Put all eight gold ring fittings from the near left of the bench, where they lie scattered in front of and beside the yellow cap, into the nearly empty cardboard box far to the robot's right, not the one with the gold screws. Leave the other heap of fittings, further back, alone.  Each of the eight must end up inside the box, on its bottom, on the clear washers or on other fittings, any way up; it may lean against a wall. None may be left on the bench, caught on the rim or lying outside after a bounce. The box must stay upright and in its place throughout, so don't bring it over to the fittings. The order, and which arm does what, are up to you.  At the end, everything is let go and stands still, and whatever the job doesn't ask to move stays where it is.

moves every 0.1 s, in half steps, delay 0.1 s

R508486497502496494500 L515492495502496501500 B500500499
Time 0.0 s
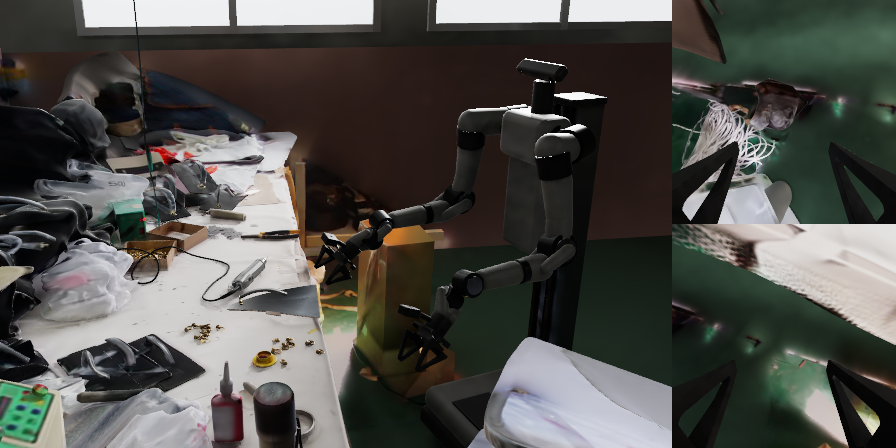C520 R490725746426564482460479589089e602673784 L546726616438567458463523590089e649673673

R513468490501492492500 L529486493503492499500
R520442484504486486495 L547474485504488500500
R529434477505480483495 L563476483507484499500
R529424477505478483494 L574476479505482498500
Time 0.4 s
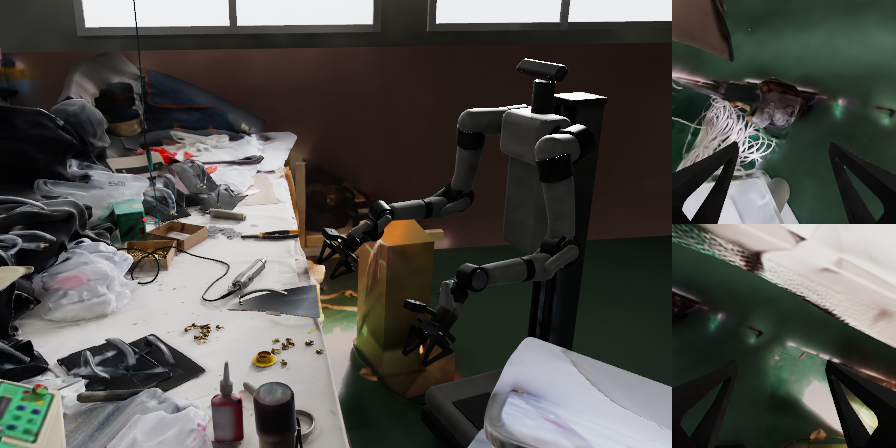C520 R493719746433571481454480587086e601672787 L550721614440567456458520589089e652674674

R529426482503480482500 L570474484505482498500e533518531
R531430478504478480495 L569472486507482499500e527518535
R532430475504476480500 L566472487506482500500
R529430471506474481494 L563474490506484500500
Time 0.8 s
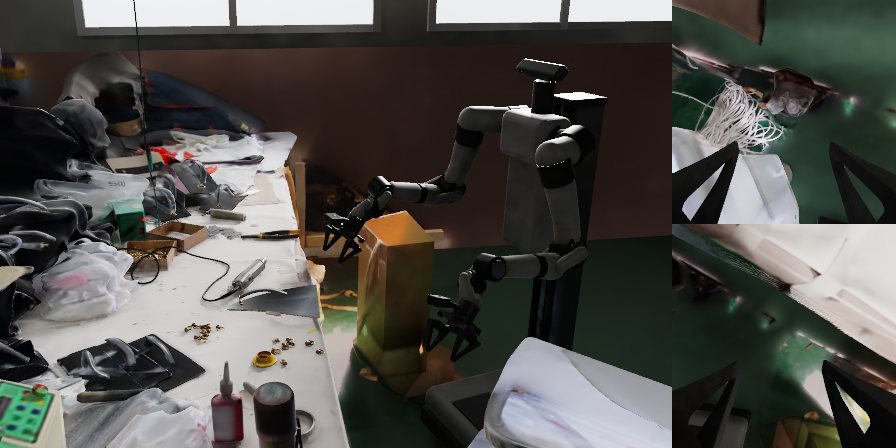C520 R499706743447581475441485579079e594666794 L565715609447569450447519583089e658677678

R528430469506472481500 L566474488506484500500
R530432460506468481494 L564472488506484500500
R528432460508466482500 L563472490506484502500
R525438456508464482495 L566474488506482502500
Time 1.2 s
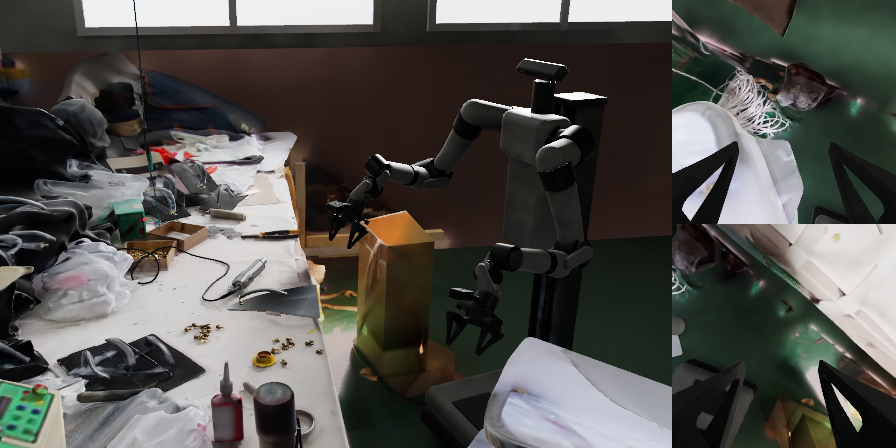C520 R505694736464588470425492565071e584653798 L577708606452570447438516577089e662679682

R521442455508464482500 L567476489504482502500e508508532
R521448455507464483495 L567478489504482502500
R519446449504462484500 L567478489504484502500
R527452446503460488495e464392487 L569478490504484502500
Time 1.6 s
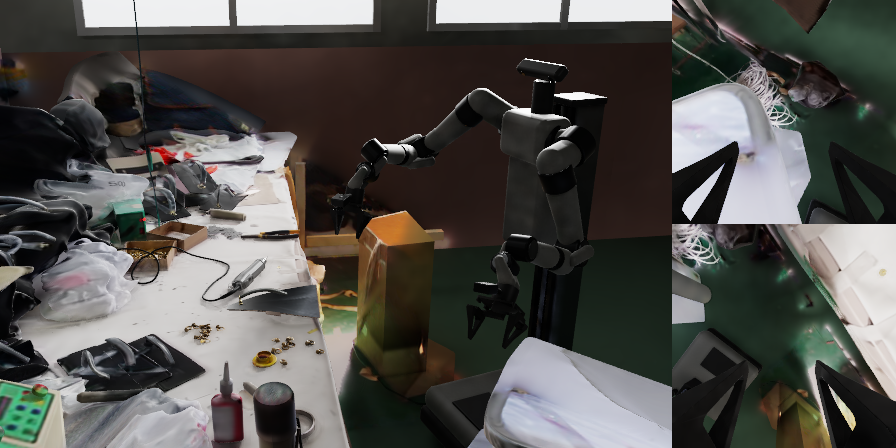C520 R511684727485594468410500544065e573635798 L591703602459571442428514568089e664680687

R532454449501460492500e475404483 L564480492505484504500
R542462451502460494494 L563482494505484504500
R550470454502460496500 L565482495505484504500
R560480456503462499494 L567484496503484503500
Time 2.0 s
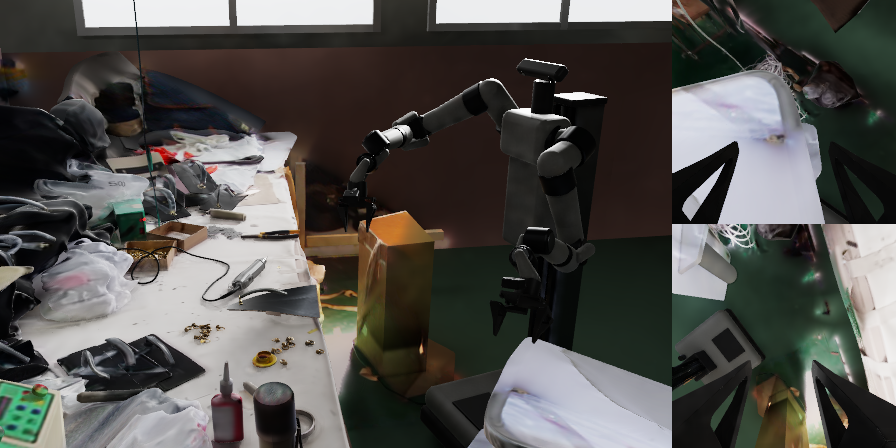C520 R518677717500595468402506518058e568618795 L605698599466571438420512558089e665681691

R567486459502462501500 L567484496503484503500
R573490459500462504494 L566488497504484506500
R574492464500464504500 L567486496502484505500
R573498472501468507495 L566490497502484505500
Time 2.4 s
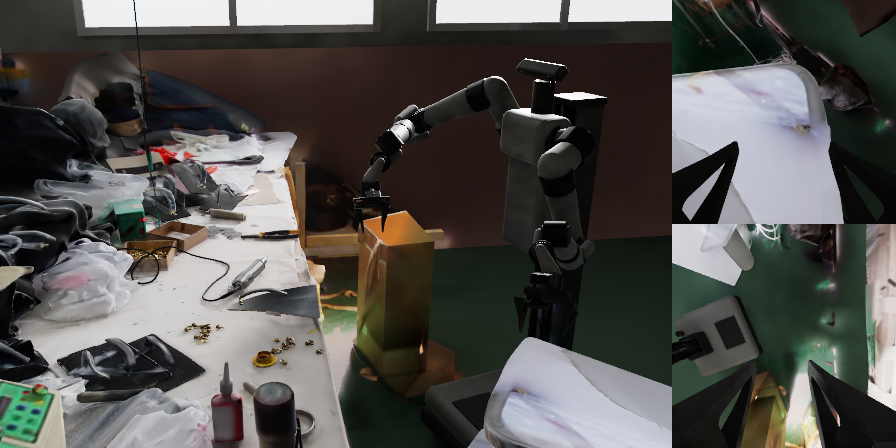C520 R530675709505596471400504494050e568613794 L620694596472571435412510547089e666681695

R574502474503470508500 L566490497502486505500
R575502475503470508495 L566492497500486506500e520498515
R574502473501470507500 L568492498500484504500
R575500471501468507495 L573494496498482504500
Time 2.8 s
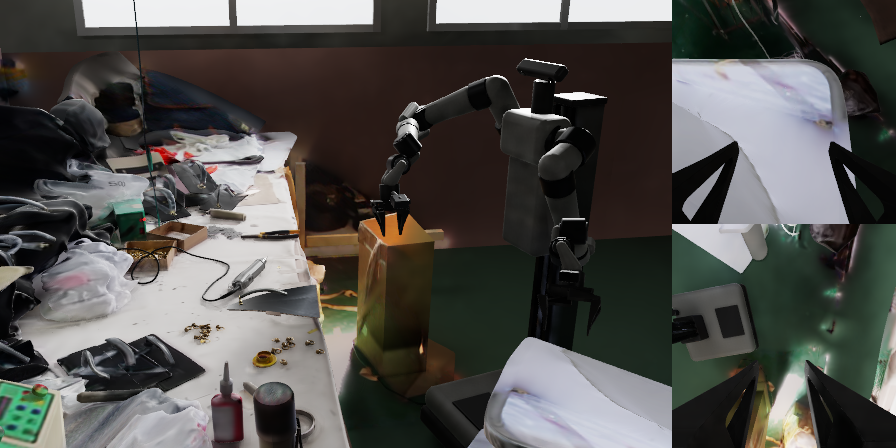C520 R543676705506597475403500476044e568611794 L634692595477570432407506537089e668681698

R578502470501468507500 L571492495498484504500
R580500469501466507495 L572496498498484504500
R578500470501468507500 L568494498498484506500
R552498479500478504500 L535498499498492506500
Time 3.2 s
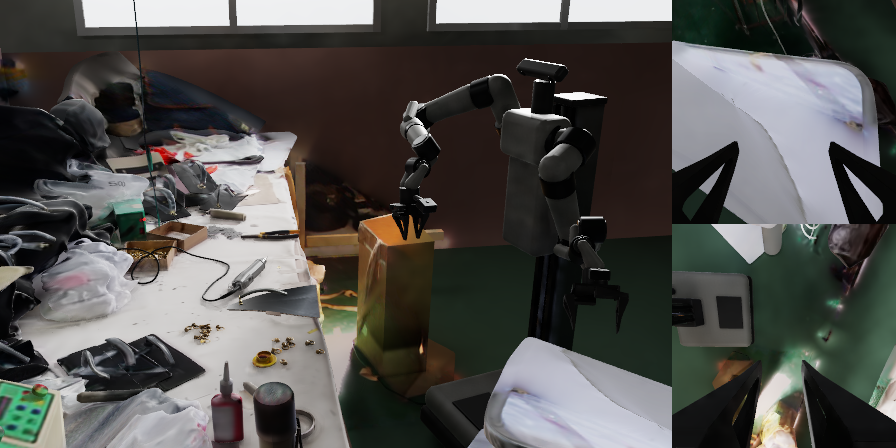C520 R557677701505598479410495457038e568609791 L649690594485569429403505525089e670681701

R545496480498482504500 L530500500498494504500
R546498483500482504500 L533498499500494506500e516496504
R555502484501480503500 L542496498498492504500e517496505
R541498485500484500500 L533502499500494500500
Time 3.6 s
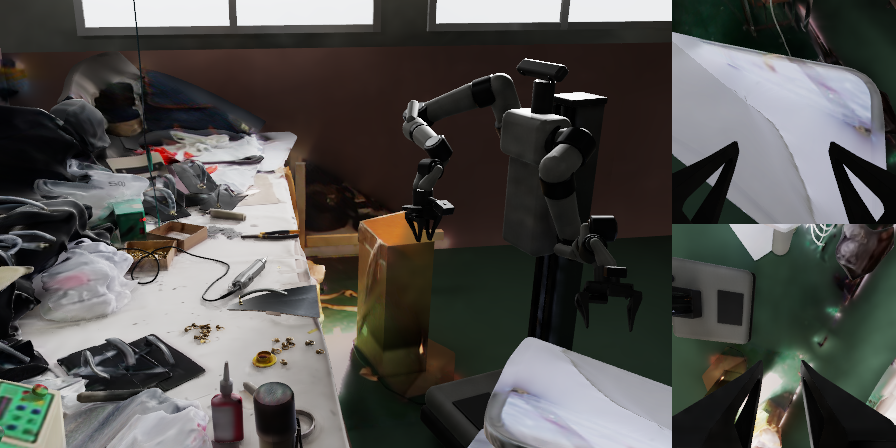C520 R564677698504598480416493447037e567608788 L656689594486567427402501519089e670680703

R524498490500490500500 L526500496498494499500
R518500494500494500500 L521500496499496502500
R519502497501494498500 L520500498499496502500
R516502498 L515500500
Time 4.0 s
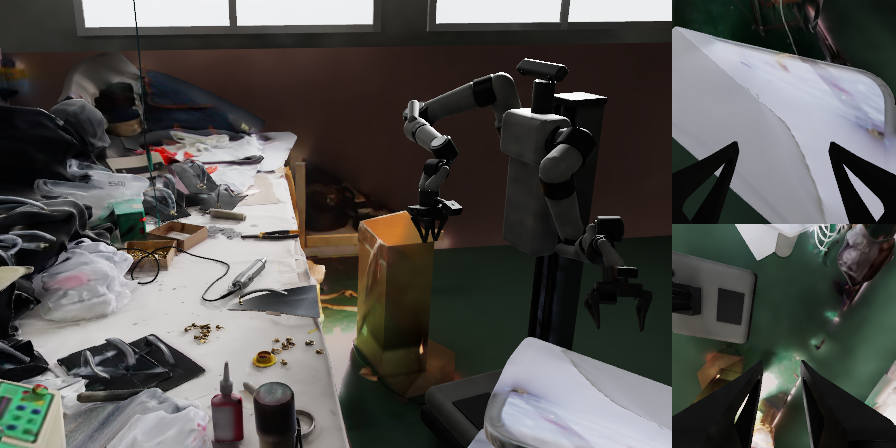C520 R567677696504598480418492443037e567607786 L662689593490567426401502515089e671680703

R516500498 L511500500498498504500
R517500496501494498500 L513500499
R517502496501494498500 L513502499500498504500
R516502498 L509502499
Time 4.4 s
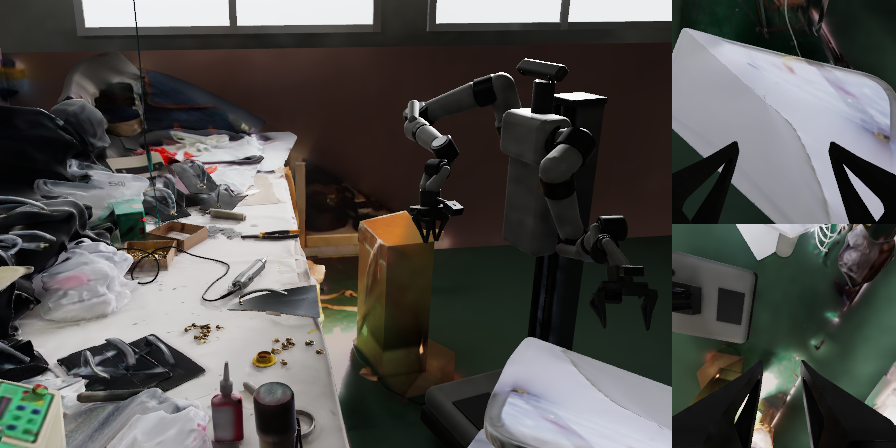C520 R568677695504598481419492442037e567607786 L665688593491566425401501513089e671680704

R515502500 L504502500e512498498
R513502499 Le512498498
R513502501 L504502500
R513502499 L505500498
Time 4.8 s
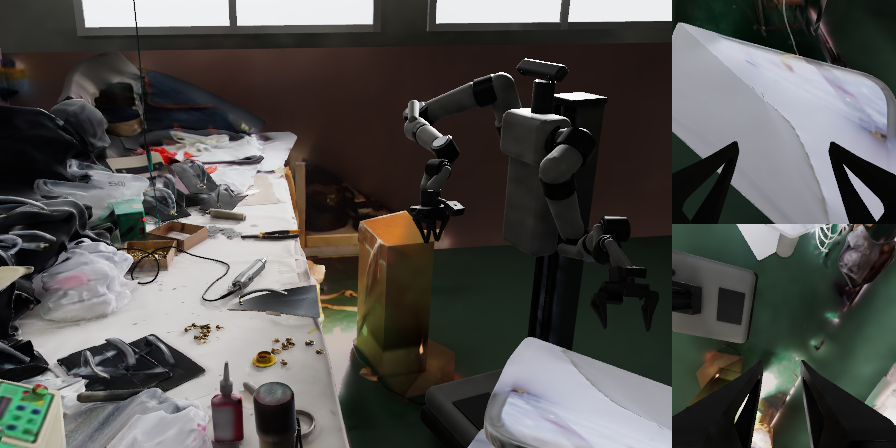C520 R568677695504598481419492442037e567607786 L665689593489566426401499513089e672680704

R511500500
R509500499
R504500500
hold
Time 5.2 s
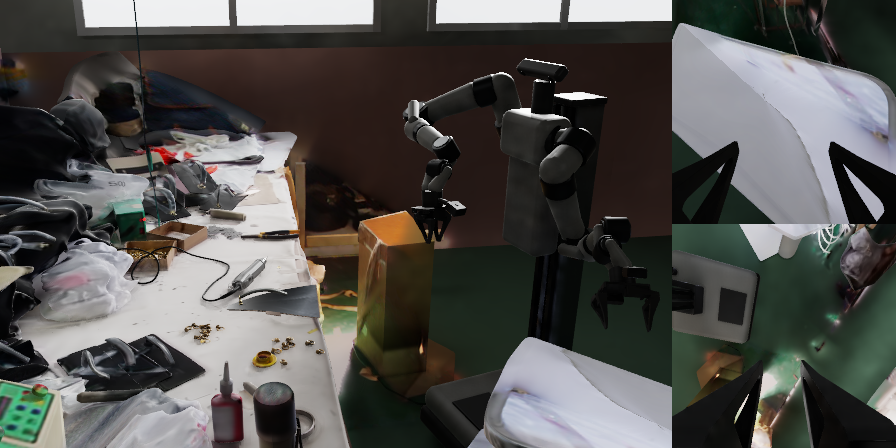C520 R569677695505598481420492441037e567607786 L665689593490566425401499513089e672680704

hold
Re500470494
Re504442486
R493494497e509426480
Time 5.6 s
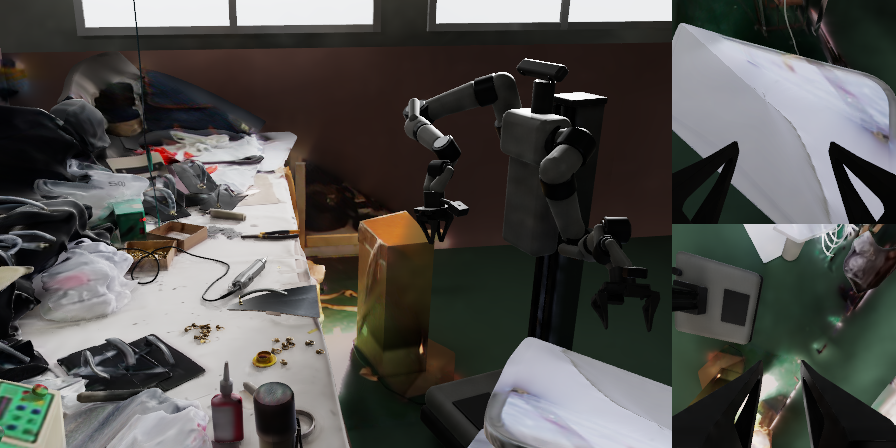C520 R572678695507598481421494439037e567604785 L665689593490566425401499513089e672680704

R489492495e512422477
R496498498e518420473
R492498499e519428475
R488492497
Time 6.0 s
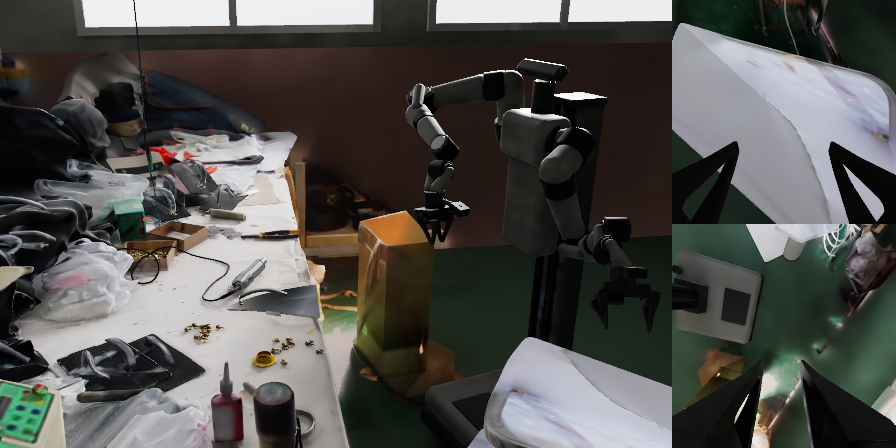C520 R572677695507598482421494439037e569594781 L665689593490566426401499513089e673680704

R492494499
R498502504
R498502504
R496498498
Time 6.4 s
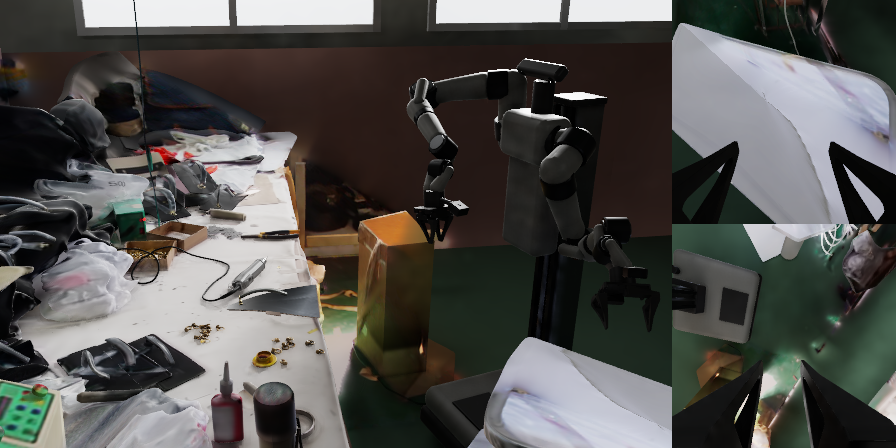C520 R571677695506598481421493439037e570589780 L665689593490566426401499513089e673680704

hold
hold
hold
B505500501
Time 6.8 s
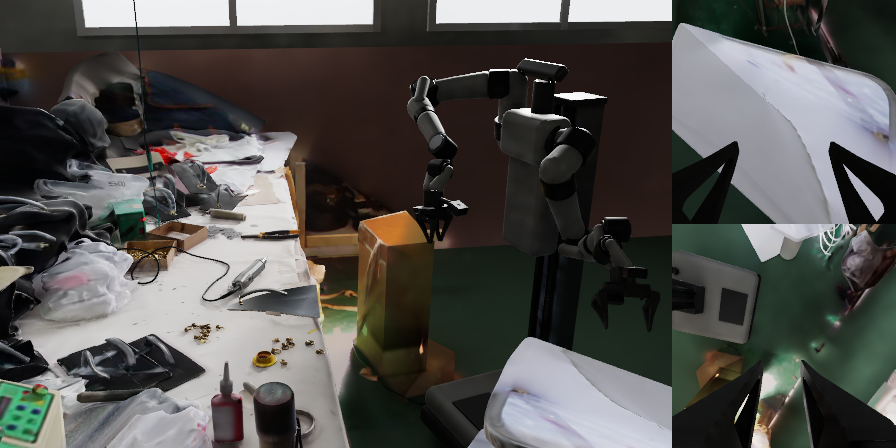C520 R570677695505598481421493440037e570588779 L665689593490566425401499513089e672680704

B510500502
B515501503
B518501503
B520501503
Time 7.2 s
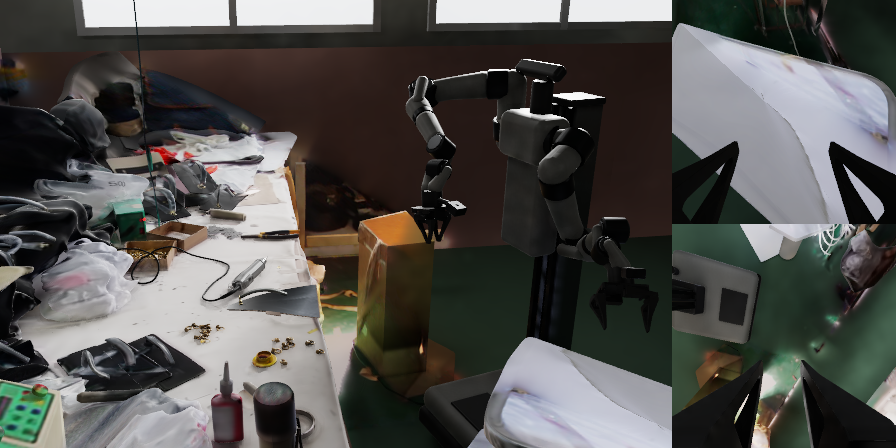C520 R569677694505598481421493440037e569588779 L664689592490566426401499513089e671680703

B520501503
B520501504
B520501504
B520501504
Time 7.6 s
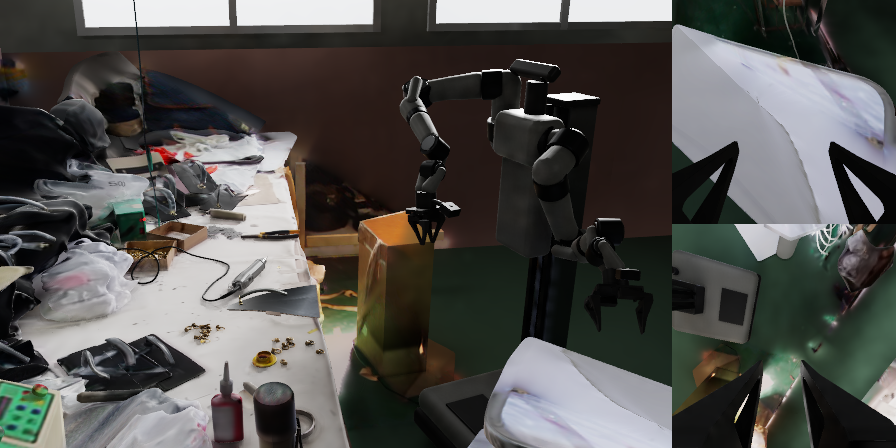C520 R564677692505598481421493439037e564588776 L660689590490566425401499512089e666680701

B520501504
B520501504
B520501504
B519501503
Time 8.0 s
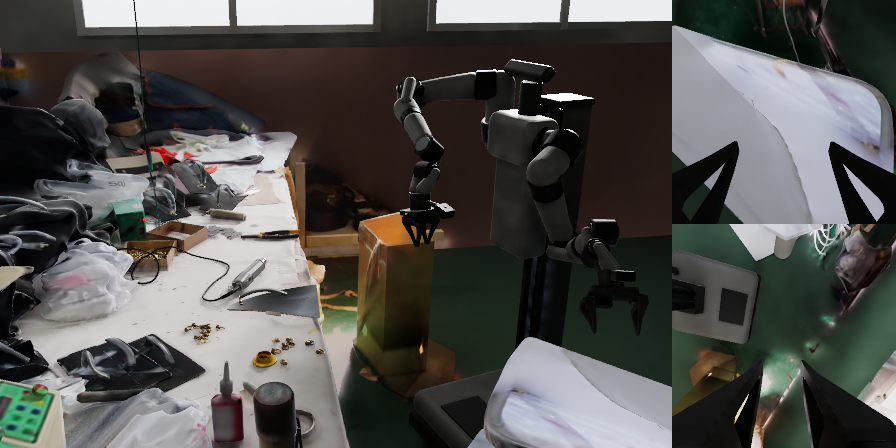C520 R560677689506598481421493439037e559588773 L657689588491566425401499511089e662680699

B519501504
B519501504
B520501504
B520501504
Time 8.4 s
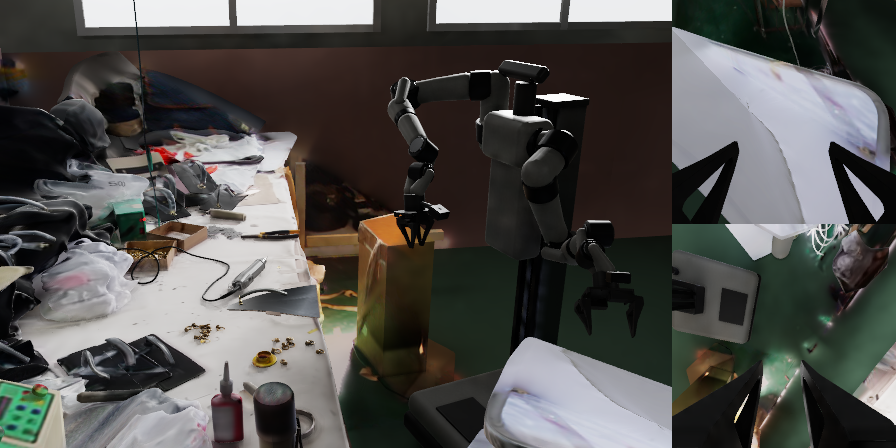C520 R556677686506598481422493438037e554588771 L654689587492566425401499510089e658680698

B520501504
B520501504
B520501503
B520501504
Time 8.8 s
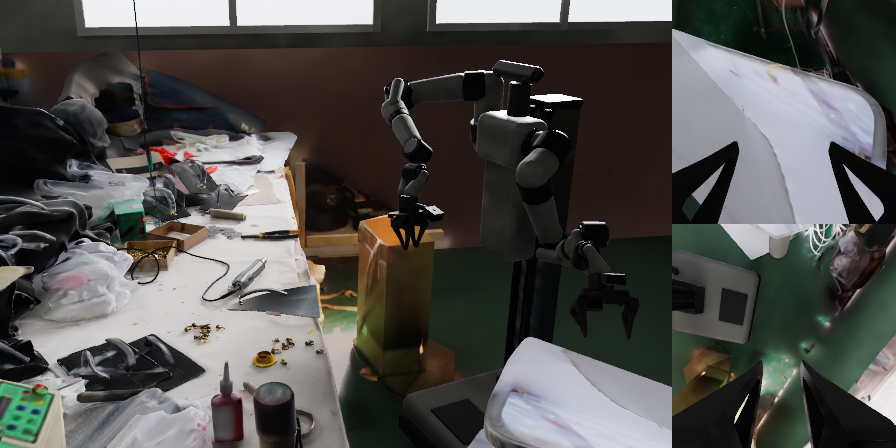C520 R552677683506598481422493437037e549588768 L650689584492566425400499510089e654680696

B520501504
B520501504
B520501504
B520501503
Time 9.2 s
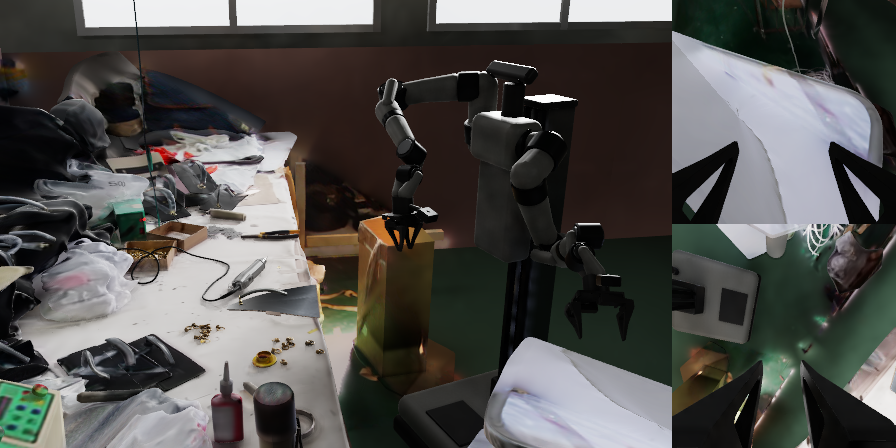C520 R548677680506598481423493437037e544588765 L647689582493566425400499509089e649680694

B520501504
B520501504
B520501504
B520501504
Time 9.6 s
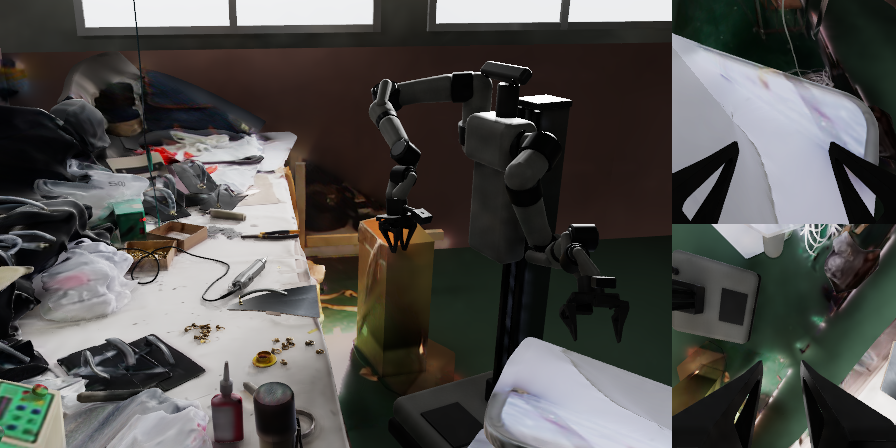C520 R544677678506598481423493436037e540588762 L643689580493566425400499508089e645680691

B520501504
B520501504
B520501503
B519501504
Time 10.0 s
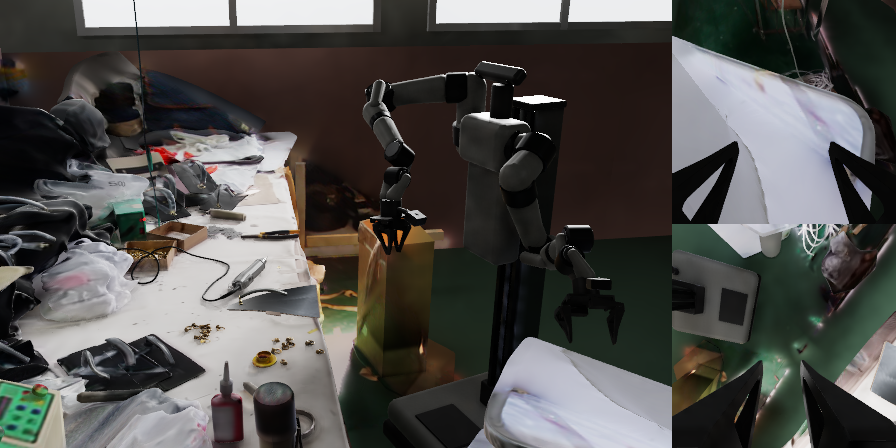C520 R539677675506598481424493436037e535588759 L640689578494566425400499507089e641680689

B519501504
B519501504
B520501504
B520501503
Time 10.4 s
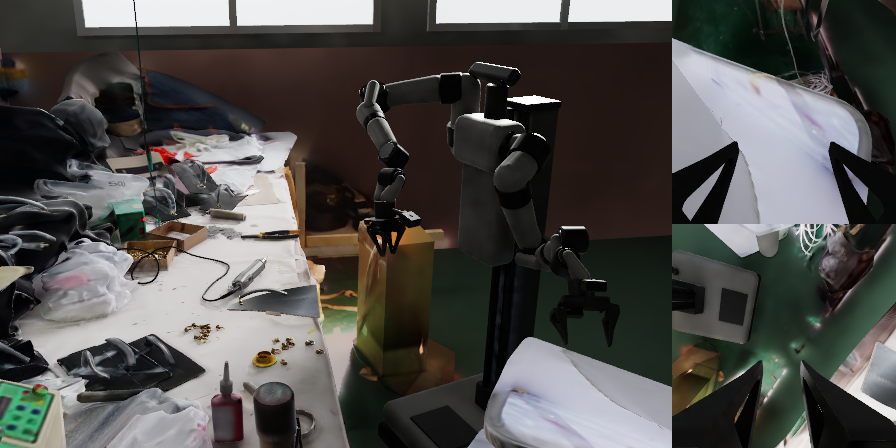C520 R536677672507598481424493435037e530588756 L637689576495566425400499506089e637680687

B520501503
B520501504
B520501504
B520501504
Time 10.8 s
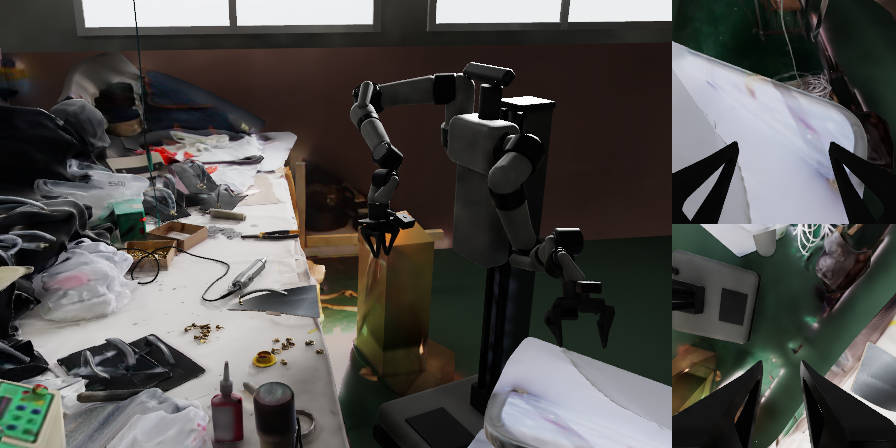C520 R531677669507598481425493434037e525588753 L633689574495566425400499506089e633680685

B520501504
B520501504
B520501504
B520501504
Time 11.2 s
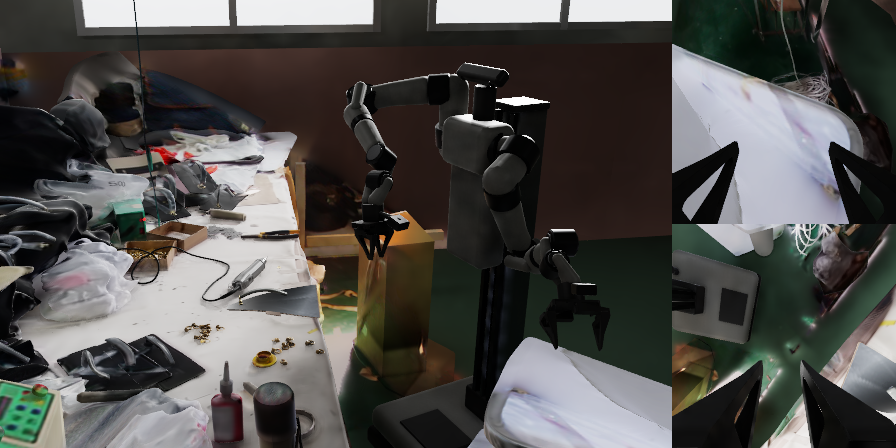C520 R527677666507598481425493434037e521588750 L630689572496566425400499505089e628680683

B520501503
B520501503
B520501504
B520501504
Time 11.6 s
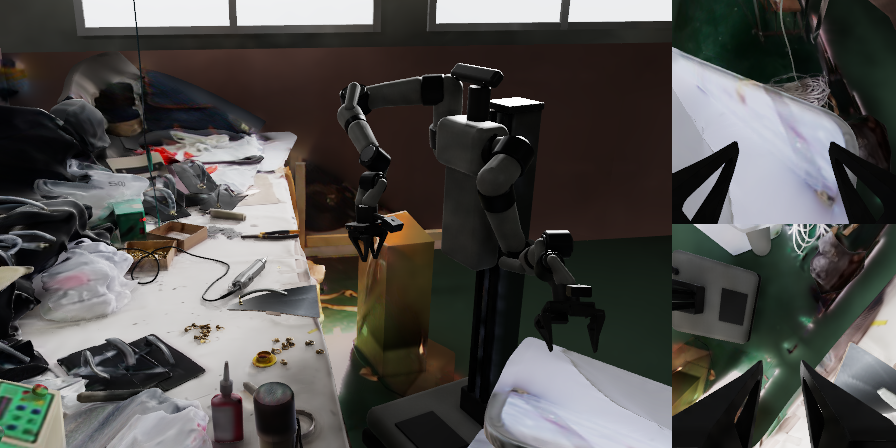C520 R523677663507598481426493433037e516588747 L627689569496566425400499504089e624680681

B520501504
B519501504
B519501504
B519501504
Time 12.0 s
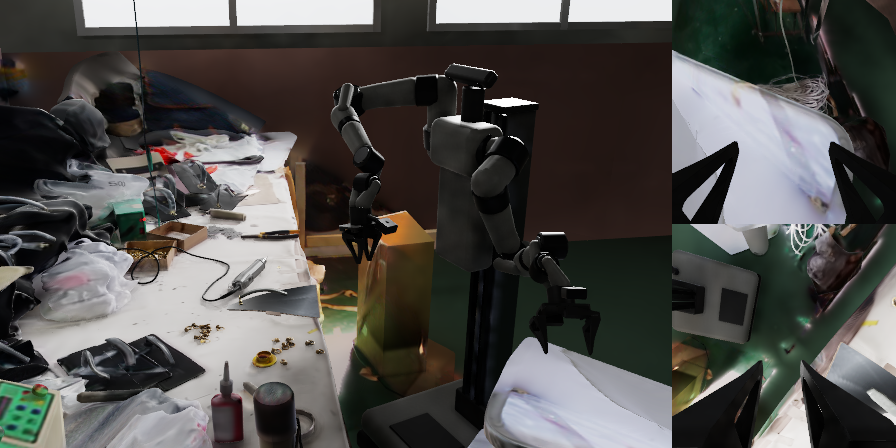C520 R519677660507598481426493433037e511588744 L624689567497566425400499503089e620680678

B520501504
B520501503
B520501504
B520501504
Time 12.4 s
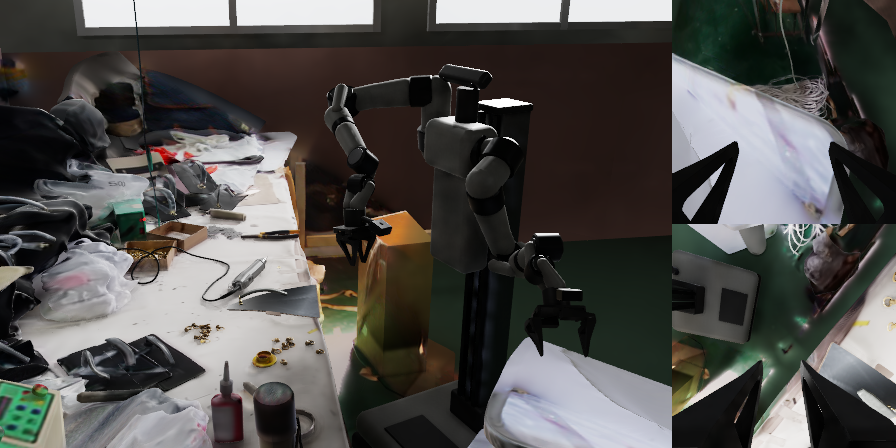C520 R515677657507598482427493432037e507588741 L620689565498566425400499503089e616680676

B520501504
B520501504
B520501504
B520501503
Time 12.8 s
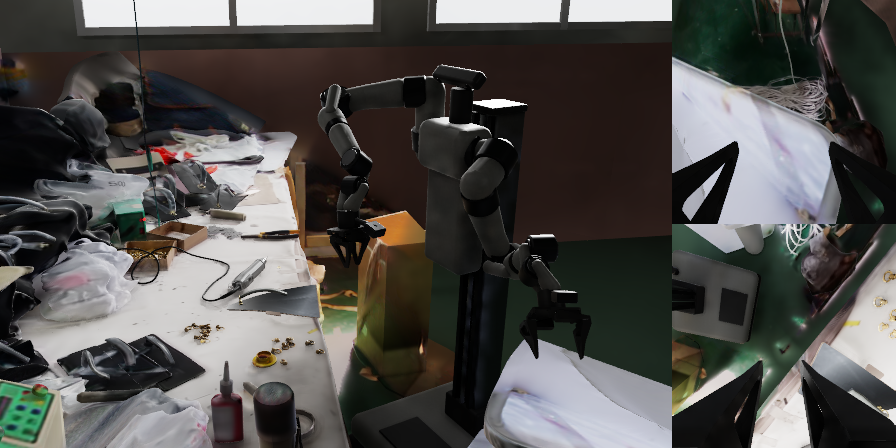C520 R512677653507598482428493431037e502588737 L617689563498566425400499502089e612680674

B520501504
B520501504
B520501504
B520501504
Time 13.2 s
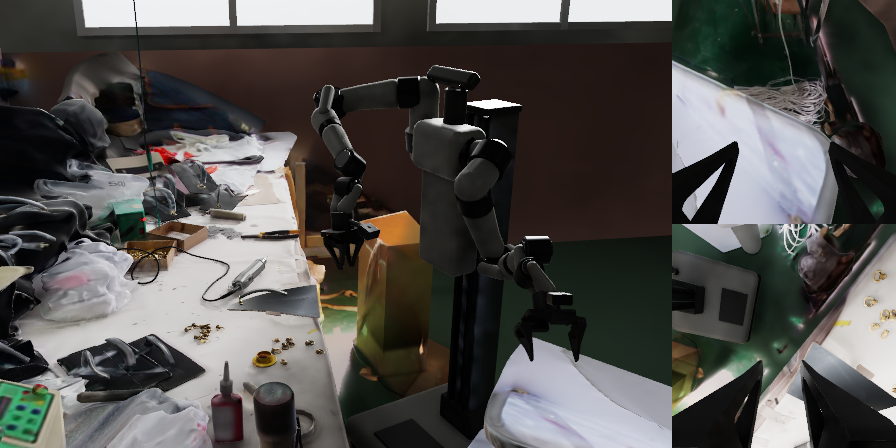C520 R508677650508598482428493431037e498588734 L614689560499566425400499501089e608680671

B520501503
B520501504
B520501504
B520501504
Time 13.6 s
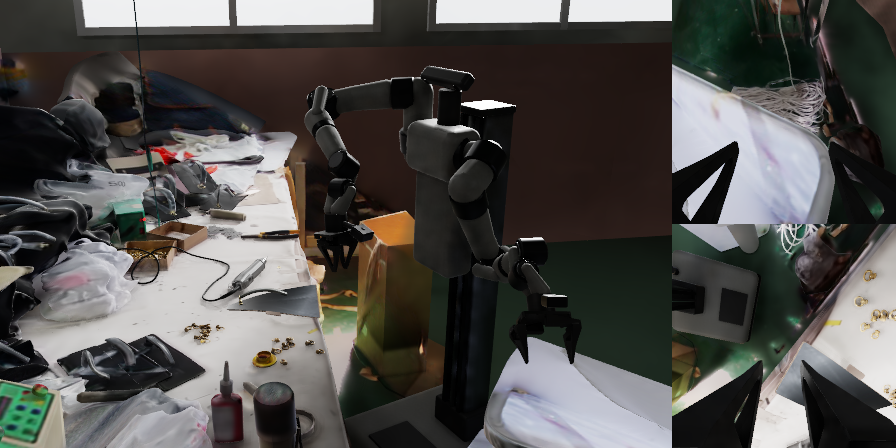C520 R504677647508598482429493430037e493588731 L611689558499566425400499500089e604680669

B520501504
B520501504
B520501504
B519500504
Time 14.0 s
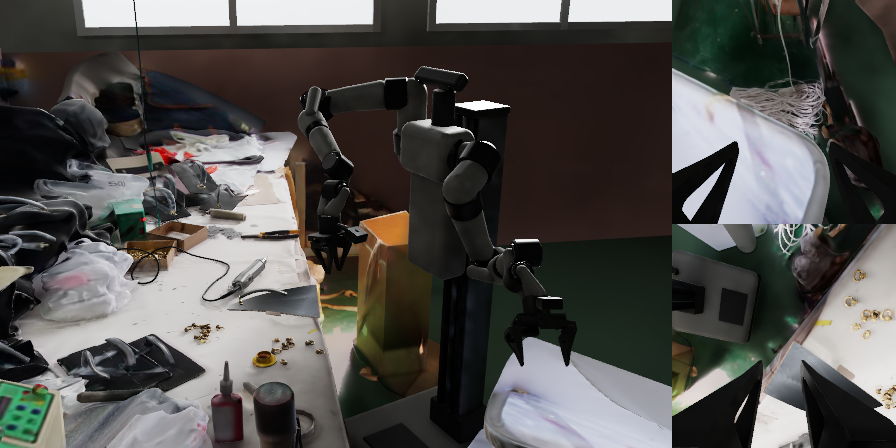C520 R500677644508598482429493430037e489588727 L608689556500566425400499499089e600680666

B519500503
B519501503
B520501504
B520501504
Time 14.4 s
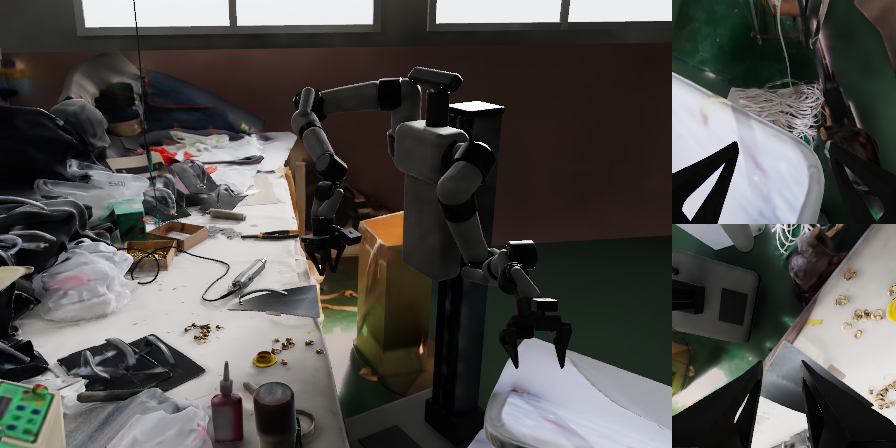C520 R496677641508598482430493429037e484588724 L605689553501566425400499499089e596680664

B520501504
B520501504
B520501504
B520501504
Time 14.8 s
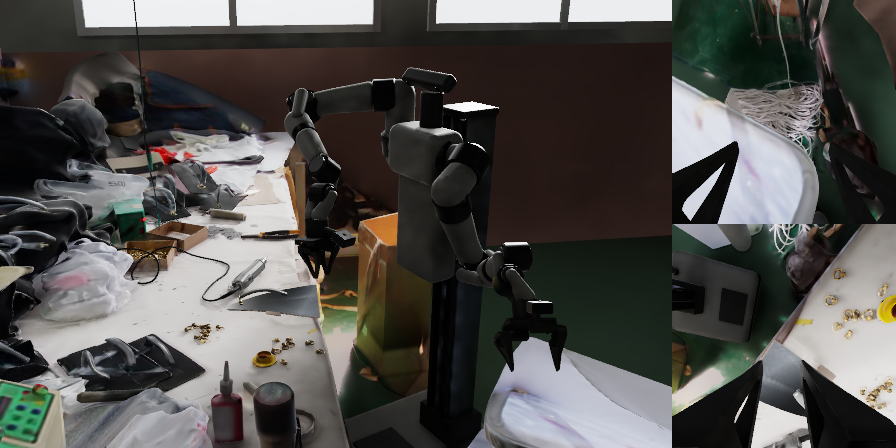C520 R492677637508598482430493429037e480588721 L602689551501566425400499498089e592680662

B520501504
B520501503
B520501503
B520501504
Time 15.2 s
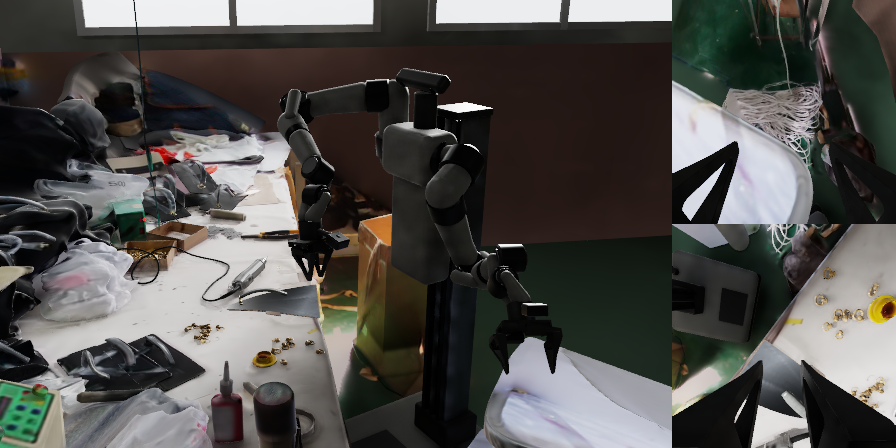C520 R488677634508598482431493428037e475588717 L598689548502566425400499497089e588680659

B520501504
B520501504
B520501504
B520501504
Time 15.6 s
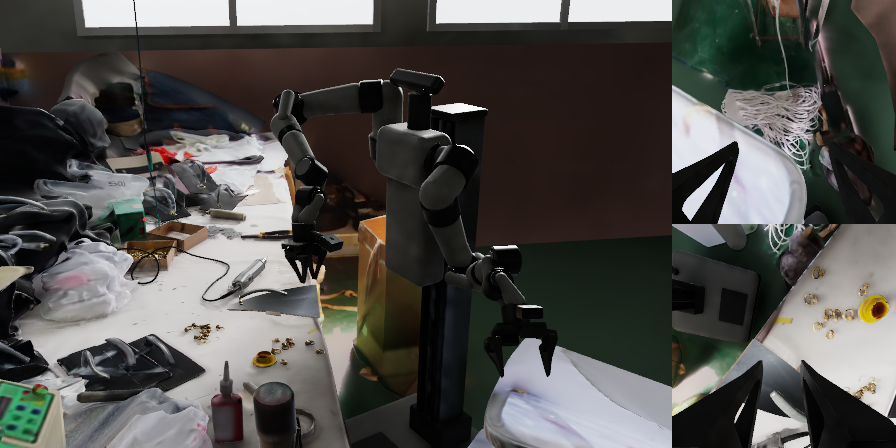C520 R485677631508598482431493428037e471588714 L595689546502566425400499496089e584680656

B520500504
B520500504
B520500504
B520501504
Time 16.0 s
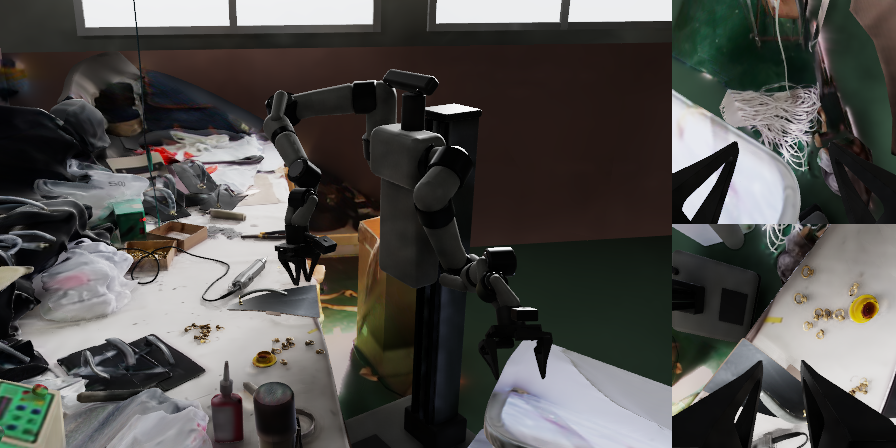C520 R481677627509598482432493427037e466588710 L592689543503566425400499495089e580680654

B520501504
B520501503
B520501503
B520501504
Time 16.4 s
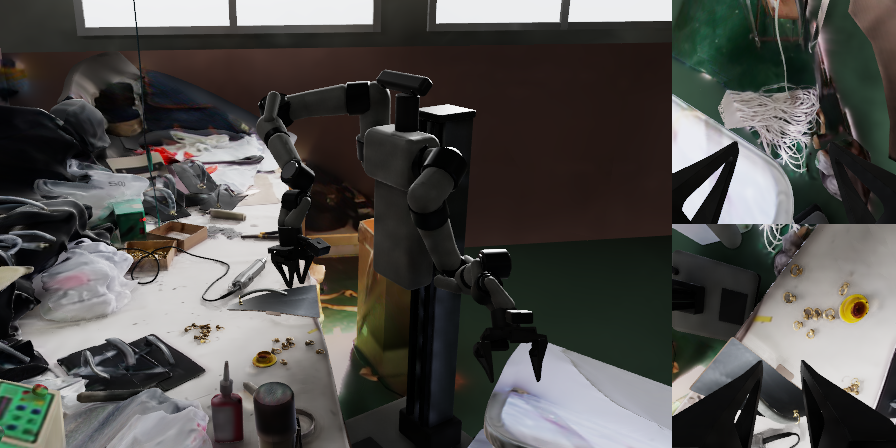C520 R477677624509598482433493426037e462588707 L589689541504566425400499495089e576680651

B520501504
B520501504
B520501504
B520501504
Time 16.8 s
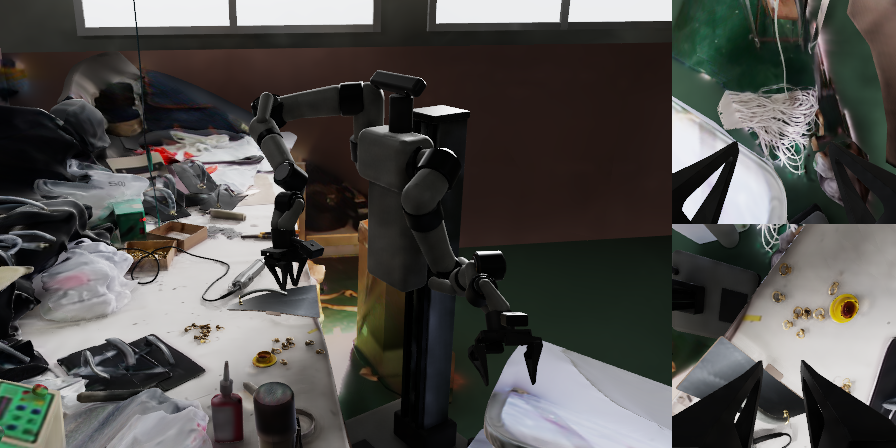C520 R474677620509598482433493426037e458588703 L586689538504566425400499494089e572680649

B520501504
B520501503
B519501504
B519501504
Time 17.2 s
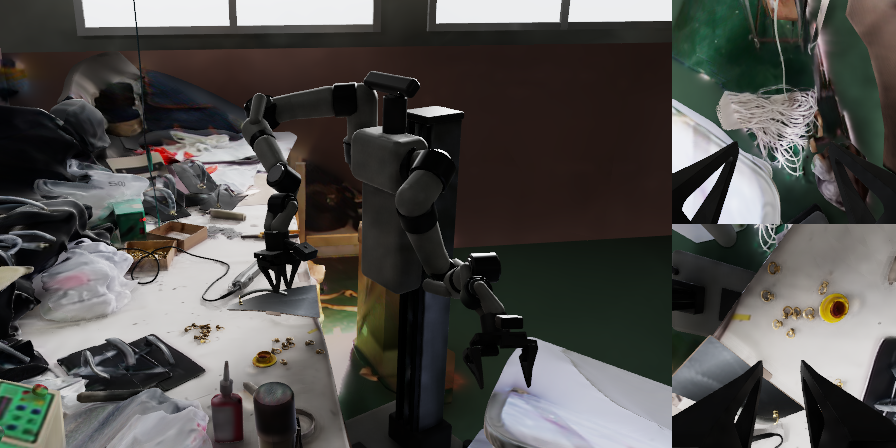C520 R470677617509598482434493425037e453588700 L583689536505566425400499493089e568680646

B514500503
B510500501
B505500500
hold
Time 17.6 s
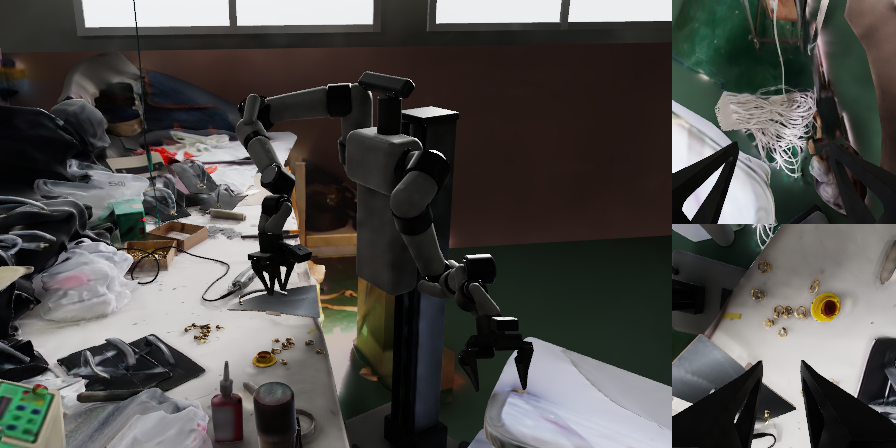C520 R467677615509598482434493425037e450588697 L581689534505566425400499492089e565680644

hold
hold
R506504499501490503500
R511506498501482506500
R519512496502470508500
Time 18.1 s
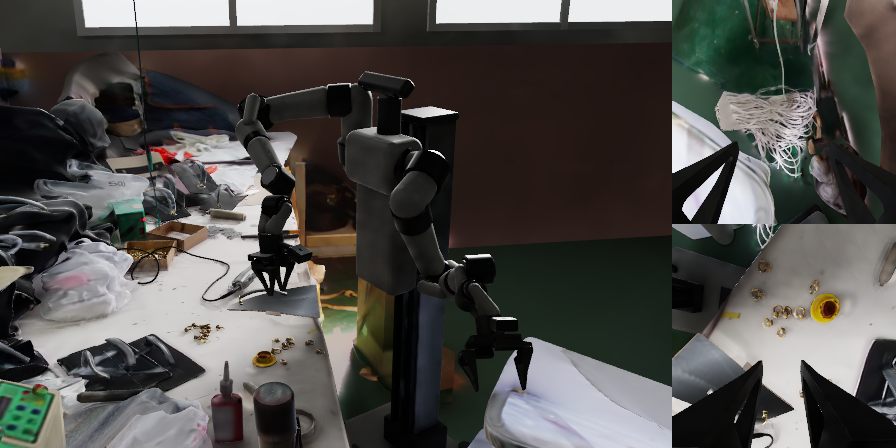C520 R468677614509598482437492423037e450587697 L581689534505566425400499492089e565680644

R522514493503462509500
R523516494504460508500
R523514494503460509500
R522514496503460509500
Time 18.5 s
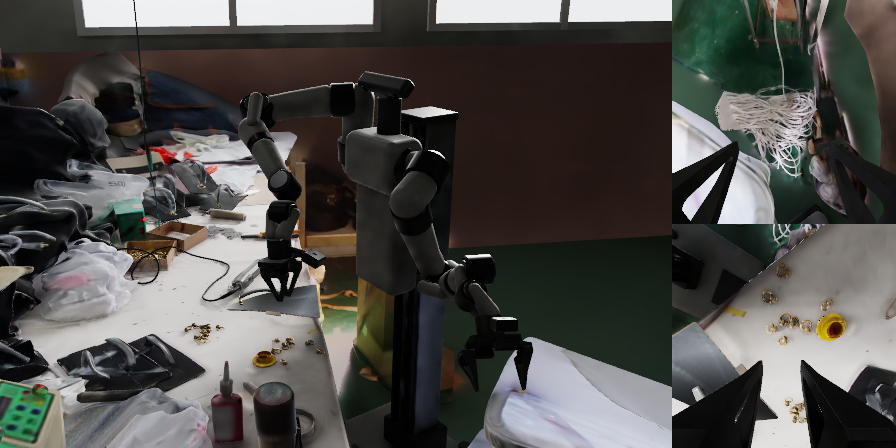C520 R472680613507599486459490409037e452585693 L581689534505566425400499492089e565680644

R525516495506460509500
R522516493506460509500
R523516494504458508500
R525520495505458506500
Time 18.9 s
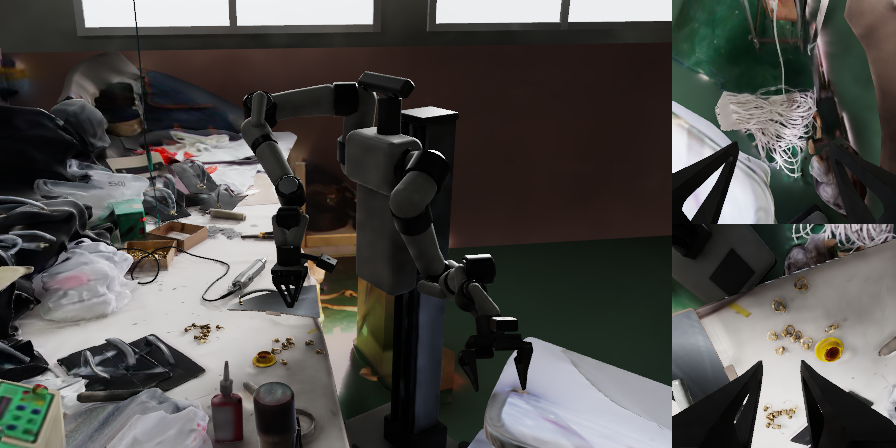C520 R477683612504599490487491401037e454584687 L581689534505566425400499492089e565680644

R522522496507460507500
R522526496507460507500
R525530495505460506500
R522536496507464505495
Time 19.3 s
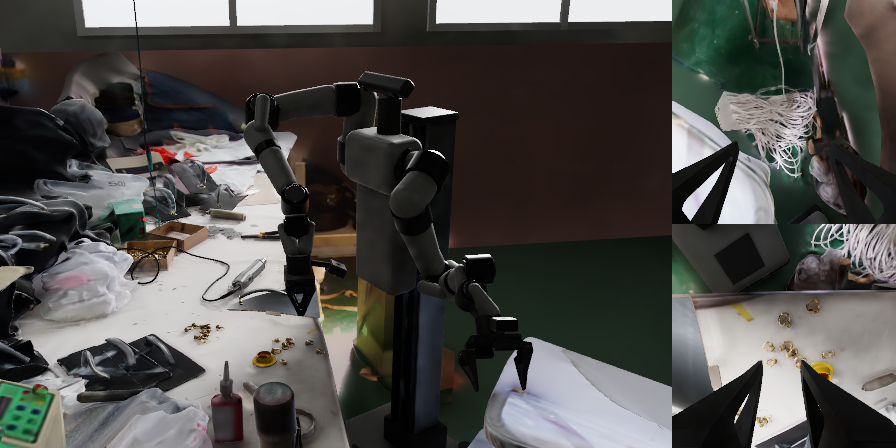C520 R482688611502600494516494401037e456585682 L581689534505566425400499492089e565680644

R518538498506470502500
R514534500506478502500
R511528502503484502500
R509522501502490501500
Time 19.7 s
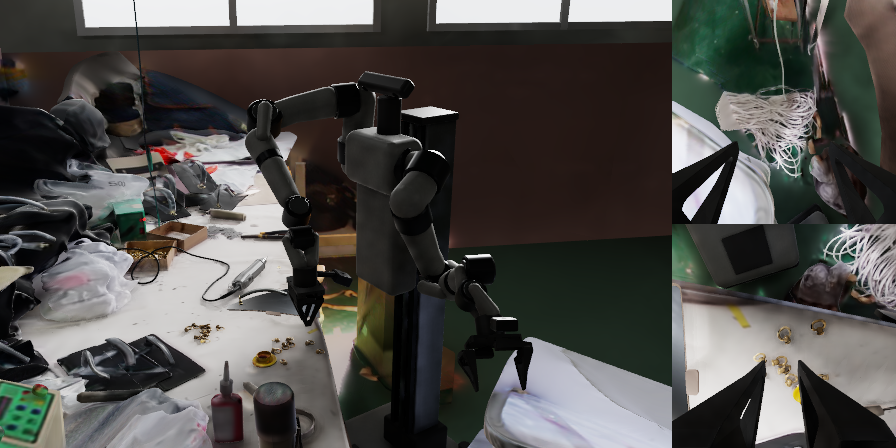C520 R485694610500600497534497406032e457588677 L581689534505566425400499492089e565680644

R506520502
R500518500
R502518501502496501500
R503518499
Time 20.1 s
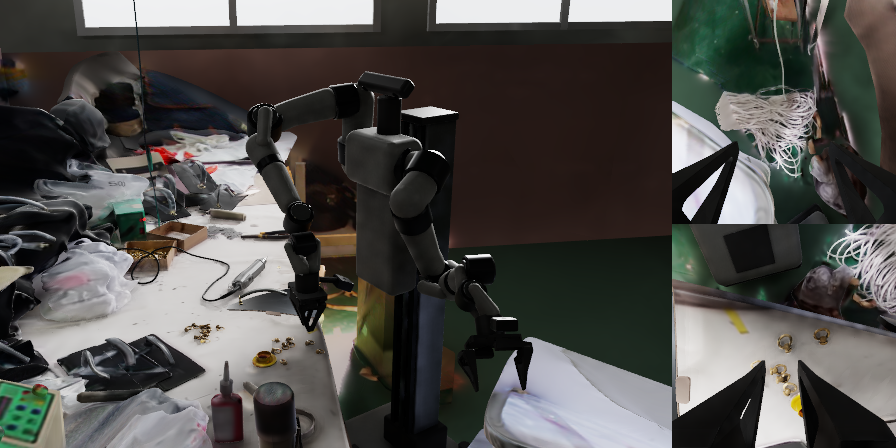C520 R485698610500600498537499407032e458590675 L581689534505566425400499492089e565680644

R504518501
R502512501
R500506500
hold
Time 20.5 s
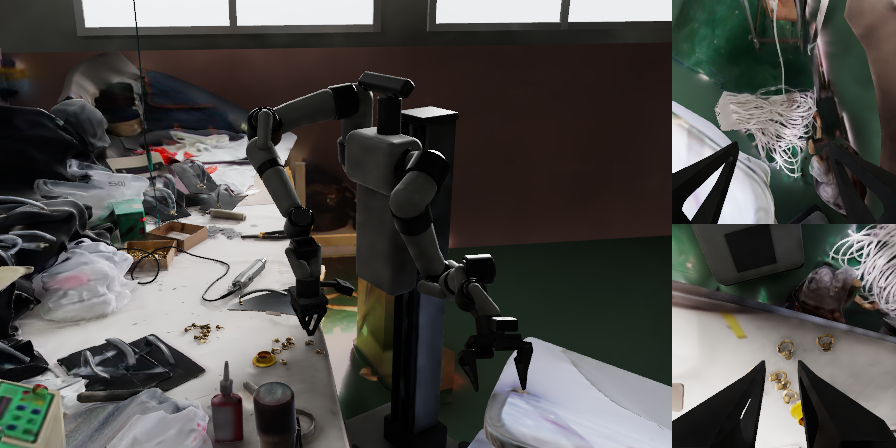C520 R486700610500600499538499407032e458592674 L581689534505566425400499492089e565680644

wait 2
R504506498
R505512496
R505510496
R503510499
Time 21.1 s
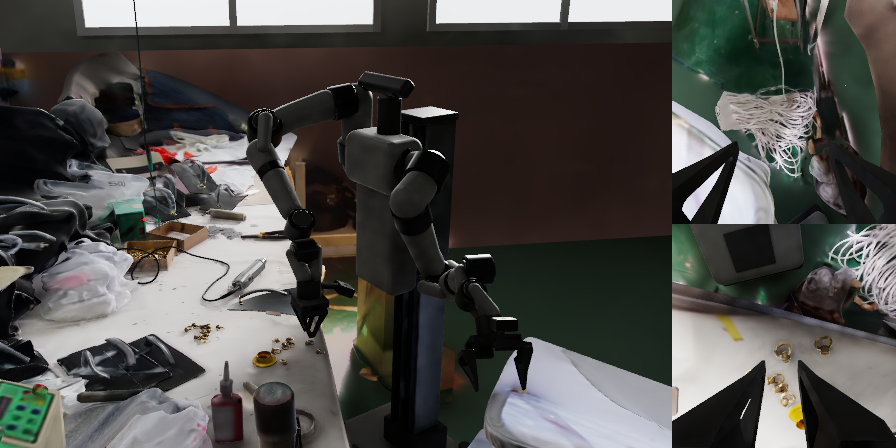C520 R486701609500600499538499408032e458593673 L581689534505566425400499492089e565680644

R501512498
R500516500
R497516501
R497514501
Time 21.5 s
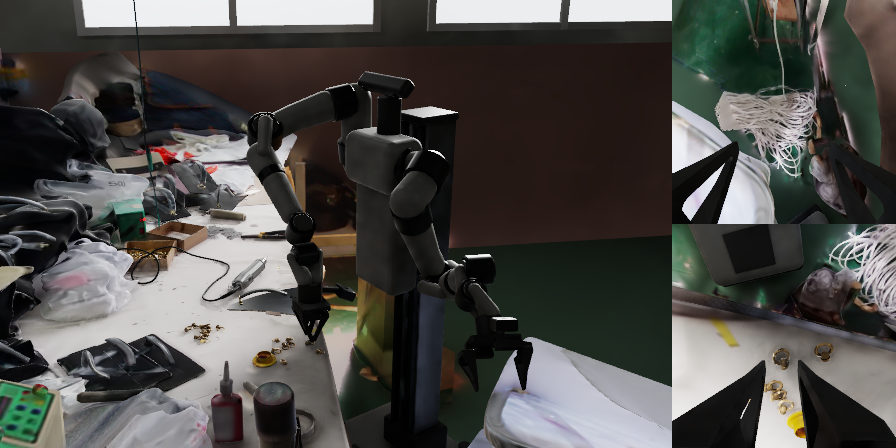C520 R487704609500600499539499408032e458595672 L581689534505566425400499492089e565680644

R498514499
R498514499
R498512499
R497512501
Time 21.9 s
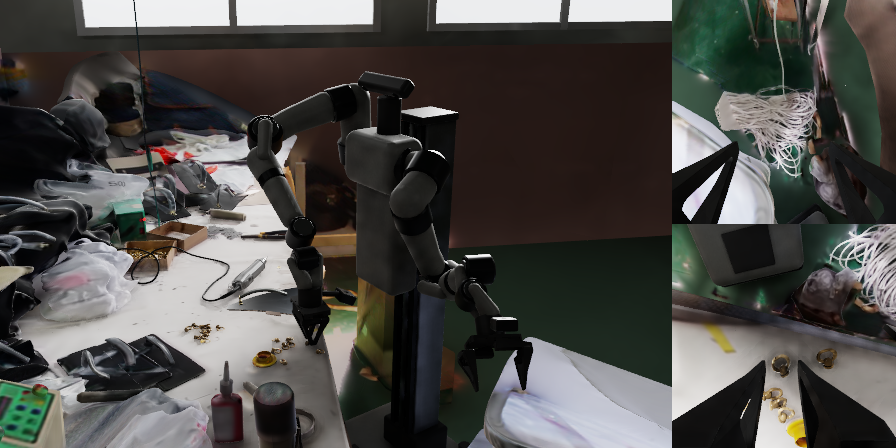C520 R487706609500600499539499408032e458597671 L581689534505566425400499492089e565680644

R497510501
R497512501
R500500500
hold
R499498502
R499498502
R496498502
R494500501500500500490
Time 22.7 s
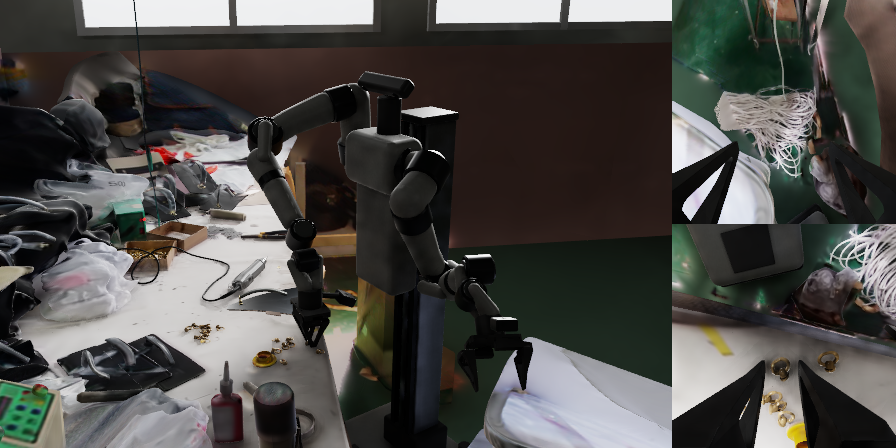C520 R487707609500600499539499408032e458597671 L581689534505566425400499493089e565680644

R494500501500500500490
R497500501500500500473
R500500500500500500479
R500500500500500500486
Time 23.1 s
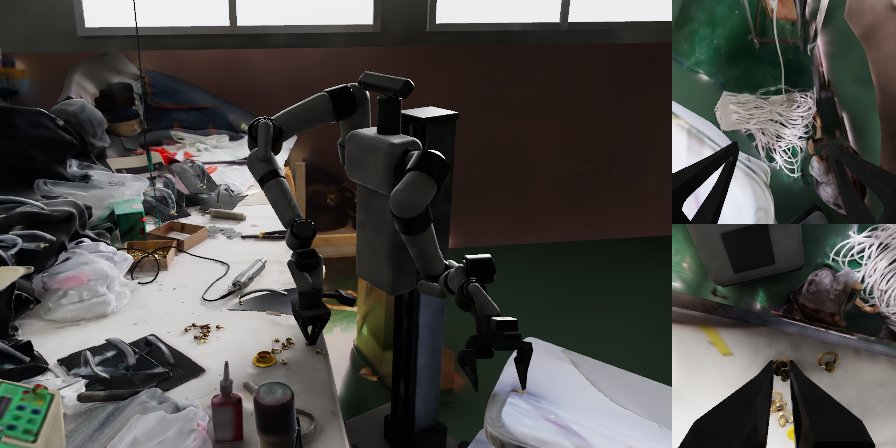C520 R487707609500600499539499408015e458597671 L581689534505566425400499493089e565680644

R499500502500500500486
R497500501500500500486
R498488499
R500478500
R497462501
R503450499
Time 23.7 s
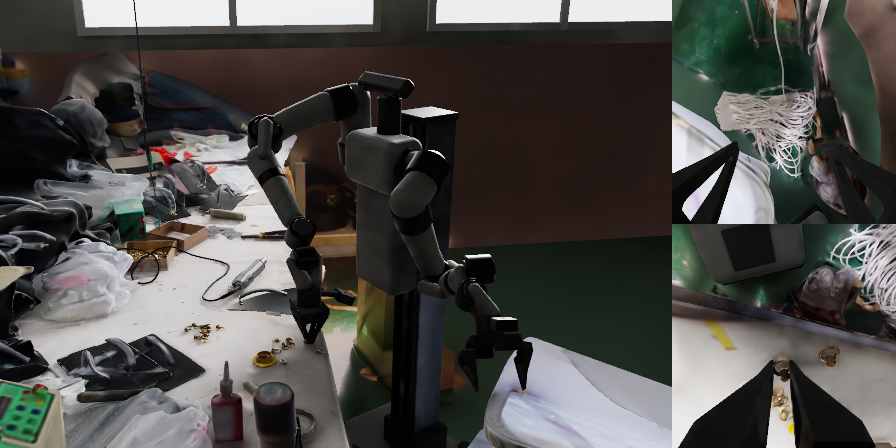C520 R486705609499600499539499408016e458596672 L581689534505566425400499493089e565680644

R499464497
R497484501
R501496503
hold
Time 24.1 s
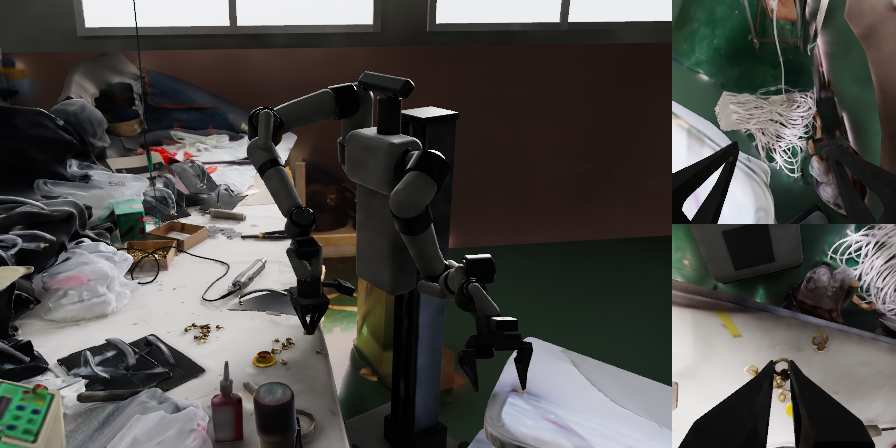C520 R486700609499600498539499408016e458592673 L581689534505566425400499493089e565680644

hold
hold
hold
hold
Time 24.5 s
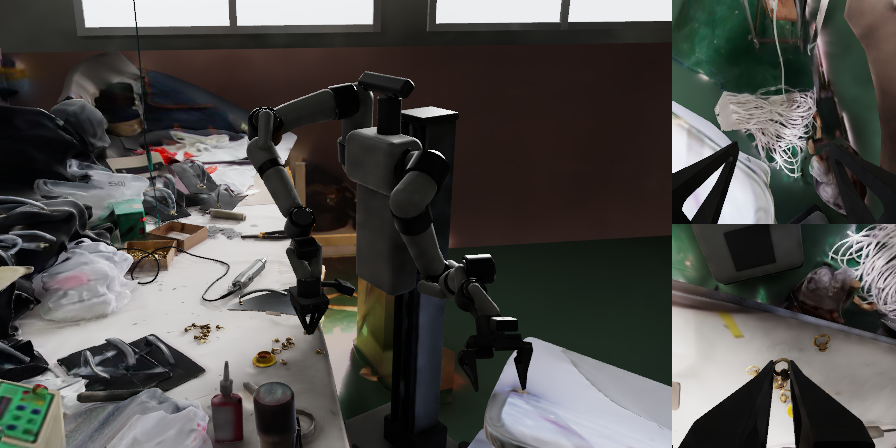C520 R486700609500600499539499408016e458591673 L581689534505566425400499493089e565680644

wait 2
R494486505499506502490
R488474511497510501490
R468458519495518504490
R453448523494522505490
R444452529494524505490
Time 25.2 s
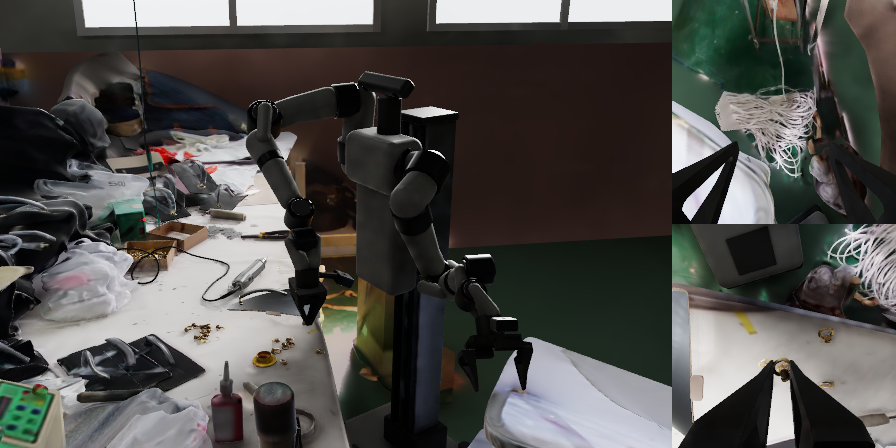C520 R484694613500600498532499405016e457587678 L581689534505566425400499493089e565680644

R439458533495524504490
R437468539495524504490
R435474543495524504490
R437480546497524505490
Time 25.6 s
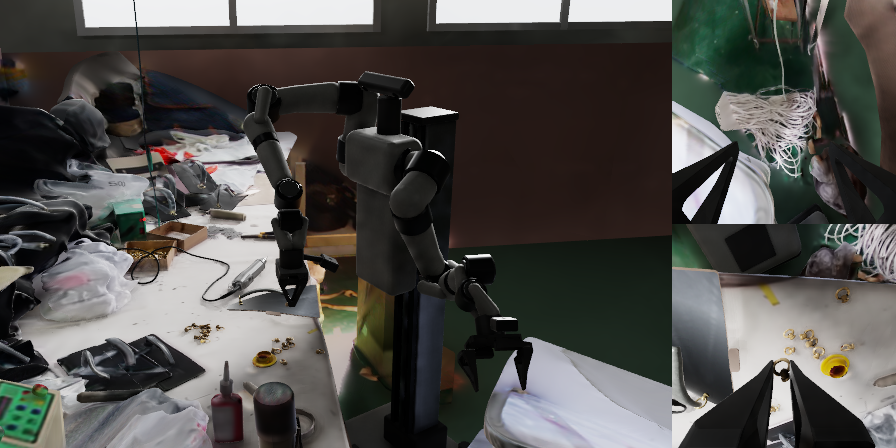C520 R474686619498600495518496402016e456579689 L581689534505566425400499493089e565680644

R435484550497524505490
R437484549497524505490
R436484551498524503490
R437488554498524503490
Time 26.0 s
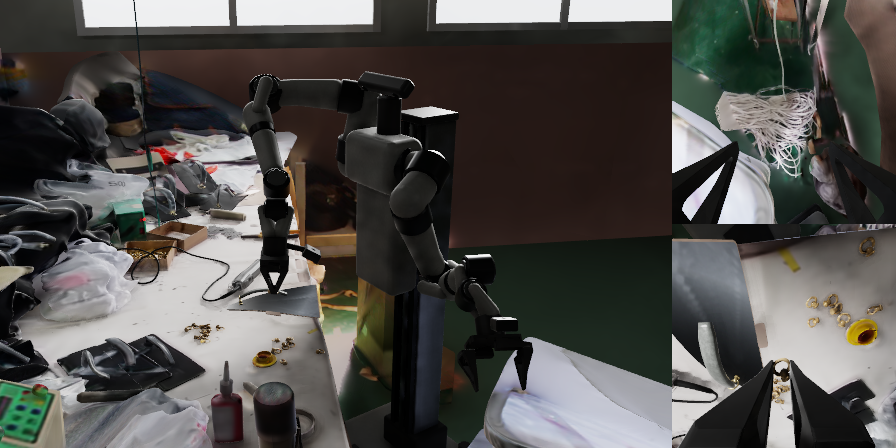C520 R463682629495600494503494400016e457575700 L581689534505566425400499493089e565680644

R440490553498524503490
R446492555499522502490
R446492555498522503490
R444496557498522503490
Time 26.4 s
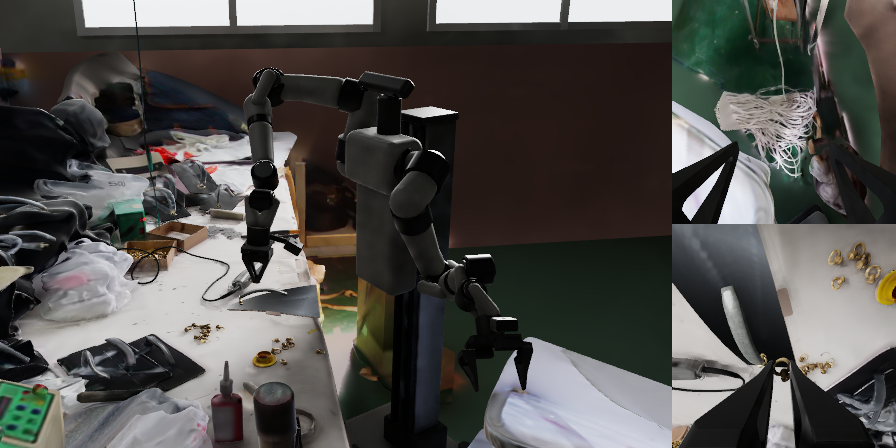C520 R452680639493600494488493401016e459572710 L581689534505566425400499493089e565680644

R446498558499522502490
R446500558499522502490
R445500559499522502490
R441502561501524503490
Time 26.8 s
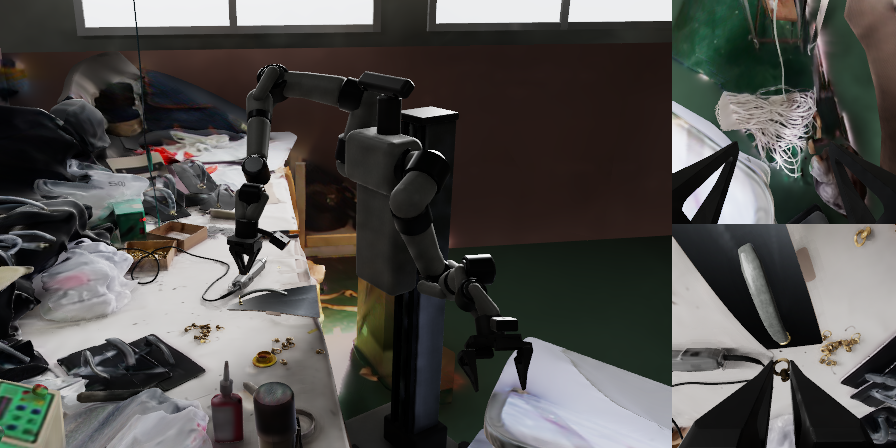C520 R443680650492599494474492404015e461571719 L581689534505566425400499493089e565680644

R444502561501524503490
R447502560499522504490
R446502562498522503490
R447502560499522502490
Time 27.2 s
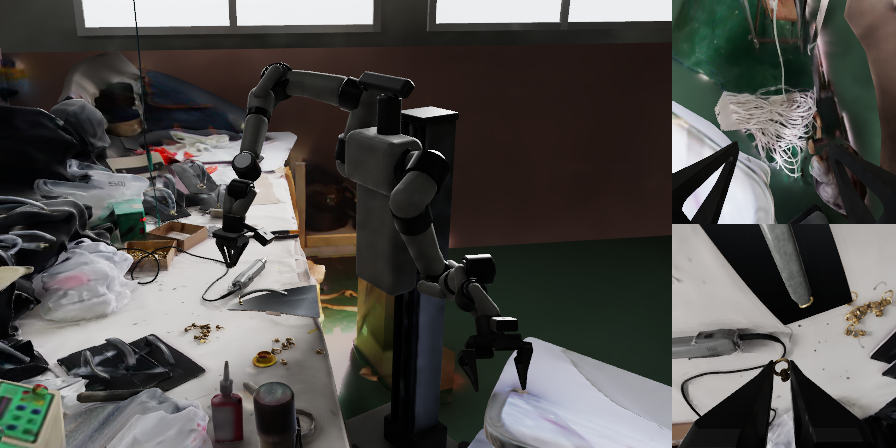C520 R433680661490599495460492409015e463571726 L581689534505566425400499493089e565680644

R446502562501524503490
R449506564501524503490
R452508567501524503490e508512534
R454508568501522503490e510512536
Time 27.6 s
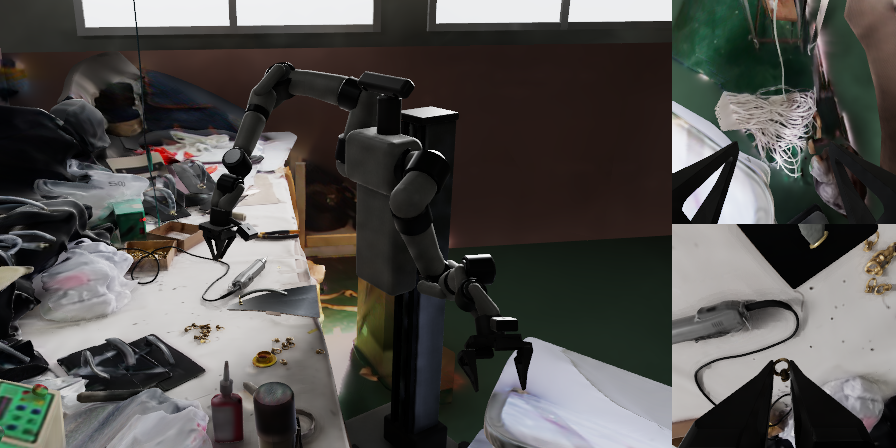C520 R423679672488599496447490416015e466571731 L581689534505566425400499493089e565680644

R454504568501522503490
R451502568501522506490
R452502567499522504490
R457504567499522504490
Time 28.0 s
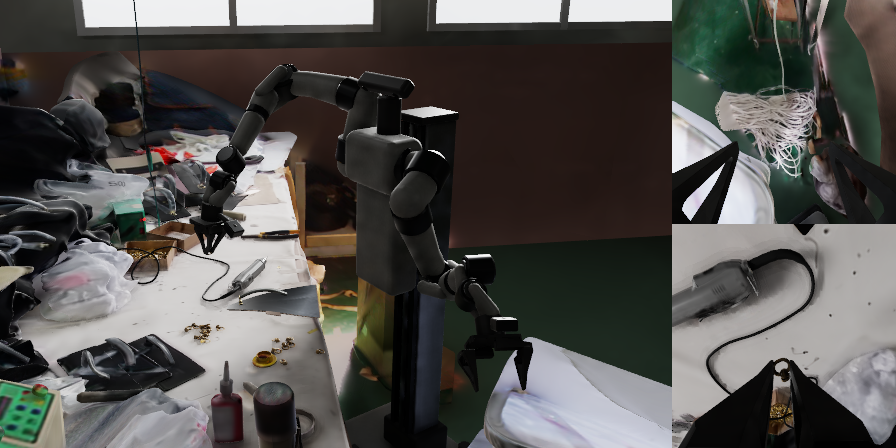C520 R414680685485599498436489424015e467573737 L581689534505566425400499493089e565680644

R458504568499524504490
R459502567499524504490
R458502568501524506490
R460502569500522507490
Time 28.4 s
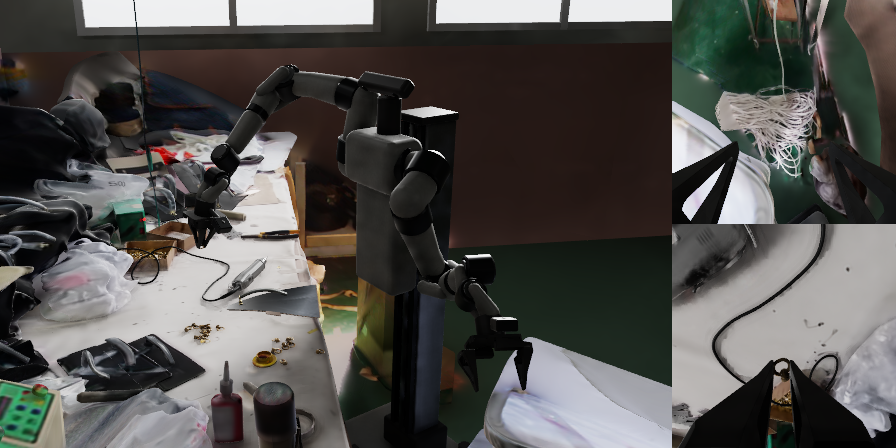C520 R407681697484599501425488435015e469574740 L581689534505566425400499493089e565680644

R462502571500522507490
R462504573500524507490
R462502573500524507490
R465504573500522507490
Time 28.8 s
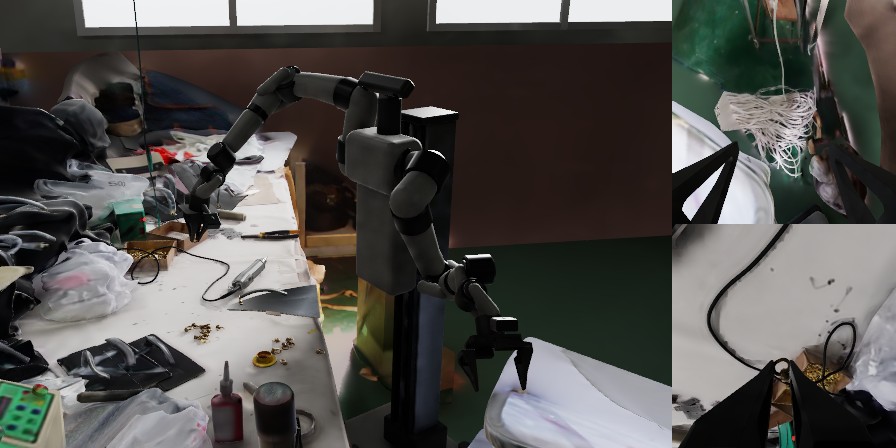C520 R400681710480598503417485447015e470575743 L581689534505566425400499493089e565680644

R465502576502522508490
R468504575502524508490
R469504573500524507490
R467502577502522508490
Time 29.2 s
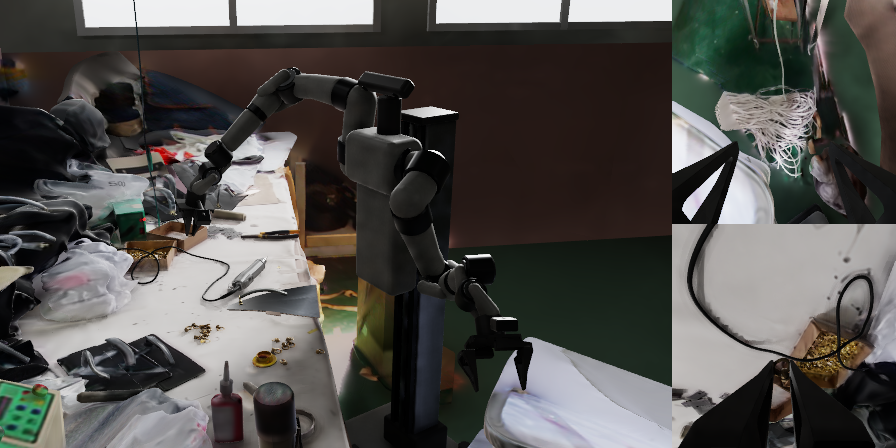C520 R394682724477597506411481459015e470577744 L581689534505566425400499493089e565680644

R470502579502522508490
R471504577502522508490
R474504577499522509490
R475504575499522509490
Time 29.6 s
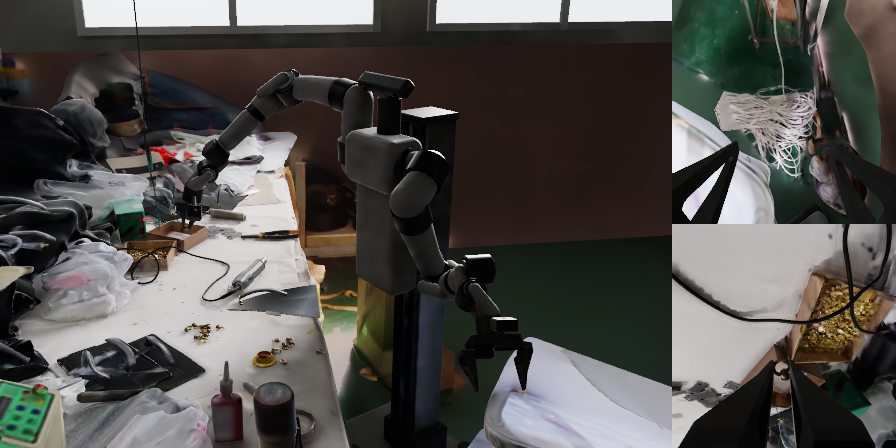C520 R388682738473596509407476473015e470579746 L581689534505566425400499493089e565680644

R476504578500522510490
R477506576502520508490
R479506570500518507490
R486504549501512506490
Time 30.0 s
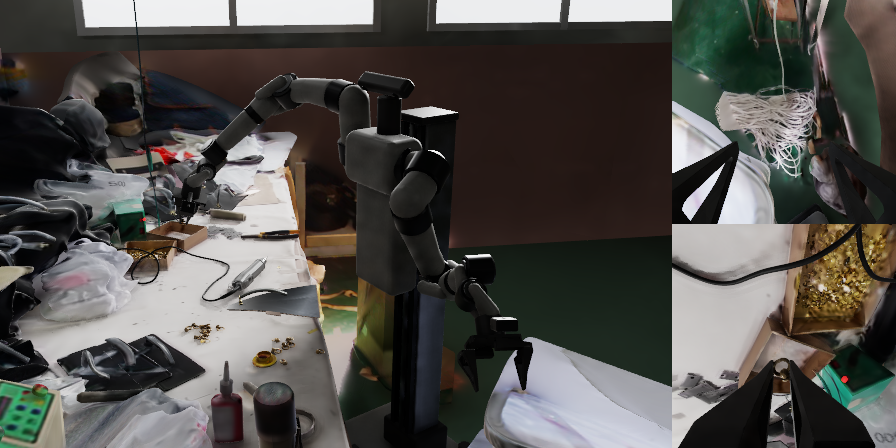C520 R383683752469594513405471487015e469581746 L581689534505566425400499493089e565680644

R487502540501510506490
R487502537498510506490
R486500539501510506490
R492502533502508504490
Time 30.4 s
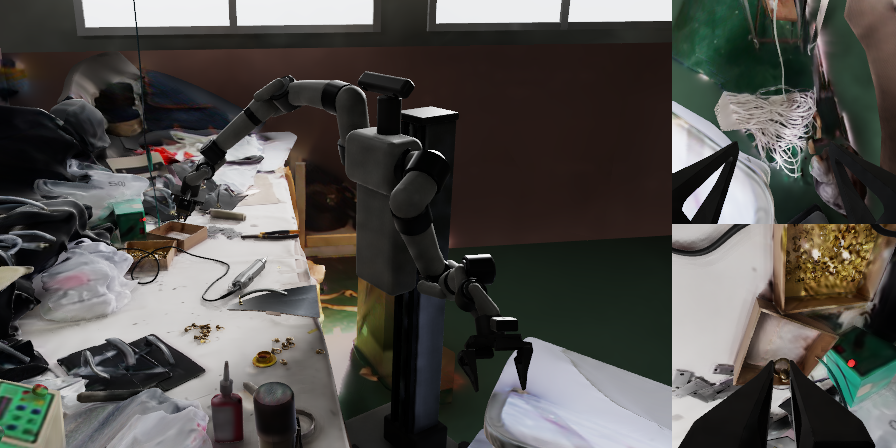C520 R381683760467593514406468494015e467583746 L581689534505566425400499493089e565680644

R493502524501506503490
R492500519499506504490
R493500517
R492500519501504503490
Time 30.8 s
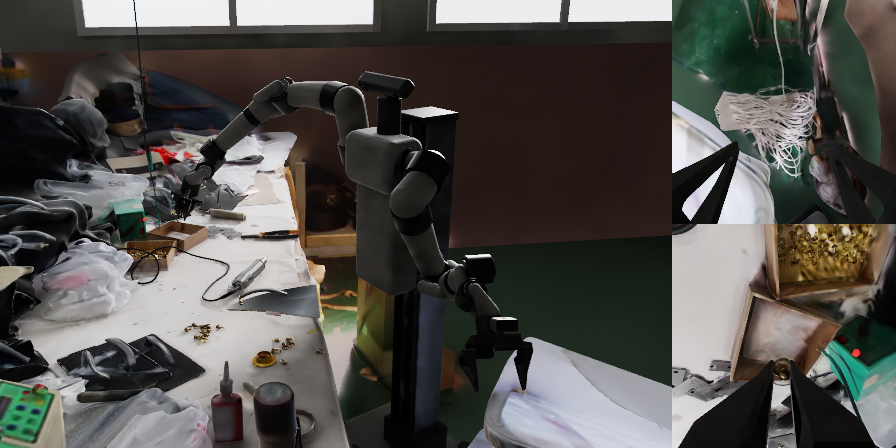C520 R380684763466593515406466498015e467584746 L581689534505566425400499493089e565680644

R493498522501506503490
R494500520
R494500513
R496500509
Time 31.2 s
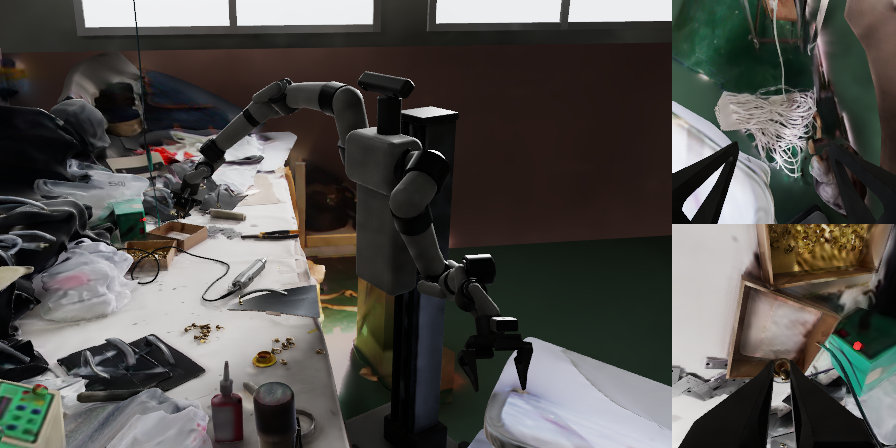C520 R379684767466593516406465501015e466585746 L581689534505566425400499493089e565680644

hold
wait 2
R491514506502502504490
R484526513
R479546517502500504490
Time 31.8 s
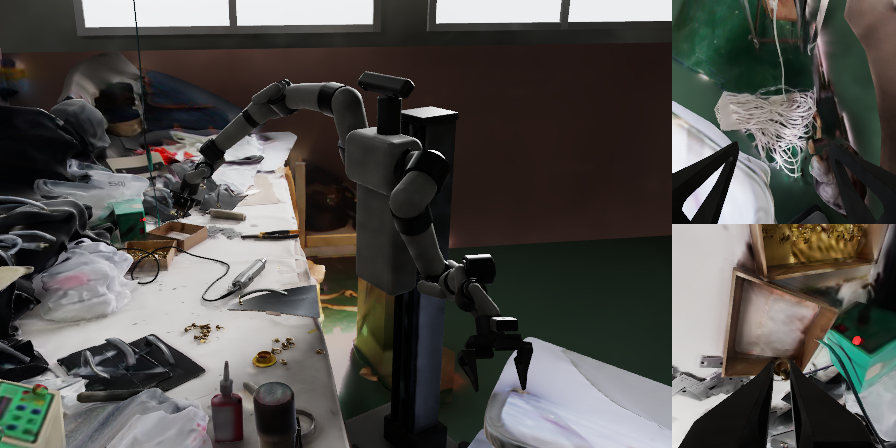C520 R378684769464592517407464502015e465586745 L581689534505566425400499493089e565680644

R477550513
R483546510503498502490
R487538508
R487532505
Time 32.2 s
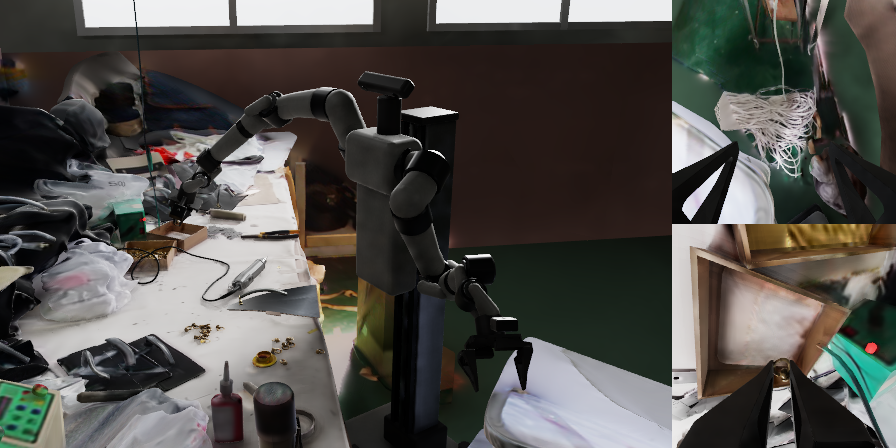C520 R374692772462591518408461501015e459594742 L581689534505566425400499493089e565680644

R488526507502500501490
R491522506
R491518503502498501490
R492516502
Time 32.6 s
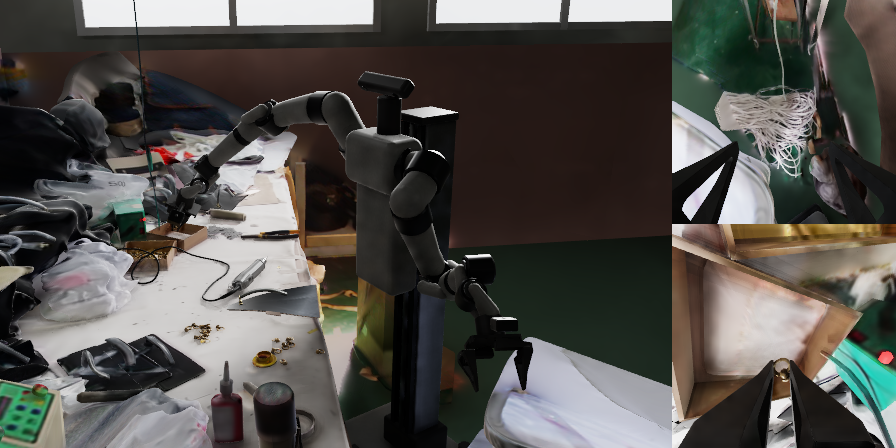C520 R371697774462590519408461502015e457599740 L581689534505566425400499493089e565680644

R494516501502498501490
R497510501
R496508502
R493508503501500503490
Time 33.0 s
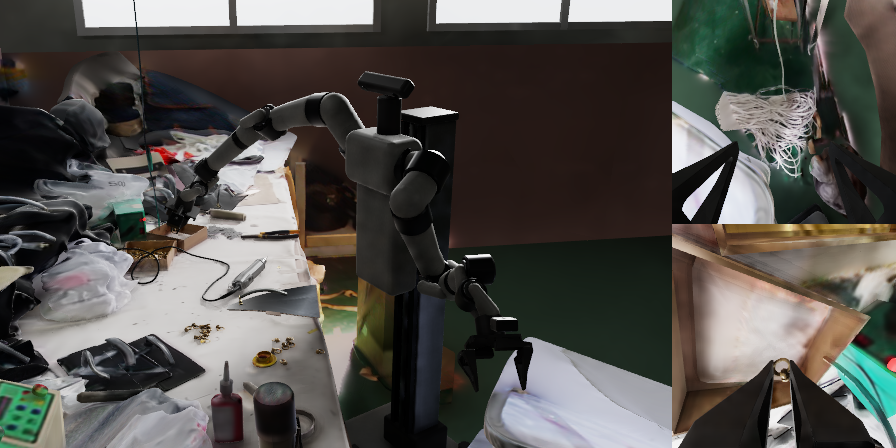C520 R371699774461590519408460501015e455602739 L581689534505566425400499493089e565680644

R494508501
R499508497
R498502496
hold
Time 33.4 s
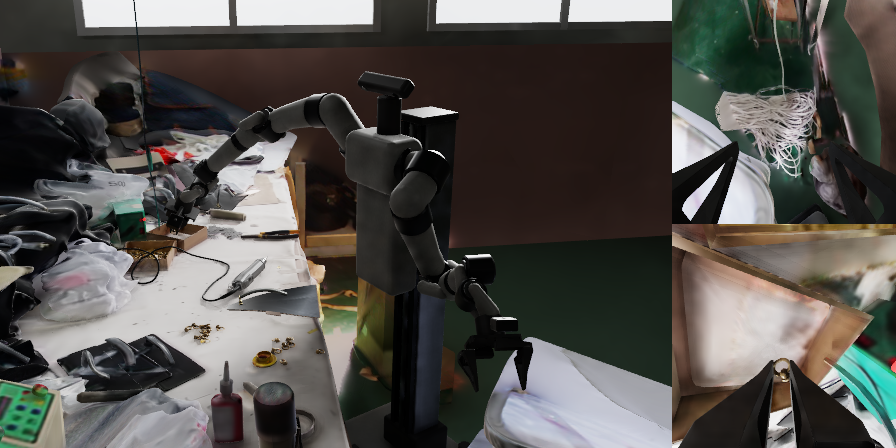C520 R370700775460590519409459502015e455603738 L581689534505566425400499493089e565680644

hold
R498500499502498501514
R498500499502498501513
R501500498501500498511
hold
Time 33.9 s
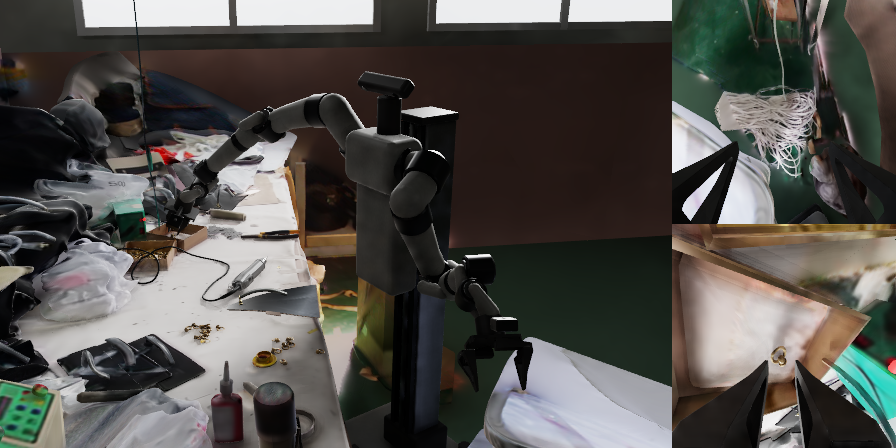C520 R370700775460590519409459501026e455603738 L581689534505566425400499493089e565680644

hold
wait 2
R505484496
R510470492
R516448484
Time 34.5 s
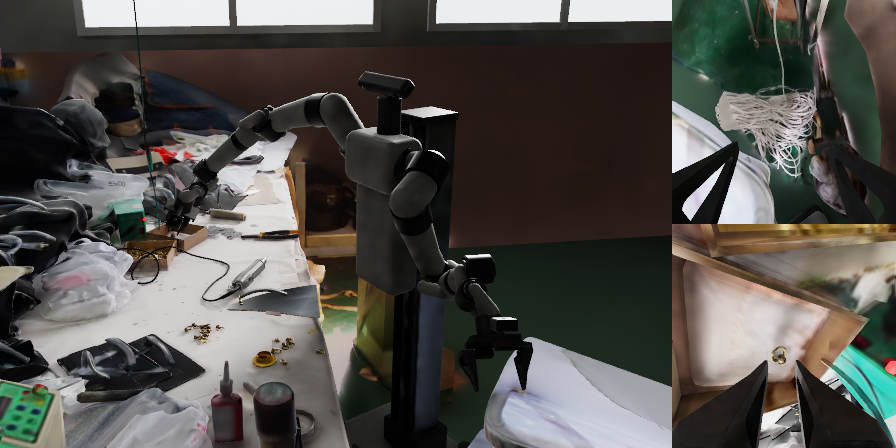C520 R370699773460590519409459500027e456601739 L581689534505566425400499493089e565680644

R521432490
R522430479500500500500
R521436466
R521456449498494496500
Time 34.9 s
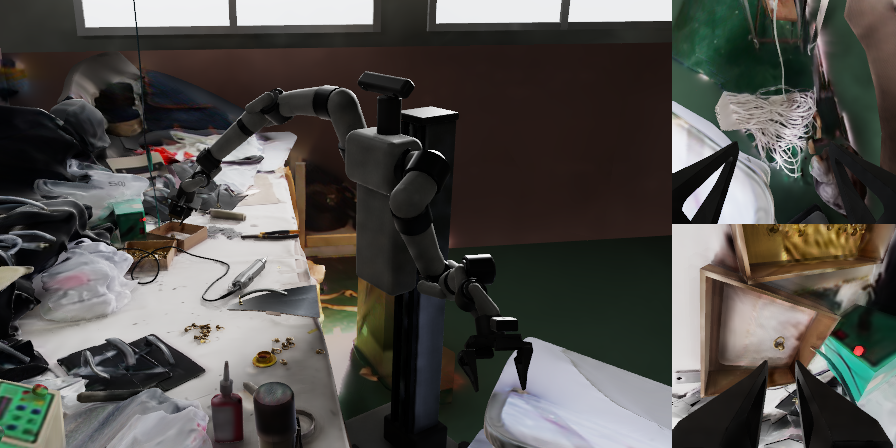C520 R374688768461590519408460500027e461590743 L581689534505566425400499493089e565680644

R520470439497492493500
R518482438498492492500
R518490435498492492500
R516494434498492492500
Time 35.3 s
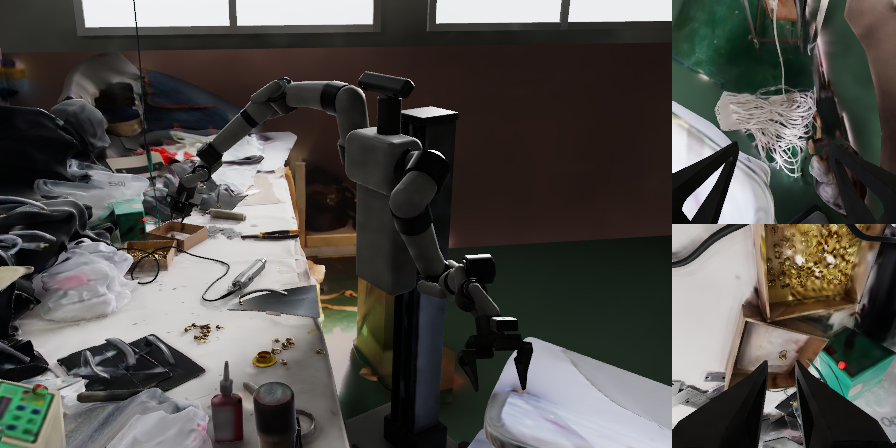C520 R378683755464592515407464495027e466583744 L581689534505566425400499493089e565680644

R519496430498490492500
R517496425497490491500
R516496426497490491500
R517496429498490492500
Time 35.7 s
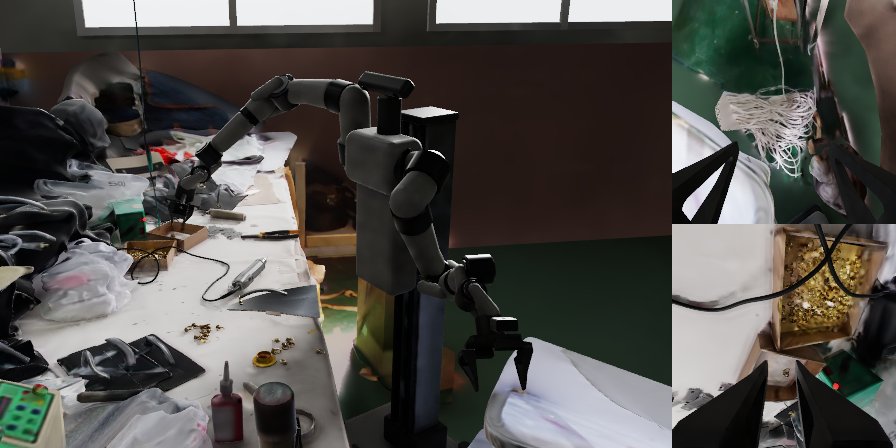C520 R381682741469594511405470490027e466581743 L581689534505566425400499493089e565680644

R520498429498490492500
R521500427498490492500
R521498427498490492500
R524498429497490491500
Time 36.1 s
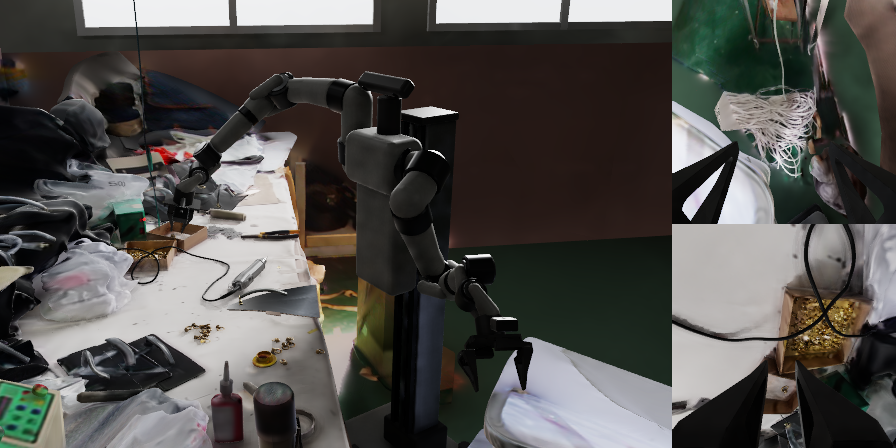C520 R384681727473596508405475484027e466579741 L581689534505566425400499493089e565680644

R526498430497490493500
R529500433497490493500
R533500430497490493500
R535500432498490492500
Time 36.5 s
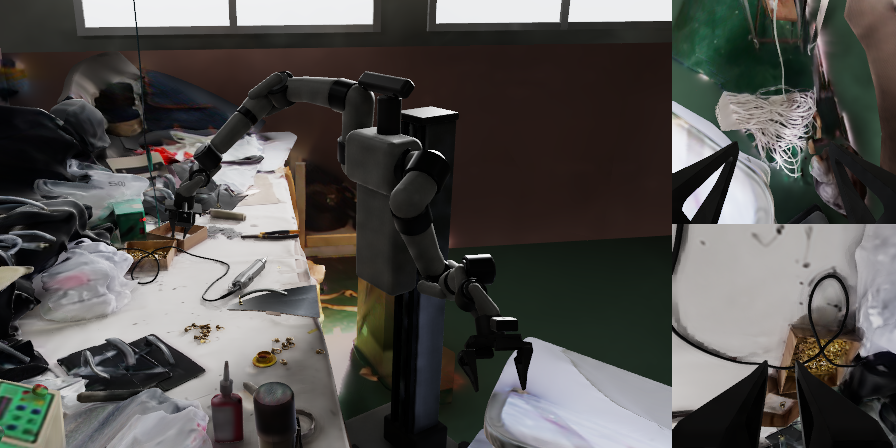C520 R389681713477597504405479477027e465578739 L581689534505566425400499493089e565680644

R533498433497490493500
R535500434497490493500
R537500436499490494500
R540500435499490494500
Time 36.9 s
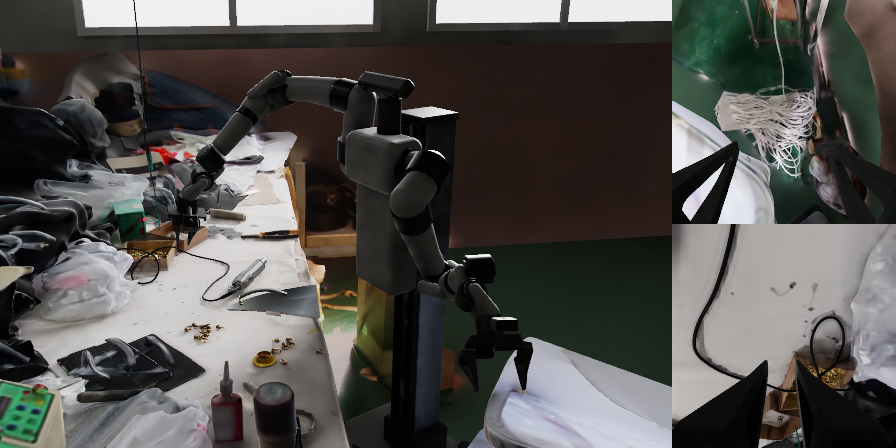C520 R395680699481598501406482470027e464577736 L581689534505566425400499493089e565680644

R541500433499490494500
R541500436499490494500
R541498436499490494500
R544498436498490496500
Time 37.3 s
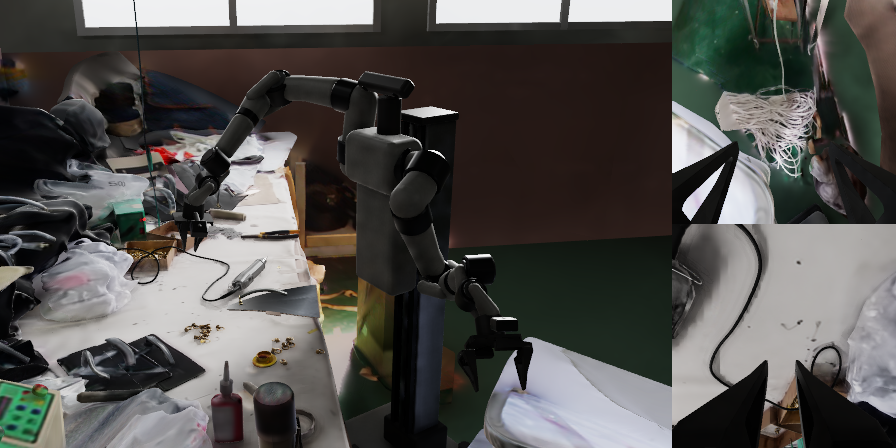C520 R402681687484599499408485464027e462577733 L581689534505566425400499493089e565680644

R546498437499490497500
R544498436499490497500
R541494433498490499500
R542494434498490499500
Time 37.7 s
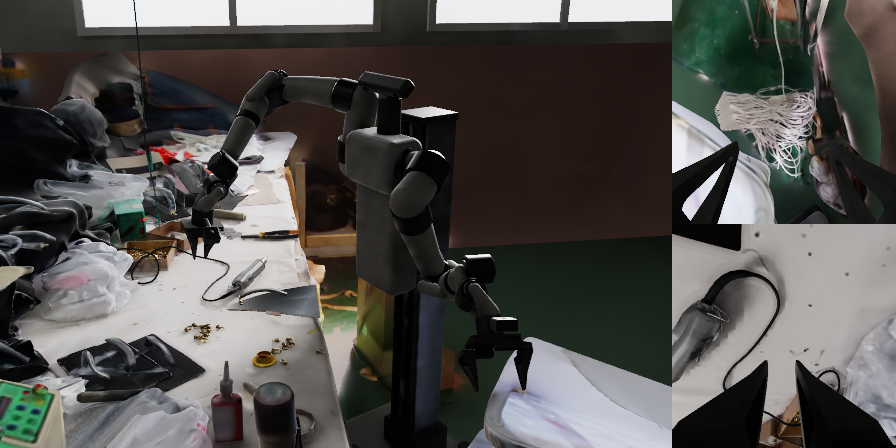C520 R411681675487599499410488457027e461576729 L581689534505566425400499493089e565680644

R546496437498490499500
R546496437498490499500
R547496438498490499500
R548496436497490498500
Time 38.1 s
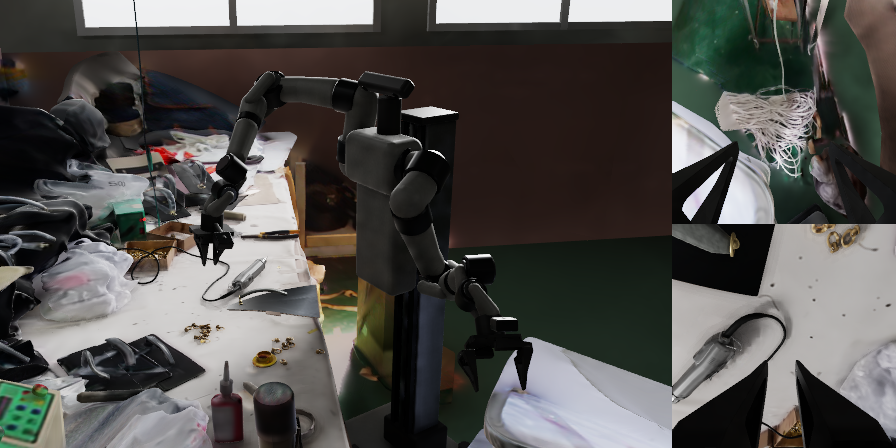C520 R420681663488599497413489451027e458576723 L581689534505566425400499493089e565680644

R548496436497490498500
R547498438498490499500
R549500439498490499500
R553502440499490497500
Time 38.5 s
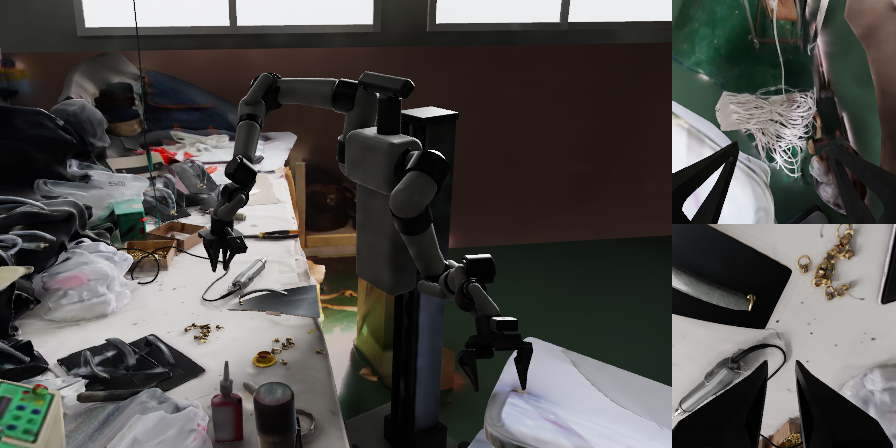C520 R429680651489599495417488446027e456577717 L581689534505566425400499493089e565680644

R552502441499490497500
R553504440499488497500
R553506440499488497500
R554508442499490497500
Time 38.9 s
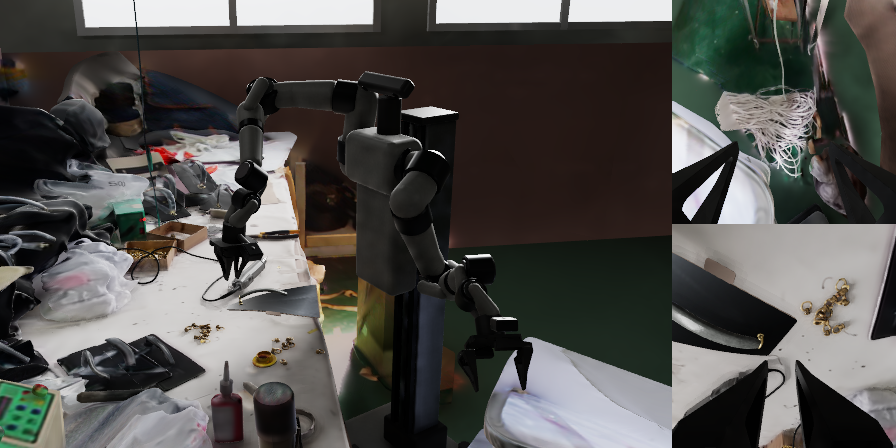C520 R438680639491599495421490440027e454579709 L581689534505566425400499493089e565680644

R554510442501490496500
R553516444502490497500
R554520445502490497500
R552524448503490495500
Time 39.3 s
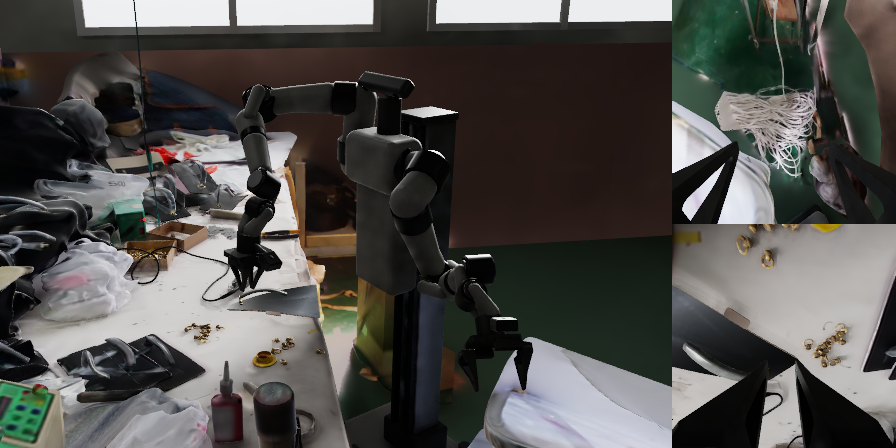C520 R449682628493600495426492433027e453582699 L581689534505566425400499493089e565680644

R551526450503490495500
R550530452505492496500
R552536456506492495500
R536524472503494495500
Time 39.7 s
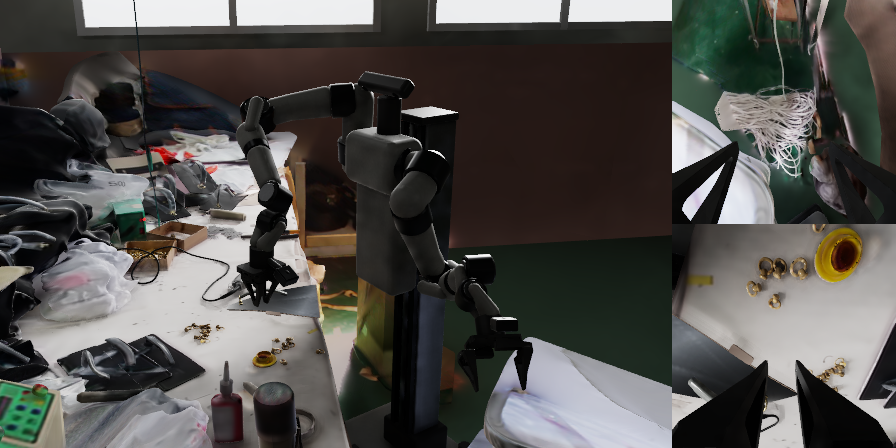C520 R458688619496600497430495429027e452588688 L581689534505566425400499493089e565680644

R525526481
R516532484501498498500
R516536484
R516526487501496498500
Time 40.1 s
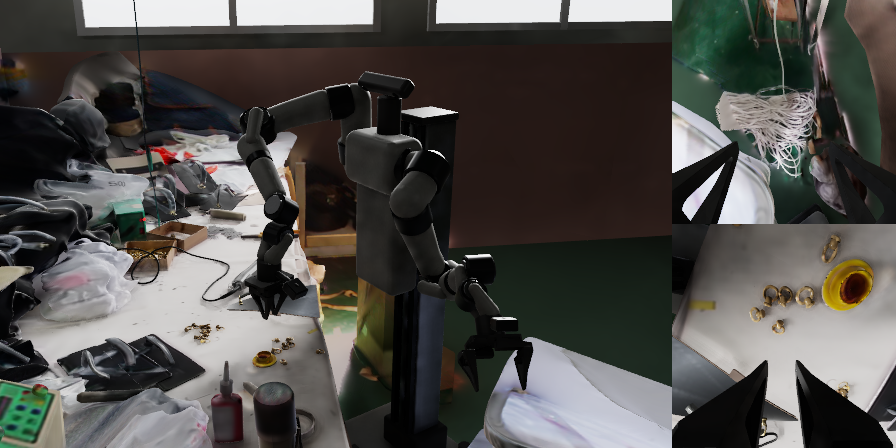C520 R463693614498600499432498427027e453593682 L581689534505566425400499492089e565680644

R506524495
R500524500
R503524502
R506520499
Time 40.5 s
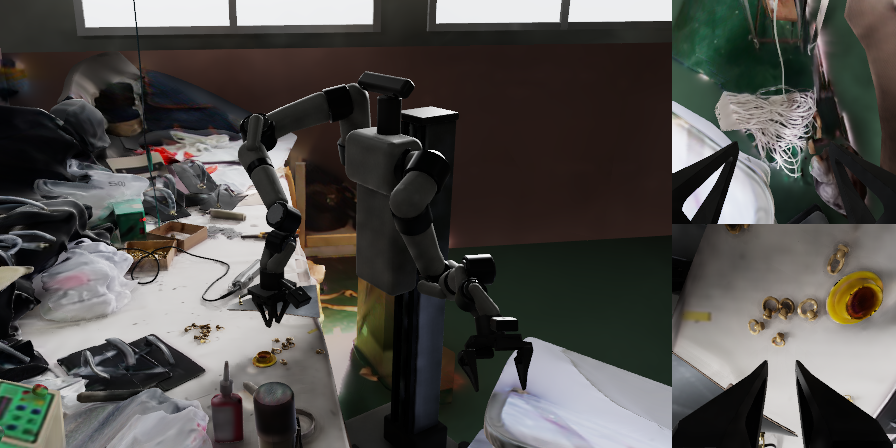C520 R465697613499600500432499426027e453597679 L581689534505566425400499492089e565680644

R502518497
R503518499
R500520500
R502514501
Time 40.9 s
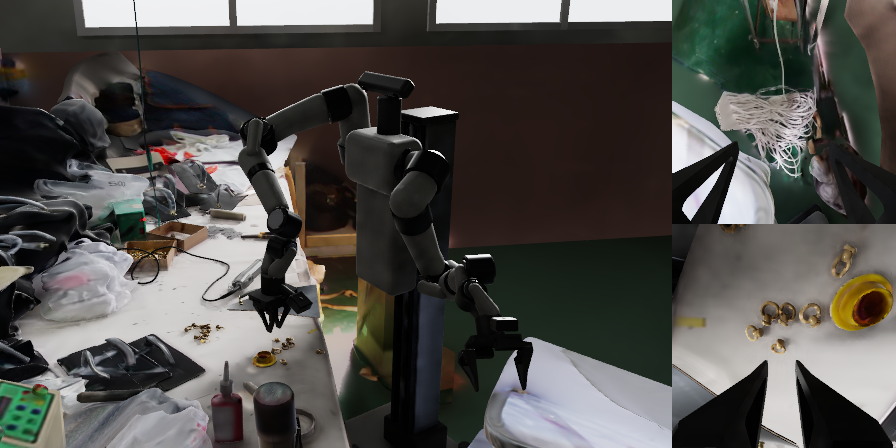C520 R465700613499600500432499426027e453599678 L581689534505566425400499492089e565680644

R502508501
R503504499
R503504499
hold
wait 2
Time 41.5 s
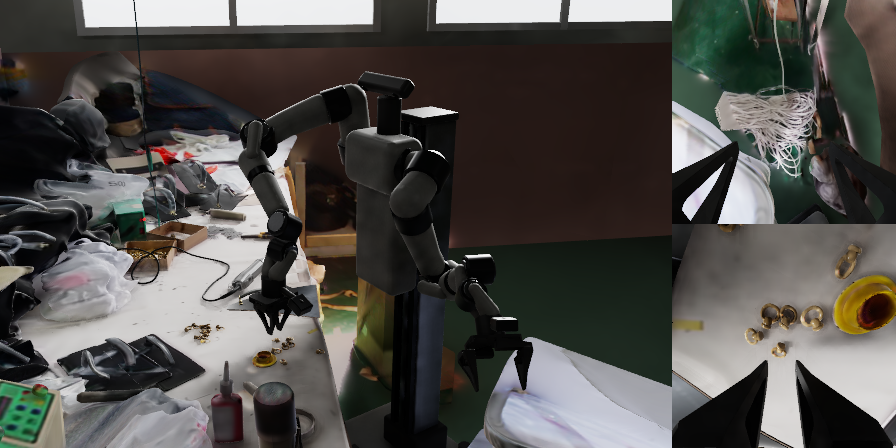C520 R465701613499600499432499426027e453600678 L581689534505566425400499492089e565680644

hold
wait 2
R502506501
R501510503501500498500
R502510504
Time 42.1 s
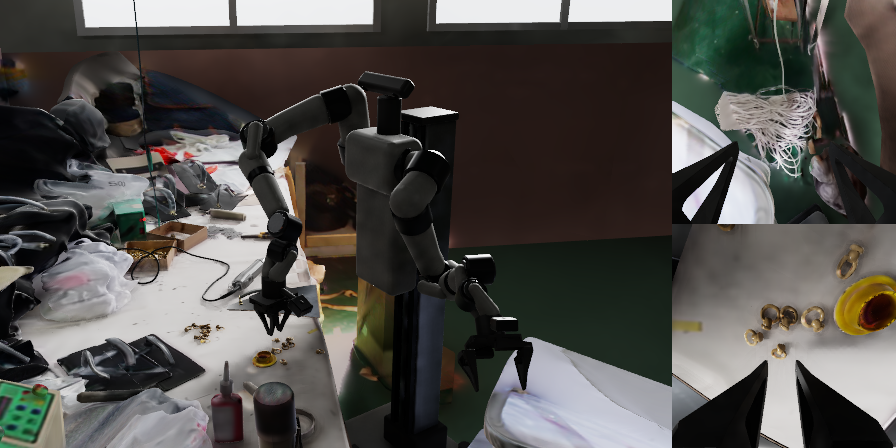C520 R465702613499600499432499426027e453601678 L581689534505566425400499492089e565680644

R501510503
R502512501
R503510502
R502508501
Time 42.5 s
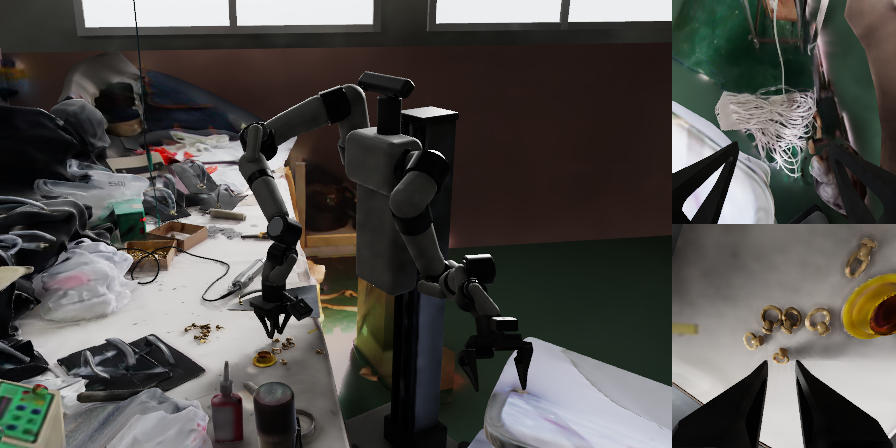C520 R465705613499600500432499426027e453602677 L581689534505566425400499492089e565680644

R500510500
R500508500
R500508500
R499508497
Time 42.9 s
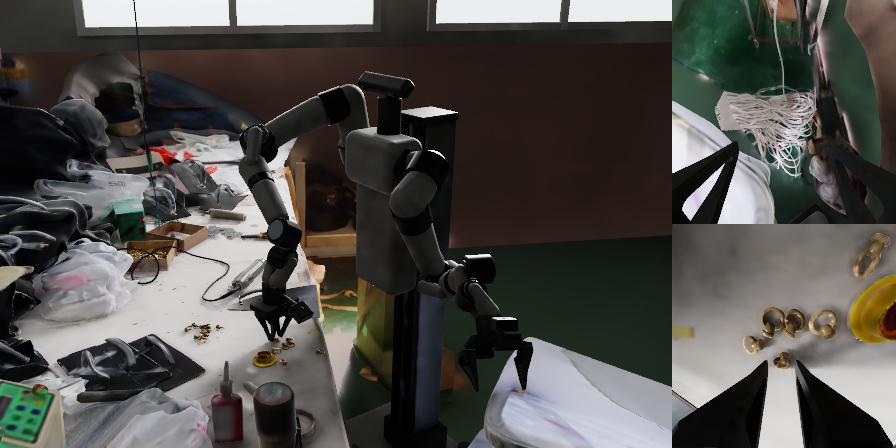C520 R466706614499600500432500426027e453603677 L581689534505566425400499492089e565680644

R500510500
R502510501
R500500500
hold
R500498500
R501496503
R501496503
R499496502
R499498502500500500494
R499498502500500500494
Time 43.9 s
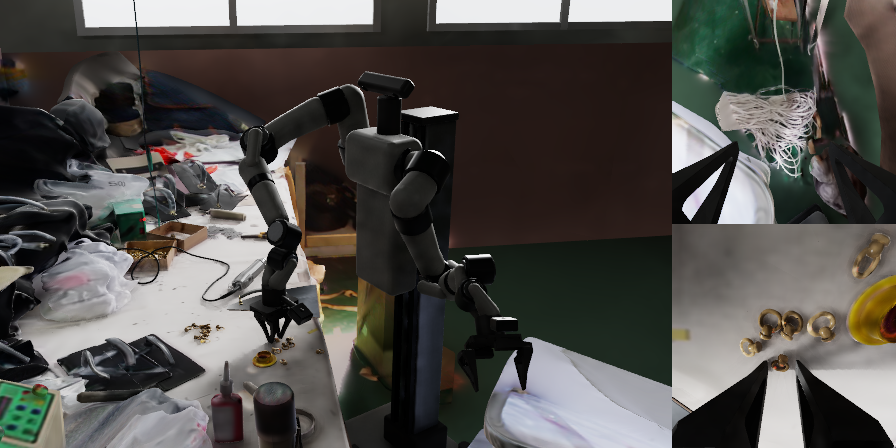C520 R465707613499600500432499426026e453604677 L581689534505566425400499493089e565680644

R499498502500500500476
R499498502500500500480
R499498502500500500486
R499500502500500500487
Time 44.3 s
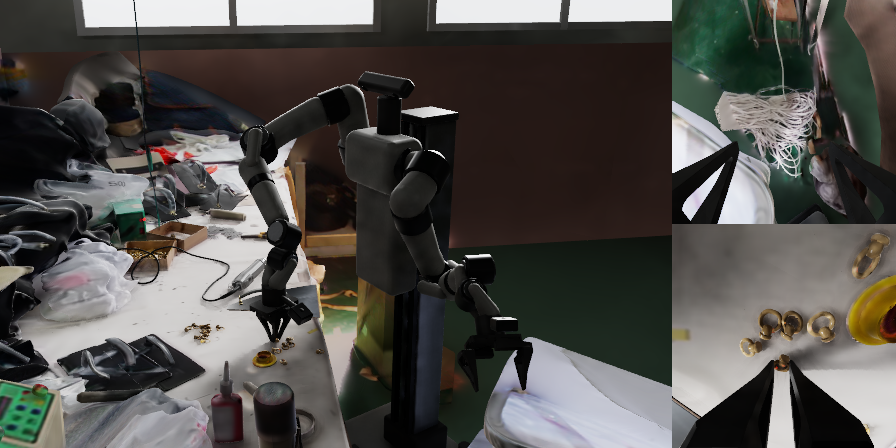C520 R465707613499600500432499426015e453604677 L581689534505566425400499493089e565680644

R499500502500500500486
R499488502
R500478500
R498462499
R499452502
R497464498
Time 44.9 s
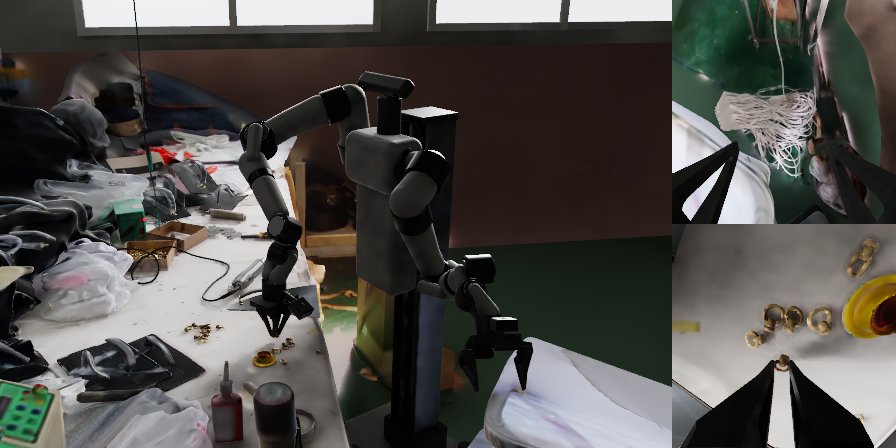C520 R466703614499600499434499425015e453601678 L581689534505566425400499493089e565680644

R495484497
hold
hold
hold
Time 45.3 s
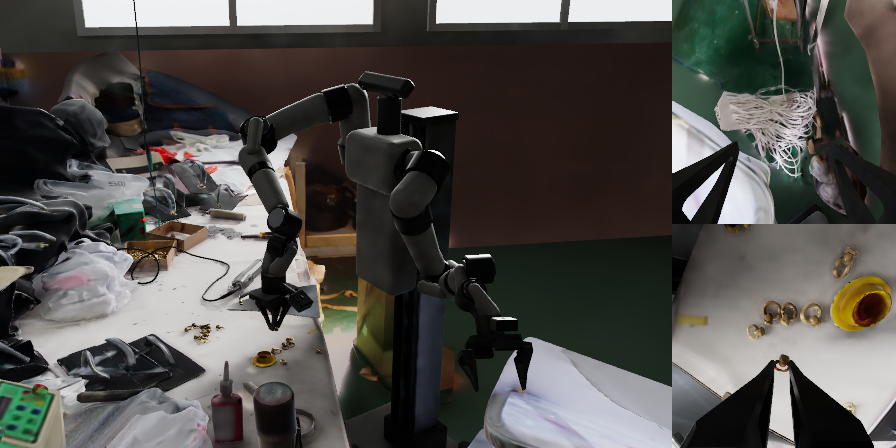C520 R465699613498600499434498425015e453598679 L581689534505566425400499493089e565680644

hold
hold
R495484504500504500490
R492470509499506502490
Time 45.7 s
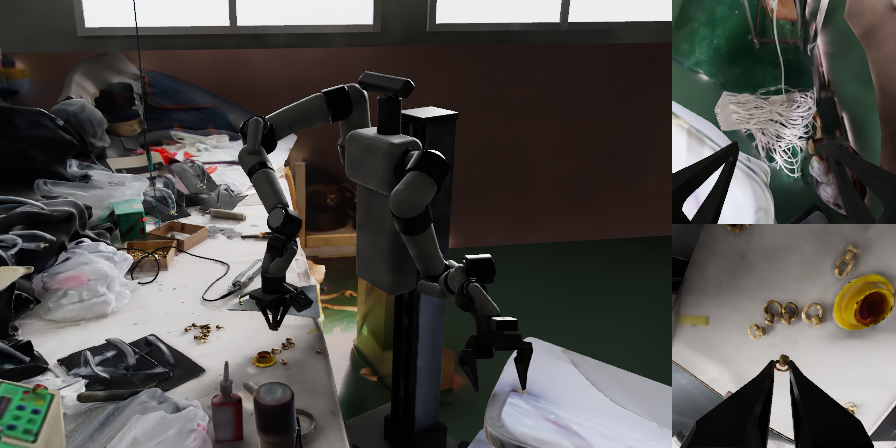C520 R465699613499600499433499426015e453597679 L581689534505566425400499493089e565680644

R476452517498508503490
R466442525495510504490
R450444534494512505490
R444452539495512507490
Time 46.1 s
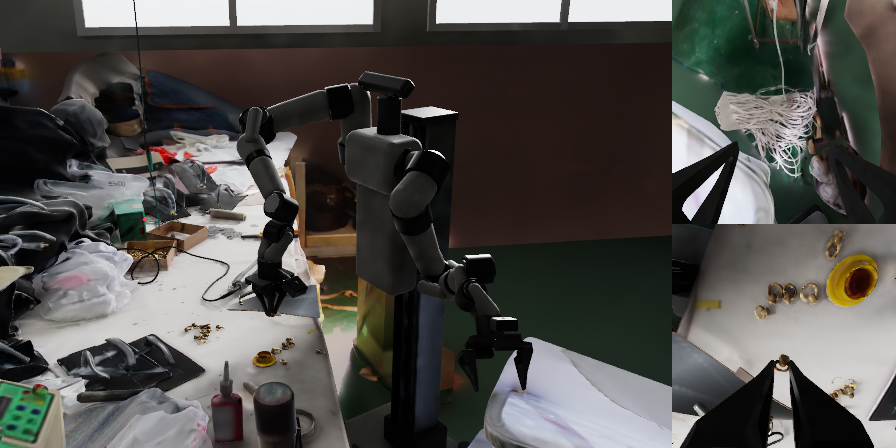C520 R462691618499600498429498430008e452592685 L581689534505566425400499493089e565680644

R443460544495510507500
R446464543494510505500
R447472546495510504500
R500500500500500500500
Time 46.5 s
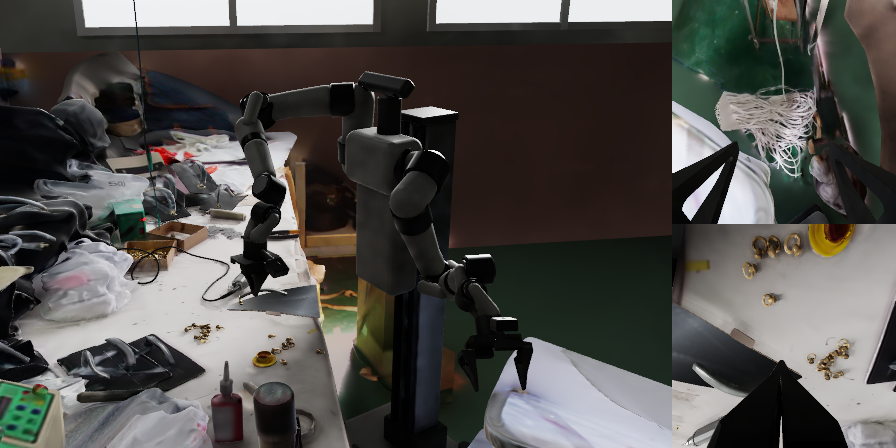C520 R452683626495600496424493436000e452585695 L581689534505566425400499493089e565680644

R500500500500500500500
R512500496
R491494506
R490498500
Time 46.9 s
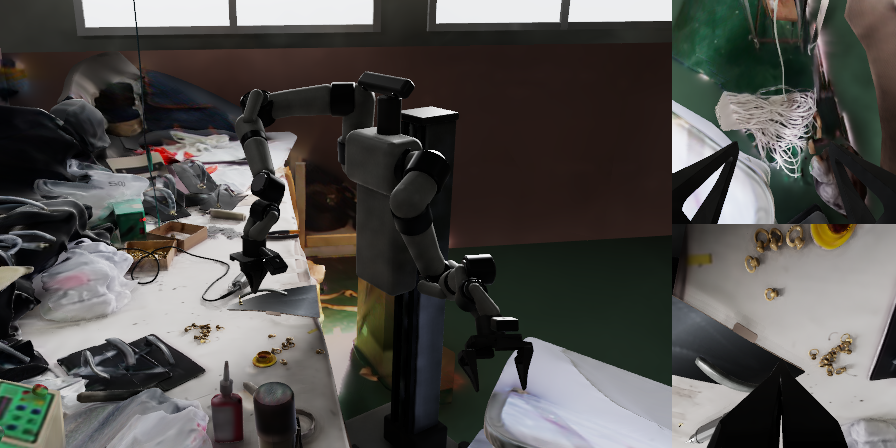C520 R452683627496600496423494436000e452584697 L581689534505566425400499492089e565680644

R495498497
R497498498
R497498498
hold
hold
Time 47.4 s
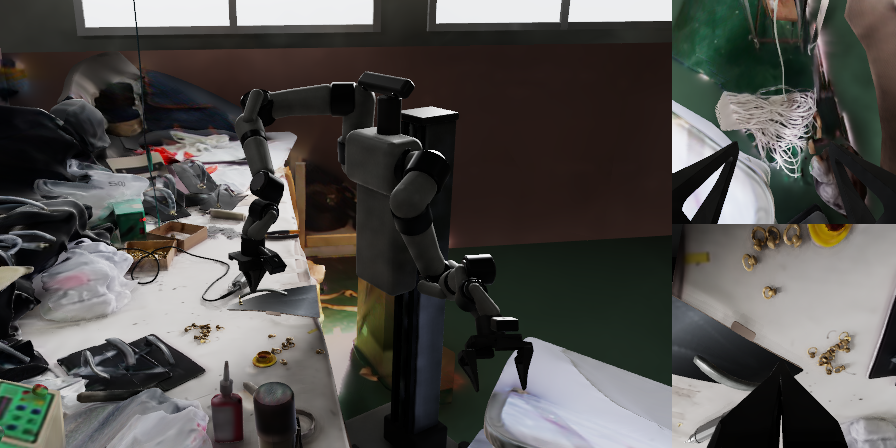C520 R451682627496600496423494436000e452584697 L581689534505566425400499492089e565680644

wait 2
R501502498500490500514
R504502498502482501506
R506506499503470502506
R511506495502462501500
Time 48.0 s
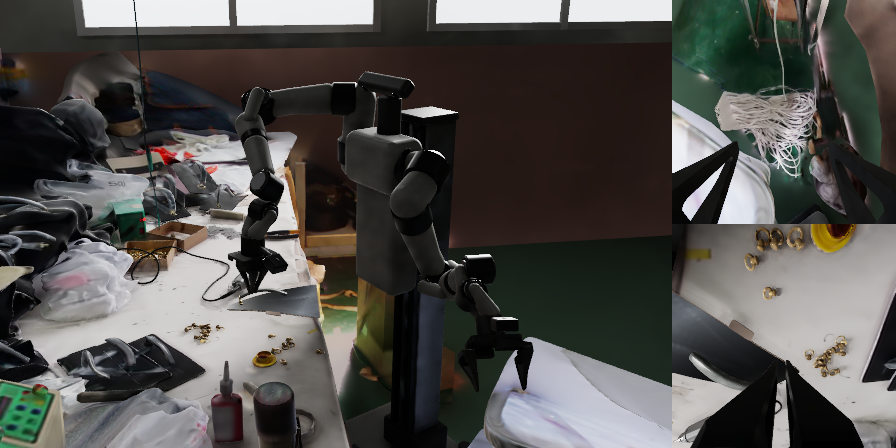C520 R451682626495600495429493430006e452583697 L581689534505566425400499492089e565680644

R515506493503458499505
R513506492504458501505
R512508493503458502506
R513508495504458501500
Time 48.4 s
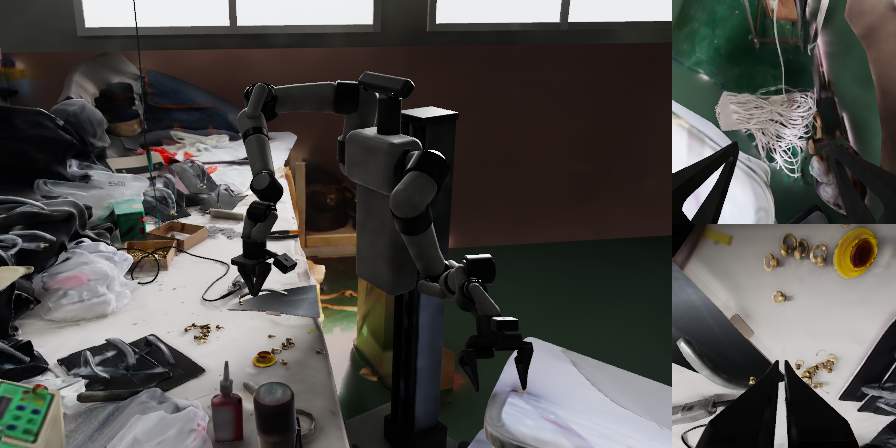C520 R453684625496600495452493413006e454580697 L581689534505566425400499492089e565680644

R512508496504460501505
R509508494503460502500
R513510495503458499500
R515510496503458499500
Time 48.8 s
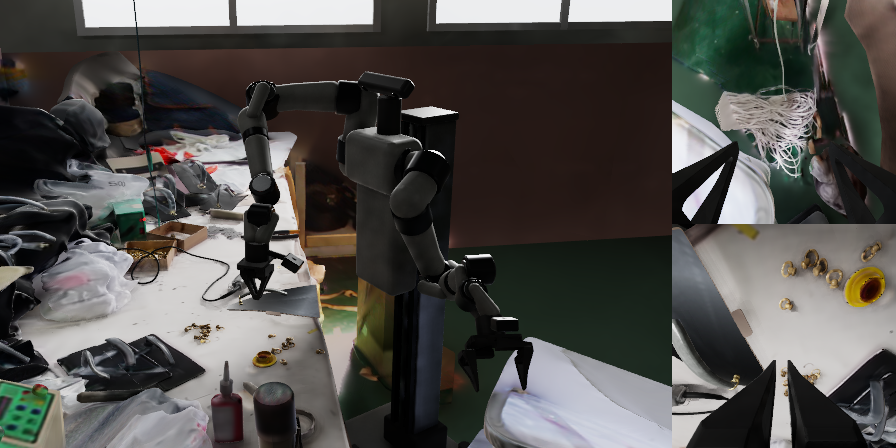C520 R455685623497600495478495403011e455579695 L581689534505566425400499492089e565680644

R512510496503458502506
R512512496504458501506
R513512495504458501506
R512514496503458499500
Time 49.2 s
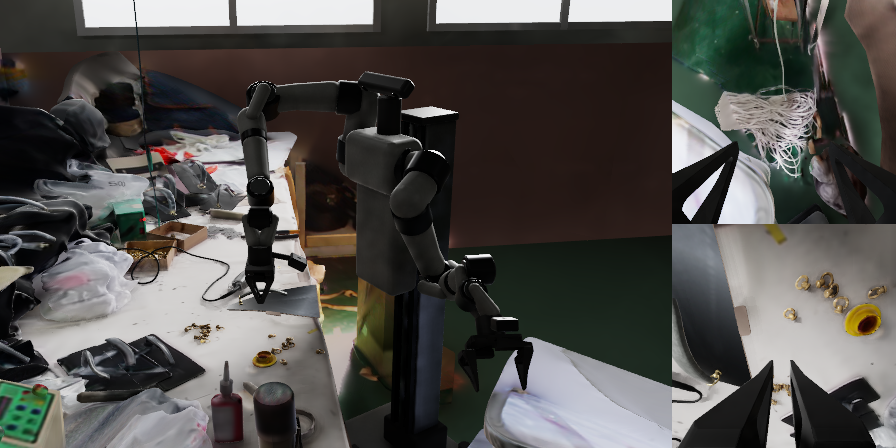C520 R457686622498600495508496400016e455579693 L581689534505566425400499492089e565680644

R516516499503458499500
R515518496503460499500
R516518494503460499506
R517518492503458499506
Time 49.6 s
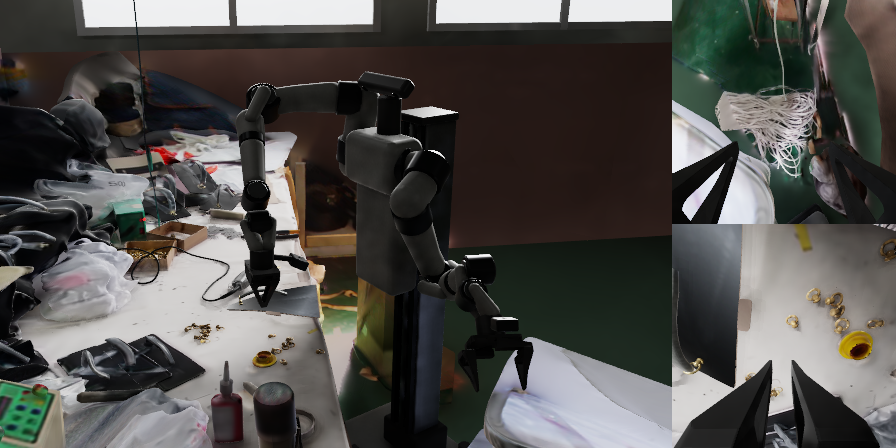C520 R458688621499600497536498407019e456580690 L581689534505566425400499492089e565680644

R517520492501458498506
R517522492501458498500
R517526492501458498505
R518528491501458498500
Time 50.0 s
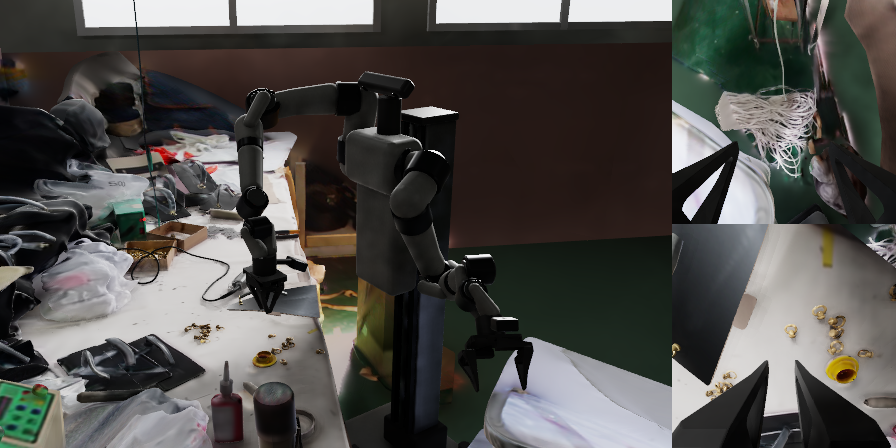C520 R460692620499600498561499421026e456583686 L581689534505566425400499492089e565680644

R517530492501470498500
R515528493501482498500
R512524496501488498500
R510520500501490498500
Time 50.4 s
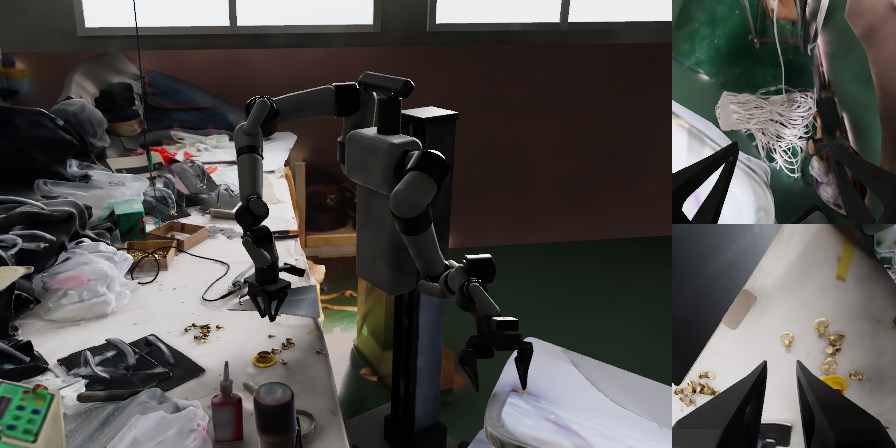C520 R461696618499600498574499433028e456587682 L581689534505566425400499492089e565680644

R512520501501492498500
R510520500501492498500
R510520500499492497500
R509516501501492498500
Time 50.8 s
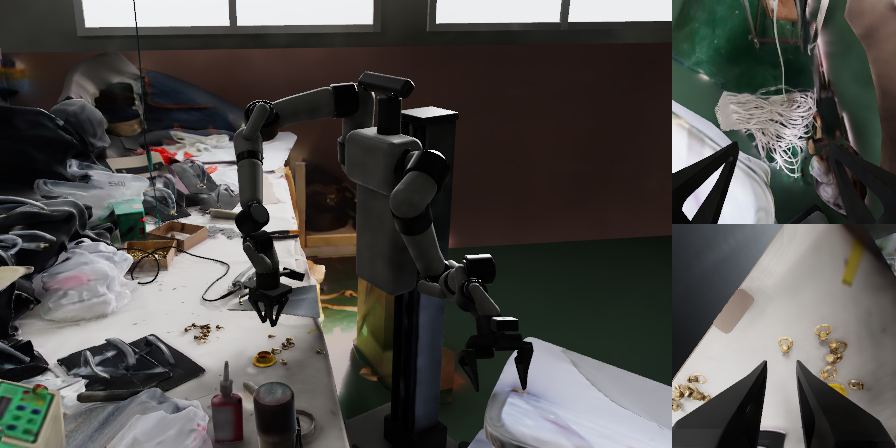C520 R462699618500600498577499437028e455589680 L581689534505566425400499492089e565680644

R509512504
R509506501
R507504500
R504504501
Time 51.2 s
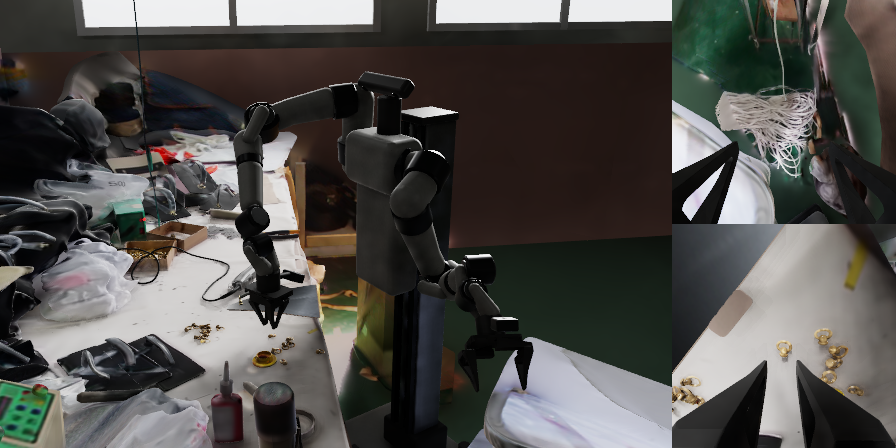C520 R462701618500600499579499438028e455590679 L581689534505566425400499492089e565680644

R506504502
R506504502
R504502501
hold
hold
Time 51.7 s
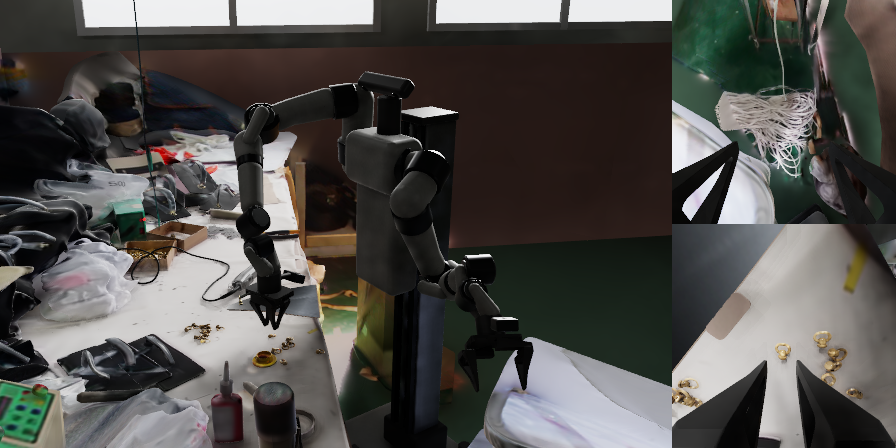C520 R463701618500600499579499439028e455590679 L581689534505566425400499492089e565680644

hold
R502504501
R505510503
R505510503
R503512499
R502512497
R503510499
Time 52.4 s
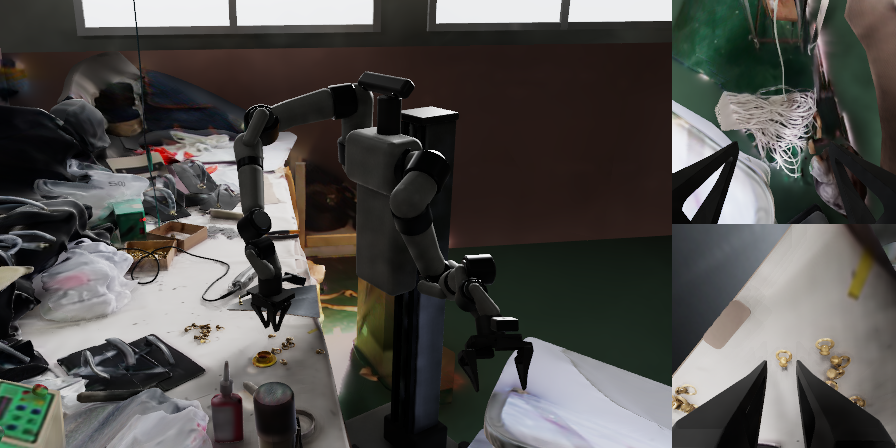C520 R464703619500600500579500439028e455591679 L581689534505566425400499492089e565680644

R501510498
R498512496
R498510496
R497508498
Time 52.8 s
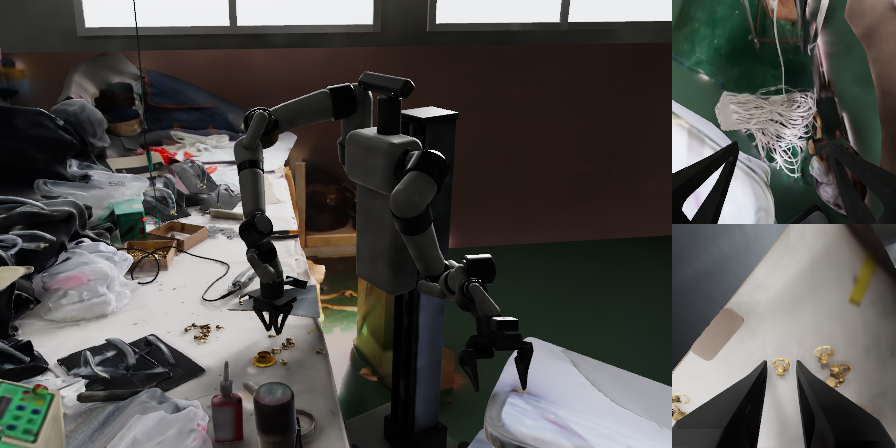C520 R465706619501600500580499440028e455593678 L581689534505566425400499492089e565680644

R495506497
R497510498
R498510496
R500500500
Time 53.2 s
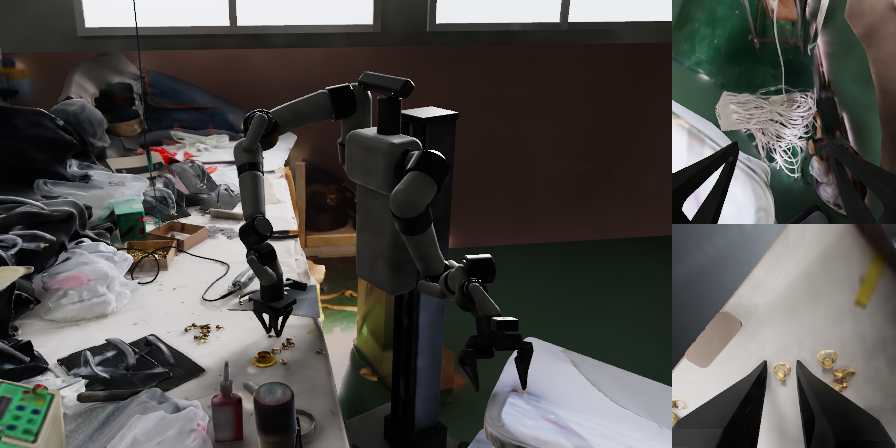C520 R464707619501600500580499440029e455594678 L581689534505566425400499492089e565680644

hold
R499498502
R496498499
R496500499500500500493
R497500498500500500493
R498500499500500500474
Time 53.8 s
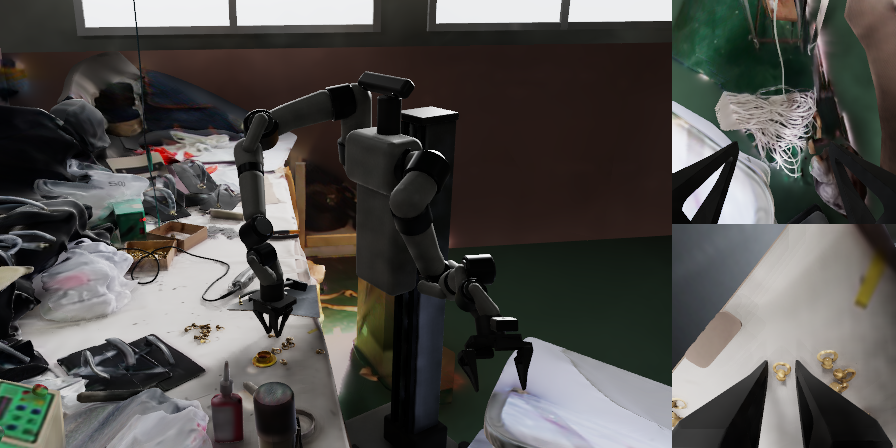C520 R464707619500600500580499440024e455594678 L581689534505566425400499492089e565680644

R500500500500500500479
R500500500500500500486
R500500500500500500486
R500500500500500500486
R500490500
R500478500
R497460498
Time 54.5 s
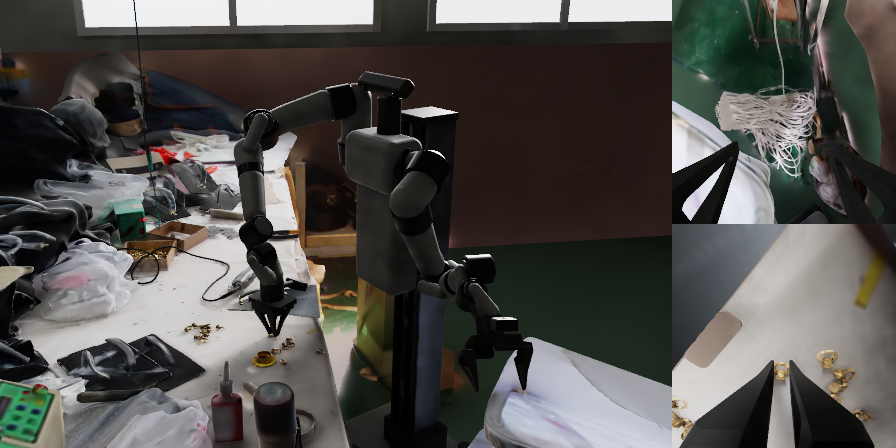C520 R464707619500600499580499440015e455593678 L581689534505566425400499492089e565680644

R497448501
R495462497
R493482495
R498496499
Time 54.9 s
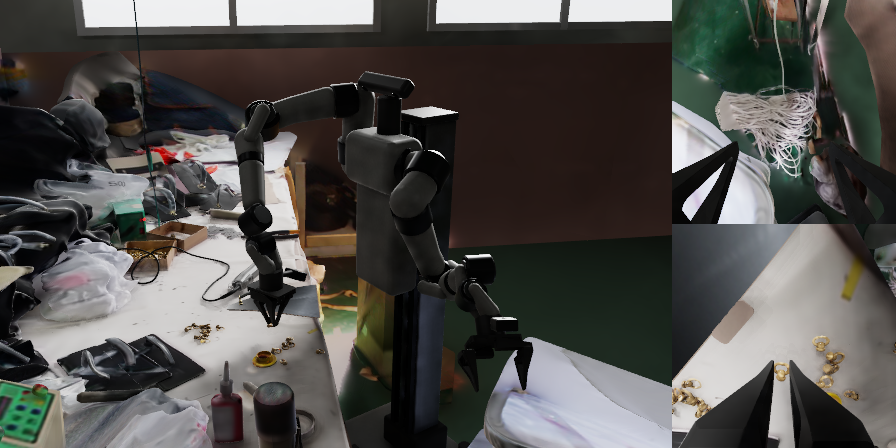C520 R464700619500600499580500440015e456589680 L581689534505566425400499492089e565680644

hold
R498496499
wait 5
R496484502499508502490
R491470506499514502490
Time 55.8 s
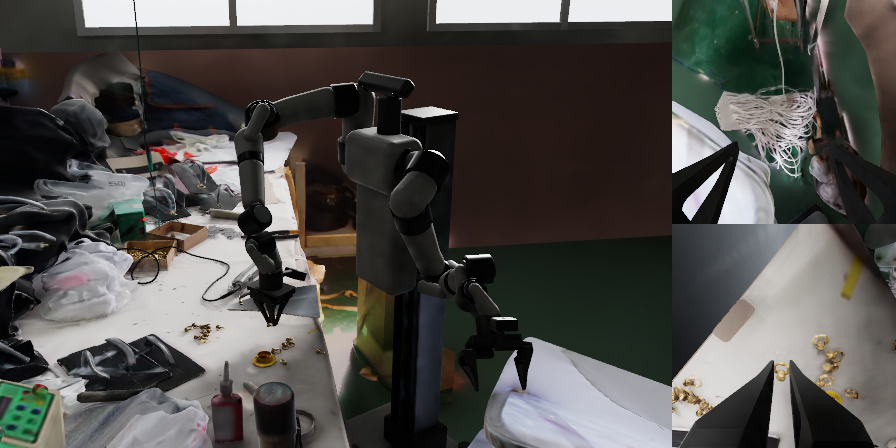C520 R464700620500600500579500439015e456588681 L581689534505566425400499492089e565680644

R475450512495522504490
R462440517493528507490
R450442527493532507490
R444450532494532508490
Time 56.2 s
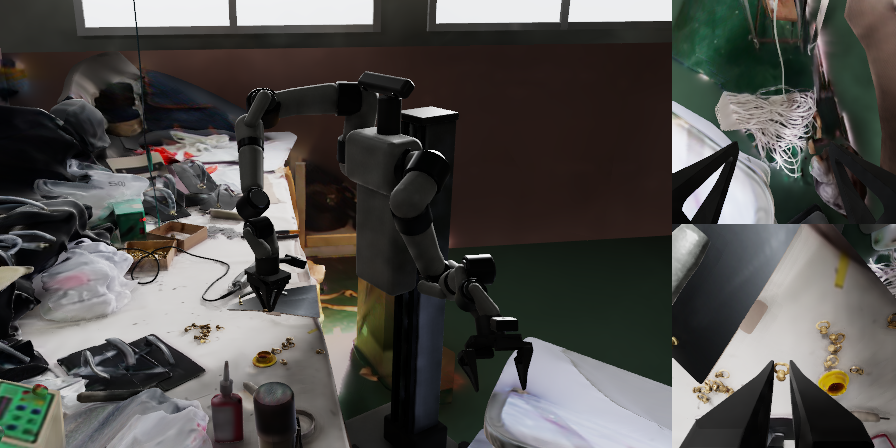C520 R460690623499600497569499428015e456581687 L581689534505566425400499492089e565680644

R441460540495532507490
R440468546497530505490
R441478551498532503490
R441482551497532505490
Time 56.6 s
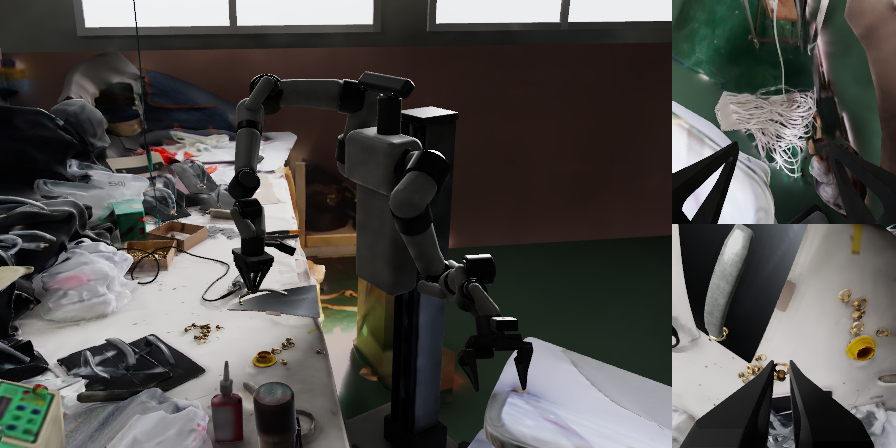C520 R450682630495600494553497415015e457574698 L581689534505566425400499492089e565680644

R444488556498530503490
R444490556498530503490
R444494556498532503490
R446496558499532502490
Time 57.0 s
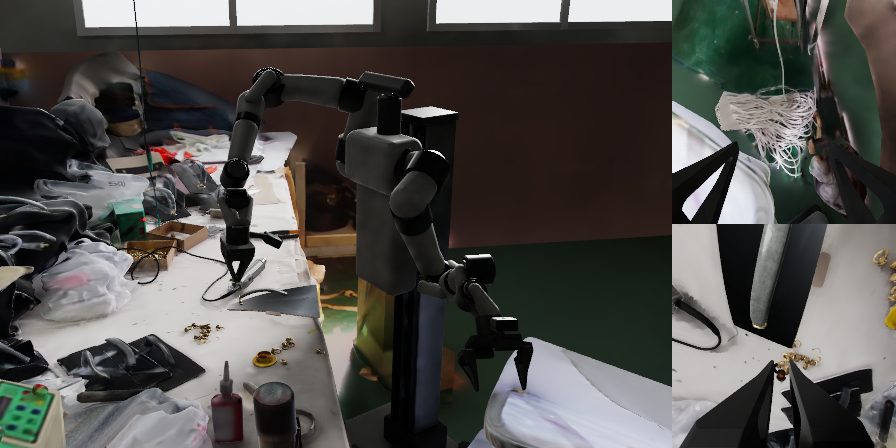C520 R439680640492600494534497406015e459572707 L581689534505566425400499492089e565680644

R449500560499530502490
R447502560499530502490
R447502560499532502490
R442500560498532503490
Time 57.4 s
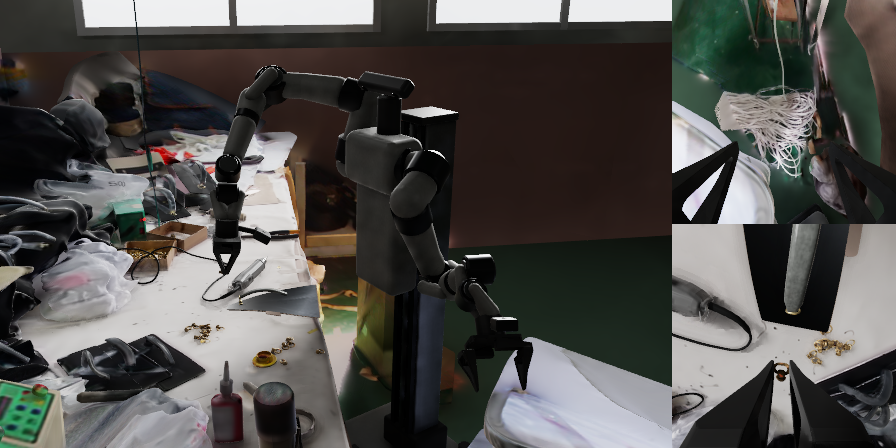C520 R430679651492600495515496401015e460571715 L581689534505566425400499492089e565680644

R445502562498530503490
R446504565501532503490
R447506563499532502490
R447506563499530502490
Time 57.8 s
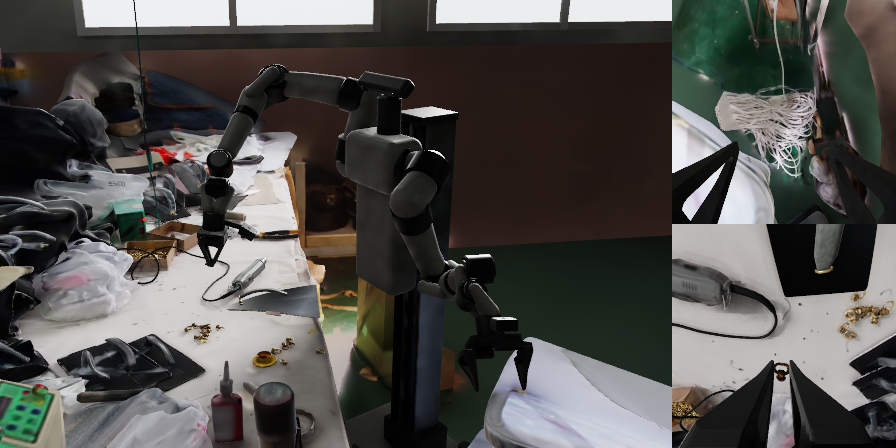C520 R420679661490599495495494400015e461572721 L581689534505566425400499492089e565680644

R448506566501532503490
R450506565501532503490
R452506567501532503490e503512531
R453508569501532503490e503514531
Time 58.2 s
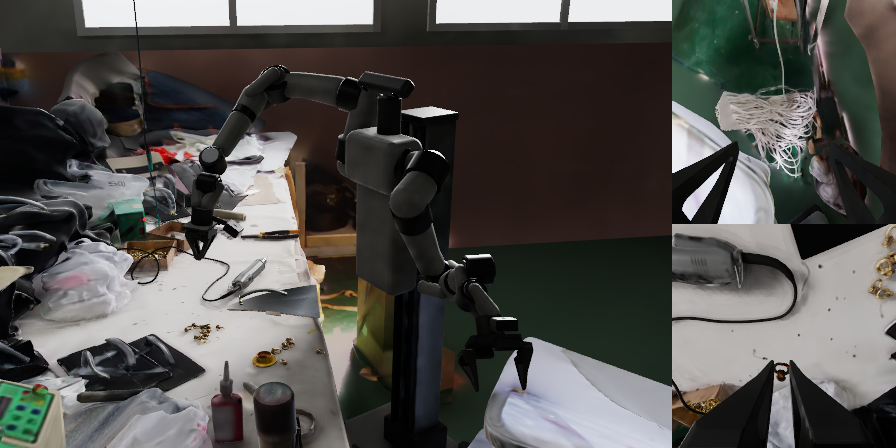C520 R411679673488599496475493403015e462573726 L581689534505566425400499492089e565680644

R453506569499532504490
R453502565499532504490
R453502565498530506490
R455500566498530506490
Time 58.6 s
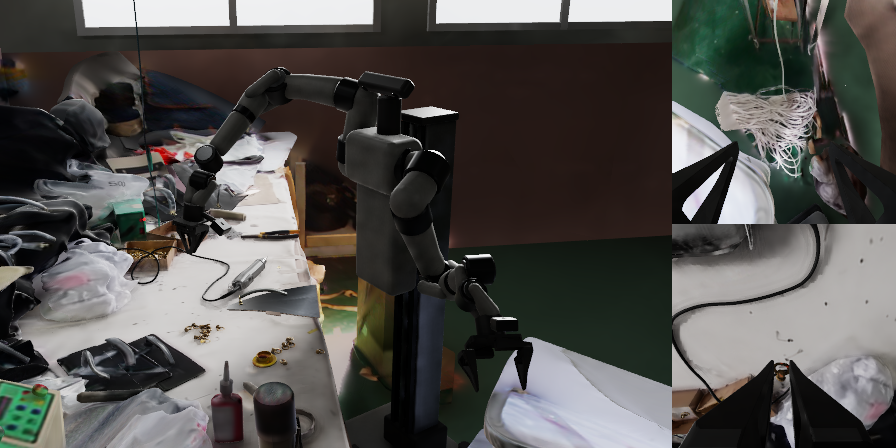C520 R402680686486599499455492411015e463575731 L581689534505566425400499492089e565680644

R458502568498532506490
R457502567498532506490
R459502567498532506490
R463502569497532508490
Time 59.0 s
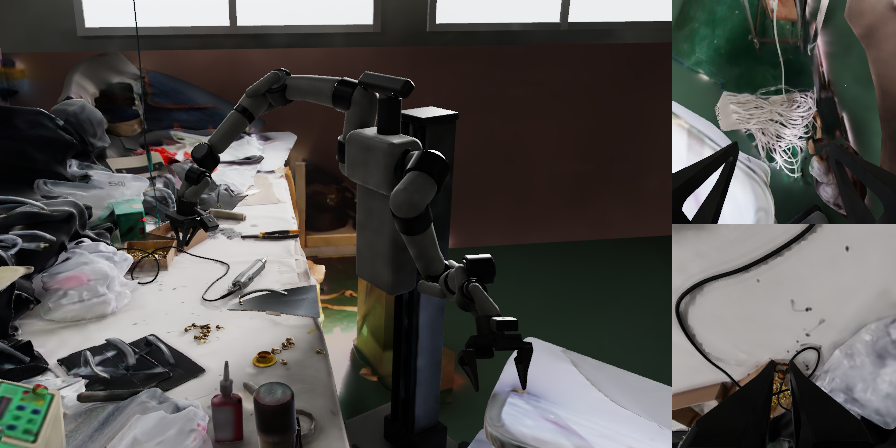C520 R394681699483599501438490422015e463576734 L581689534505566425400499492089e565680644

R464504570499530509490
R465504573499530509490
R468502572498530511490
R469502573498532511490
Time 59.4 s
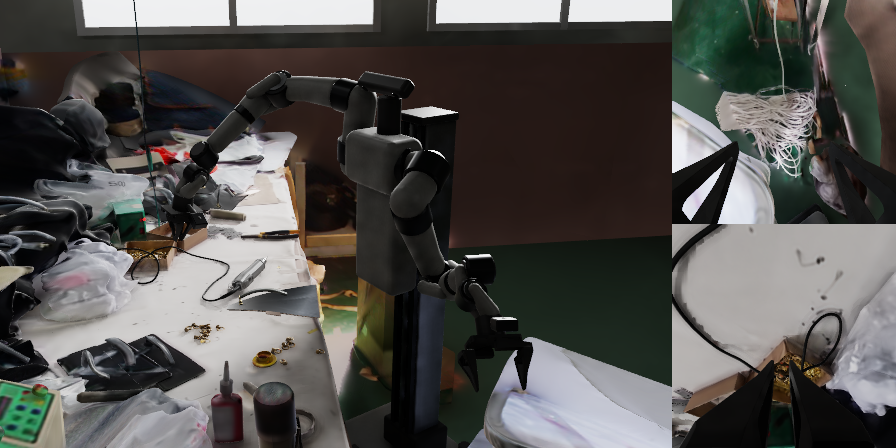C520 R388681712479598503424486436015e464578737 L581689534505566425400499492089e565680644

R471504577500532510490
R472502576499530512490
R478504575499528512490
R479502577499530512490
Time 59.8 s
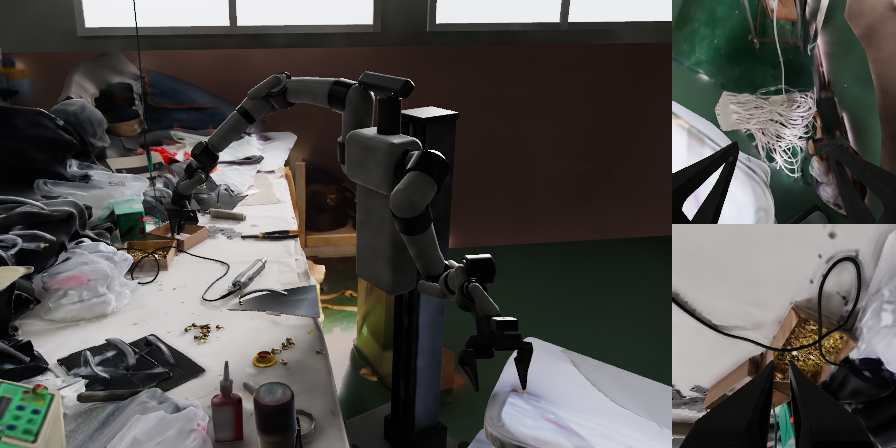C520 R383682726474596507414480453015e465579739 L581689534505566425400499492089e565680644

R479502580498530513490
R479502580498530513490
R481504581498530513490
R480504579498528513490
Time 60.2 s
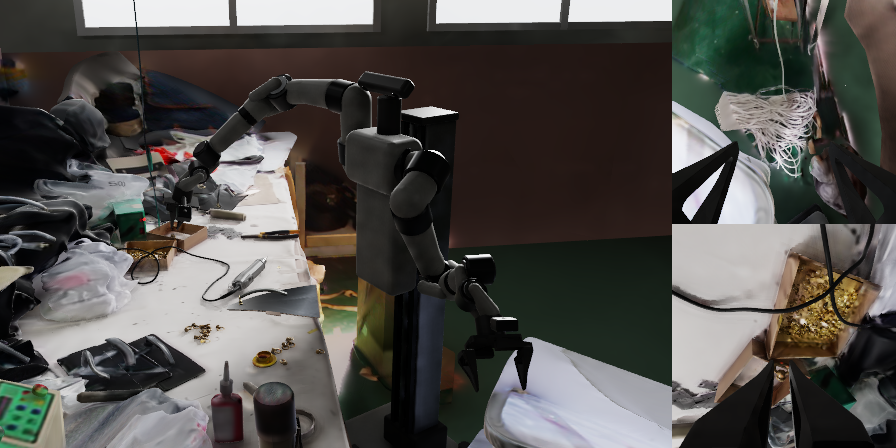C520 R379682740468594510408472472015e465581741 L581689534505566425400499492089e565680644

R482506580498528513490
R482506580498528513490
R481518577498526511490
R479528573498522511490
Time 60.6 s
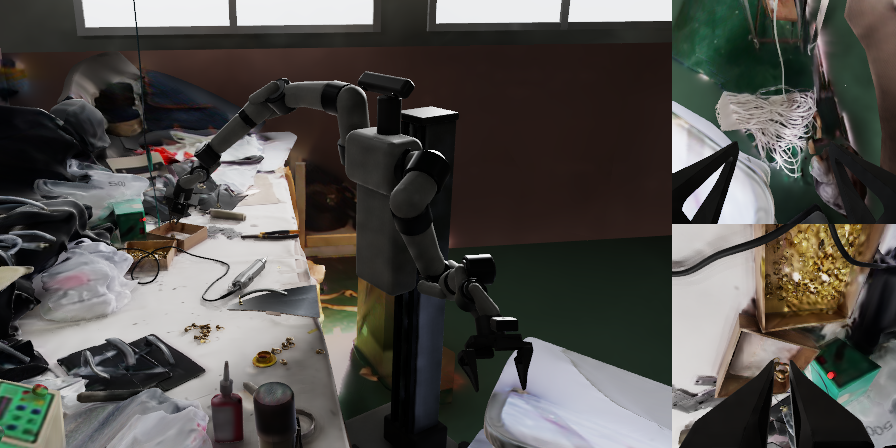C520 R375683755462591514408463490015e464585742 L581689534505566425400499492089e565680644

R480544557500514507490
R485550533501508503490
R485546511
R486538503
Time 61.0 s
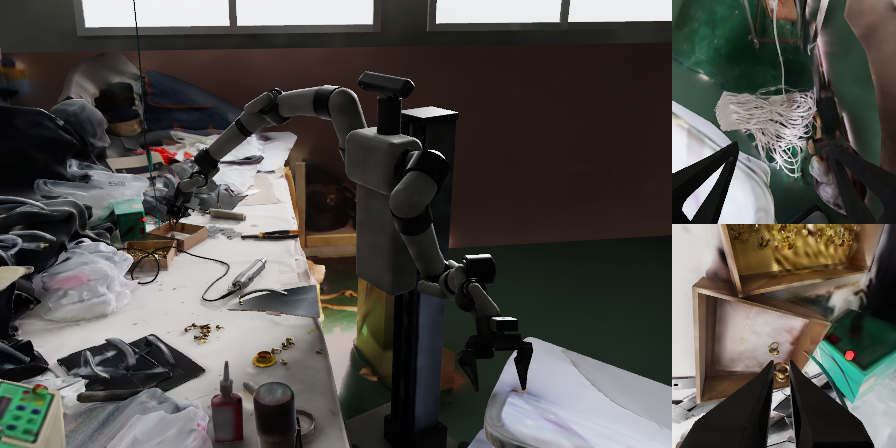C520 R371690767460590518409459500015e460592741 L581689534505566425400499493089e565680644

R489532505
R492528504
R494524498
R492518497
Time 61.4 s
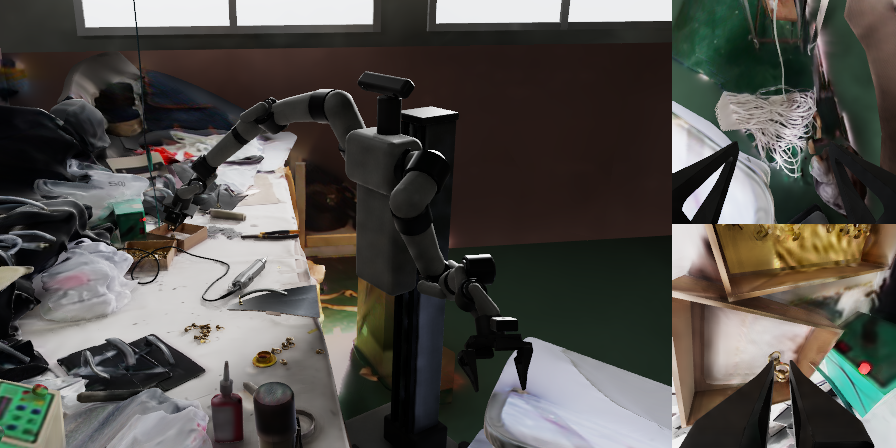C520 R370695768460590518409459501015e456598739 L581689534505566425400499493089e565680644

R491516499
R493516500
R494516498
R495512497
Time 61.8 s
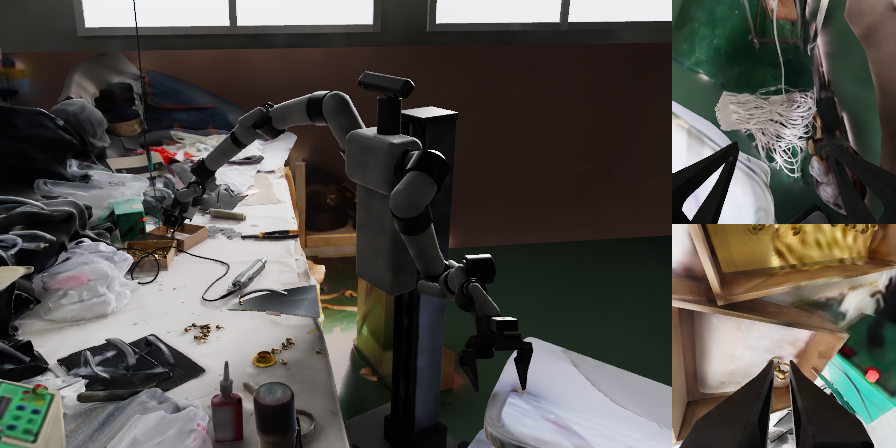C520 R369698769460590518409459501015e455601737 L581689534505566425400499493089e565680644

R495510497
R498506496
R499504497
R499502494
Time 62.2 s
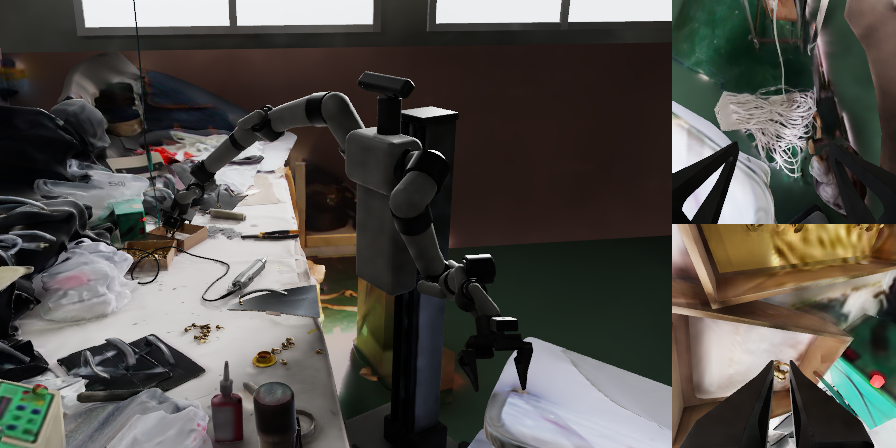C520 R368699769460590518409459501015e454602737 L581689534505566425400499493089e565680644

R498502496
hold
R498502496
R498502496
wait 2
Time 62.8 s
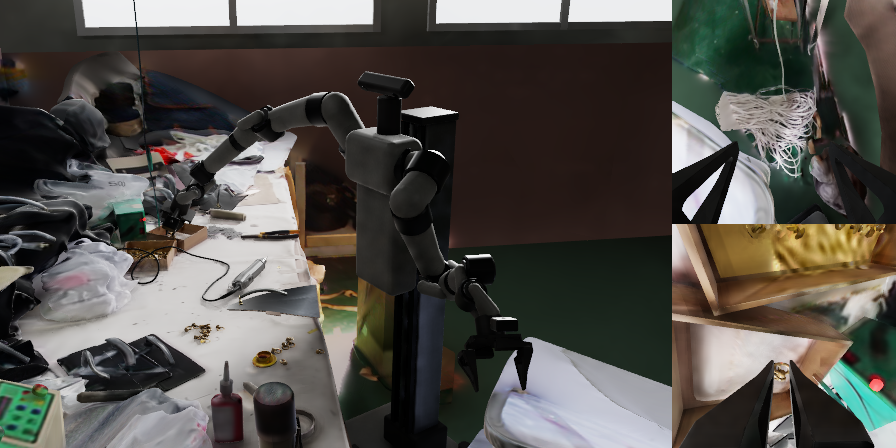C520 R368699768460590517409459500015e454602736 L581689534505566425400499493089e565680644

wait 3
R501500498499502502514
R500500500499502502513
R501498503500502500512
hold
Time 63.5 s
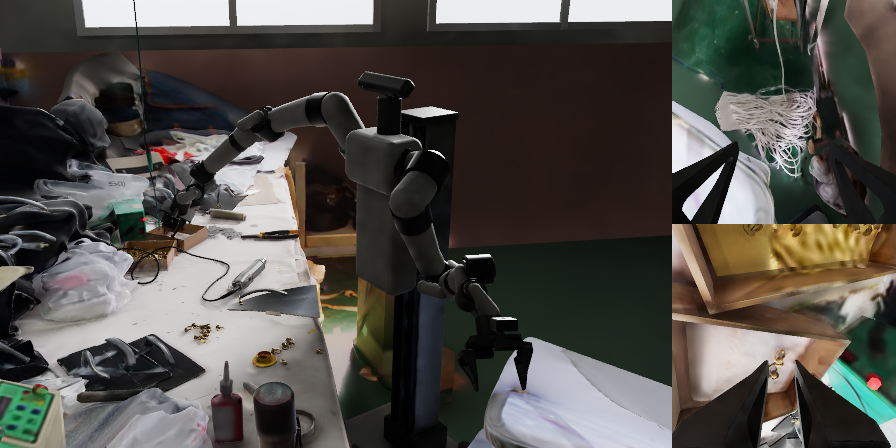C520 R367699769459589518409458500026e454603736 L581689534505566425400499493089e565680644

hold
hold
hold
R507486497
R511470491
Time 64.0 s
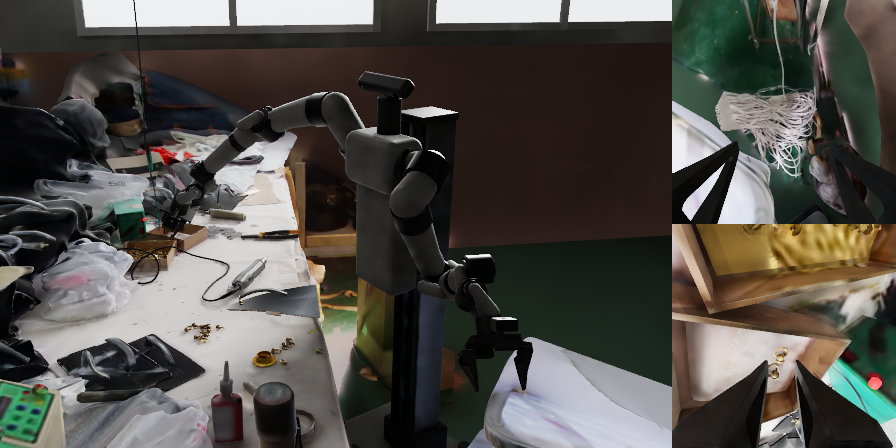C520 R368699769459589518409458501027e455601737 L581689534505566425400499493089e565680644

R516448484
R519430486502498501500
R524432475501494498500
R526438462502492497500
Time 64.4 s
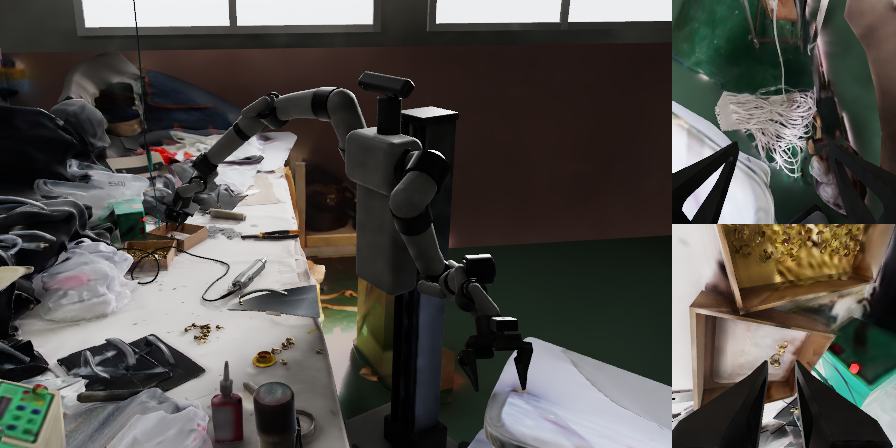C520 R372691764460590517409459500027e459592740 L581689534505566425400499493089e565680644

R526458448502486494500
R526470438502482494500
R528484437504480491500
R528492437504478491500
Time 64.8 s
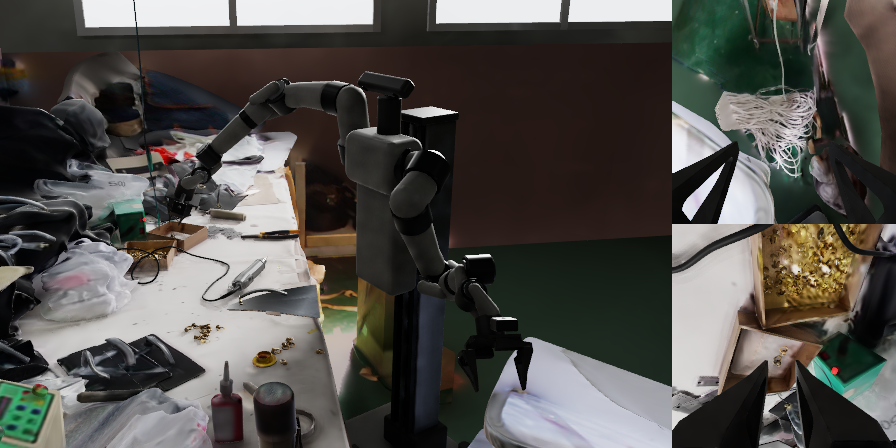C520 R377684753462591514408463490027e465584743 L581689534505566425400499493089e565680644

R525492435504478491500
R526494433504478491500
R526496430504478491500
R526496426502476489500
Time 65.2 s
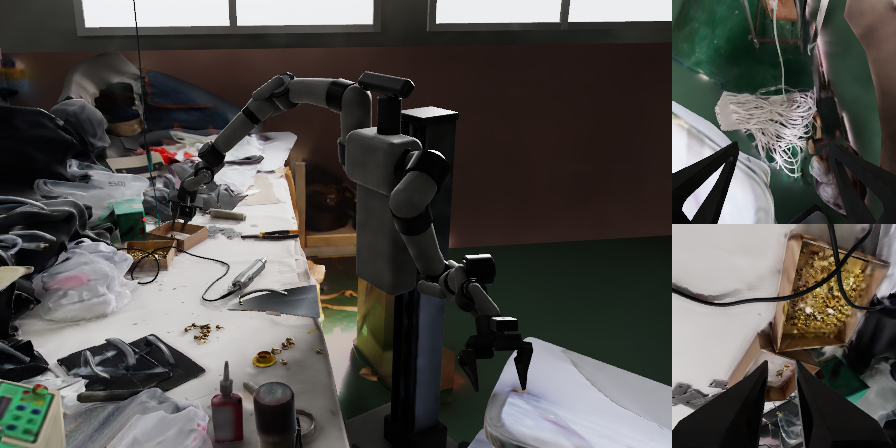C520 R382682740466593511408470476027e467580743 L581689534505566425400499493089e565680644

R526496426502476489500
R525496428501476491500
R528498427501474491500
R531500427501474491500
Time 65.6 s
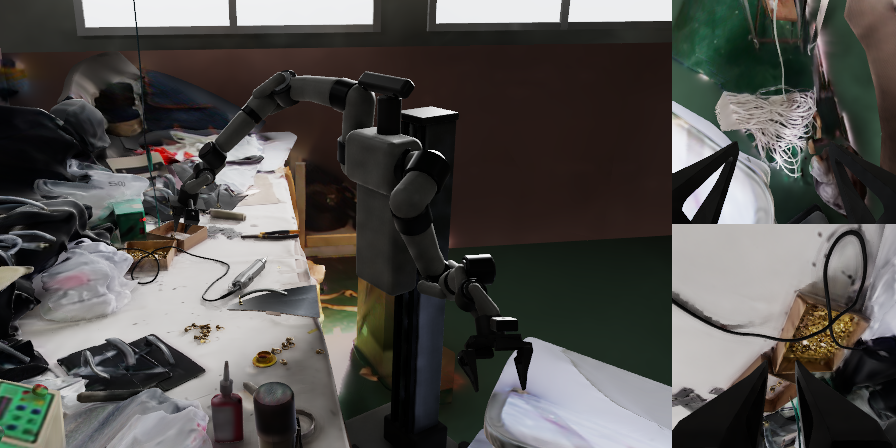C520 R387682727471595508411476462027e468578742 L581689534505566425400499493089e565680644

R532498428501474491500
R532498428501474491500
R534498429501474491500
R536498430501474491500
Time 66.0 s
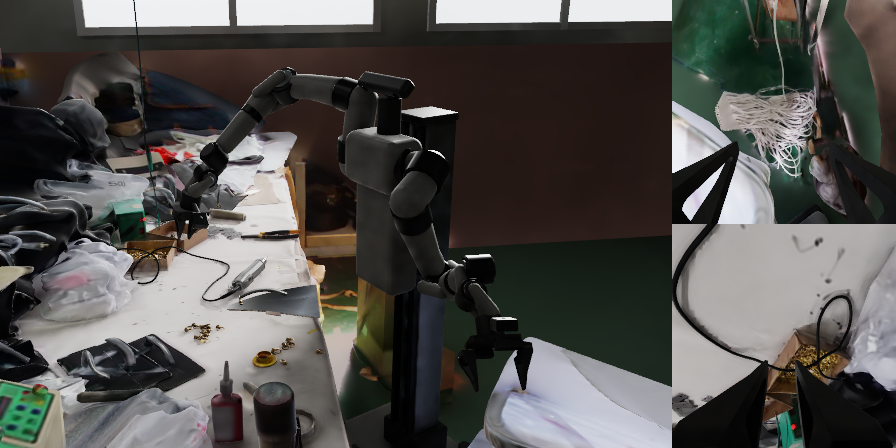C520 R392681713475597504417480448027e467576740 L581689534505566425400499493089e565680644

R538498429501472491500
R540498431502472494500
R541500433502474494500
R543500433502474494500
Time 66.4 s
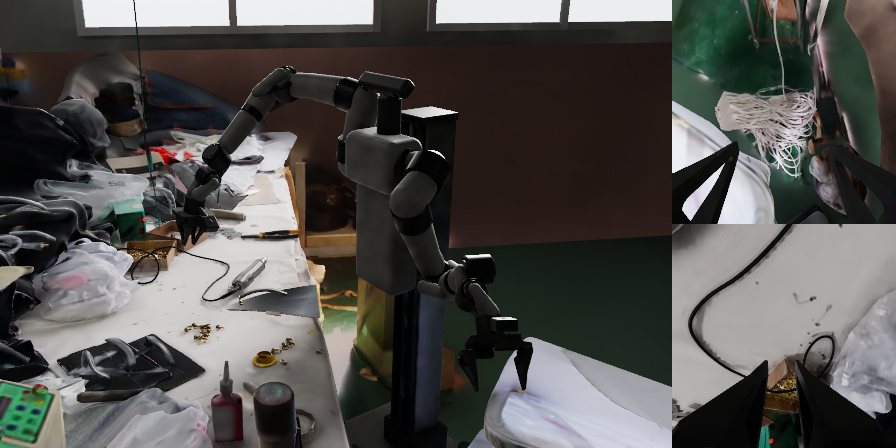C520 R399681699479598501426484435027e467575737 L581689534505566425400499493089e565680644

R542498434502474494500
R547500435502474494500e493500493
R547500438502474494500e493502493
R546500437501474496500
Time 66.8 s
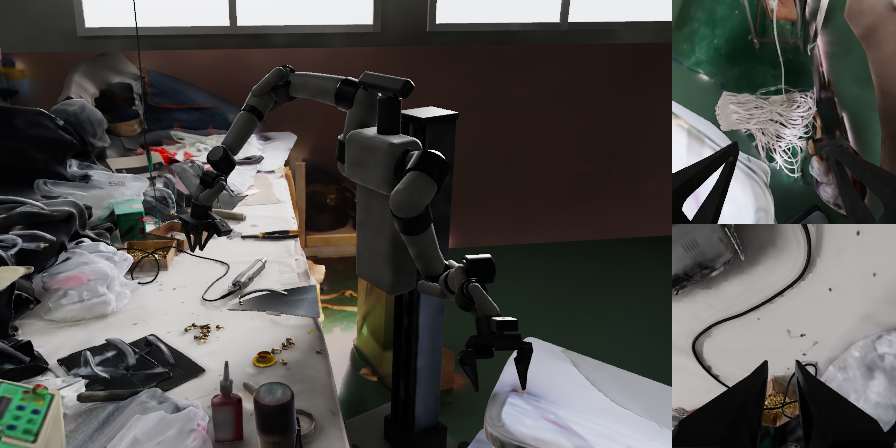C520 R407680686483598498437488423027e466574735 L581689534505566425400499493089e565680644

R544500443502474497500
R548498436501472496500
R553498437501472496500
R551498440502474497500
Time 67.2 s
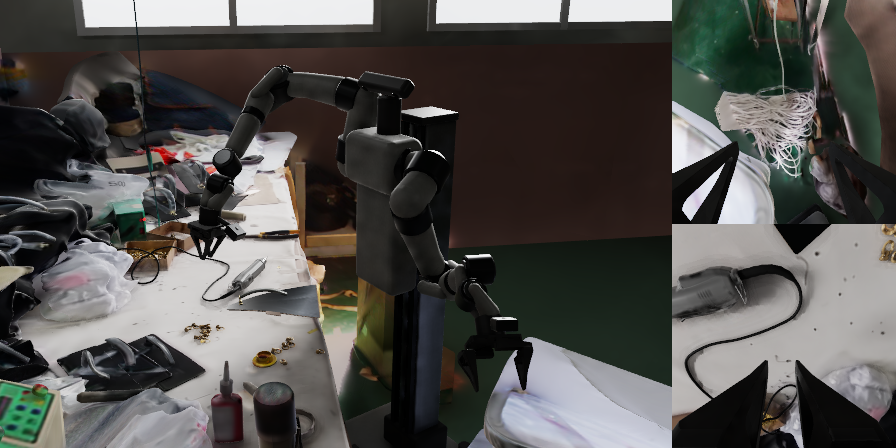C520 R416681675486599496450489414027e464574732 L581689534505566425400499492089e565680644

R552496438502474497500
R552496438501474498500
R551496440501474498500
R554496442501474498500
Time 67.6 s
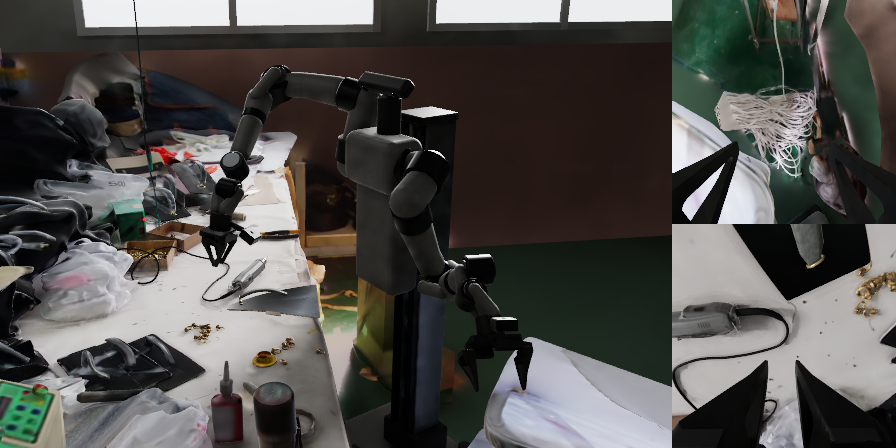C520 R426681663488599495464491407027e462573727 L581689534505566425400499492089e565680644

R554496442501474498505
R555496441500474500505
R552496441500474500500
R554496442500474500500
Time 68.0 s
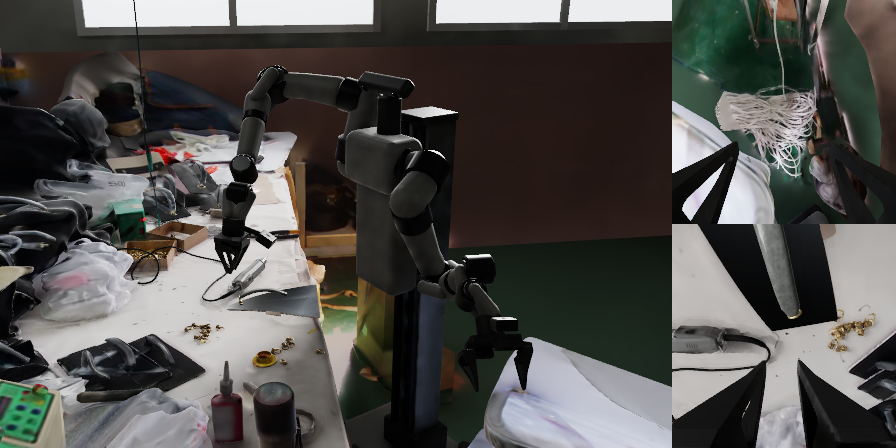C520 R436680652491599494480492402031e461573721 L581689534505566425400499492089e565680644

R551498443503474499500
R556500443503474499500
R556502443501474498500
R559506449501474498500
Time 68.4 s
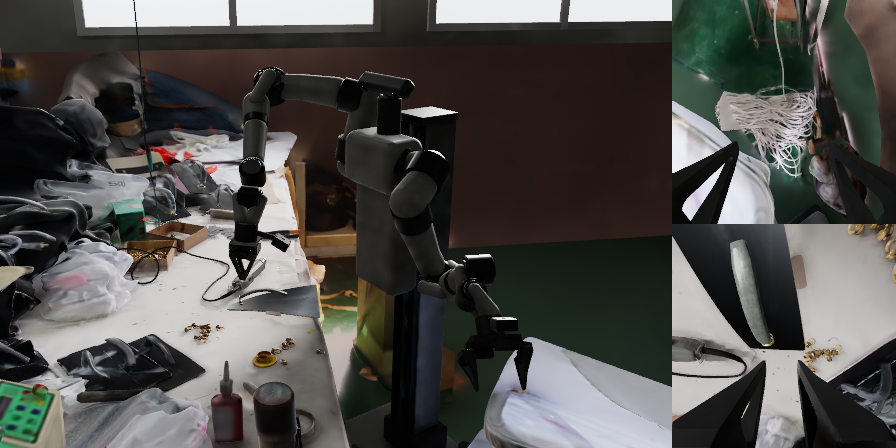C520 R446680641492599493496492400031e459573713 L581689534505566425400499492089e565680644

R559508449503474499500
R561508447504474498500
R561510447504474498500
R561514450504474498500
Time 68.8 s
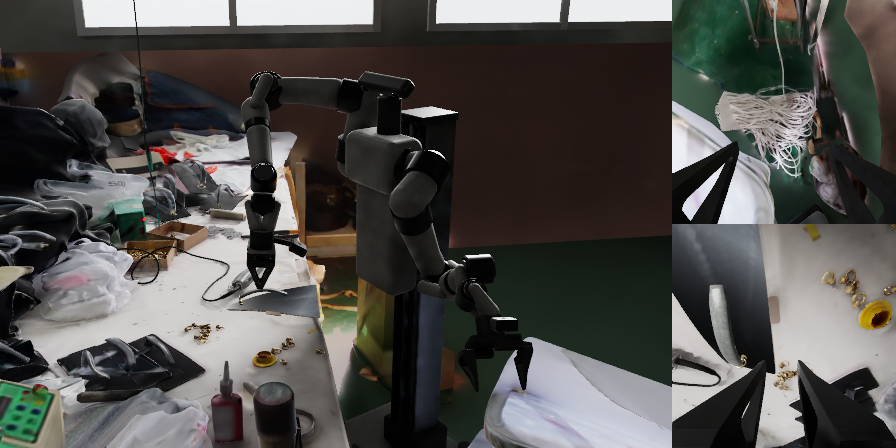C520 R457681631494600493512494401031e457575704 L581689534505566425400499492089e565680644

R560516451504474498500
R560516451504474498500
R560516451504474498500
R560516451504472498500
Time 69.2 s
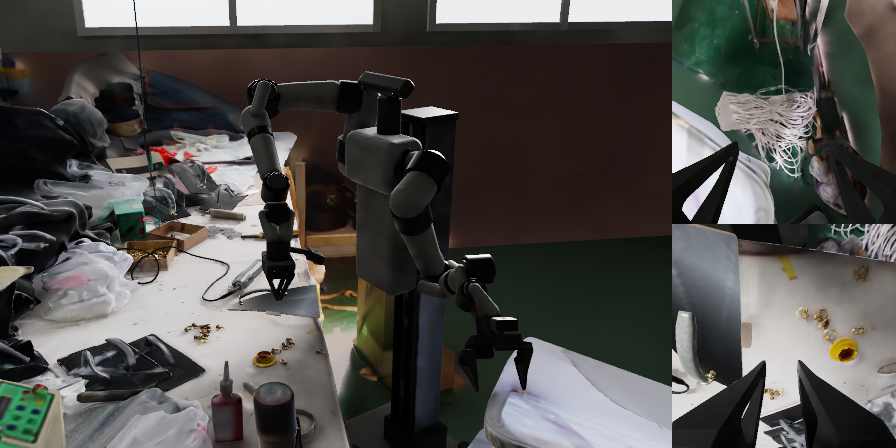C520 R468684621496600495527496404031e456578693 L581689534505566425400499492089e565680644

R560516451504472498500
R562518452504474498500
R562518452504474498500
R563518454504474498500
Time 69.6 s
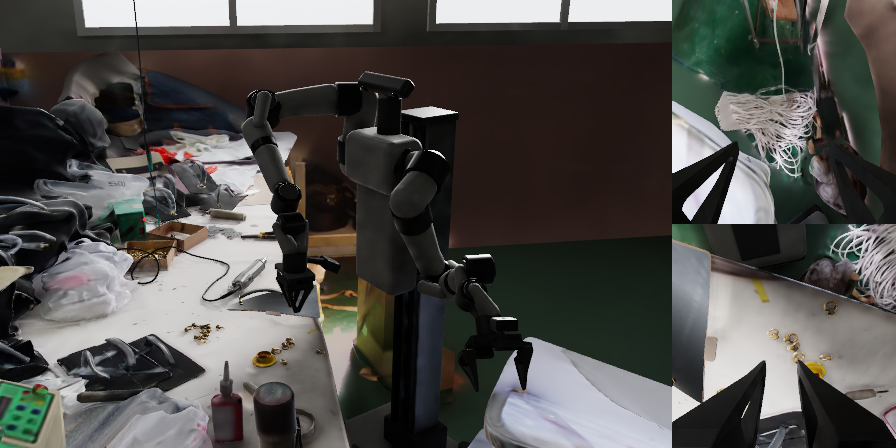C520 R479687611498600497543498410031e457583682 L581689534505566425400499492089e565680644

R558524455502476497500
R551528460502478497500
R536524476503484499500
R525524485501490498500
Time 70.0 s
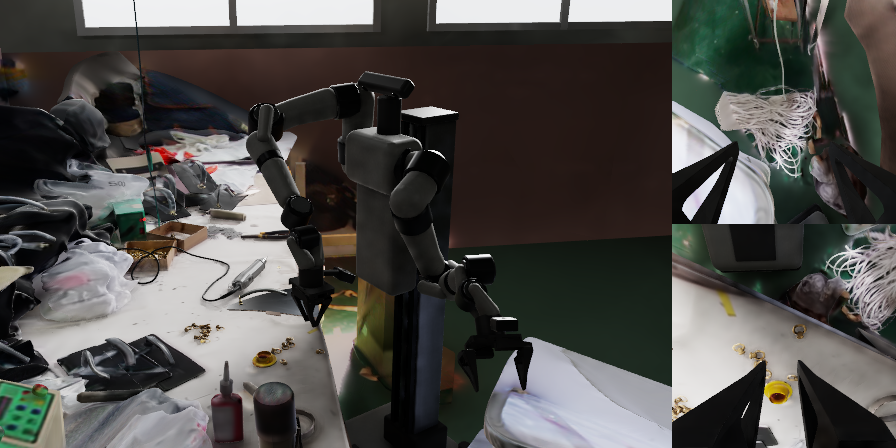C520 R489692603500600498555499416031e459589672 L581689534505566425400499492089e565680644

R517528490501492498500
R513530492501494498500
R515526496500494500500
R513524499500494500500
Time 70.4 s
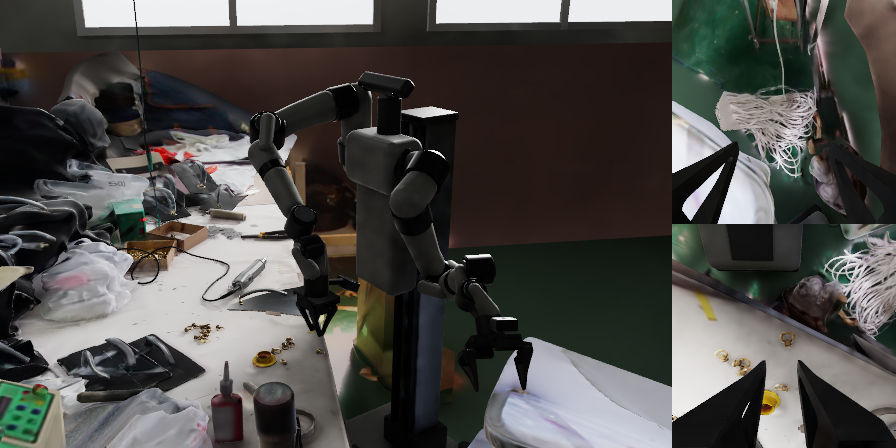C520 R491696600500600498558499418031e460594669 L581689534505566425400499492089e565680644

R507516500
R503514499
R502516501
R502520501
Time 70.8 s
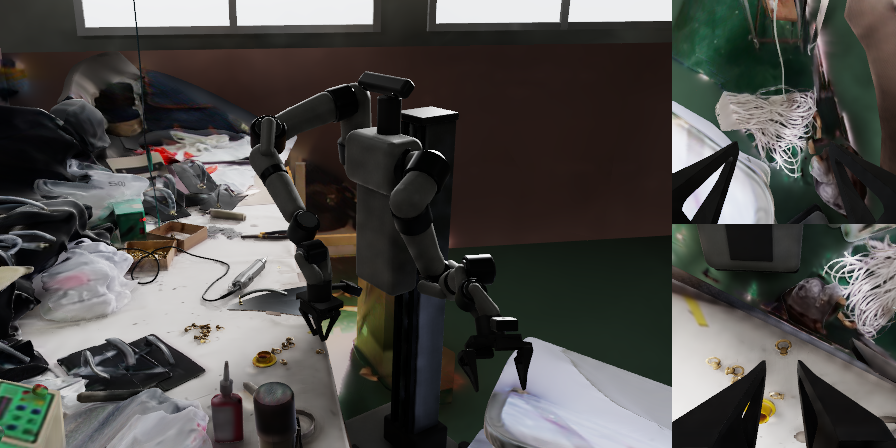C520 R493699600500600498559499419031e460596667 L581689534505566425400499492089e565680644

R502520501
R502514501
R503508502
R502504501
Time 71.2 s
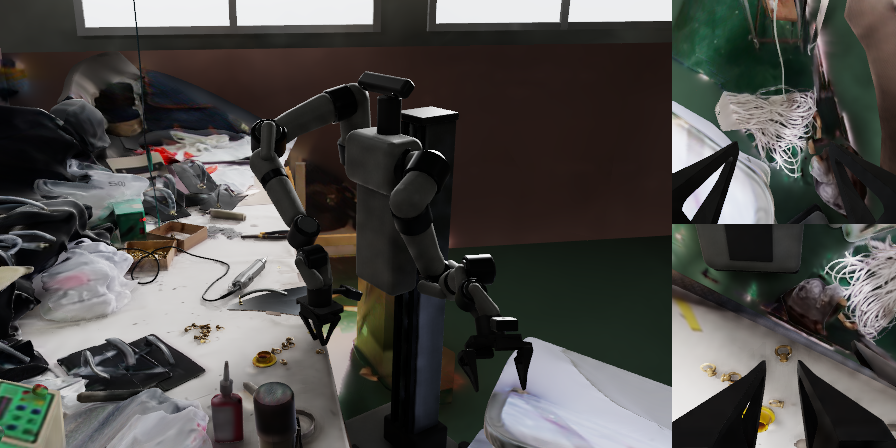C520 R493701600500600499559499419031e460598666 L581689534505566425400499492089e565680644

hold
R499504502
hold
hold
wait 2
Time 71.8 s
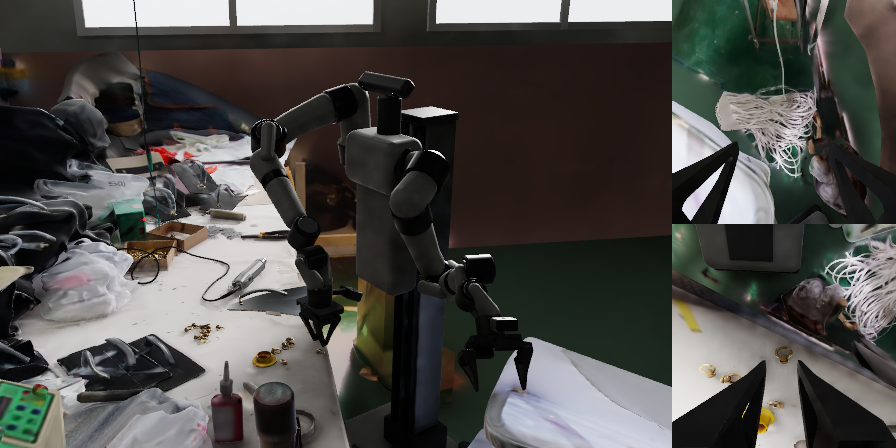C520 R493702600500600498560499420031e461598666 L581689534505566425400499492089e565680644

hold
R501506498503498499500
R501510498
R503514499
R506514502
R503514502
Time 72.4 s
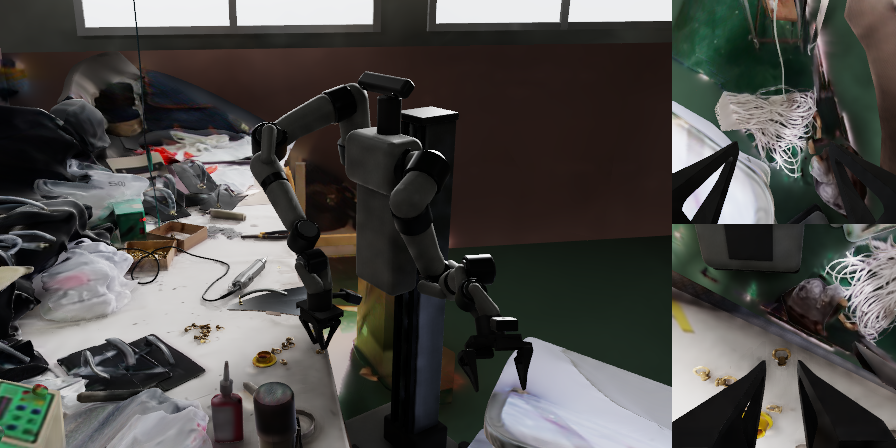C520 R493704599500600499560499420031e461600665 L581689534505566425400499492089e565680644

R503514502
R502512501
R502512501
R501510498
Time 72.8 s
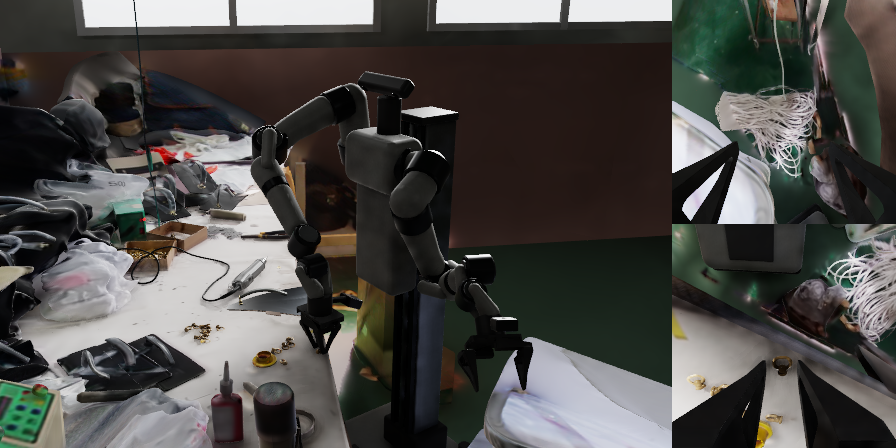C520 R493707600500600499560500420031e461601665 L581689534505566425400499492089e565680644

R502510501
R500500500
hold
R500498500
R500496500
R499494502
R501496503
R502496501500500500492
R500498500500500500492
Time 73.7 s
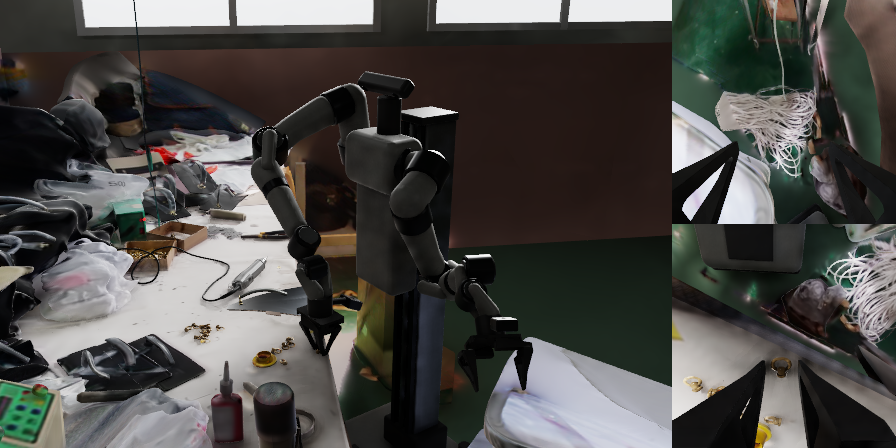C520 R493707599500600499560500420030e461602664 L581689534505566425400499493089e565680644

R497498501500500500472
R497498501500500500477
R500498500500500500484
R500498500500500500484
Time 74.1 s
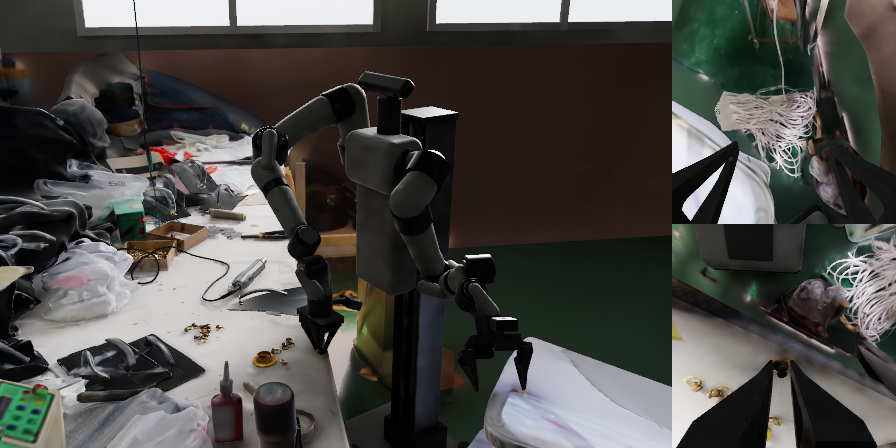C520 R493707599500600499560499420017e461602664 L581689534505566425400499493089e565680644

R500498500500500500484
R497488501
R498476499
R499462502
R501450498
R498464499
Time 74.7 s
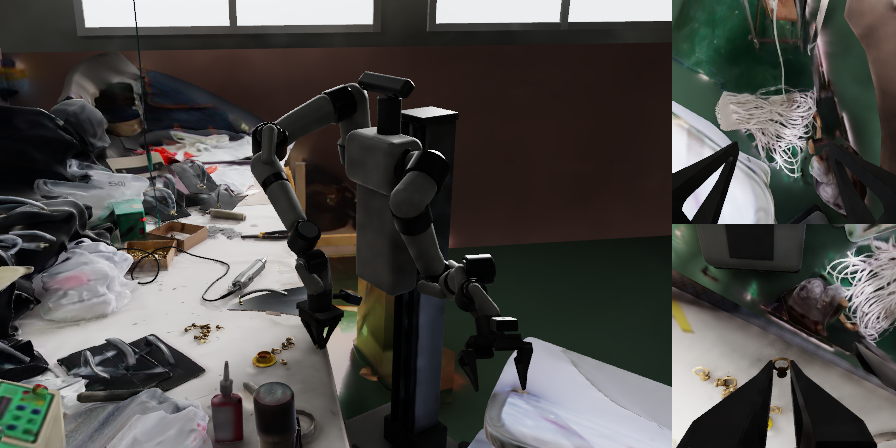C520 R493702599500600499560499420017e461599665 L581689534505566425400499493089e565680644

R497486501
R499498504
R502500504
R502500504
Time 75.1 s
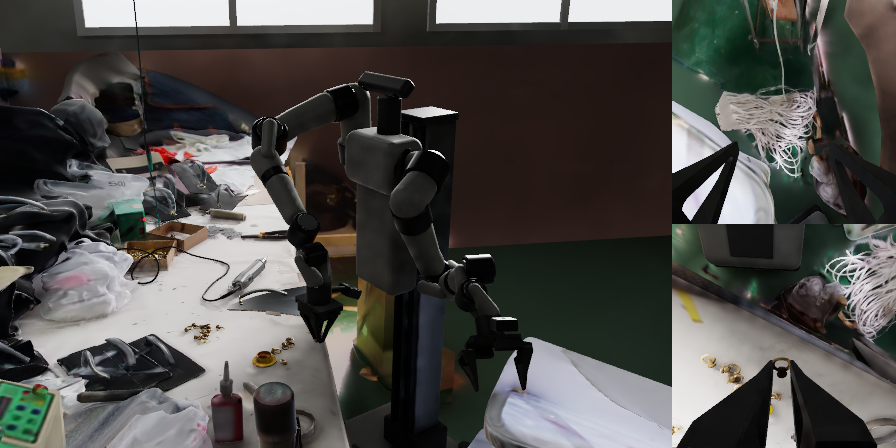C520 R492699599499600498560499420017e461596666 L581689534505566425400499493089e565680644

R502500504
hold
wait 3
R494486505500506500490
R487474513497510501490
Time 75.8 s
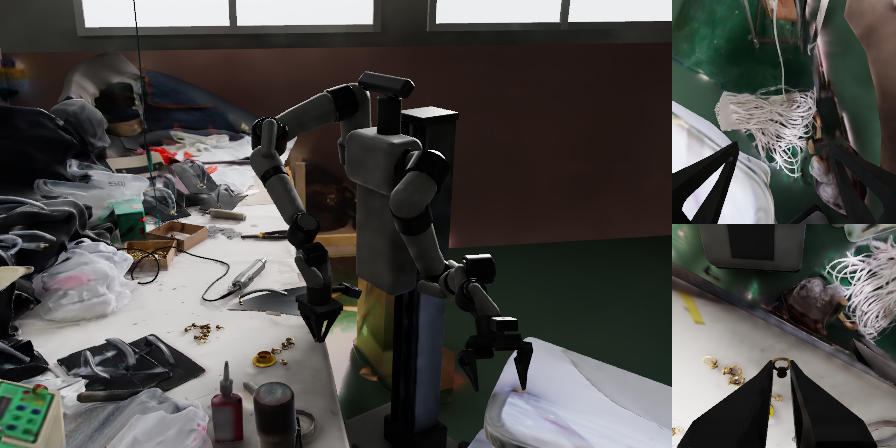C520 R493699600500600499560500420017e461596667 L581689534505566425400499493089e565680644

R465458522495518504490
R452450528495524504490
R443454534493526503490
R441460537492526504490
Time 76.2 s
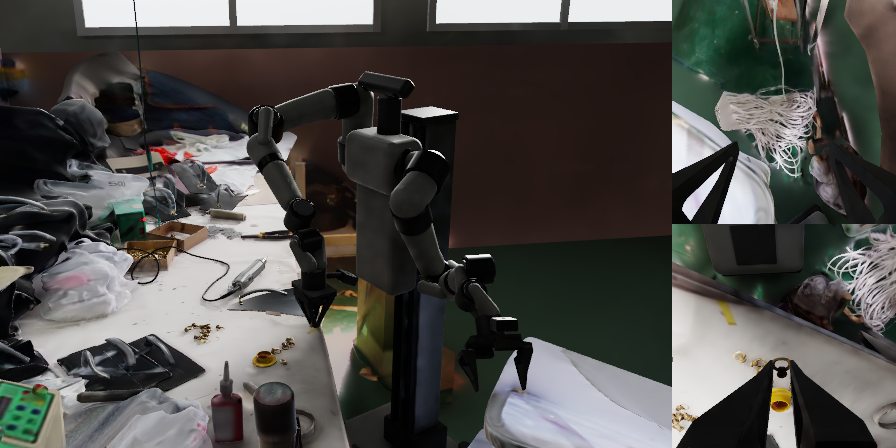C520 R488692606500600499551499414017e458589674 L581689534505566425400499493089e565680644

R439472543495524504490
R437478546497524505490
R436484551498524503490
R437484549498524503490
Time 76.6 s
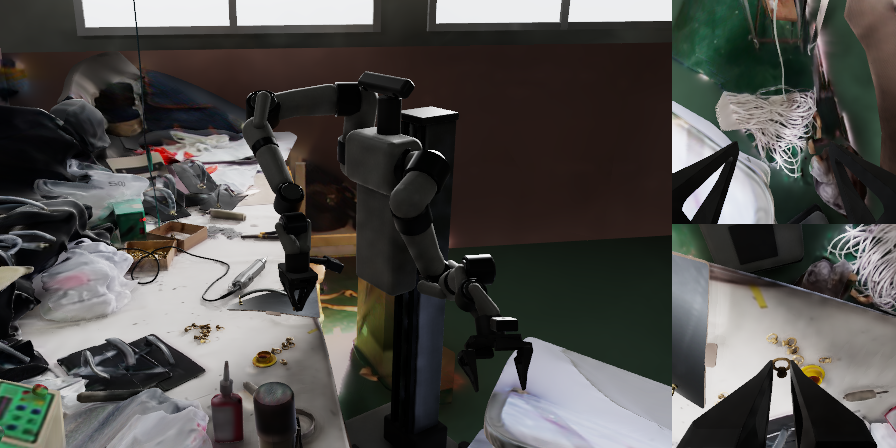C520 R478686614498600496537497407017e456582685 L581689534505566425400499493089e565680644

R437484549495524504490
R439484550495524504490
R440484553498526503490
R437484549497526505490
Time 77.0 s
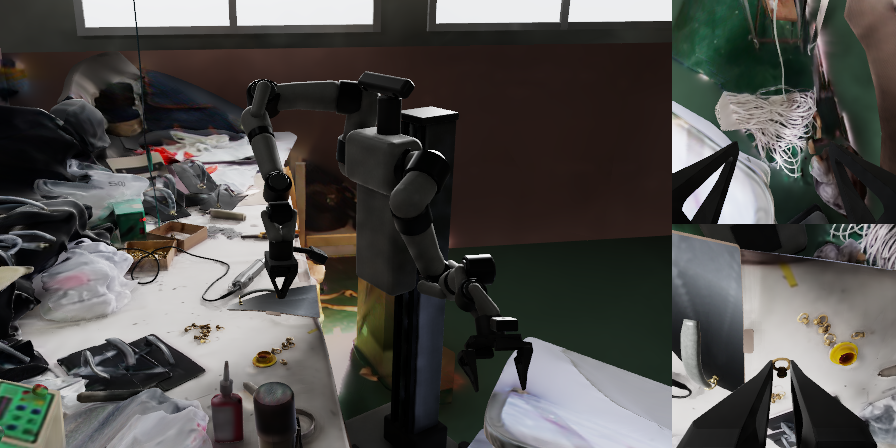C520 R467683624497600494523495403017e456577697 L581689534505566425400499493089e565680644

R439486550497524505490
R441488554498524503490
R441490554498524503490
R443492555498524503490
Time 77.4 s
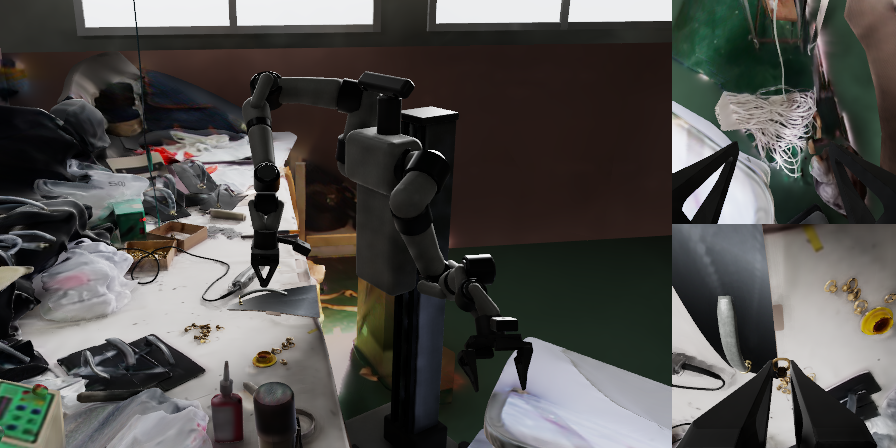C520 R457681635494600494507494400017e457574707 L581689534505566425400499493089e565680644

R443494555498524503490
R444494557498524503490
R444496557498524503490
R444498557498524503490
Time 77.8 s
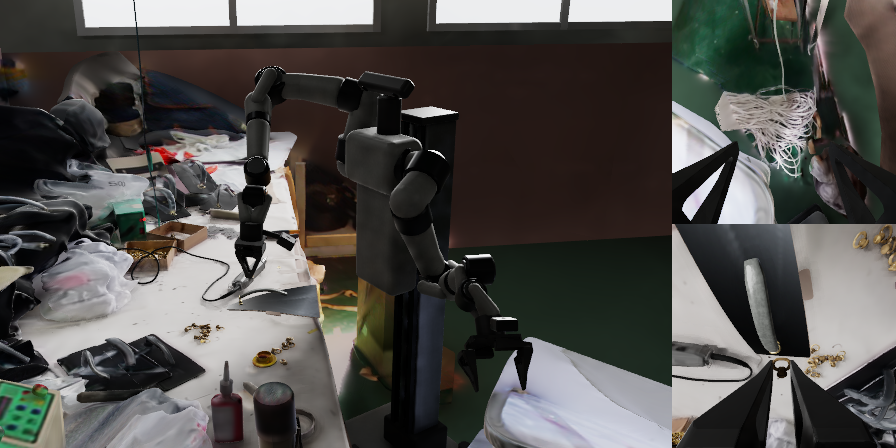C520 R447680646493600494492494401017e460572717 L581689534505566425400499493089e565680644

R444500557499524502490
R445500559499524502490
R442500560499524504490
R447500560499522504490
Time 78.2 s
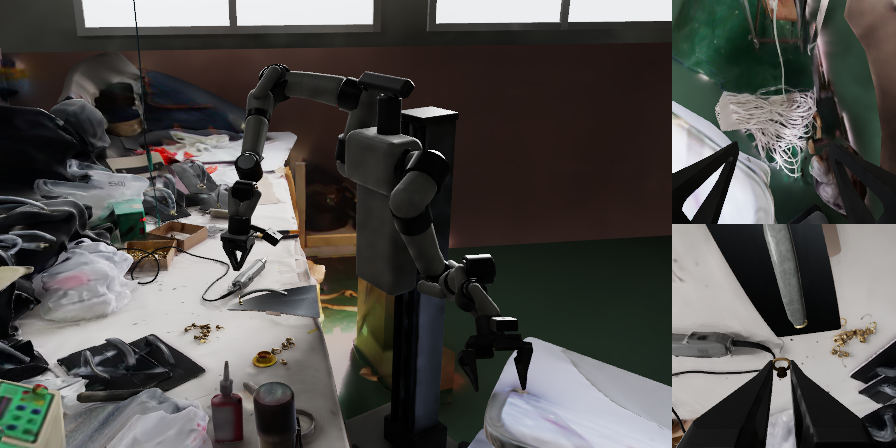C520 R438680657491599495477493403017e462572724 L581689534505566425400499493089e565680644

R445500559499522504490
R444500561498524503490
R446500562498524503490
R447502563499524502490
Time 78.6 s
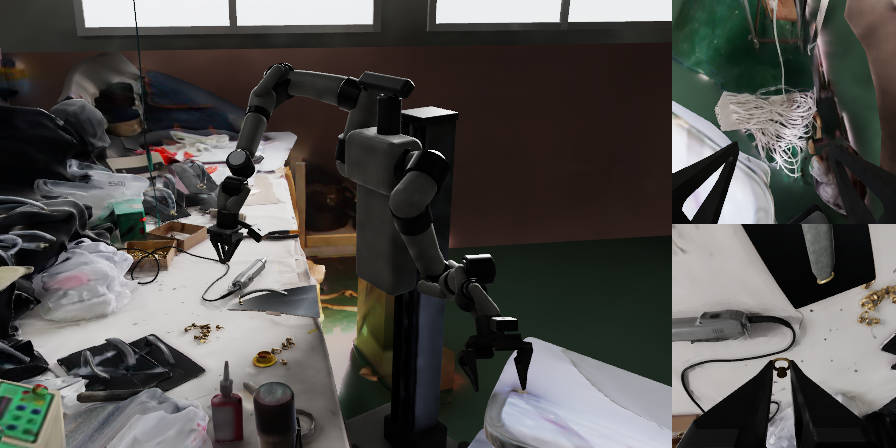C520 R428680668489599496463492408017e465572730 L581689534505566425400499493089e565680644

R452504564501524503490
R453504565501524503490
R455504566499524504490
R451504568499524504490
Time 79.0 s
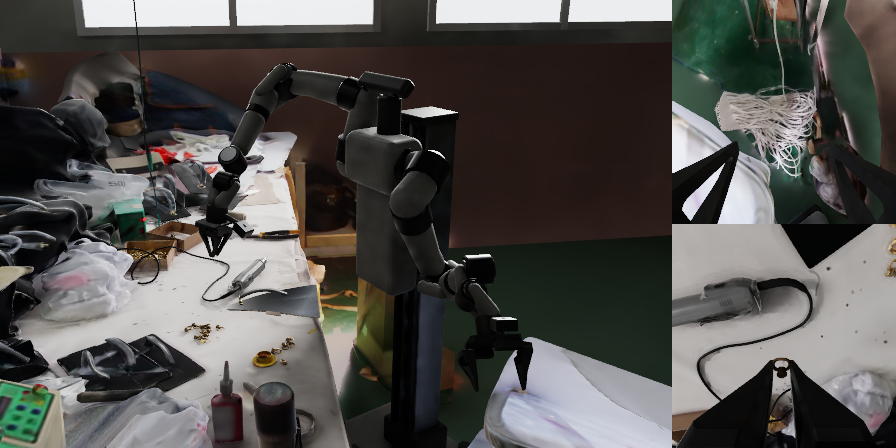C520 R419680679487599497449491414017e467572735 L581689534505566425400499493089e565680644

R455504569501524506490
R457504570501524506490e510512528
R460504569499524504490e510512528
R455504576501524506490
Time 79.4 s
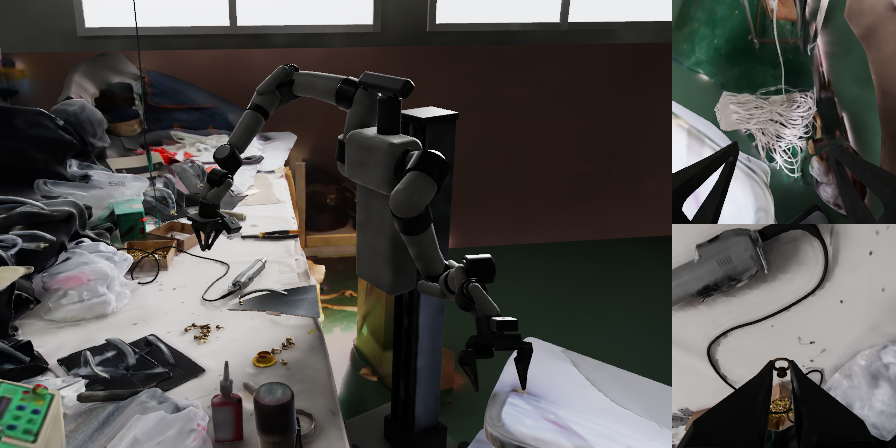C520 R411681691485599498437489423017e469574740 L581689534505566425400499493089e565680644

R456502574503524507490
R458500568500524507490
R458498568499524509490
R459500574500524510490
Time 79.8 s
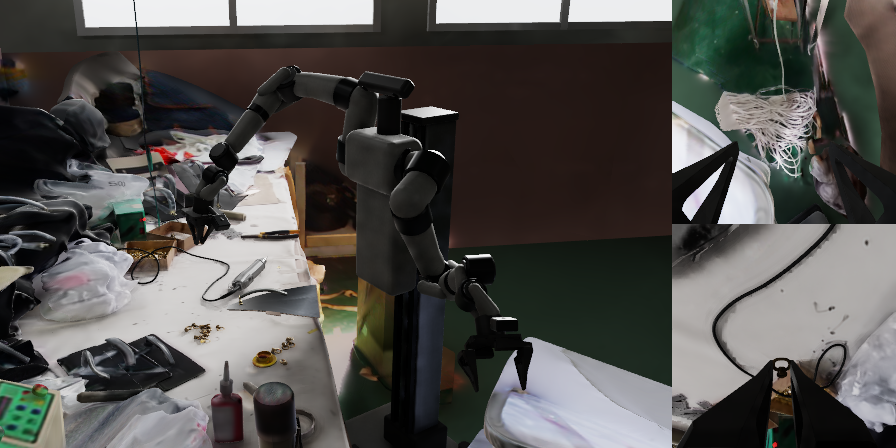C520 R404681705482598502426488434017e470575743 L581689534505566425400499493089e565680644

R462500573500526510490
R463500572500524510490
R462498573500524510490
R463500576500524510490
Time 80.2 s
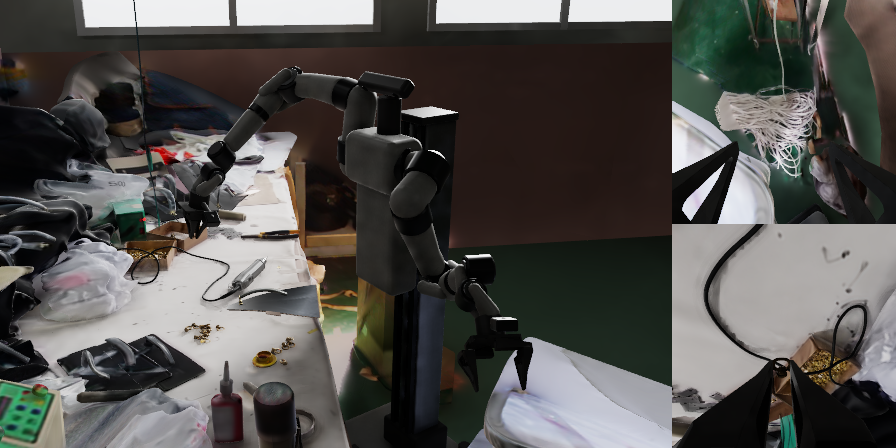C520 R398682719478597505418484446017e472576745 L581689534505566425400499493089e565680644

R465500576500524510490
R470500576500524510490
R471500577502524511490
R470500579502524511490
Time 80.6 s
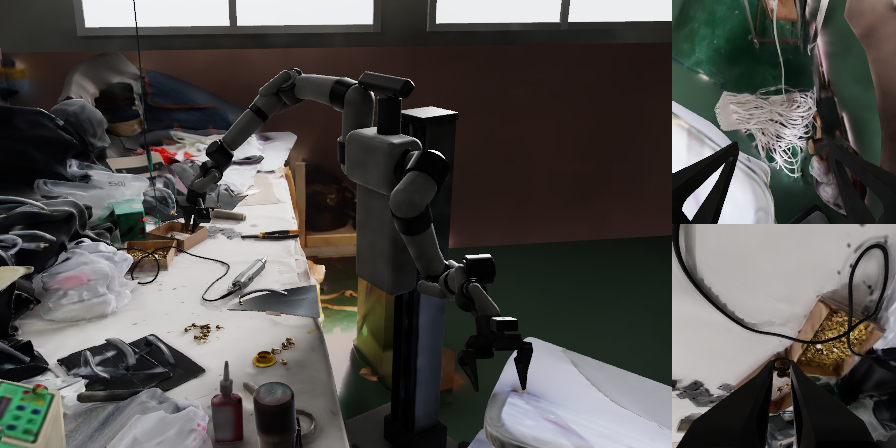C520 R392682732474596508411479459017e472578747 L581689534505566425400499493089e565680644

R471500577502524511490
R471500577502522511490
R473500578499522512490
R473500578499522512490
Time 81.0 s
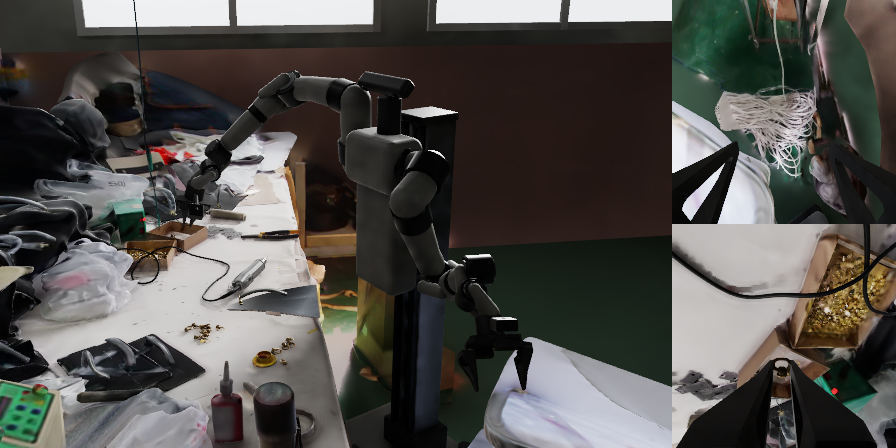C520 R387683747469594512408473473017e471580747 L581689534505566425400499493089e565680644

R473502578499522512490
R474502574499522512490
R475506572500520510490
R475508572500520510490
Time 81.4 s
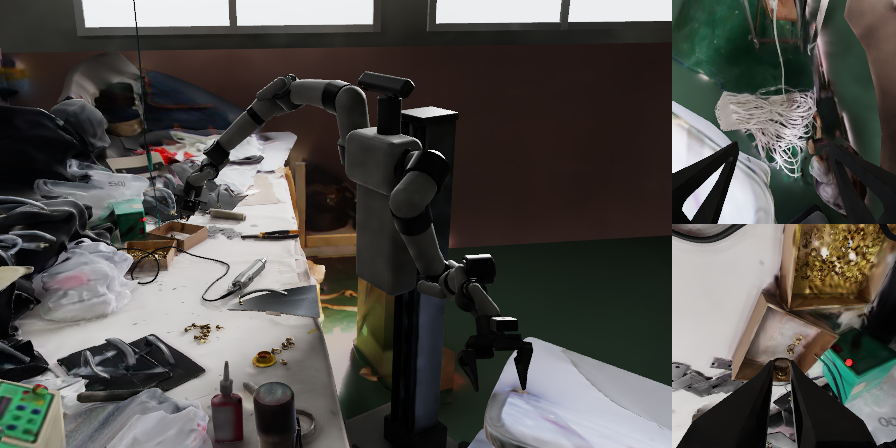C520 R382683761464592516407466488017e469583747 L581689534505566425400499493089e565680644

R473522568499516509490
R473534557499512509490
R485530529501506503490
R488536514
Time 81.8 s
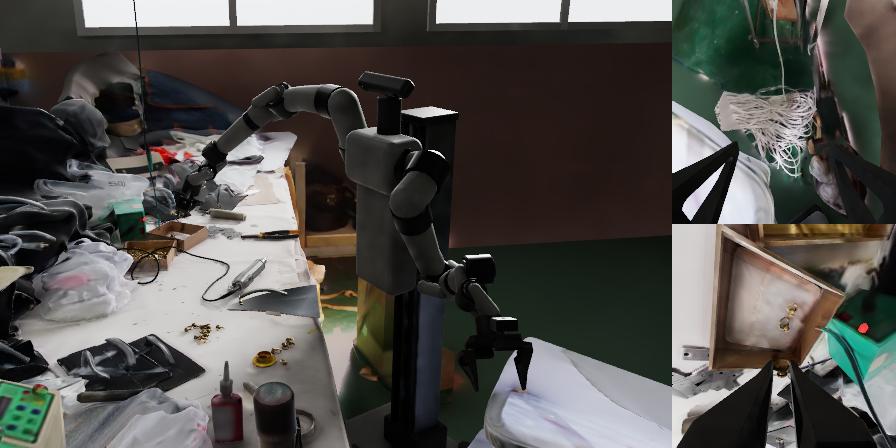C520 R378687775461590520408461499017e464589746 L581689534505566425400499493089e565680644

R478532511499502502490
R483536515
R492532509
R489522505
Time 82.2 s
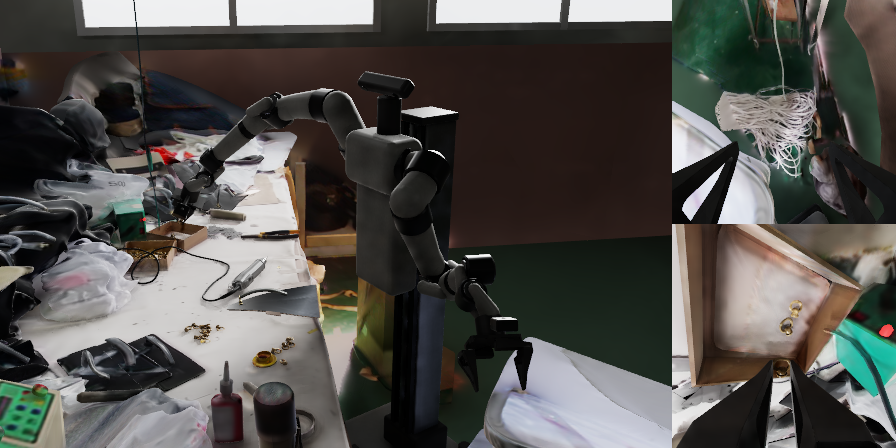C520 R375693778462590520408461500017e460595743 L581689534505566425400499493089e565680644

R486518503
R489518502
R492518502
R493516500
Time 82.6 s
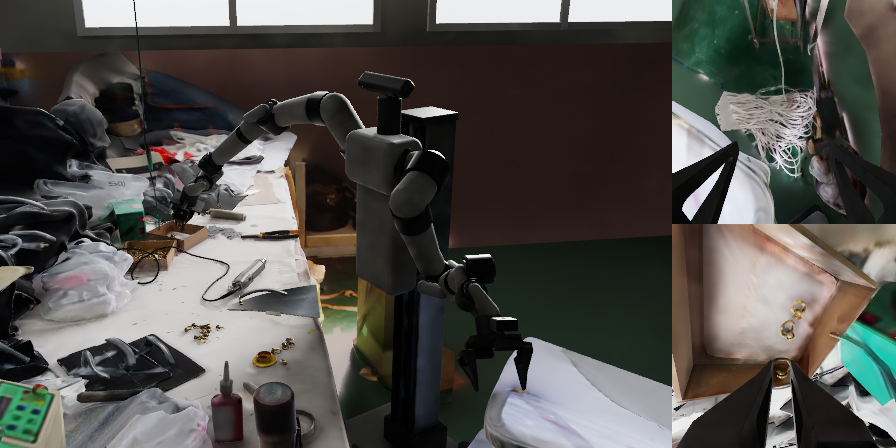C520 R374696780462590520408461501017e458599741 L581689534505566425400499493089e565680644

R490514500
R490514500
R493510500
R497506498
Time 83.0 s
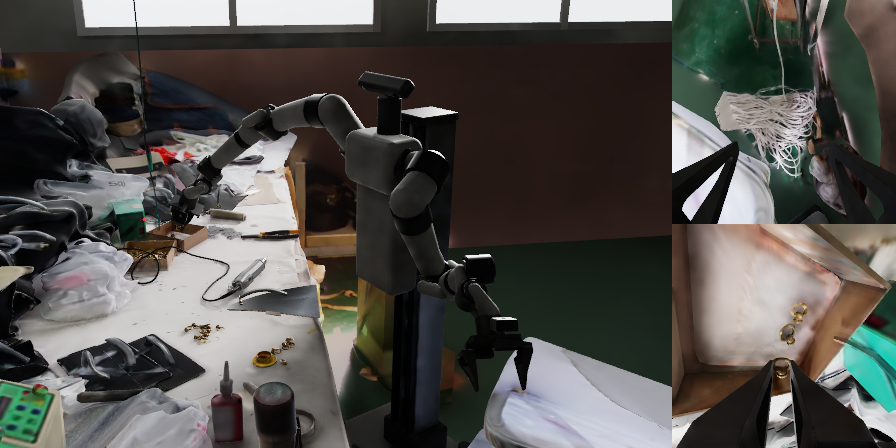C520 R373699780462590520408461501017e456602740 L581689534505566425400499493089e565680644

R495500497
R494498498
R494498498
R494498498
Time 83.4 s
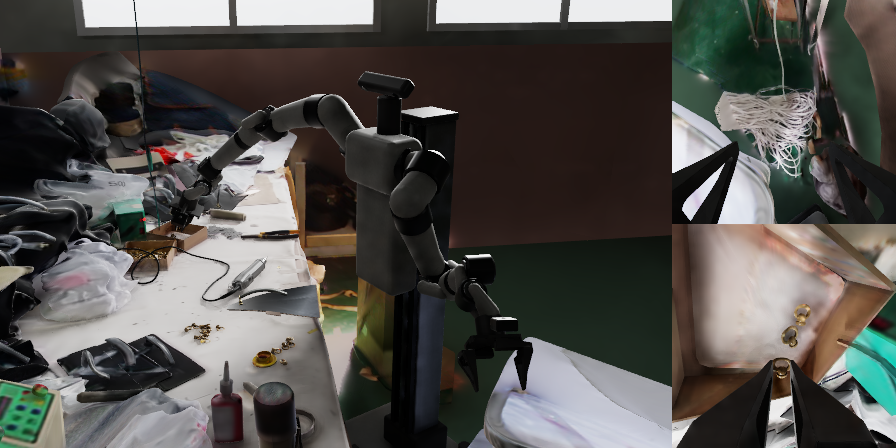C520 R373699780462590520408461501017e456603740 L581689534505566425400499493089e565680644

hold
hold
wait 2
R500500500501500503514
R500500500499500502512
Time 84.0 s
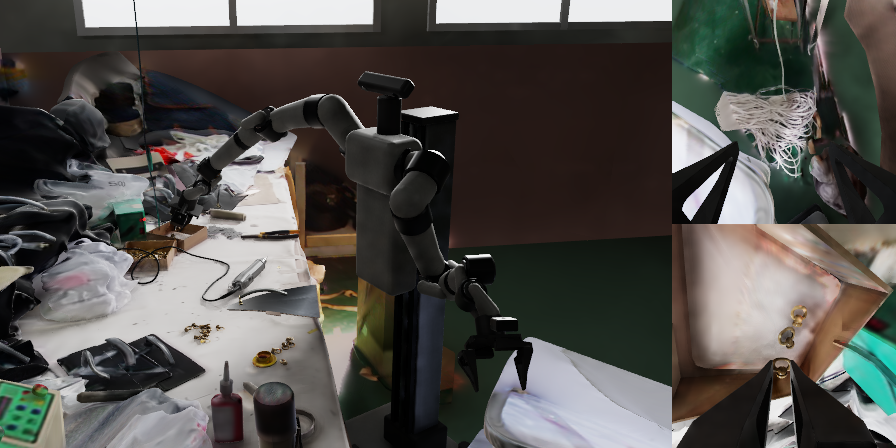C520 R372699780461590520408460500017e456603740 L581689534505566425400499493089e565680644

R505500503500500500511
R505502503
hold
hold
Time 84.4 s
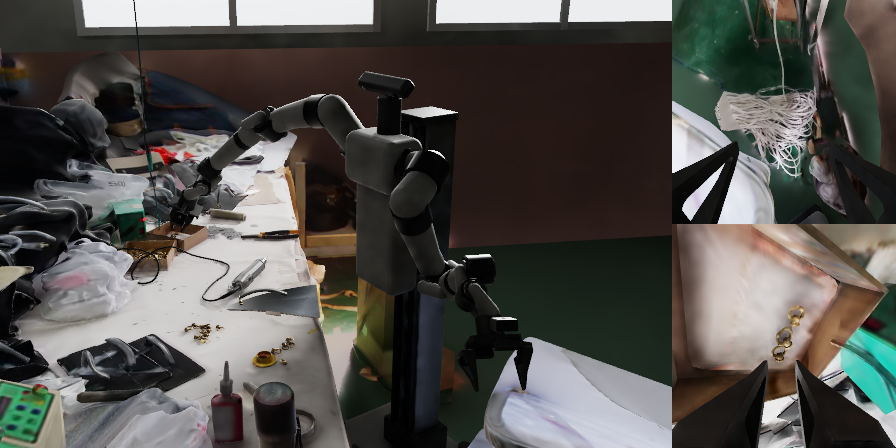C520 R372699780460589520409459500027e456603740 L581689534505566425400499493089e565680644

R506486495
R511470491
R515444486
R515426486502502501500
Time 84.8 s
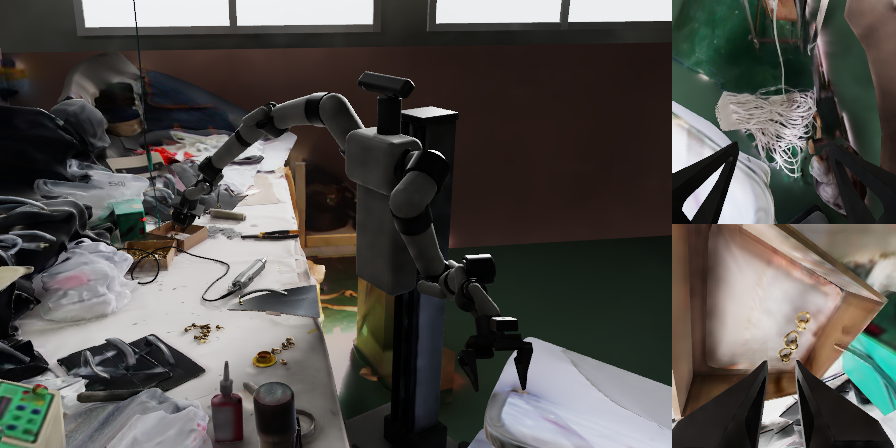C520 R374697777461590519408461499027e458599741 L581689534505566425400499493089e565680644

R518430474503496499500
R519438462502492497500
R520458446502484494500
R517468439503480492500
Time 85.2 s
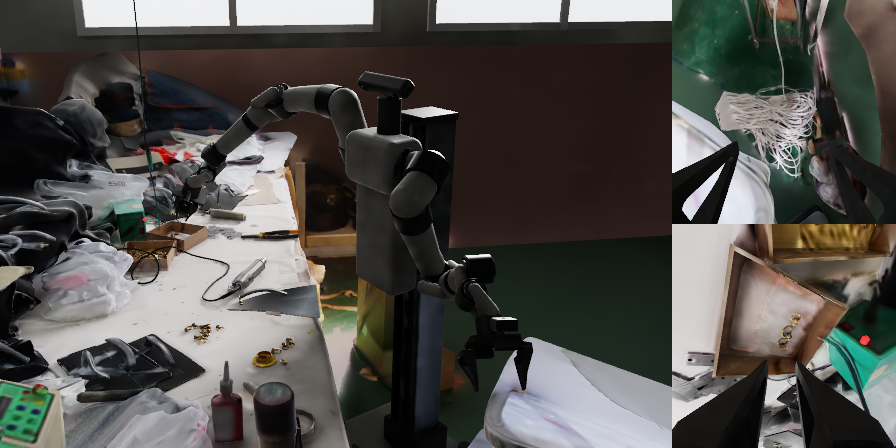C520 R378686770462591518407463494027e465587746 L581689534505566425400499493089e565680644

R518480435506478492500
R517488432504476491500
R517490432504474491500
R517492432504474491500
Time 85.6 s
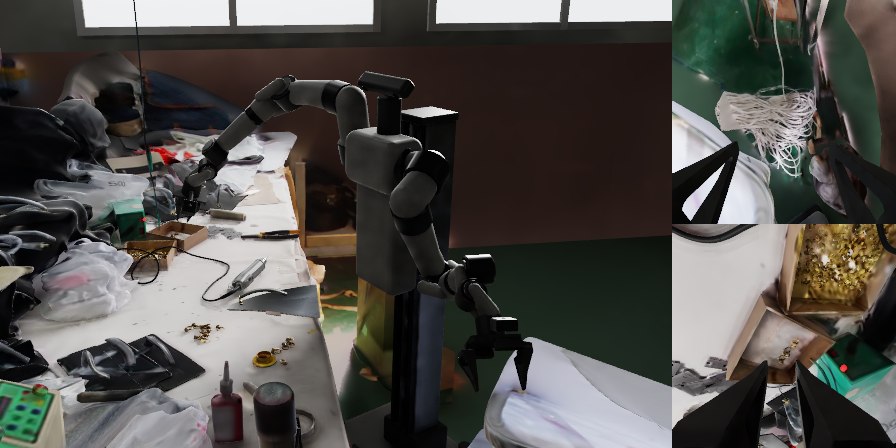C520 R382683757466593515407469479027e468582747 L581689534505566425400499493089e565680644

R517494425502474489500
R515494421502472489500
R515494421502472489500
R519496423501472488500
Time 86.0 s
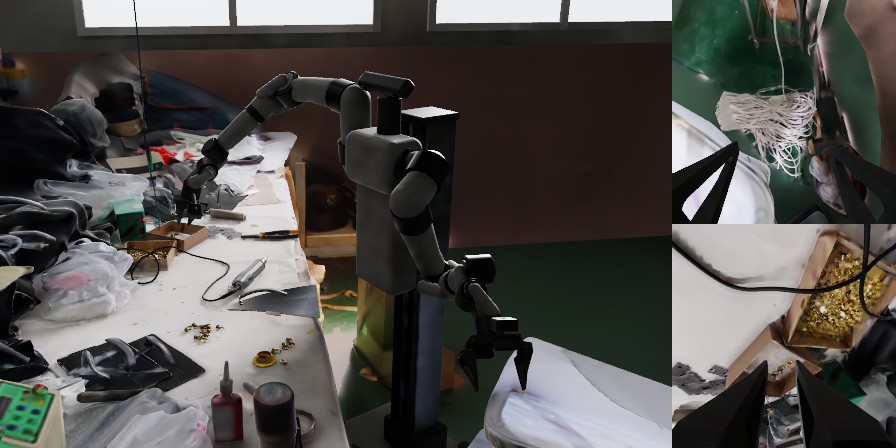C520 R385682744470595512411476462027e470580746 L581689534505566425400499493089e565680644

R520496424501472491500
R522496425501470491500
R525496425501470491500
R524496426501472491500
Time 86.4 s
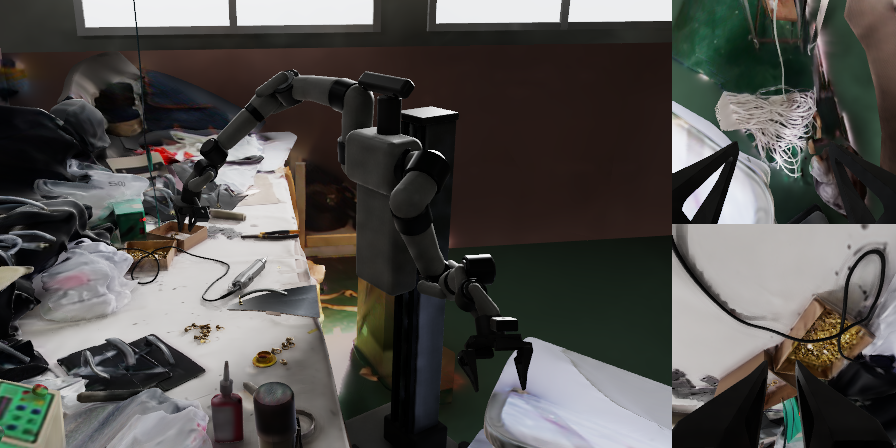C520 R389681729475596507418482445027e470578744 L581689534505566425400499493089e565680644

R528496427503470492500
R528496427502470494500
R531496427502470494500
R531498429502472494500
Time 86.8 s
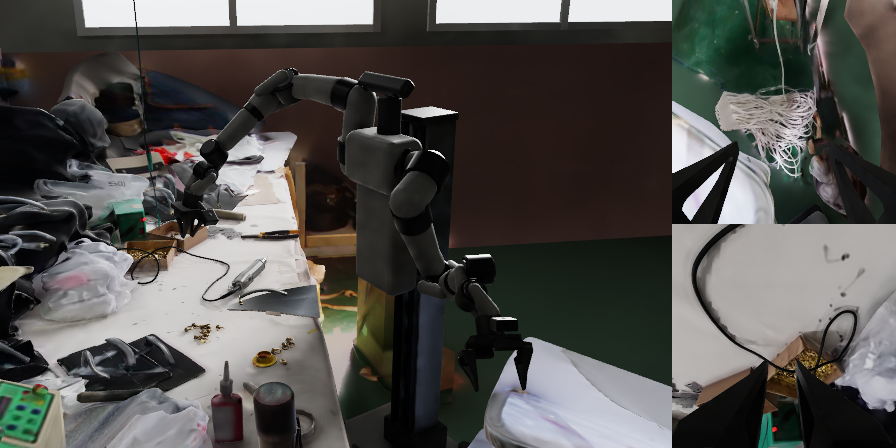C520 R394681715478598503430487430027e469577742 L581689534505566425400499493089e565680644

R533498430502470494500
R535498432502470494500
R536498433502470494500
R539498432501470496500
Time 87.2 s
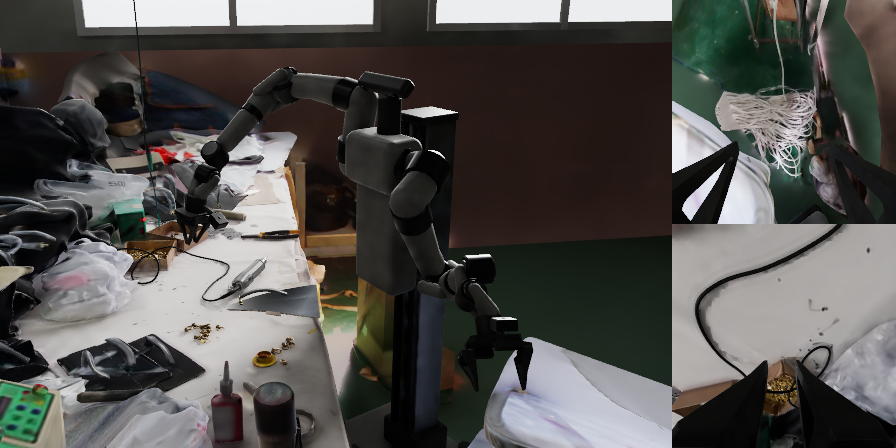C520 R401681701482598500444490418027e468576740 L581689534505566425400499493089e565680644

R541498433502470497500
R540498435502472497500
R540498435502470497500
R541498436502470497500
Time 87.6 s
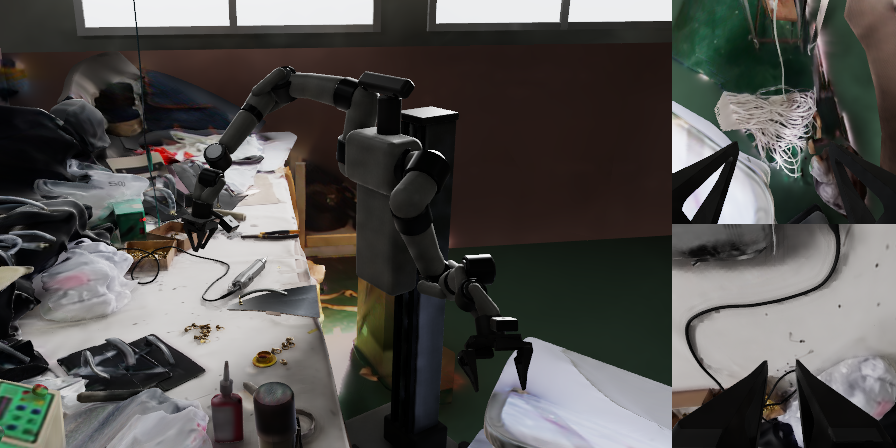C520 R408680688485599497461492408027e466575737 L581689534505566425400499493089e565680644

R544496436502470497500
R544496436502470497500
R544496436503470499500
R546498437503470499500
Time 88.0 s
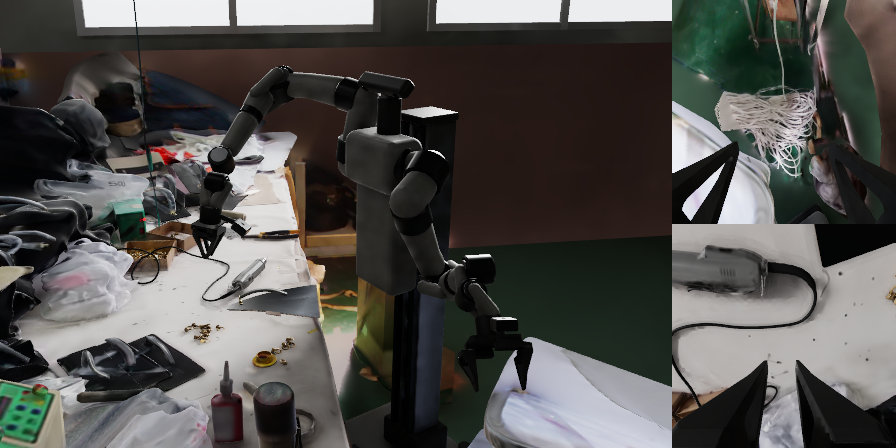C520 R417681676488599496479494402027e464574733 L581689534505566425400499493089e565680644

R547496435501470498500
R546496437500472500500
R544494436500472500500
R545494434502470501500
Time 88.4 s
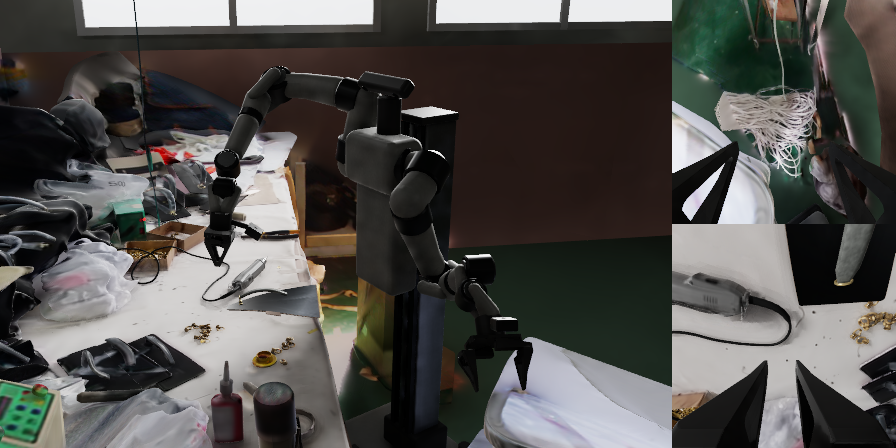C520 R426681665490599495498495400027e462574727 L581689534505566425400499493089e565680644

R544494436502470501505
R550494435500470500505
R547496435500470500500
R547496435501470498500
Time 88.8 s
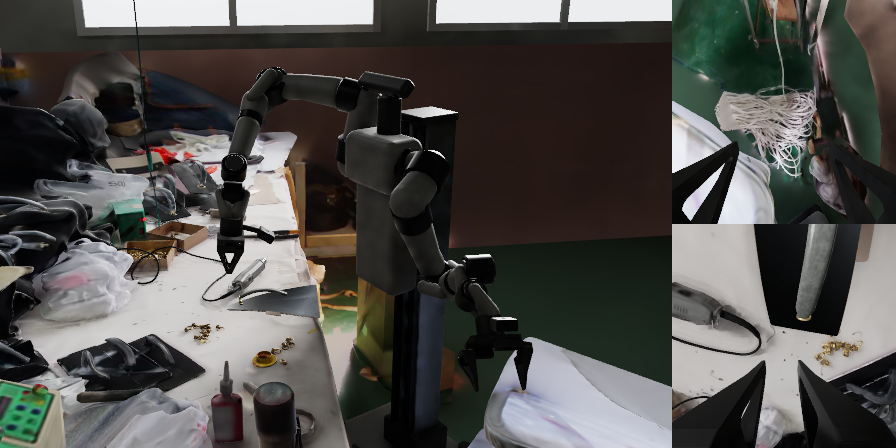C520 R434680652491599494517495402031e460574721 L581689534505566425400499493089e565680644

R550498437501470498500
R551502440503470499500
R553506444503470499500
R554508442503470499500
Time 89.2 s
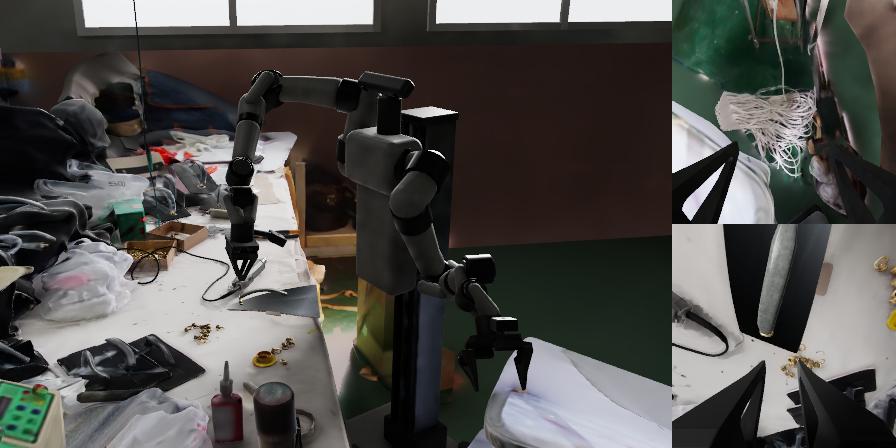C520 R444680640493599493536496407031e457574712 L581689534505566425400499493089e565680644

R554512445503470499500
R556514446504470498500
R555516448504470498500
R554518450504470498500
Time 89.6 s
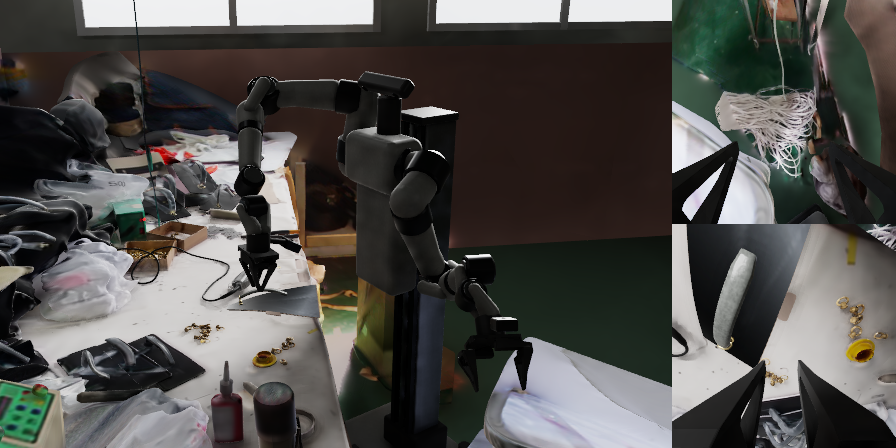C520 R455682630496600494554497416031e455577702 L581689534505566425400499493089e565680644

R559524453504470498500
R558526455505472496500
R557532459505472496500
R550534462504476498500
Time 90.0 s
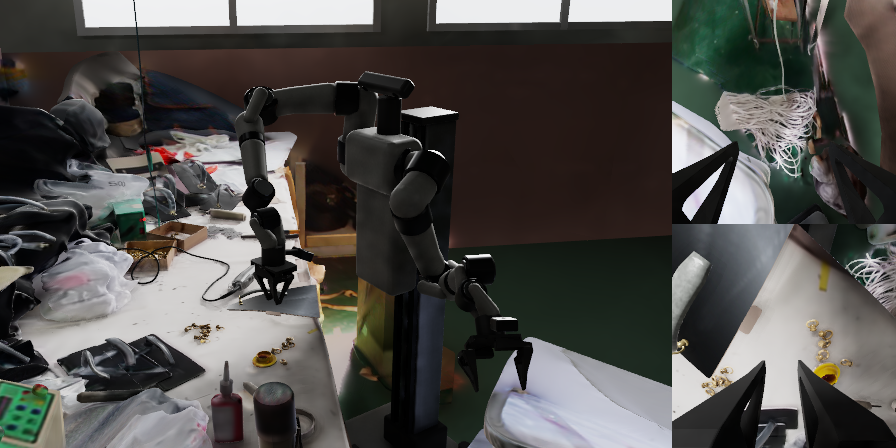C520 R466687621499600497570499428031e454582691 L581689534505566425400499493089e565680644

R534524475503484499500
R522524481501490498500
R515528486500492500500
R513532487501492498500
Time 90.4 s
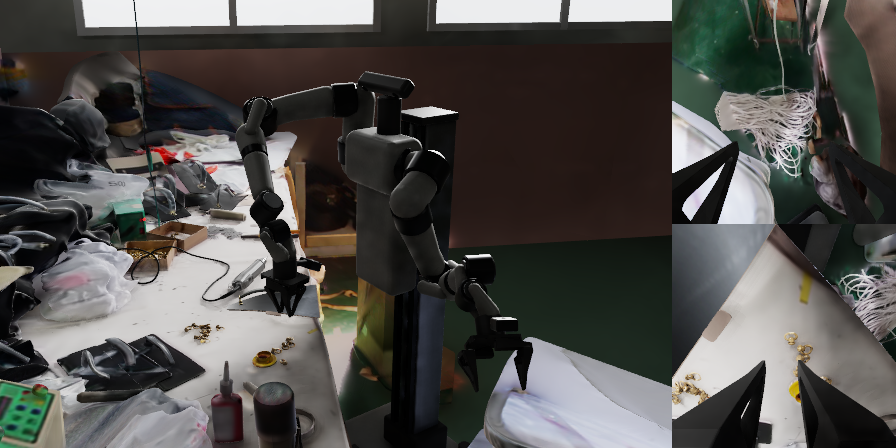C520 R472693617500600498576499436031e454588684 L581689534505566425400499493089e565680644

R518526488501492498500
R510518492
R505516496
R501516498
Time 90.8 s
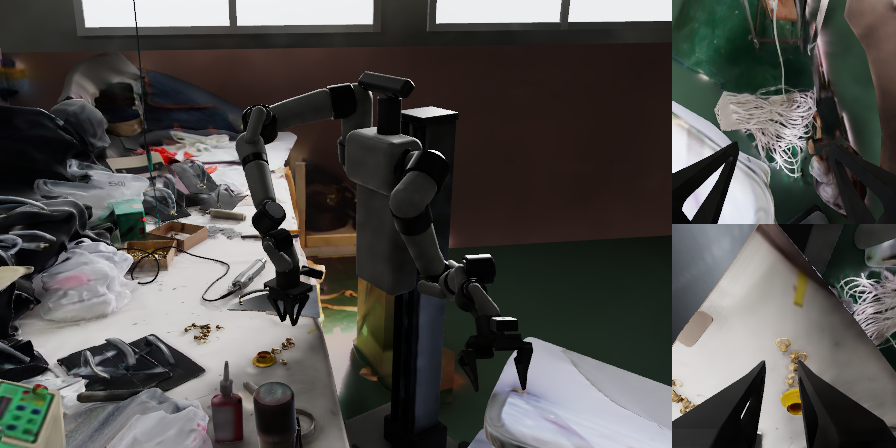C520 R474697615500600499579499438031e454592681 L581689534505566425400499493089e565680644

R502518501
R501518498
R499518497
R499516497
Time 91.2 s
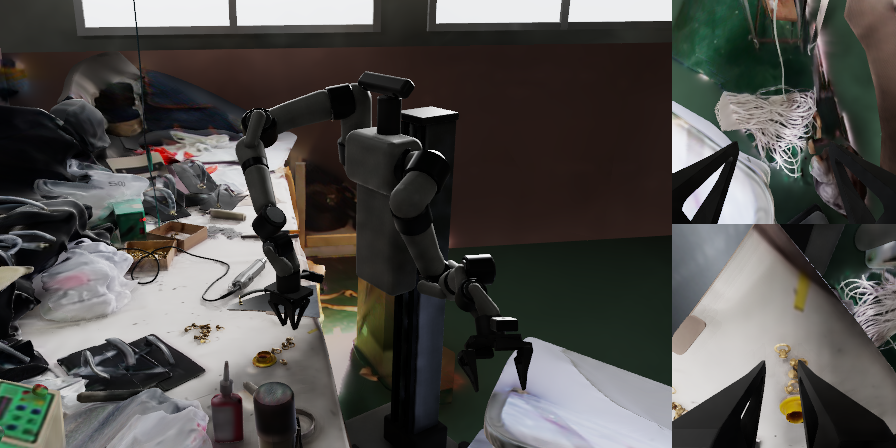C520 R474700615500600499579499439031e454594680 L581689534505566425400499493089e565680644

R501510498
R501504498
hold
hold
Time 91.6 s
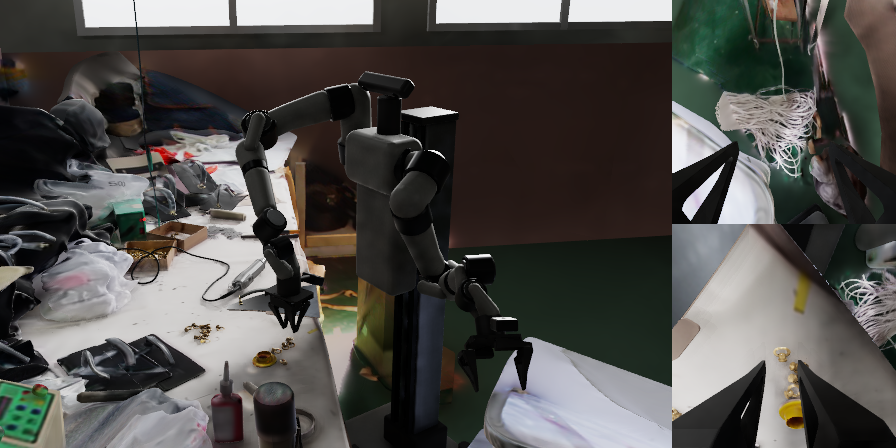C520 R475701615500600499579499439031e454595679 L581689534505566425400499493089e565680644

R498508499
R498514499
R501516498
R501516498
R501516498
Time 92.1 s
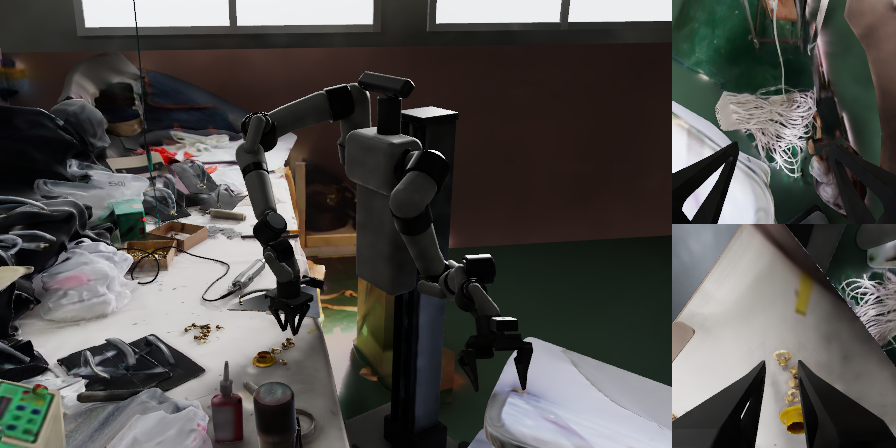C520 R475703615500600499579499439031e454596679 L581689534505566425400499493089e565680644

R498518499
R498516499
R501512498
R501512498
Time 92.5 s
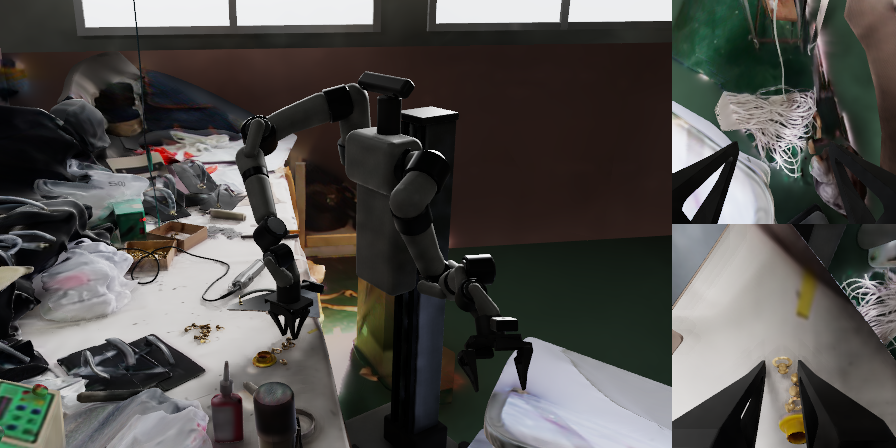C520 R474706615500600499579499439031e454598678 L581689534505566425400499493089e565680644

R501512498
R498512499
R500500500
hold
R500498500
hold
R497500501500500500492
R497502501500500500492
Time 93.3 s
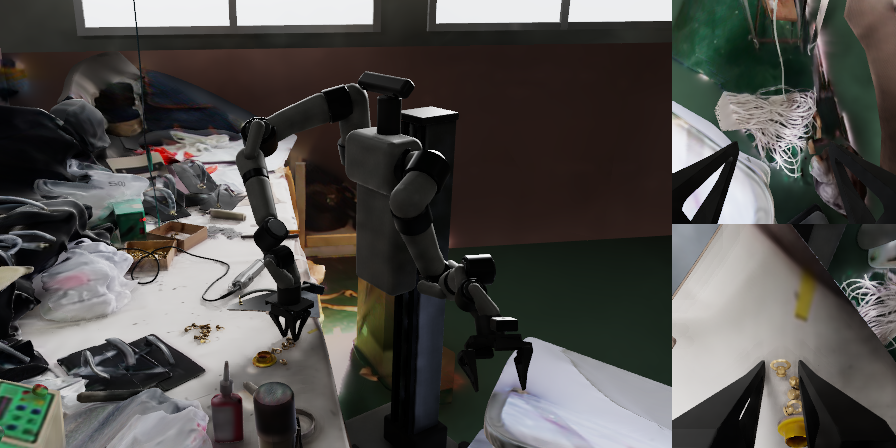C520 R475707615500600499579499439031e454599678 L581689534505566425400499493089e565680644

R499502502500500500472
R499500502500500500477
R500500500500500500484
R500500500500500500484
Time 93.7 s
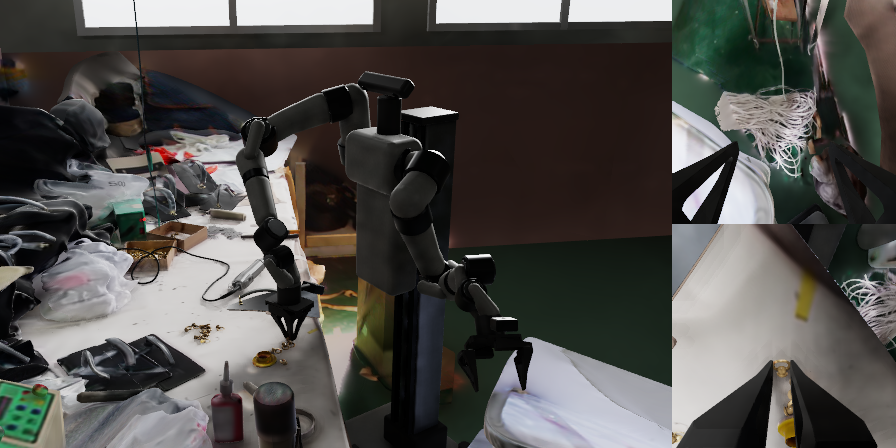C520 R475707615500600499579499439017e454598678 L581689534505566425400499493089e565680644

R500500500500500500484
R500490500
R500480500
R497462501
R498450499
R495462497
R496482495
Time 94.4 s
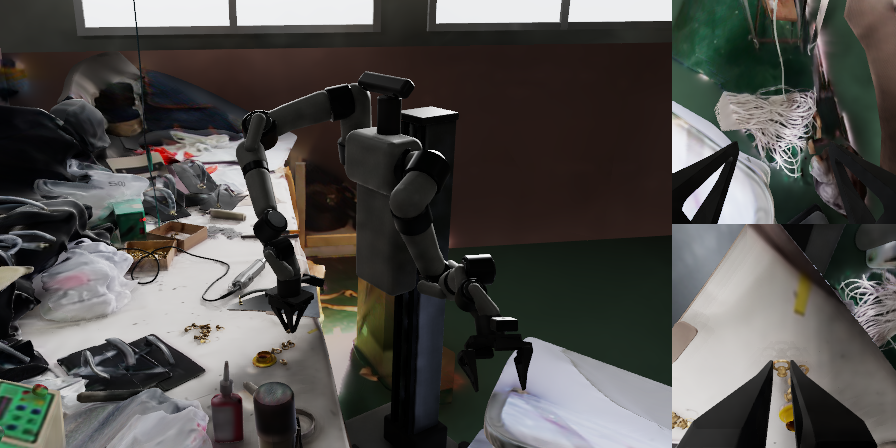C520 R474701615500600499579499439017e454595679 L581689534505566425400499493089e565680644

R502496501
R503496502
R502496501
R501498503
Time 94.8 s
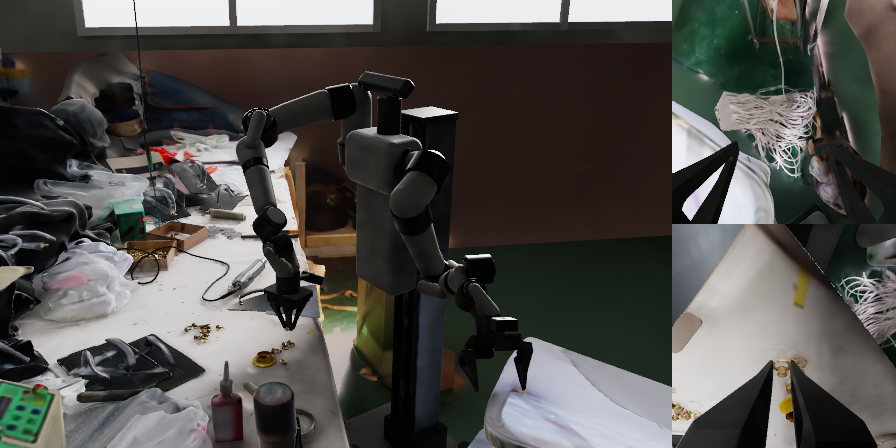C520 R474700614500600498579499439017e454593679 L581689534505566425400499493089e565680644

hold
hold
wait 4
R495484504499506502490
R488470507499512502490
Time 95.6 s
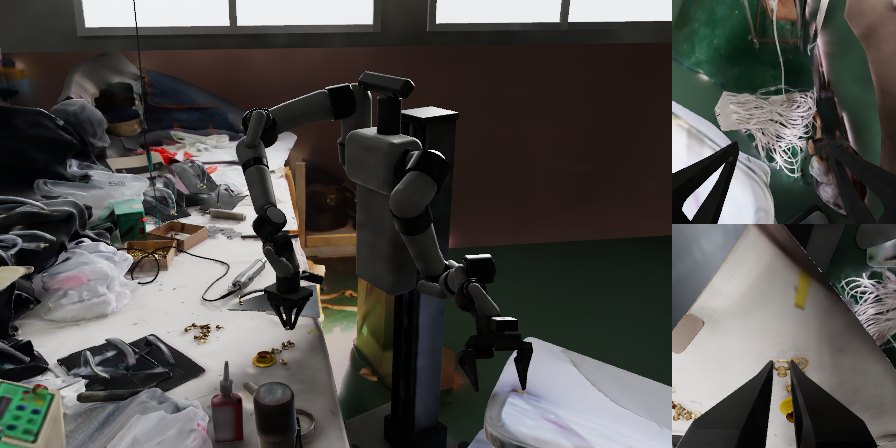C520 R474700615500600499579499439017e454592680 L581689534505566425400499493089e565680644

R469452513495522504490
R453442516494530505490
R442446528495532507490
R436454529494532508490
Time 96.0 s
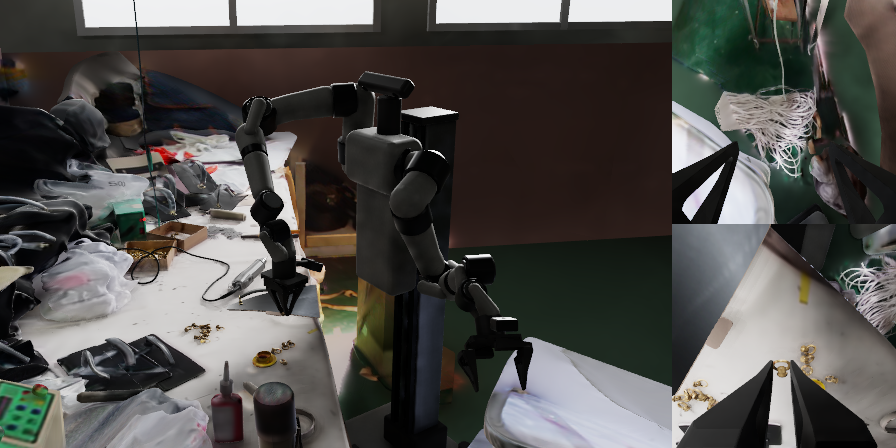C520 R470691619500600497569498428017e454586687 L581689534505566425400499493089e565680644

R436462536494530505490
R434468540495530504490
R432478546497532505490
R437480546497532505490
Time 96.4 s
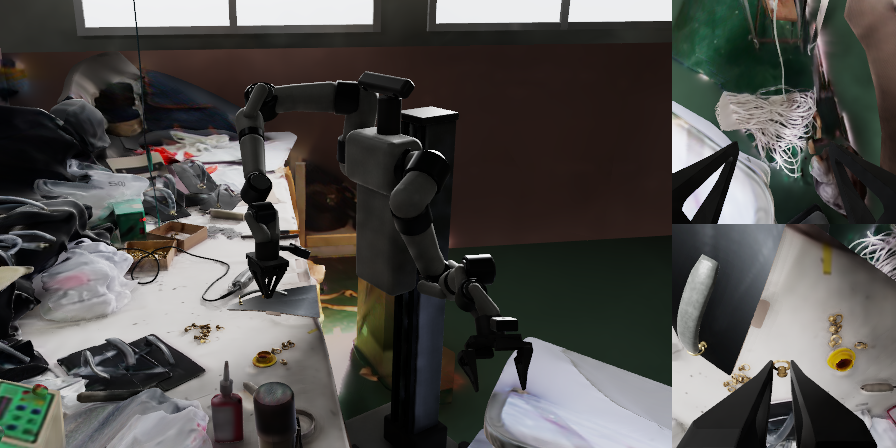C520 R459684625496600495553497416017e454579698 L581689534505566425400499493089e565680644

R443484548498530503490
R439486550496530502490
R440490553496530502490
R442494557498530503490
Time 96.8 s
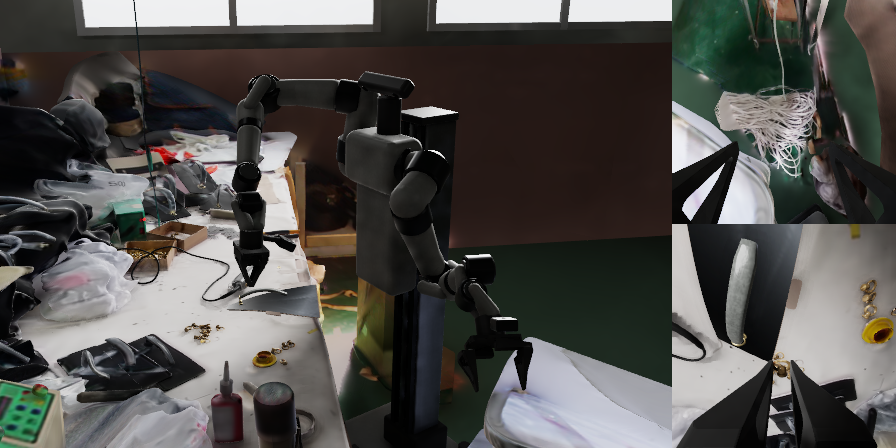C520 R448680635494600494536496407017e456576708 L581689534505566425400499493089e565680644

R444496557498530503490
R447496556498530503490
R446498558498530503490
R448500559499530502490
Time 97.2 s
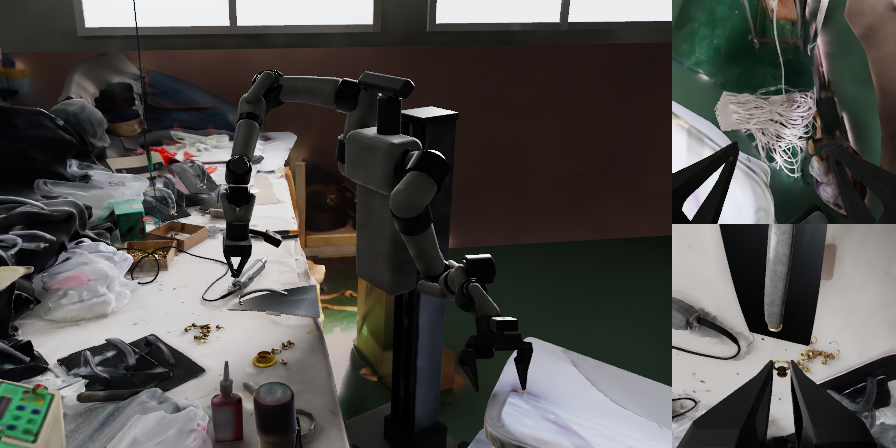C520 R438680646492599494517496402017e458574717 L581689534505566425400499493089e565680644

R447502560499530502490
R444502561498530503490
R440502563498532503490
R443502563498532503490
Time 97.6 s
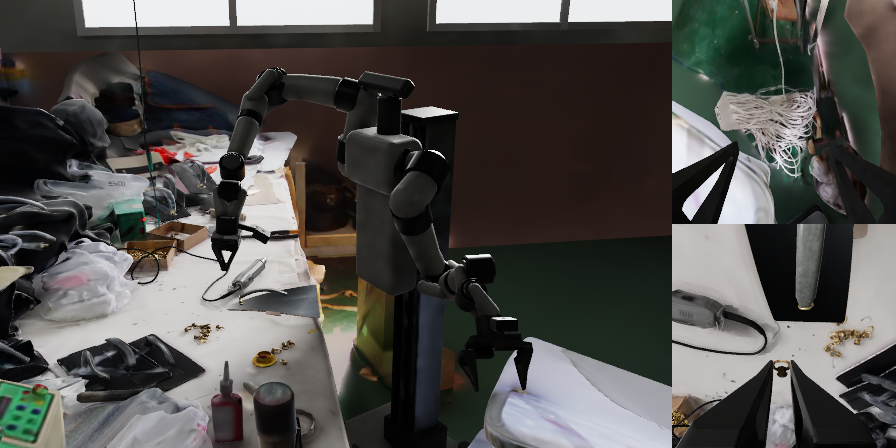C520 R430680657491599495499495400017e460574724 L581689534505566425400499493089e565680644

R446502562499530504490
R446504565499530504490
R448504566499530502490
R448504569498532503490
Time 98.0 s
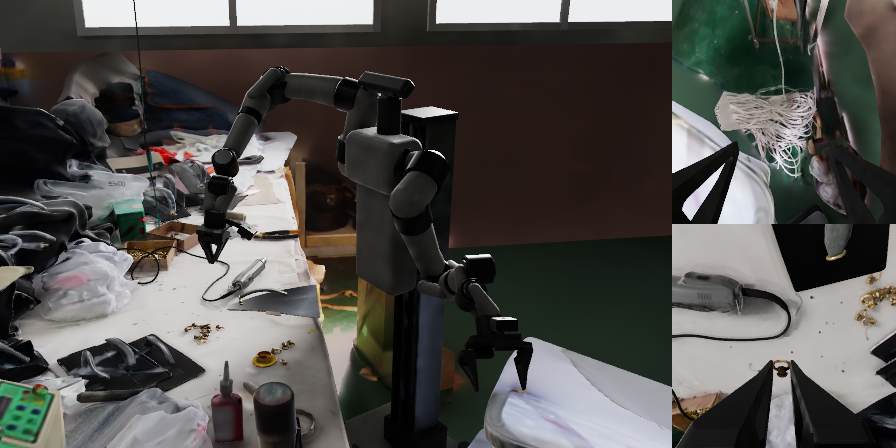C520 R420679668489599496479494402017e462574729 L581689534505566425400499493089e565680644

R451504568499530504490
R454506568499530504490
R453506569499530504490
R453506572499532504490
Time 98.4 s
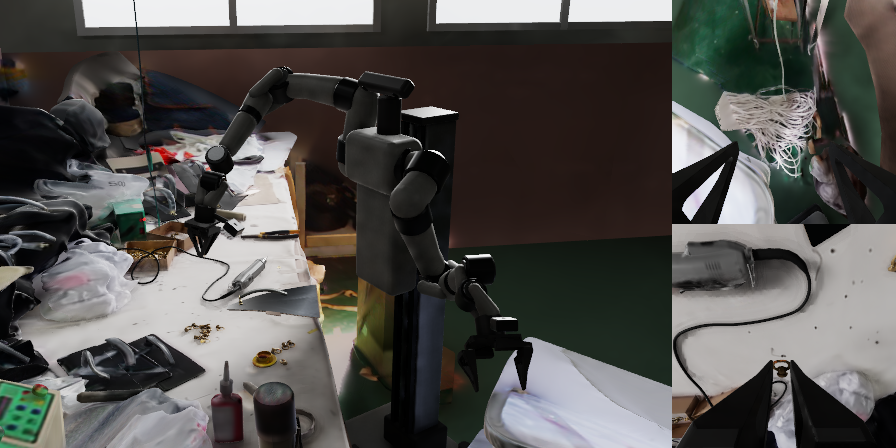C520 R411680680486599497461492408017e464575734 L581689534505566425400499493089e565680644

R455504573501532506490
R456504572500530507490
R459504571498530506490
R459504574498532506490
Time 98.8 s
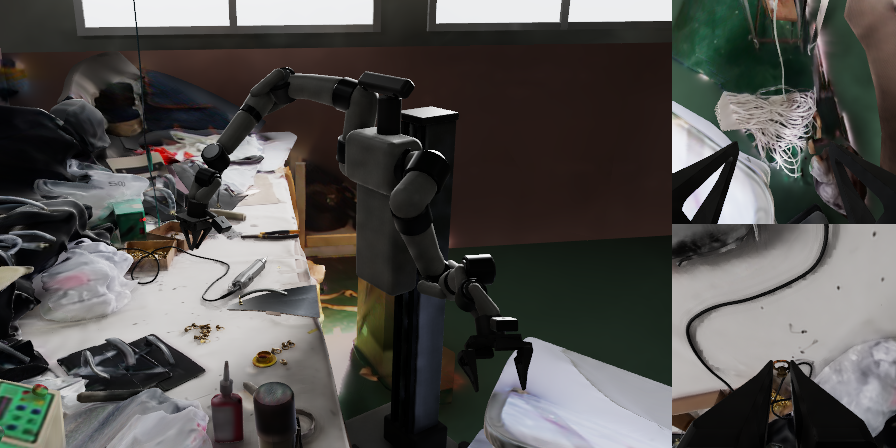C520 R403680692483599499444490418017e466576737 L581689534505566425400499493089e565680644

R460504577500532507490
R461502575500530510490
R462502573499530509490
R462500573499530509490
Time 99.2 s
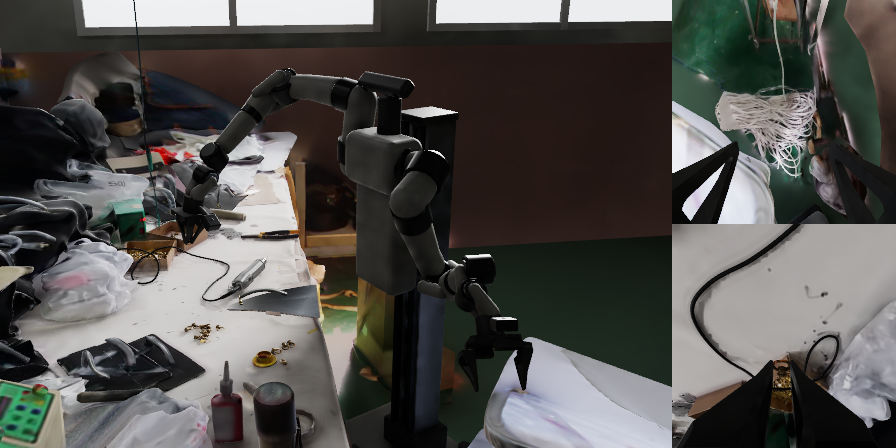C520 R396681706480598502429487431017e467577740 L581689534505566425400499493089e565680644

R465500576500530510490
R468502575499530512490
R470502576499530512490
R470500579499530512490
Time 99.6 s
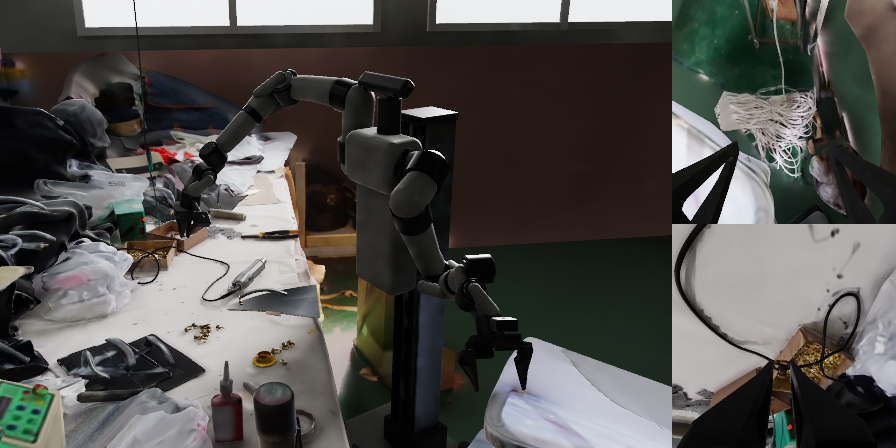C520 R391682720476597505418482446017e468578743 L581689534505566425400499493089e565680644

R472500580499530512490
R474500581498528513490
R476502581500528514490
R476502581501530513490
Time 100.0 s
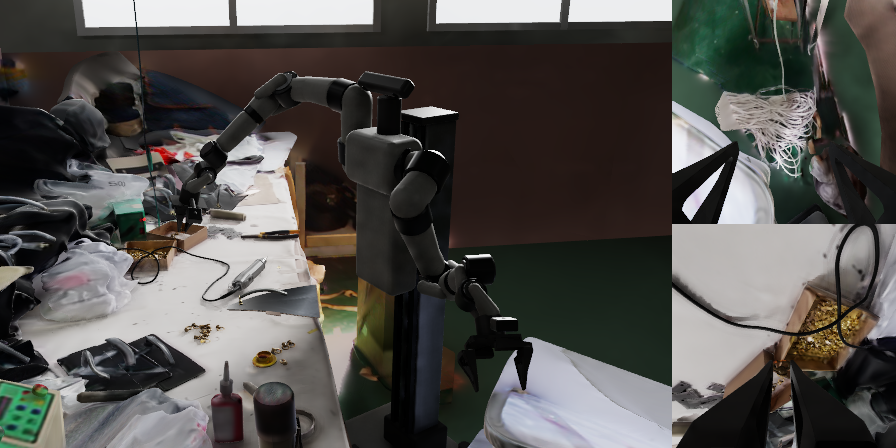C520 R386683734470595509410475463017e469579745 L581689534505566425400499493089e565680644

R476502581499528512490
R475500580498528513490
R480502583498528513490
R480504583498528513490
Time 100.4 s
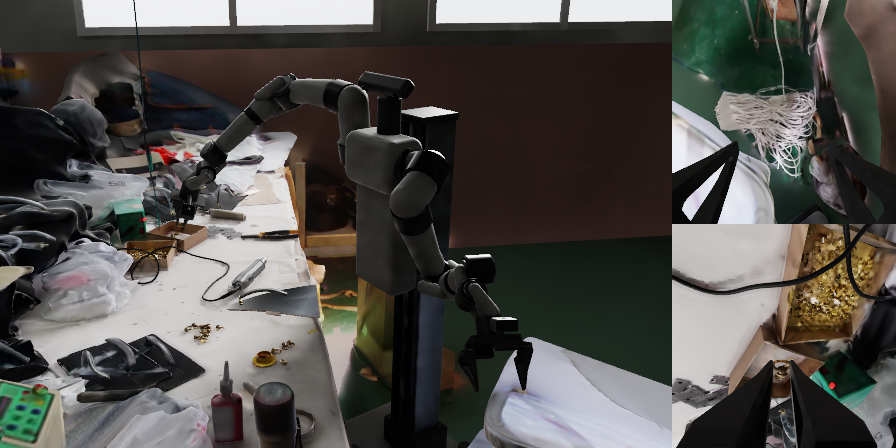C520 R382683748465593512407468481017e468582746 L581689534505566425400499493089e565680644

R476514578499524512490
R475526575499522512490
R477540555500514507490
R481548531501506503490
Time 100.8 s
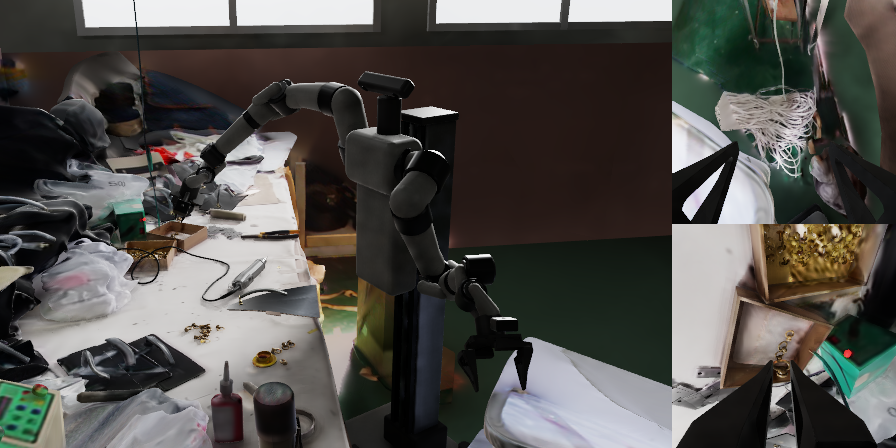C520 R377686764460590518408460498017e465586746 L581689534505566425400499493089e565680644

R482542512499502502490
R487536508
R488528511
R488524507
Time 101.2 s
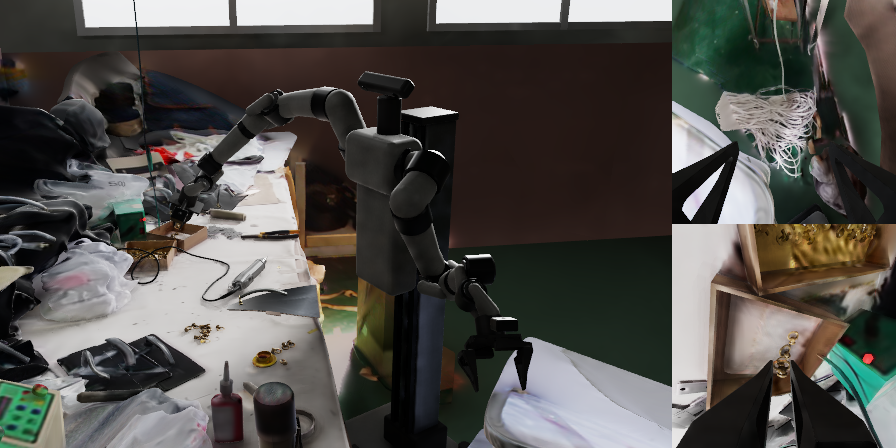C520 R375693768460590518409459500017e460593743 L581689534505566425400499493089e565680644

R490520500
R491516499
R491514503
R491512503
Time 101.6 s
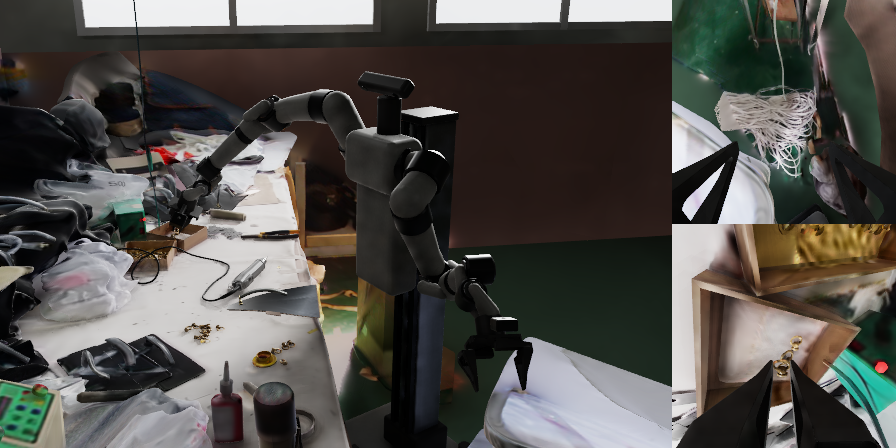C520 R373697769460590518409459500017e458596742 L581689534505566425400499493089e565680644

R492512502
R494510498
R494506498
R494502498
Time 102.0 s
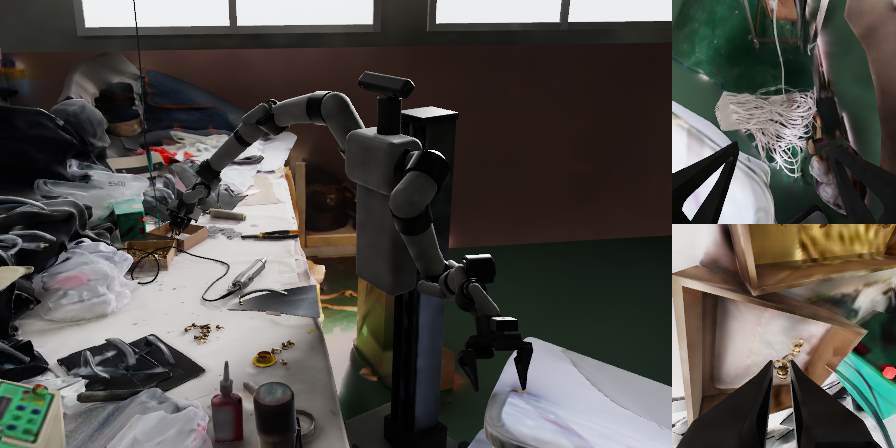C520 R373699770460590518409460500017e457599741 L581689534505566425400499493089e565680644

R493498500
R494498498
R496500499
R497500498
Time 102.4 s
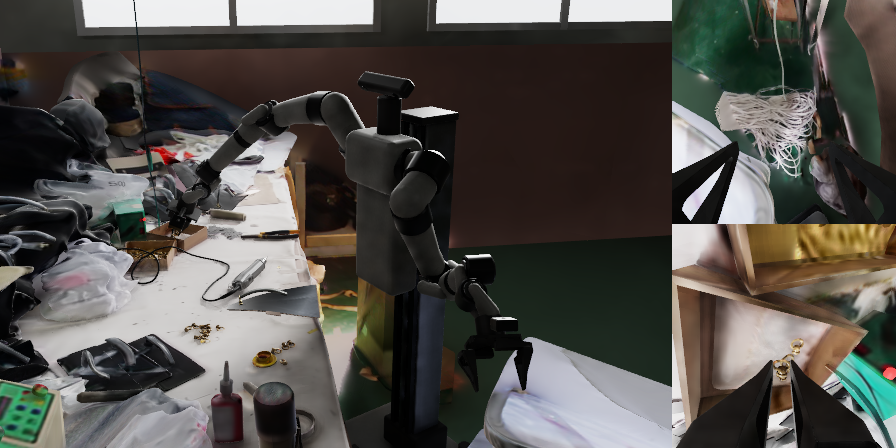C520 R373699770460590518409459500017e457599741 L581689534505566425400499493089e565680644

hold
hold
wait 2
R499500502500500500514
R499500502500500500512
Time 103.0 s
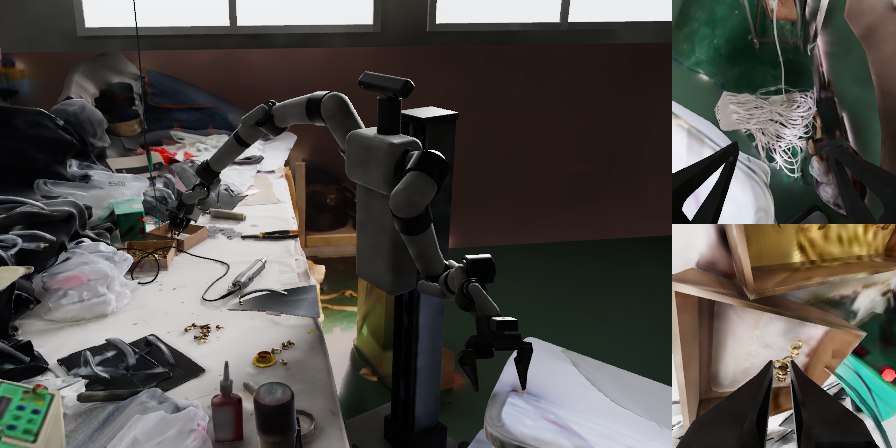C520 R372699770460590518409459500017e457599740 L581689534505566425400499493089e565680644

R500500500500500500511
hold
hold
hold
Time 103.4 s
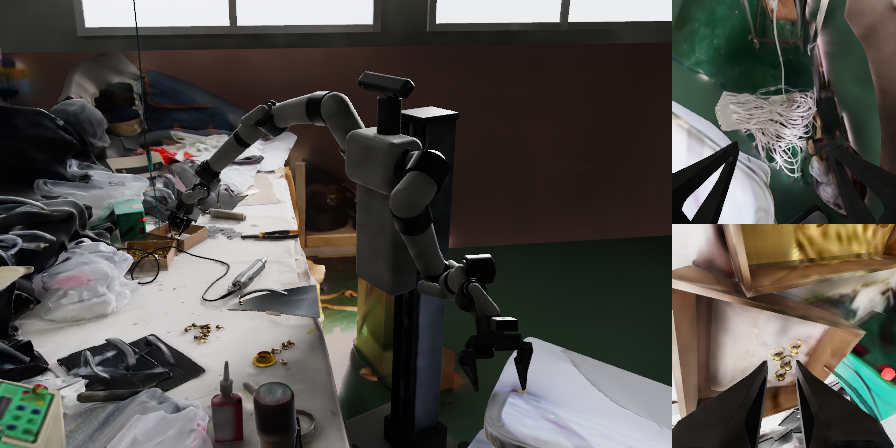C520 R372699770459590518409459500027e457599740 L581689534505566425400499493089e565680644

R505484496
R511470491
R517448485
R523432491
R525432478503498499500
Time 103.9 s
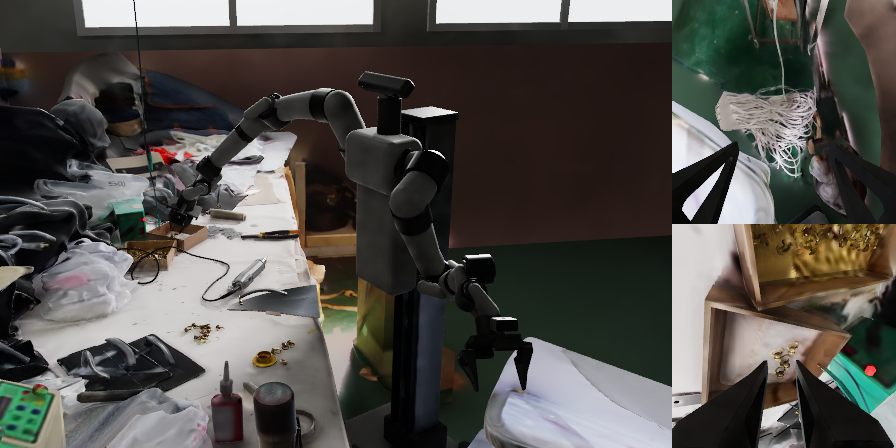C520 R374694766459590517409459499027e460593742 L581689534505566425400499493089e565680644

R524438465502494497500
R521458449502490494500
R519472440503488492500
R520486439504486491500
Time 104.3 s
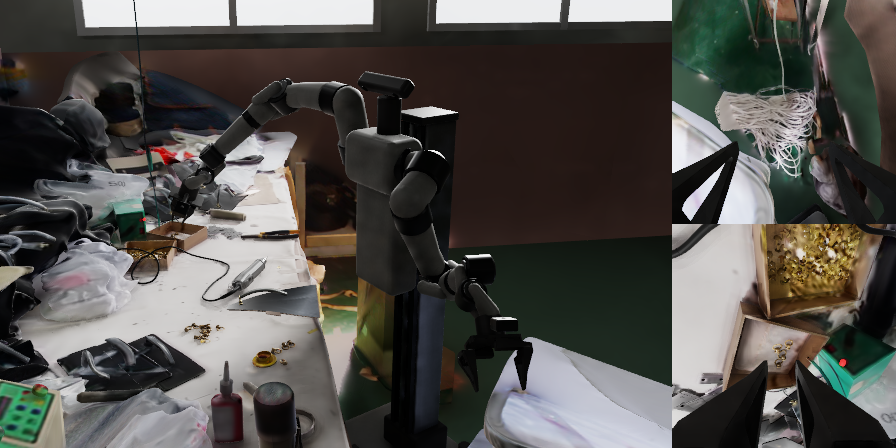C520 R378684756461591515408461494027e466584746 L581689534505566425400499493089e565680644

R520492436502484489500
R518494435502482489500
R518496428502482489500
R518498428502482489500
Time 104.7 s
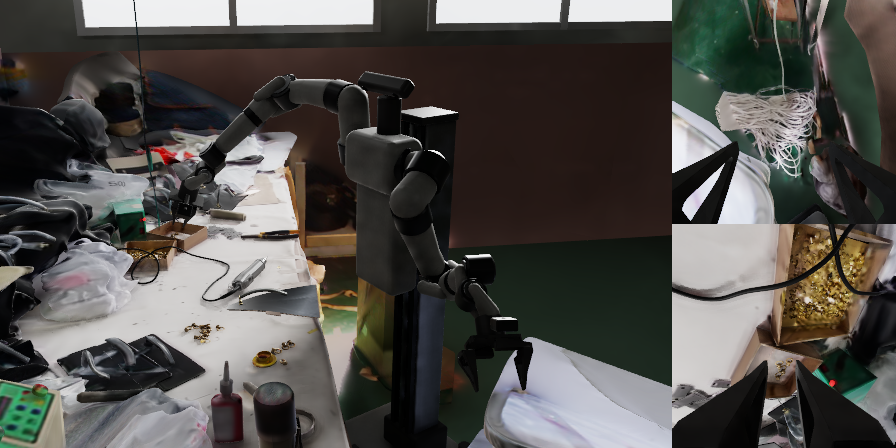C520 R382682743465593512407467483027e468581745 L581689534505566425400499493089e565680644

R517496429502482489500
R519496430501482491500
R519496430501482491500
R520498431503482492500
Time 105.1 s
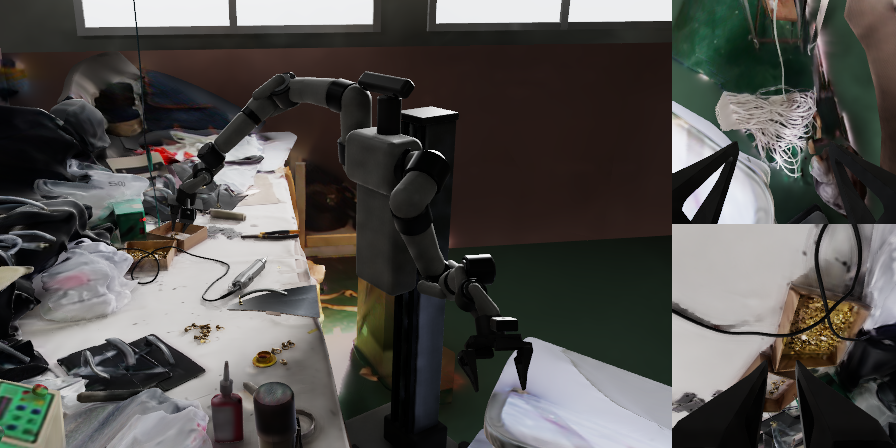C520 R385682728470595508408473471027e467580743 L581689534505566425400499493089e565680644

R520498431503482492500
R523498431501482491500
R523498431501480491500
R525498432501480491500
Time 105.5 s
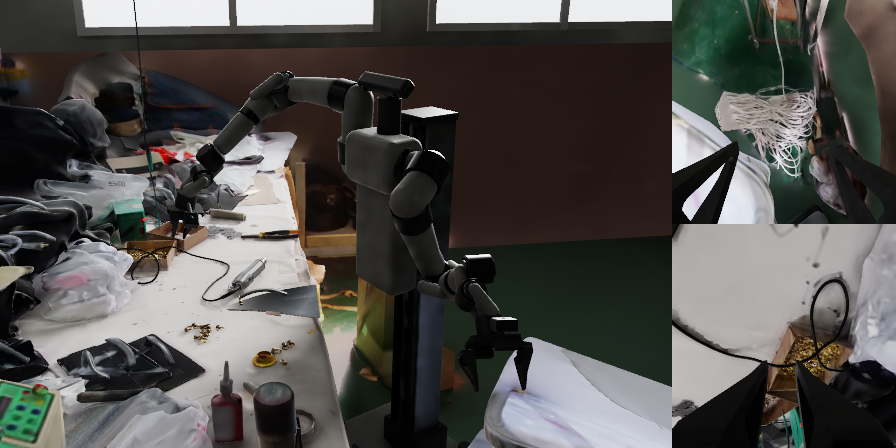C520 R388681714474596504411478460027e466579741 L581689534505566425400499493089e565680644

R529498430501480491500
R531498429503480492500
R533498430502478494500
R535498432502480494500
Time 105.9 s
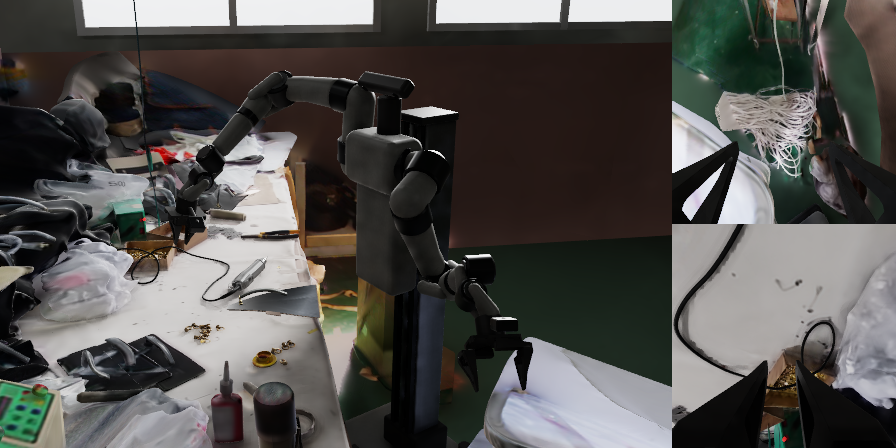C520 R393681700478598501416482448027e464578737 L581689534505566425400499493089e565680644

R536500437502480494500
R537500435502480494500
R538498437502480494500
R543498437502478494505
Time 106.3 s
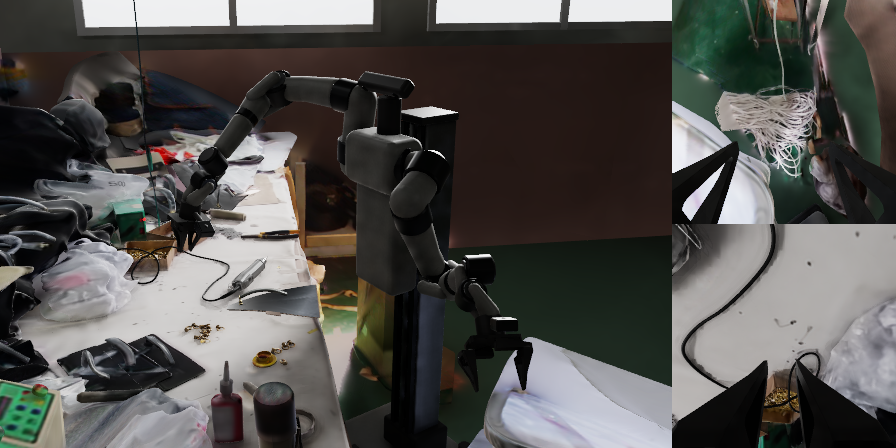C520 R399680687481598499423485438027e463577734 L581689534505566425400499493089e565680644

R543498437501478496505
R544498438501480496500
R545498441503480495500
R547498442502480497500
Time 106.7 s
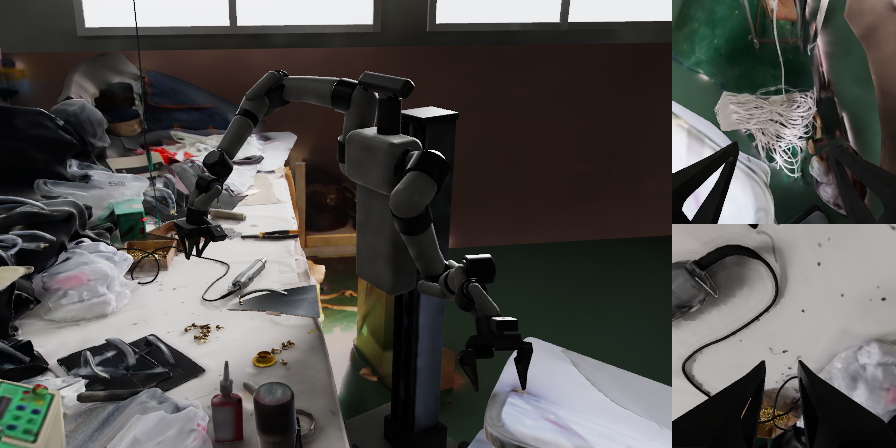C520 R407680674485599496432487428031e461576730 L581689534505566425400499493089e565680644

R547498442502480497500
R547498445501480498500
R548498448503480499500
R549496446503482499500
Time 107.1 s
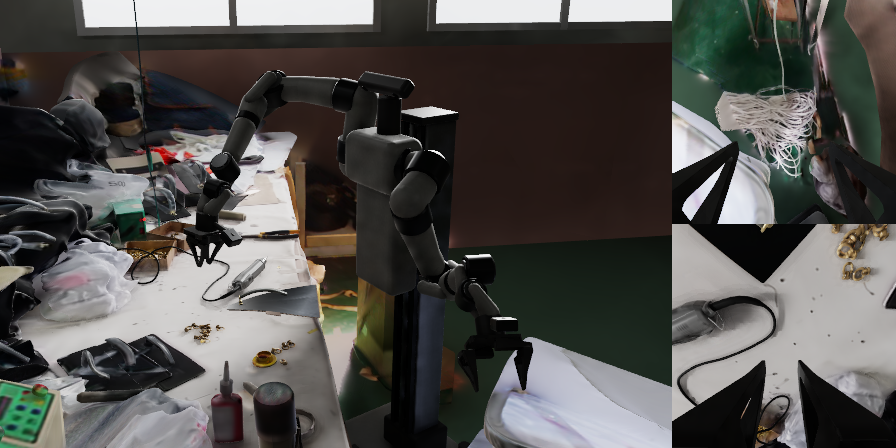C520 R417680662488599494443488419031e460576726 L581689534505566425400499493089e565680644

R549496446503482499500
R551498447503480499500
R549496446503480499500
R550496445503482499500
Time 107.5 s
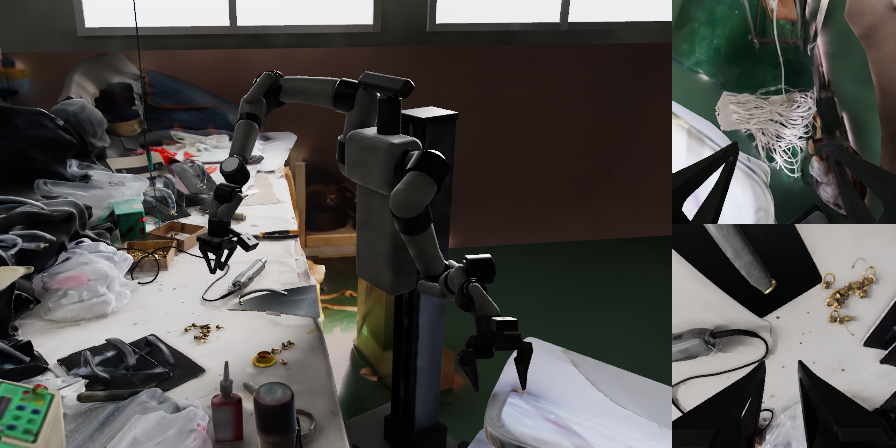C520 R427680651490599494454490412031e458576720 L581689534505566425400499493089e565680644

R548496443502482501500
R548498443502480501500
R548498443503480499500
R547502445503482499500
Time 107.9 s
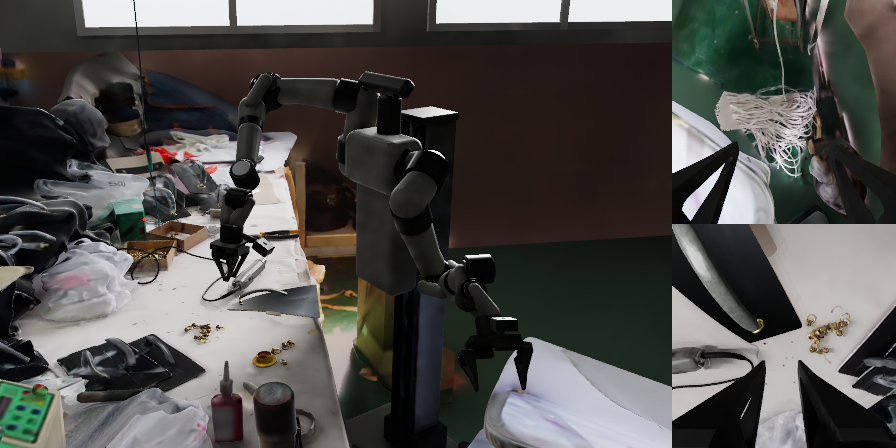C520 R437680640491599493466491406031e456576713 L581689534505566425400499493089e565680644

R547504442503480499500
R548508443503480499500
R547510442504480498500
R541512443504482498500
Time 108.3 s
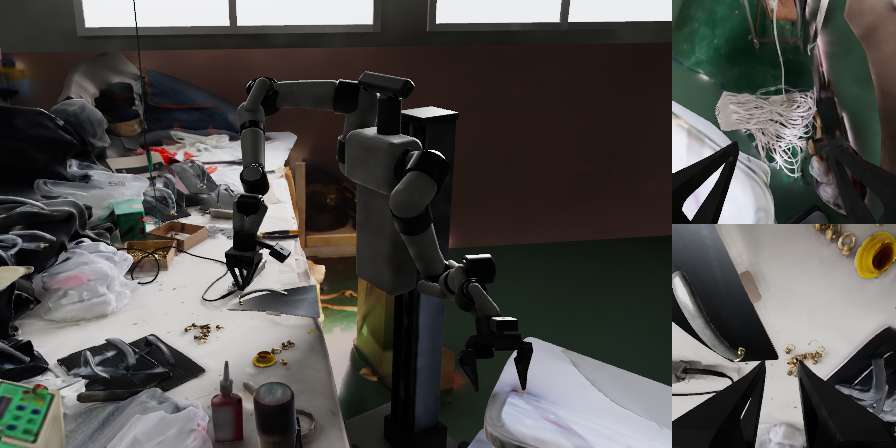C520 R447681628493600493479492403031e455578704 L581689534505566425400499493089e565680644

R538512441503482499500
R543514440504480498500
R544516438504480498500
R542518439504480498500
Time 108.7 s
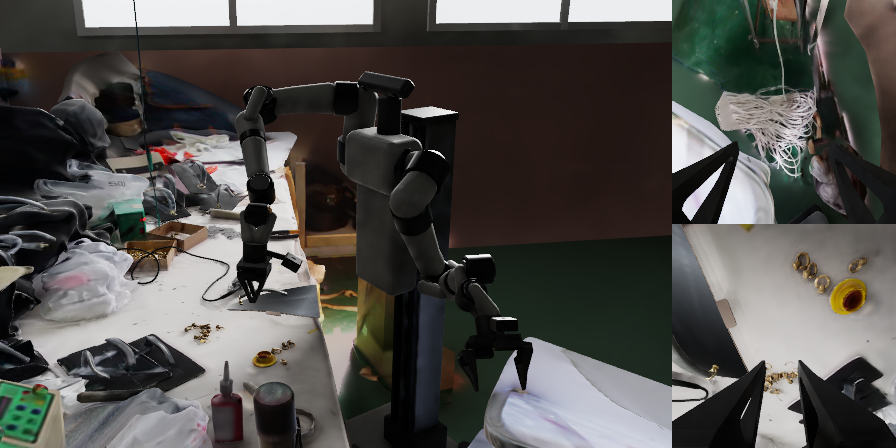C520 R454683616495600494491494401031e454582693 L581689534505566425400499493089e565680644

R542518439504480498500
R542516439506480499505
R542516439506480499505
R543518440504480498500
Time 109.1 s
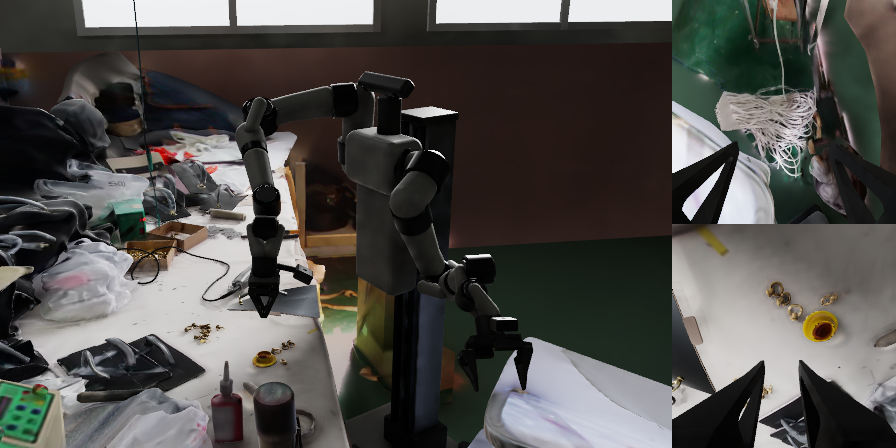C520 R462686604497600496504496400034e455588682 L581689534505566425400499493089e565680644

R541520441504480498500
R538530448504482498500
R531534458504486498500
R526530472504490498500
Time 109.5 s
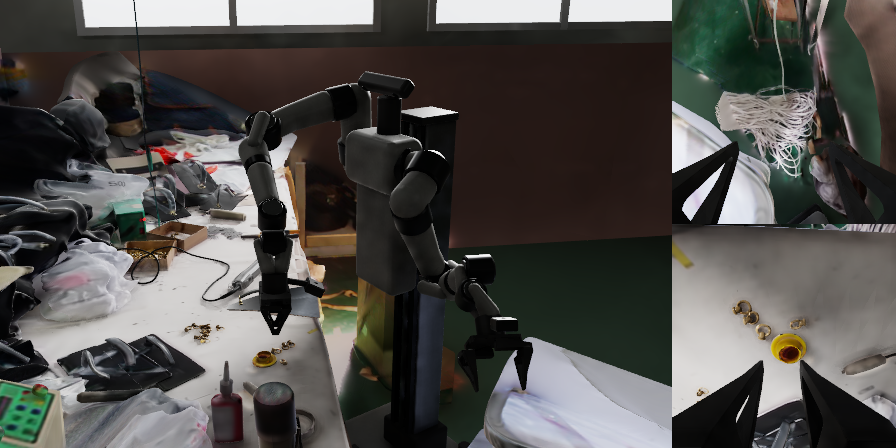C520 R468691592498600497516498401036e457594672 L581689534505566425400499493089e565680644

R514528483501494498500
R508526488
R503526495
R502520497
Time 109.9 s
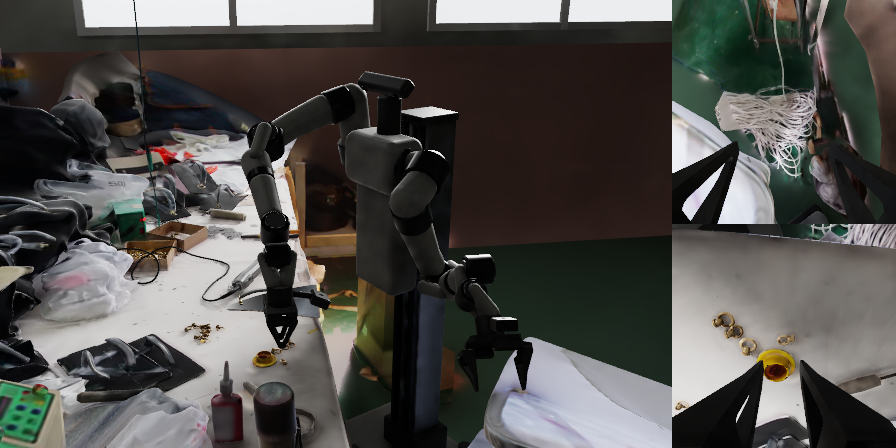C520 R471696589500600498520498402036e459600667 L581689534505566425400499493089e565680644

R504518498502496501500
R502518501
R502520501
R501516503
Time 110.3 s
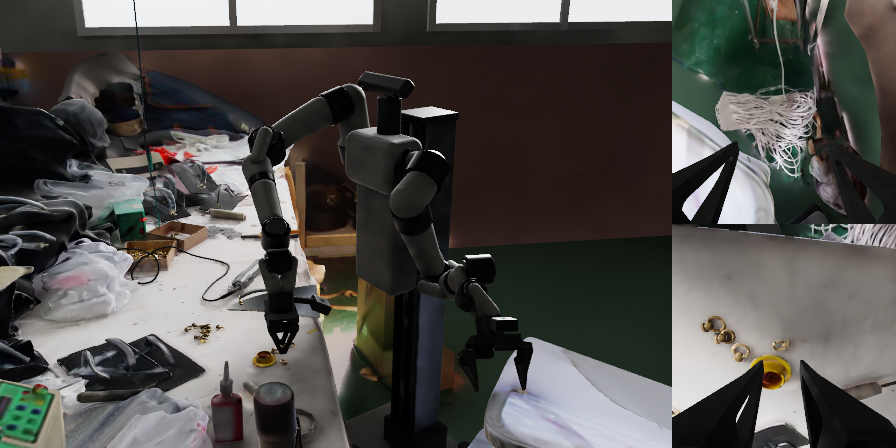C520 R472699588499600498521498402036e460602666 L581689534505566425400499493089e565680644

R501512503
R499512504
R498510503
R497508505
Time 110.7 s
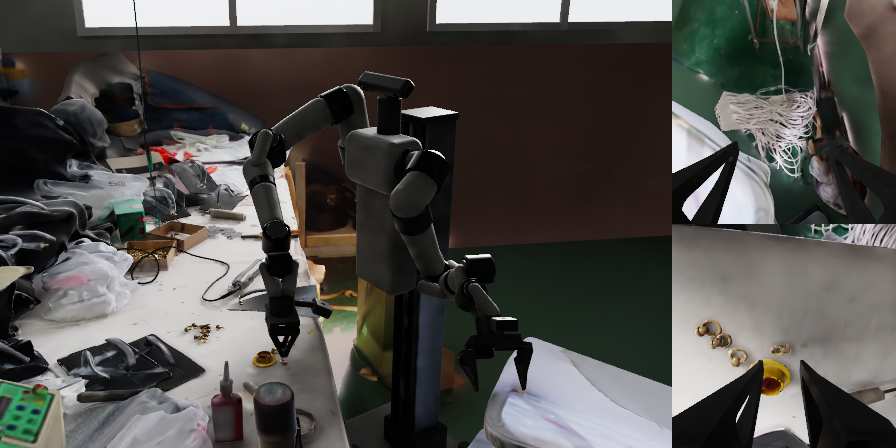C520 R472701588500600498521499402036e460603665 L581689534505566425400499493089e565680644

R498504503
R498504503
R498504503
hold
hold
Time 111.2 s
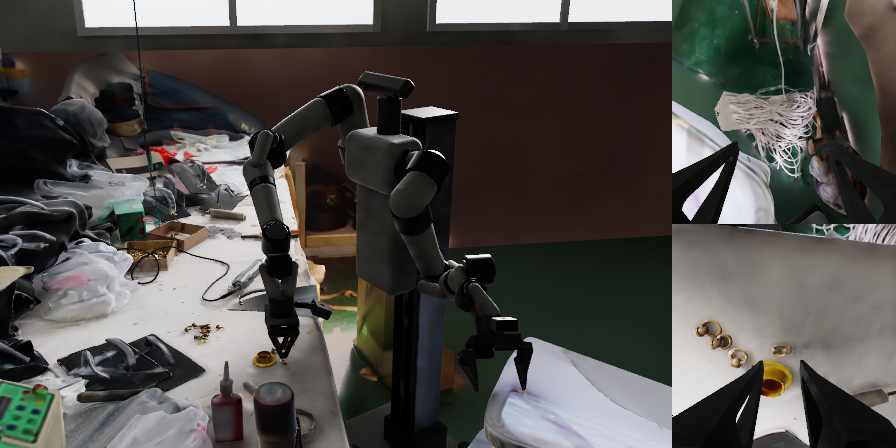C520 R472701588499600499521499402036e460604665 L581689534505566425400499493089e565680644

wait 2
R503506499
R504510501
R504508501
R500508500501500498500
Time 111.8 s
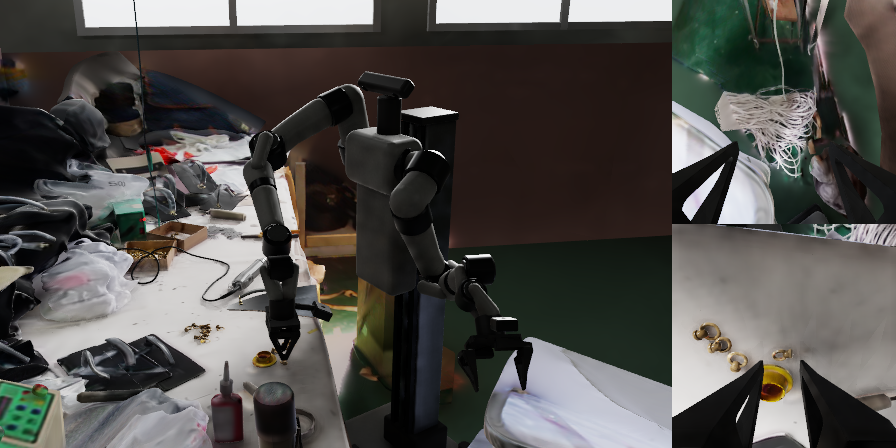C520 R472703588499600499522499402036e460604665 L581689534505566425400499493089e565680644

R498510499
R500514500
R504514498
R503514499
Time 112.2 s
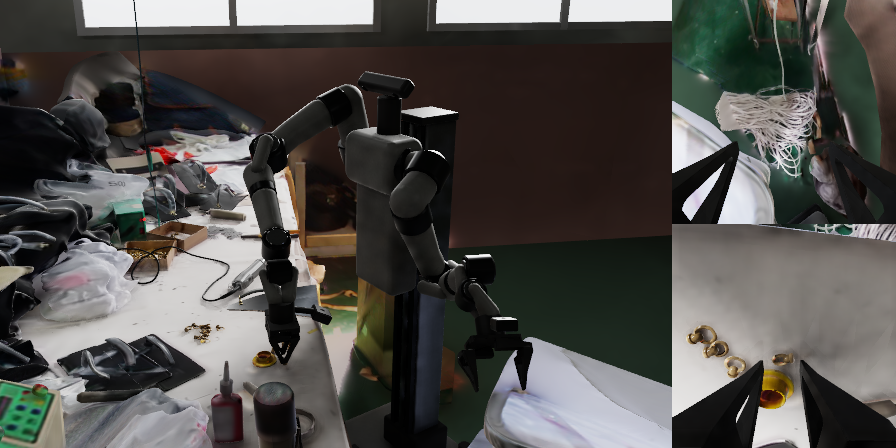C520 R472705588500600499521499402036e460606664 L581689534505566425400499493089e565680644

R502512501
R502510501
R500508500
R500500500
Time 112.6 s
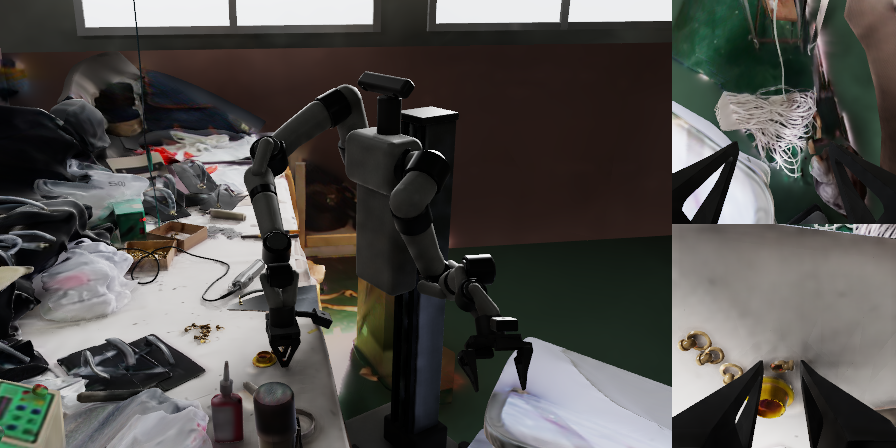C520 R472707588500600499522499402036e461608664 L581689534505566425400499493089e565680644

hold
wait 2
R500502500500500500490
R500502500500500500490
R501502498500500500467
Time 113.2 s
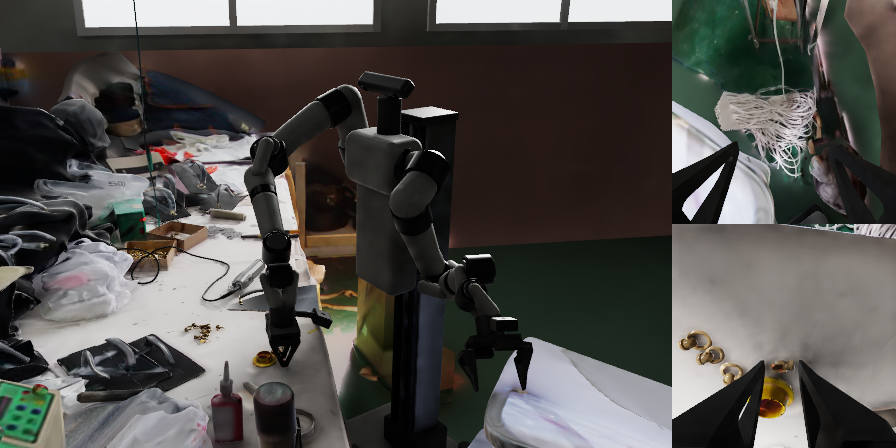C520 R472707588500600500522500402030e461608664 L581689534505566425400499493089e565680644

R500500500500500500474
R501500503500500500481
R501500503500502500481
R499500502500502500481
R497490501
R496478502
R497460501
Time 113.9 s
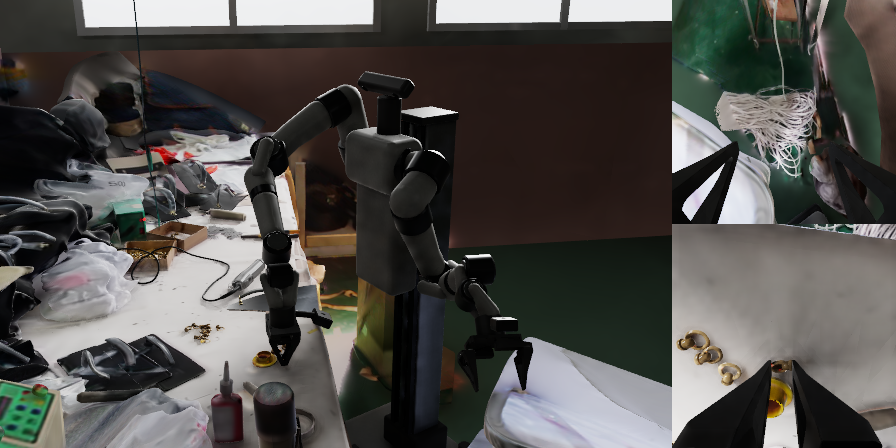C520 R473707588500600499523499403020e461607664 L581689534505566425400499493089e565680644

R493448500
R492462497
R492482497
R496496502
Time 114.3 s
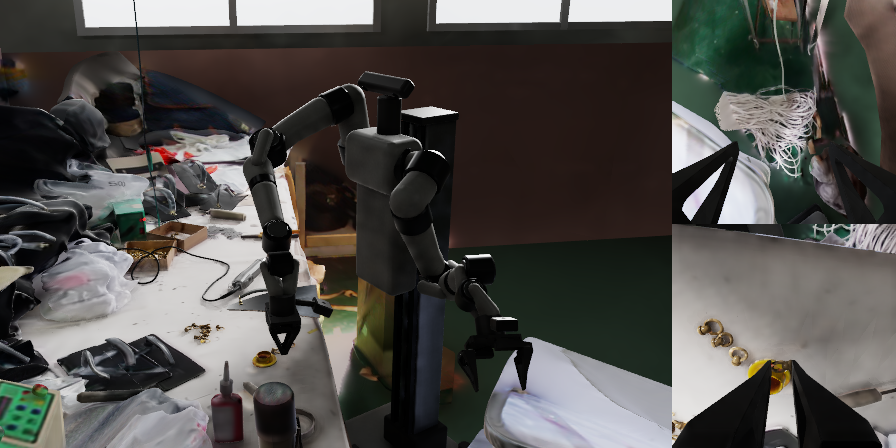C520 R472700588499600499523499403020e460602665 L581689534505566425400499493089e565680644

R496496502
R496496502
R497496501
hold
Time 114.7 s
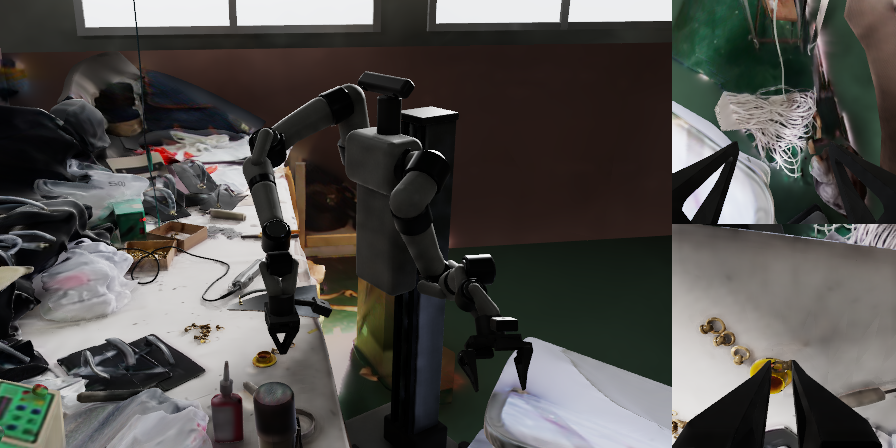C520 R472700588499600499522499402020e460602665 L581689534505566425400499493089e565680644

hold
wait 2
R494488508500504500490
R490474515497508501490
R477458530496512502490
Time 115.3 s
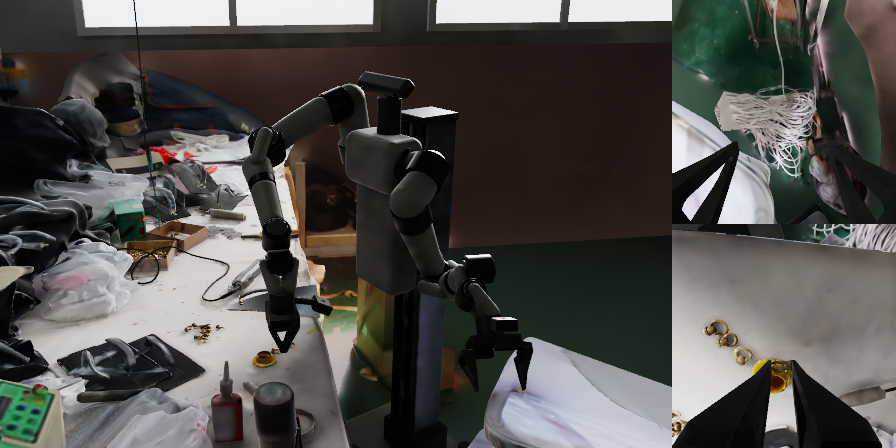C520 R472699589500600499520499402020e459601667 L581689534505566425400499493089e565680644

R466450540495518504490
R457454548495520504490
R456462554495520504490
R455474559498518503490
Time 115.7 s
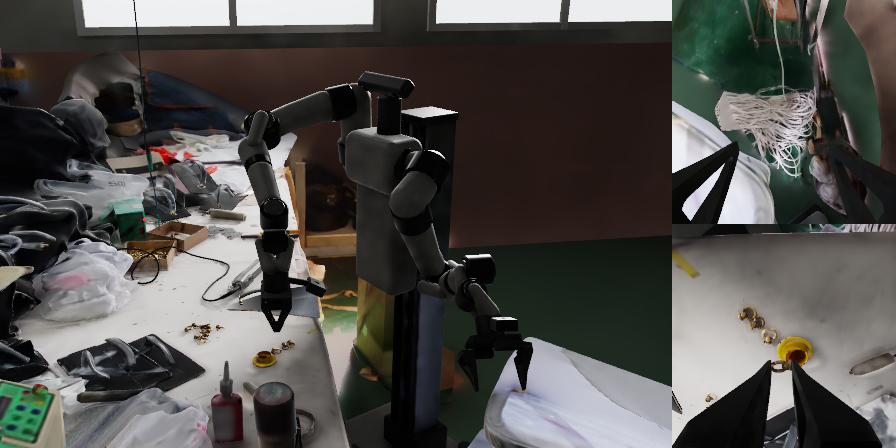C520 R467689597499600496509496400020e456593676 L581689534505566425400499493089e565680644

R456482564498518503490
R455484566498520503490
R455484566498520503490
R454484563498518503490
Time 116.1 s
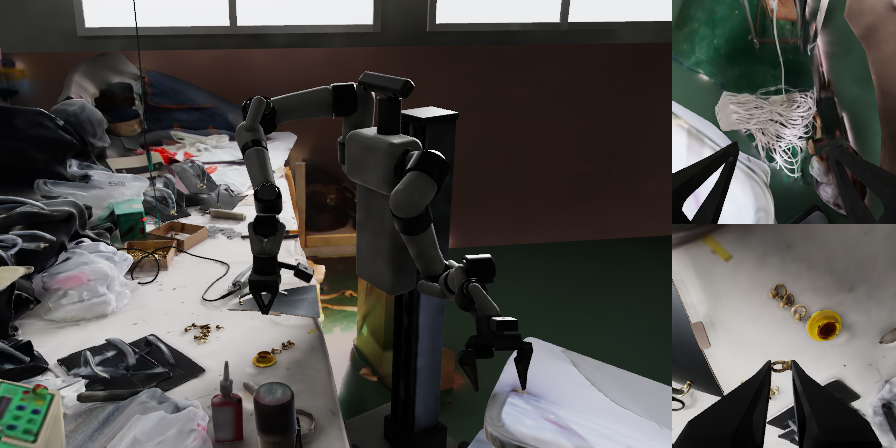C520 R460685609497600495496495400020e454586687 L581689534505566425400499493089e565680644

R456486564498518503490
R455488566498518503490
R453488565498518503490
R453488565498520503490
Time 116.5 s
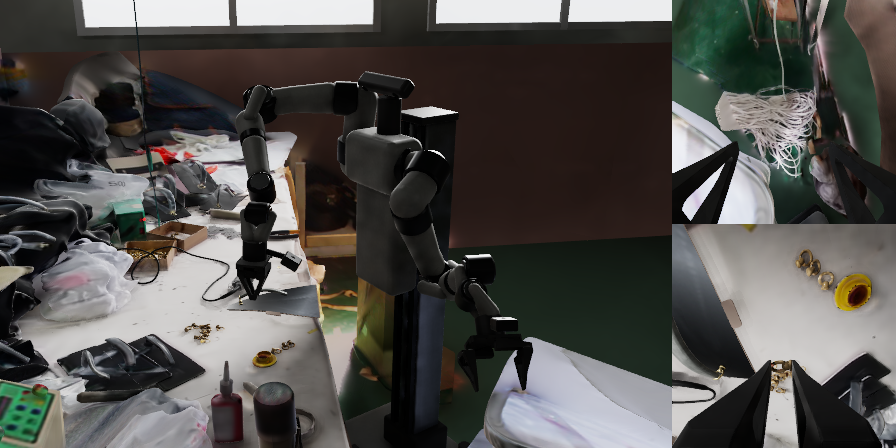C520 R452682621495600494484493401020e454581698 L581689534505566425400499493089e565680644

R454490563498520503490
R454494563499518502490
R453494562499518502490
R451496561499518502490
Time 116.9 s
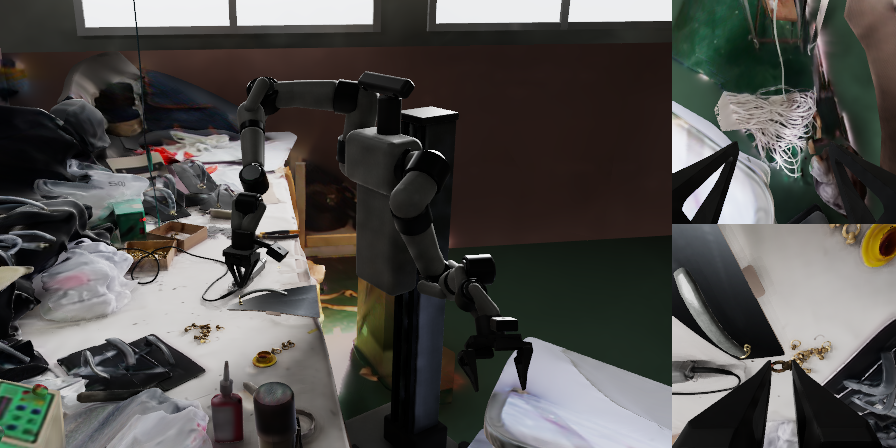C520 R443680633492600494471492405020e455577708 L581689534505566425400499493089e565680644

R456498562497518501490
R454500561497518501490
R454500561499518502490
R453502558499516502490
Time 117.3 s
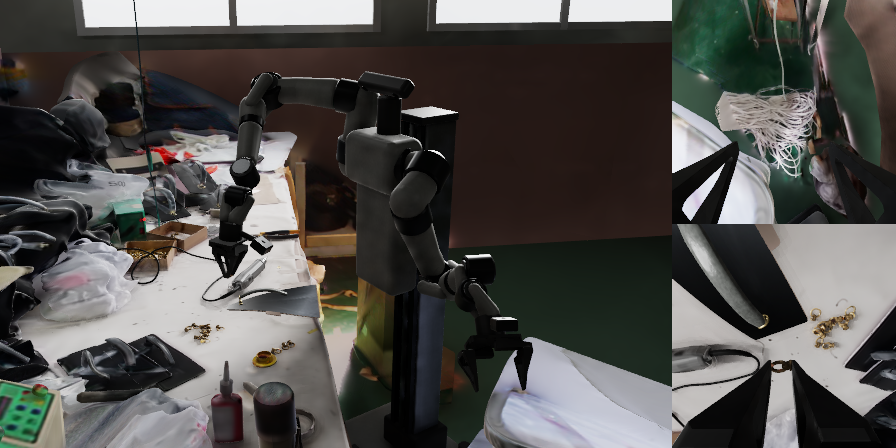C520 R434679645491599494459491409020e457576717 L581689534505566425400499493089e565680644

R453502558499516502490
R448504562499518502490
R448504562499518502490
R449504560499518502490
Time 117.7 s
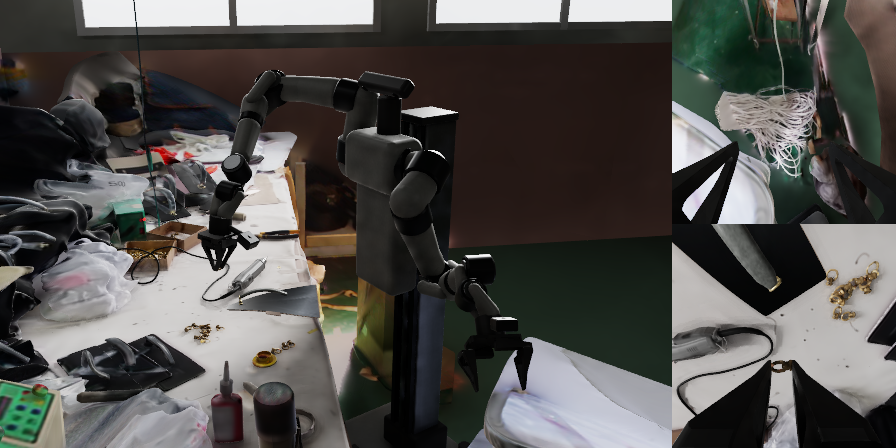C520 R425679656489599495449490415020e459575724 L581689534505566425400499493089e565680644

R451504561499518502490
R454508563500518500490
R456508564500518500490
R459508567501518503490
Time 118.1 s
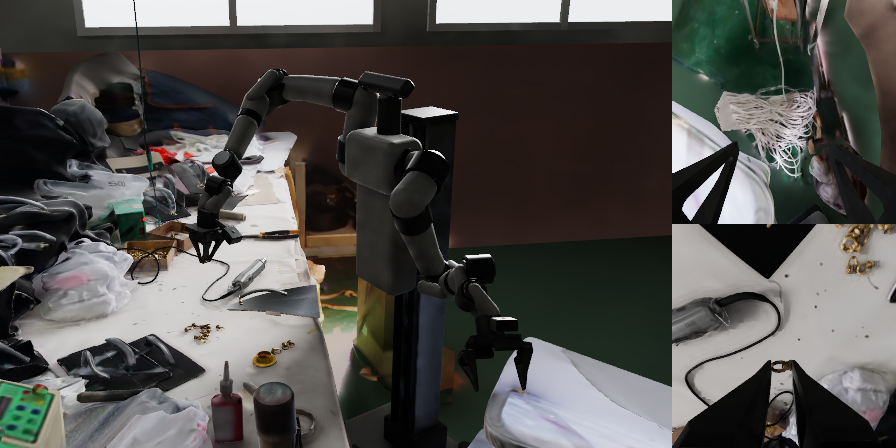C520 R415679667487599496439489422020e461575729 L581689534505566425400499493089e565680644

R461508568501518503490
R461508568501518503490
R460508569501518503490
R465508568501518503490
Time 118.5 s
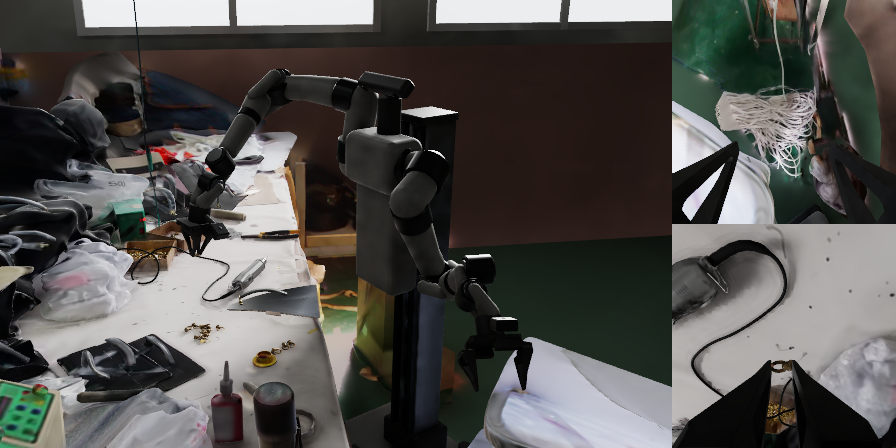C520 R406679680484599498429487430020e463576733 L581689534505566425400499493089e565680644

R469508571501520503490
R468508572499518504490
R466508574499518504490
R471508577501518503490
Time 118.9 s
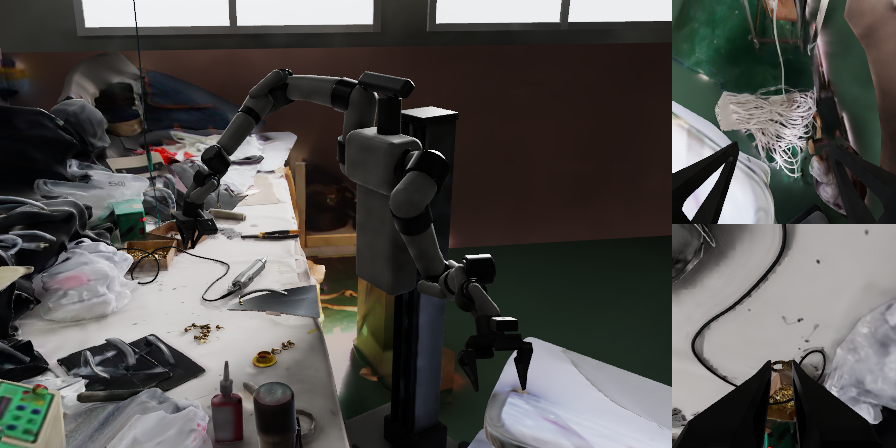C520 R399680692481598500421485440020e465576737 L581689534505566425400499493089e565680644

R475508572501518503490
R475508572501518506490
R476508574500518507490
R479508577500518507490
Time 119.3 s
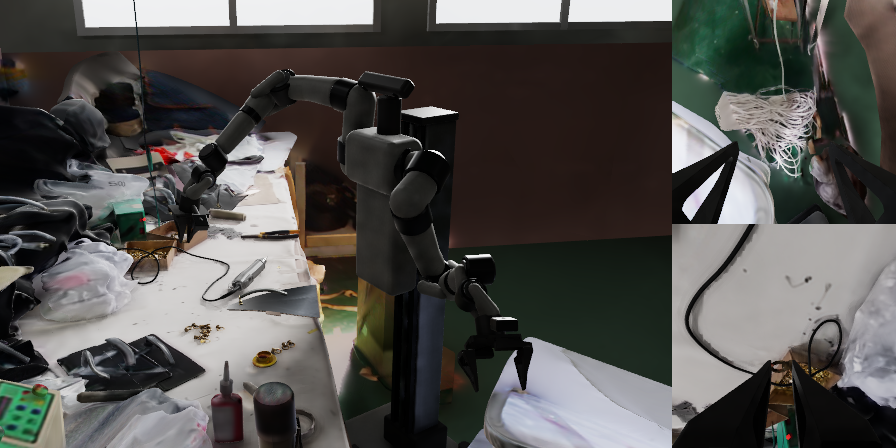C520 R394680706478598503415483450020e466577740 L581689534505566425400499493089e565680644

R479508580503520507490
R481508581503520507490
R483508578503518507490
R485506582502518508490
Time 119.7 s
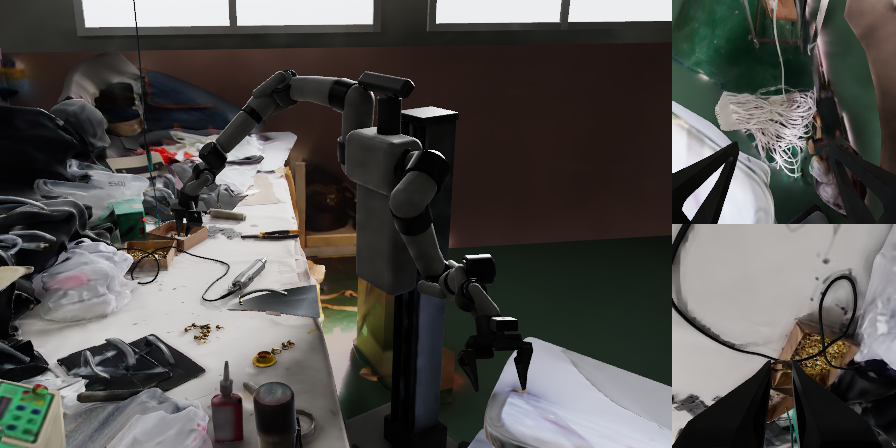C520 R389681720474596506410479462020e468578743 L581689534505566425400499493089e565680644

R485506579502518508490
R486506580502518508490
R486506580502518508490
R486506580500518510490
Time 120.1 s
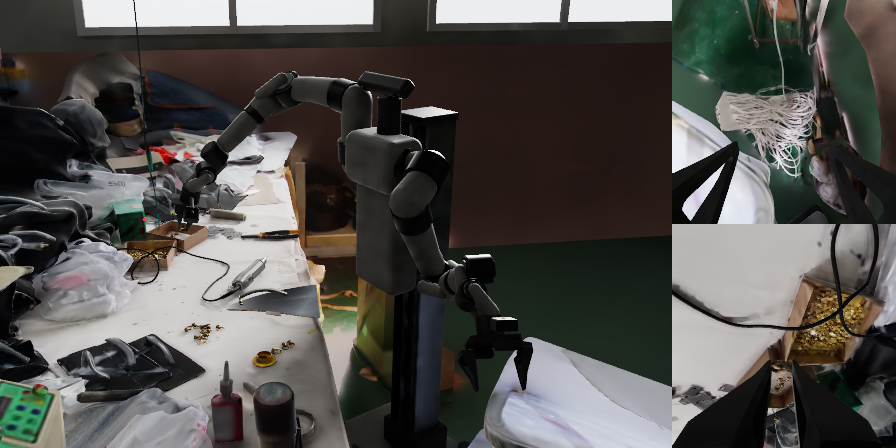C520 R387682735470595511407474473020e469579745 L581689534505566425400499493089e565680644

R484504576500518510490
R485504575500518510490
R484504574499516509490
R484504574498516511490
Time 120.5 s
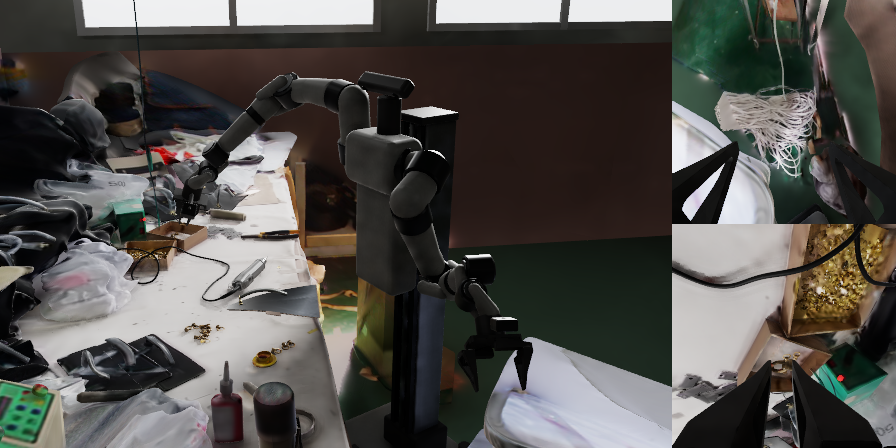C520 R384683750466593515406468485020e469581747 L581689534505566425400499493089e565680644

R484506576499516512490
R485516572500514510490
R483526568500512507490
R481538552499508504490
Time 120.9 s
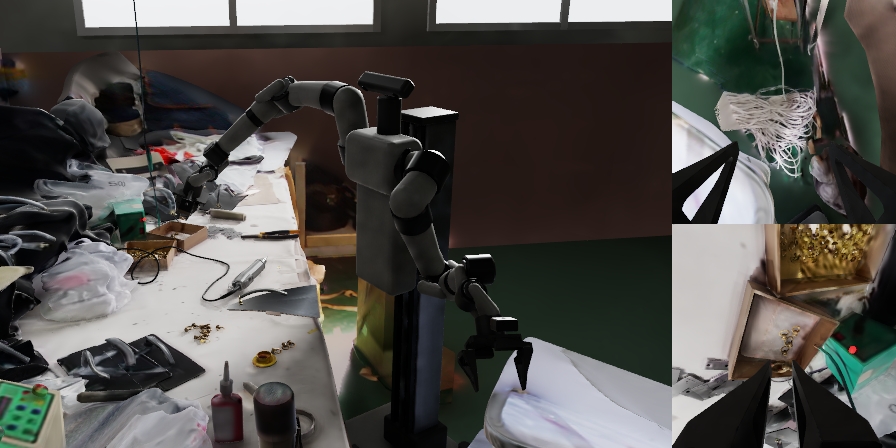C520 R380684766461590519408461496020e467584747 L581689534505566425400499493089e565680644

R484546535501504503490
R484544513
R486540503
R487532505
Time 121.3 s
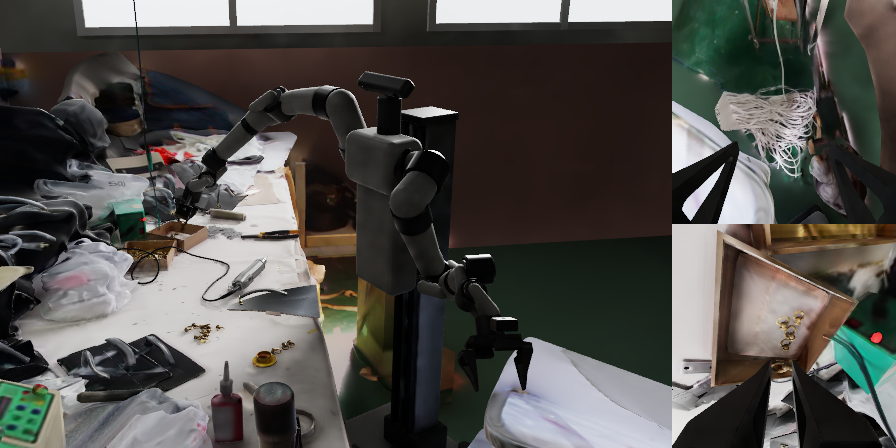C520 R377691774461590521408460500020e462591745 L581689534505566425400499493089e565680644

R491528503
R493524500
R492520497
R492518497
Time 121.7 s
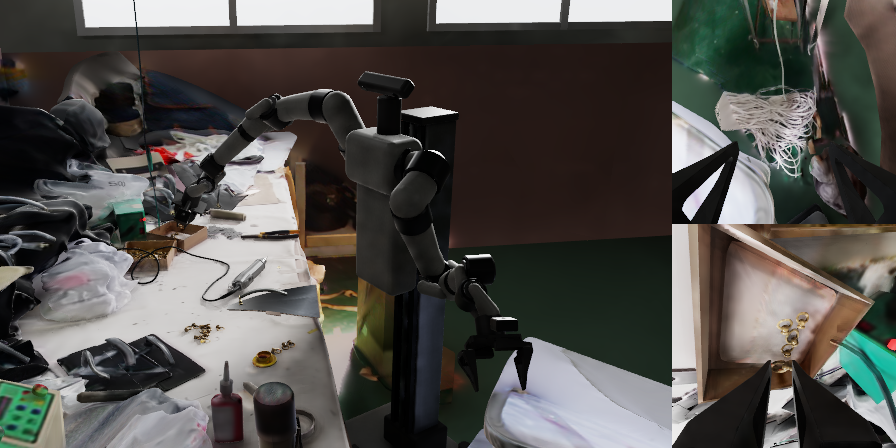C520 R376695776461590521408460500020e460595743 L581689534505566425400499493089e565680644

R492518497
R495512494
R493510495
R492510494
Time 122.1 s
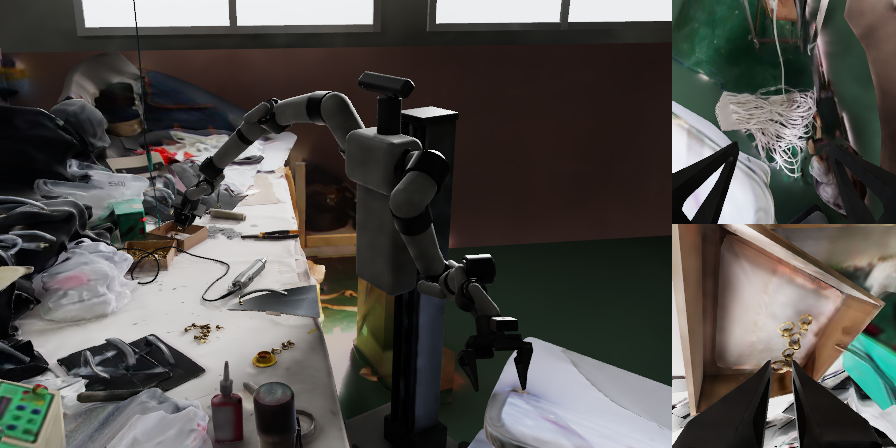C520 R375698776461590521408460500020e458598742 L581689534505566425400499493089e565680644

R493510495
R497508493
R497502493
R497500493
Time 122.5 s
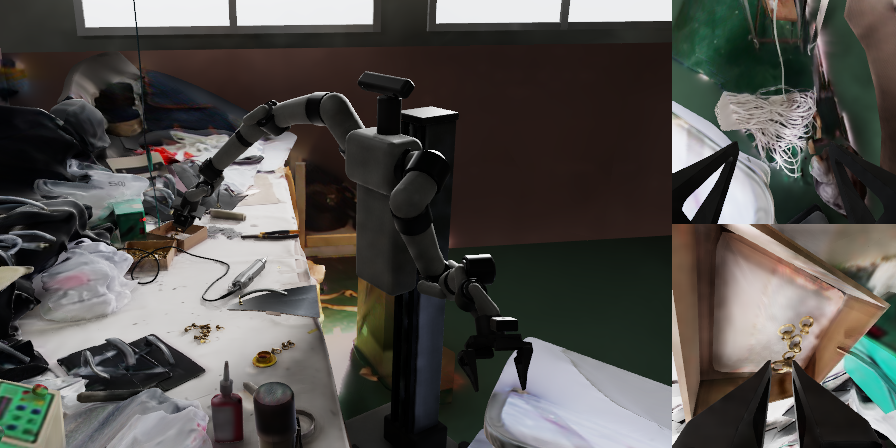C520 R375699776461590521408460500020e458599741 L581689534505566425400499493089e565680644

R496500495
R496500495
R498502496
R498502496
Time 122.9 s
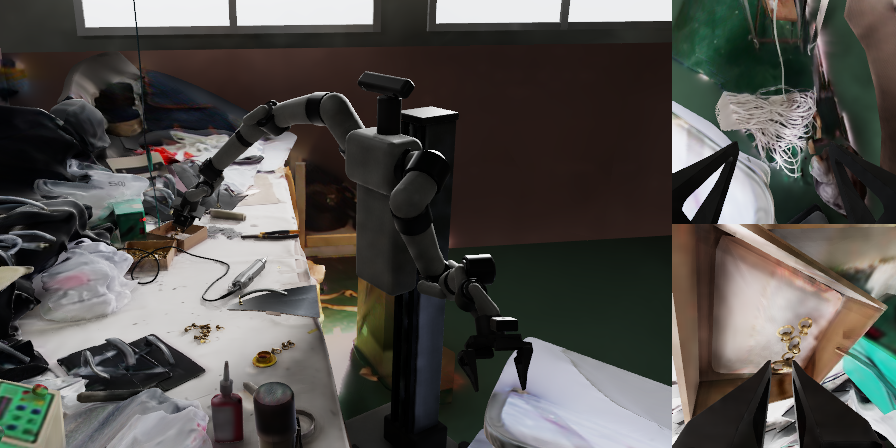C520 R374699776461590521408460500020e458599741 L581689534505566425400499493089e565680644

hold
hold
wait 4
R500500500499500502514
R500500500499500502512
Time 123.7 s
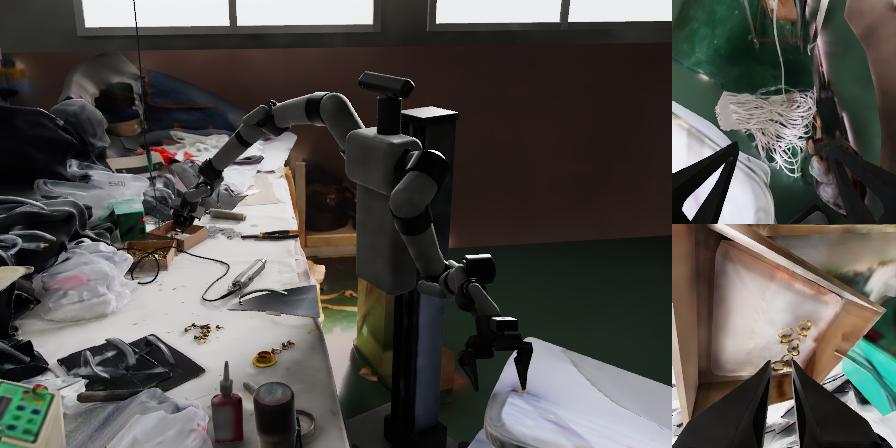C520 R374699776460589520409459499020e457600741 L581689534505566425400499493089e565680644

R502500501500502500511
hold
hold
R501498503
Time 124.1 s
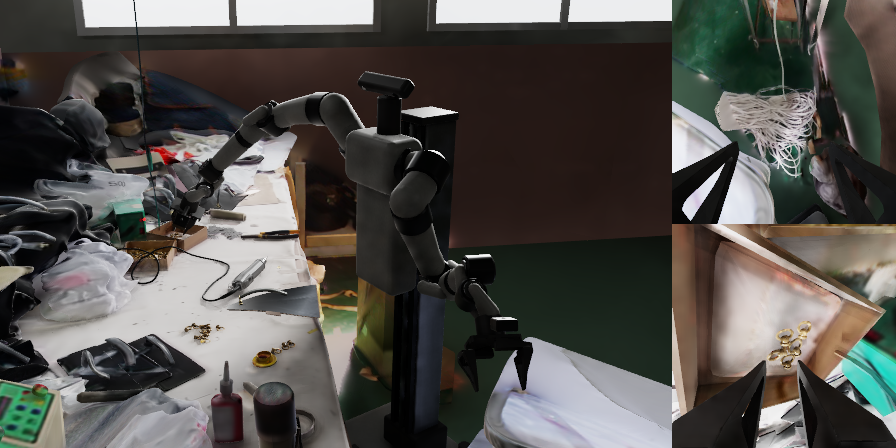C520 R374699775460589520409459499030e457600741 L581689534505566425400499493089e565680644

hold
R507484497
R510470492
R517448482500498500500
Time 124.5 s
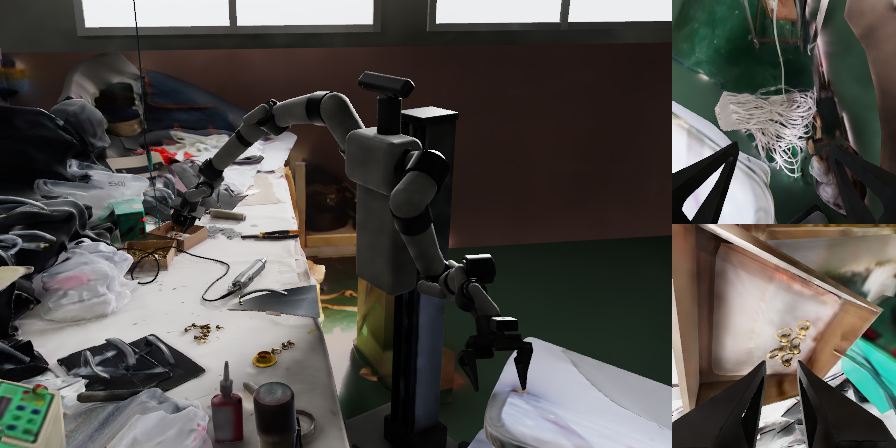C520 R375698775460589520409459500030e458598742 L581689534505566425400499493089e565680644

R521434483
R523434470502492497500
R519442457503486495500
R519462440503480492500
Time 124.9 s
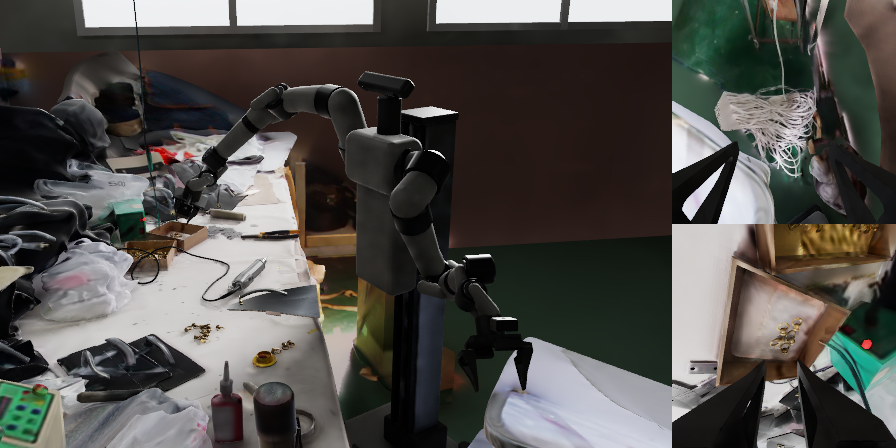C520 R379687769461590519408461496030e465587746 L581689534505566425400499493089e565680644

R516474434504476491500
R516486431505474489500
R513490431505472489500
R514494430505472489500
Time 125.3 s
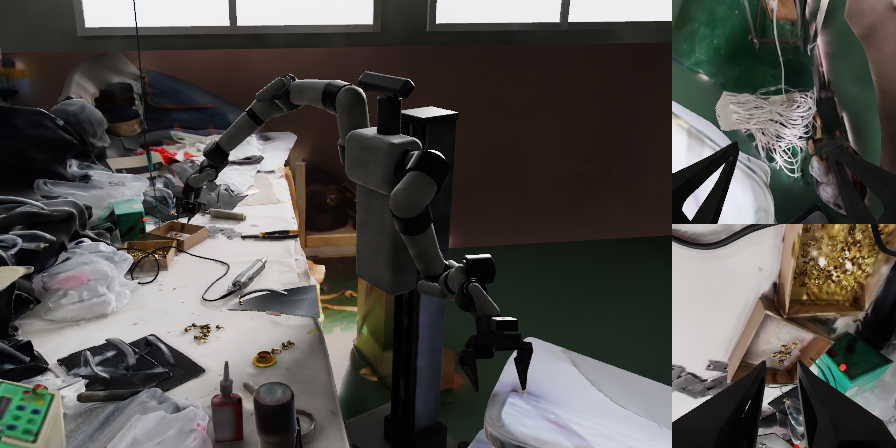C520 R382683756464592516408467480030e469582747 L581689534505566425400499493089e565680644

R514496420503470488500
R514498415502468487500
R514498420503468488500
R516498424503468488500
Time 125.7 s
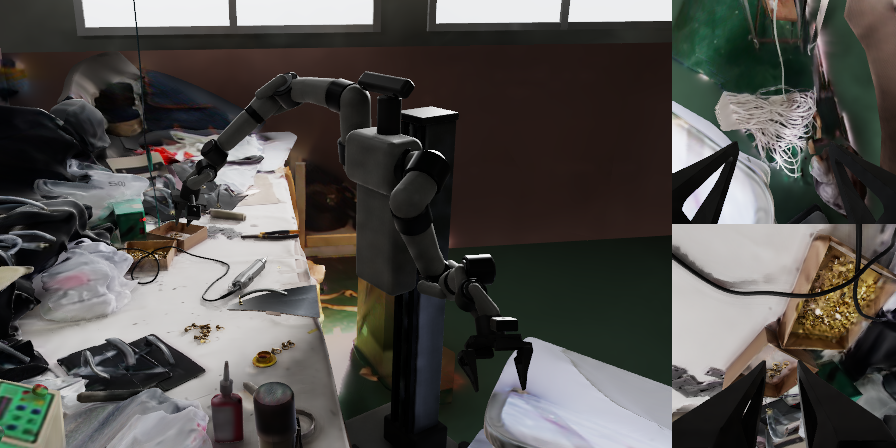C520 R384682742468594512411475462030e469580745 L581689534505566425400499493089e565680644

R518500420503466488500
R518498420502466489500
R520498421502466489500
R521498423502468489500
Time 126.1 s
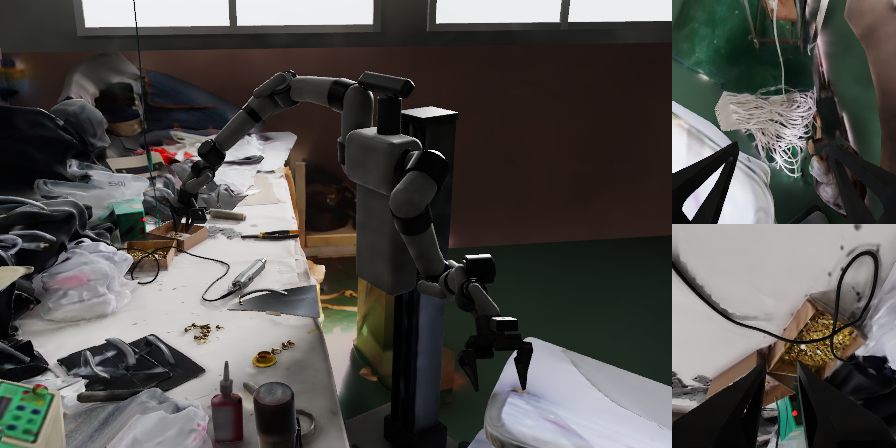C520 R387682727473596508420482443030e468579743 L581689534505566425400499493089e565680644

R523498424502468489500
R527500424503466492500
R528500427503466492500
R532500428503466492500
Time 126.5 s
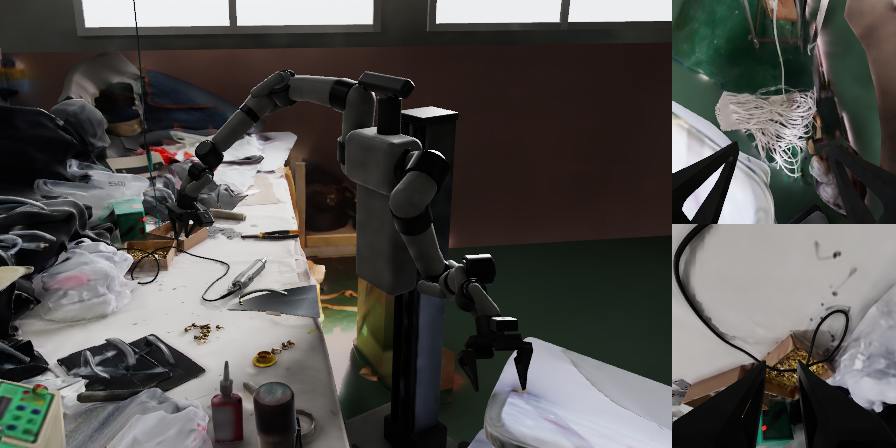C520 R391681713477597504433487427030e466578740 L581689534505566425400499493089e565680644

R532498428503466492500
R535498427503466492505
R536500430503466492505
R537500431503464495500
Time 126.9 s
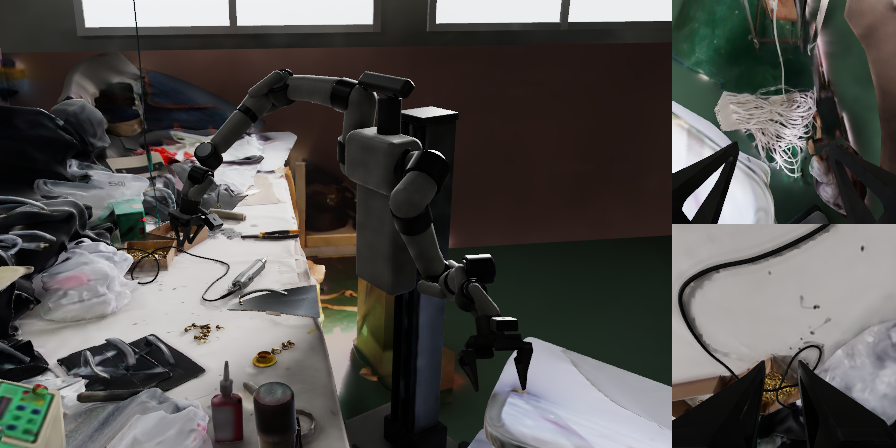C520 R397681699481598500449491414033e465577737 L581689534505566425400499493089e565680644

R537498431503466495500
R540498431503466495500
R542500434503466495500
R545498434502464497500
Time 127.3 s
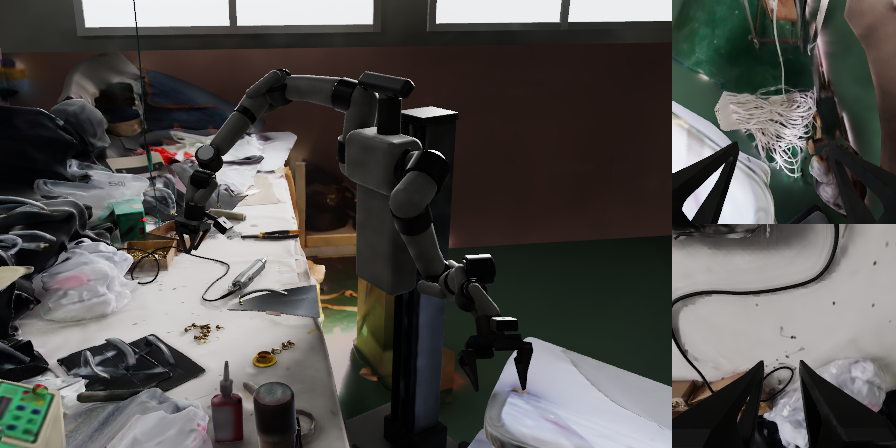C520 R404681685484599498469493405034e463576733 L581689534505566425400499493089e565680644

R544498436502466497500
R545496434502466497500
R547498435502466497500
R550496435502466497500
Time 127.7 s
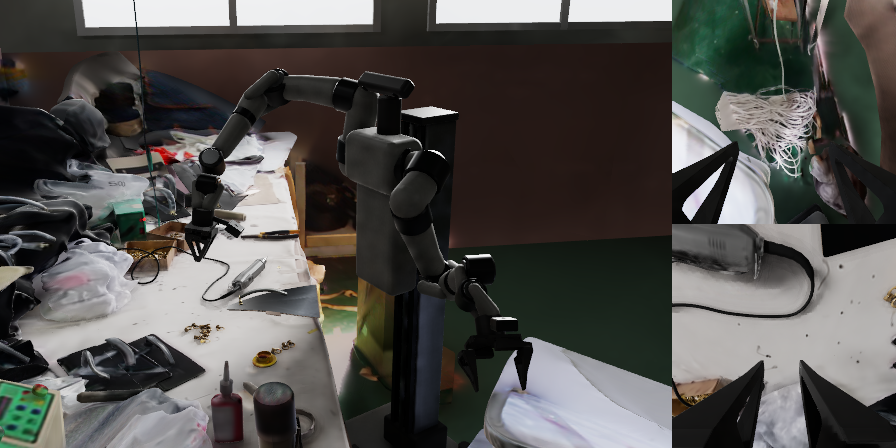C520 R412681674487599497490495401034e461575729 L581689534505566425400499493089e565680644

R548496436501466498500
R550496437503466499500
R550496437503466499500
R551496436501466498500
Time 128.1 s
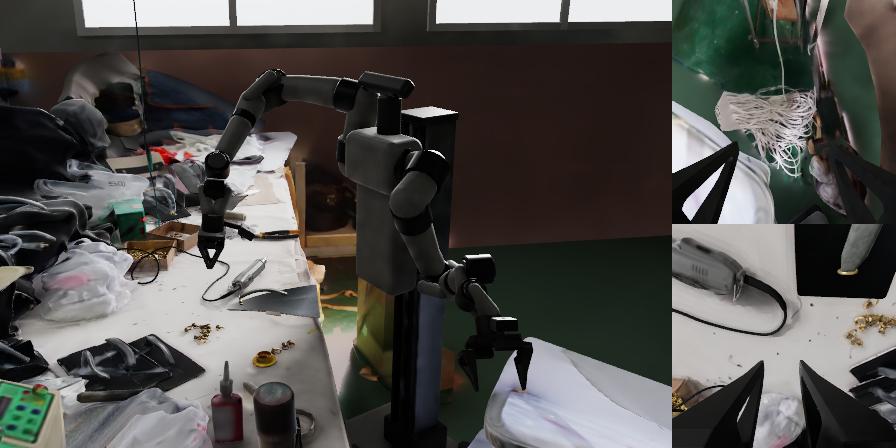C520 R421681662489599496512497401034e459575723 L581689534505566425400499493089e565680644

R552496438501466498500
R553496440501466498500
R553496437503466499500
R551498436502466501500
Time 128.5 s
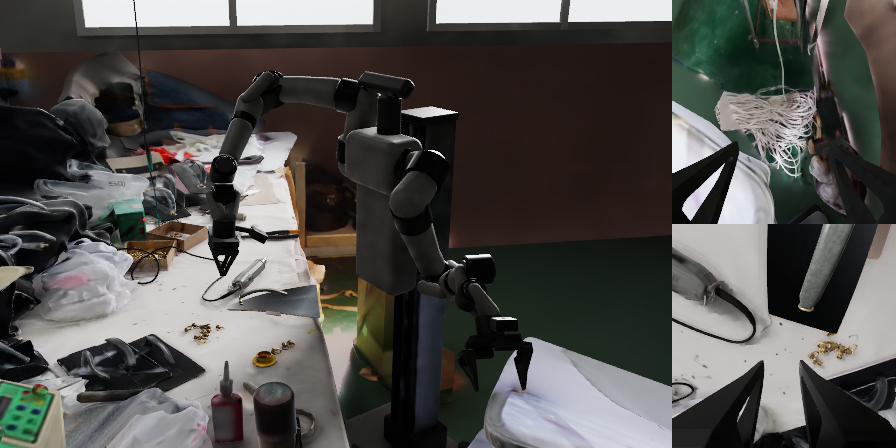C520 R430680650491599494532498405034e457575717 L581689534505566425400499493089e565680644

R552500438503464499500
R552504441502464497500
R552506438501466498500
R548510441503468499505
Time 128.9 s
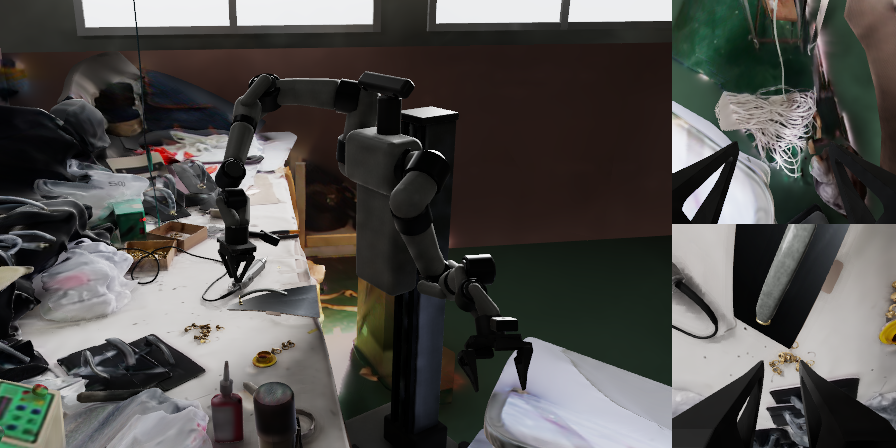C520 R441680638493600494553498415034e456576708 L581689534505566425400499493089e565680644

R548510441504468498505
R546512439504466498500
R546516439504466498500
R546518439504466498500
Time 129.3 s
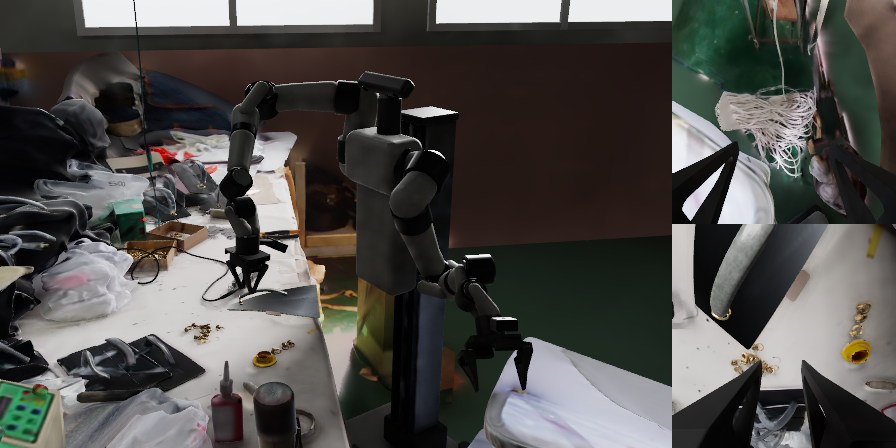C520 R449682626495600494570499429039e454580697 L581689534505566425400499493089e565680644

R547518438506466499500
R547520438504468498500
R547522438505468496500
R547526442505468496500
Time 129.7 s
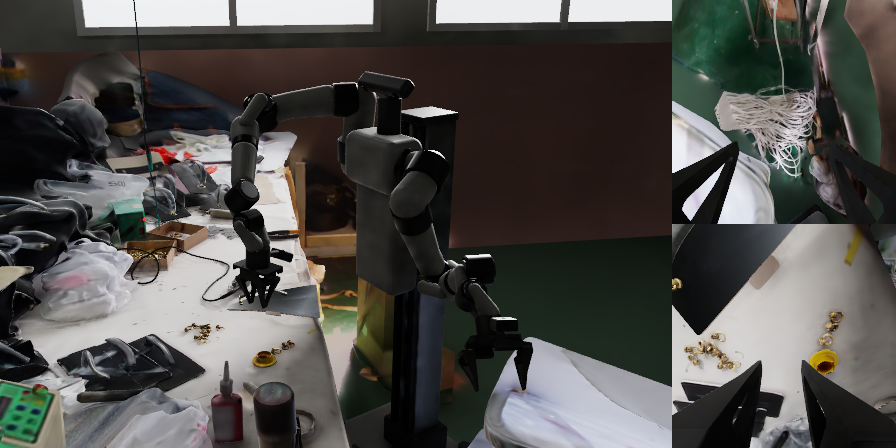C520 R457686614497600497584501445039e455585684 L581689534505566425400499493089e565680644

R545528441505468496500
R535518463502478497500
R528524470502484497500
R520530477502486497500
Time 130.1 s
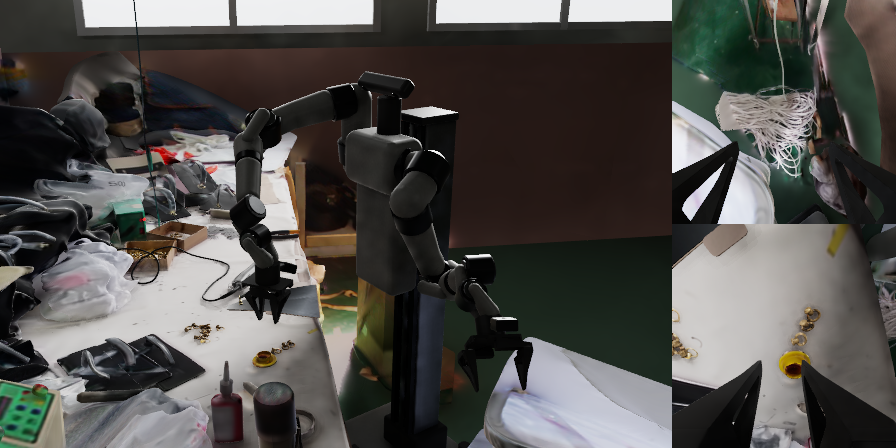C520 R463690604498600499592501460039e457593672 L581689534505566425400499492089e565680644

R523534474502486497500
R522520486501490498500
R514518490499494497500
R505520493
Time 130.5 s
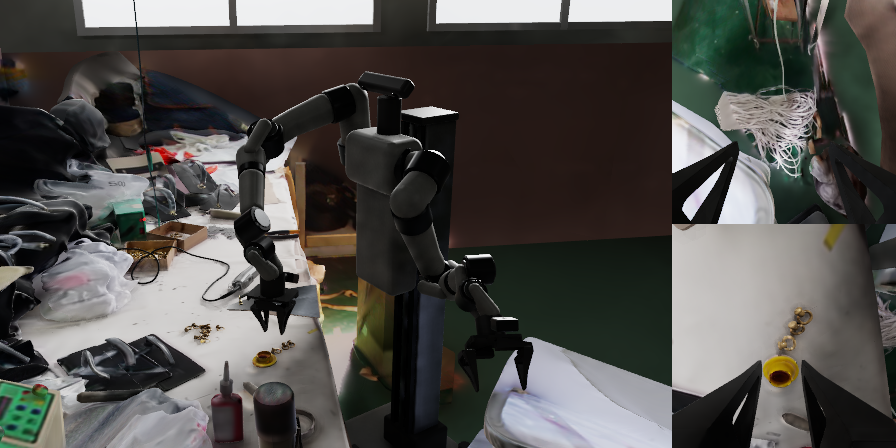C520 R466695601500600500594500467039e459598668 L581689534505566425400499492089e565680644

R502524497
R508518498500496500500
R508516498
R504516498
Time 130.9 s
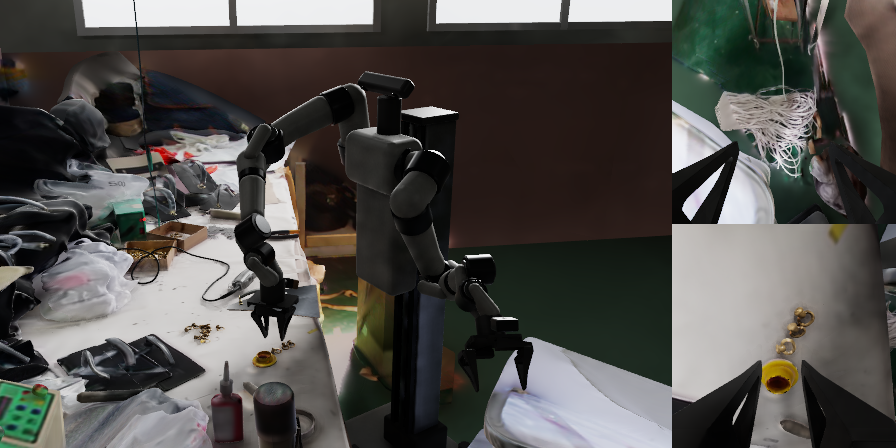C520 R467699600500600499595500468039e459601667 L581689534505566425400499492089e565680644

R502518497
R502516497501498498500
R504510498
R504504501
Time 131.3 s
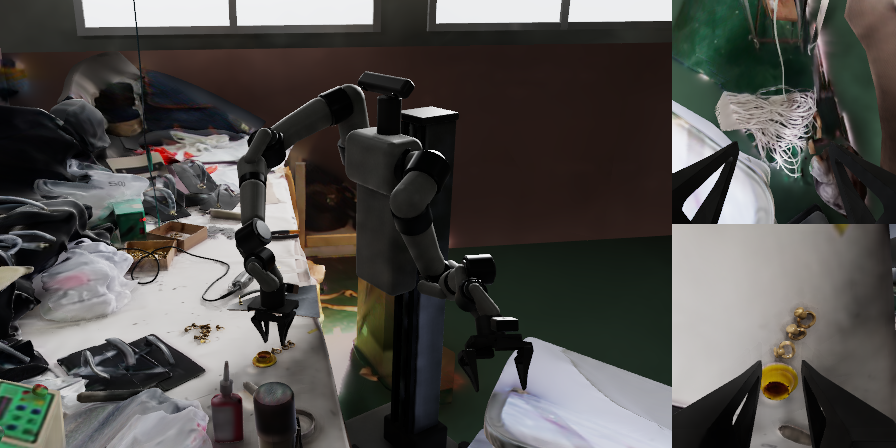C520 R467702599500600499595499468039e459603666 L581689534505566425400499492089e565680644

R503502502
R503500502
R503502502
R503502502
hold
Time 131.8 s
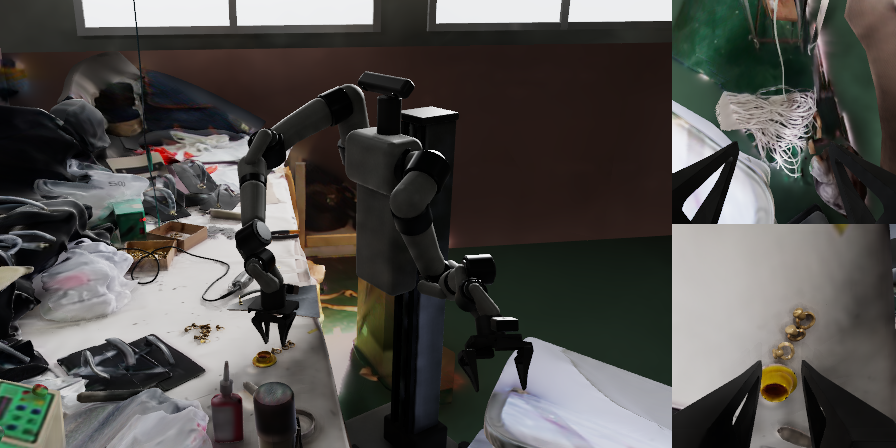C520 R467702599501600499595499469039e460603665 L581689534505566425400499492089e565680644

hold
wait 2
R500504500
R502510501501500503500
R503514499
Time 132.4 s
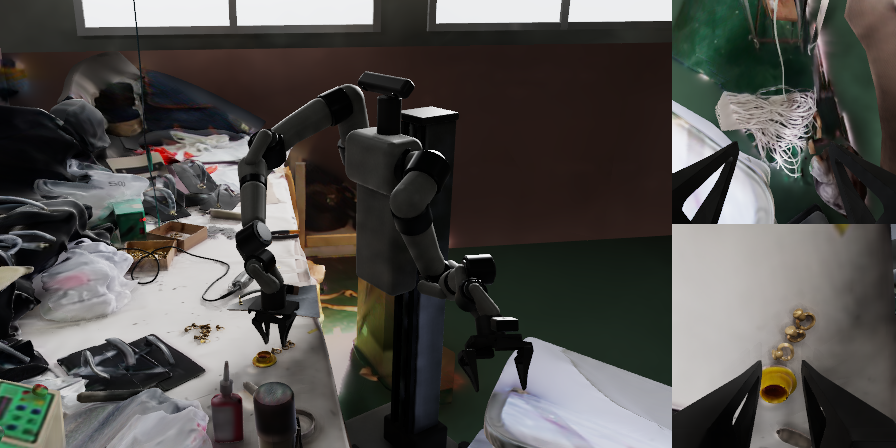C520 R467702599501600500595499469039e460604665 L581689534505566425400499492089e565680644

R502516501
R498516499
R497516501
R498514499
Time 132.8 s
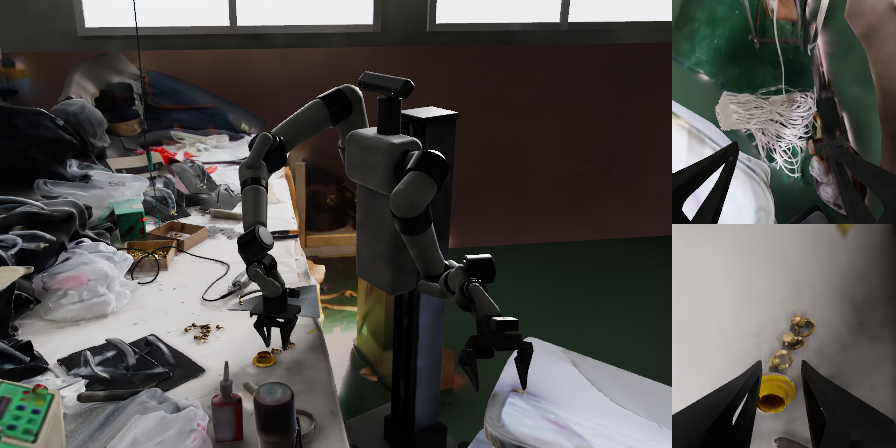C520 R468705600500600500595500470039e460605664 L581689534505566425400499492089e565680644

R498514499
R498512499
R498512499
R499512497
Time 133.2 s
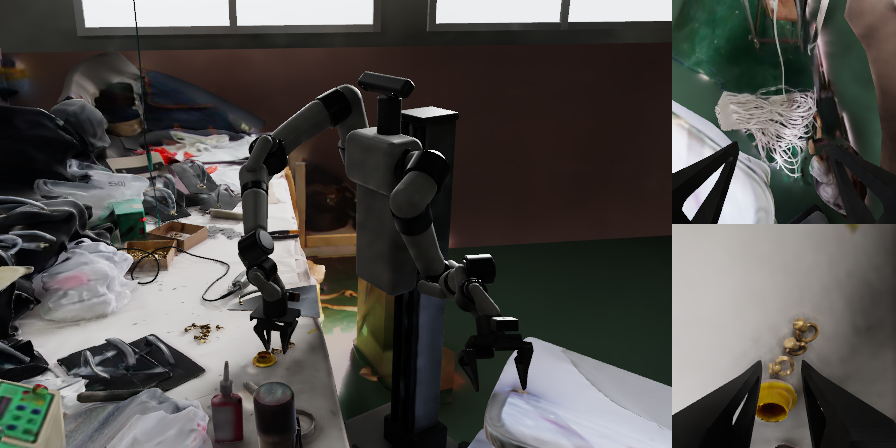C520 R468707600500600500595500470039e460607664 L581689534505566425400499492089e565680644

R500500500
R500500500500500500500
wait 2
R498502499500500500491
R498502499500500500491
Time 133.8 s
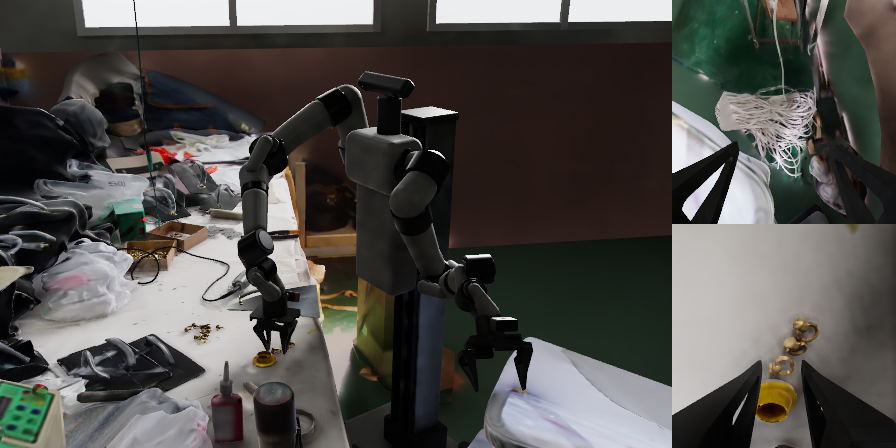C520 R468707600500600500595500470037e460607664 L581689534505566425400499493089e565680644

R500502500500500500465
R500502500500500500471
R499502502500500500480
R499502502500500500480
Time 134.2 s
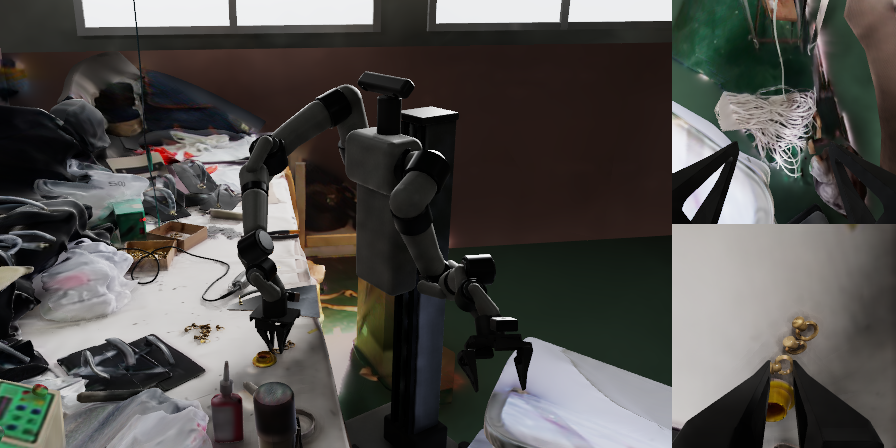C520 R468707600501600500595499470021e461606664 L581689534505566425400499493089e565680644

R499502502500500500480
R499492502
R499480502
R498462499
R496448499
R493462503
R493482500
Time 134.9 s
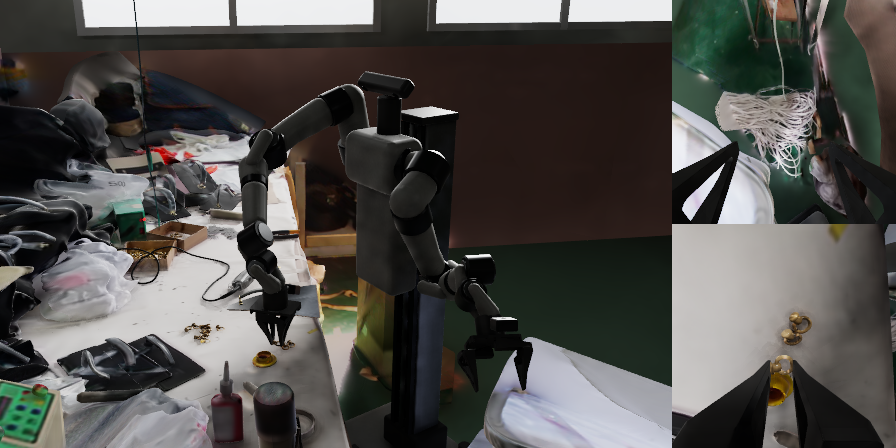C520 R468702600501600500595499470021e460603665 L581689534505566425400499493089e565680644

R494494501
R497496501
R497496501
R498496499
R498496499
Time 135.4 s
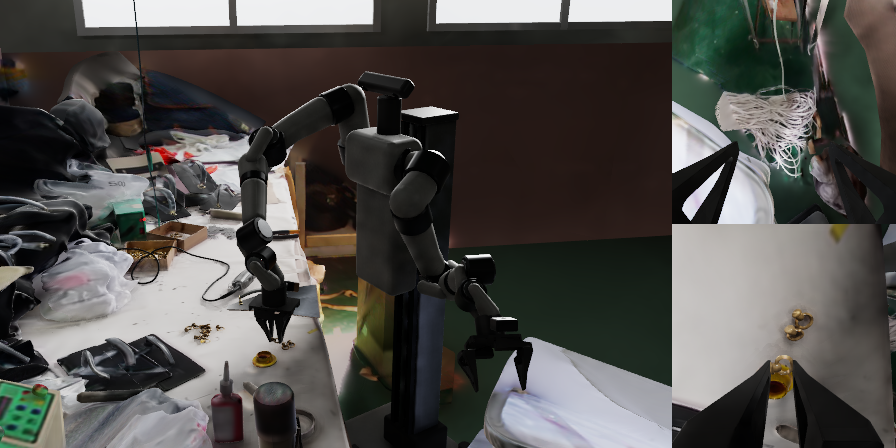C520 R467700600500600500595500470021e460602665 L581689534505566425400499493089e565680644

hold
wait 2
R495486507499508502490
R491472513498514503490
R476456525494524505490
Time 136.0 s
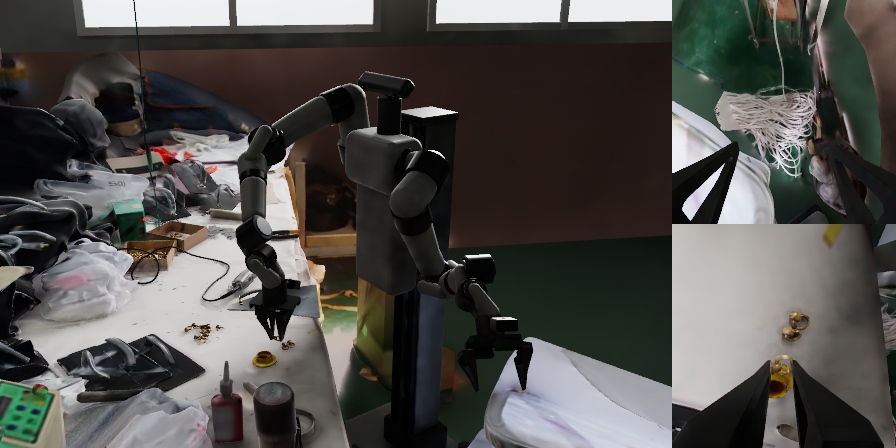C520 R468698600501600500594499467021e459600667 L581689534505566425400499493089e565680644

R464450538494530505490
R454454553497534505490
R448462554495534507490
R452472559497534505490
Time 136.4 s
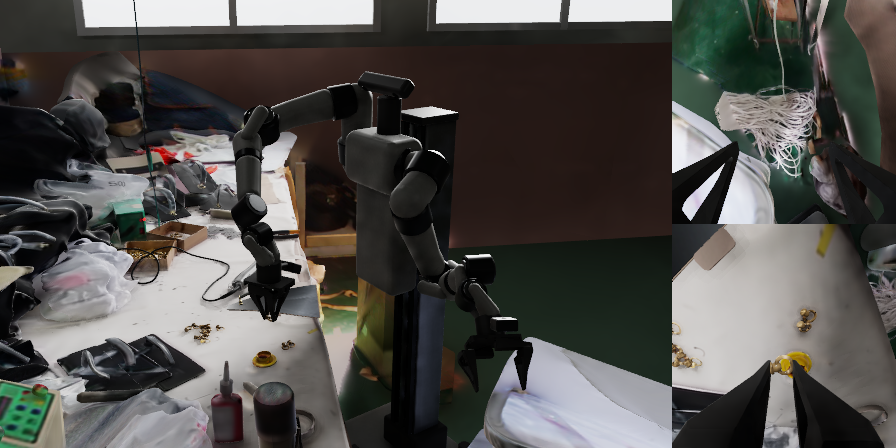C520 R463689607499600496586499449021e456590678 L581689534505566425400499493089e565680644

R453476562498532503490
R452478564498532503490
R450480563497532505490
R453484562498534503490
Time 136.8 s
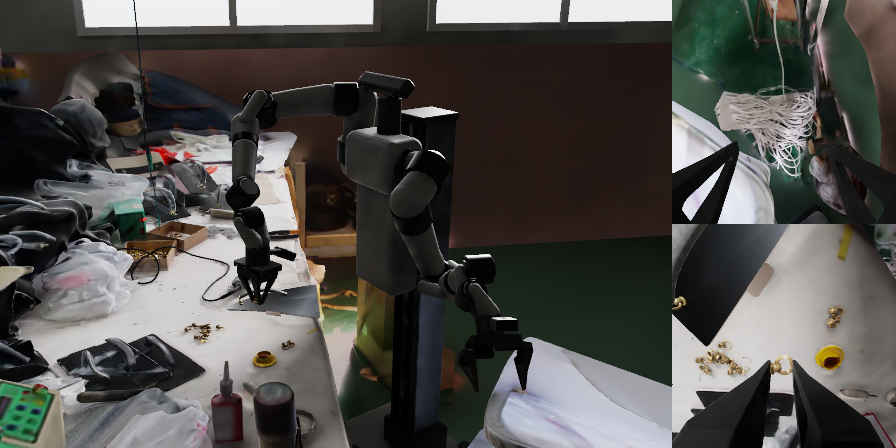C520 R455684619496600494573499432021e454582691 L581689534505566425400499493089e565680644

R451486561498534503490
R450488563498532503490
R450490563498532503490
R448492562499534502490
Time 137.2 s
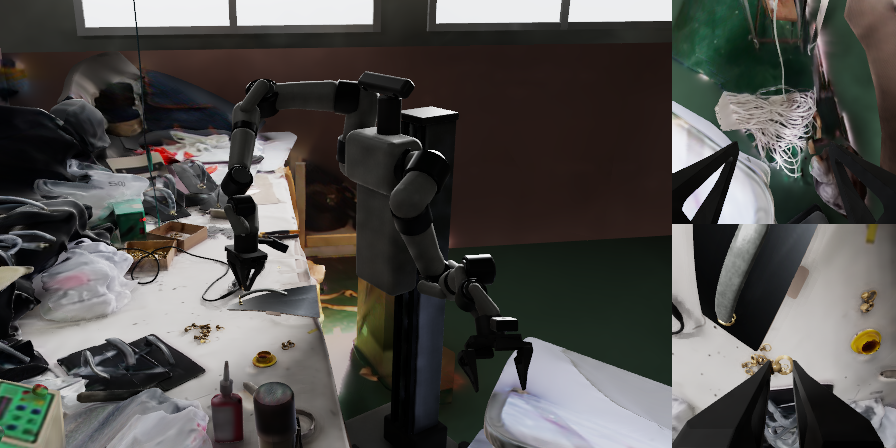C520 R446681630494600494556498417021e455578702 L581689534505566425400499493089e565680644

R449494560499534502490
R448498559499532502490
R449500560499532502490
R448502559499532502490
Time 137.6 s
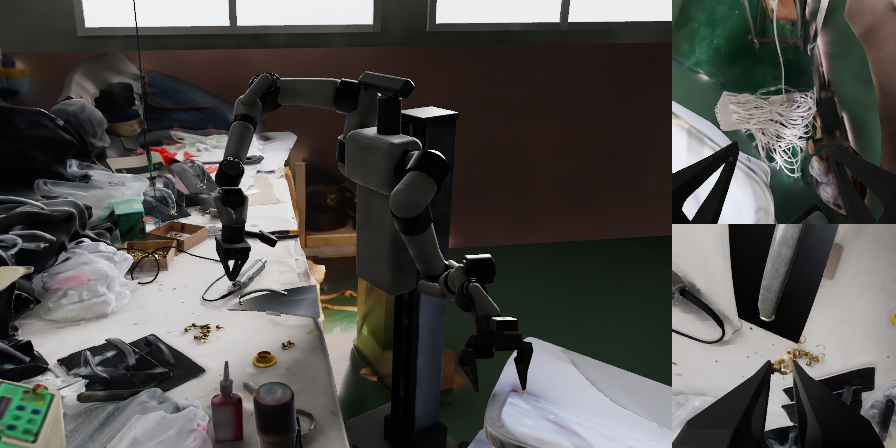C520 R436680642492600494537497407021e456576712 L581689534505566425400499493089e565680644

R445502559498532503490
R447502560498532503490
R445502559499534502490
R443502558499534502490
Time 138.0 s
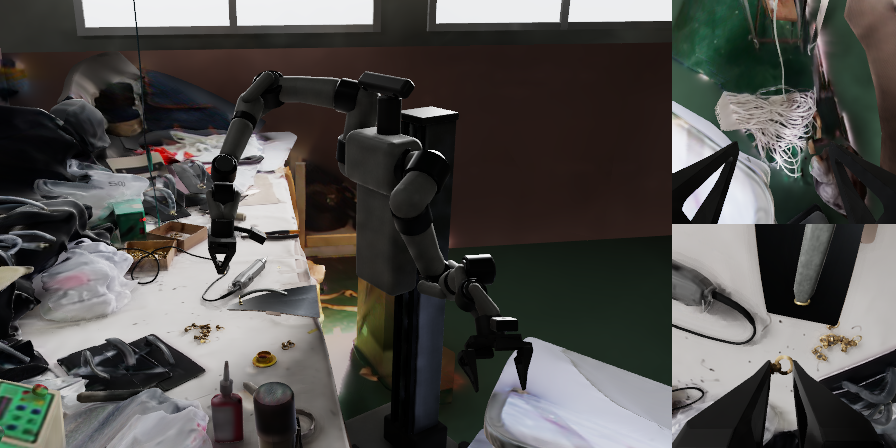C520 R427680653491599495517497402021e458575719 L581689534505566425400499493089e565680644

R445502559498534503490
R450506563499534502490
R449508567499534502490
R449508564499532502490
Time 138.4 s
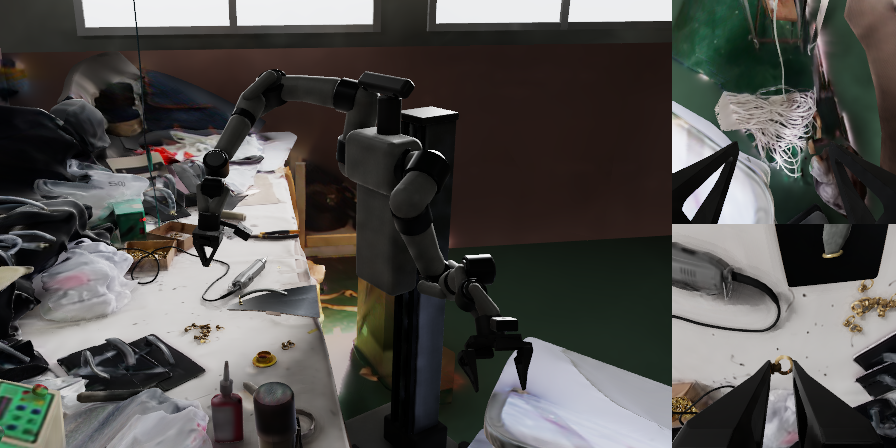C520 R417679663488599495495495400021e460575725 L581689534505566425400499493089e565680644

R452508567501534503490
R454508568499534504490
R457506570498534503490
R458508573499534504490
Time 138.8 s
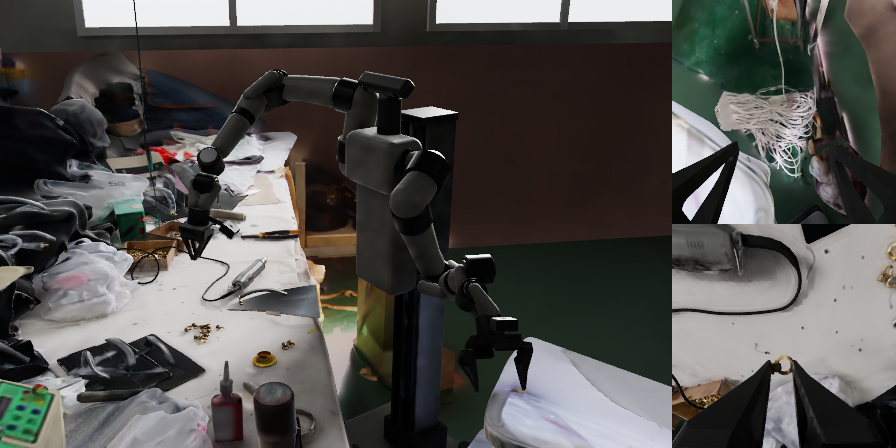C520 R407680675486599497474493404021e461576729 L581689534505566425400499493089e565680644

R458508573499534504490
R463508569499534504490
R463506572499534504490
R464506574498534506490
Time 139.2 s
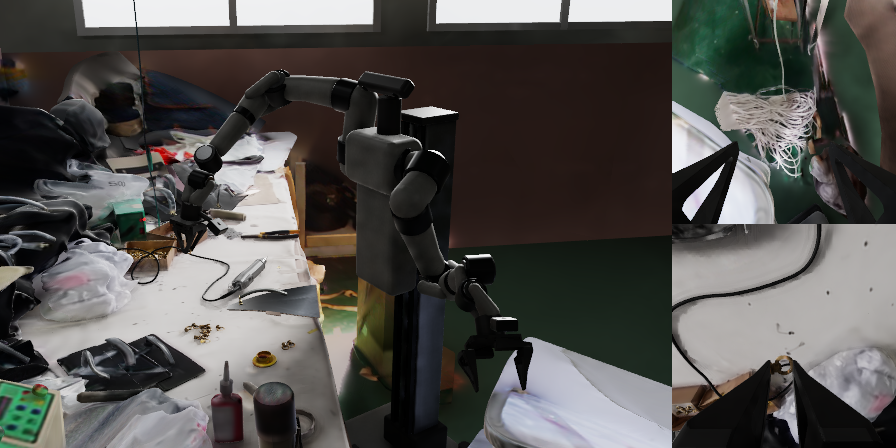C520 R400680688483599499453492412021e463577733 L581689534505566425400499493089e565680644

R465506576498534506490
R470506576498534506490
R471506575499534509490
R471506577499532509490
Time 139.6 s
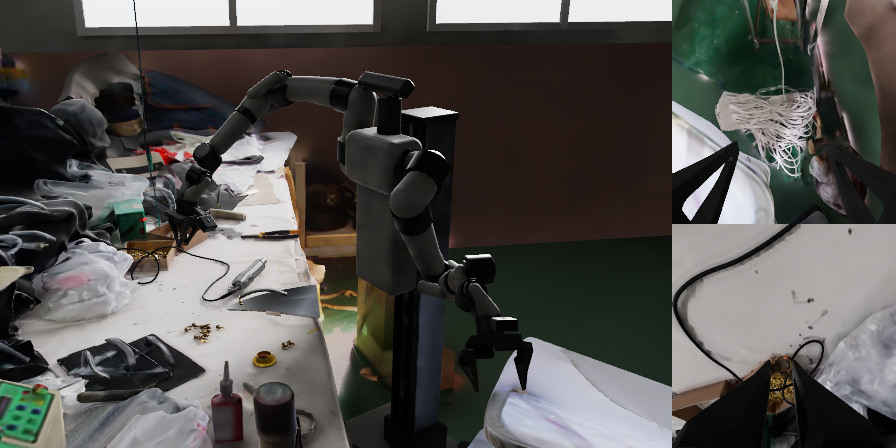C520 R393681701480598502435488425021e464578737 L581689534505566425400499493089e565680644

R473508578499532509490
R476508581499534509490
R480506579499532509490
R482504580498532511490
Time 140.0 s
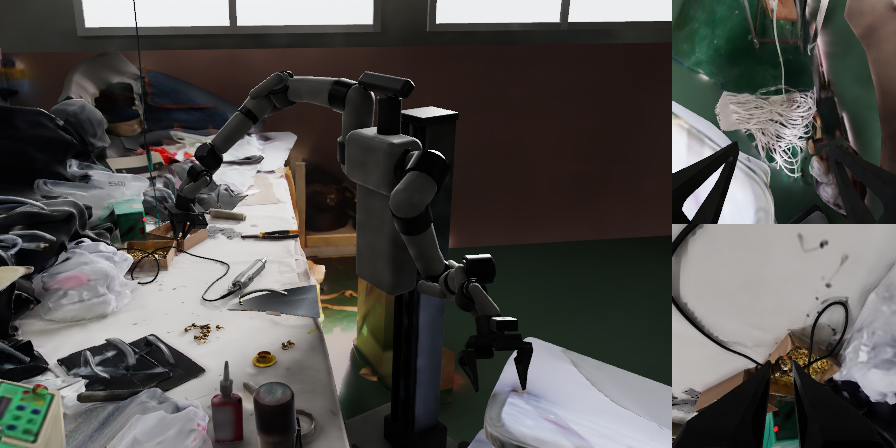C520 R388682715475597505421483441021e466579740 L581689534505566425400499493089e565680644

R482504582498532511490
R482504582498532511490
R482504580499532512490
R483504578498532513490
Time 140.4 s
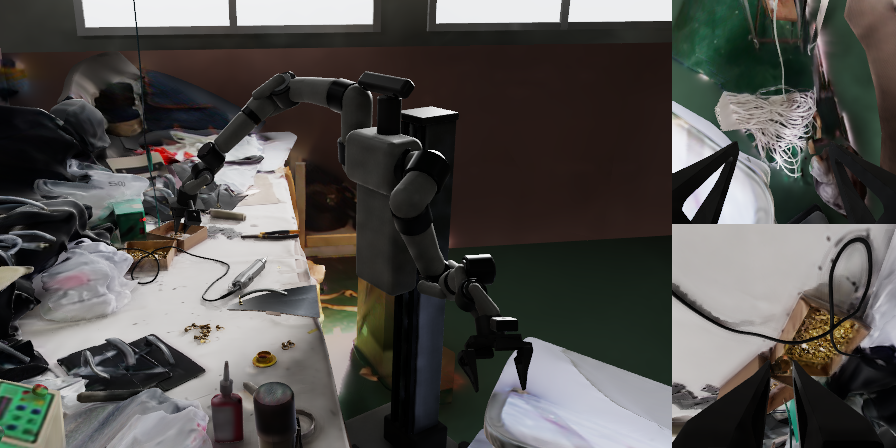C520 R385683730471595509412477460021e467580743 L581689534505566425400499493089e565680644

R483504578497532512490
R484504581497532512490
R484504584498530513490
R486510580498528511490
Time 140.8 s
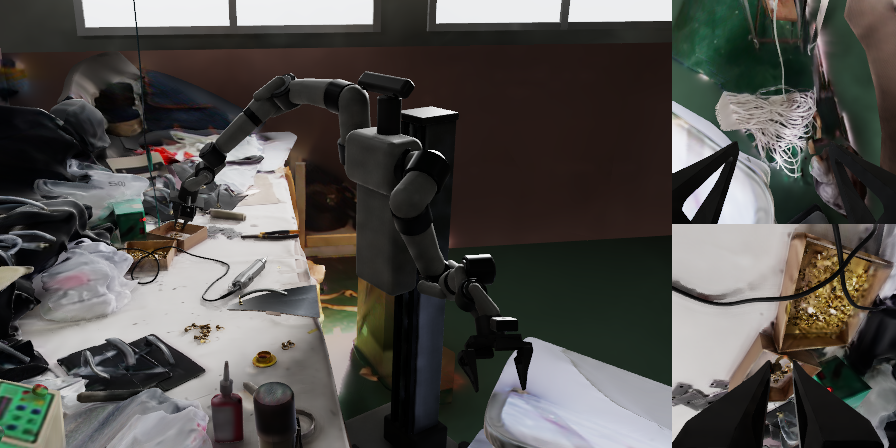C520 R382683744465593512407468480021e468581745 L581689534505566425400499493089e565680644

R485514579498528511490
R480528571498524511490
R481540557498516506490
R491536535501508503490
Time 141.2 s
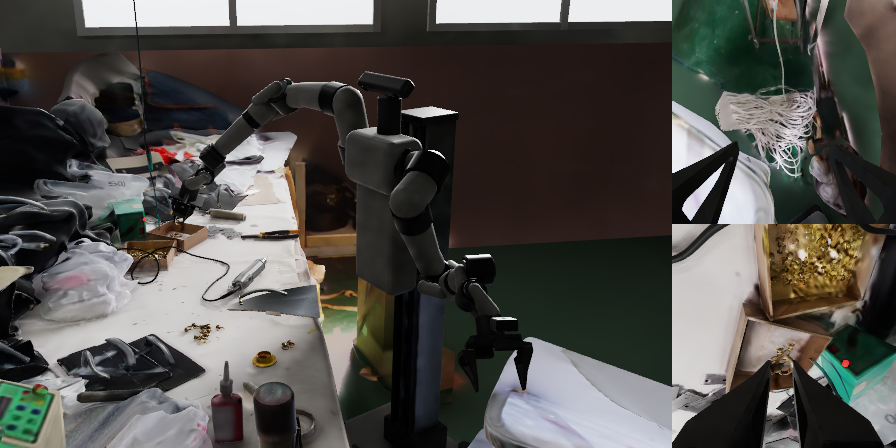C520 R378686760461591516408461498021e466585745 L581689534505566425400499493089e565680644

R492536509
R486534503
R485536504500500500490
R493532507
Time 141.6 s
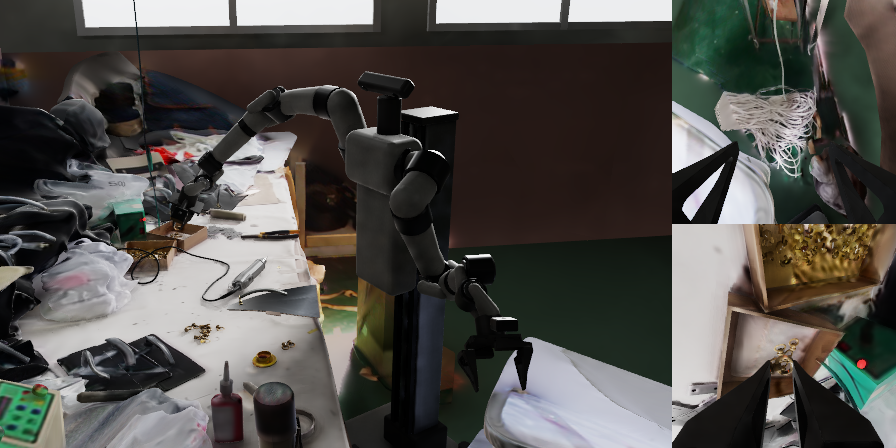C520 R376692764461590517408460500021e462590744 L581689534505566425400499493089e565680644

R493524503
R491518499
R493516500
R493516500
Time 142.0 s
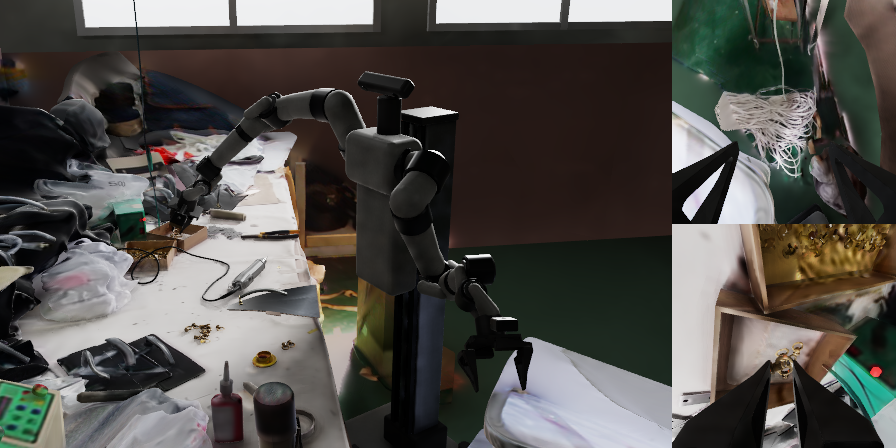C520 R375696766461590518408460501021e459594742 L581689534505566425400499493089e565680644

R494518498
R492516497
R495512497
R497506498
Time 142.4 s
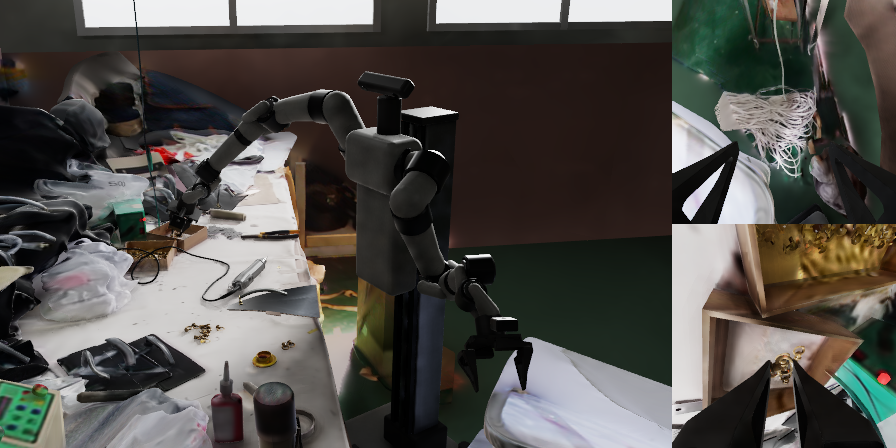C520 R374699766461591518408461501021e458597741 L581689534505566425400499493089e565680644

R498502496
R498502496
R498502496
R498502496
R498502496
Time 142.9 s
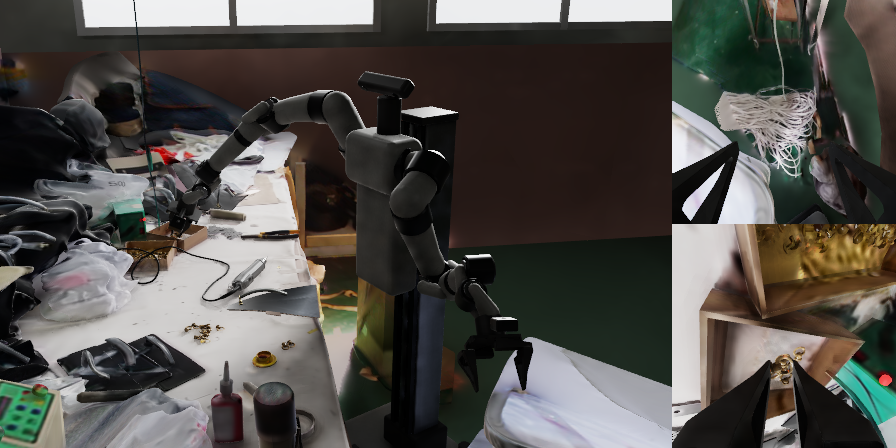C520 R374699766461590518408460501021e458597741 L581689534505566425400499493089e565680644

hold
hold
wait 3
R500500500500500500514
R500500500500500500512
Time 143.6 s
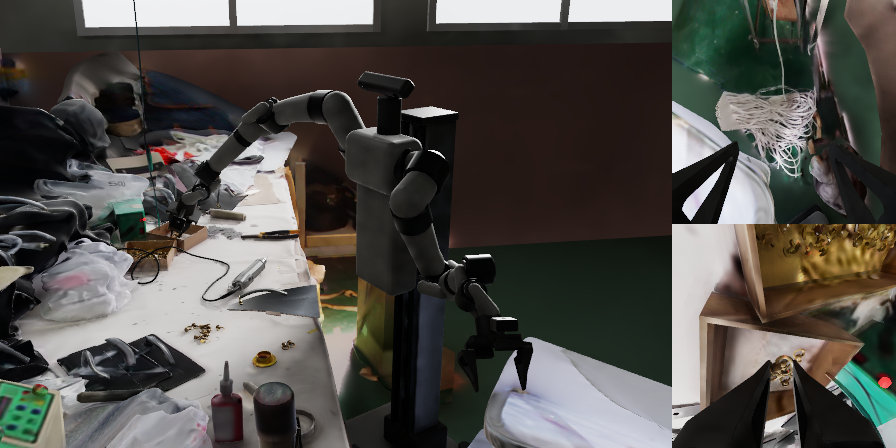C520 R373699766461590518408460500021e457597741 L581689534505566425400499493089e565680644

R500500500500500500511
hold
hold
hold
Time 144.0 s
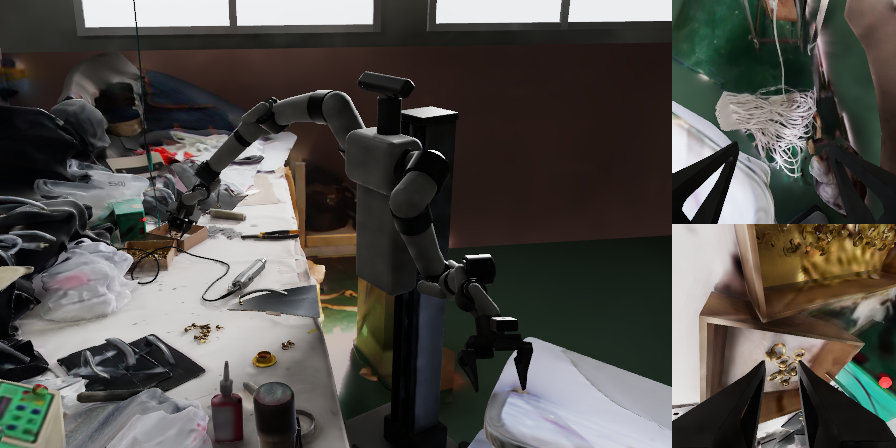C520 R373699766461590518408460501032e458597741 L581689534505566425400499493089e565680644

hold
R506486495
R511472491
R518448484
R524432490
R526432476501496498500
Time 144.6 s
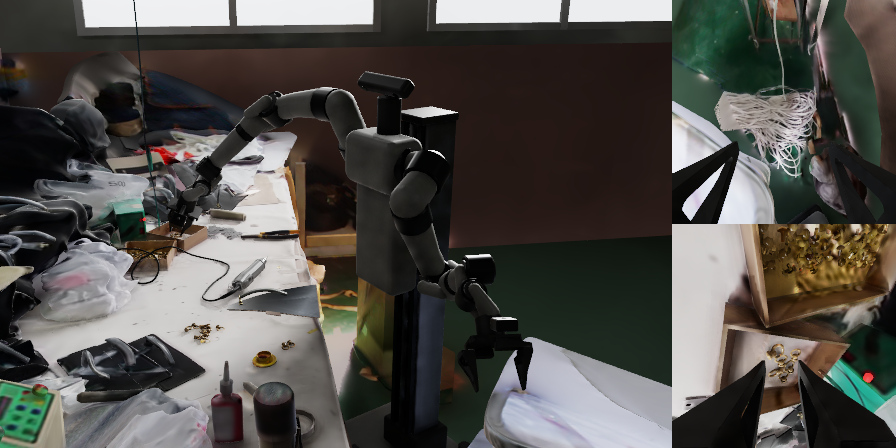C520 R375694762460590517408460500032e460592742 L581689534505566425400499493089e565680644

R525442464503490495500
R525462449504484491500
R523474441504480491500
R521486437504478491500
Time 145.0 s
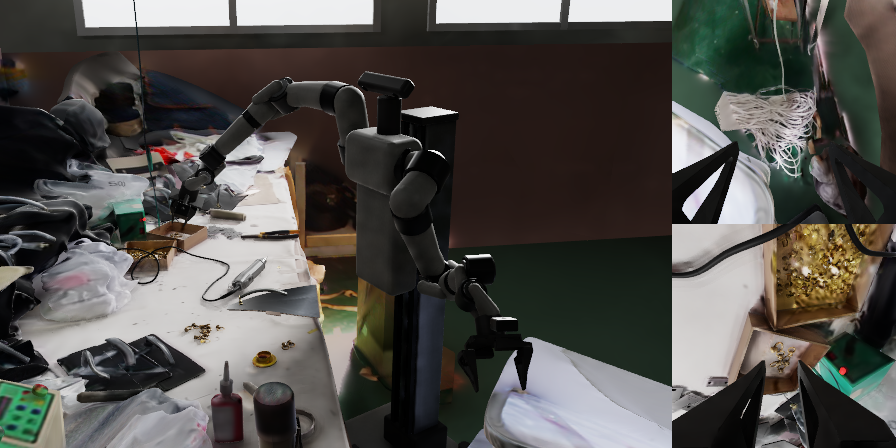C520 R379684752462592514407463491032e467583745 L581689534505566425400499493089e565680644

R524494436505478489500
R522496435506478487500
R521496427503474488500
R519496426502474489500
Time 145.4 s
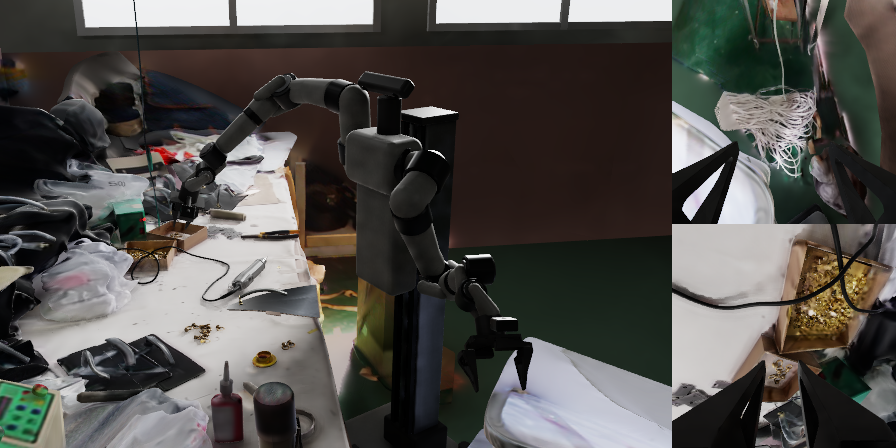C520 R383683739467594511408470476032e468581745 L581689534505566425400499493089e565680644

R524498429503474488500
R525500428503474488500
R523498424502472489500
R525498428502472489500
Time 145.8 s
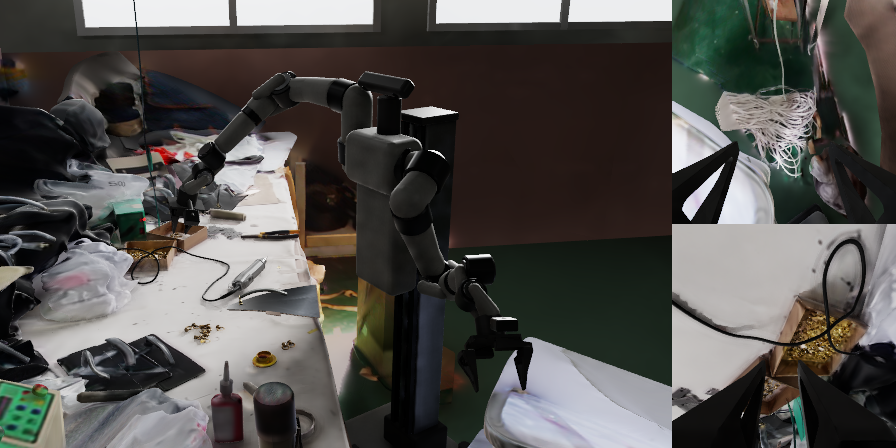C520 R386682725471596507412477460032e467579743 L581689534505566425400499493089e565680644

R529500430502472489500
R530500431504472491500
R532500432504472491500
R533498430501472491500
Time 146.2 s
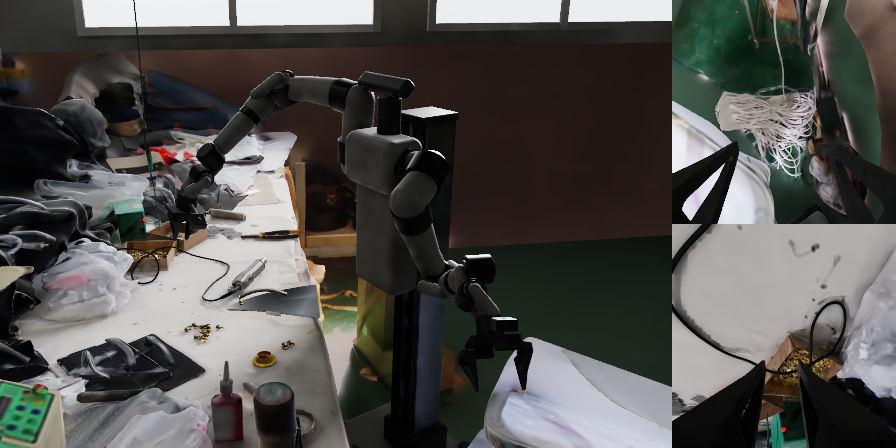C520 R390681710476597503420482443032e466578740 L581689534505566425400499493089e565680644

R535498432503472492500
R537500436503472492500
R541500433503472492500
R540500438503472492500
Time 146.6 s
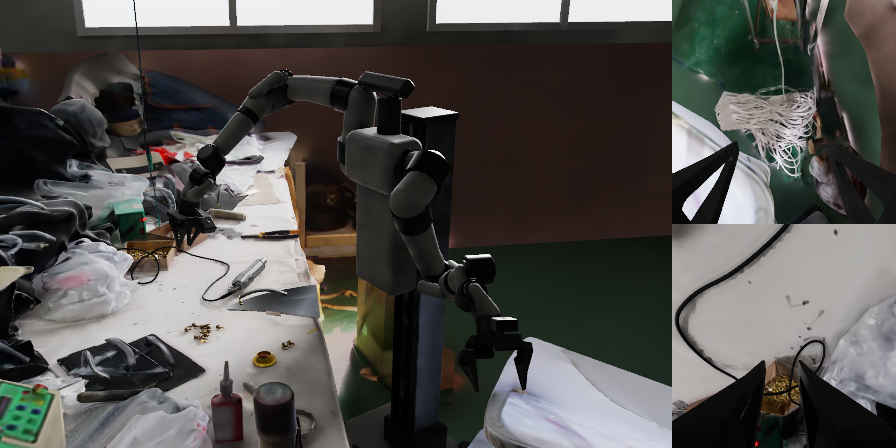C520 R396681696480598500431486429032e464577737 L581689534505566425400499493089e565680644

R541500436505472493500
R543500437503472495500
R546498437503472495500
R547500442503472495500
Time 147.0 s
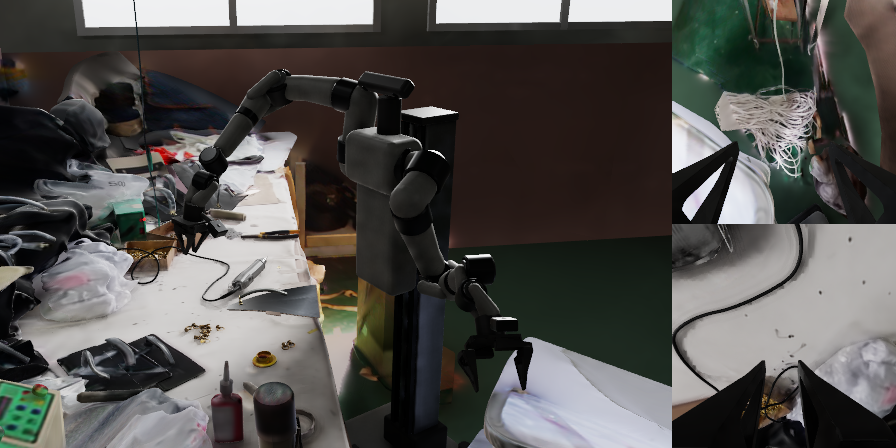C520 R403680683483599497445488417032e463576733 L581689534505566425400499493089e565680644

R546500444503472495500
R550502445503472495500
R550500445504472498500
R551500443504472498500
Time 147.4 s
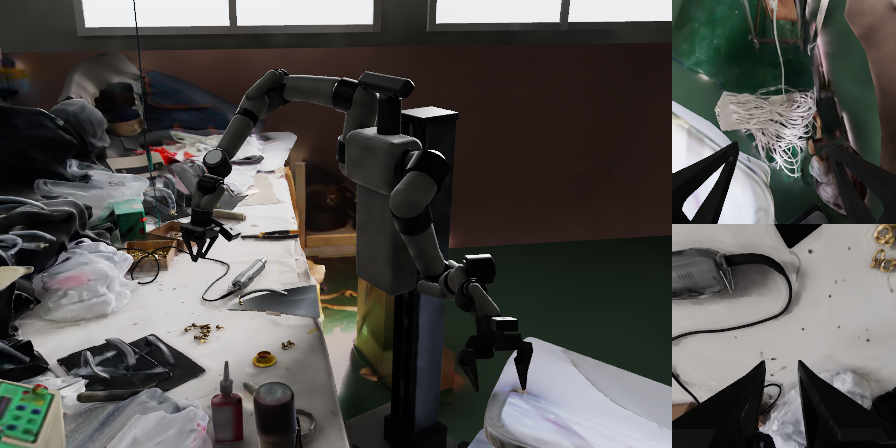C520 R411680671486599495461490409032e461576729 L581689534505566425400499493089e565680644

R552500446504472498500
R553500447504472498500
R552498446504472498500
R552498446504470498500
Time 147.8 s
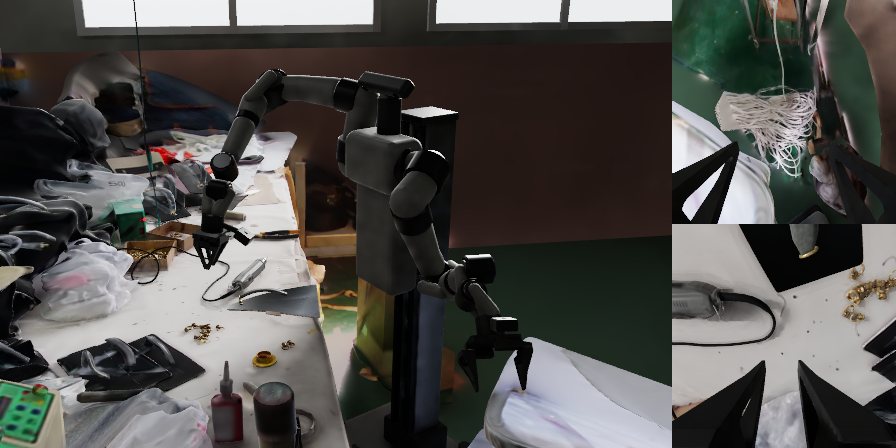C520 R421680659488599494478492403032e460575724 L581689534505566425400499493089e565680644

R553498444503470499500
R554496442503472499500
R553496444503472499500
R551496443503472499500
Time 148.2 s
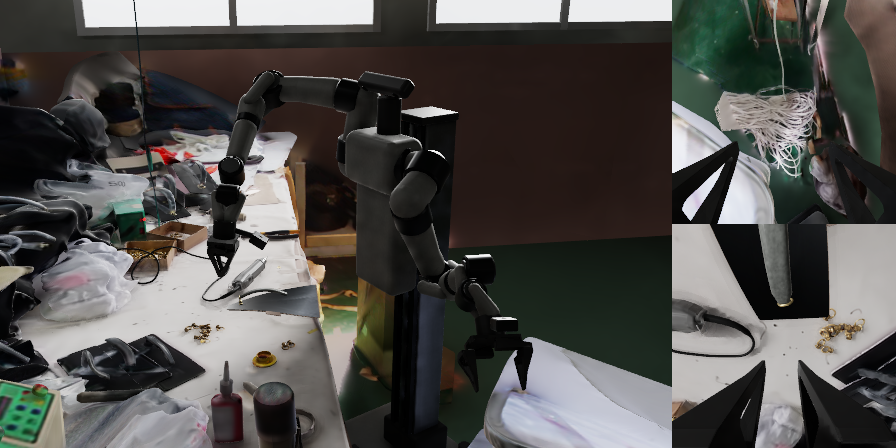C520 R431680648490599494497493400032e458575718 L581689534505566425400499493089e565680644

R552500446503472499500
R554504445504470498500
R556506446504470498500
R555510448504472498500
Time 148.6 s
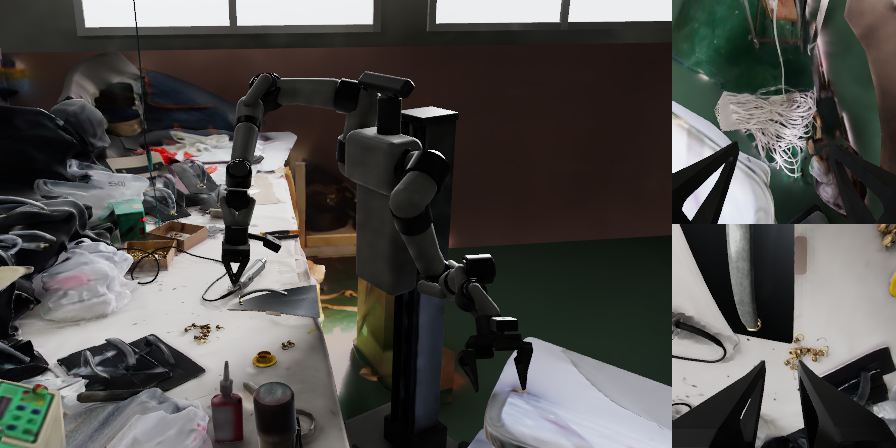C520 R441680636492599493516494401032e456576710 L581689534505566425400499493089e565680644

R554512450504472498500
R549514449506474499500
R549516449506474499500
R551518450506472499505
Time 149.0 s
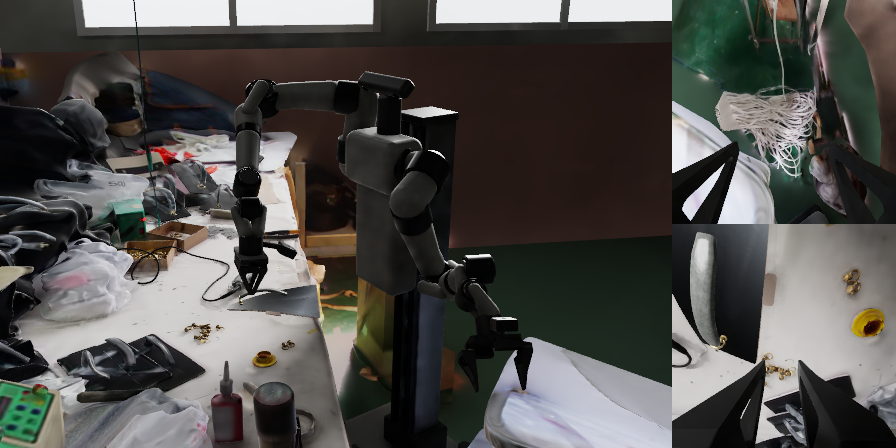C520 R451682625495600493534495406032e454579701 L581689534505566425400499493089e565680644

R552520453506472499505
R552522453506472499500
R553522451507472497500
R552528453507472497500
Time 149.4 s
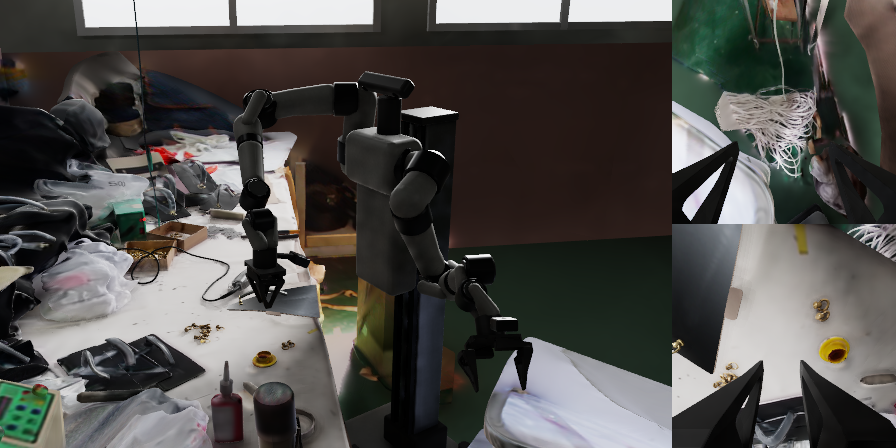C520 R461686615498600496551497414036e454584690 L581689534505566425400499493089e565680644

R547532457506476499500
R531524475503484499500
R523526484503488499500
R513530487503490499500
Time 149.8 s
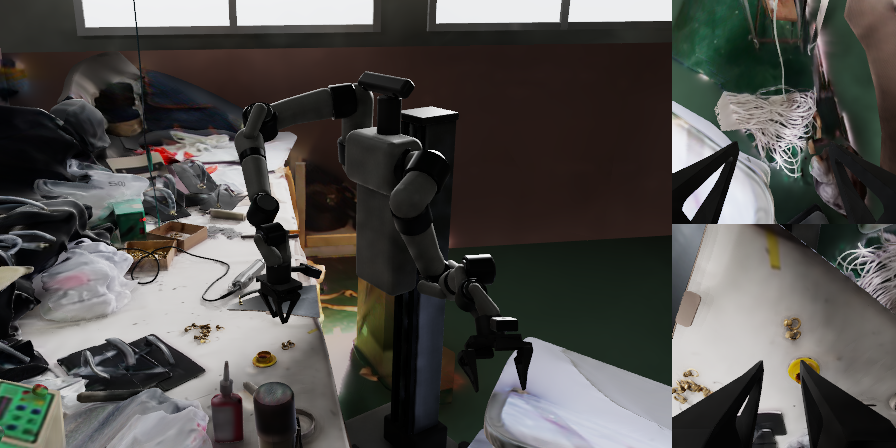C520 R469691607500600498563498422036e455590680 L581689534505566425400499492089e565680644

R512534486503492499500
R518526491501492498500
R511522495
R503520499
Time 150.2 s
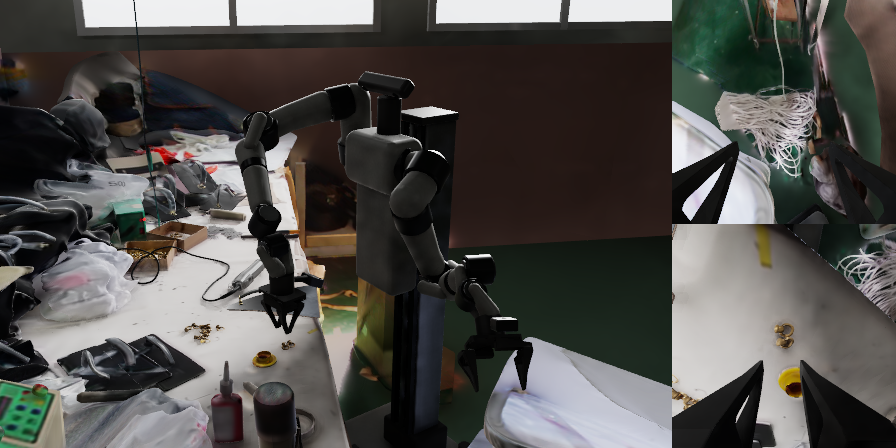C520 R472696605500600498566499425036e455595676 L581689534505566425400499492089e565680644

R499520502
R501518503
R499520504
R499520504
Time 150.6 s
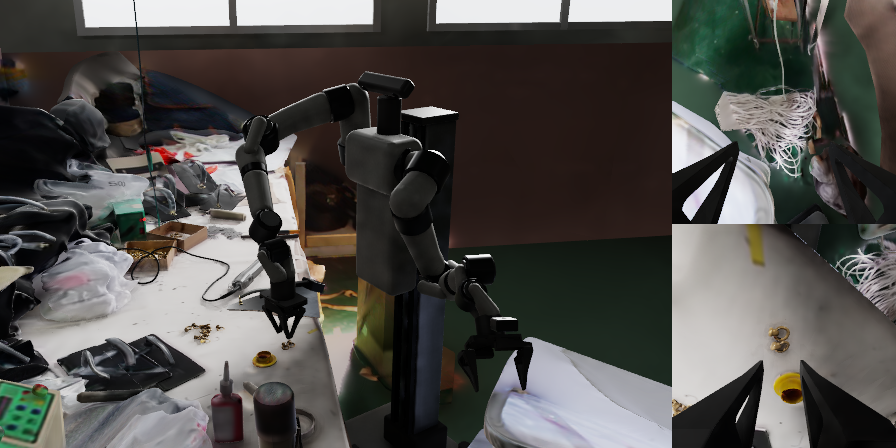C520 R472699604501600498567498425036e455597675 L581689534505566425400499492089e565680644

R497518505
R499512504
R498508506
R497506505
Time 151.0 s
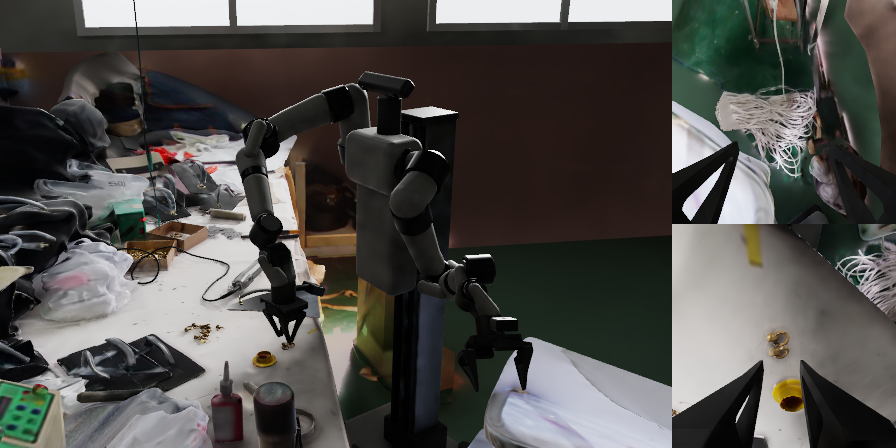C520 R473701604501600498567498426036e455599674 L581689534505566425400499492089e565680644

R495504504
R497504505
R497504505
R497504505
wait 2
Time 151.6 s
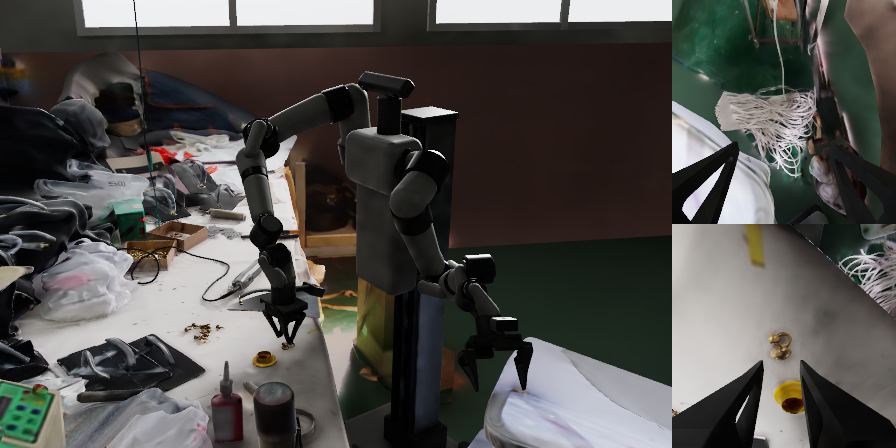C520 R472702604500600499567499425036e455599674 L581689534505566425400499492089e565680644

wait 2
R498504499502498501500
R498510499
R503516499
R506516502
R506516502
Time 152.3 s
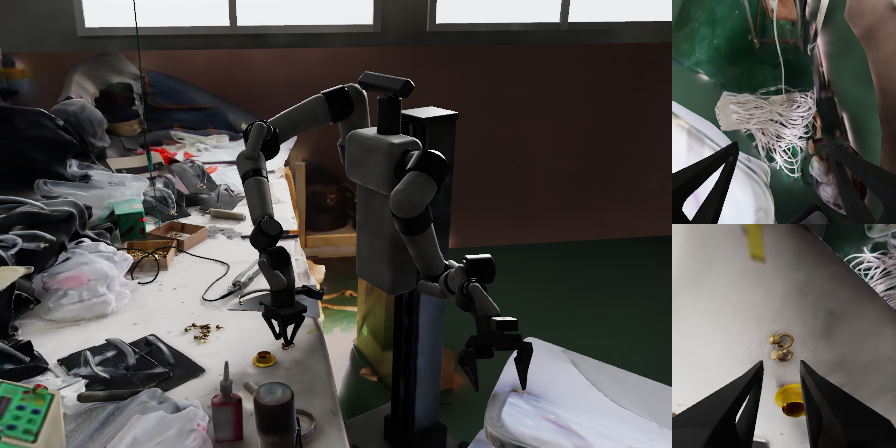C520 R472704604499600499567500426036e456600673 L581689534505566425400499492089e565680644

R503514499
R504514501
R503512499
R503510499
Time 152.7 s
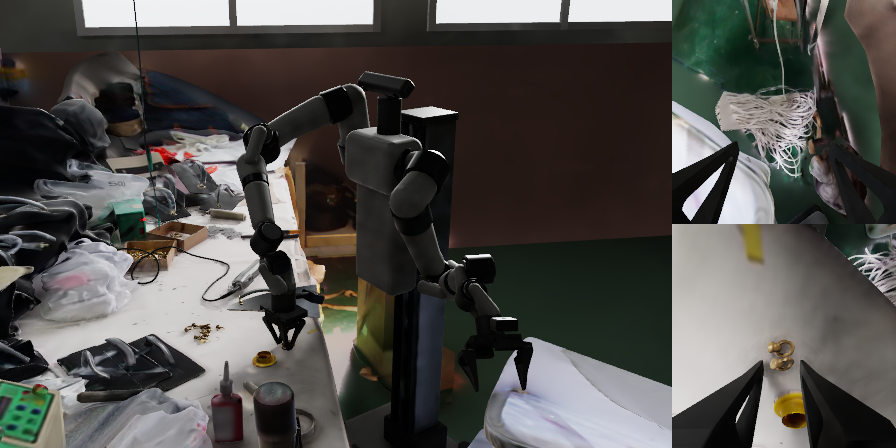C520 R472707604499600499567500426036e456602673 L581689534505566425400499492089e565680644

R503510499
R500500500
hold
R500498500
R501496503
hold
R500500500500500500491
R498500499500500500491
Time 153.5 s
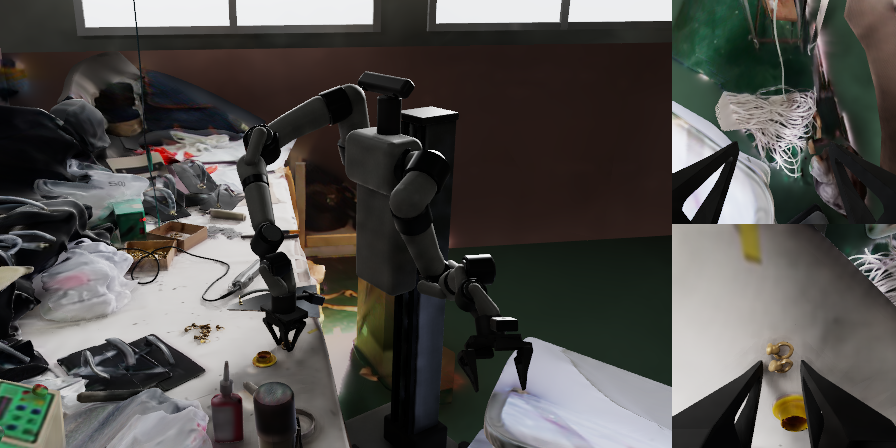C520 R472707604499600499567500426035e456602672 L581689534505566425400499493089e565680644

R500500500500500500468
R502500501500500500474
R502500501500500500482
R499500502500500500482
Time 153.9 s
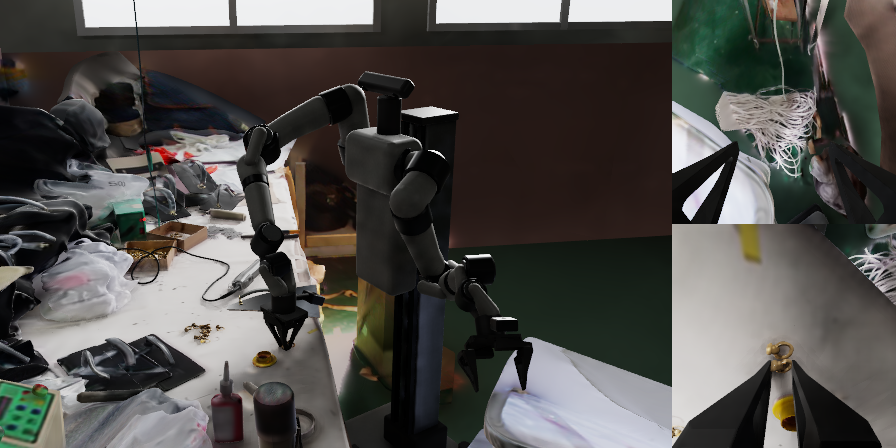C520 R472707604499600499567500426020e456602673 L581689534505566425400499493089e565680644

R499500502500500500482
R500490500
R500478500
R497460501
R498448499
R497462498
R498482496
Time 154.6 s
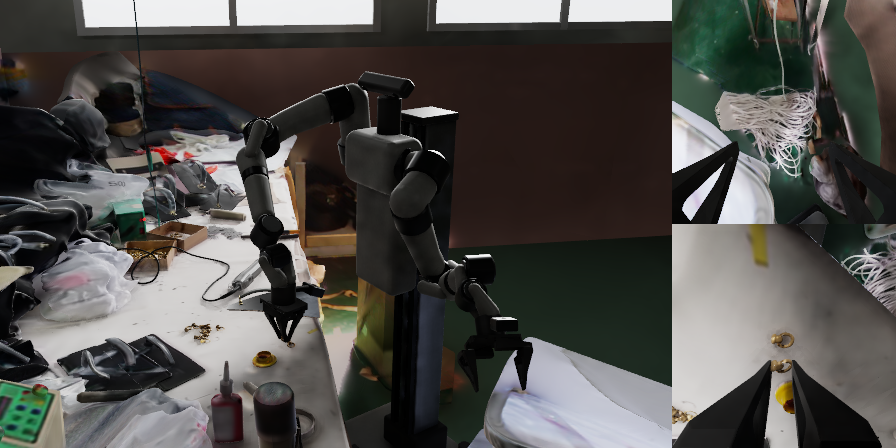C520 R471701604499600499567500426020e456598674 L581689534505566425400499493089e565680644

R502496501
R503498502
R503498502
R502498501
R502496501
R503496499
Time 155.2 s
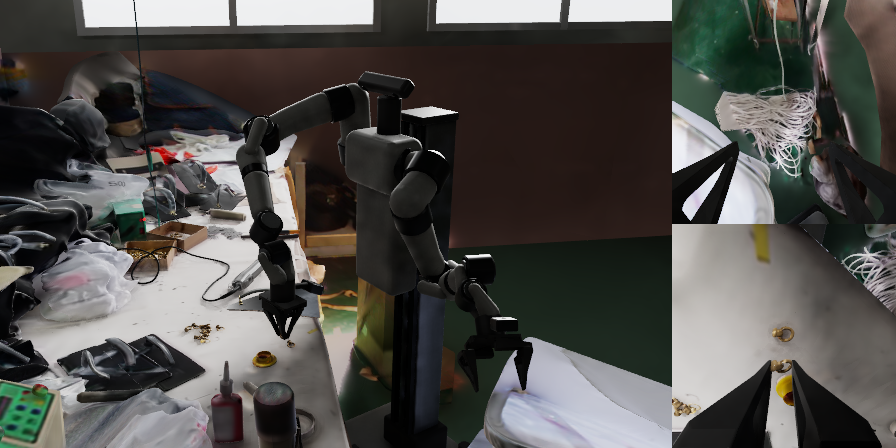C520 R471700604498600499567500426020e456597674 L581689534505566425400499493089e565680644

hold
hold
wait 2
R494486505500506500490
R488472511499512502490
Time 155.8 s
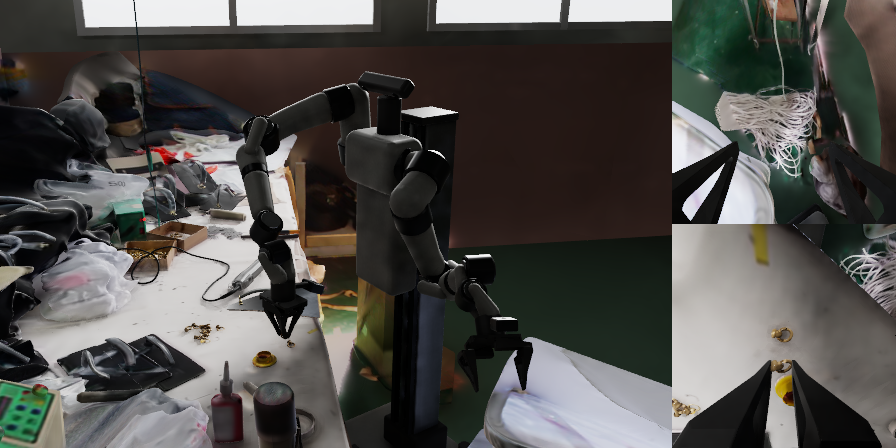C520 R472699605499600499567500426020e455596675 L581689534505566425400499493089e565680644

R471456521496520502490
R458446529495526504490
R449450540495528504490
R445458545495528507490
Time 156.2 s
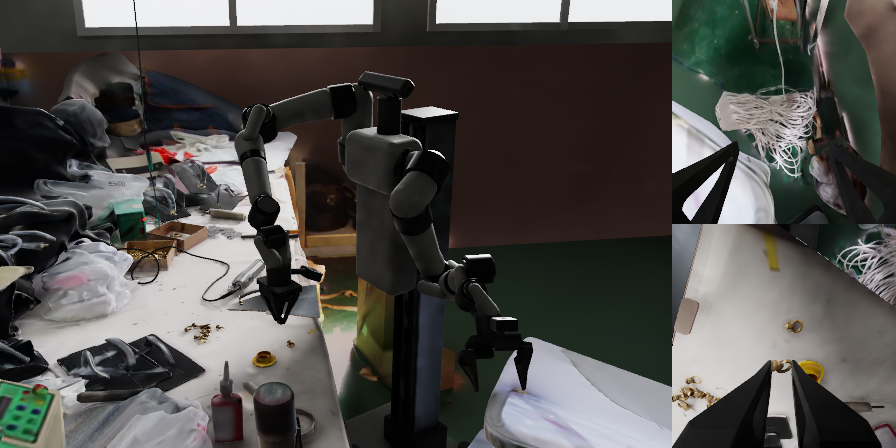C520 R468691609499600497557498418020e454590682 L581689534505566425400499493089e565680644

R445470549497528505490
R444478557498526503490
R444480557496526502490
R444480557495526504490
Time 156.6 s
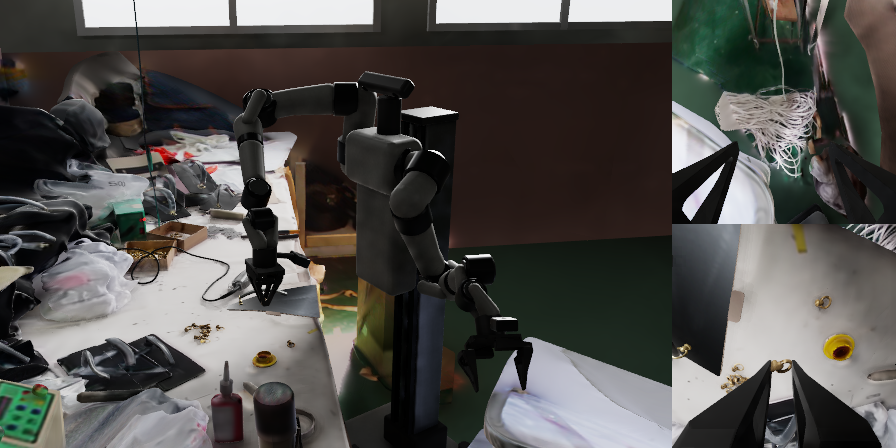C520 R458685618496600495542497409020e454582693 L581689534505566425400499493089e565680644

R444484557496526502490
R446486558498528503490
R446488558498528503490
R451490558498526503490
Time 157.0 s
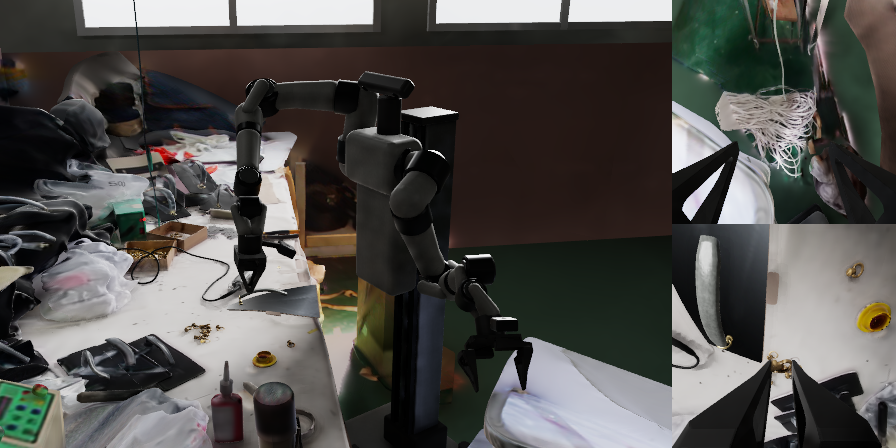C520 R448681629494600494525496403020e455578704 L581689534505566425400499493089e565680644

R449492560498526503490
R450496563499528502490
R450498563497528501490
R452500564499526502490
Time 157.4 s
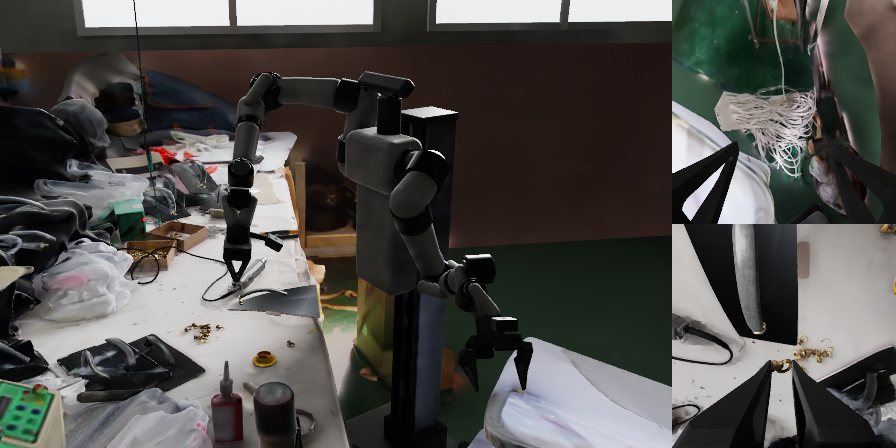C520 R439680641492600494508495400020e457575714 L581689534505566425400499493089e565680644

R452500564499526502490
R453500562498526503490
R450502563498528503490
R450502565499528502490
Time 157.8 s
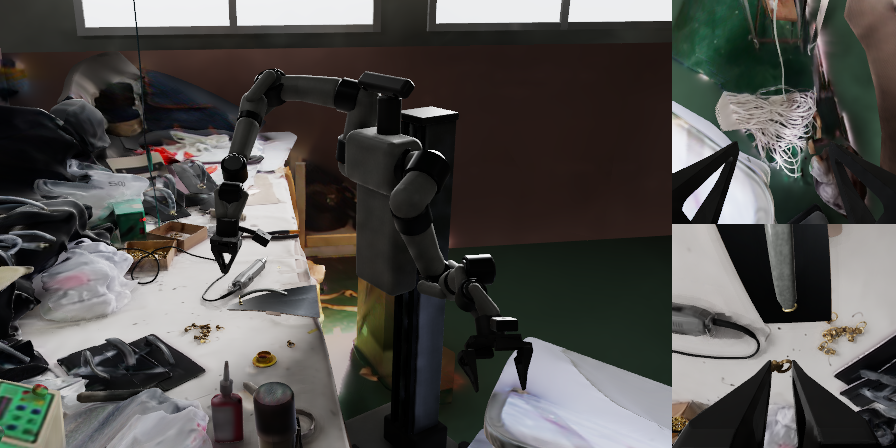C520 R431680652491599495491494401020e459574722 L581689534505566425400499493089e565680644

R452502564499526502490
R448504569499528504490
R451506568501528503490
R452504567499526502490
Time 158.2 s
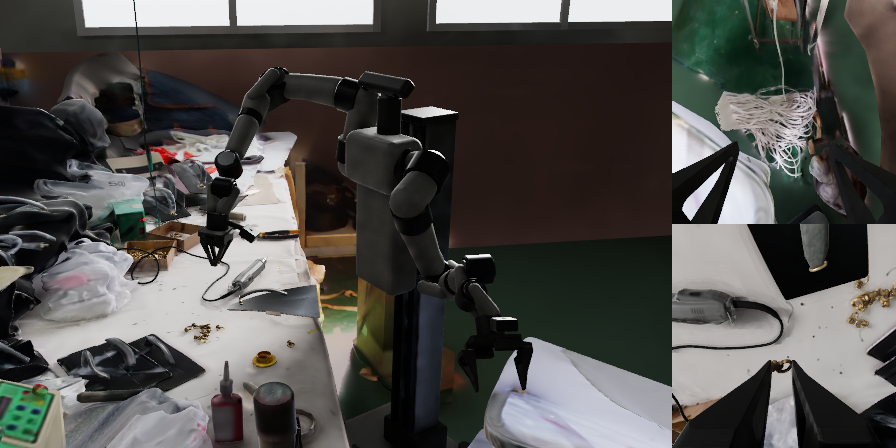C520 R422680664489599496474493404020e462574728 L581689534505566425400499493089e565680644

R453504569499526504490
R457506570501528503490
R459508571501528503490
R458506573499528504490
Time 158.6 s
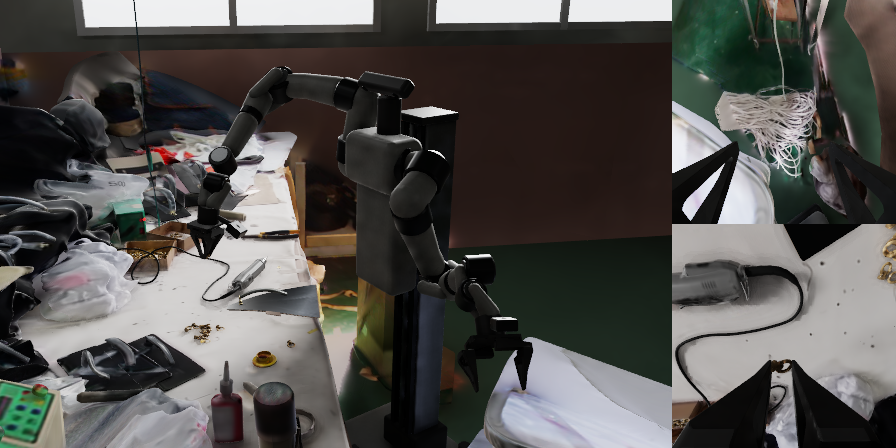C520 R414680676487599497458492410019e464574733 L581689534505566425400499493089e565680644

R461506575499528504490
R463506576499528504490
R463506576501528506490
R465508576501528506490
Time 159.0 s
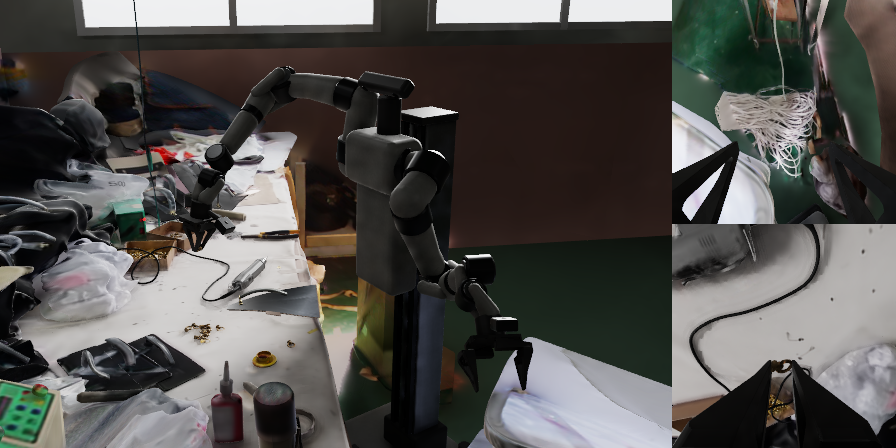C520 R406680689484599499443490418019e466575737 L581689534505566425400499493089e565680644

R467508577501526506490
R470508579501526506490
R471506582501528506490
R472508580500528507490
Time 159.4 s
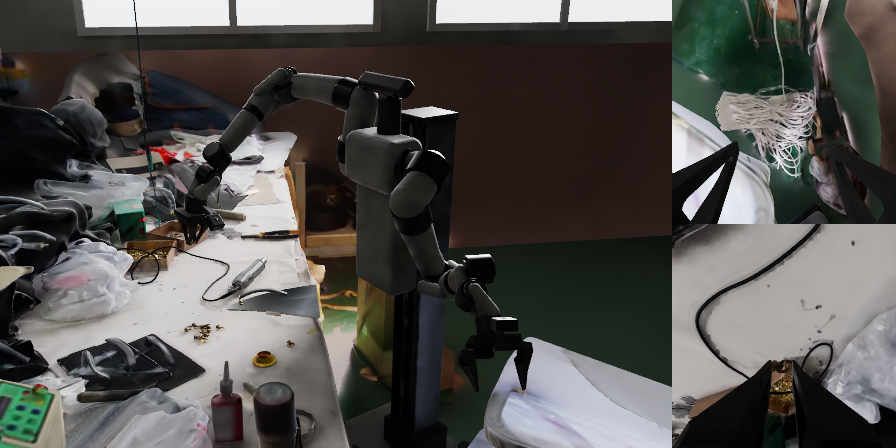C520 R400680702481598502430487430019e468576740 L581689534505566425400499493089e565680644

R474508581500528507490
R476508581502528508490
R478506582502526508490
R479506580502526508490
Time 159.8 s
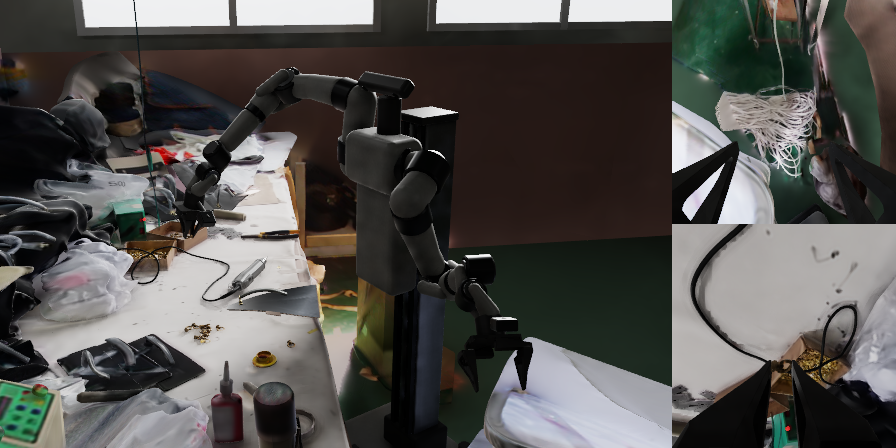C520 R395681716477597505419484443019e470577743 L581689534505566425400499493089e565680644

R480506583500526510490
R481504581500526510490
R484506584500526510490
R484504584502526511490
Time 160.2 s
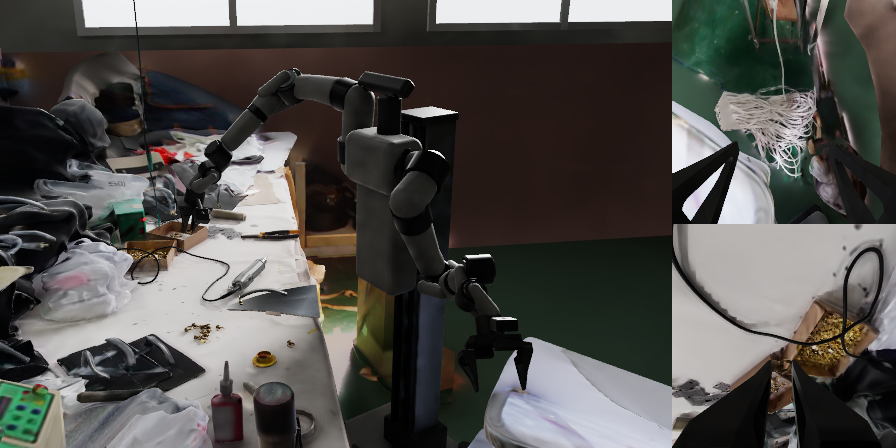C520 R391682731473596509412479458019e471578746 L581689534505566425400499493089e565680644

R482502582501526513490
R482502580499526512490
R484502581499526512490
R485504582501526513490
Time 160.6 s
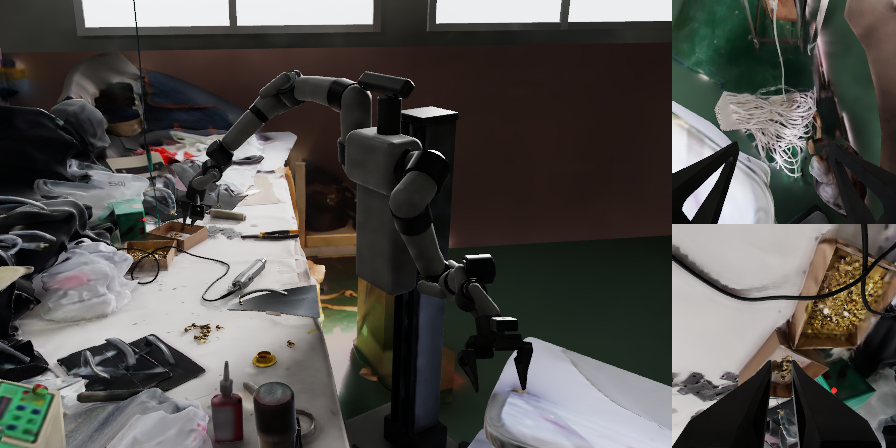C520 R388683746468594513408472473019e472579748 L581689534505566425400499493089e565680644

R485504582501524513490
R485504582501524513490
R484512581499522512490
R484522576498520511490
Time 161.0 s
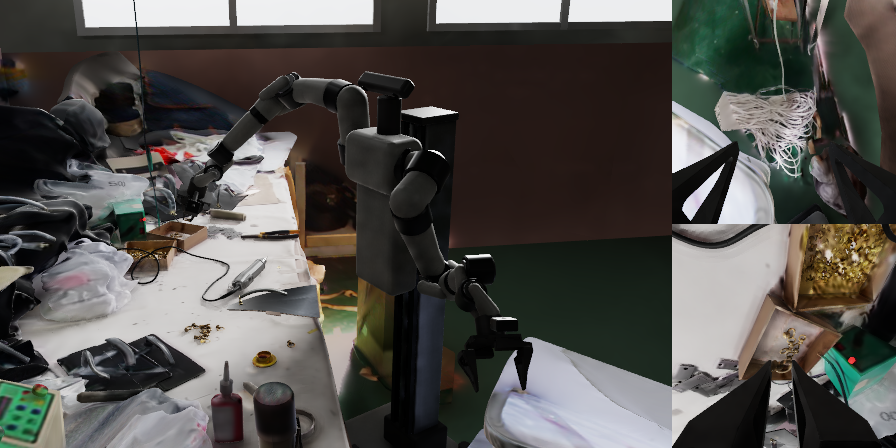C520 R385683761462591518407464489019e470582748 L581689534505566425400499493089e565680644

R483536564500514507490
R484544545499510504490
R485540521
R487538508
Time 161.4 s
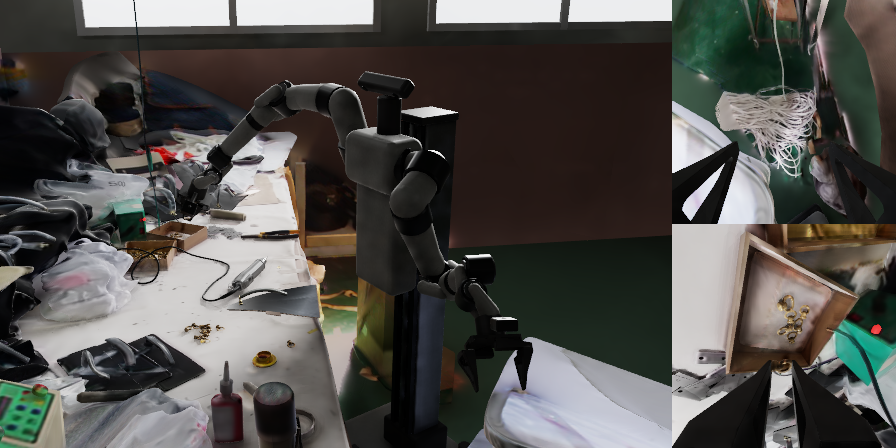C520 R382689774460589521409459500019e466587747 L581689534505566425400499493089e565680644

R487532508
R490528508
R493524503
R492520502
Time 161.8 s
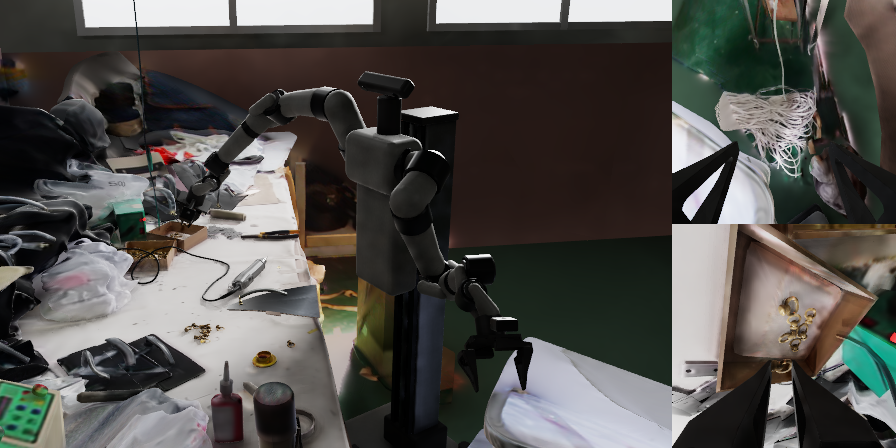C520 R380694776460589521409460500019e462592745 L581689534505566425400499493089e565680644

R492516502
R493514500
R494514501
R492514502
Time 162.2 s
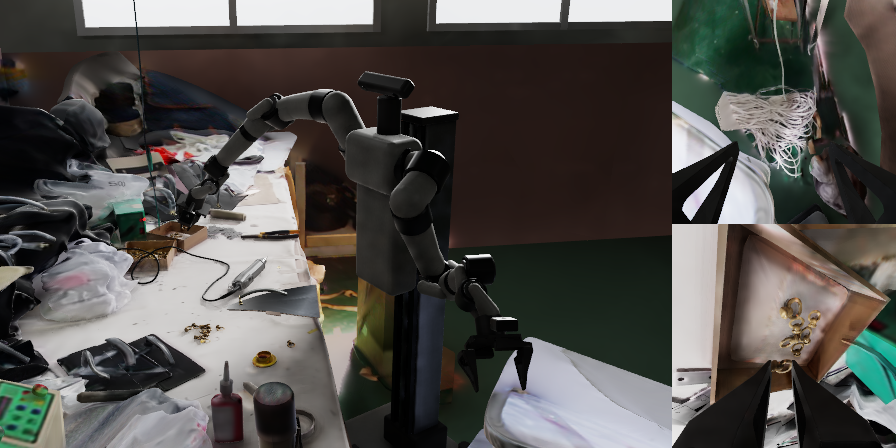C520 R379697776460589521409460500019e460595744 L581689534505566425400499493089e565680644

R493512500
R497508498
R498504496
R497500498
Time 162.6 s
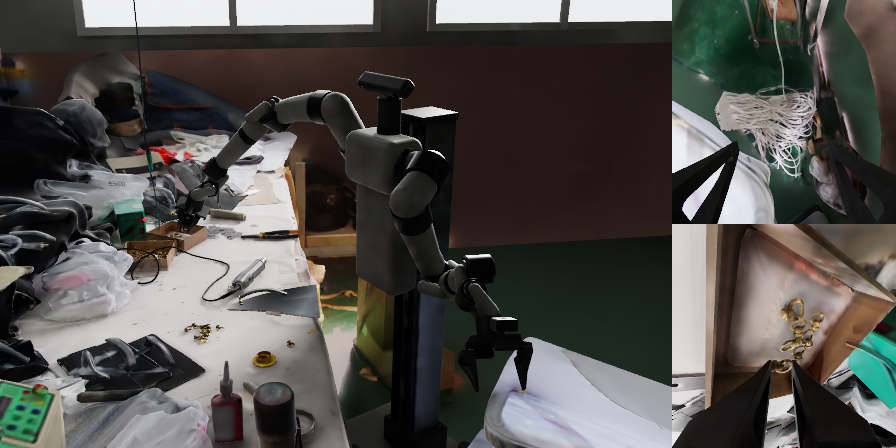C520 R378699777461590521408460500019e459597743 L581689534505566425400499493089e565680644

R497500498
R497500498
hold
hold
hold
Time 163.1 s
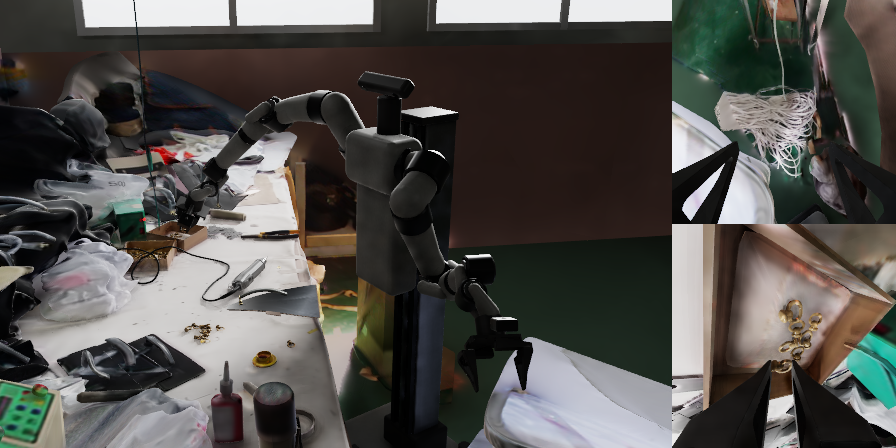C520 R378699777460589521409459499019e459597743 L581689534505566425400499493089e565680644

hold
hold
R500500500502500501514
R500500500502502501512
R500500500500502500511
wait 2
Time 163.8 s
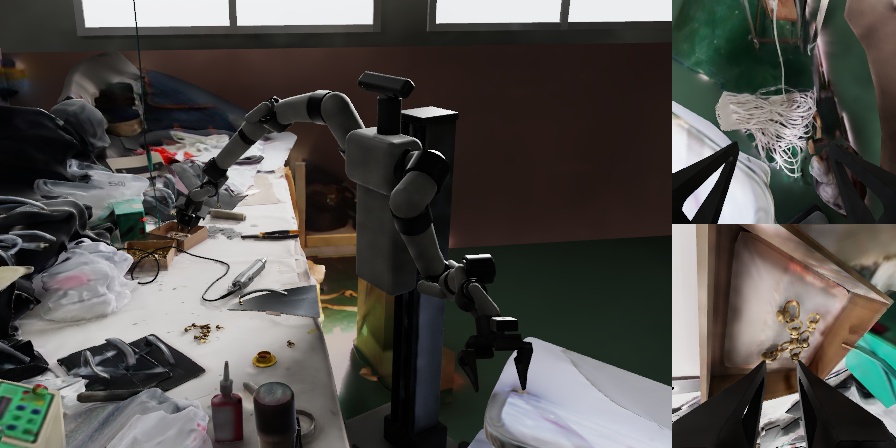C520 R377699777459589521409458500030e459597743 L581689534505566425400499493089e565680644

hold
R506486495
R511472491
R518450481
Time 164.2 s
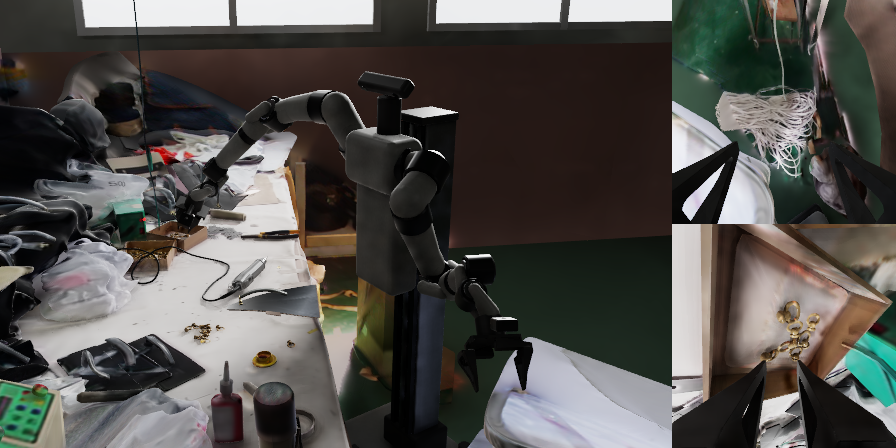C520 R378698775459589521409459499030e460595743 L581689534505566425400499493089e565680644

R523432487
R524434473501500498500
R520442460499498497500
R519462443496494495500
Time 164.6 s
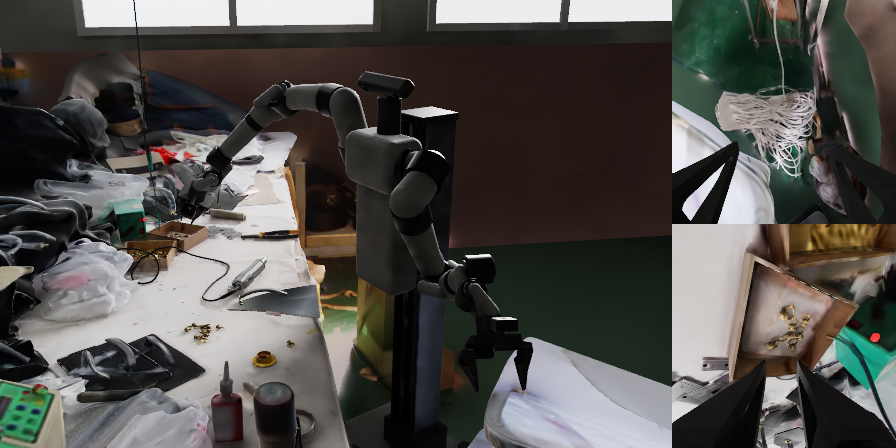C520 R382687769460589521409460500030e467586747 L581689534505566425400499493089e565680644

R518474438497494493500
R520486439498494492500
R518490435497494493500
R516494434497494493500
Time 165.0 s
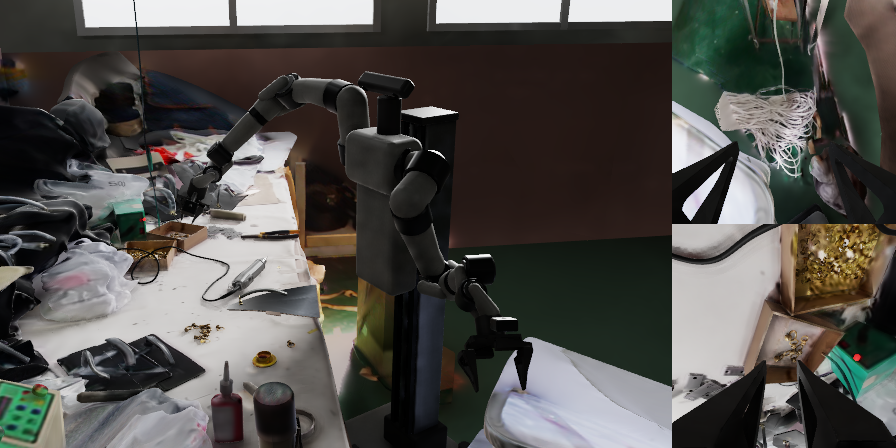C520 R386683756464592516407464497030e471581748 L581689534505566425400499493089e565680644

R517496432497494491500
R518496428497492491500
R516496426497492491500
R518496428497492491500
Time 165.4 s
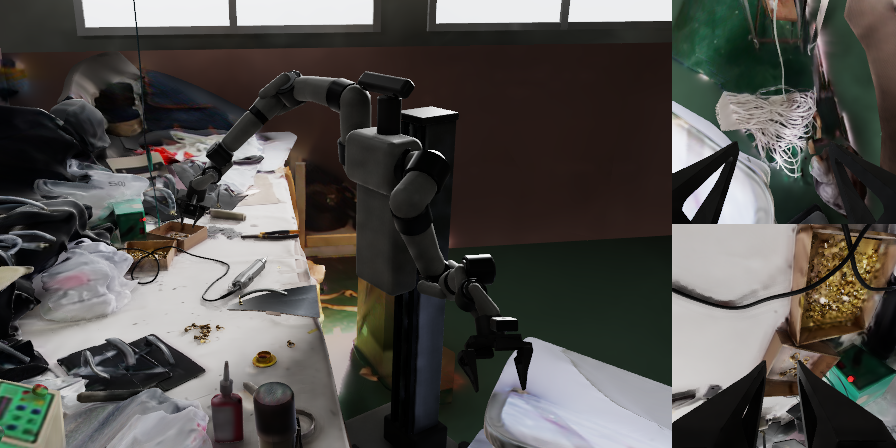C520 R389682742468594513405469493030e471579747 L581689534505566425400499493089e565680644

R518496428496494492500
R519496426496494492500
R521498427496492492500
R519496426496492492500
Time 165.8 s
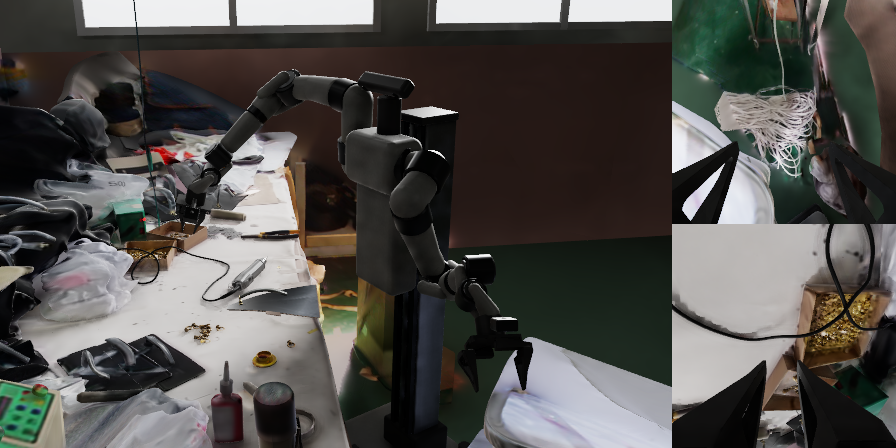C520 R393682728473596509404474490030e470578745 L581689534505566425400499493089e565680644

R521496427496494492500
R524494426497494493500
R523492424496492495500
R525494425496492495500
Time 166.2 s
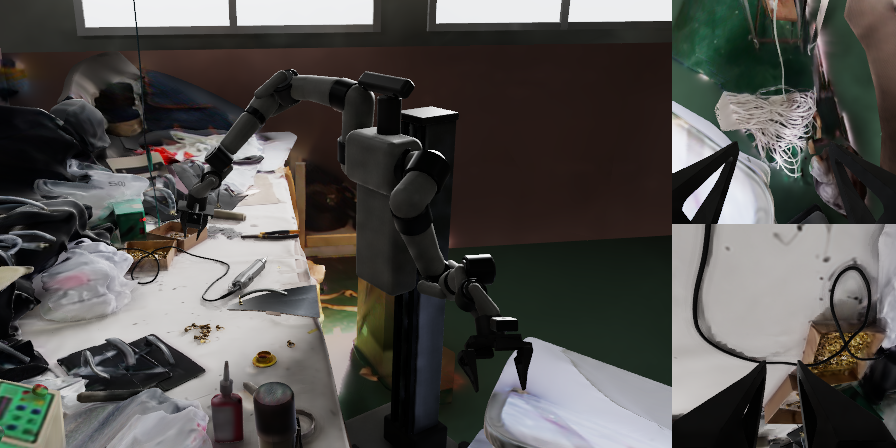C520 R397682714478597505403479486030e468578743 L581689534505566425400499493089e565680644

R525494428496492495500
R528494427496492495500
R530492428496492495500
R531494429496492495500
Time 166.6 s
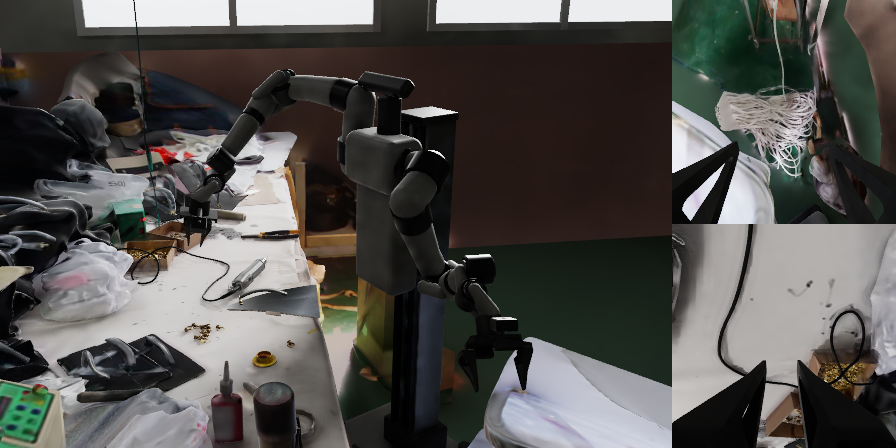C520 R403682701481598502403482481030e466577740 L581689534505566425400499493089e565680644

R531494429498492496500
R534494429498492496500
R534494429498492496500
R535494432497492498500
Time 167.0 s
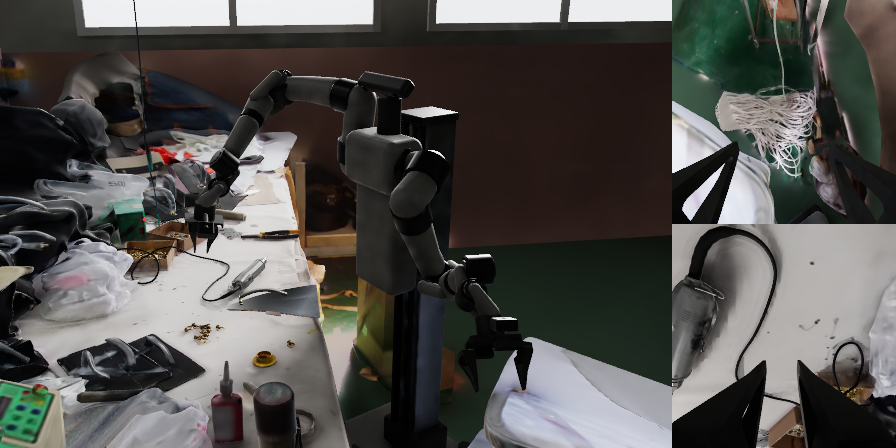C520 R410682687485599500404486477030e463577736 L581689534505566425400499493089e565680644

R535494432498492499500
R539494432498492499500
R539496432498492499500
R542498434498492499500
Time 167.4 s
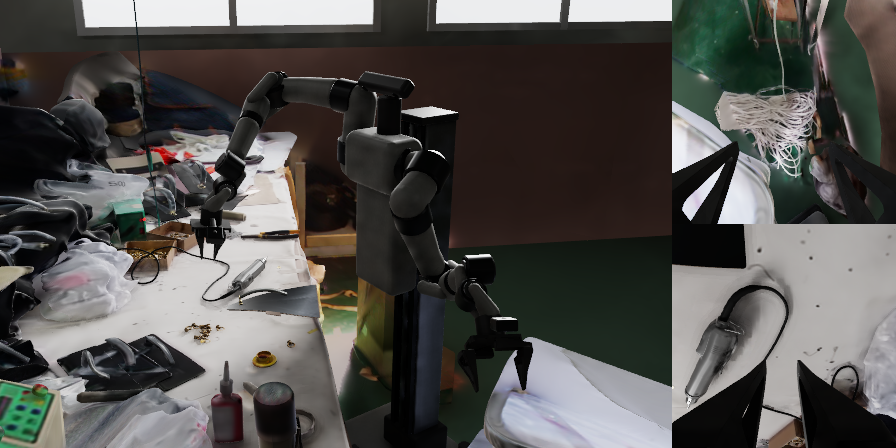C520 R417681674487599498405487472030e460578731 L581689534505566425400499493089e565680644

R541498436498494499500
R546498437499492497500
R546498437499492497500
R546500437499492497500
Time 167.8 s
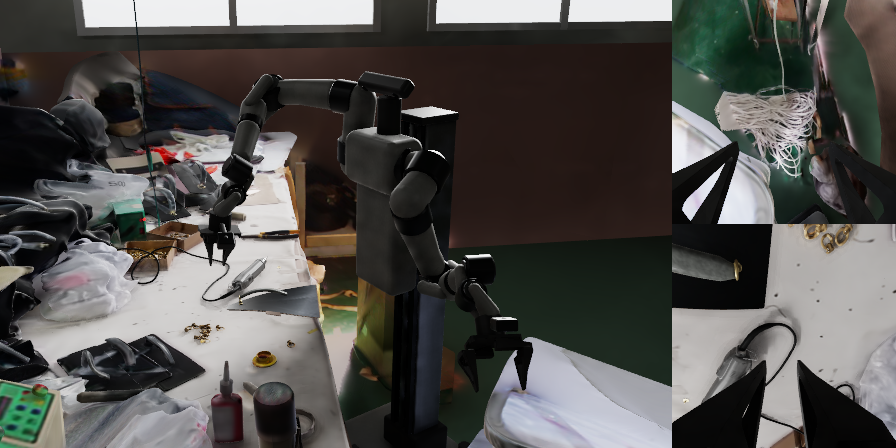C520 R425680662488599497406487468030e457579724 L581689534505566425400499493089e565680644

R547500435498492499500
R547500438499492497500
R547500438499492497500
R546500437498492499500
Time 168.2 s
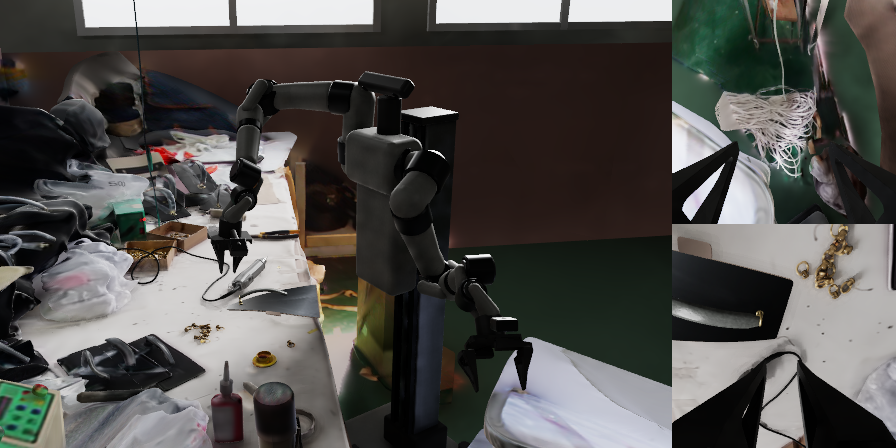C520 R434680650490599496407489464030e454581716 L581689534505566425400499493089e565680644

R547502438498492499500
R551506440499492497500
R549508442501494496500
R551510443502494497500
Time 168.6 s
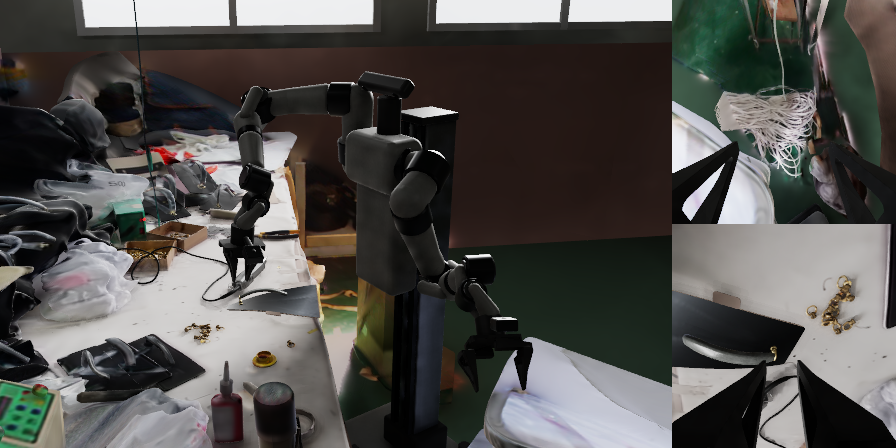C520 R444681638492600494409490459030e451585707 L581689534505566425400499493089e565680644

R548510443501494498500
R551514443501492498500
R552516446502492497500
R551518447502492497500
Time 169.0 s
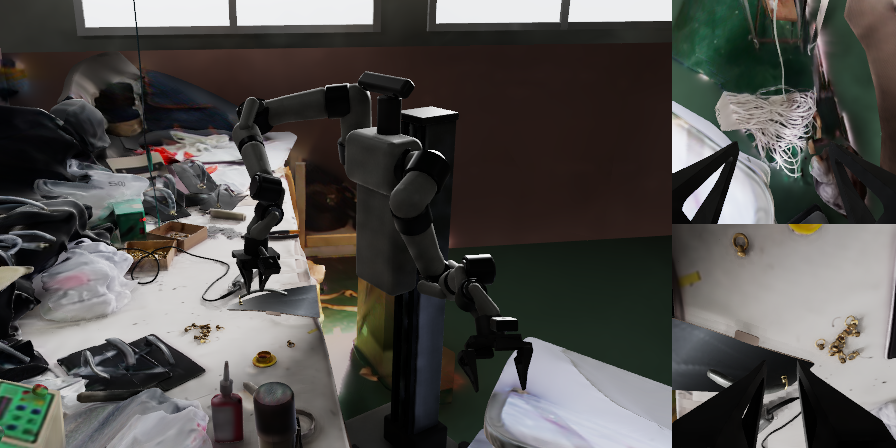C520 R454683627494600496411492455030e450591696 L581689534505566425400499493089e565680644

R553518447502492497500
R555518448502494497500
R555520448503494495500
R554526450503494495500
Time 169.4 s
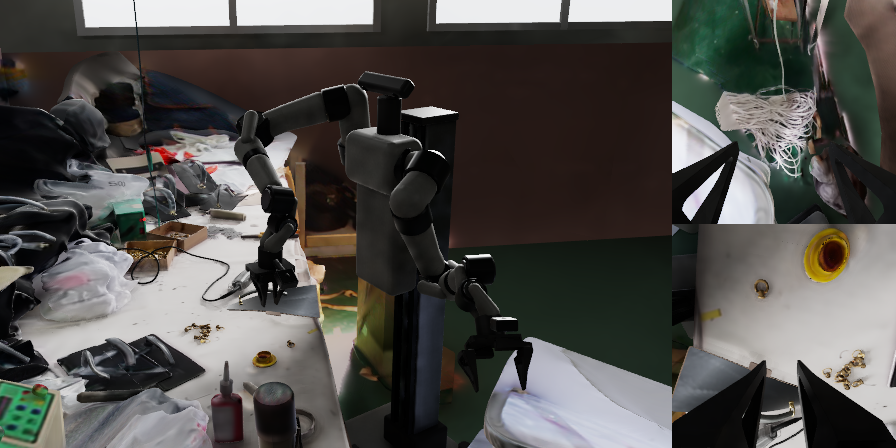C520 R464687617496600497413495451030e451597684 L581689534505566425400499493089e565680644

R548530455504494498500
R534520472
R521524480e515506471
R509530487500498500500e514506476
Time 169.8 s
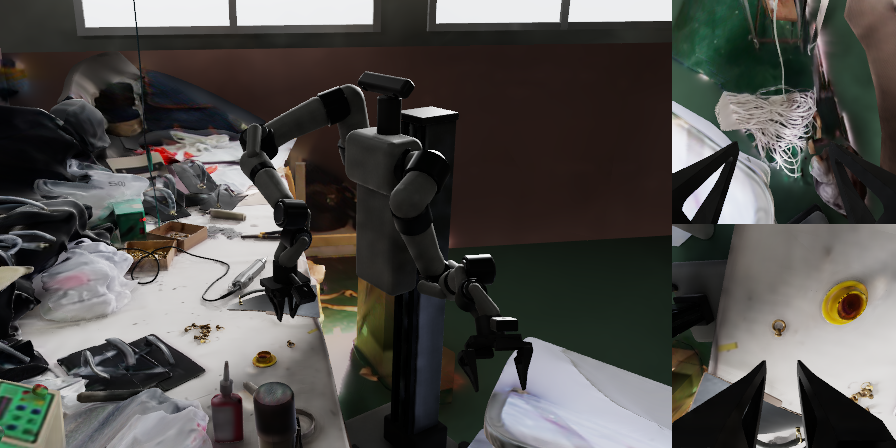C520 R472692609498600499415498448030e454602674 L581689534505566425400499492089e565680644

R510534490
R515524486
R511518491
R501516496
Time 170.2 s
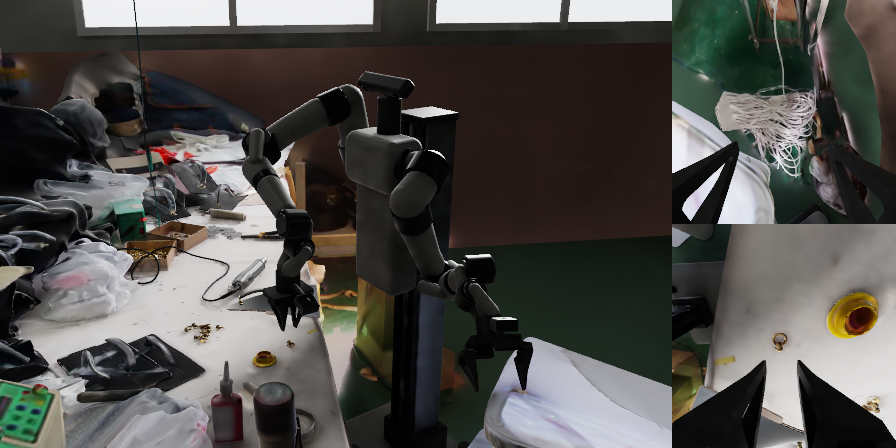C520 R474697608499600500415499447030e455604671 L581689534505566425400499492089e565680644

R498516496
R498520499
R501518498
R499518497500498500500
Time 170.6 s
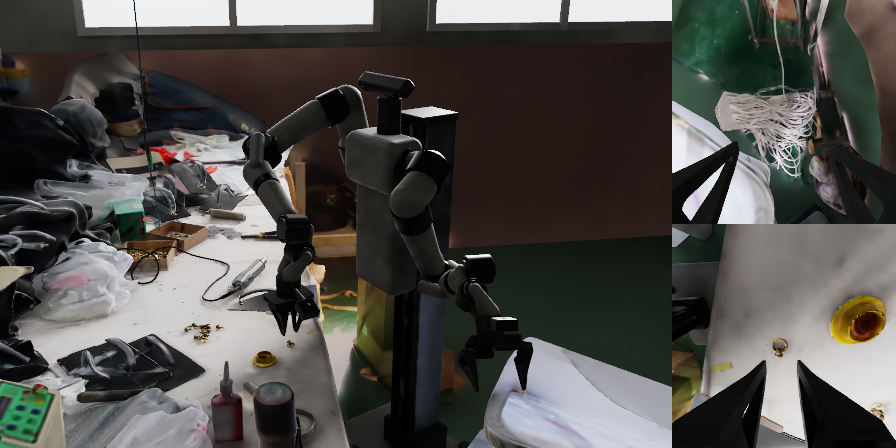C520 R474699607499600500415499447030e456606670 L581689534505566425400499492089e565680644

R499518497
R501512498
R503506499
hold
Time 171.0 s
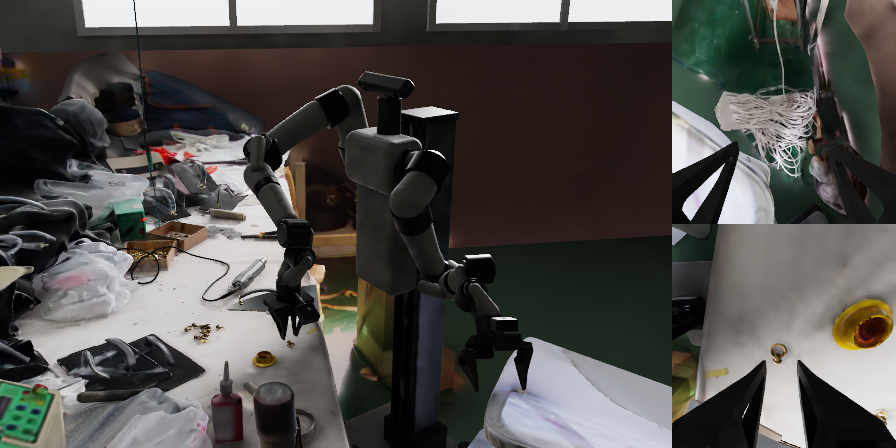C520 R474702607498600500415499447030e456608670 L581689534505566425400499492089e565680644

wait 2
R502508501
R503512502
R504512501
R501510498
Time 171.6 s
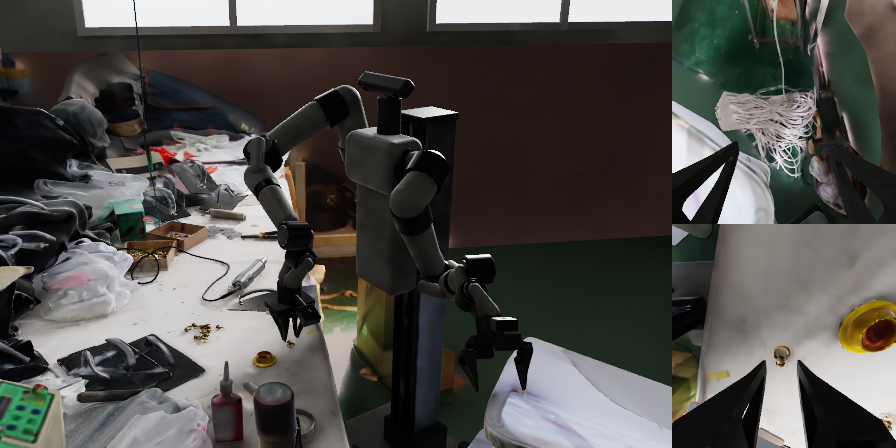C520 R475703608499600500415499447030e456609670 L581689534505566425400499492089e565680644

R501512498
R500516500
R501516498
R499514497
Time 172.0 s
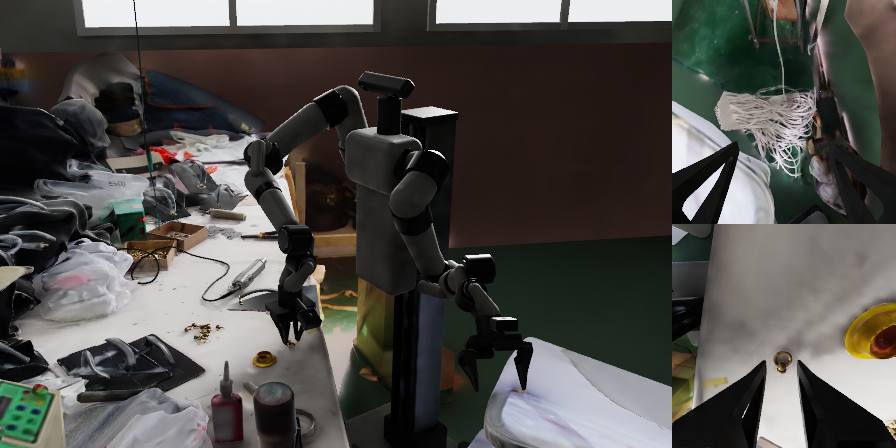C520 R475706608499600500415499447030e457610669 L581689534505566425400499492089e565680644

R499512497
R498510499
R500500500
hold
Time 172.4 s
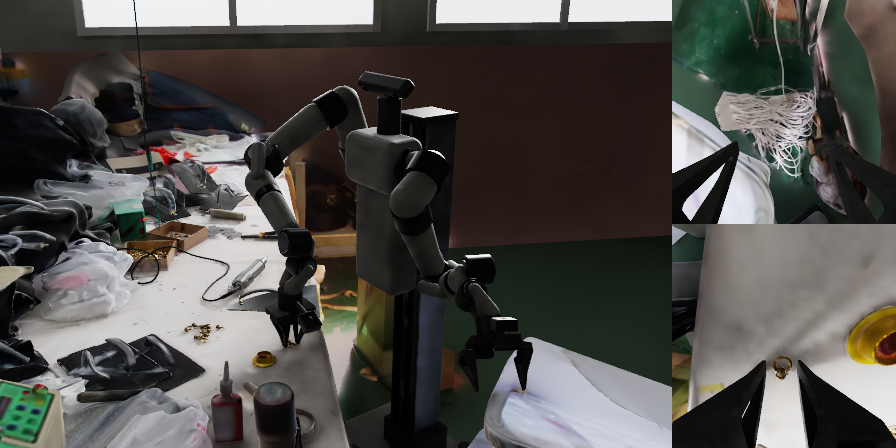C520 R475707607499600500415499447031e457611669 L581689534505566425400499493089e565680644

R500498500
R499496502
hold
R497500501500500500493
R497500501500500500493
R497500501500500500473
R500500500500500500477
R497500501500500500485
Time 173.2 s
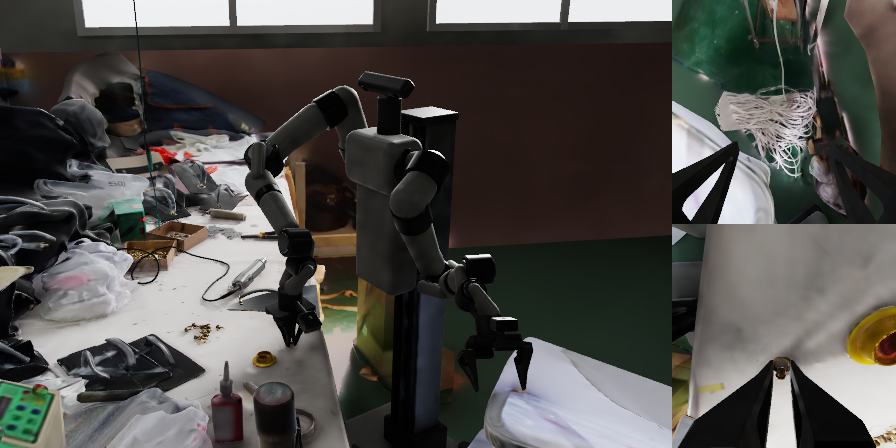C520 R475707607499600500415499447016e457611669 L581689534505566425400499493089e565680644

R500500500500500500485
R499500502500500500485
R499490502
R499478502
R498462499
R500450500
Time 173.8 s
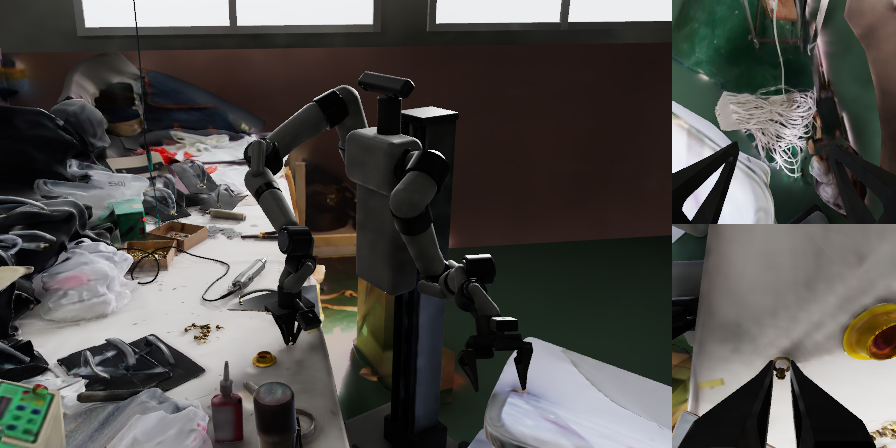C520 R475705607498600500416499446016e457609669 L581689534505566425400499493089e565680644

R498464499
R497484501
hold
hold
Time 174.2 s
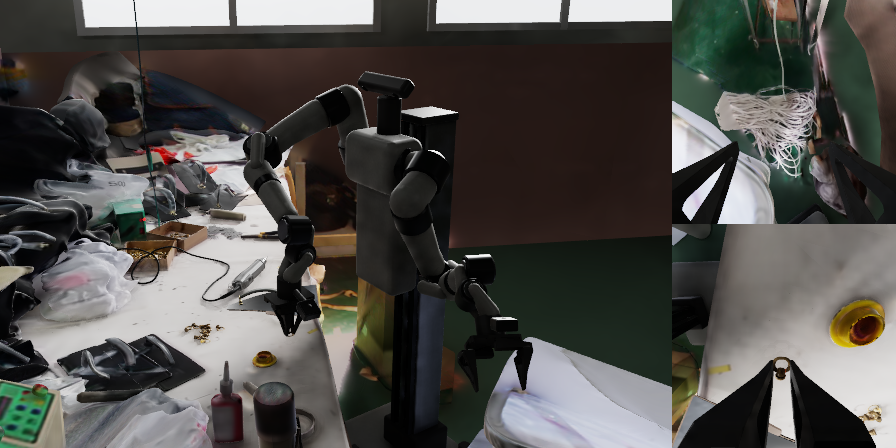C520 R475700607498600499416498446016e456606670 L581689534505566425400499493089e565680644

hold
hold
hold
hold
hold
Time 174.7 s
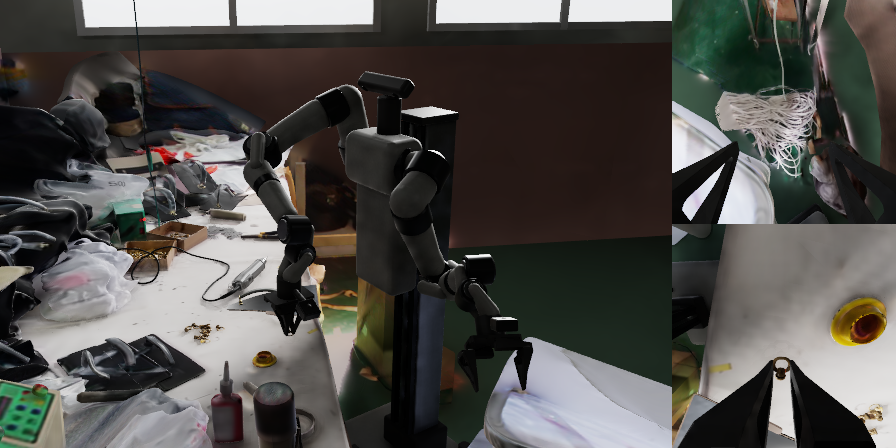C520 R474700607498600500416498446016e456606670 L581689534505566425400499493089e565680644

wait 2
R495486507499502502490
R488474511
R472458520495504504490
R459448528495508504490
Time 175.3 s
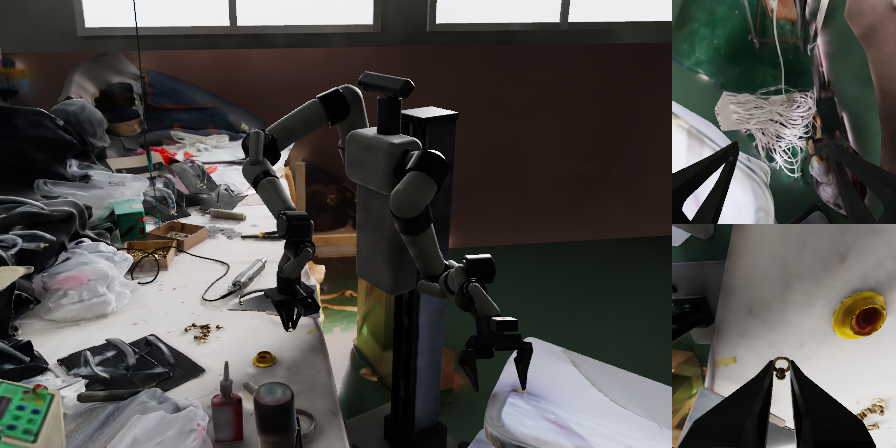C520 R474696609499600499415499447016e455604673 L581689534505566425400499493089e565680644

R448452537494508505490
R440460542495508507490
R441468544497508505490
R443472541495508504490
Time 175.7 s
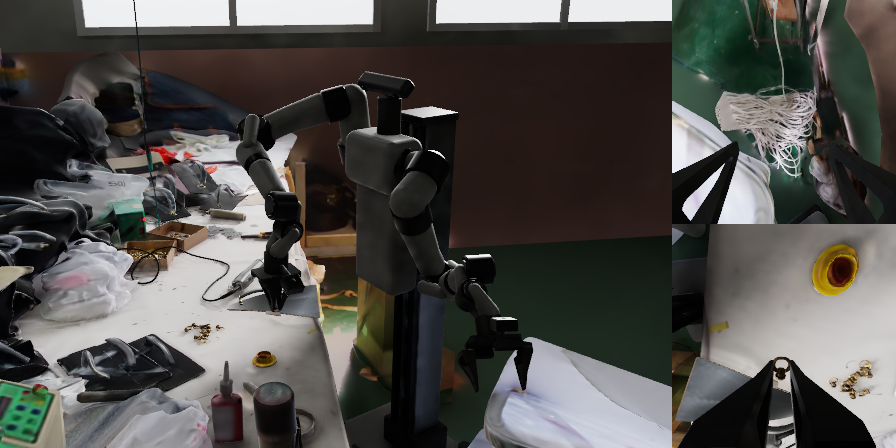C520 R465688617496600497412496452016e451597683 L581689534505566425400499493089e565680644

R445478545495506504490
R443480548495506504490
R444484554498506503490
R445486552498506503490
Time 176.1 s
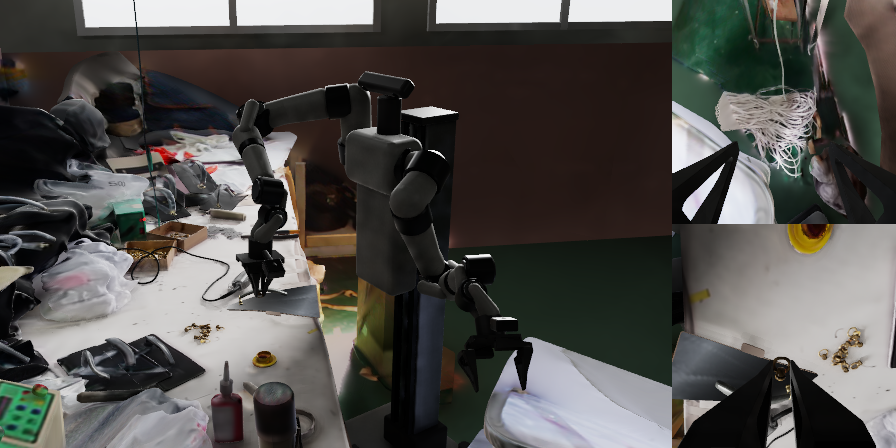C520 R454683626495600495410493457016e450590695 L581689534505566425400499493089e565680644

R447488553498506503490
R448490554499506504490
R447492556499506504490
R450494555498506503490
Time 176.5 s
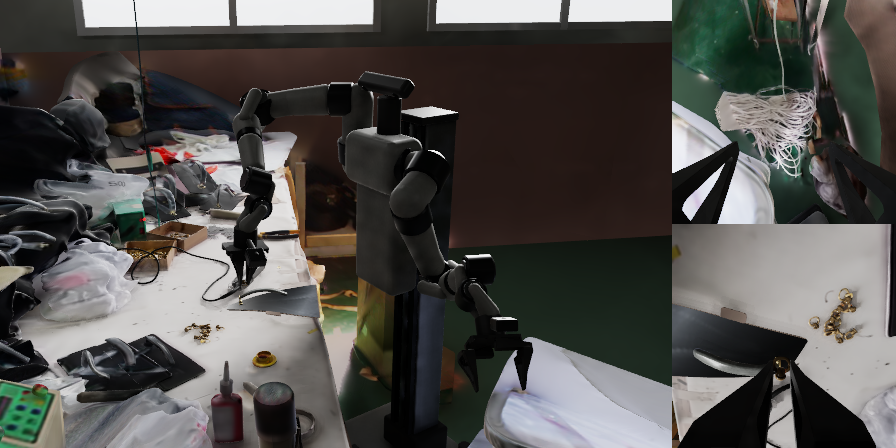C520 R444680636493600495408491461016e451584705 L581689534505566425400499493089e565680644

R452498559501506503490
R452500559501506503490
R453500558501504503490
R452500559501506503490
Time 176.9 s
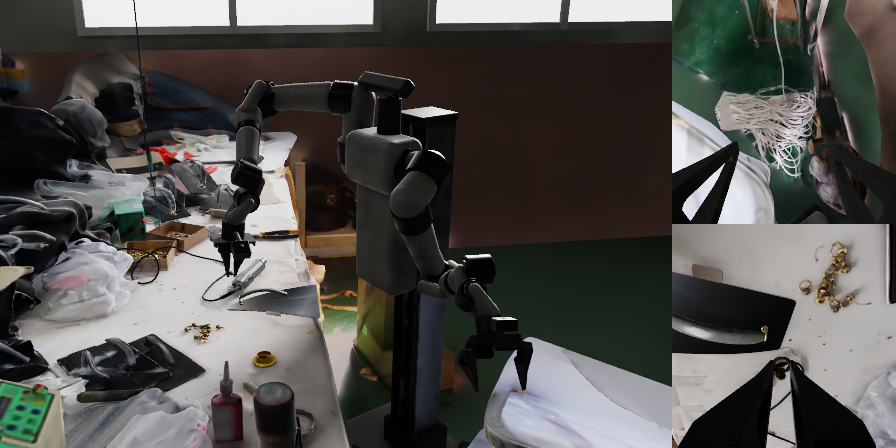C520 R435680648491599495407490465016e453581714 L581689534505566425400499493089e565680644

R452500559501506503490
R453500558499506504490
R450502563499506504490
R450502563501506503490
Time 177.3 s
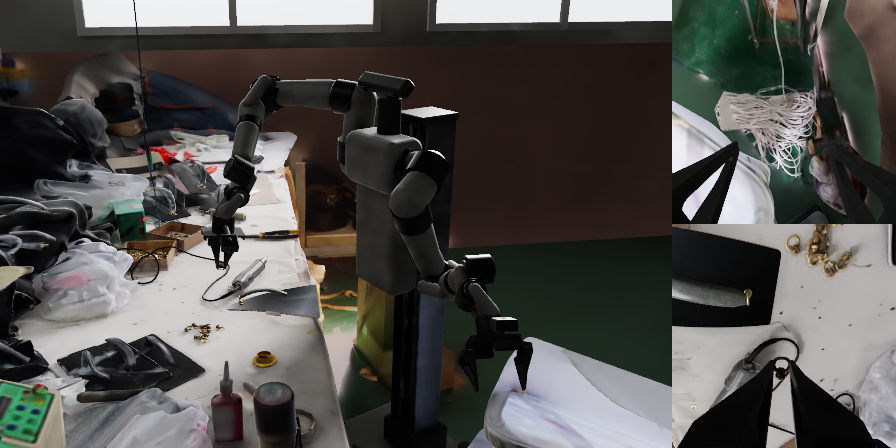C520 R427680659489599496406489469016e456578722 L581689534505566425400499493089e565680644

R452502564501506503490
R452500559501506503490
R457502563501506503490
R456502564502506504490
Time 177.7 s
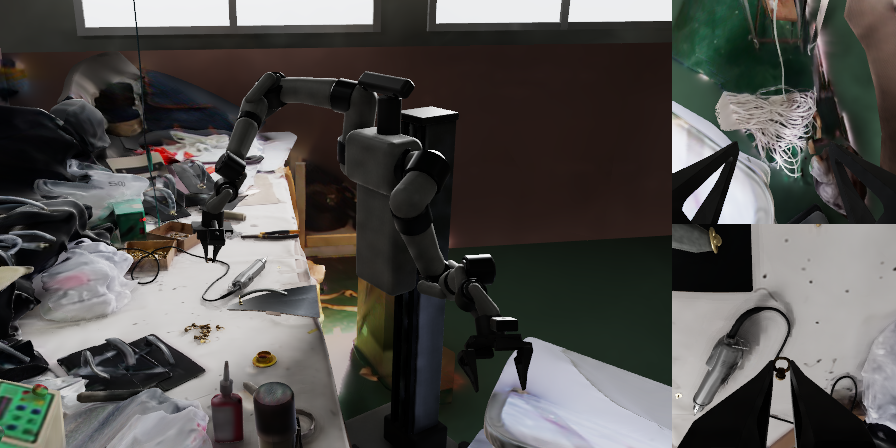C520 R417680671488599496404488473016e459577728 L581689534505566425400499493089e565680644

R458502566502506504490
R458502566502506504490
R461502568501506506490
R463504569501506506490
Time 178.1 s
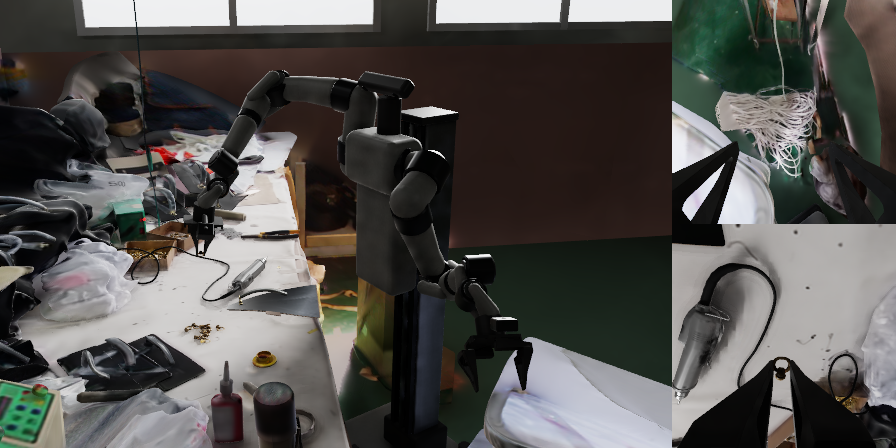C520 R409680683485599498404485478016e462577733 L581689534505566425400499493089e565680644

R464504570504506505490
R466504571504506505490
R470506569502506504490
R470506572502506504490
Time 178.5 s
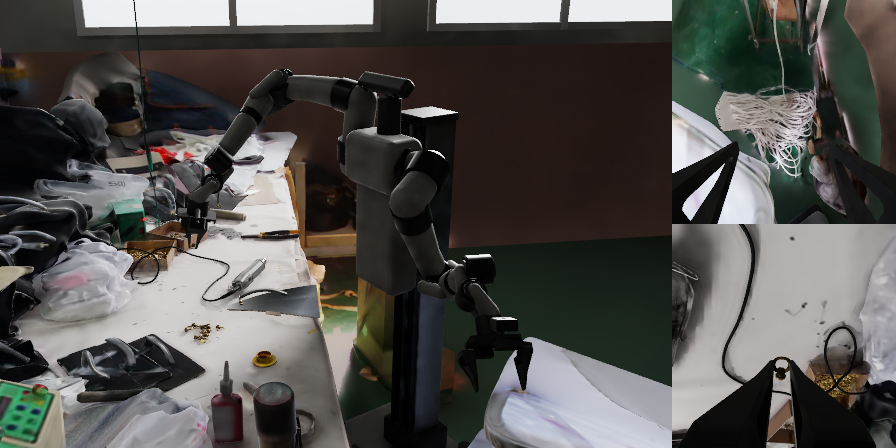C520 R402680696481598500403482482016e465577737 L581689534505566425400499493089e565680644

R473508576504506505490
R475508575504506505490
R476508574504506505490
R476508574505506506490
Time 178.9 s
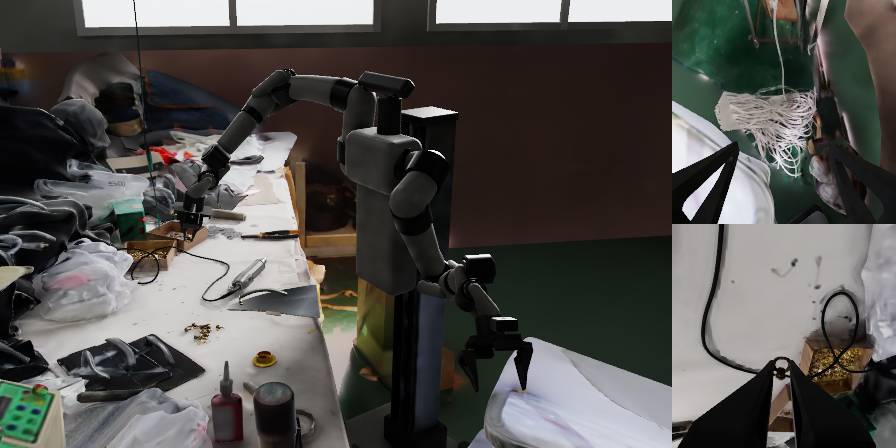C520 R396681710478598503403479487016e467577741 L581689534505566425400499493089e565680644

R480508576505506506490
R480508576504506508490
R481508577504506508490
R483508578504506508490
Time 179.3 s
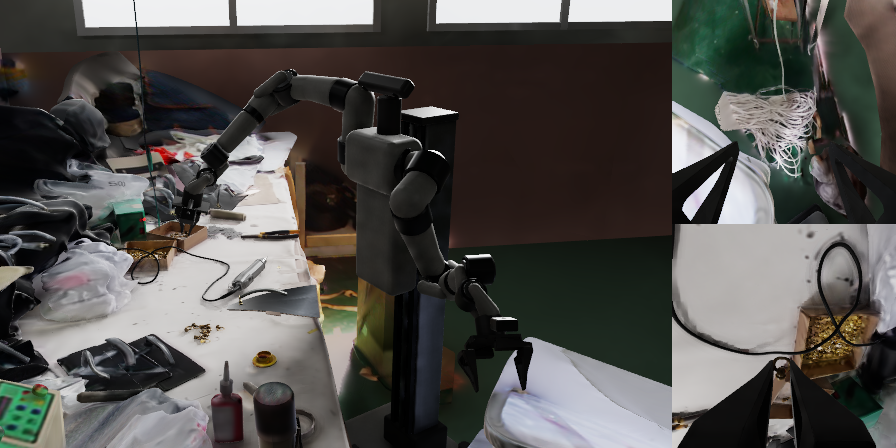C520 R391681724474596507404475492016e468578743 L581689534505566425400499493089e565680644

R486508578504504508490
R485508579504504508490
R486508578505506506490
R486508578507506507490
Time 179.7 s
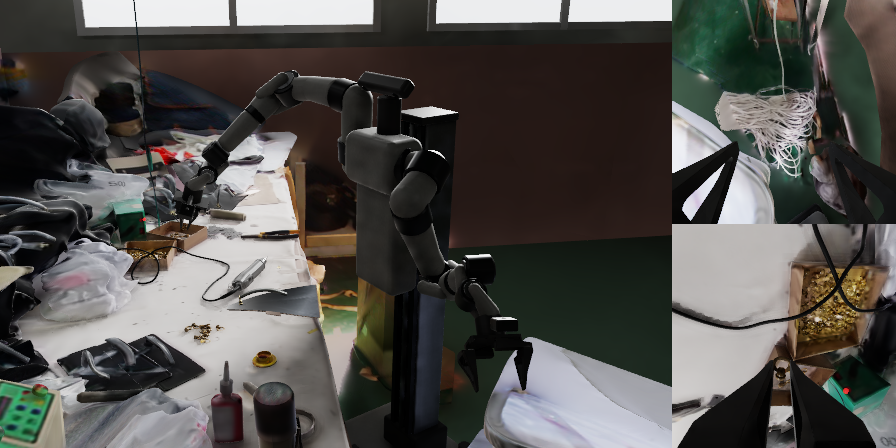C520 R388682738470595511405470495016e470579745 L581689534505566425400499493089e565680644

R484506574504504508490
R484506574503504509490
R483510575503506509490
R480510571504504508490
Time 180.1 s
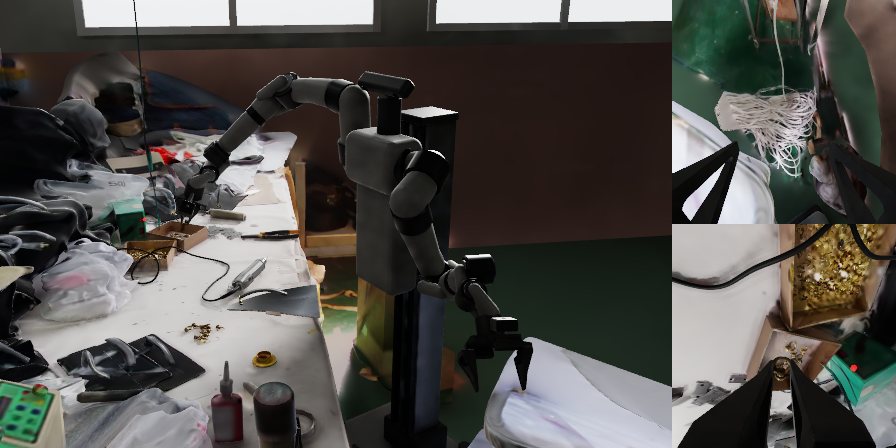C520 R385683754465593515406465499016e469581746 L581689534505566425400499493089e565680644

R479526563503502507490
R478536553503502507490
R489532531
R488534507
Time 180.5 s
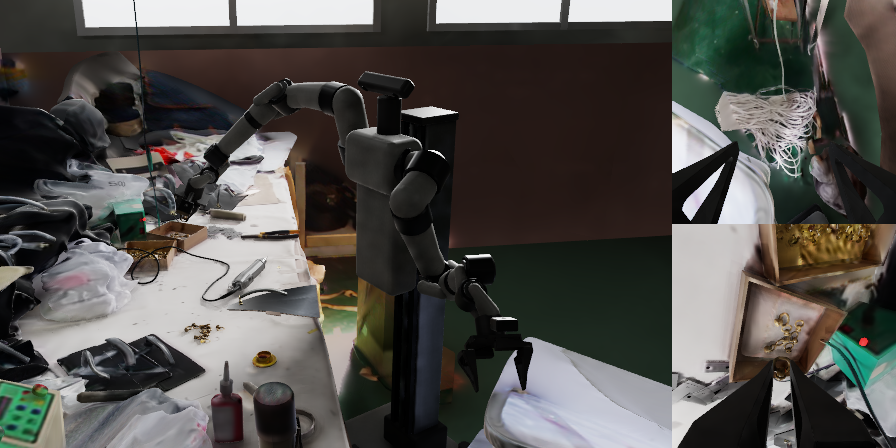C520 R381687768462590520408461502016e466586746 L581689534505566425400499493089e565680644

R482532502
R482536505
R493534507
R493520500
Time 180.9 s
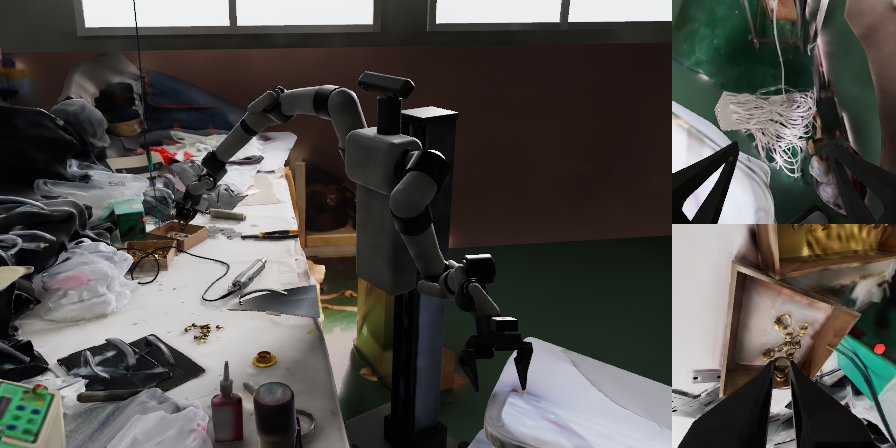C520 R379693770462590519408461501016e462591744 L581689534505566425400499493089e565680644

R492516494
R490516493
R492518494
R493518495
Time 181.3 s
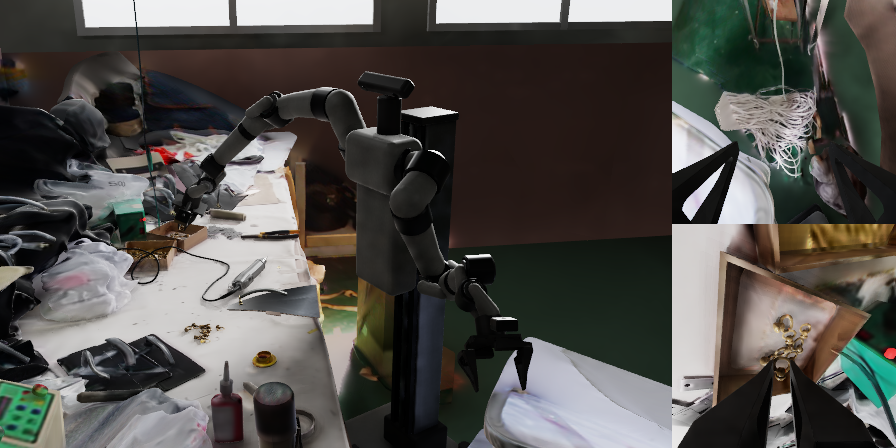C520 R377696772462590519408461501016e460594742 L581689534505566425400499493089e565680644

R492516494
R492518494
R494514491
R497508491
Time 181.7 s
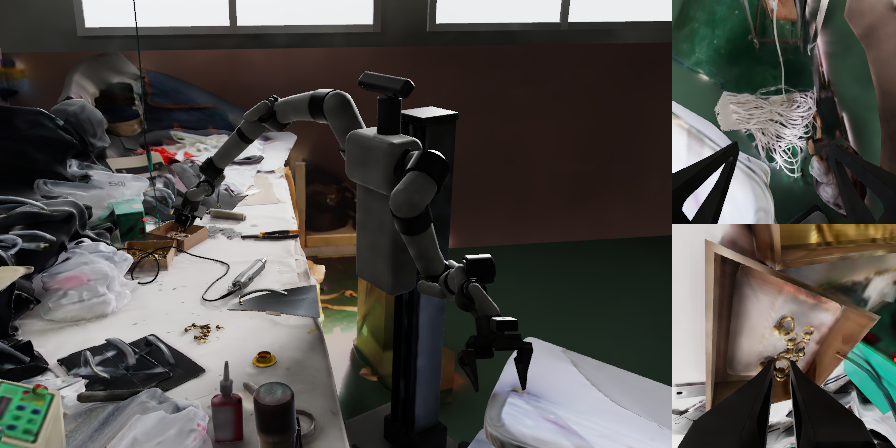C520 R377698772462590519408461501016e459596741 L581689534505566425400499493089e565680644

R497502491
R496502492
R496502495
R498502496
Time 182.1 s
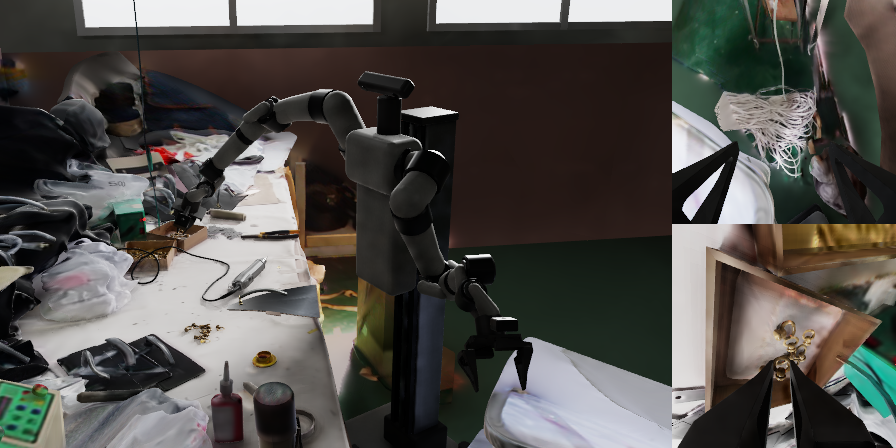C520 R376699772461590519408461501016e458597741 L581689534505566425400499493089e565680644

hold
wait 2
R500500500500500500514
R500500500500500500512
R500500500500500500511
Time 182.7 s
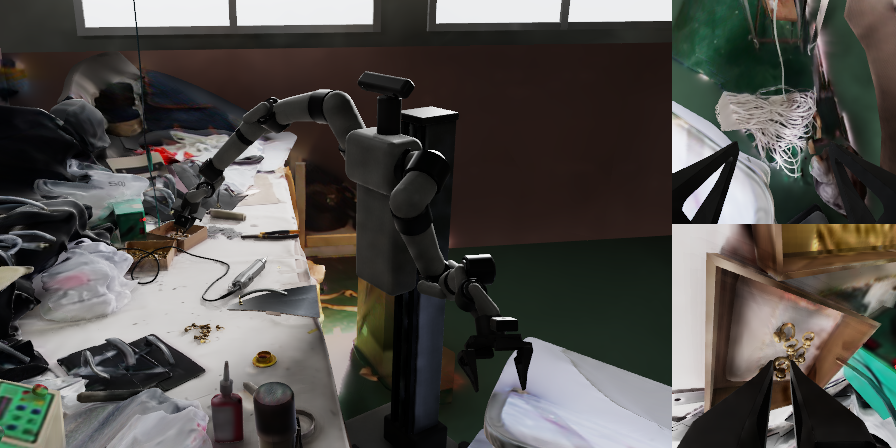C520 R376699771461590518408461500021e458597741 L581689534505566425400499493089e565680644

hold
hold
hold
R506484495
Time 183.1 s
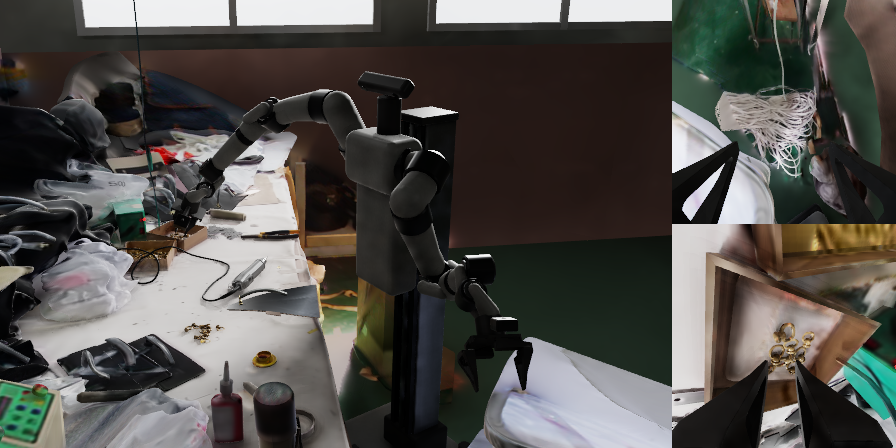C520 R376699771461590518408461500027e458596741 L581689534505566425400499493089e565680644

R511470491
R518446488
R524432497
R527422499502504501508
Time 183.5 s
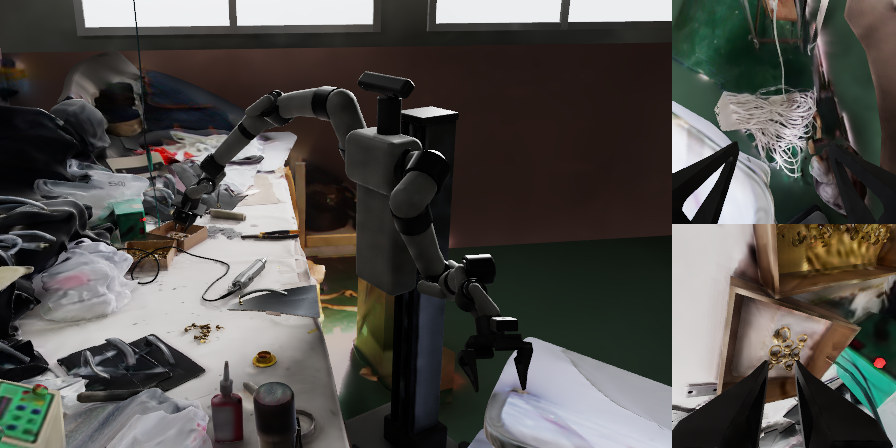C520 R378693767461590517408460500027e462591743 L581689534505566425400499493089e565680644

R527422499502504501508
R528424502503502499514
R530426506503502499511
R520450509502502501508
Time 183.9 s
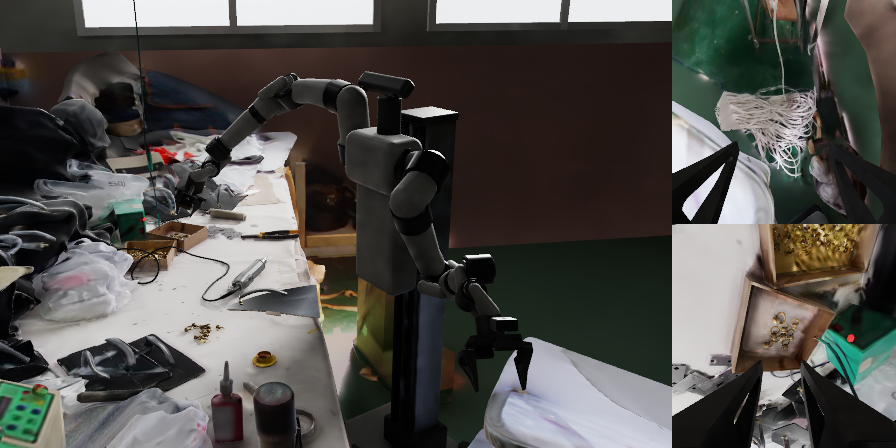C520 R382679765461590517408460500040e471581748 L581689534505566425400499493089e565680644

R512474511
R512498511
R513504509
R509502511
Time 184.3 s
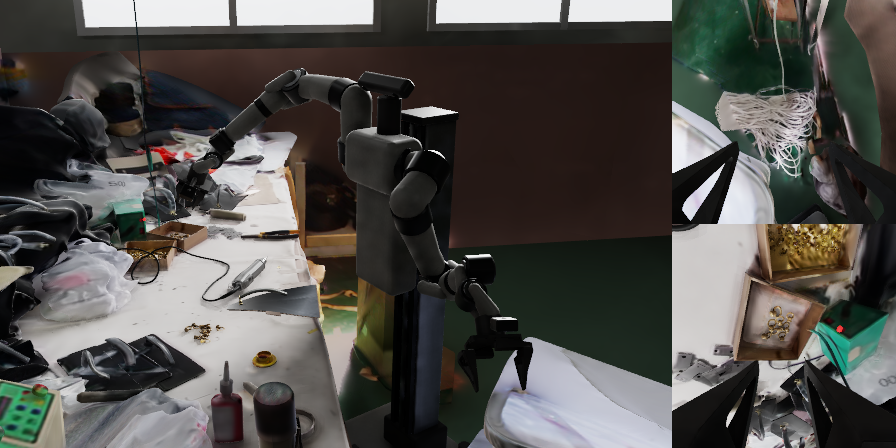C520 R383674765459590517409459500044e475578750 L581689534505566425400499493089e565680644

R509502511
R509502511
R509502511
R507500507
R503500502
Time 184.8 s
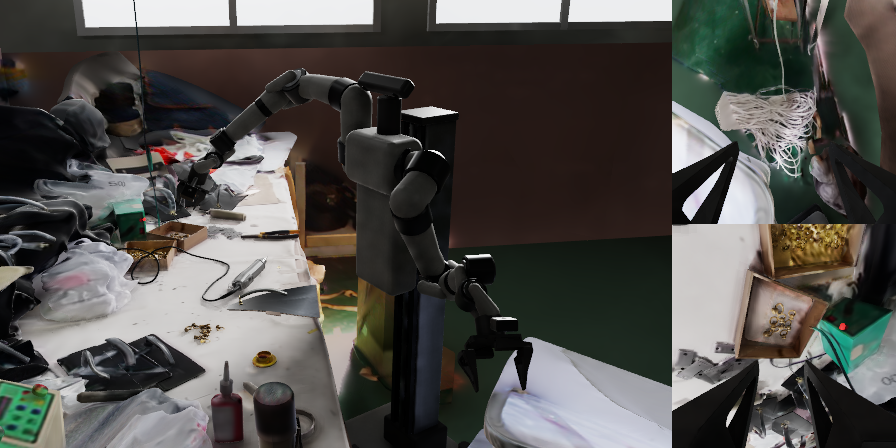C520 R384674766460590518409459501044e476578751 L581689534505566425400499493089e565680644

hold
hold
hold
hold
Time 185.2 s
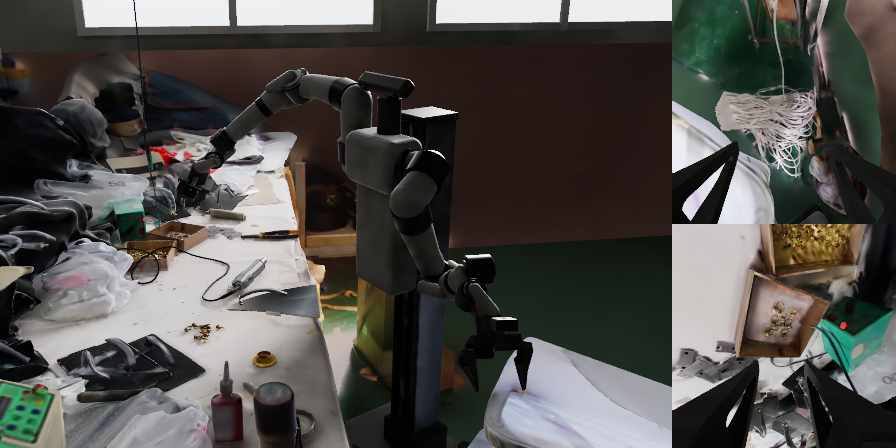C520 R385674766460590518409459501045e476578751 L581689534505566425400499493089e565680644

hold
hold
hold
hold
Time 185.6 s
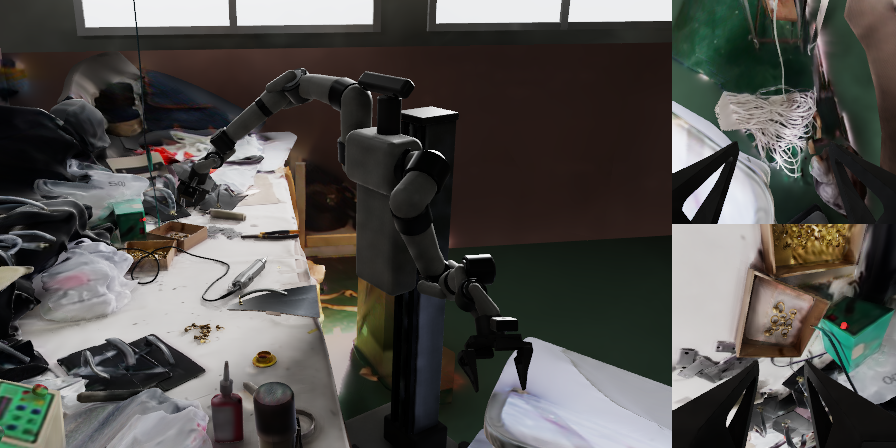C520 R385674766460590518409459501045e476578751 L581689534505566425400499493089e565680644

hold
hold
hold
hold
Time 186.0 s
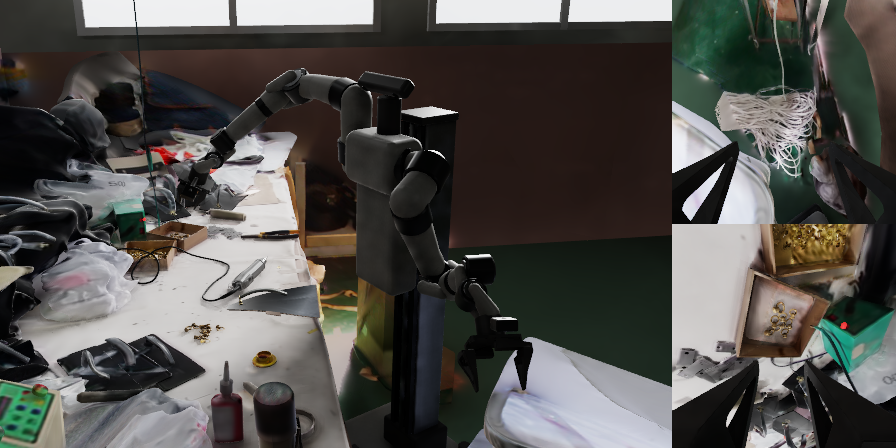C520 R385674766460590518409459501045e476578751 L581689534505566425400499493089e565680644

done
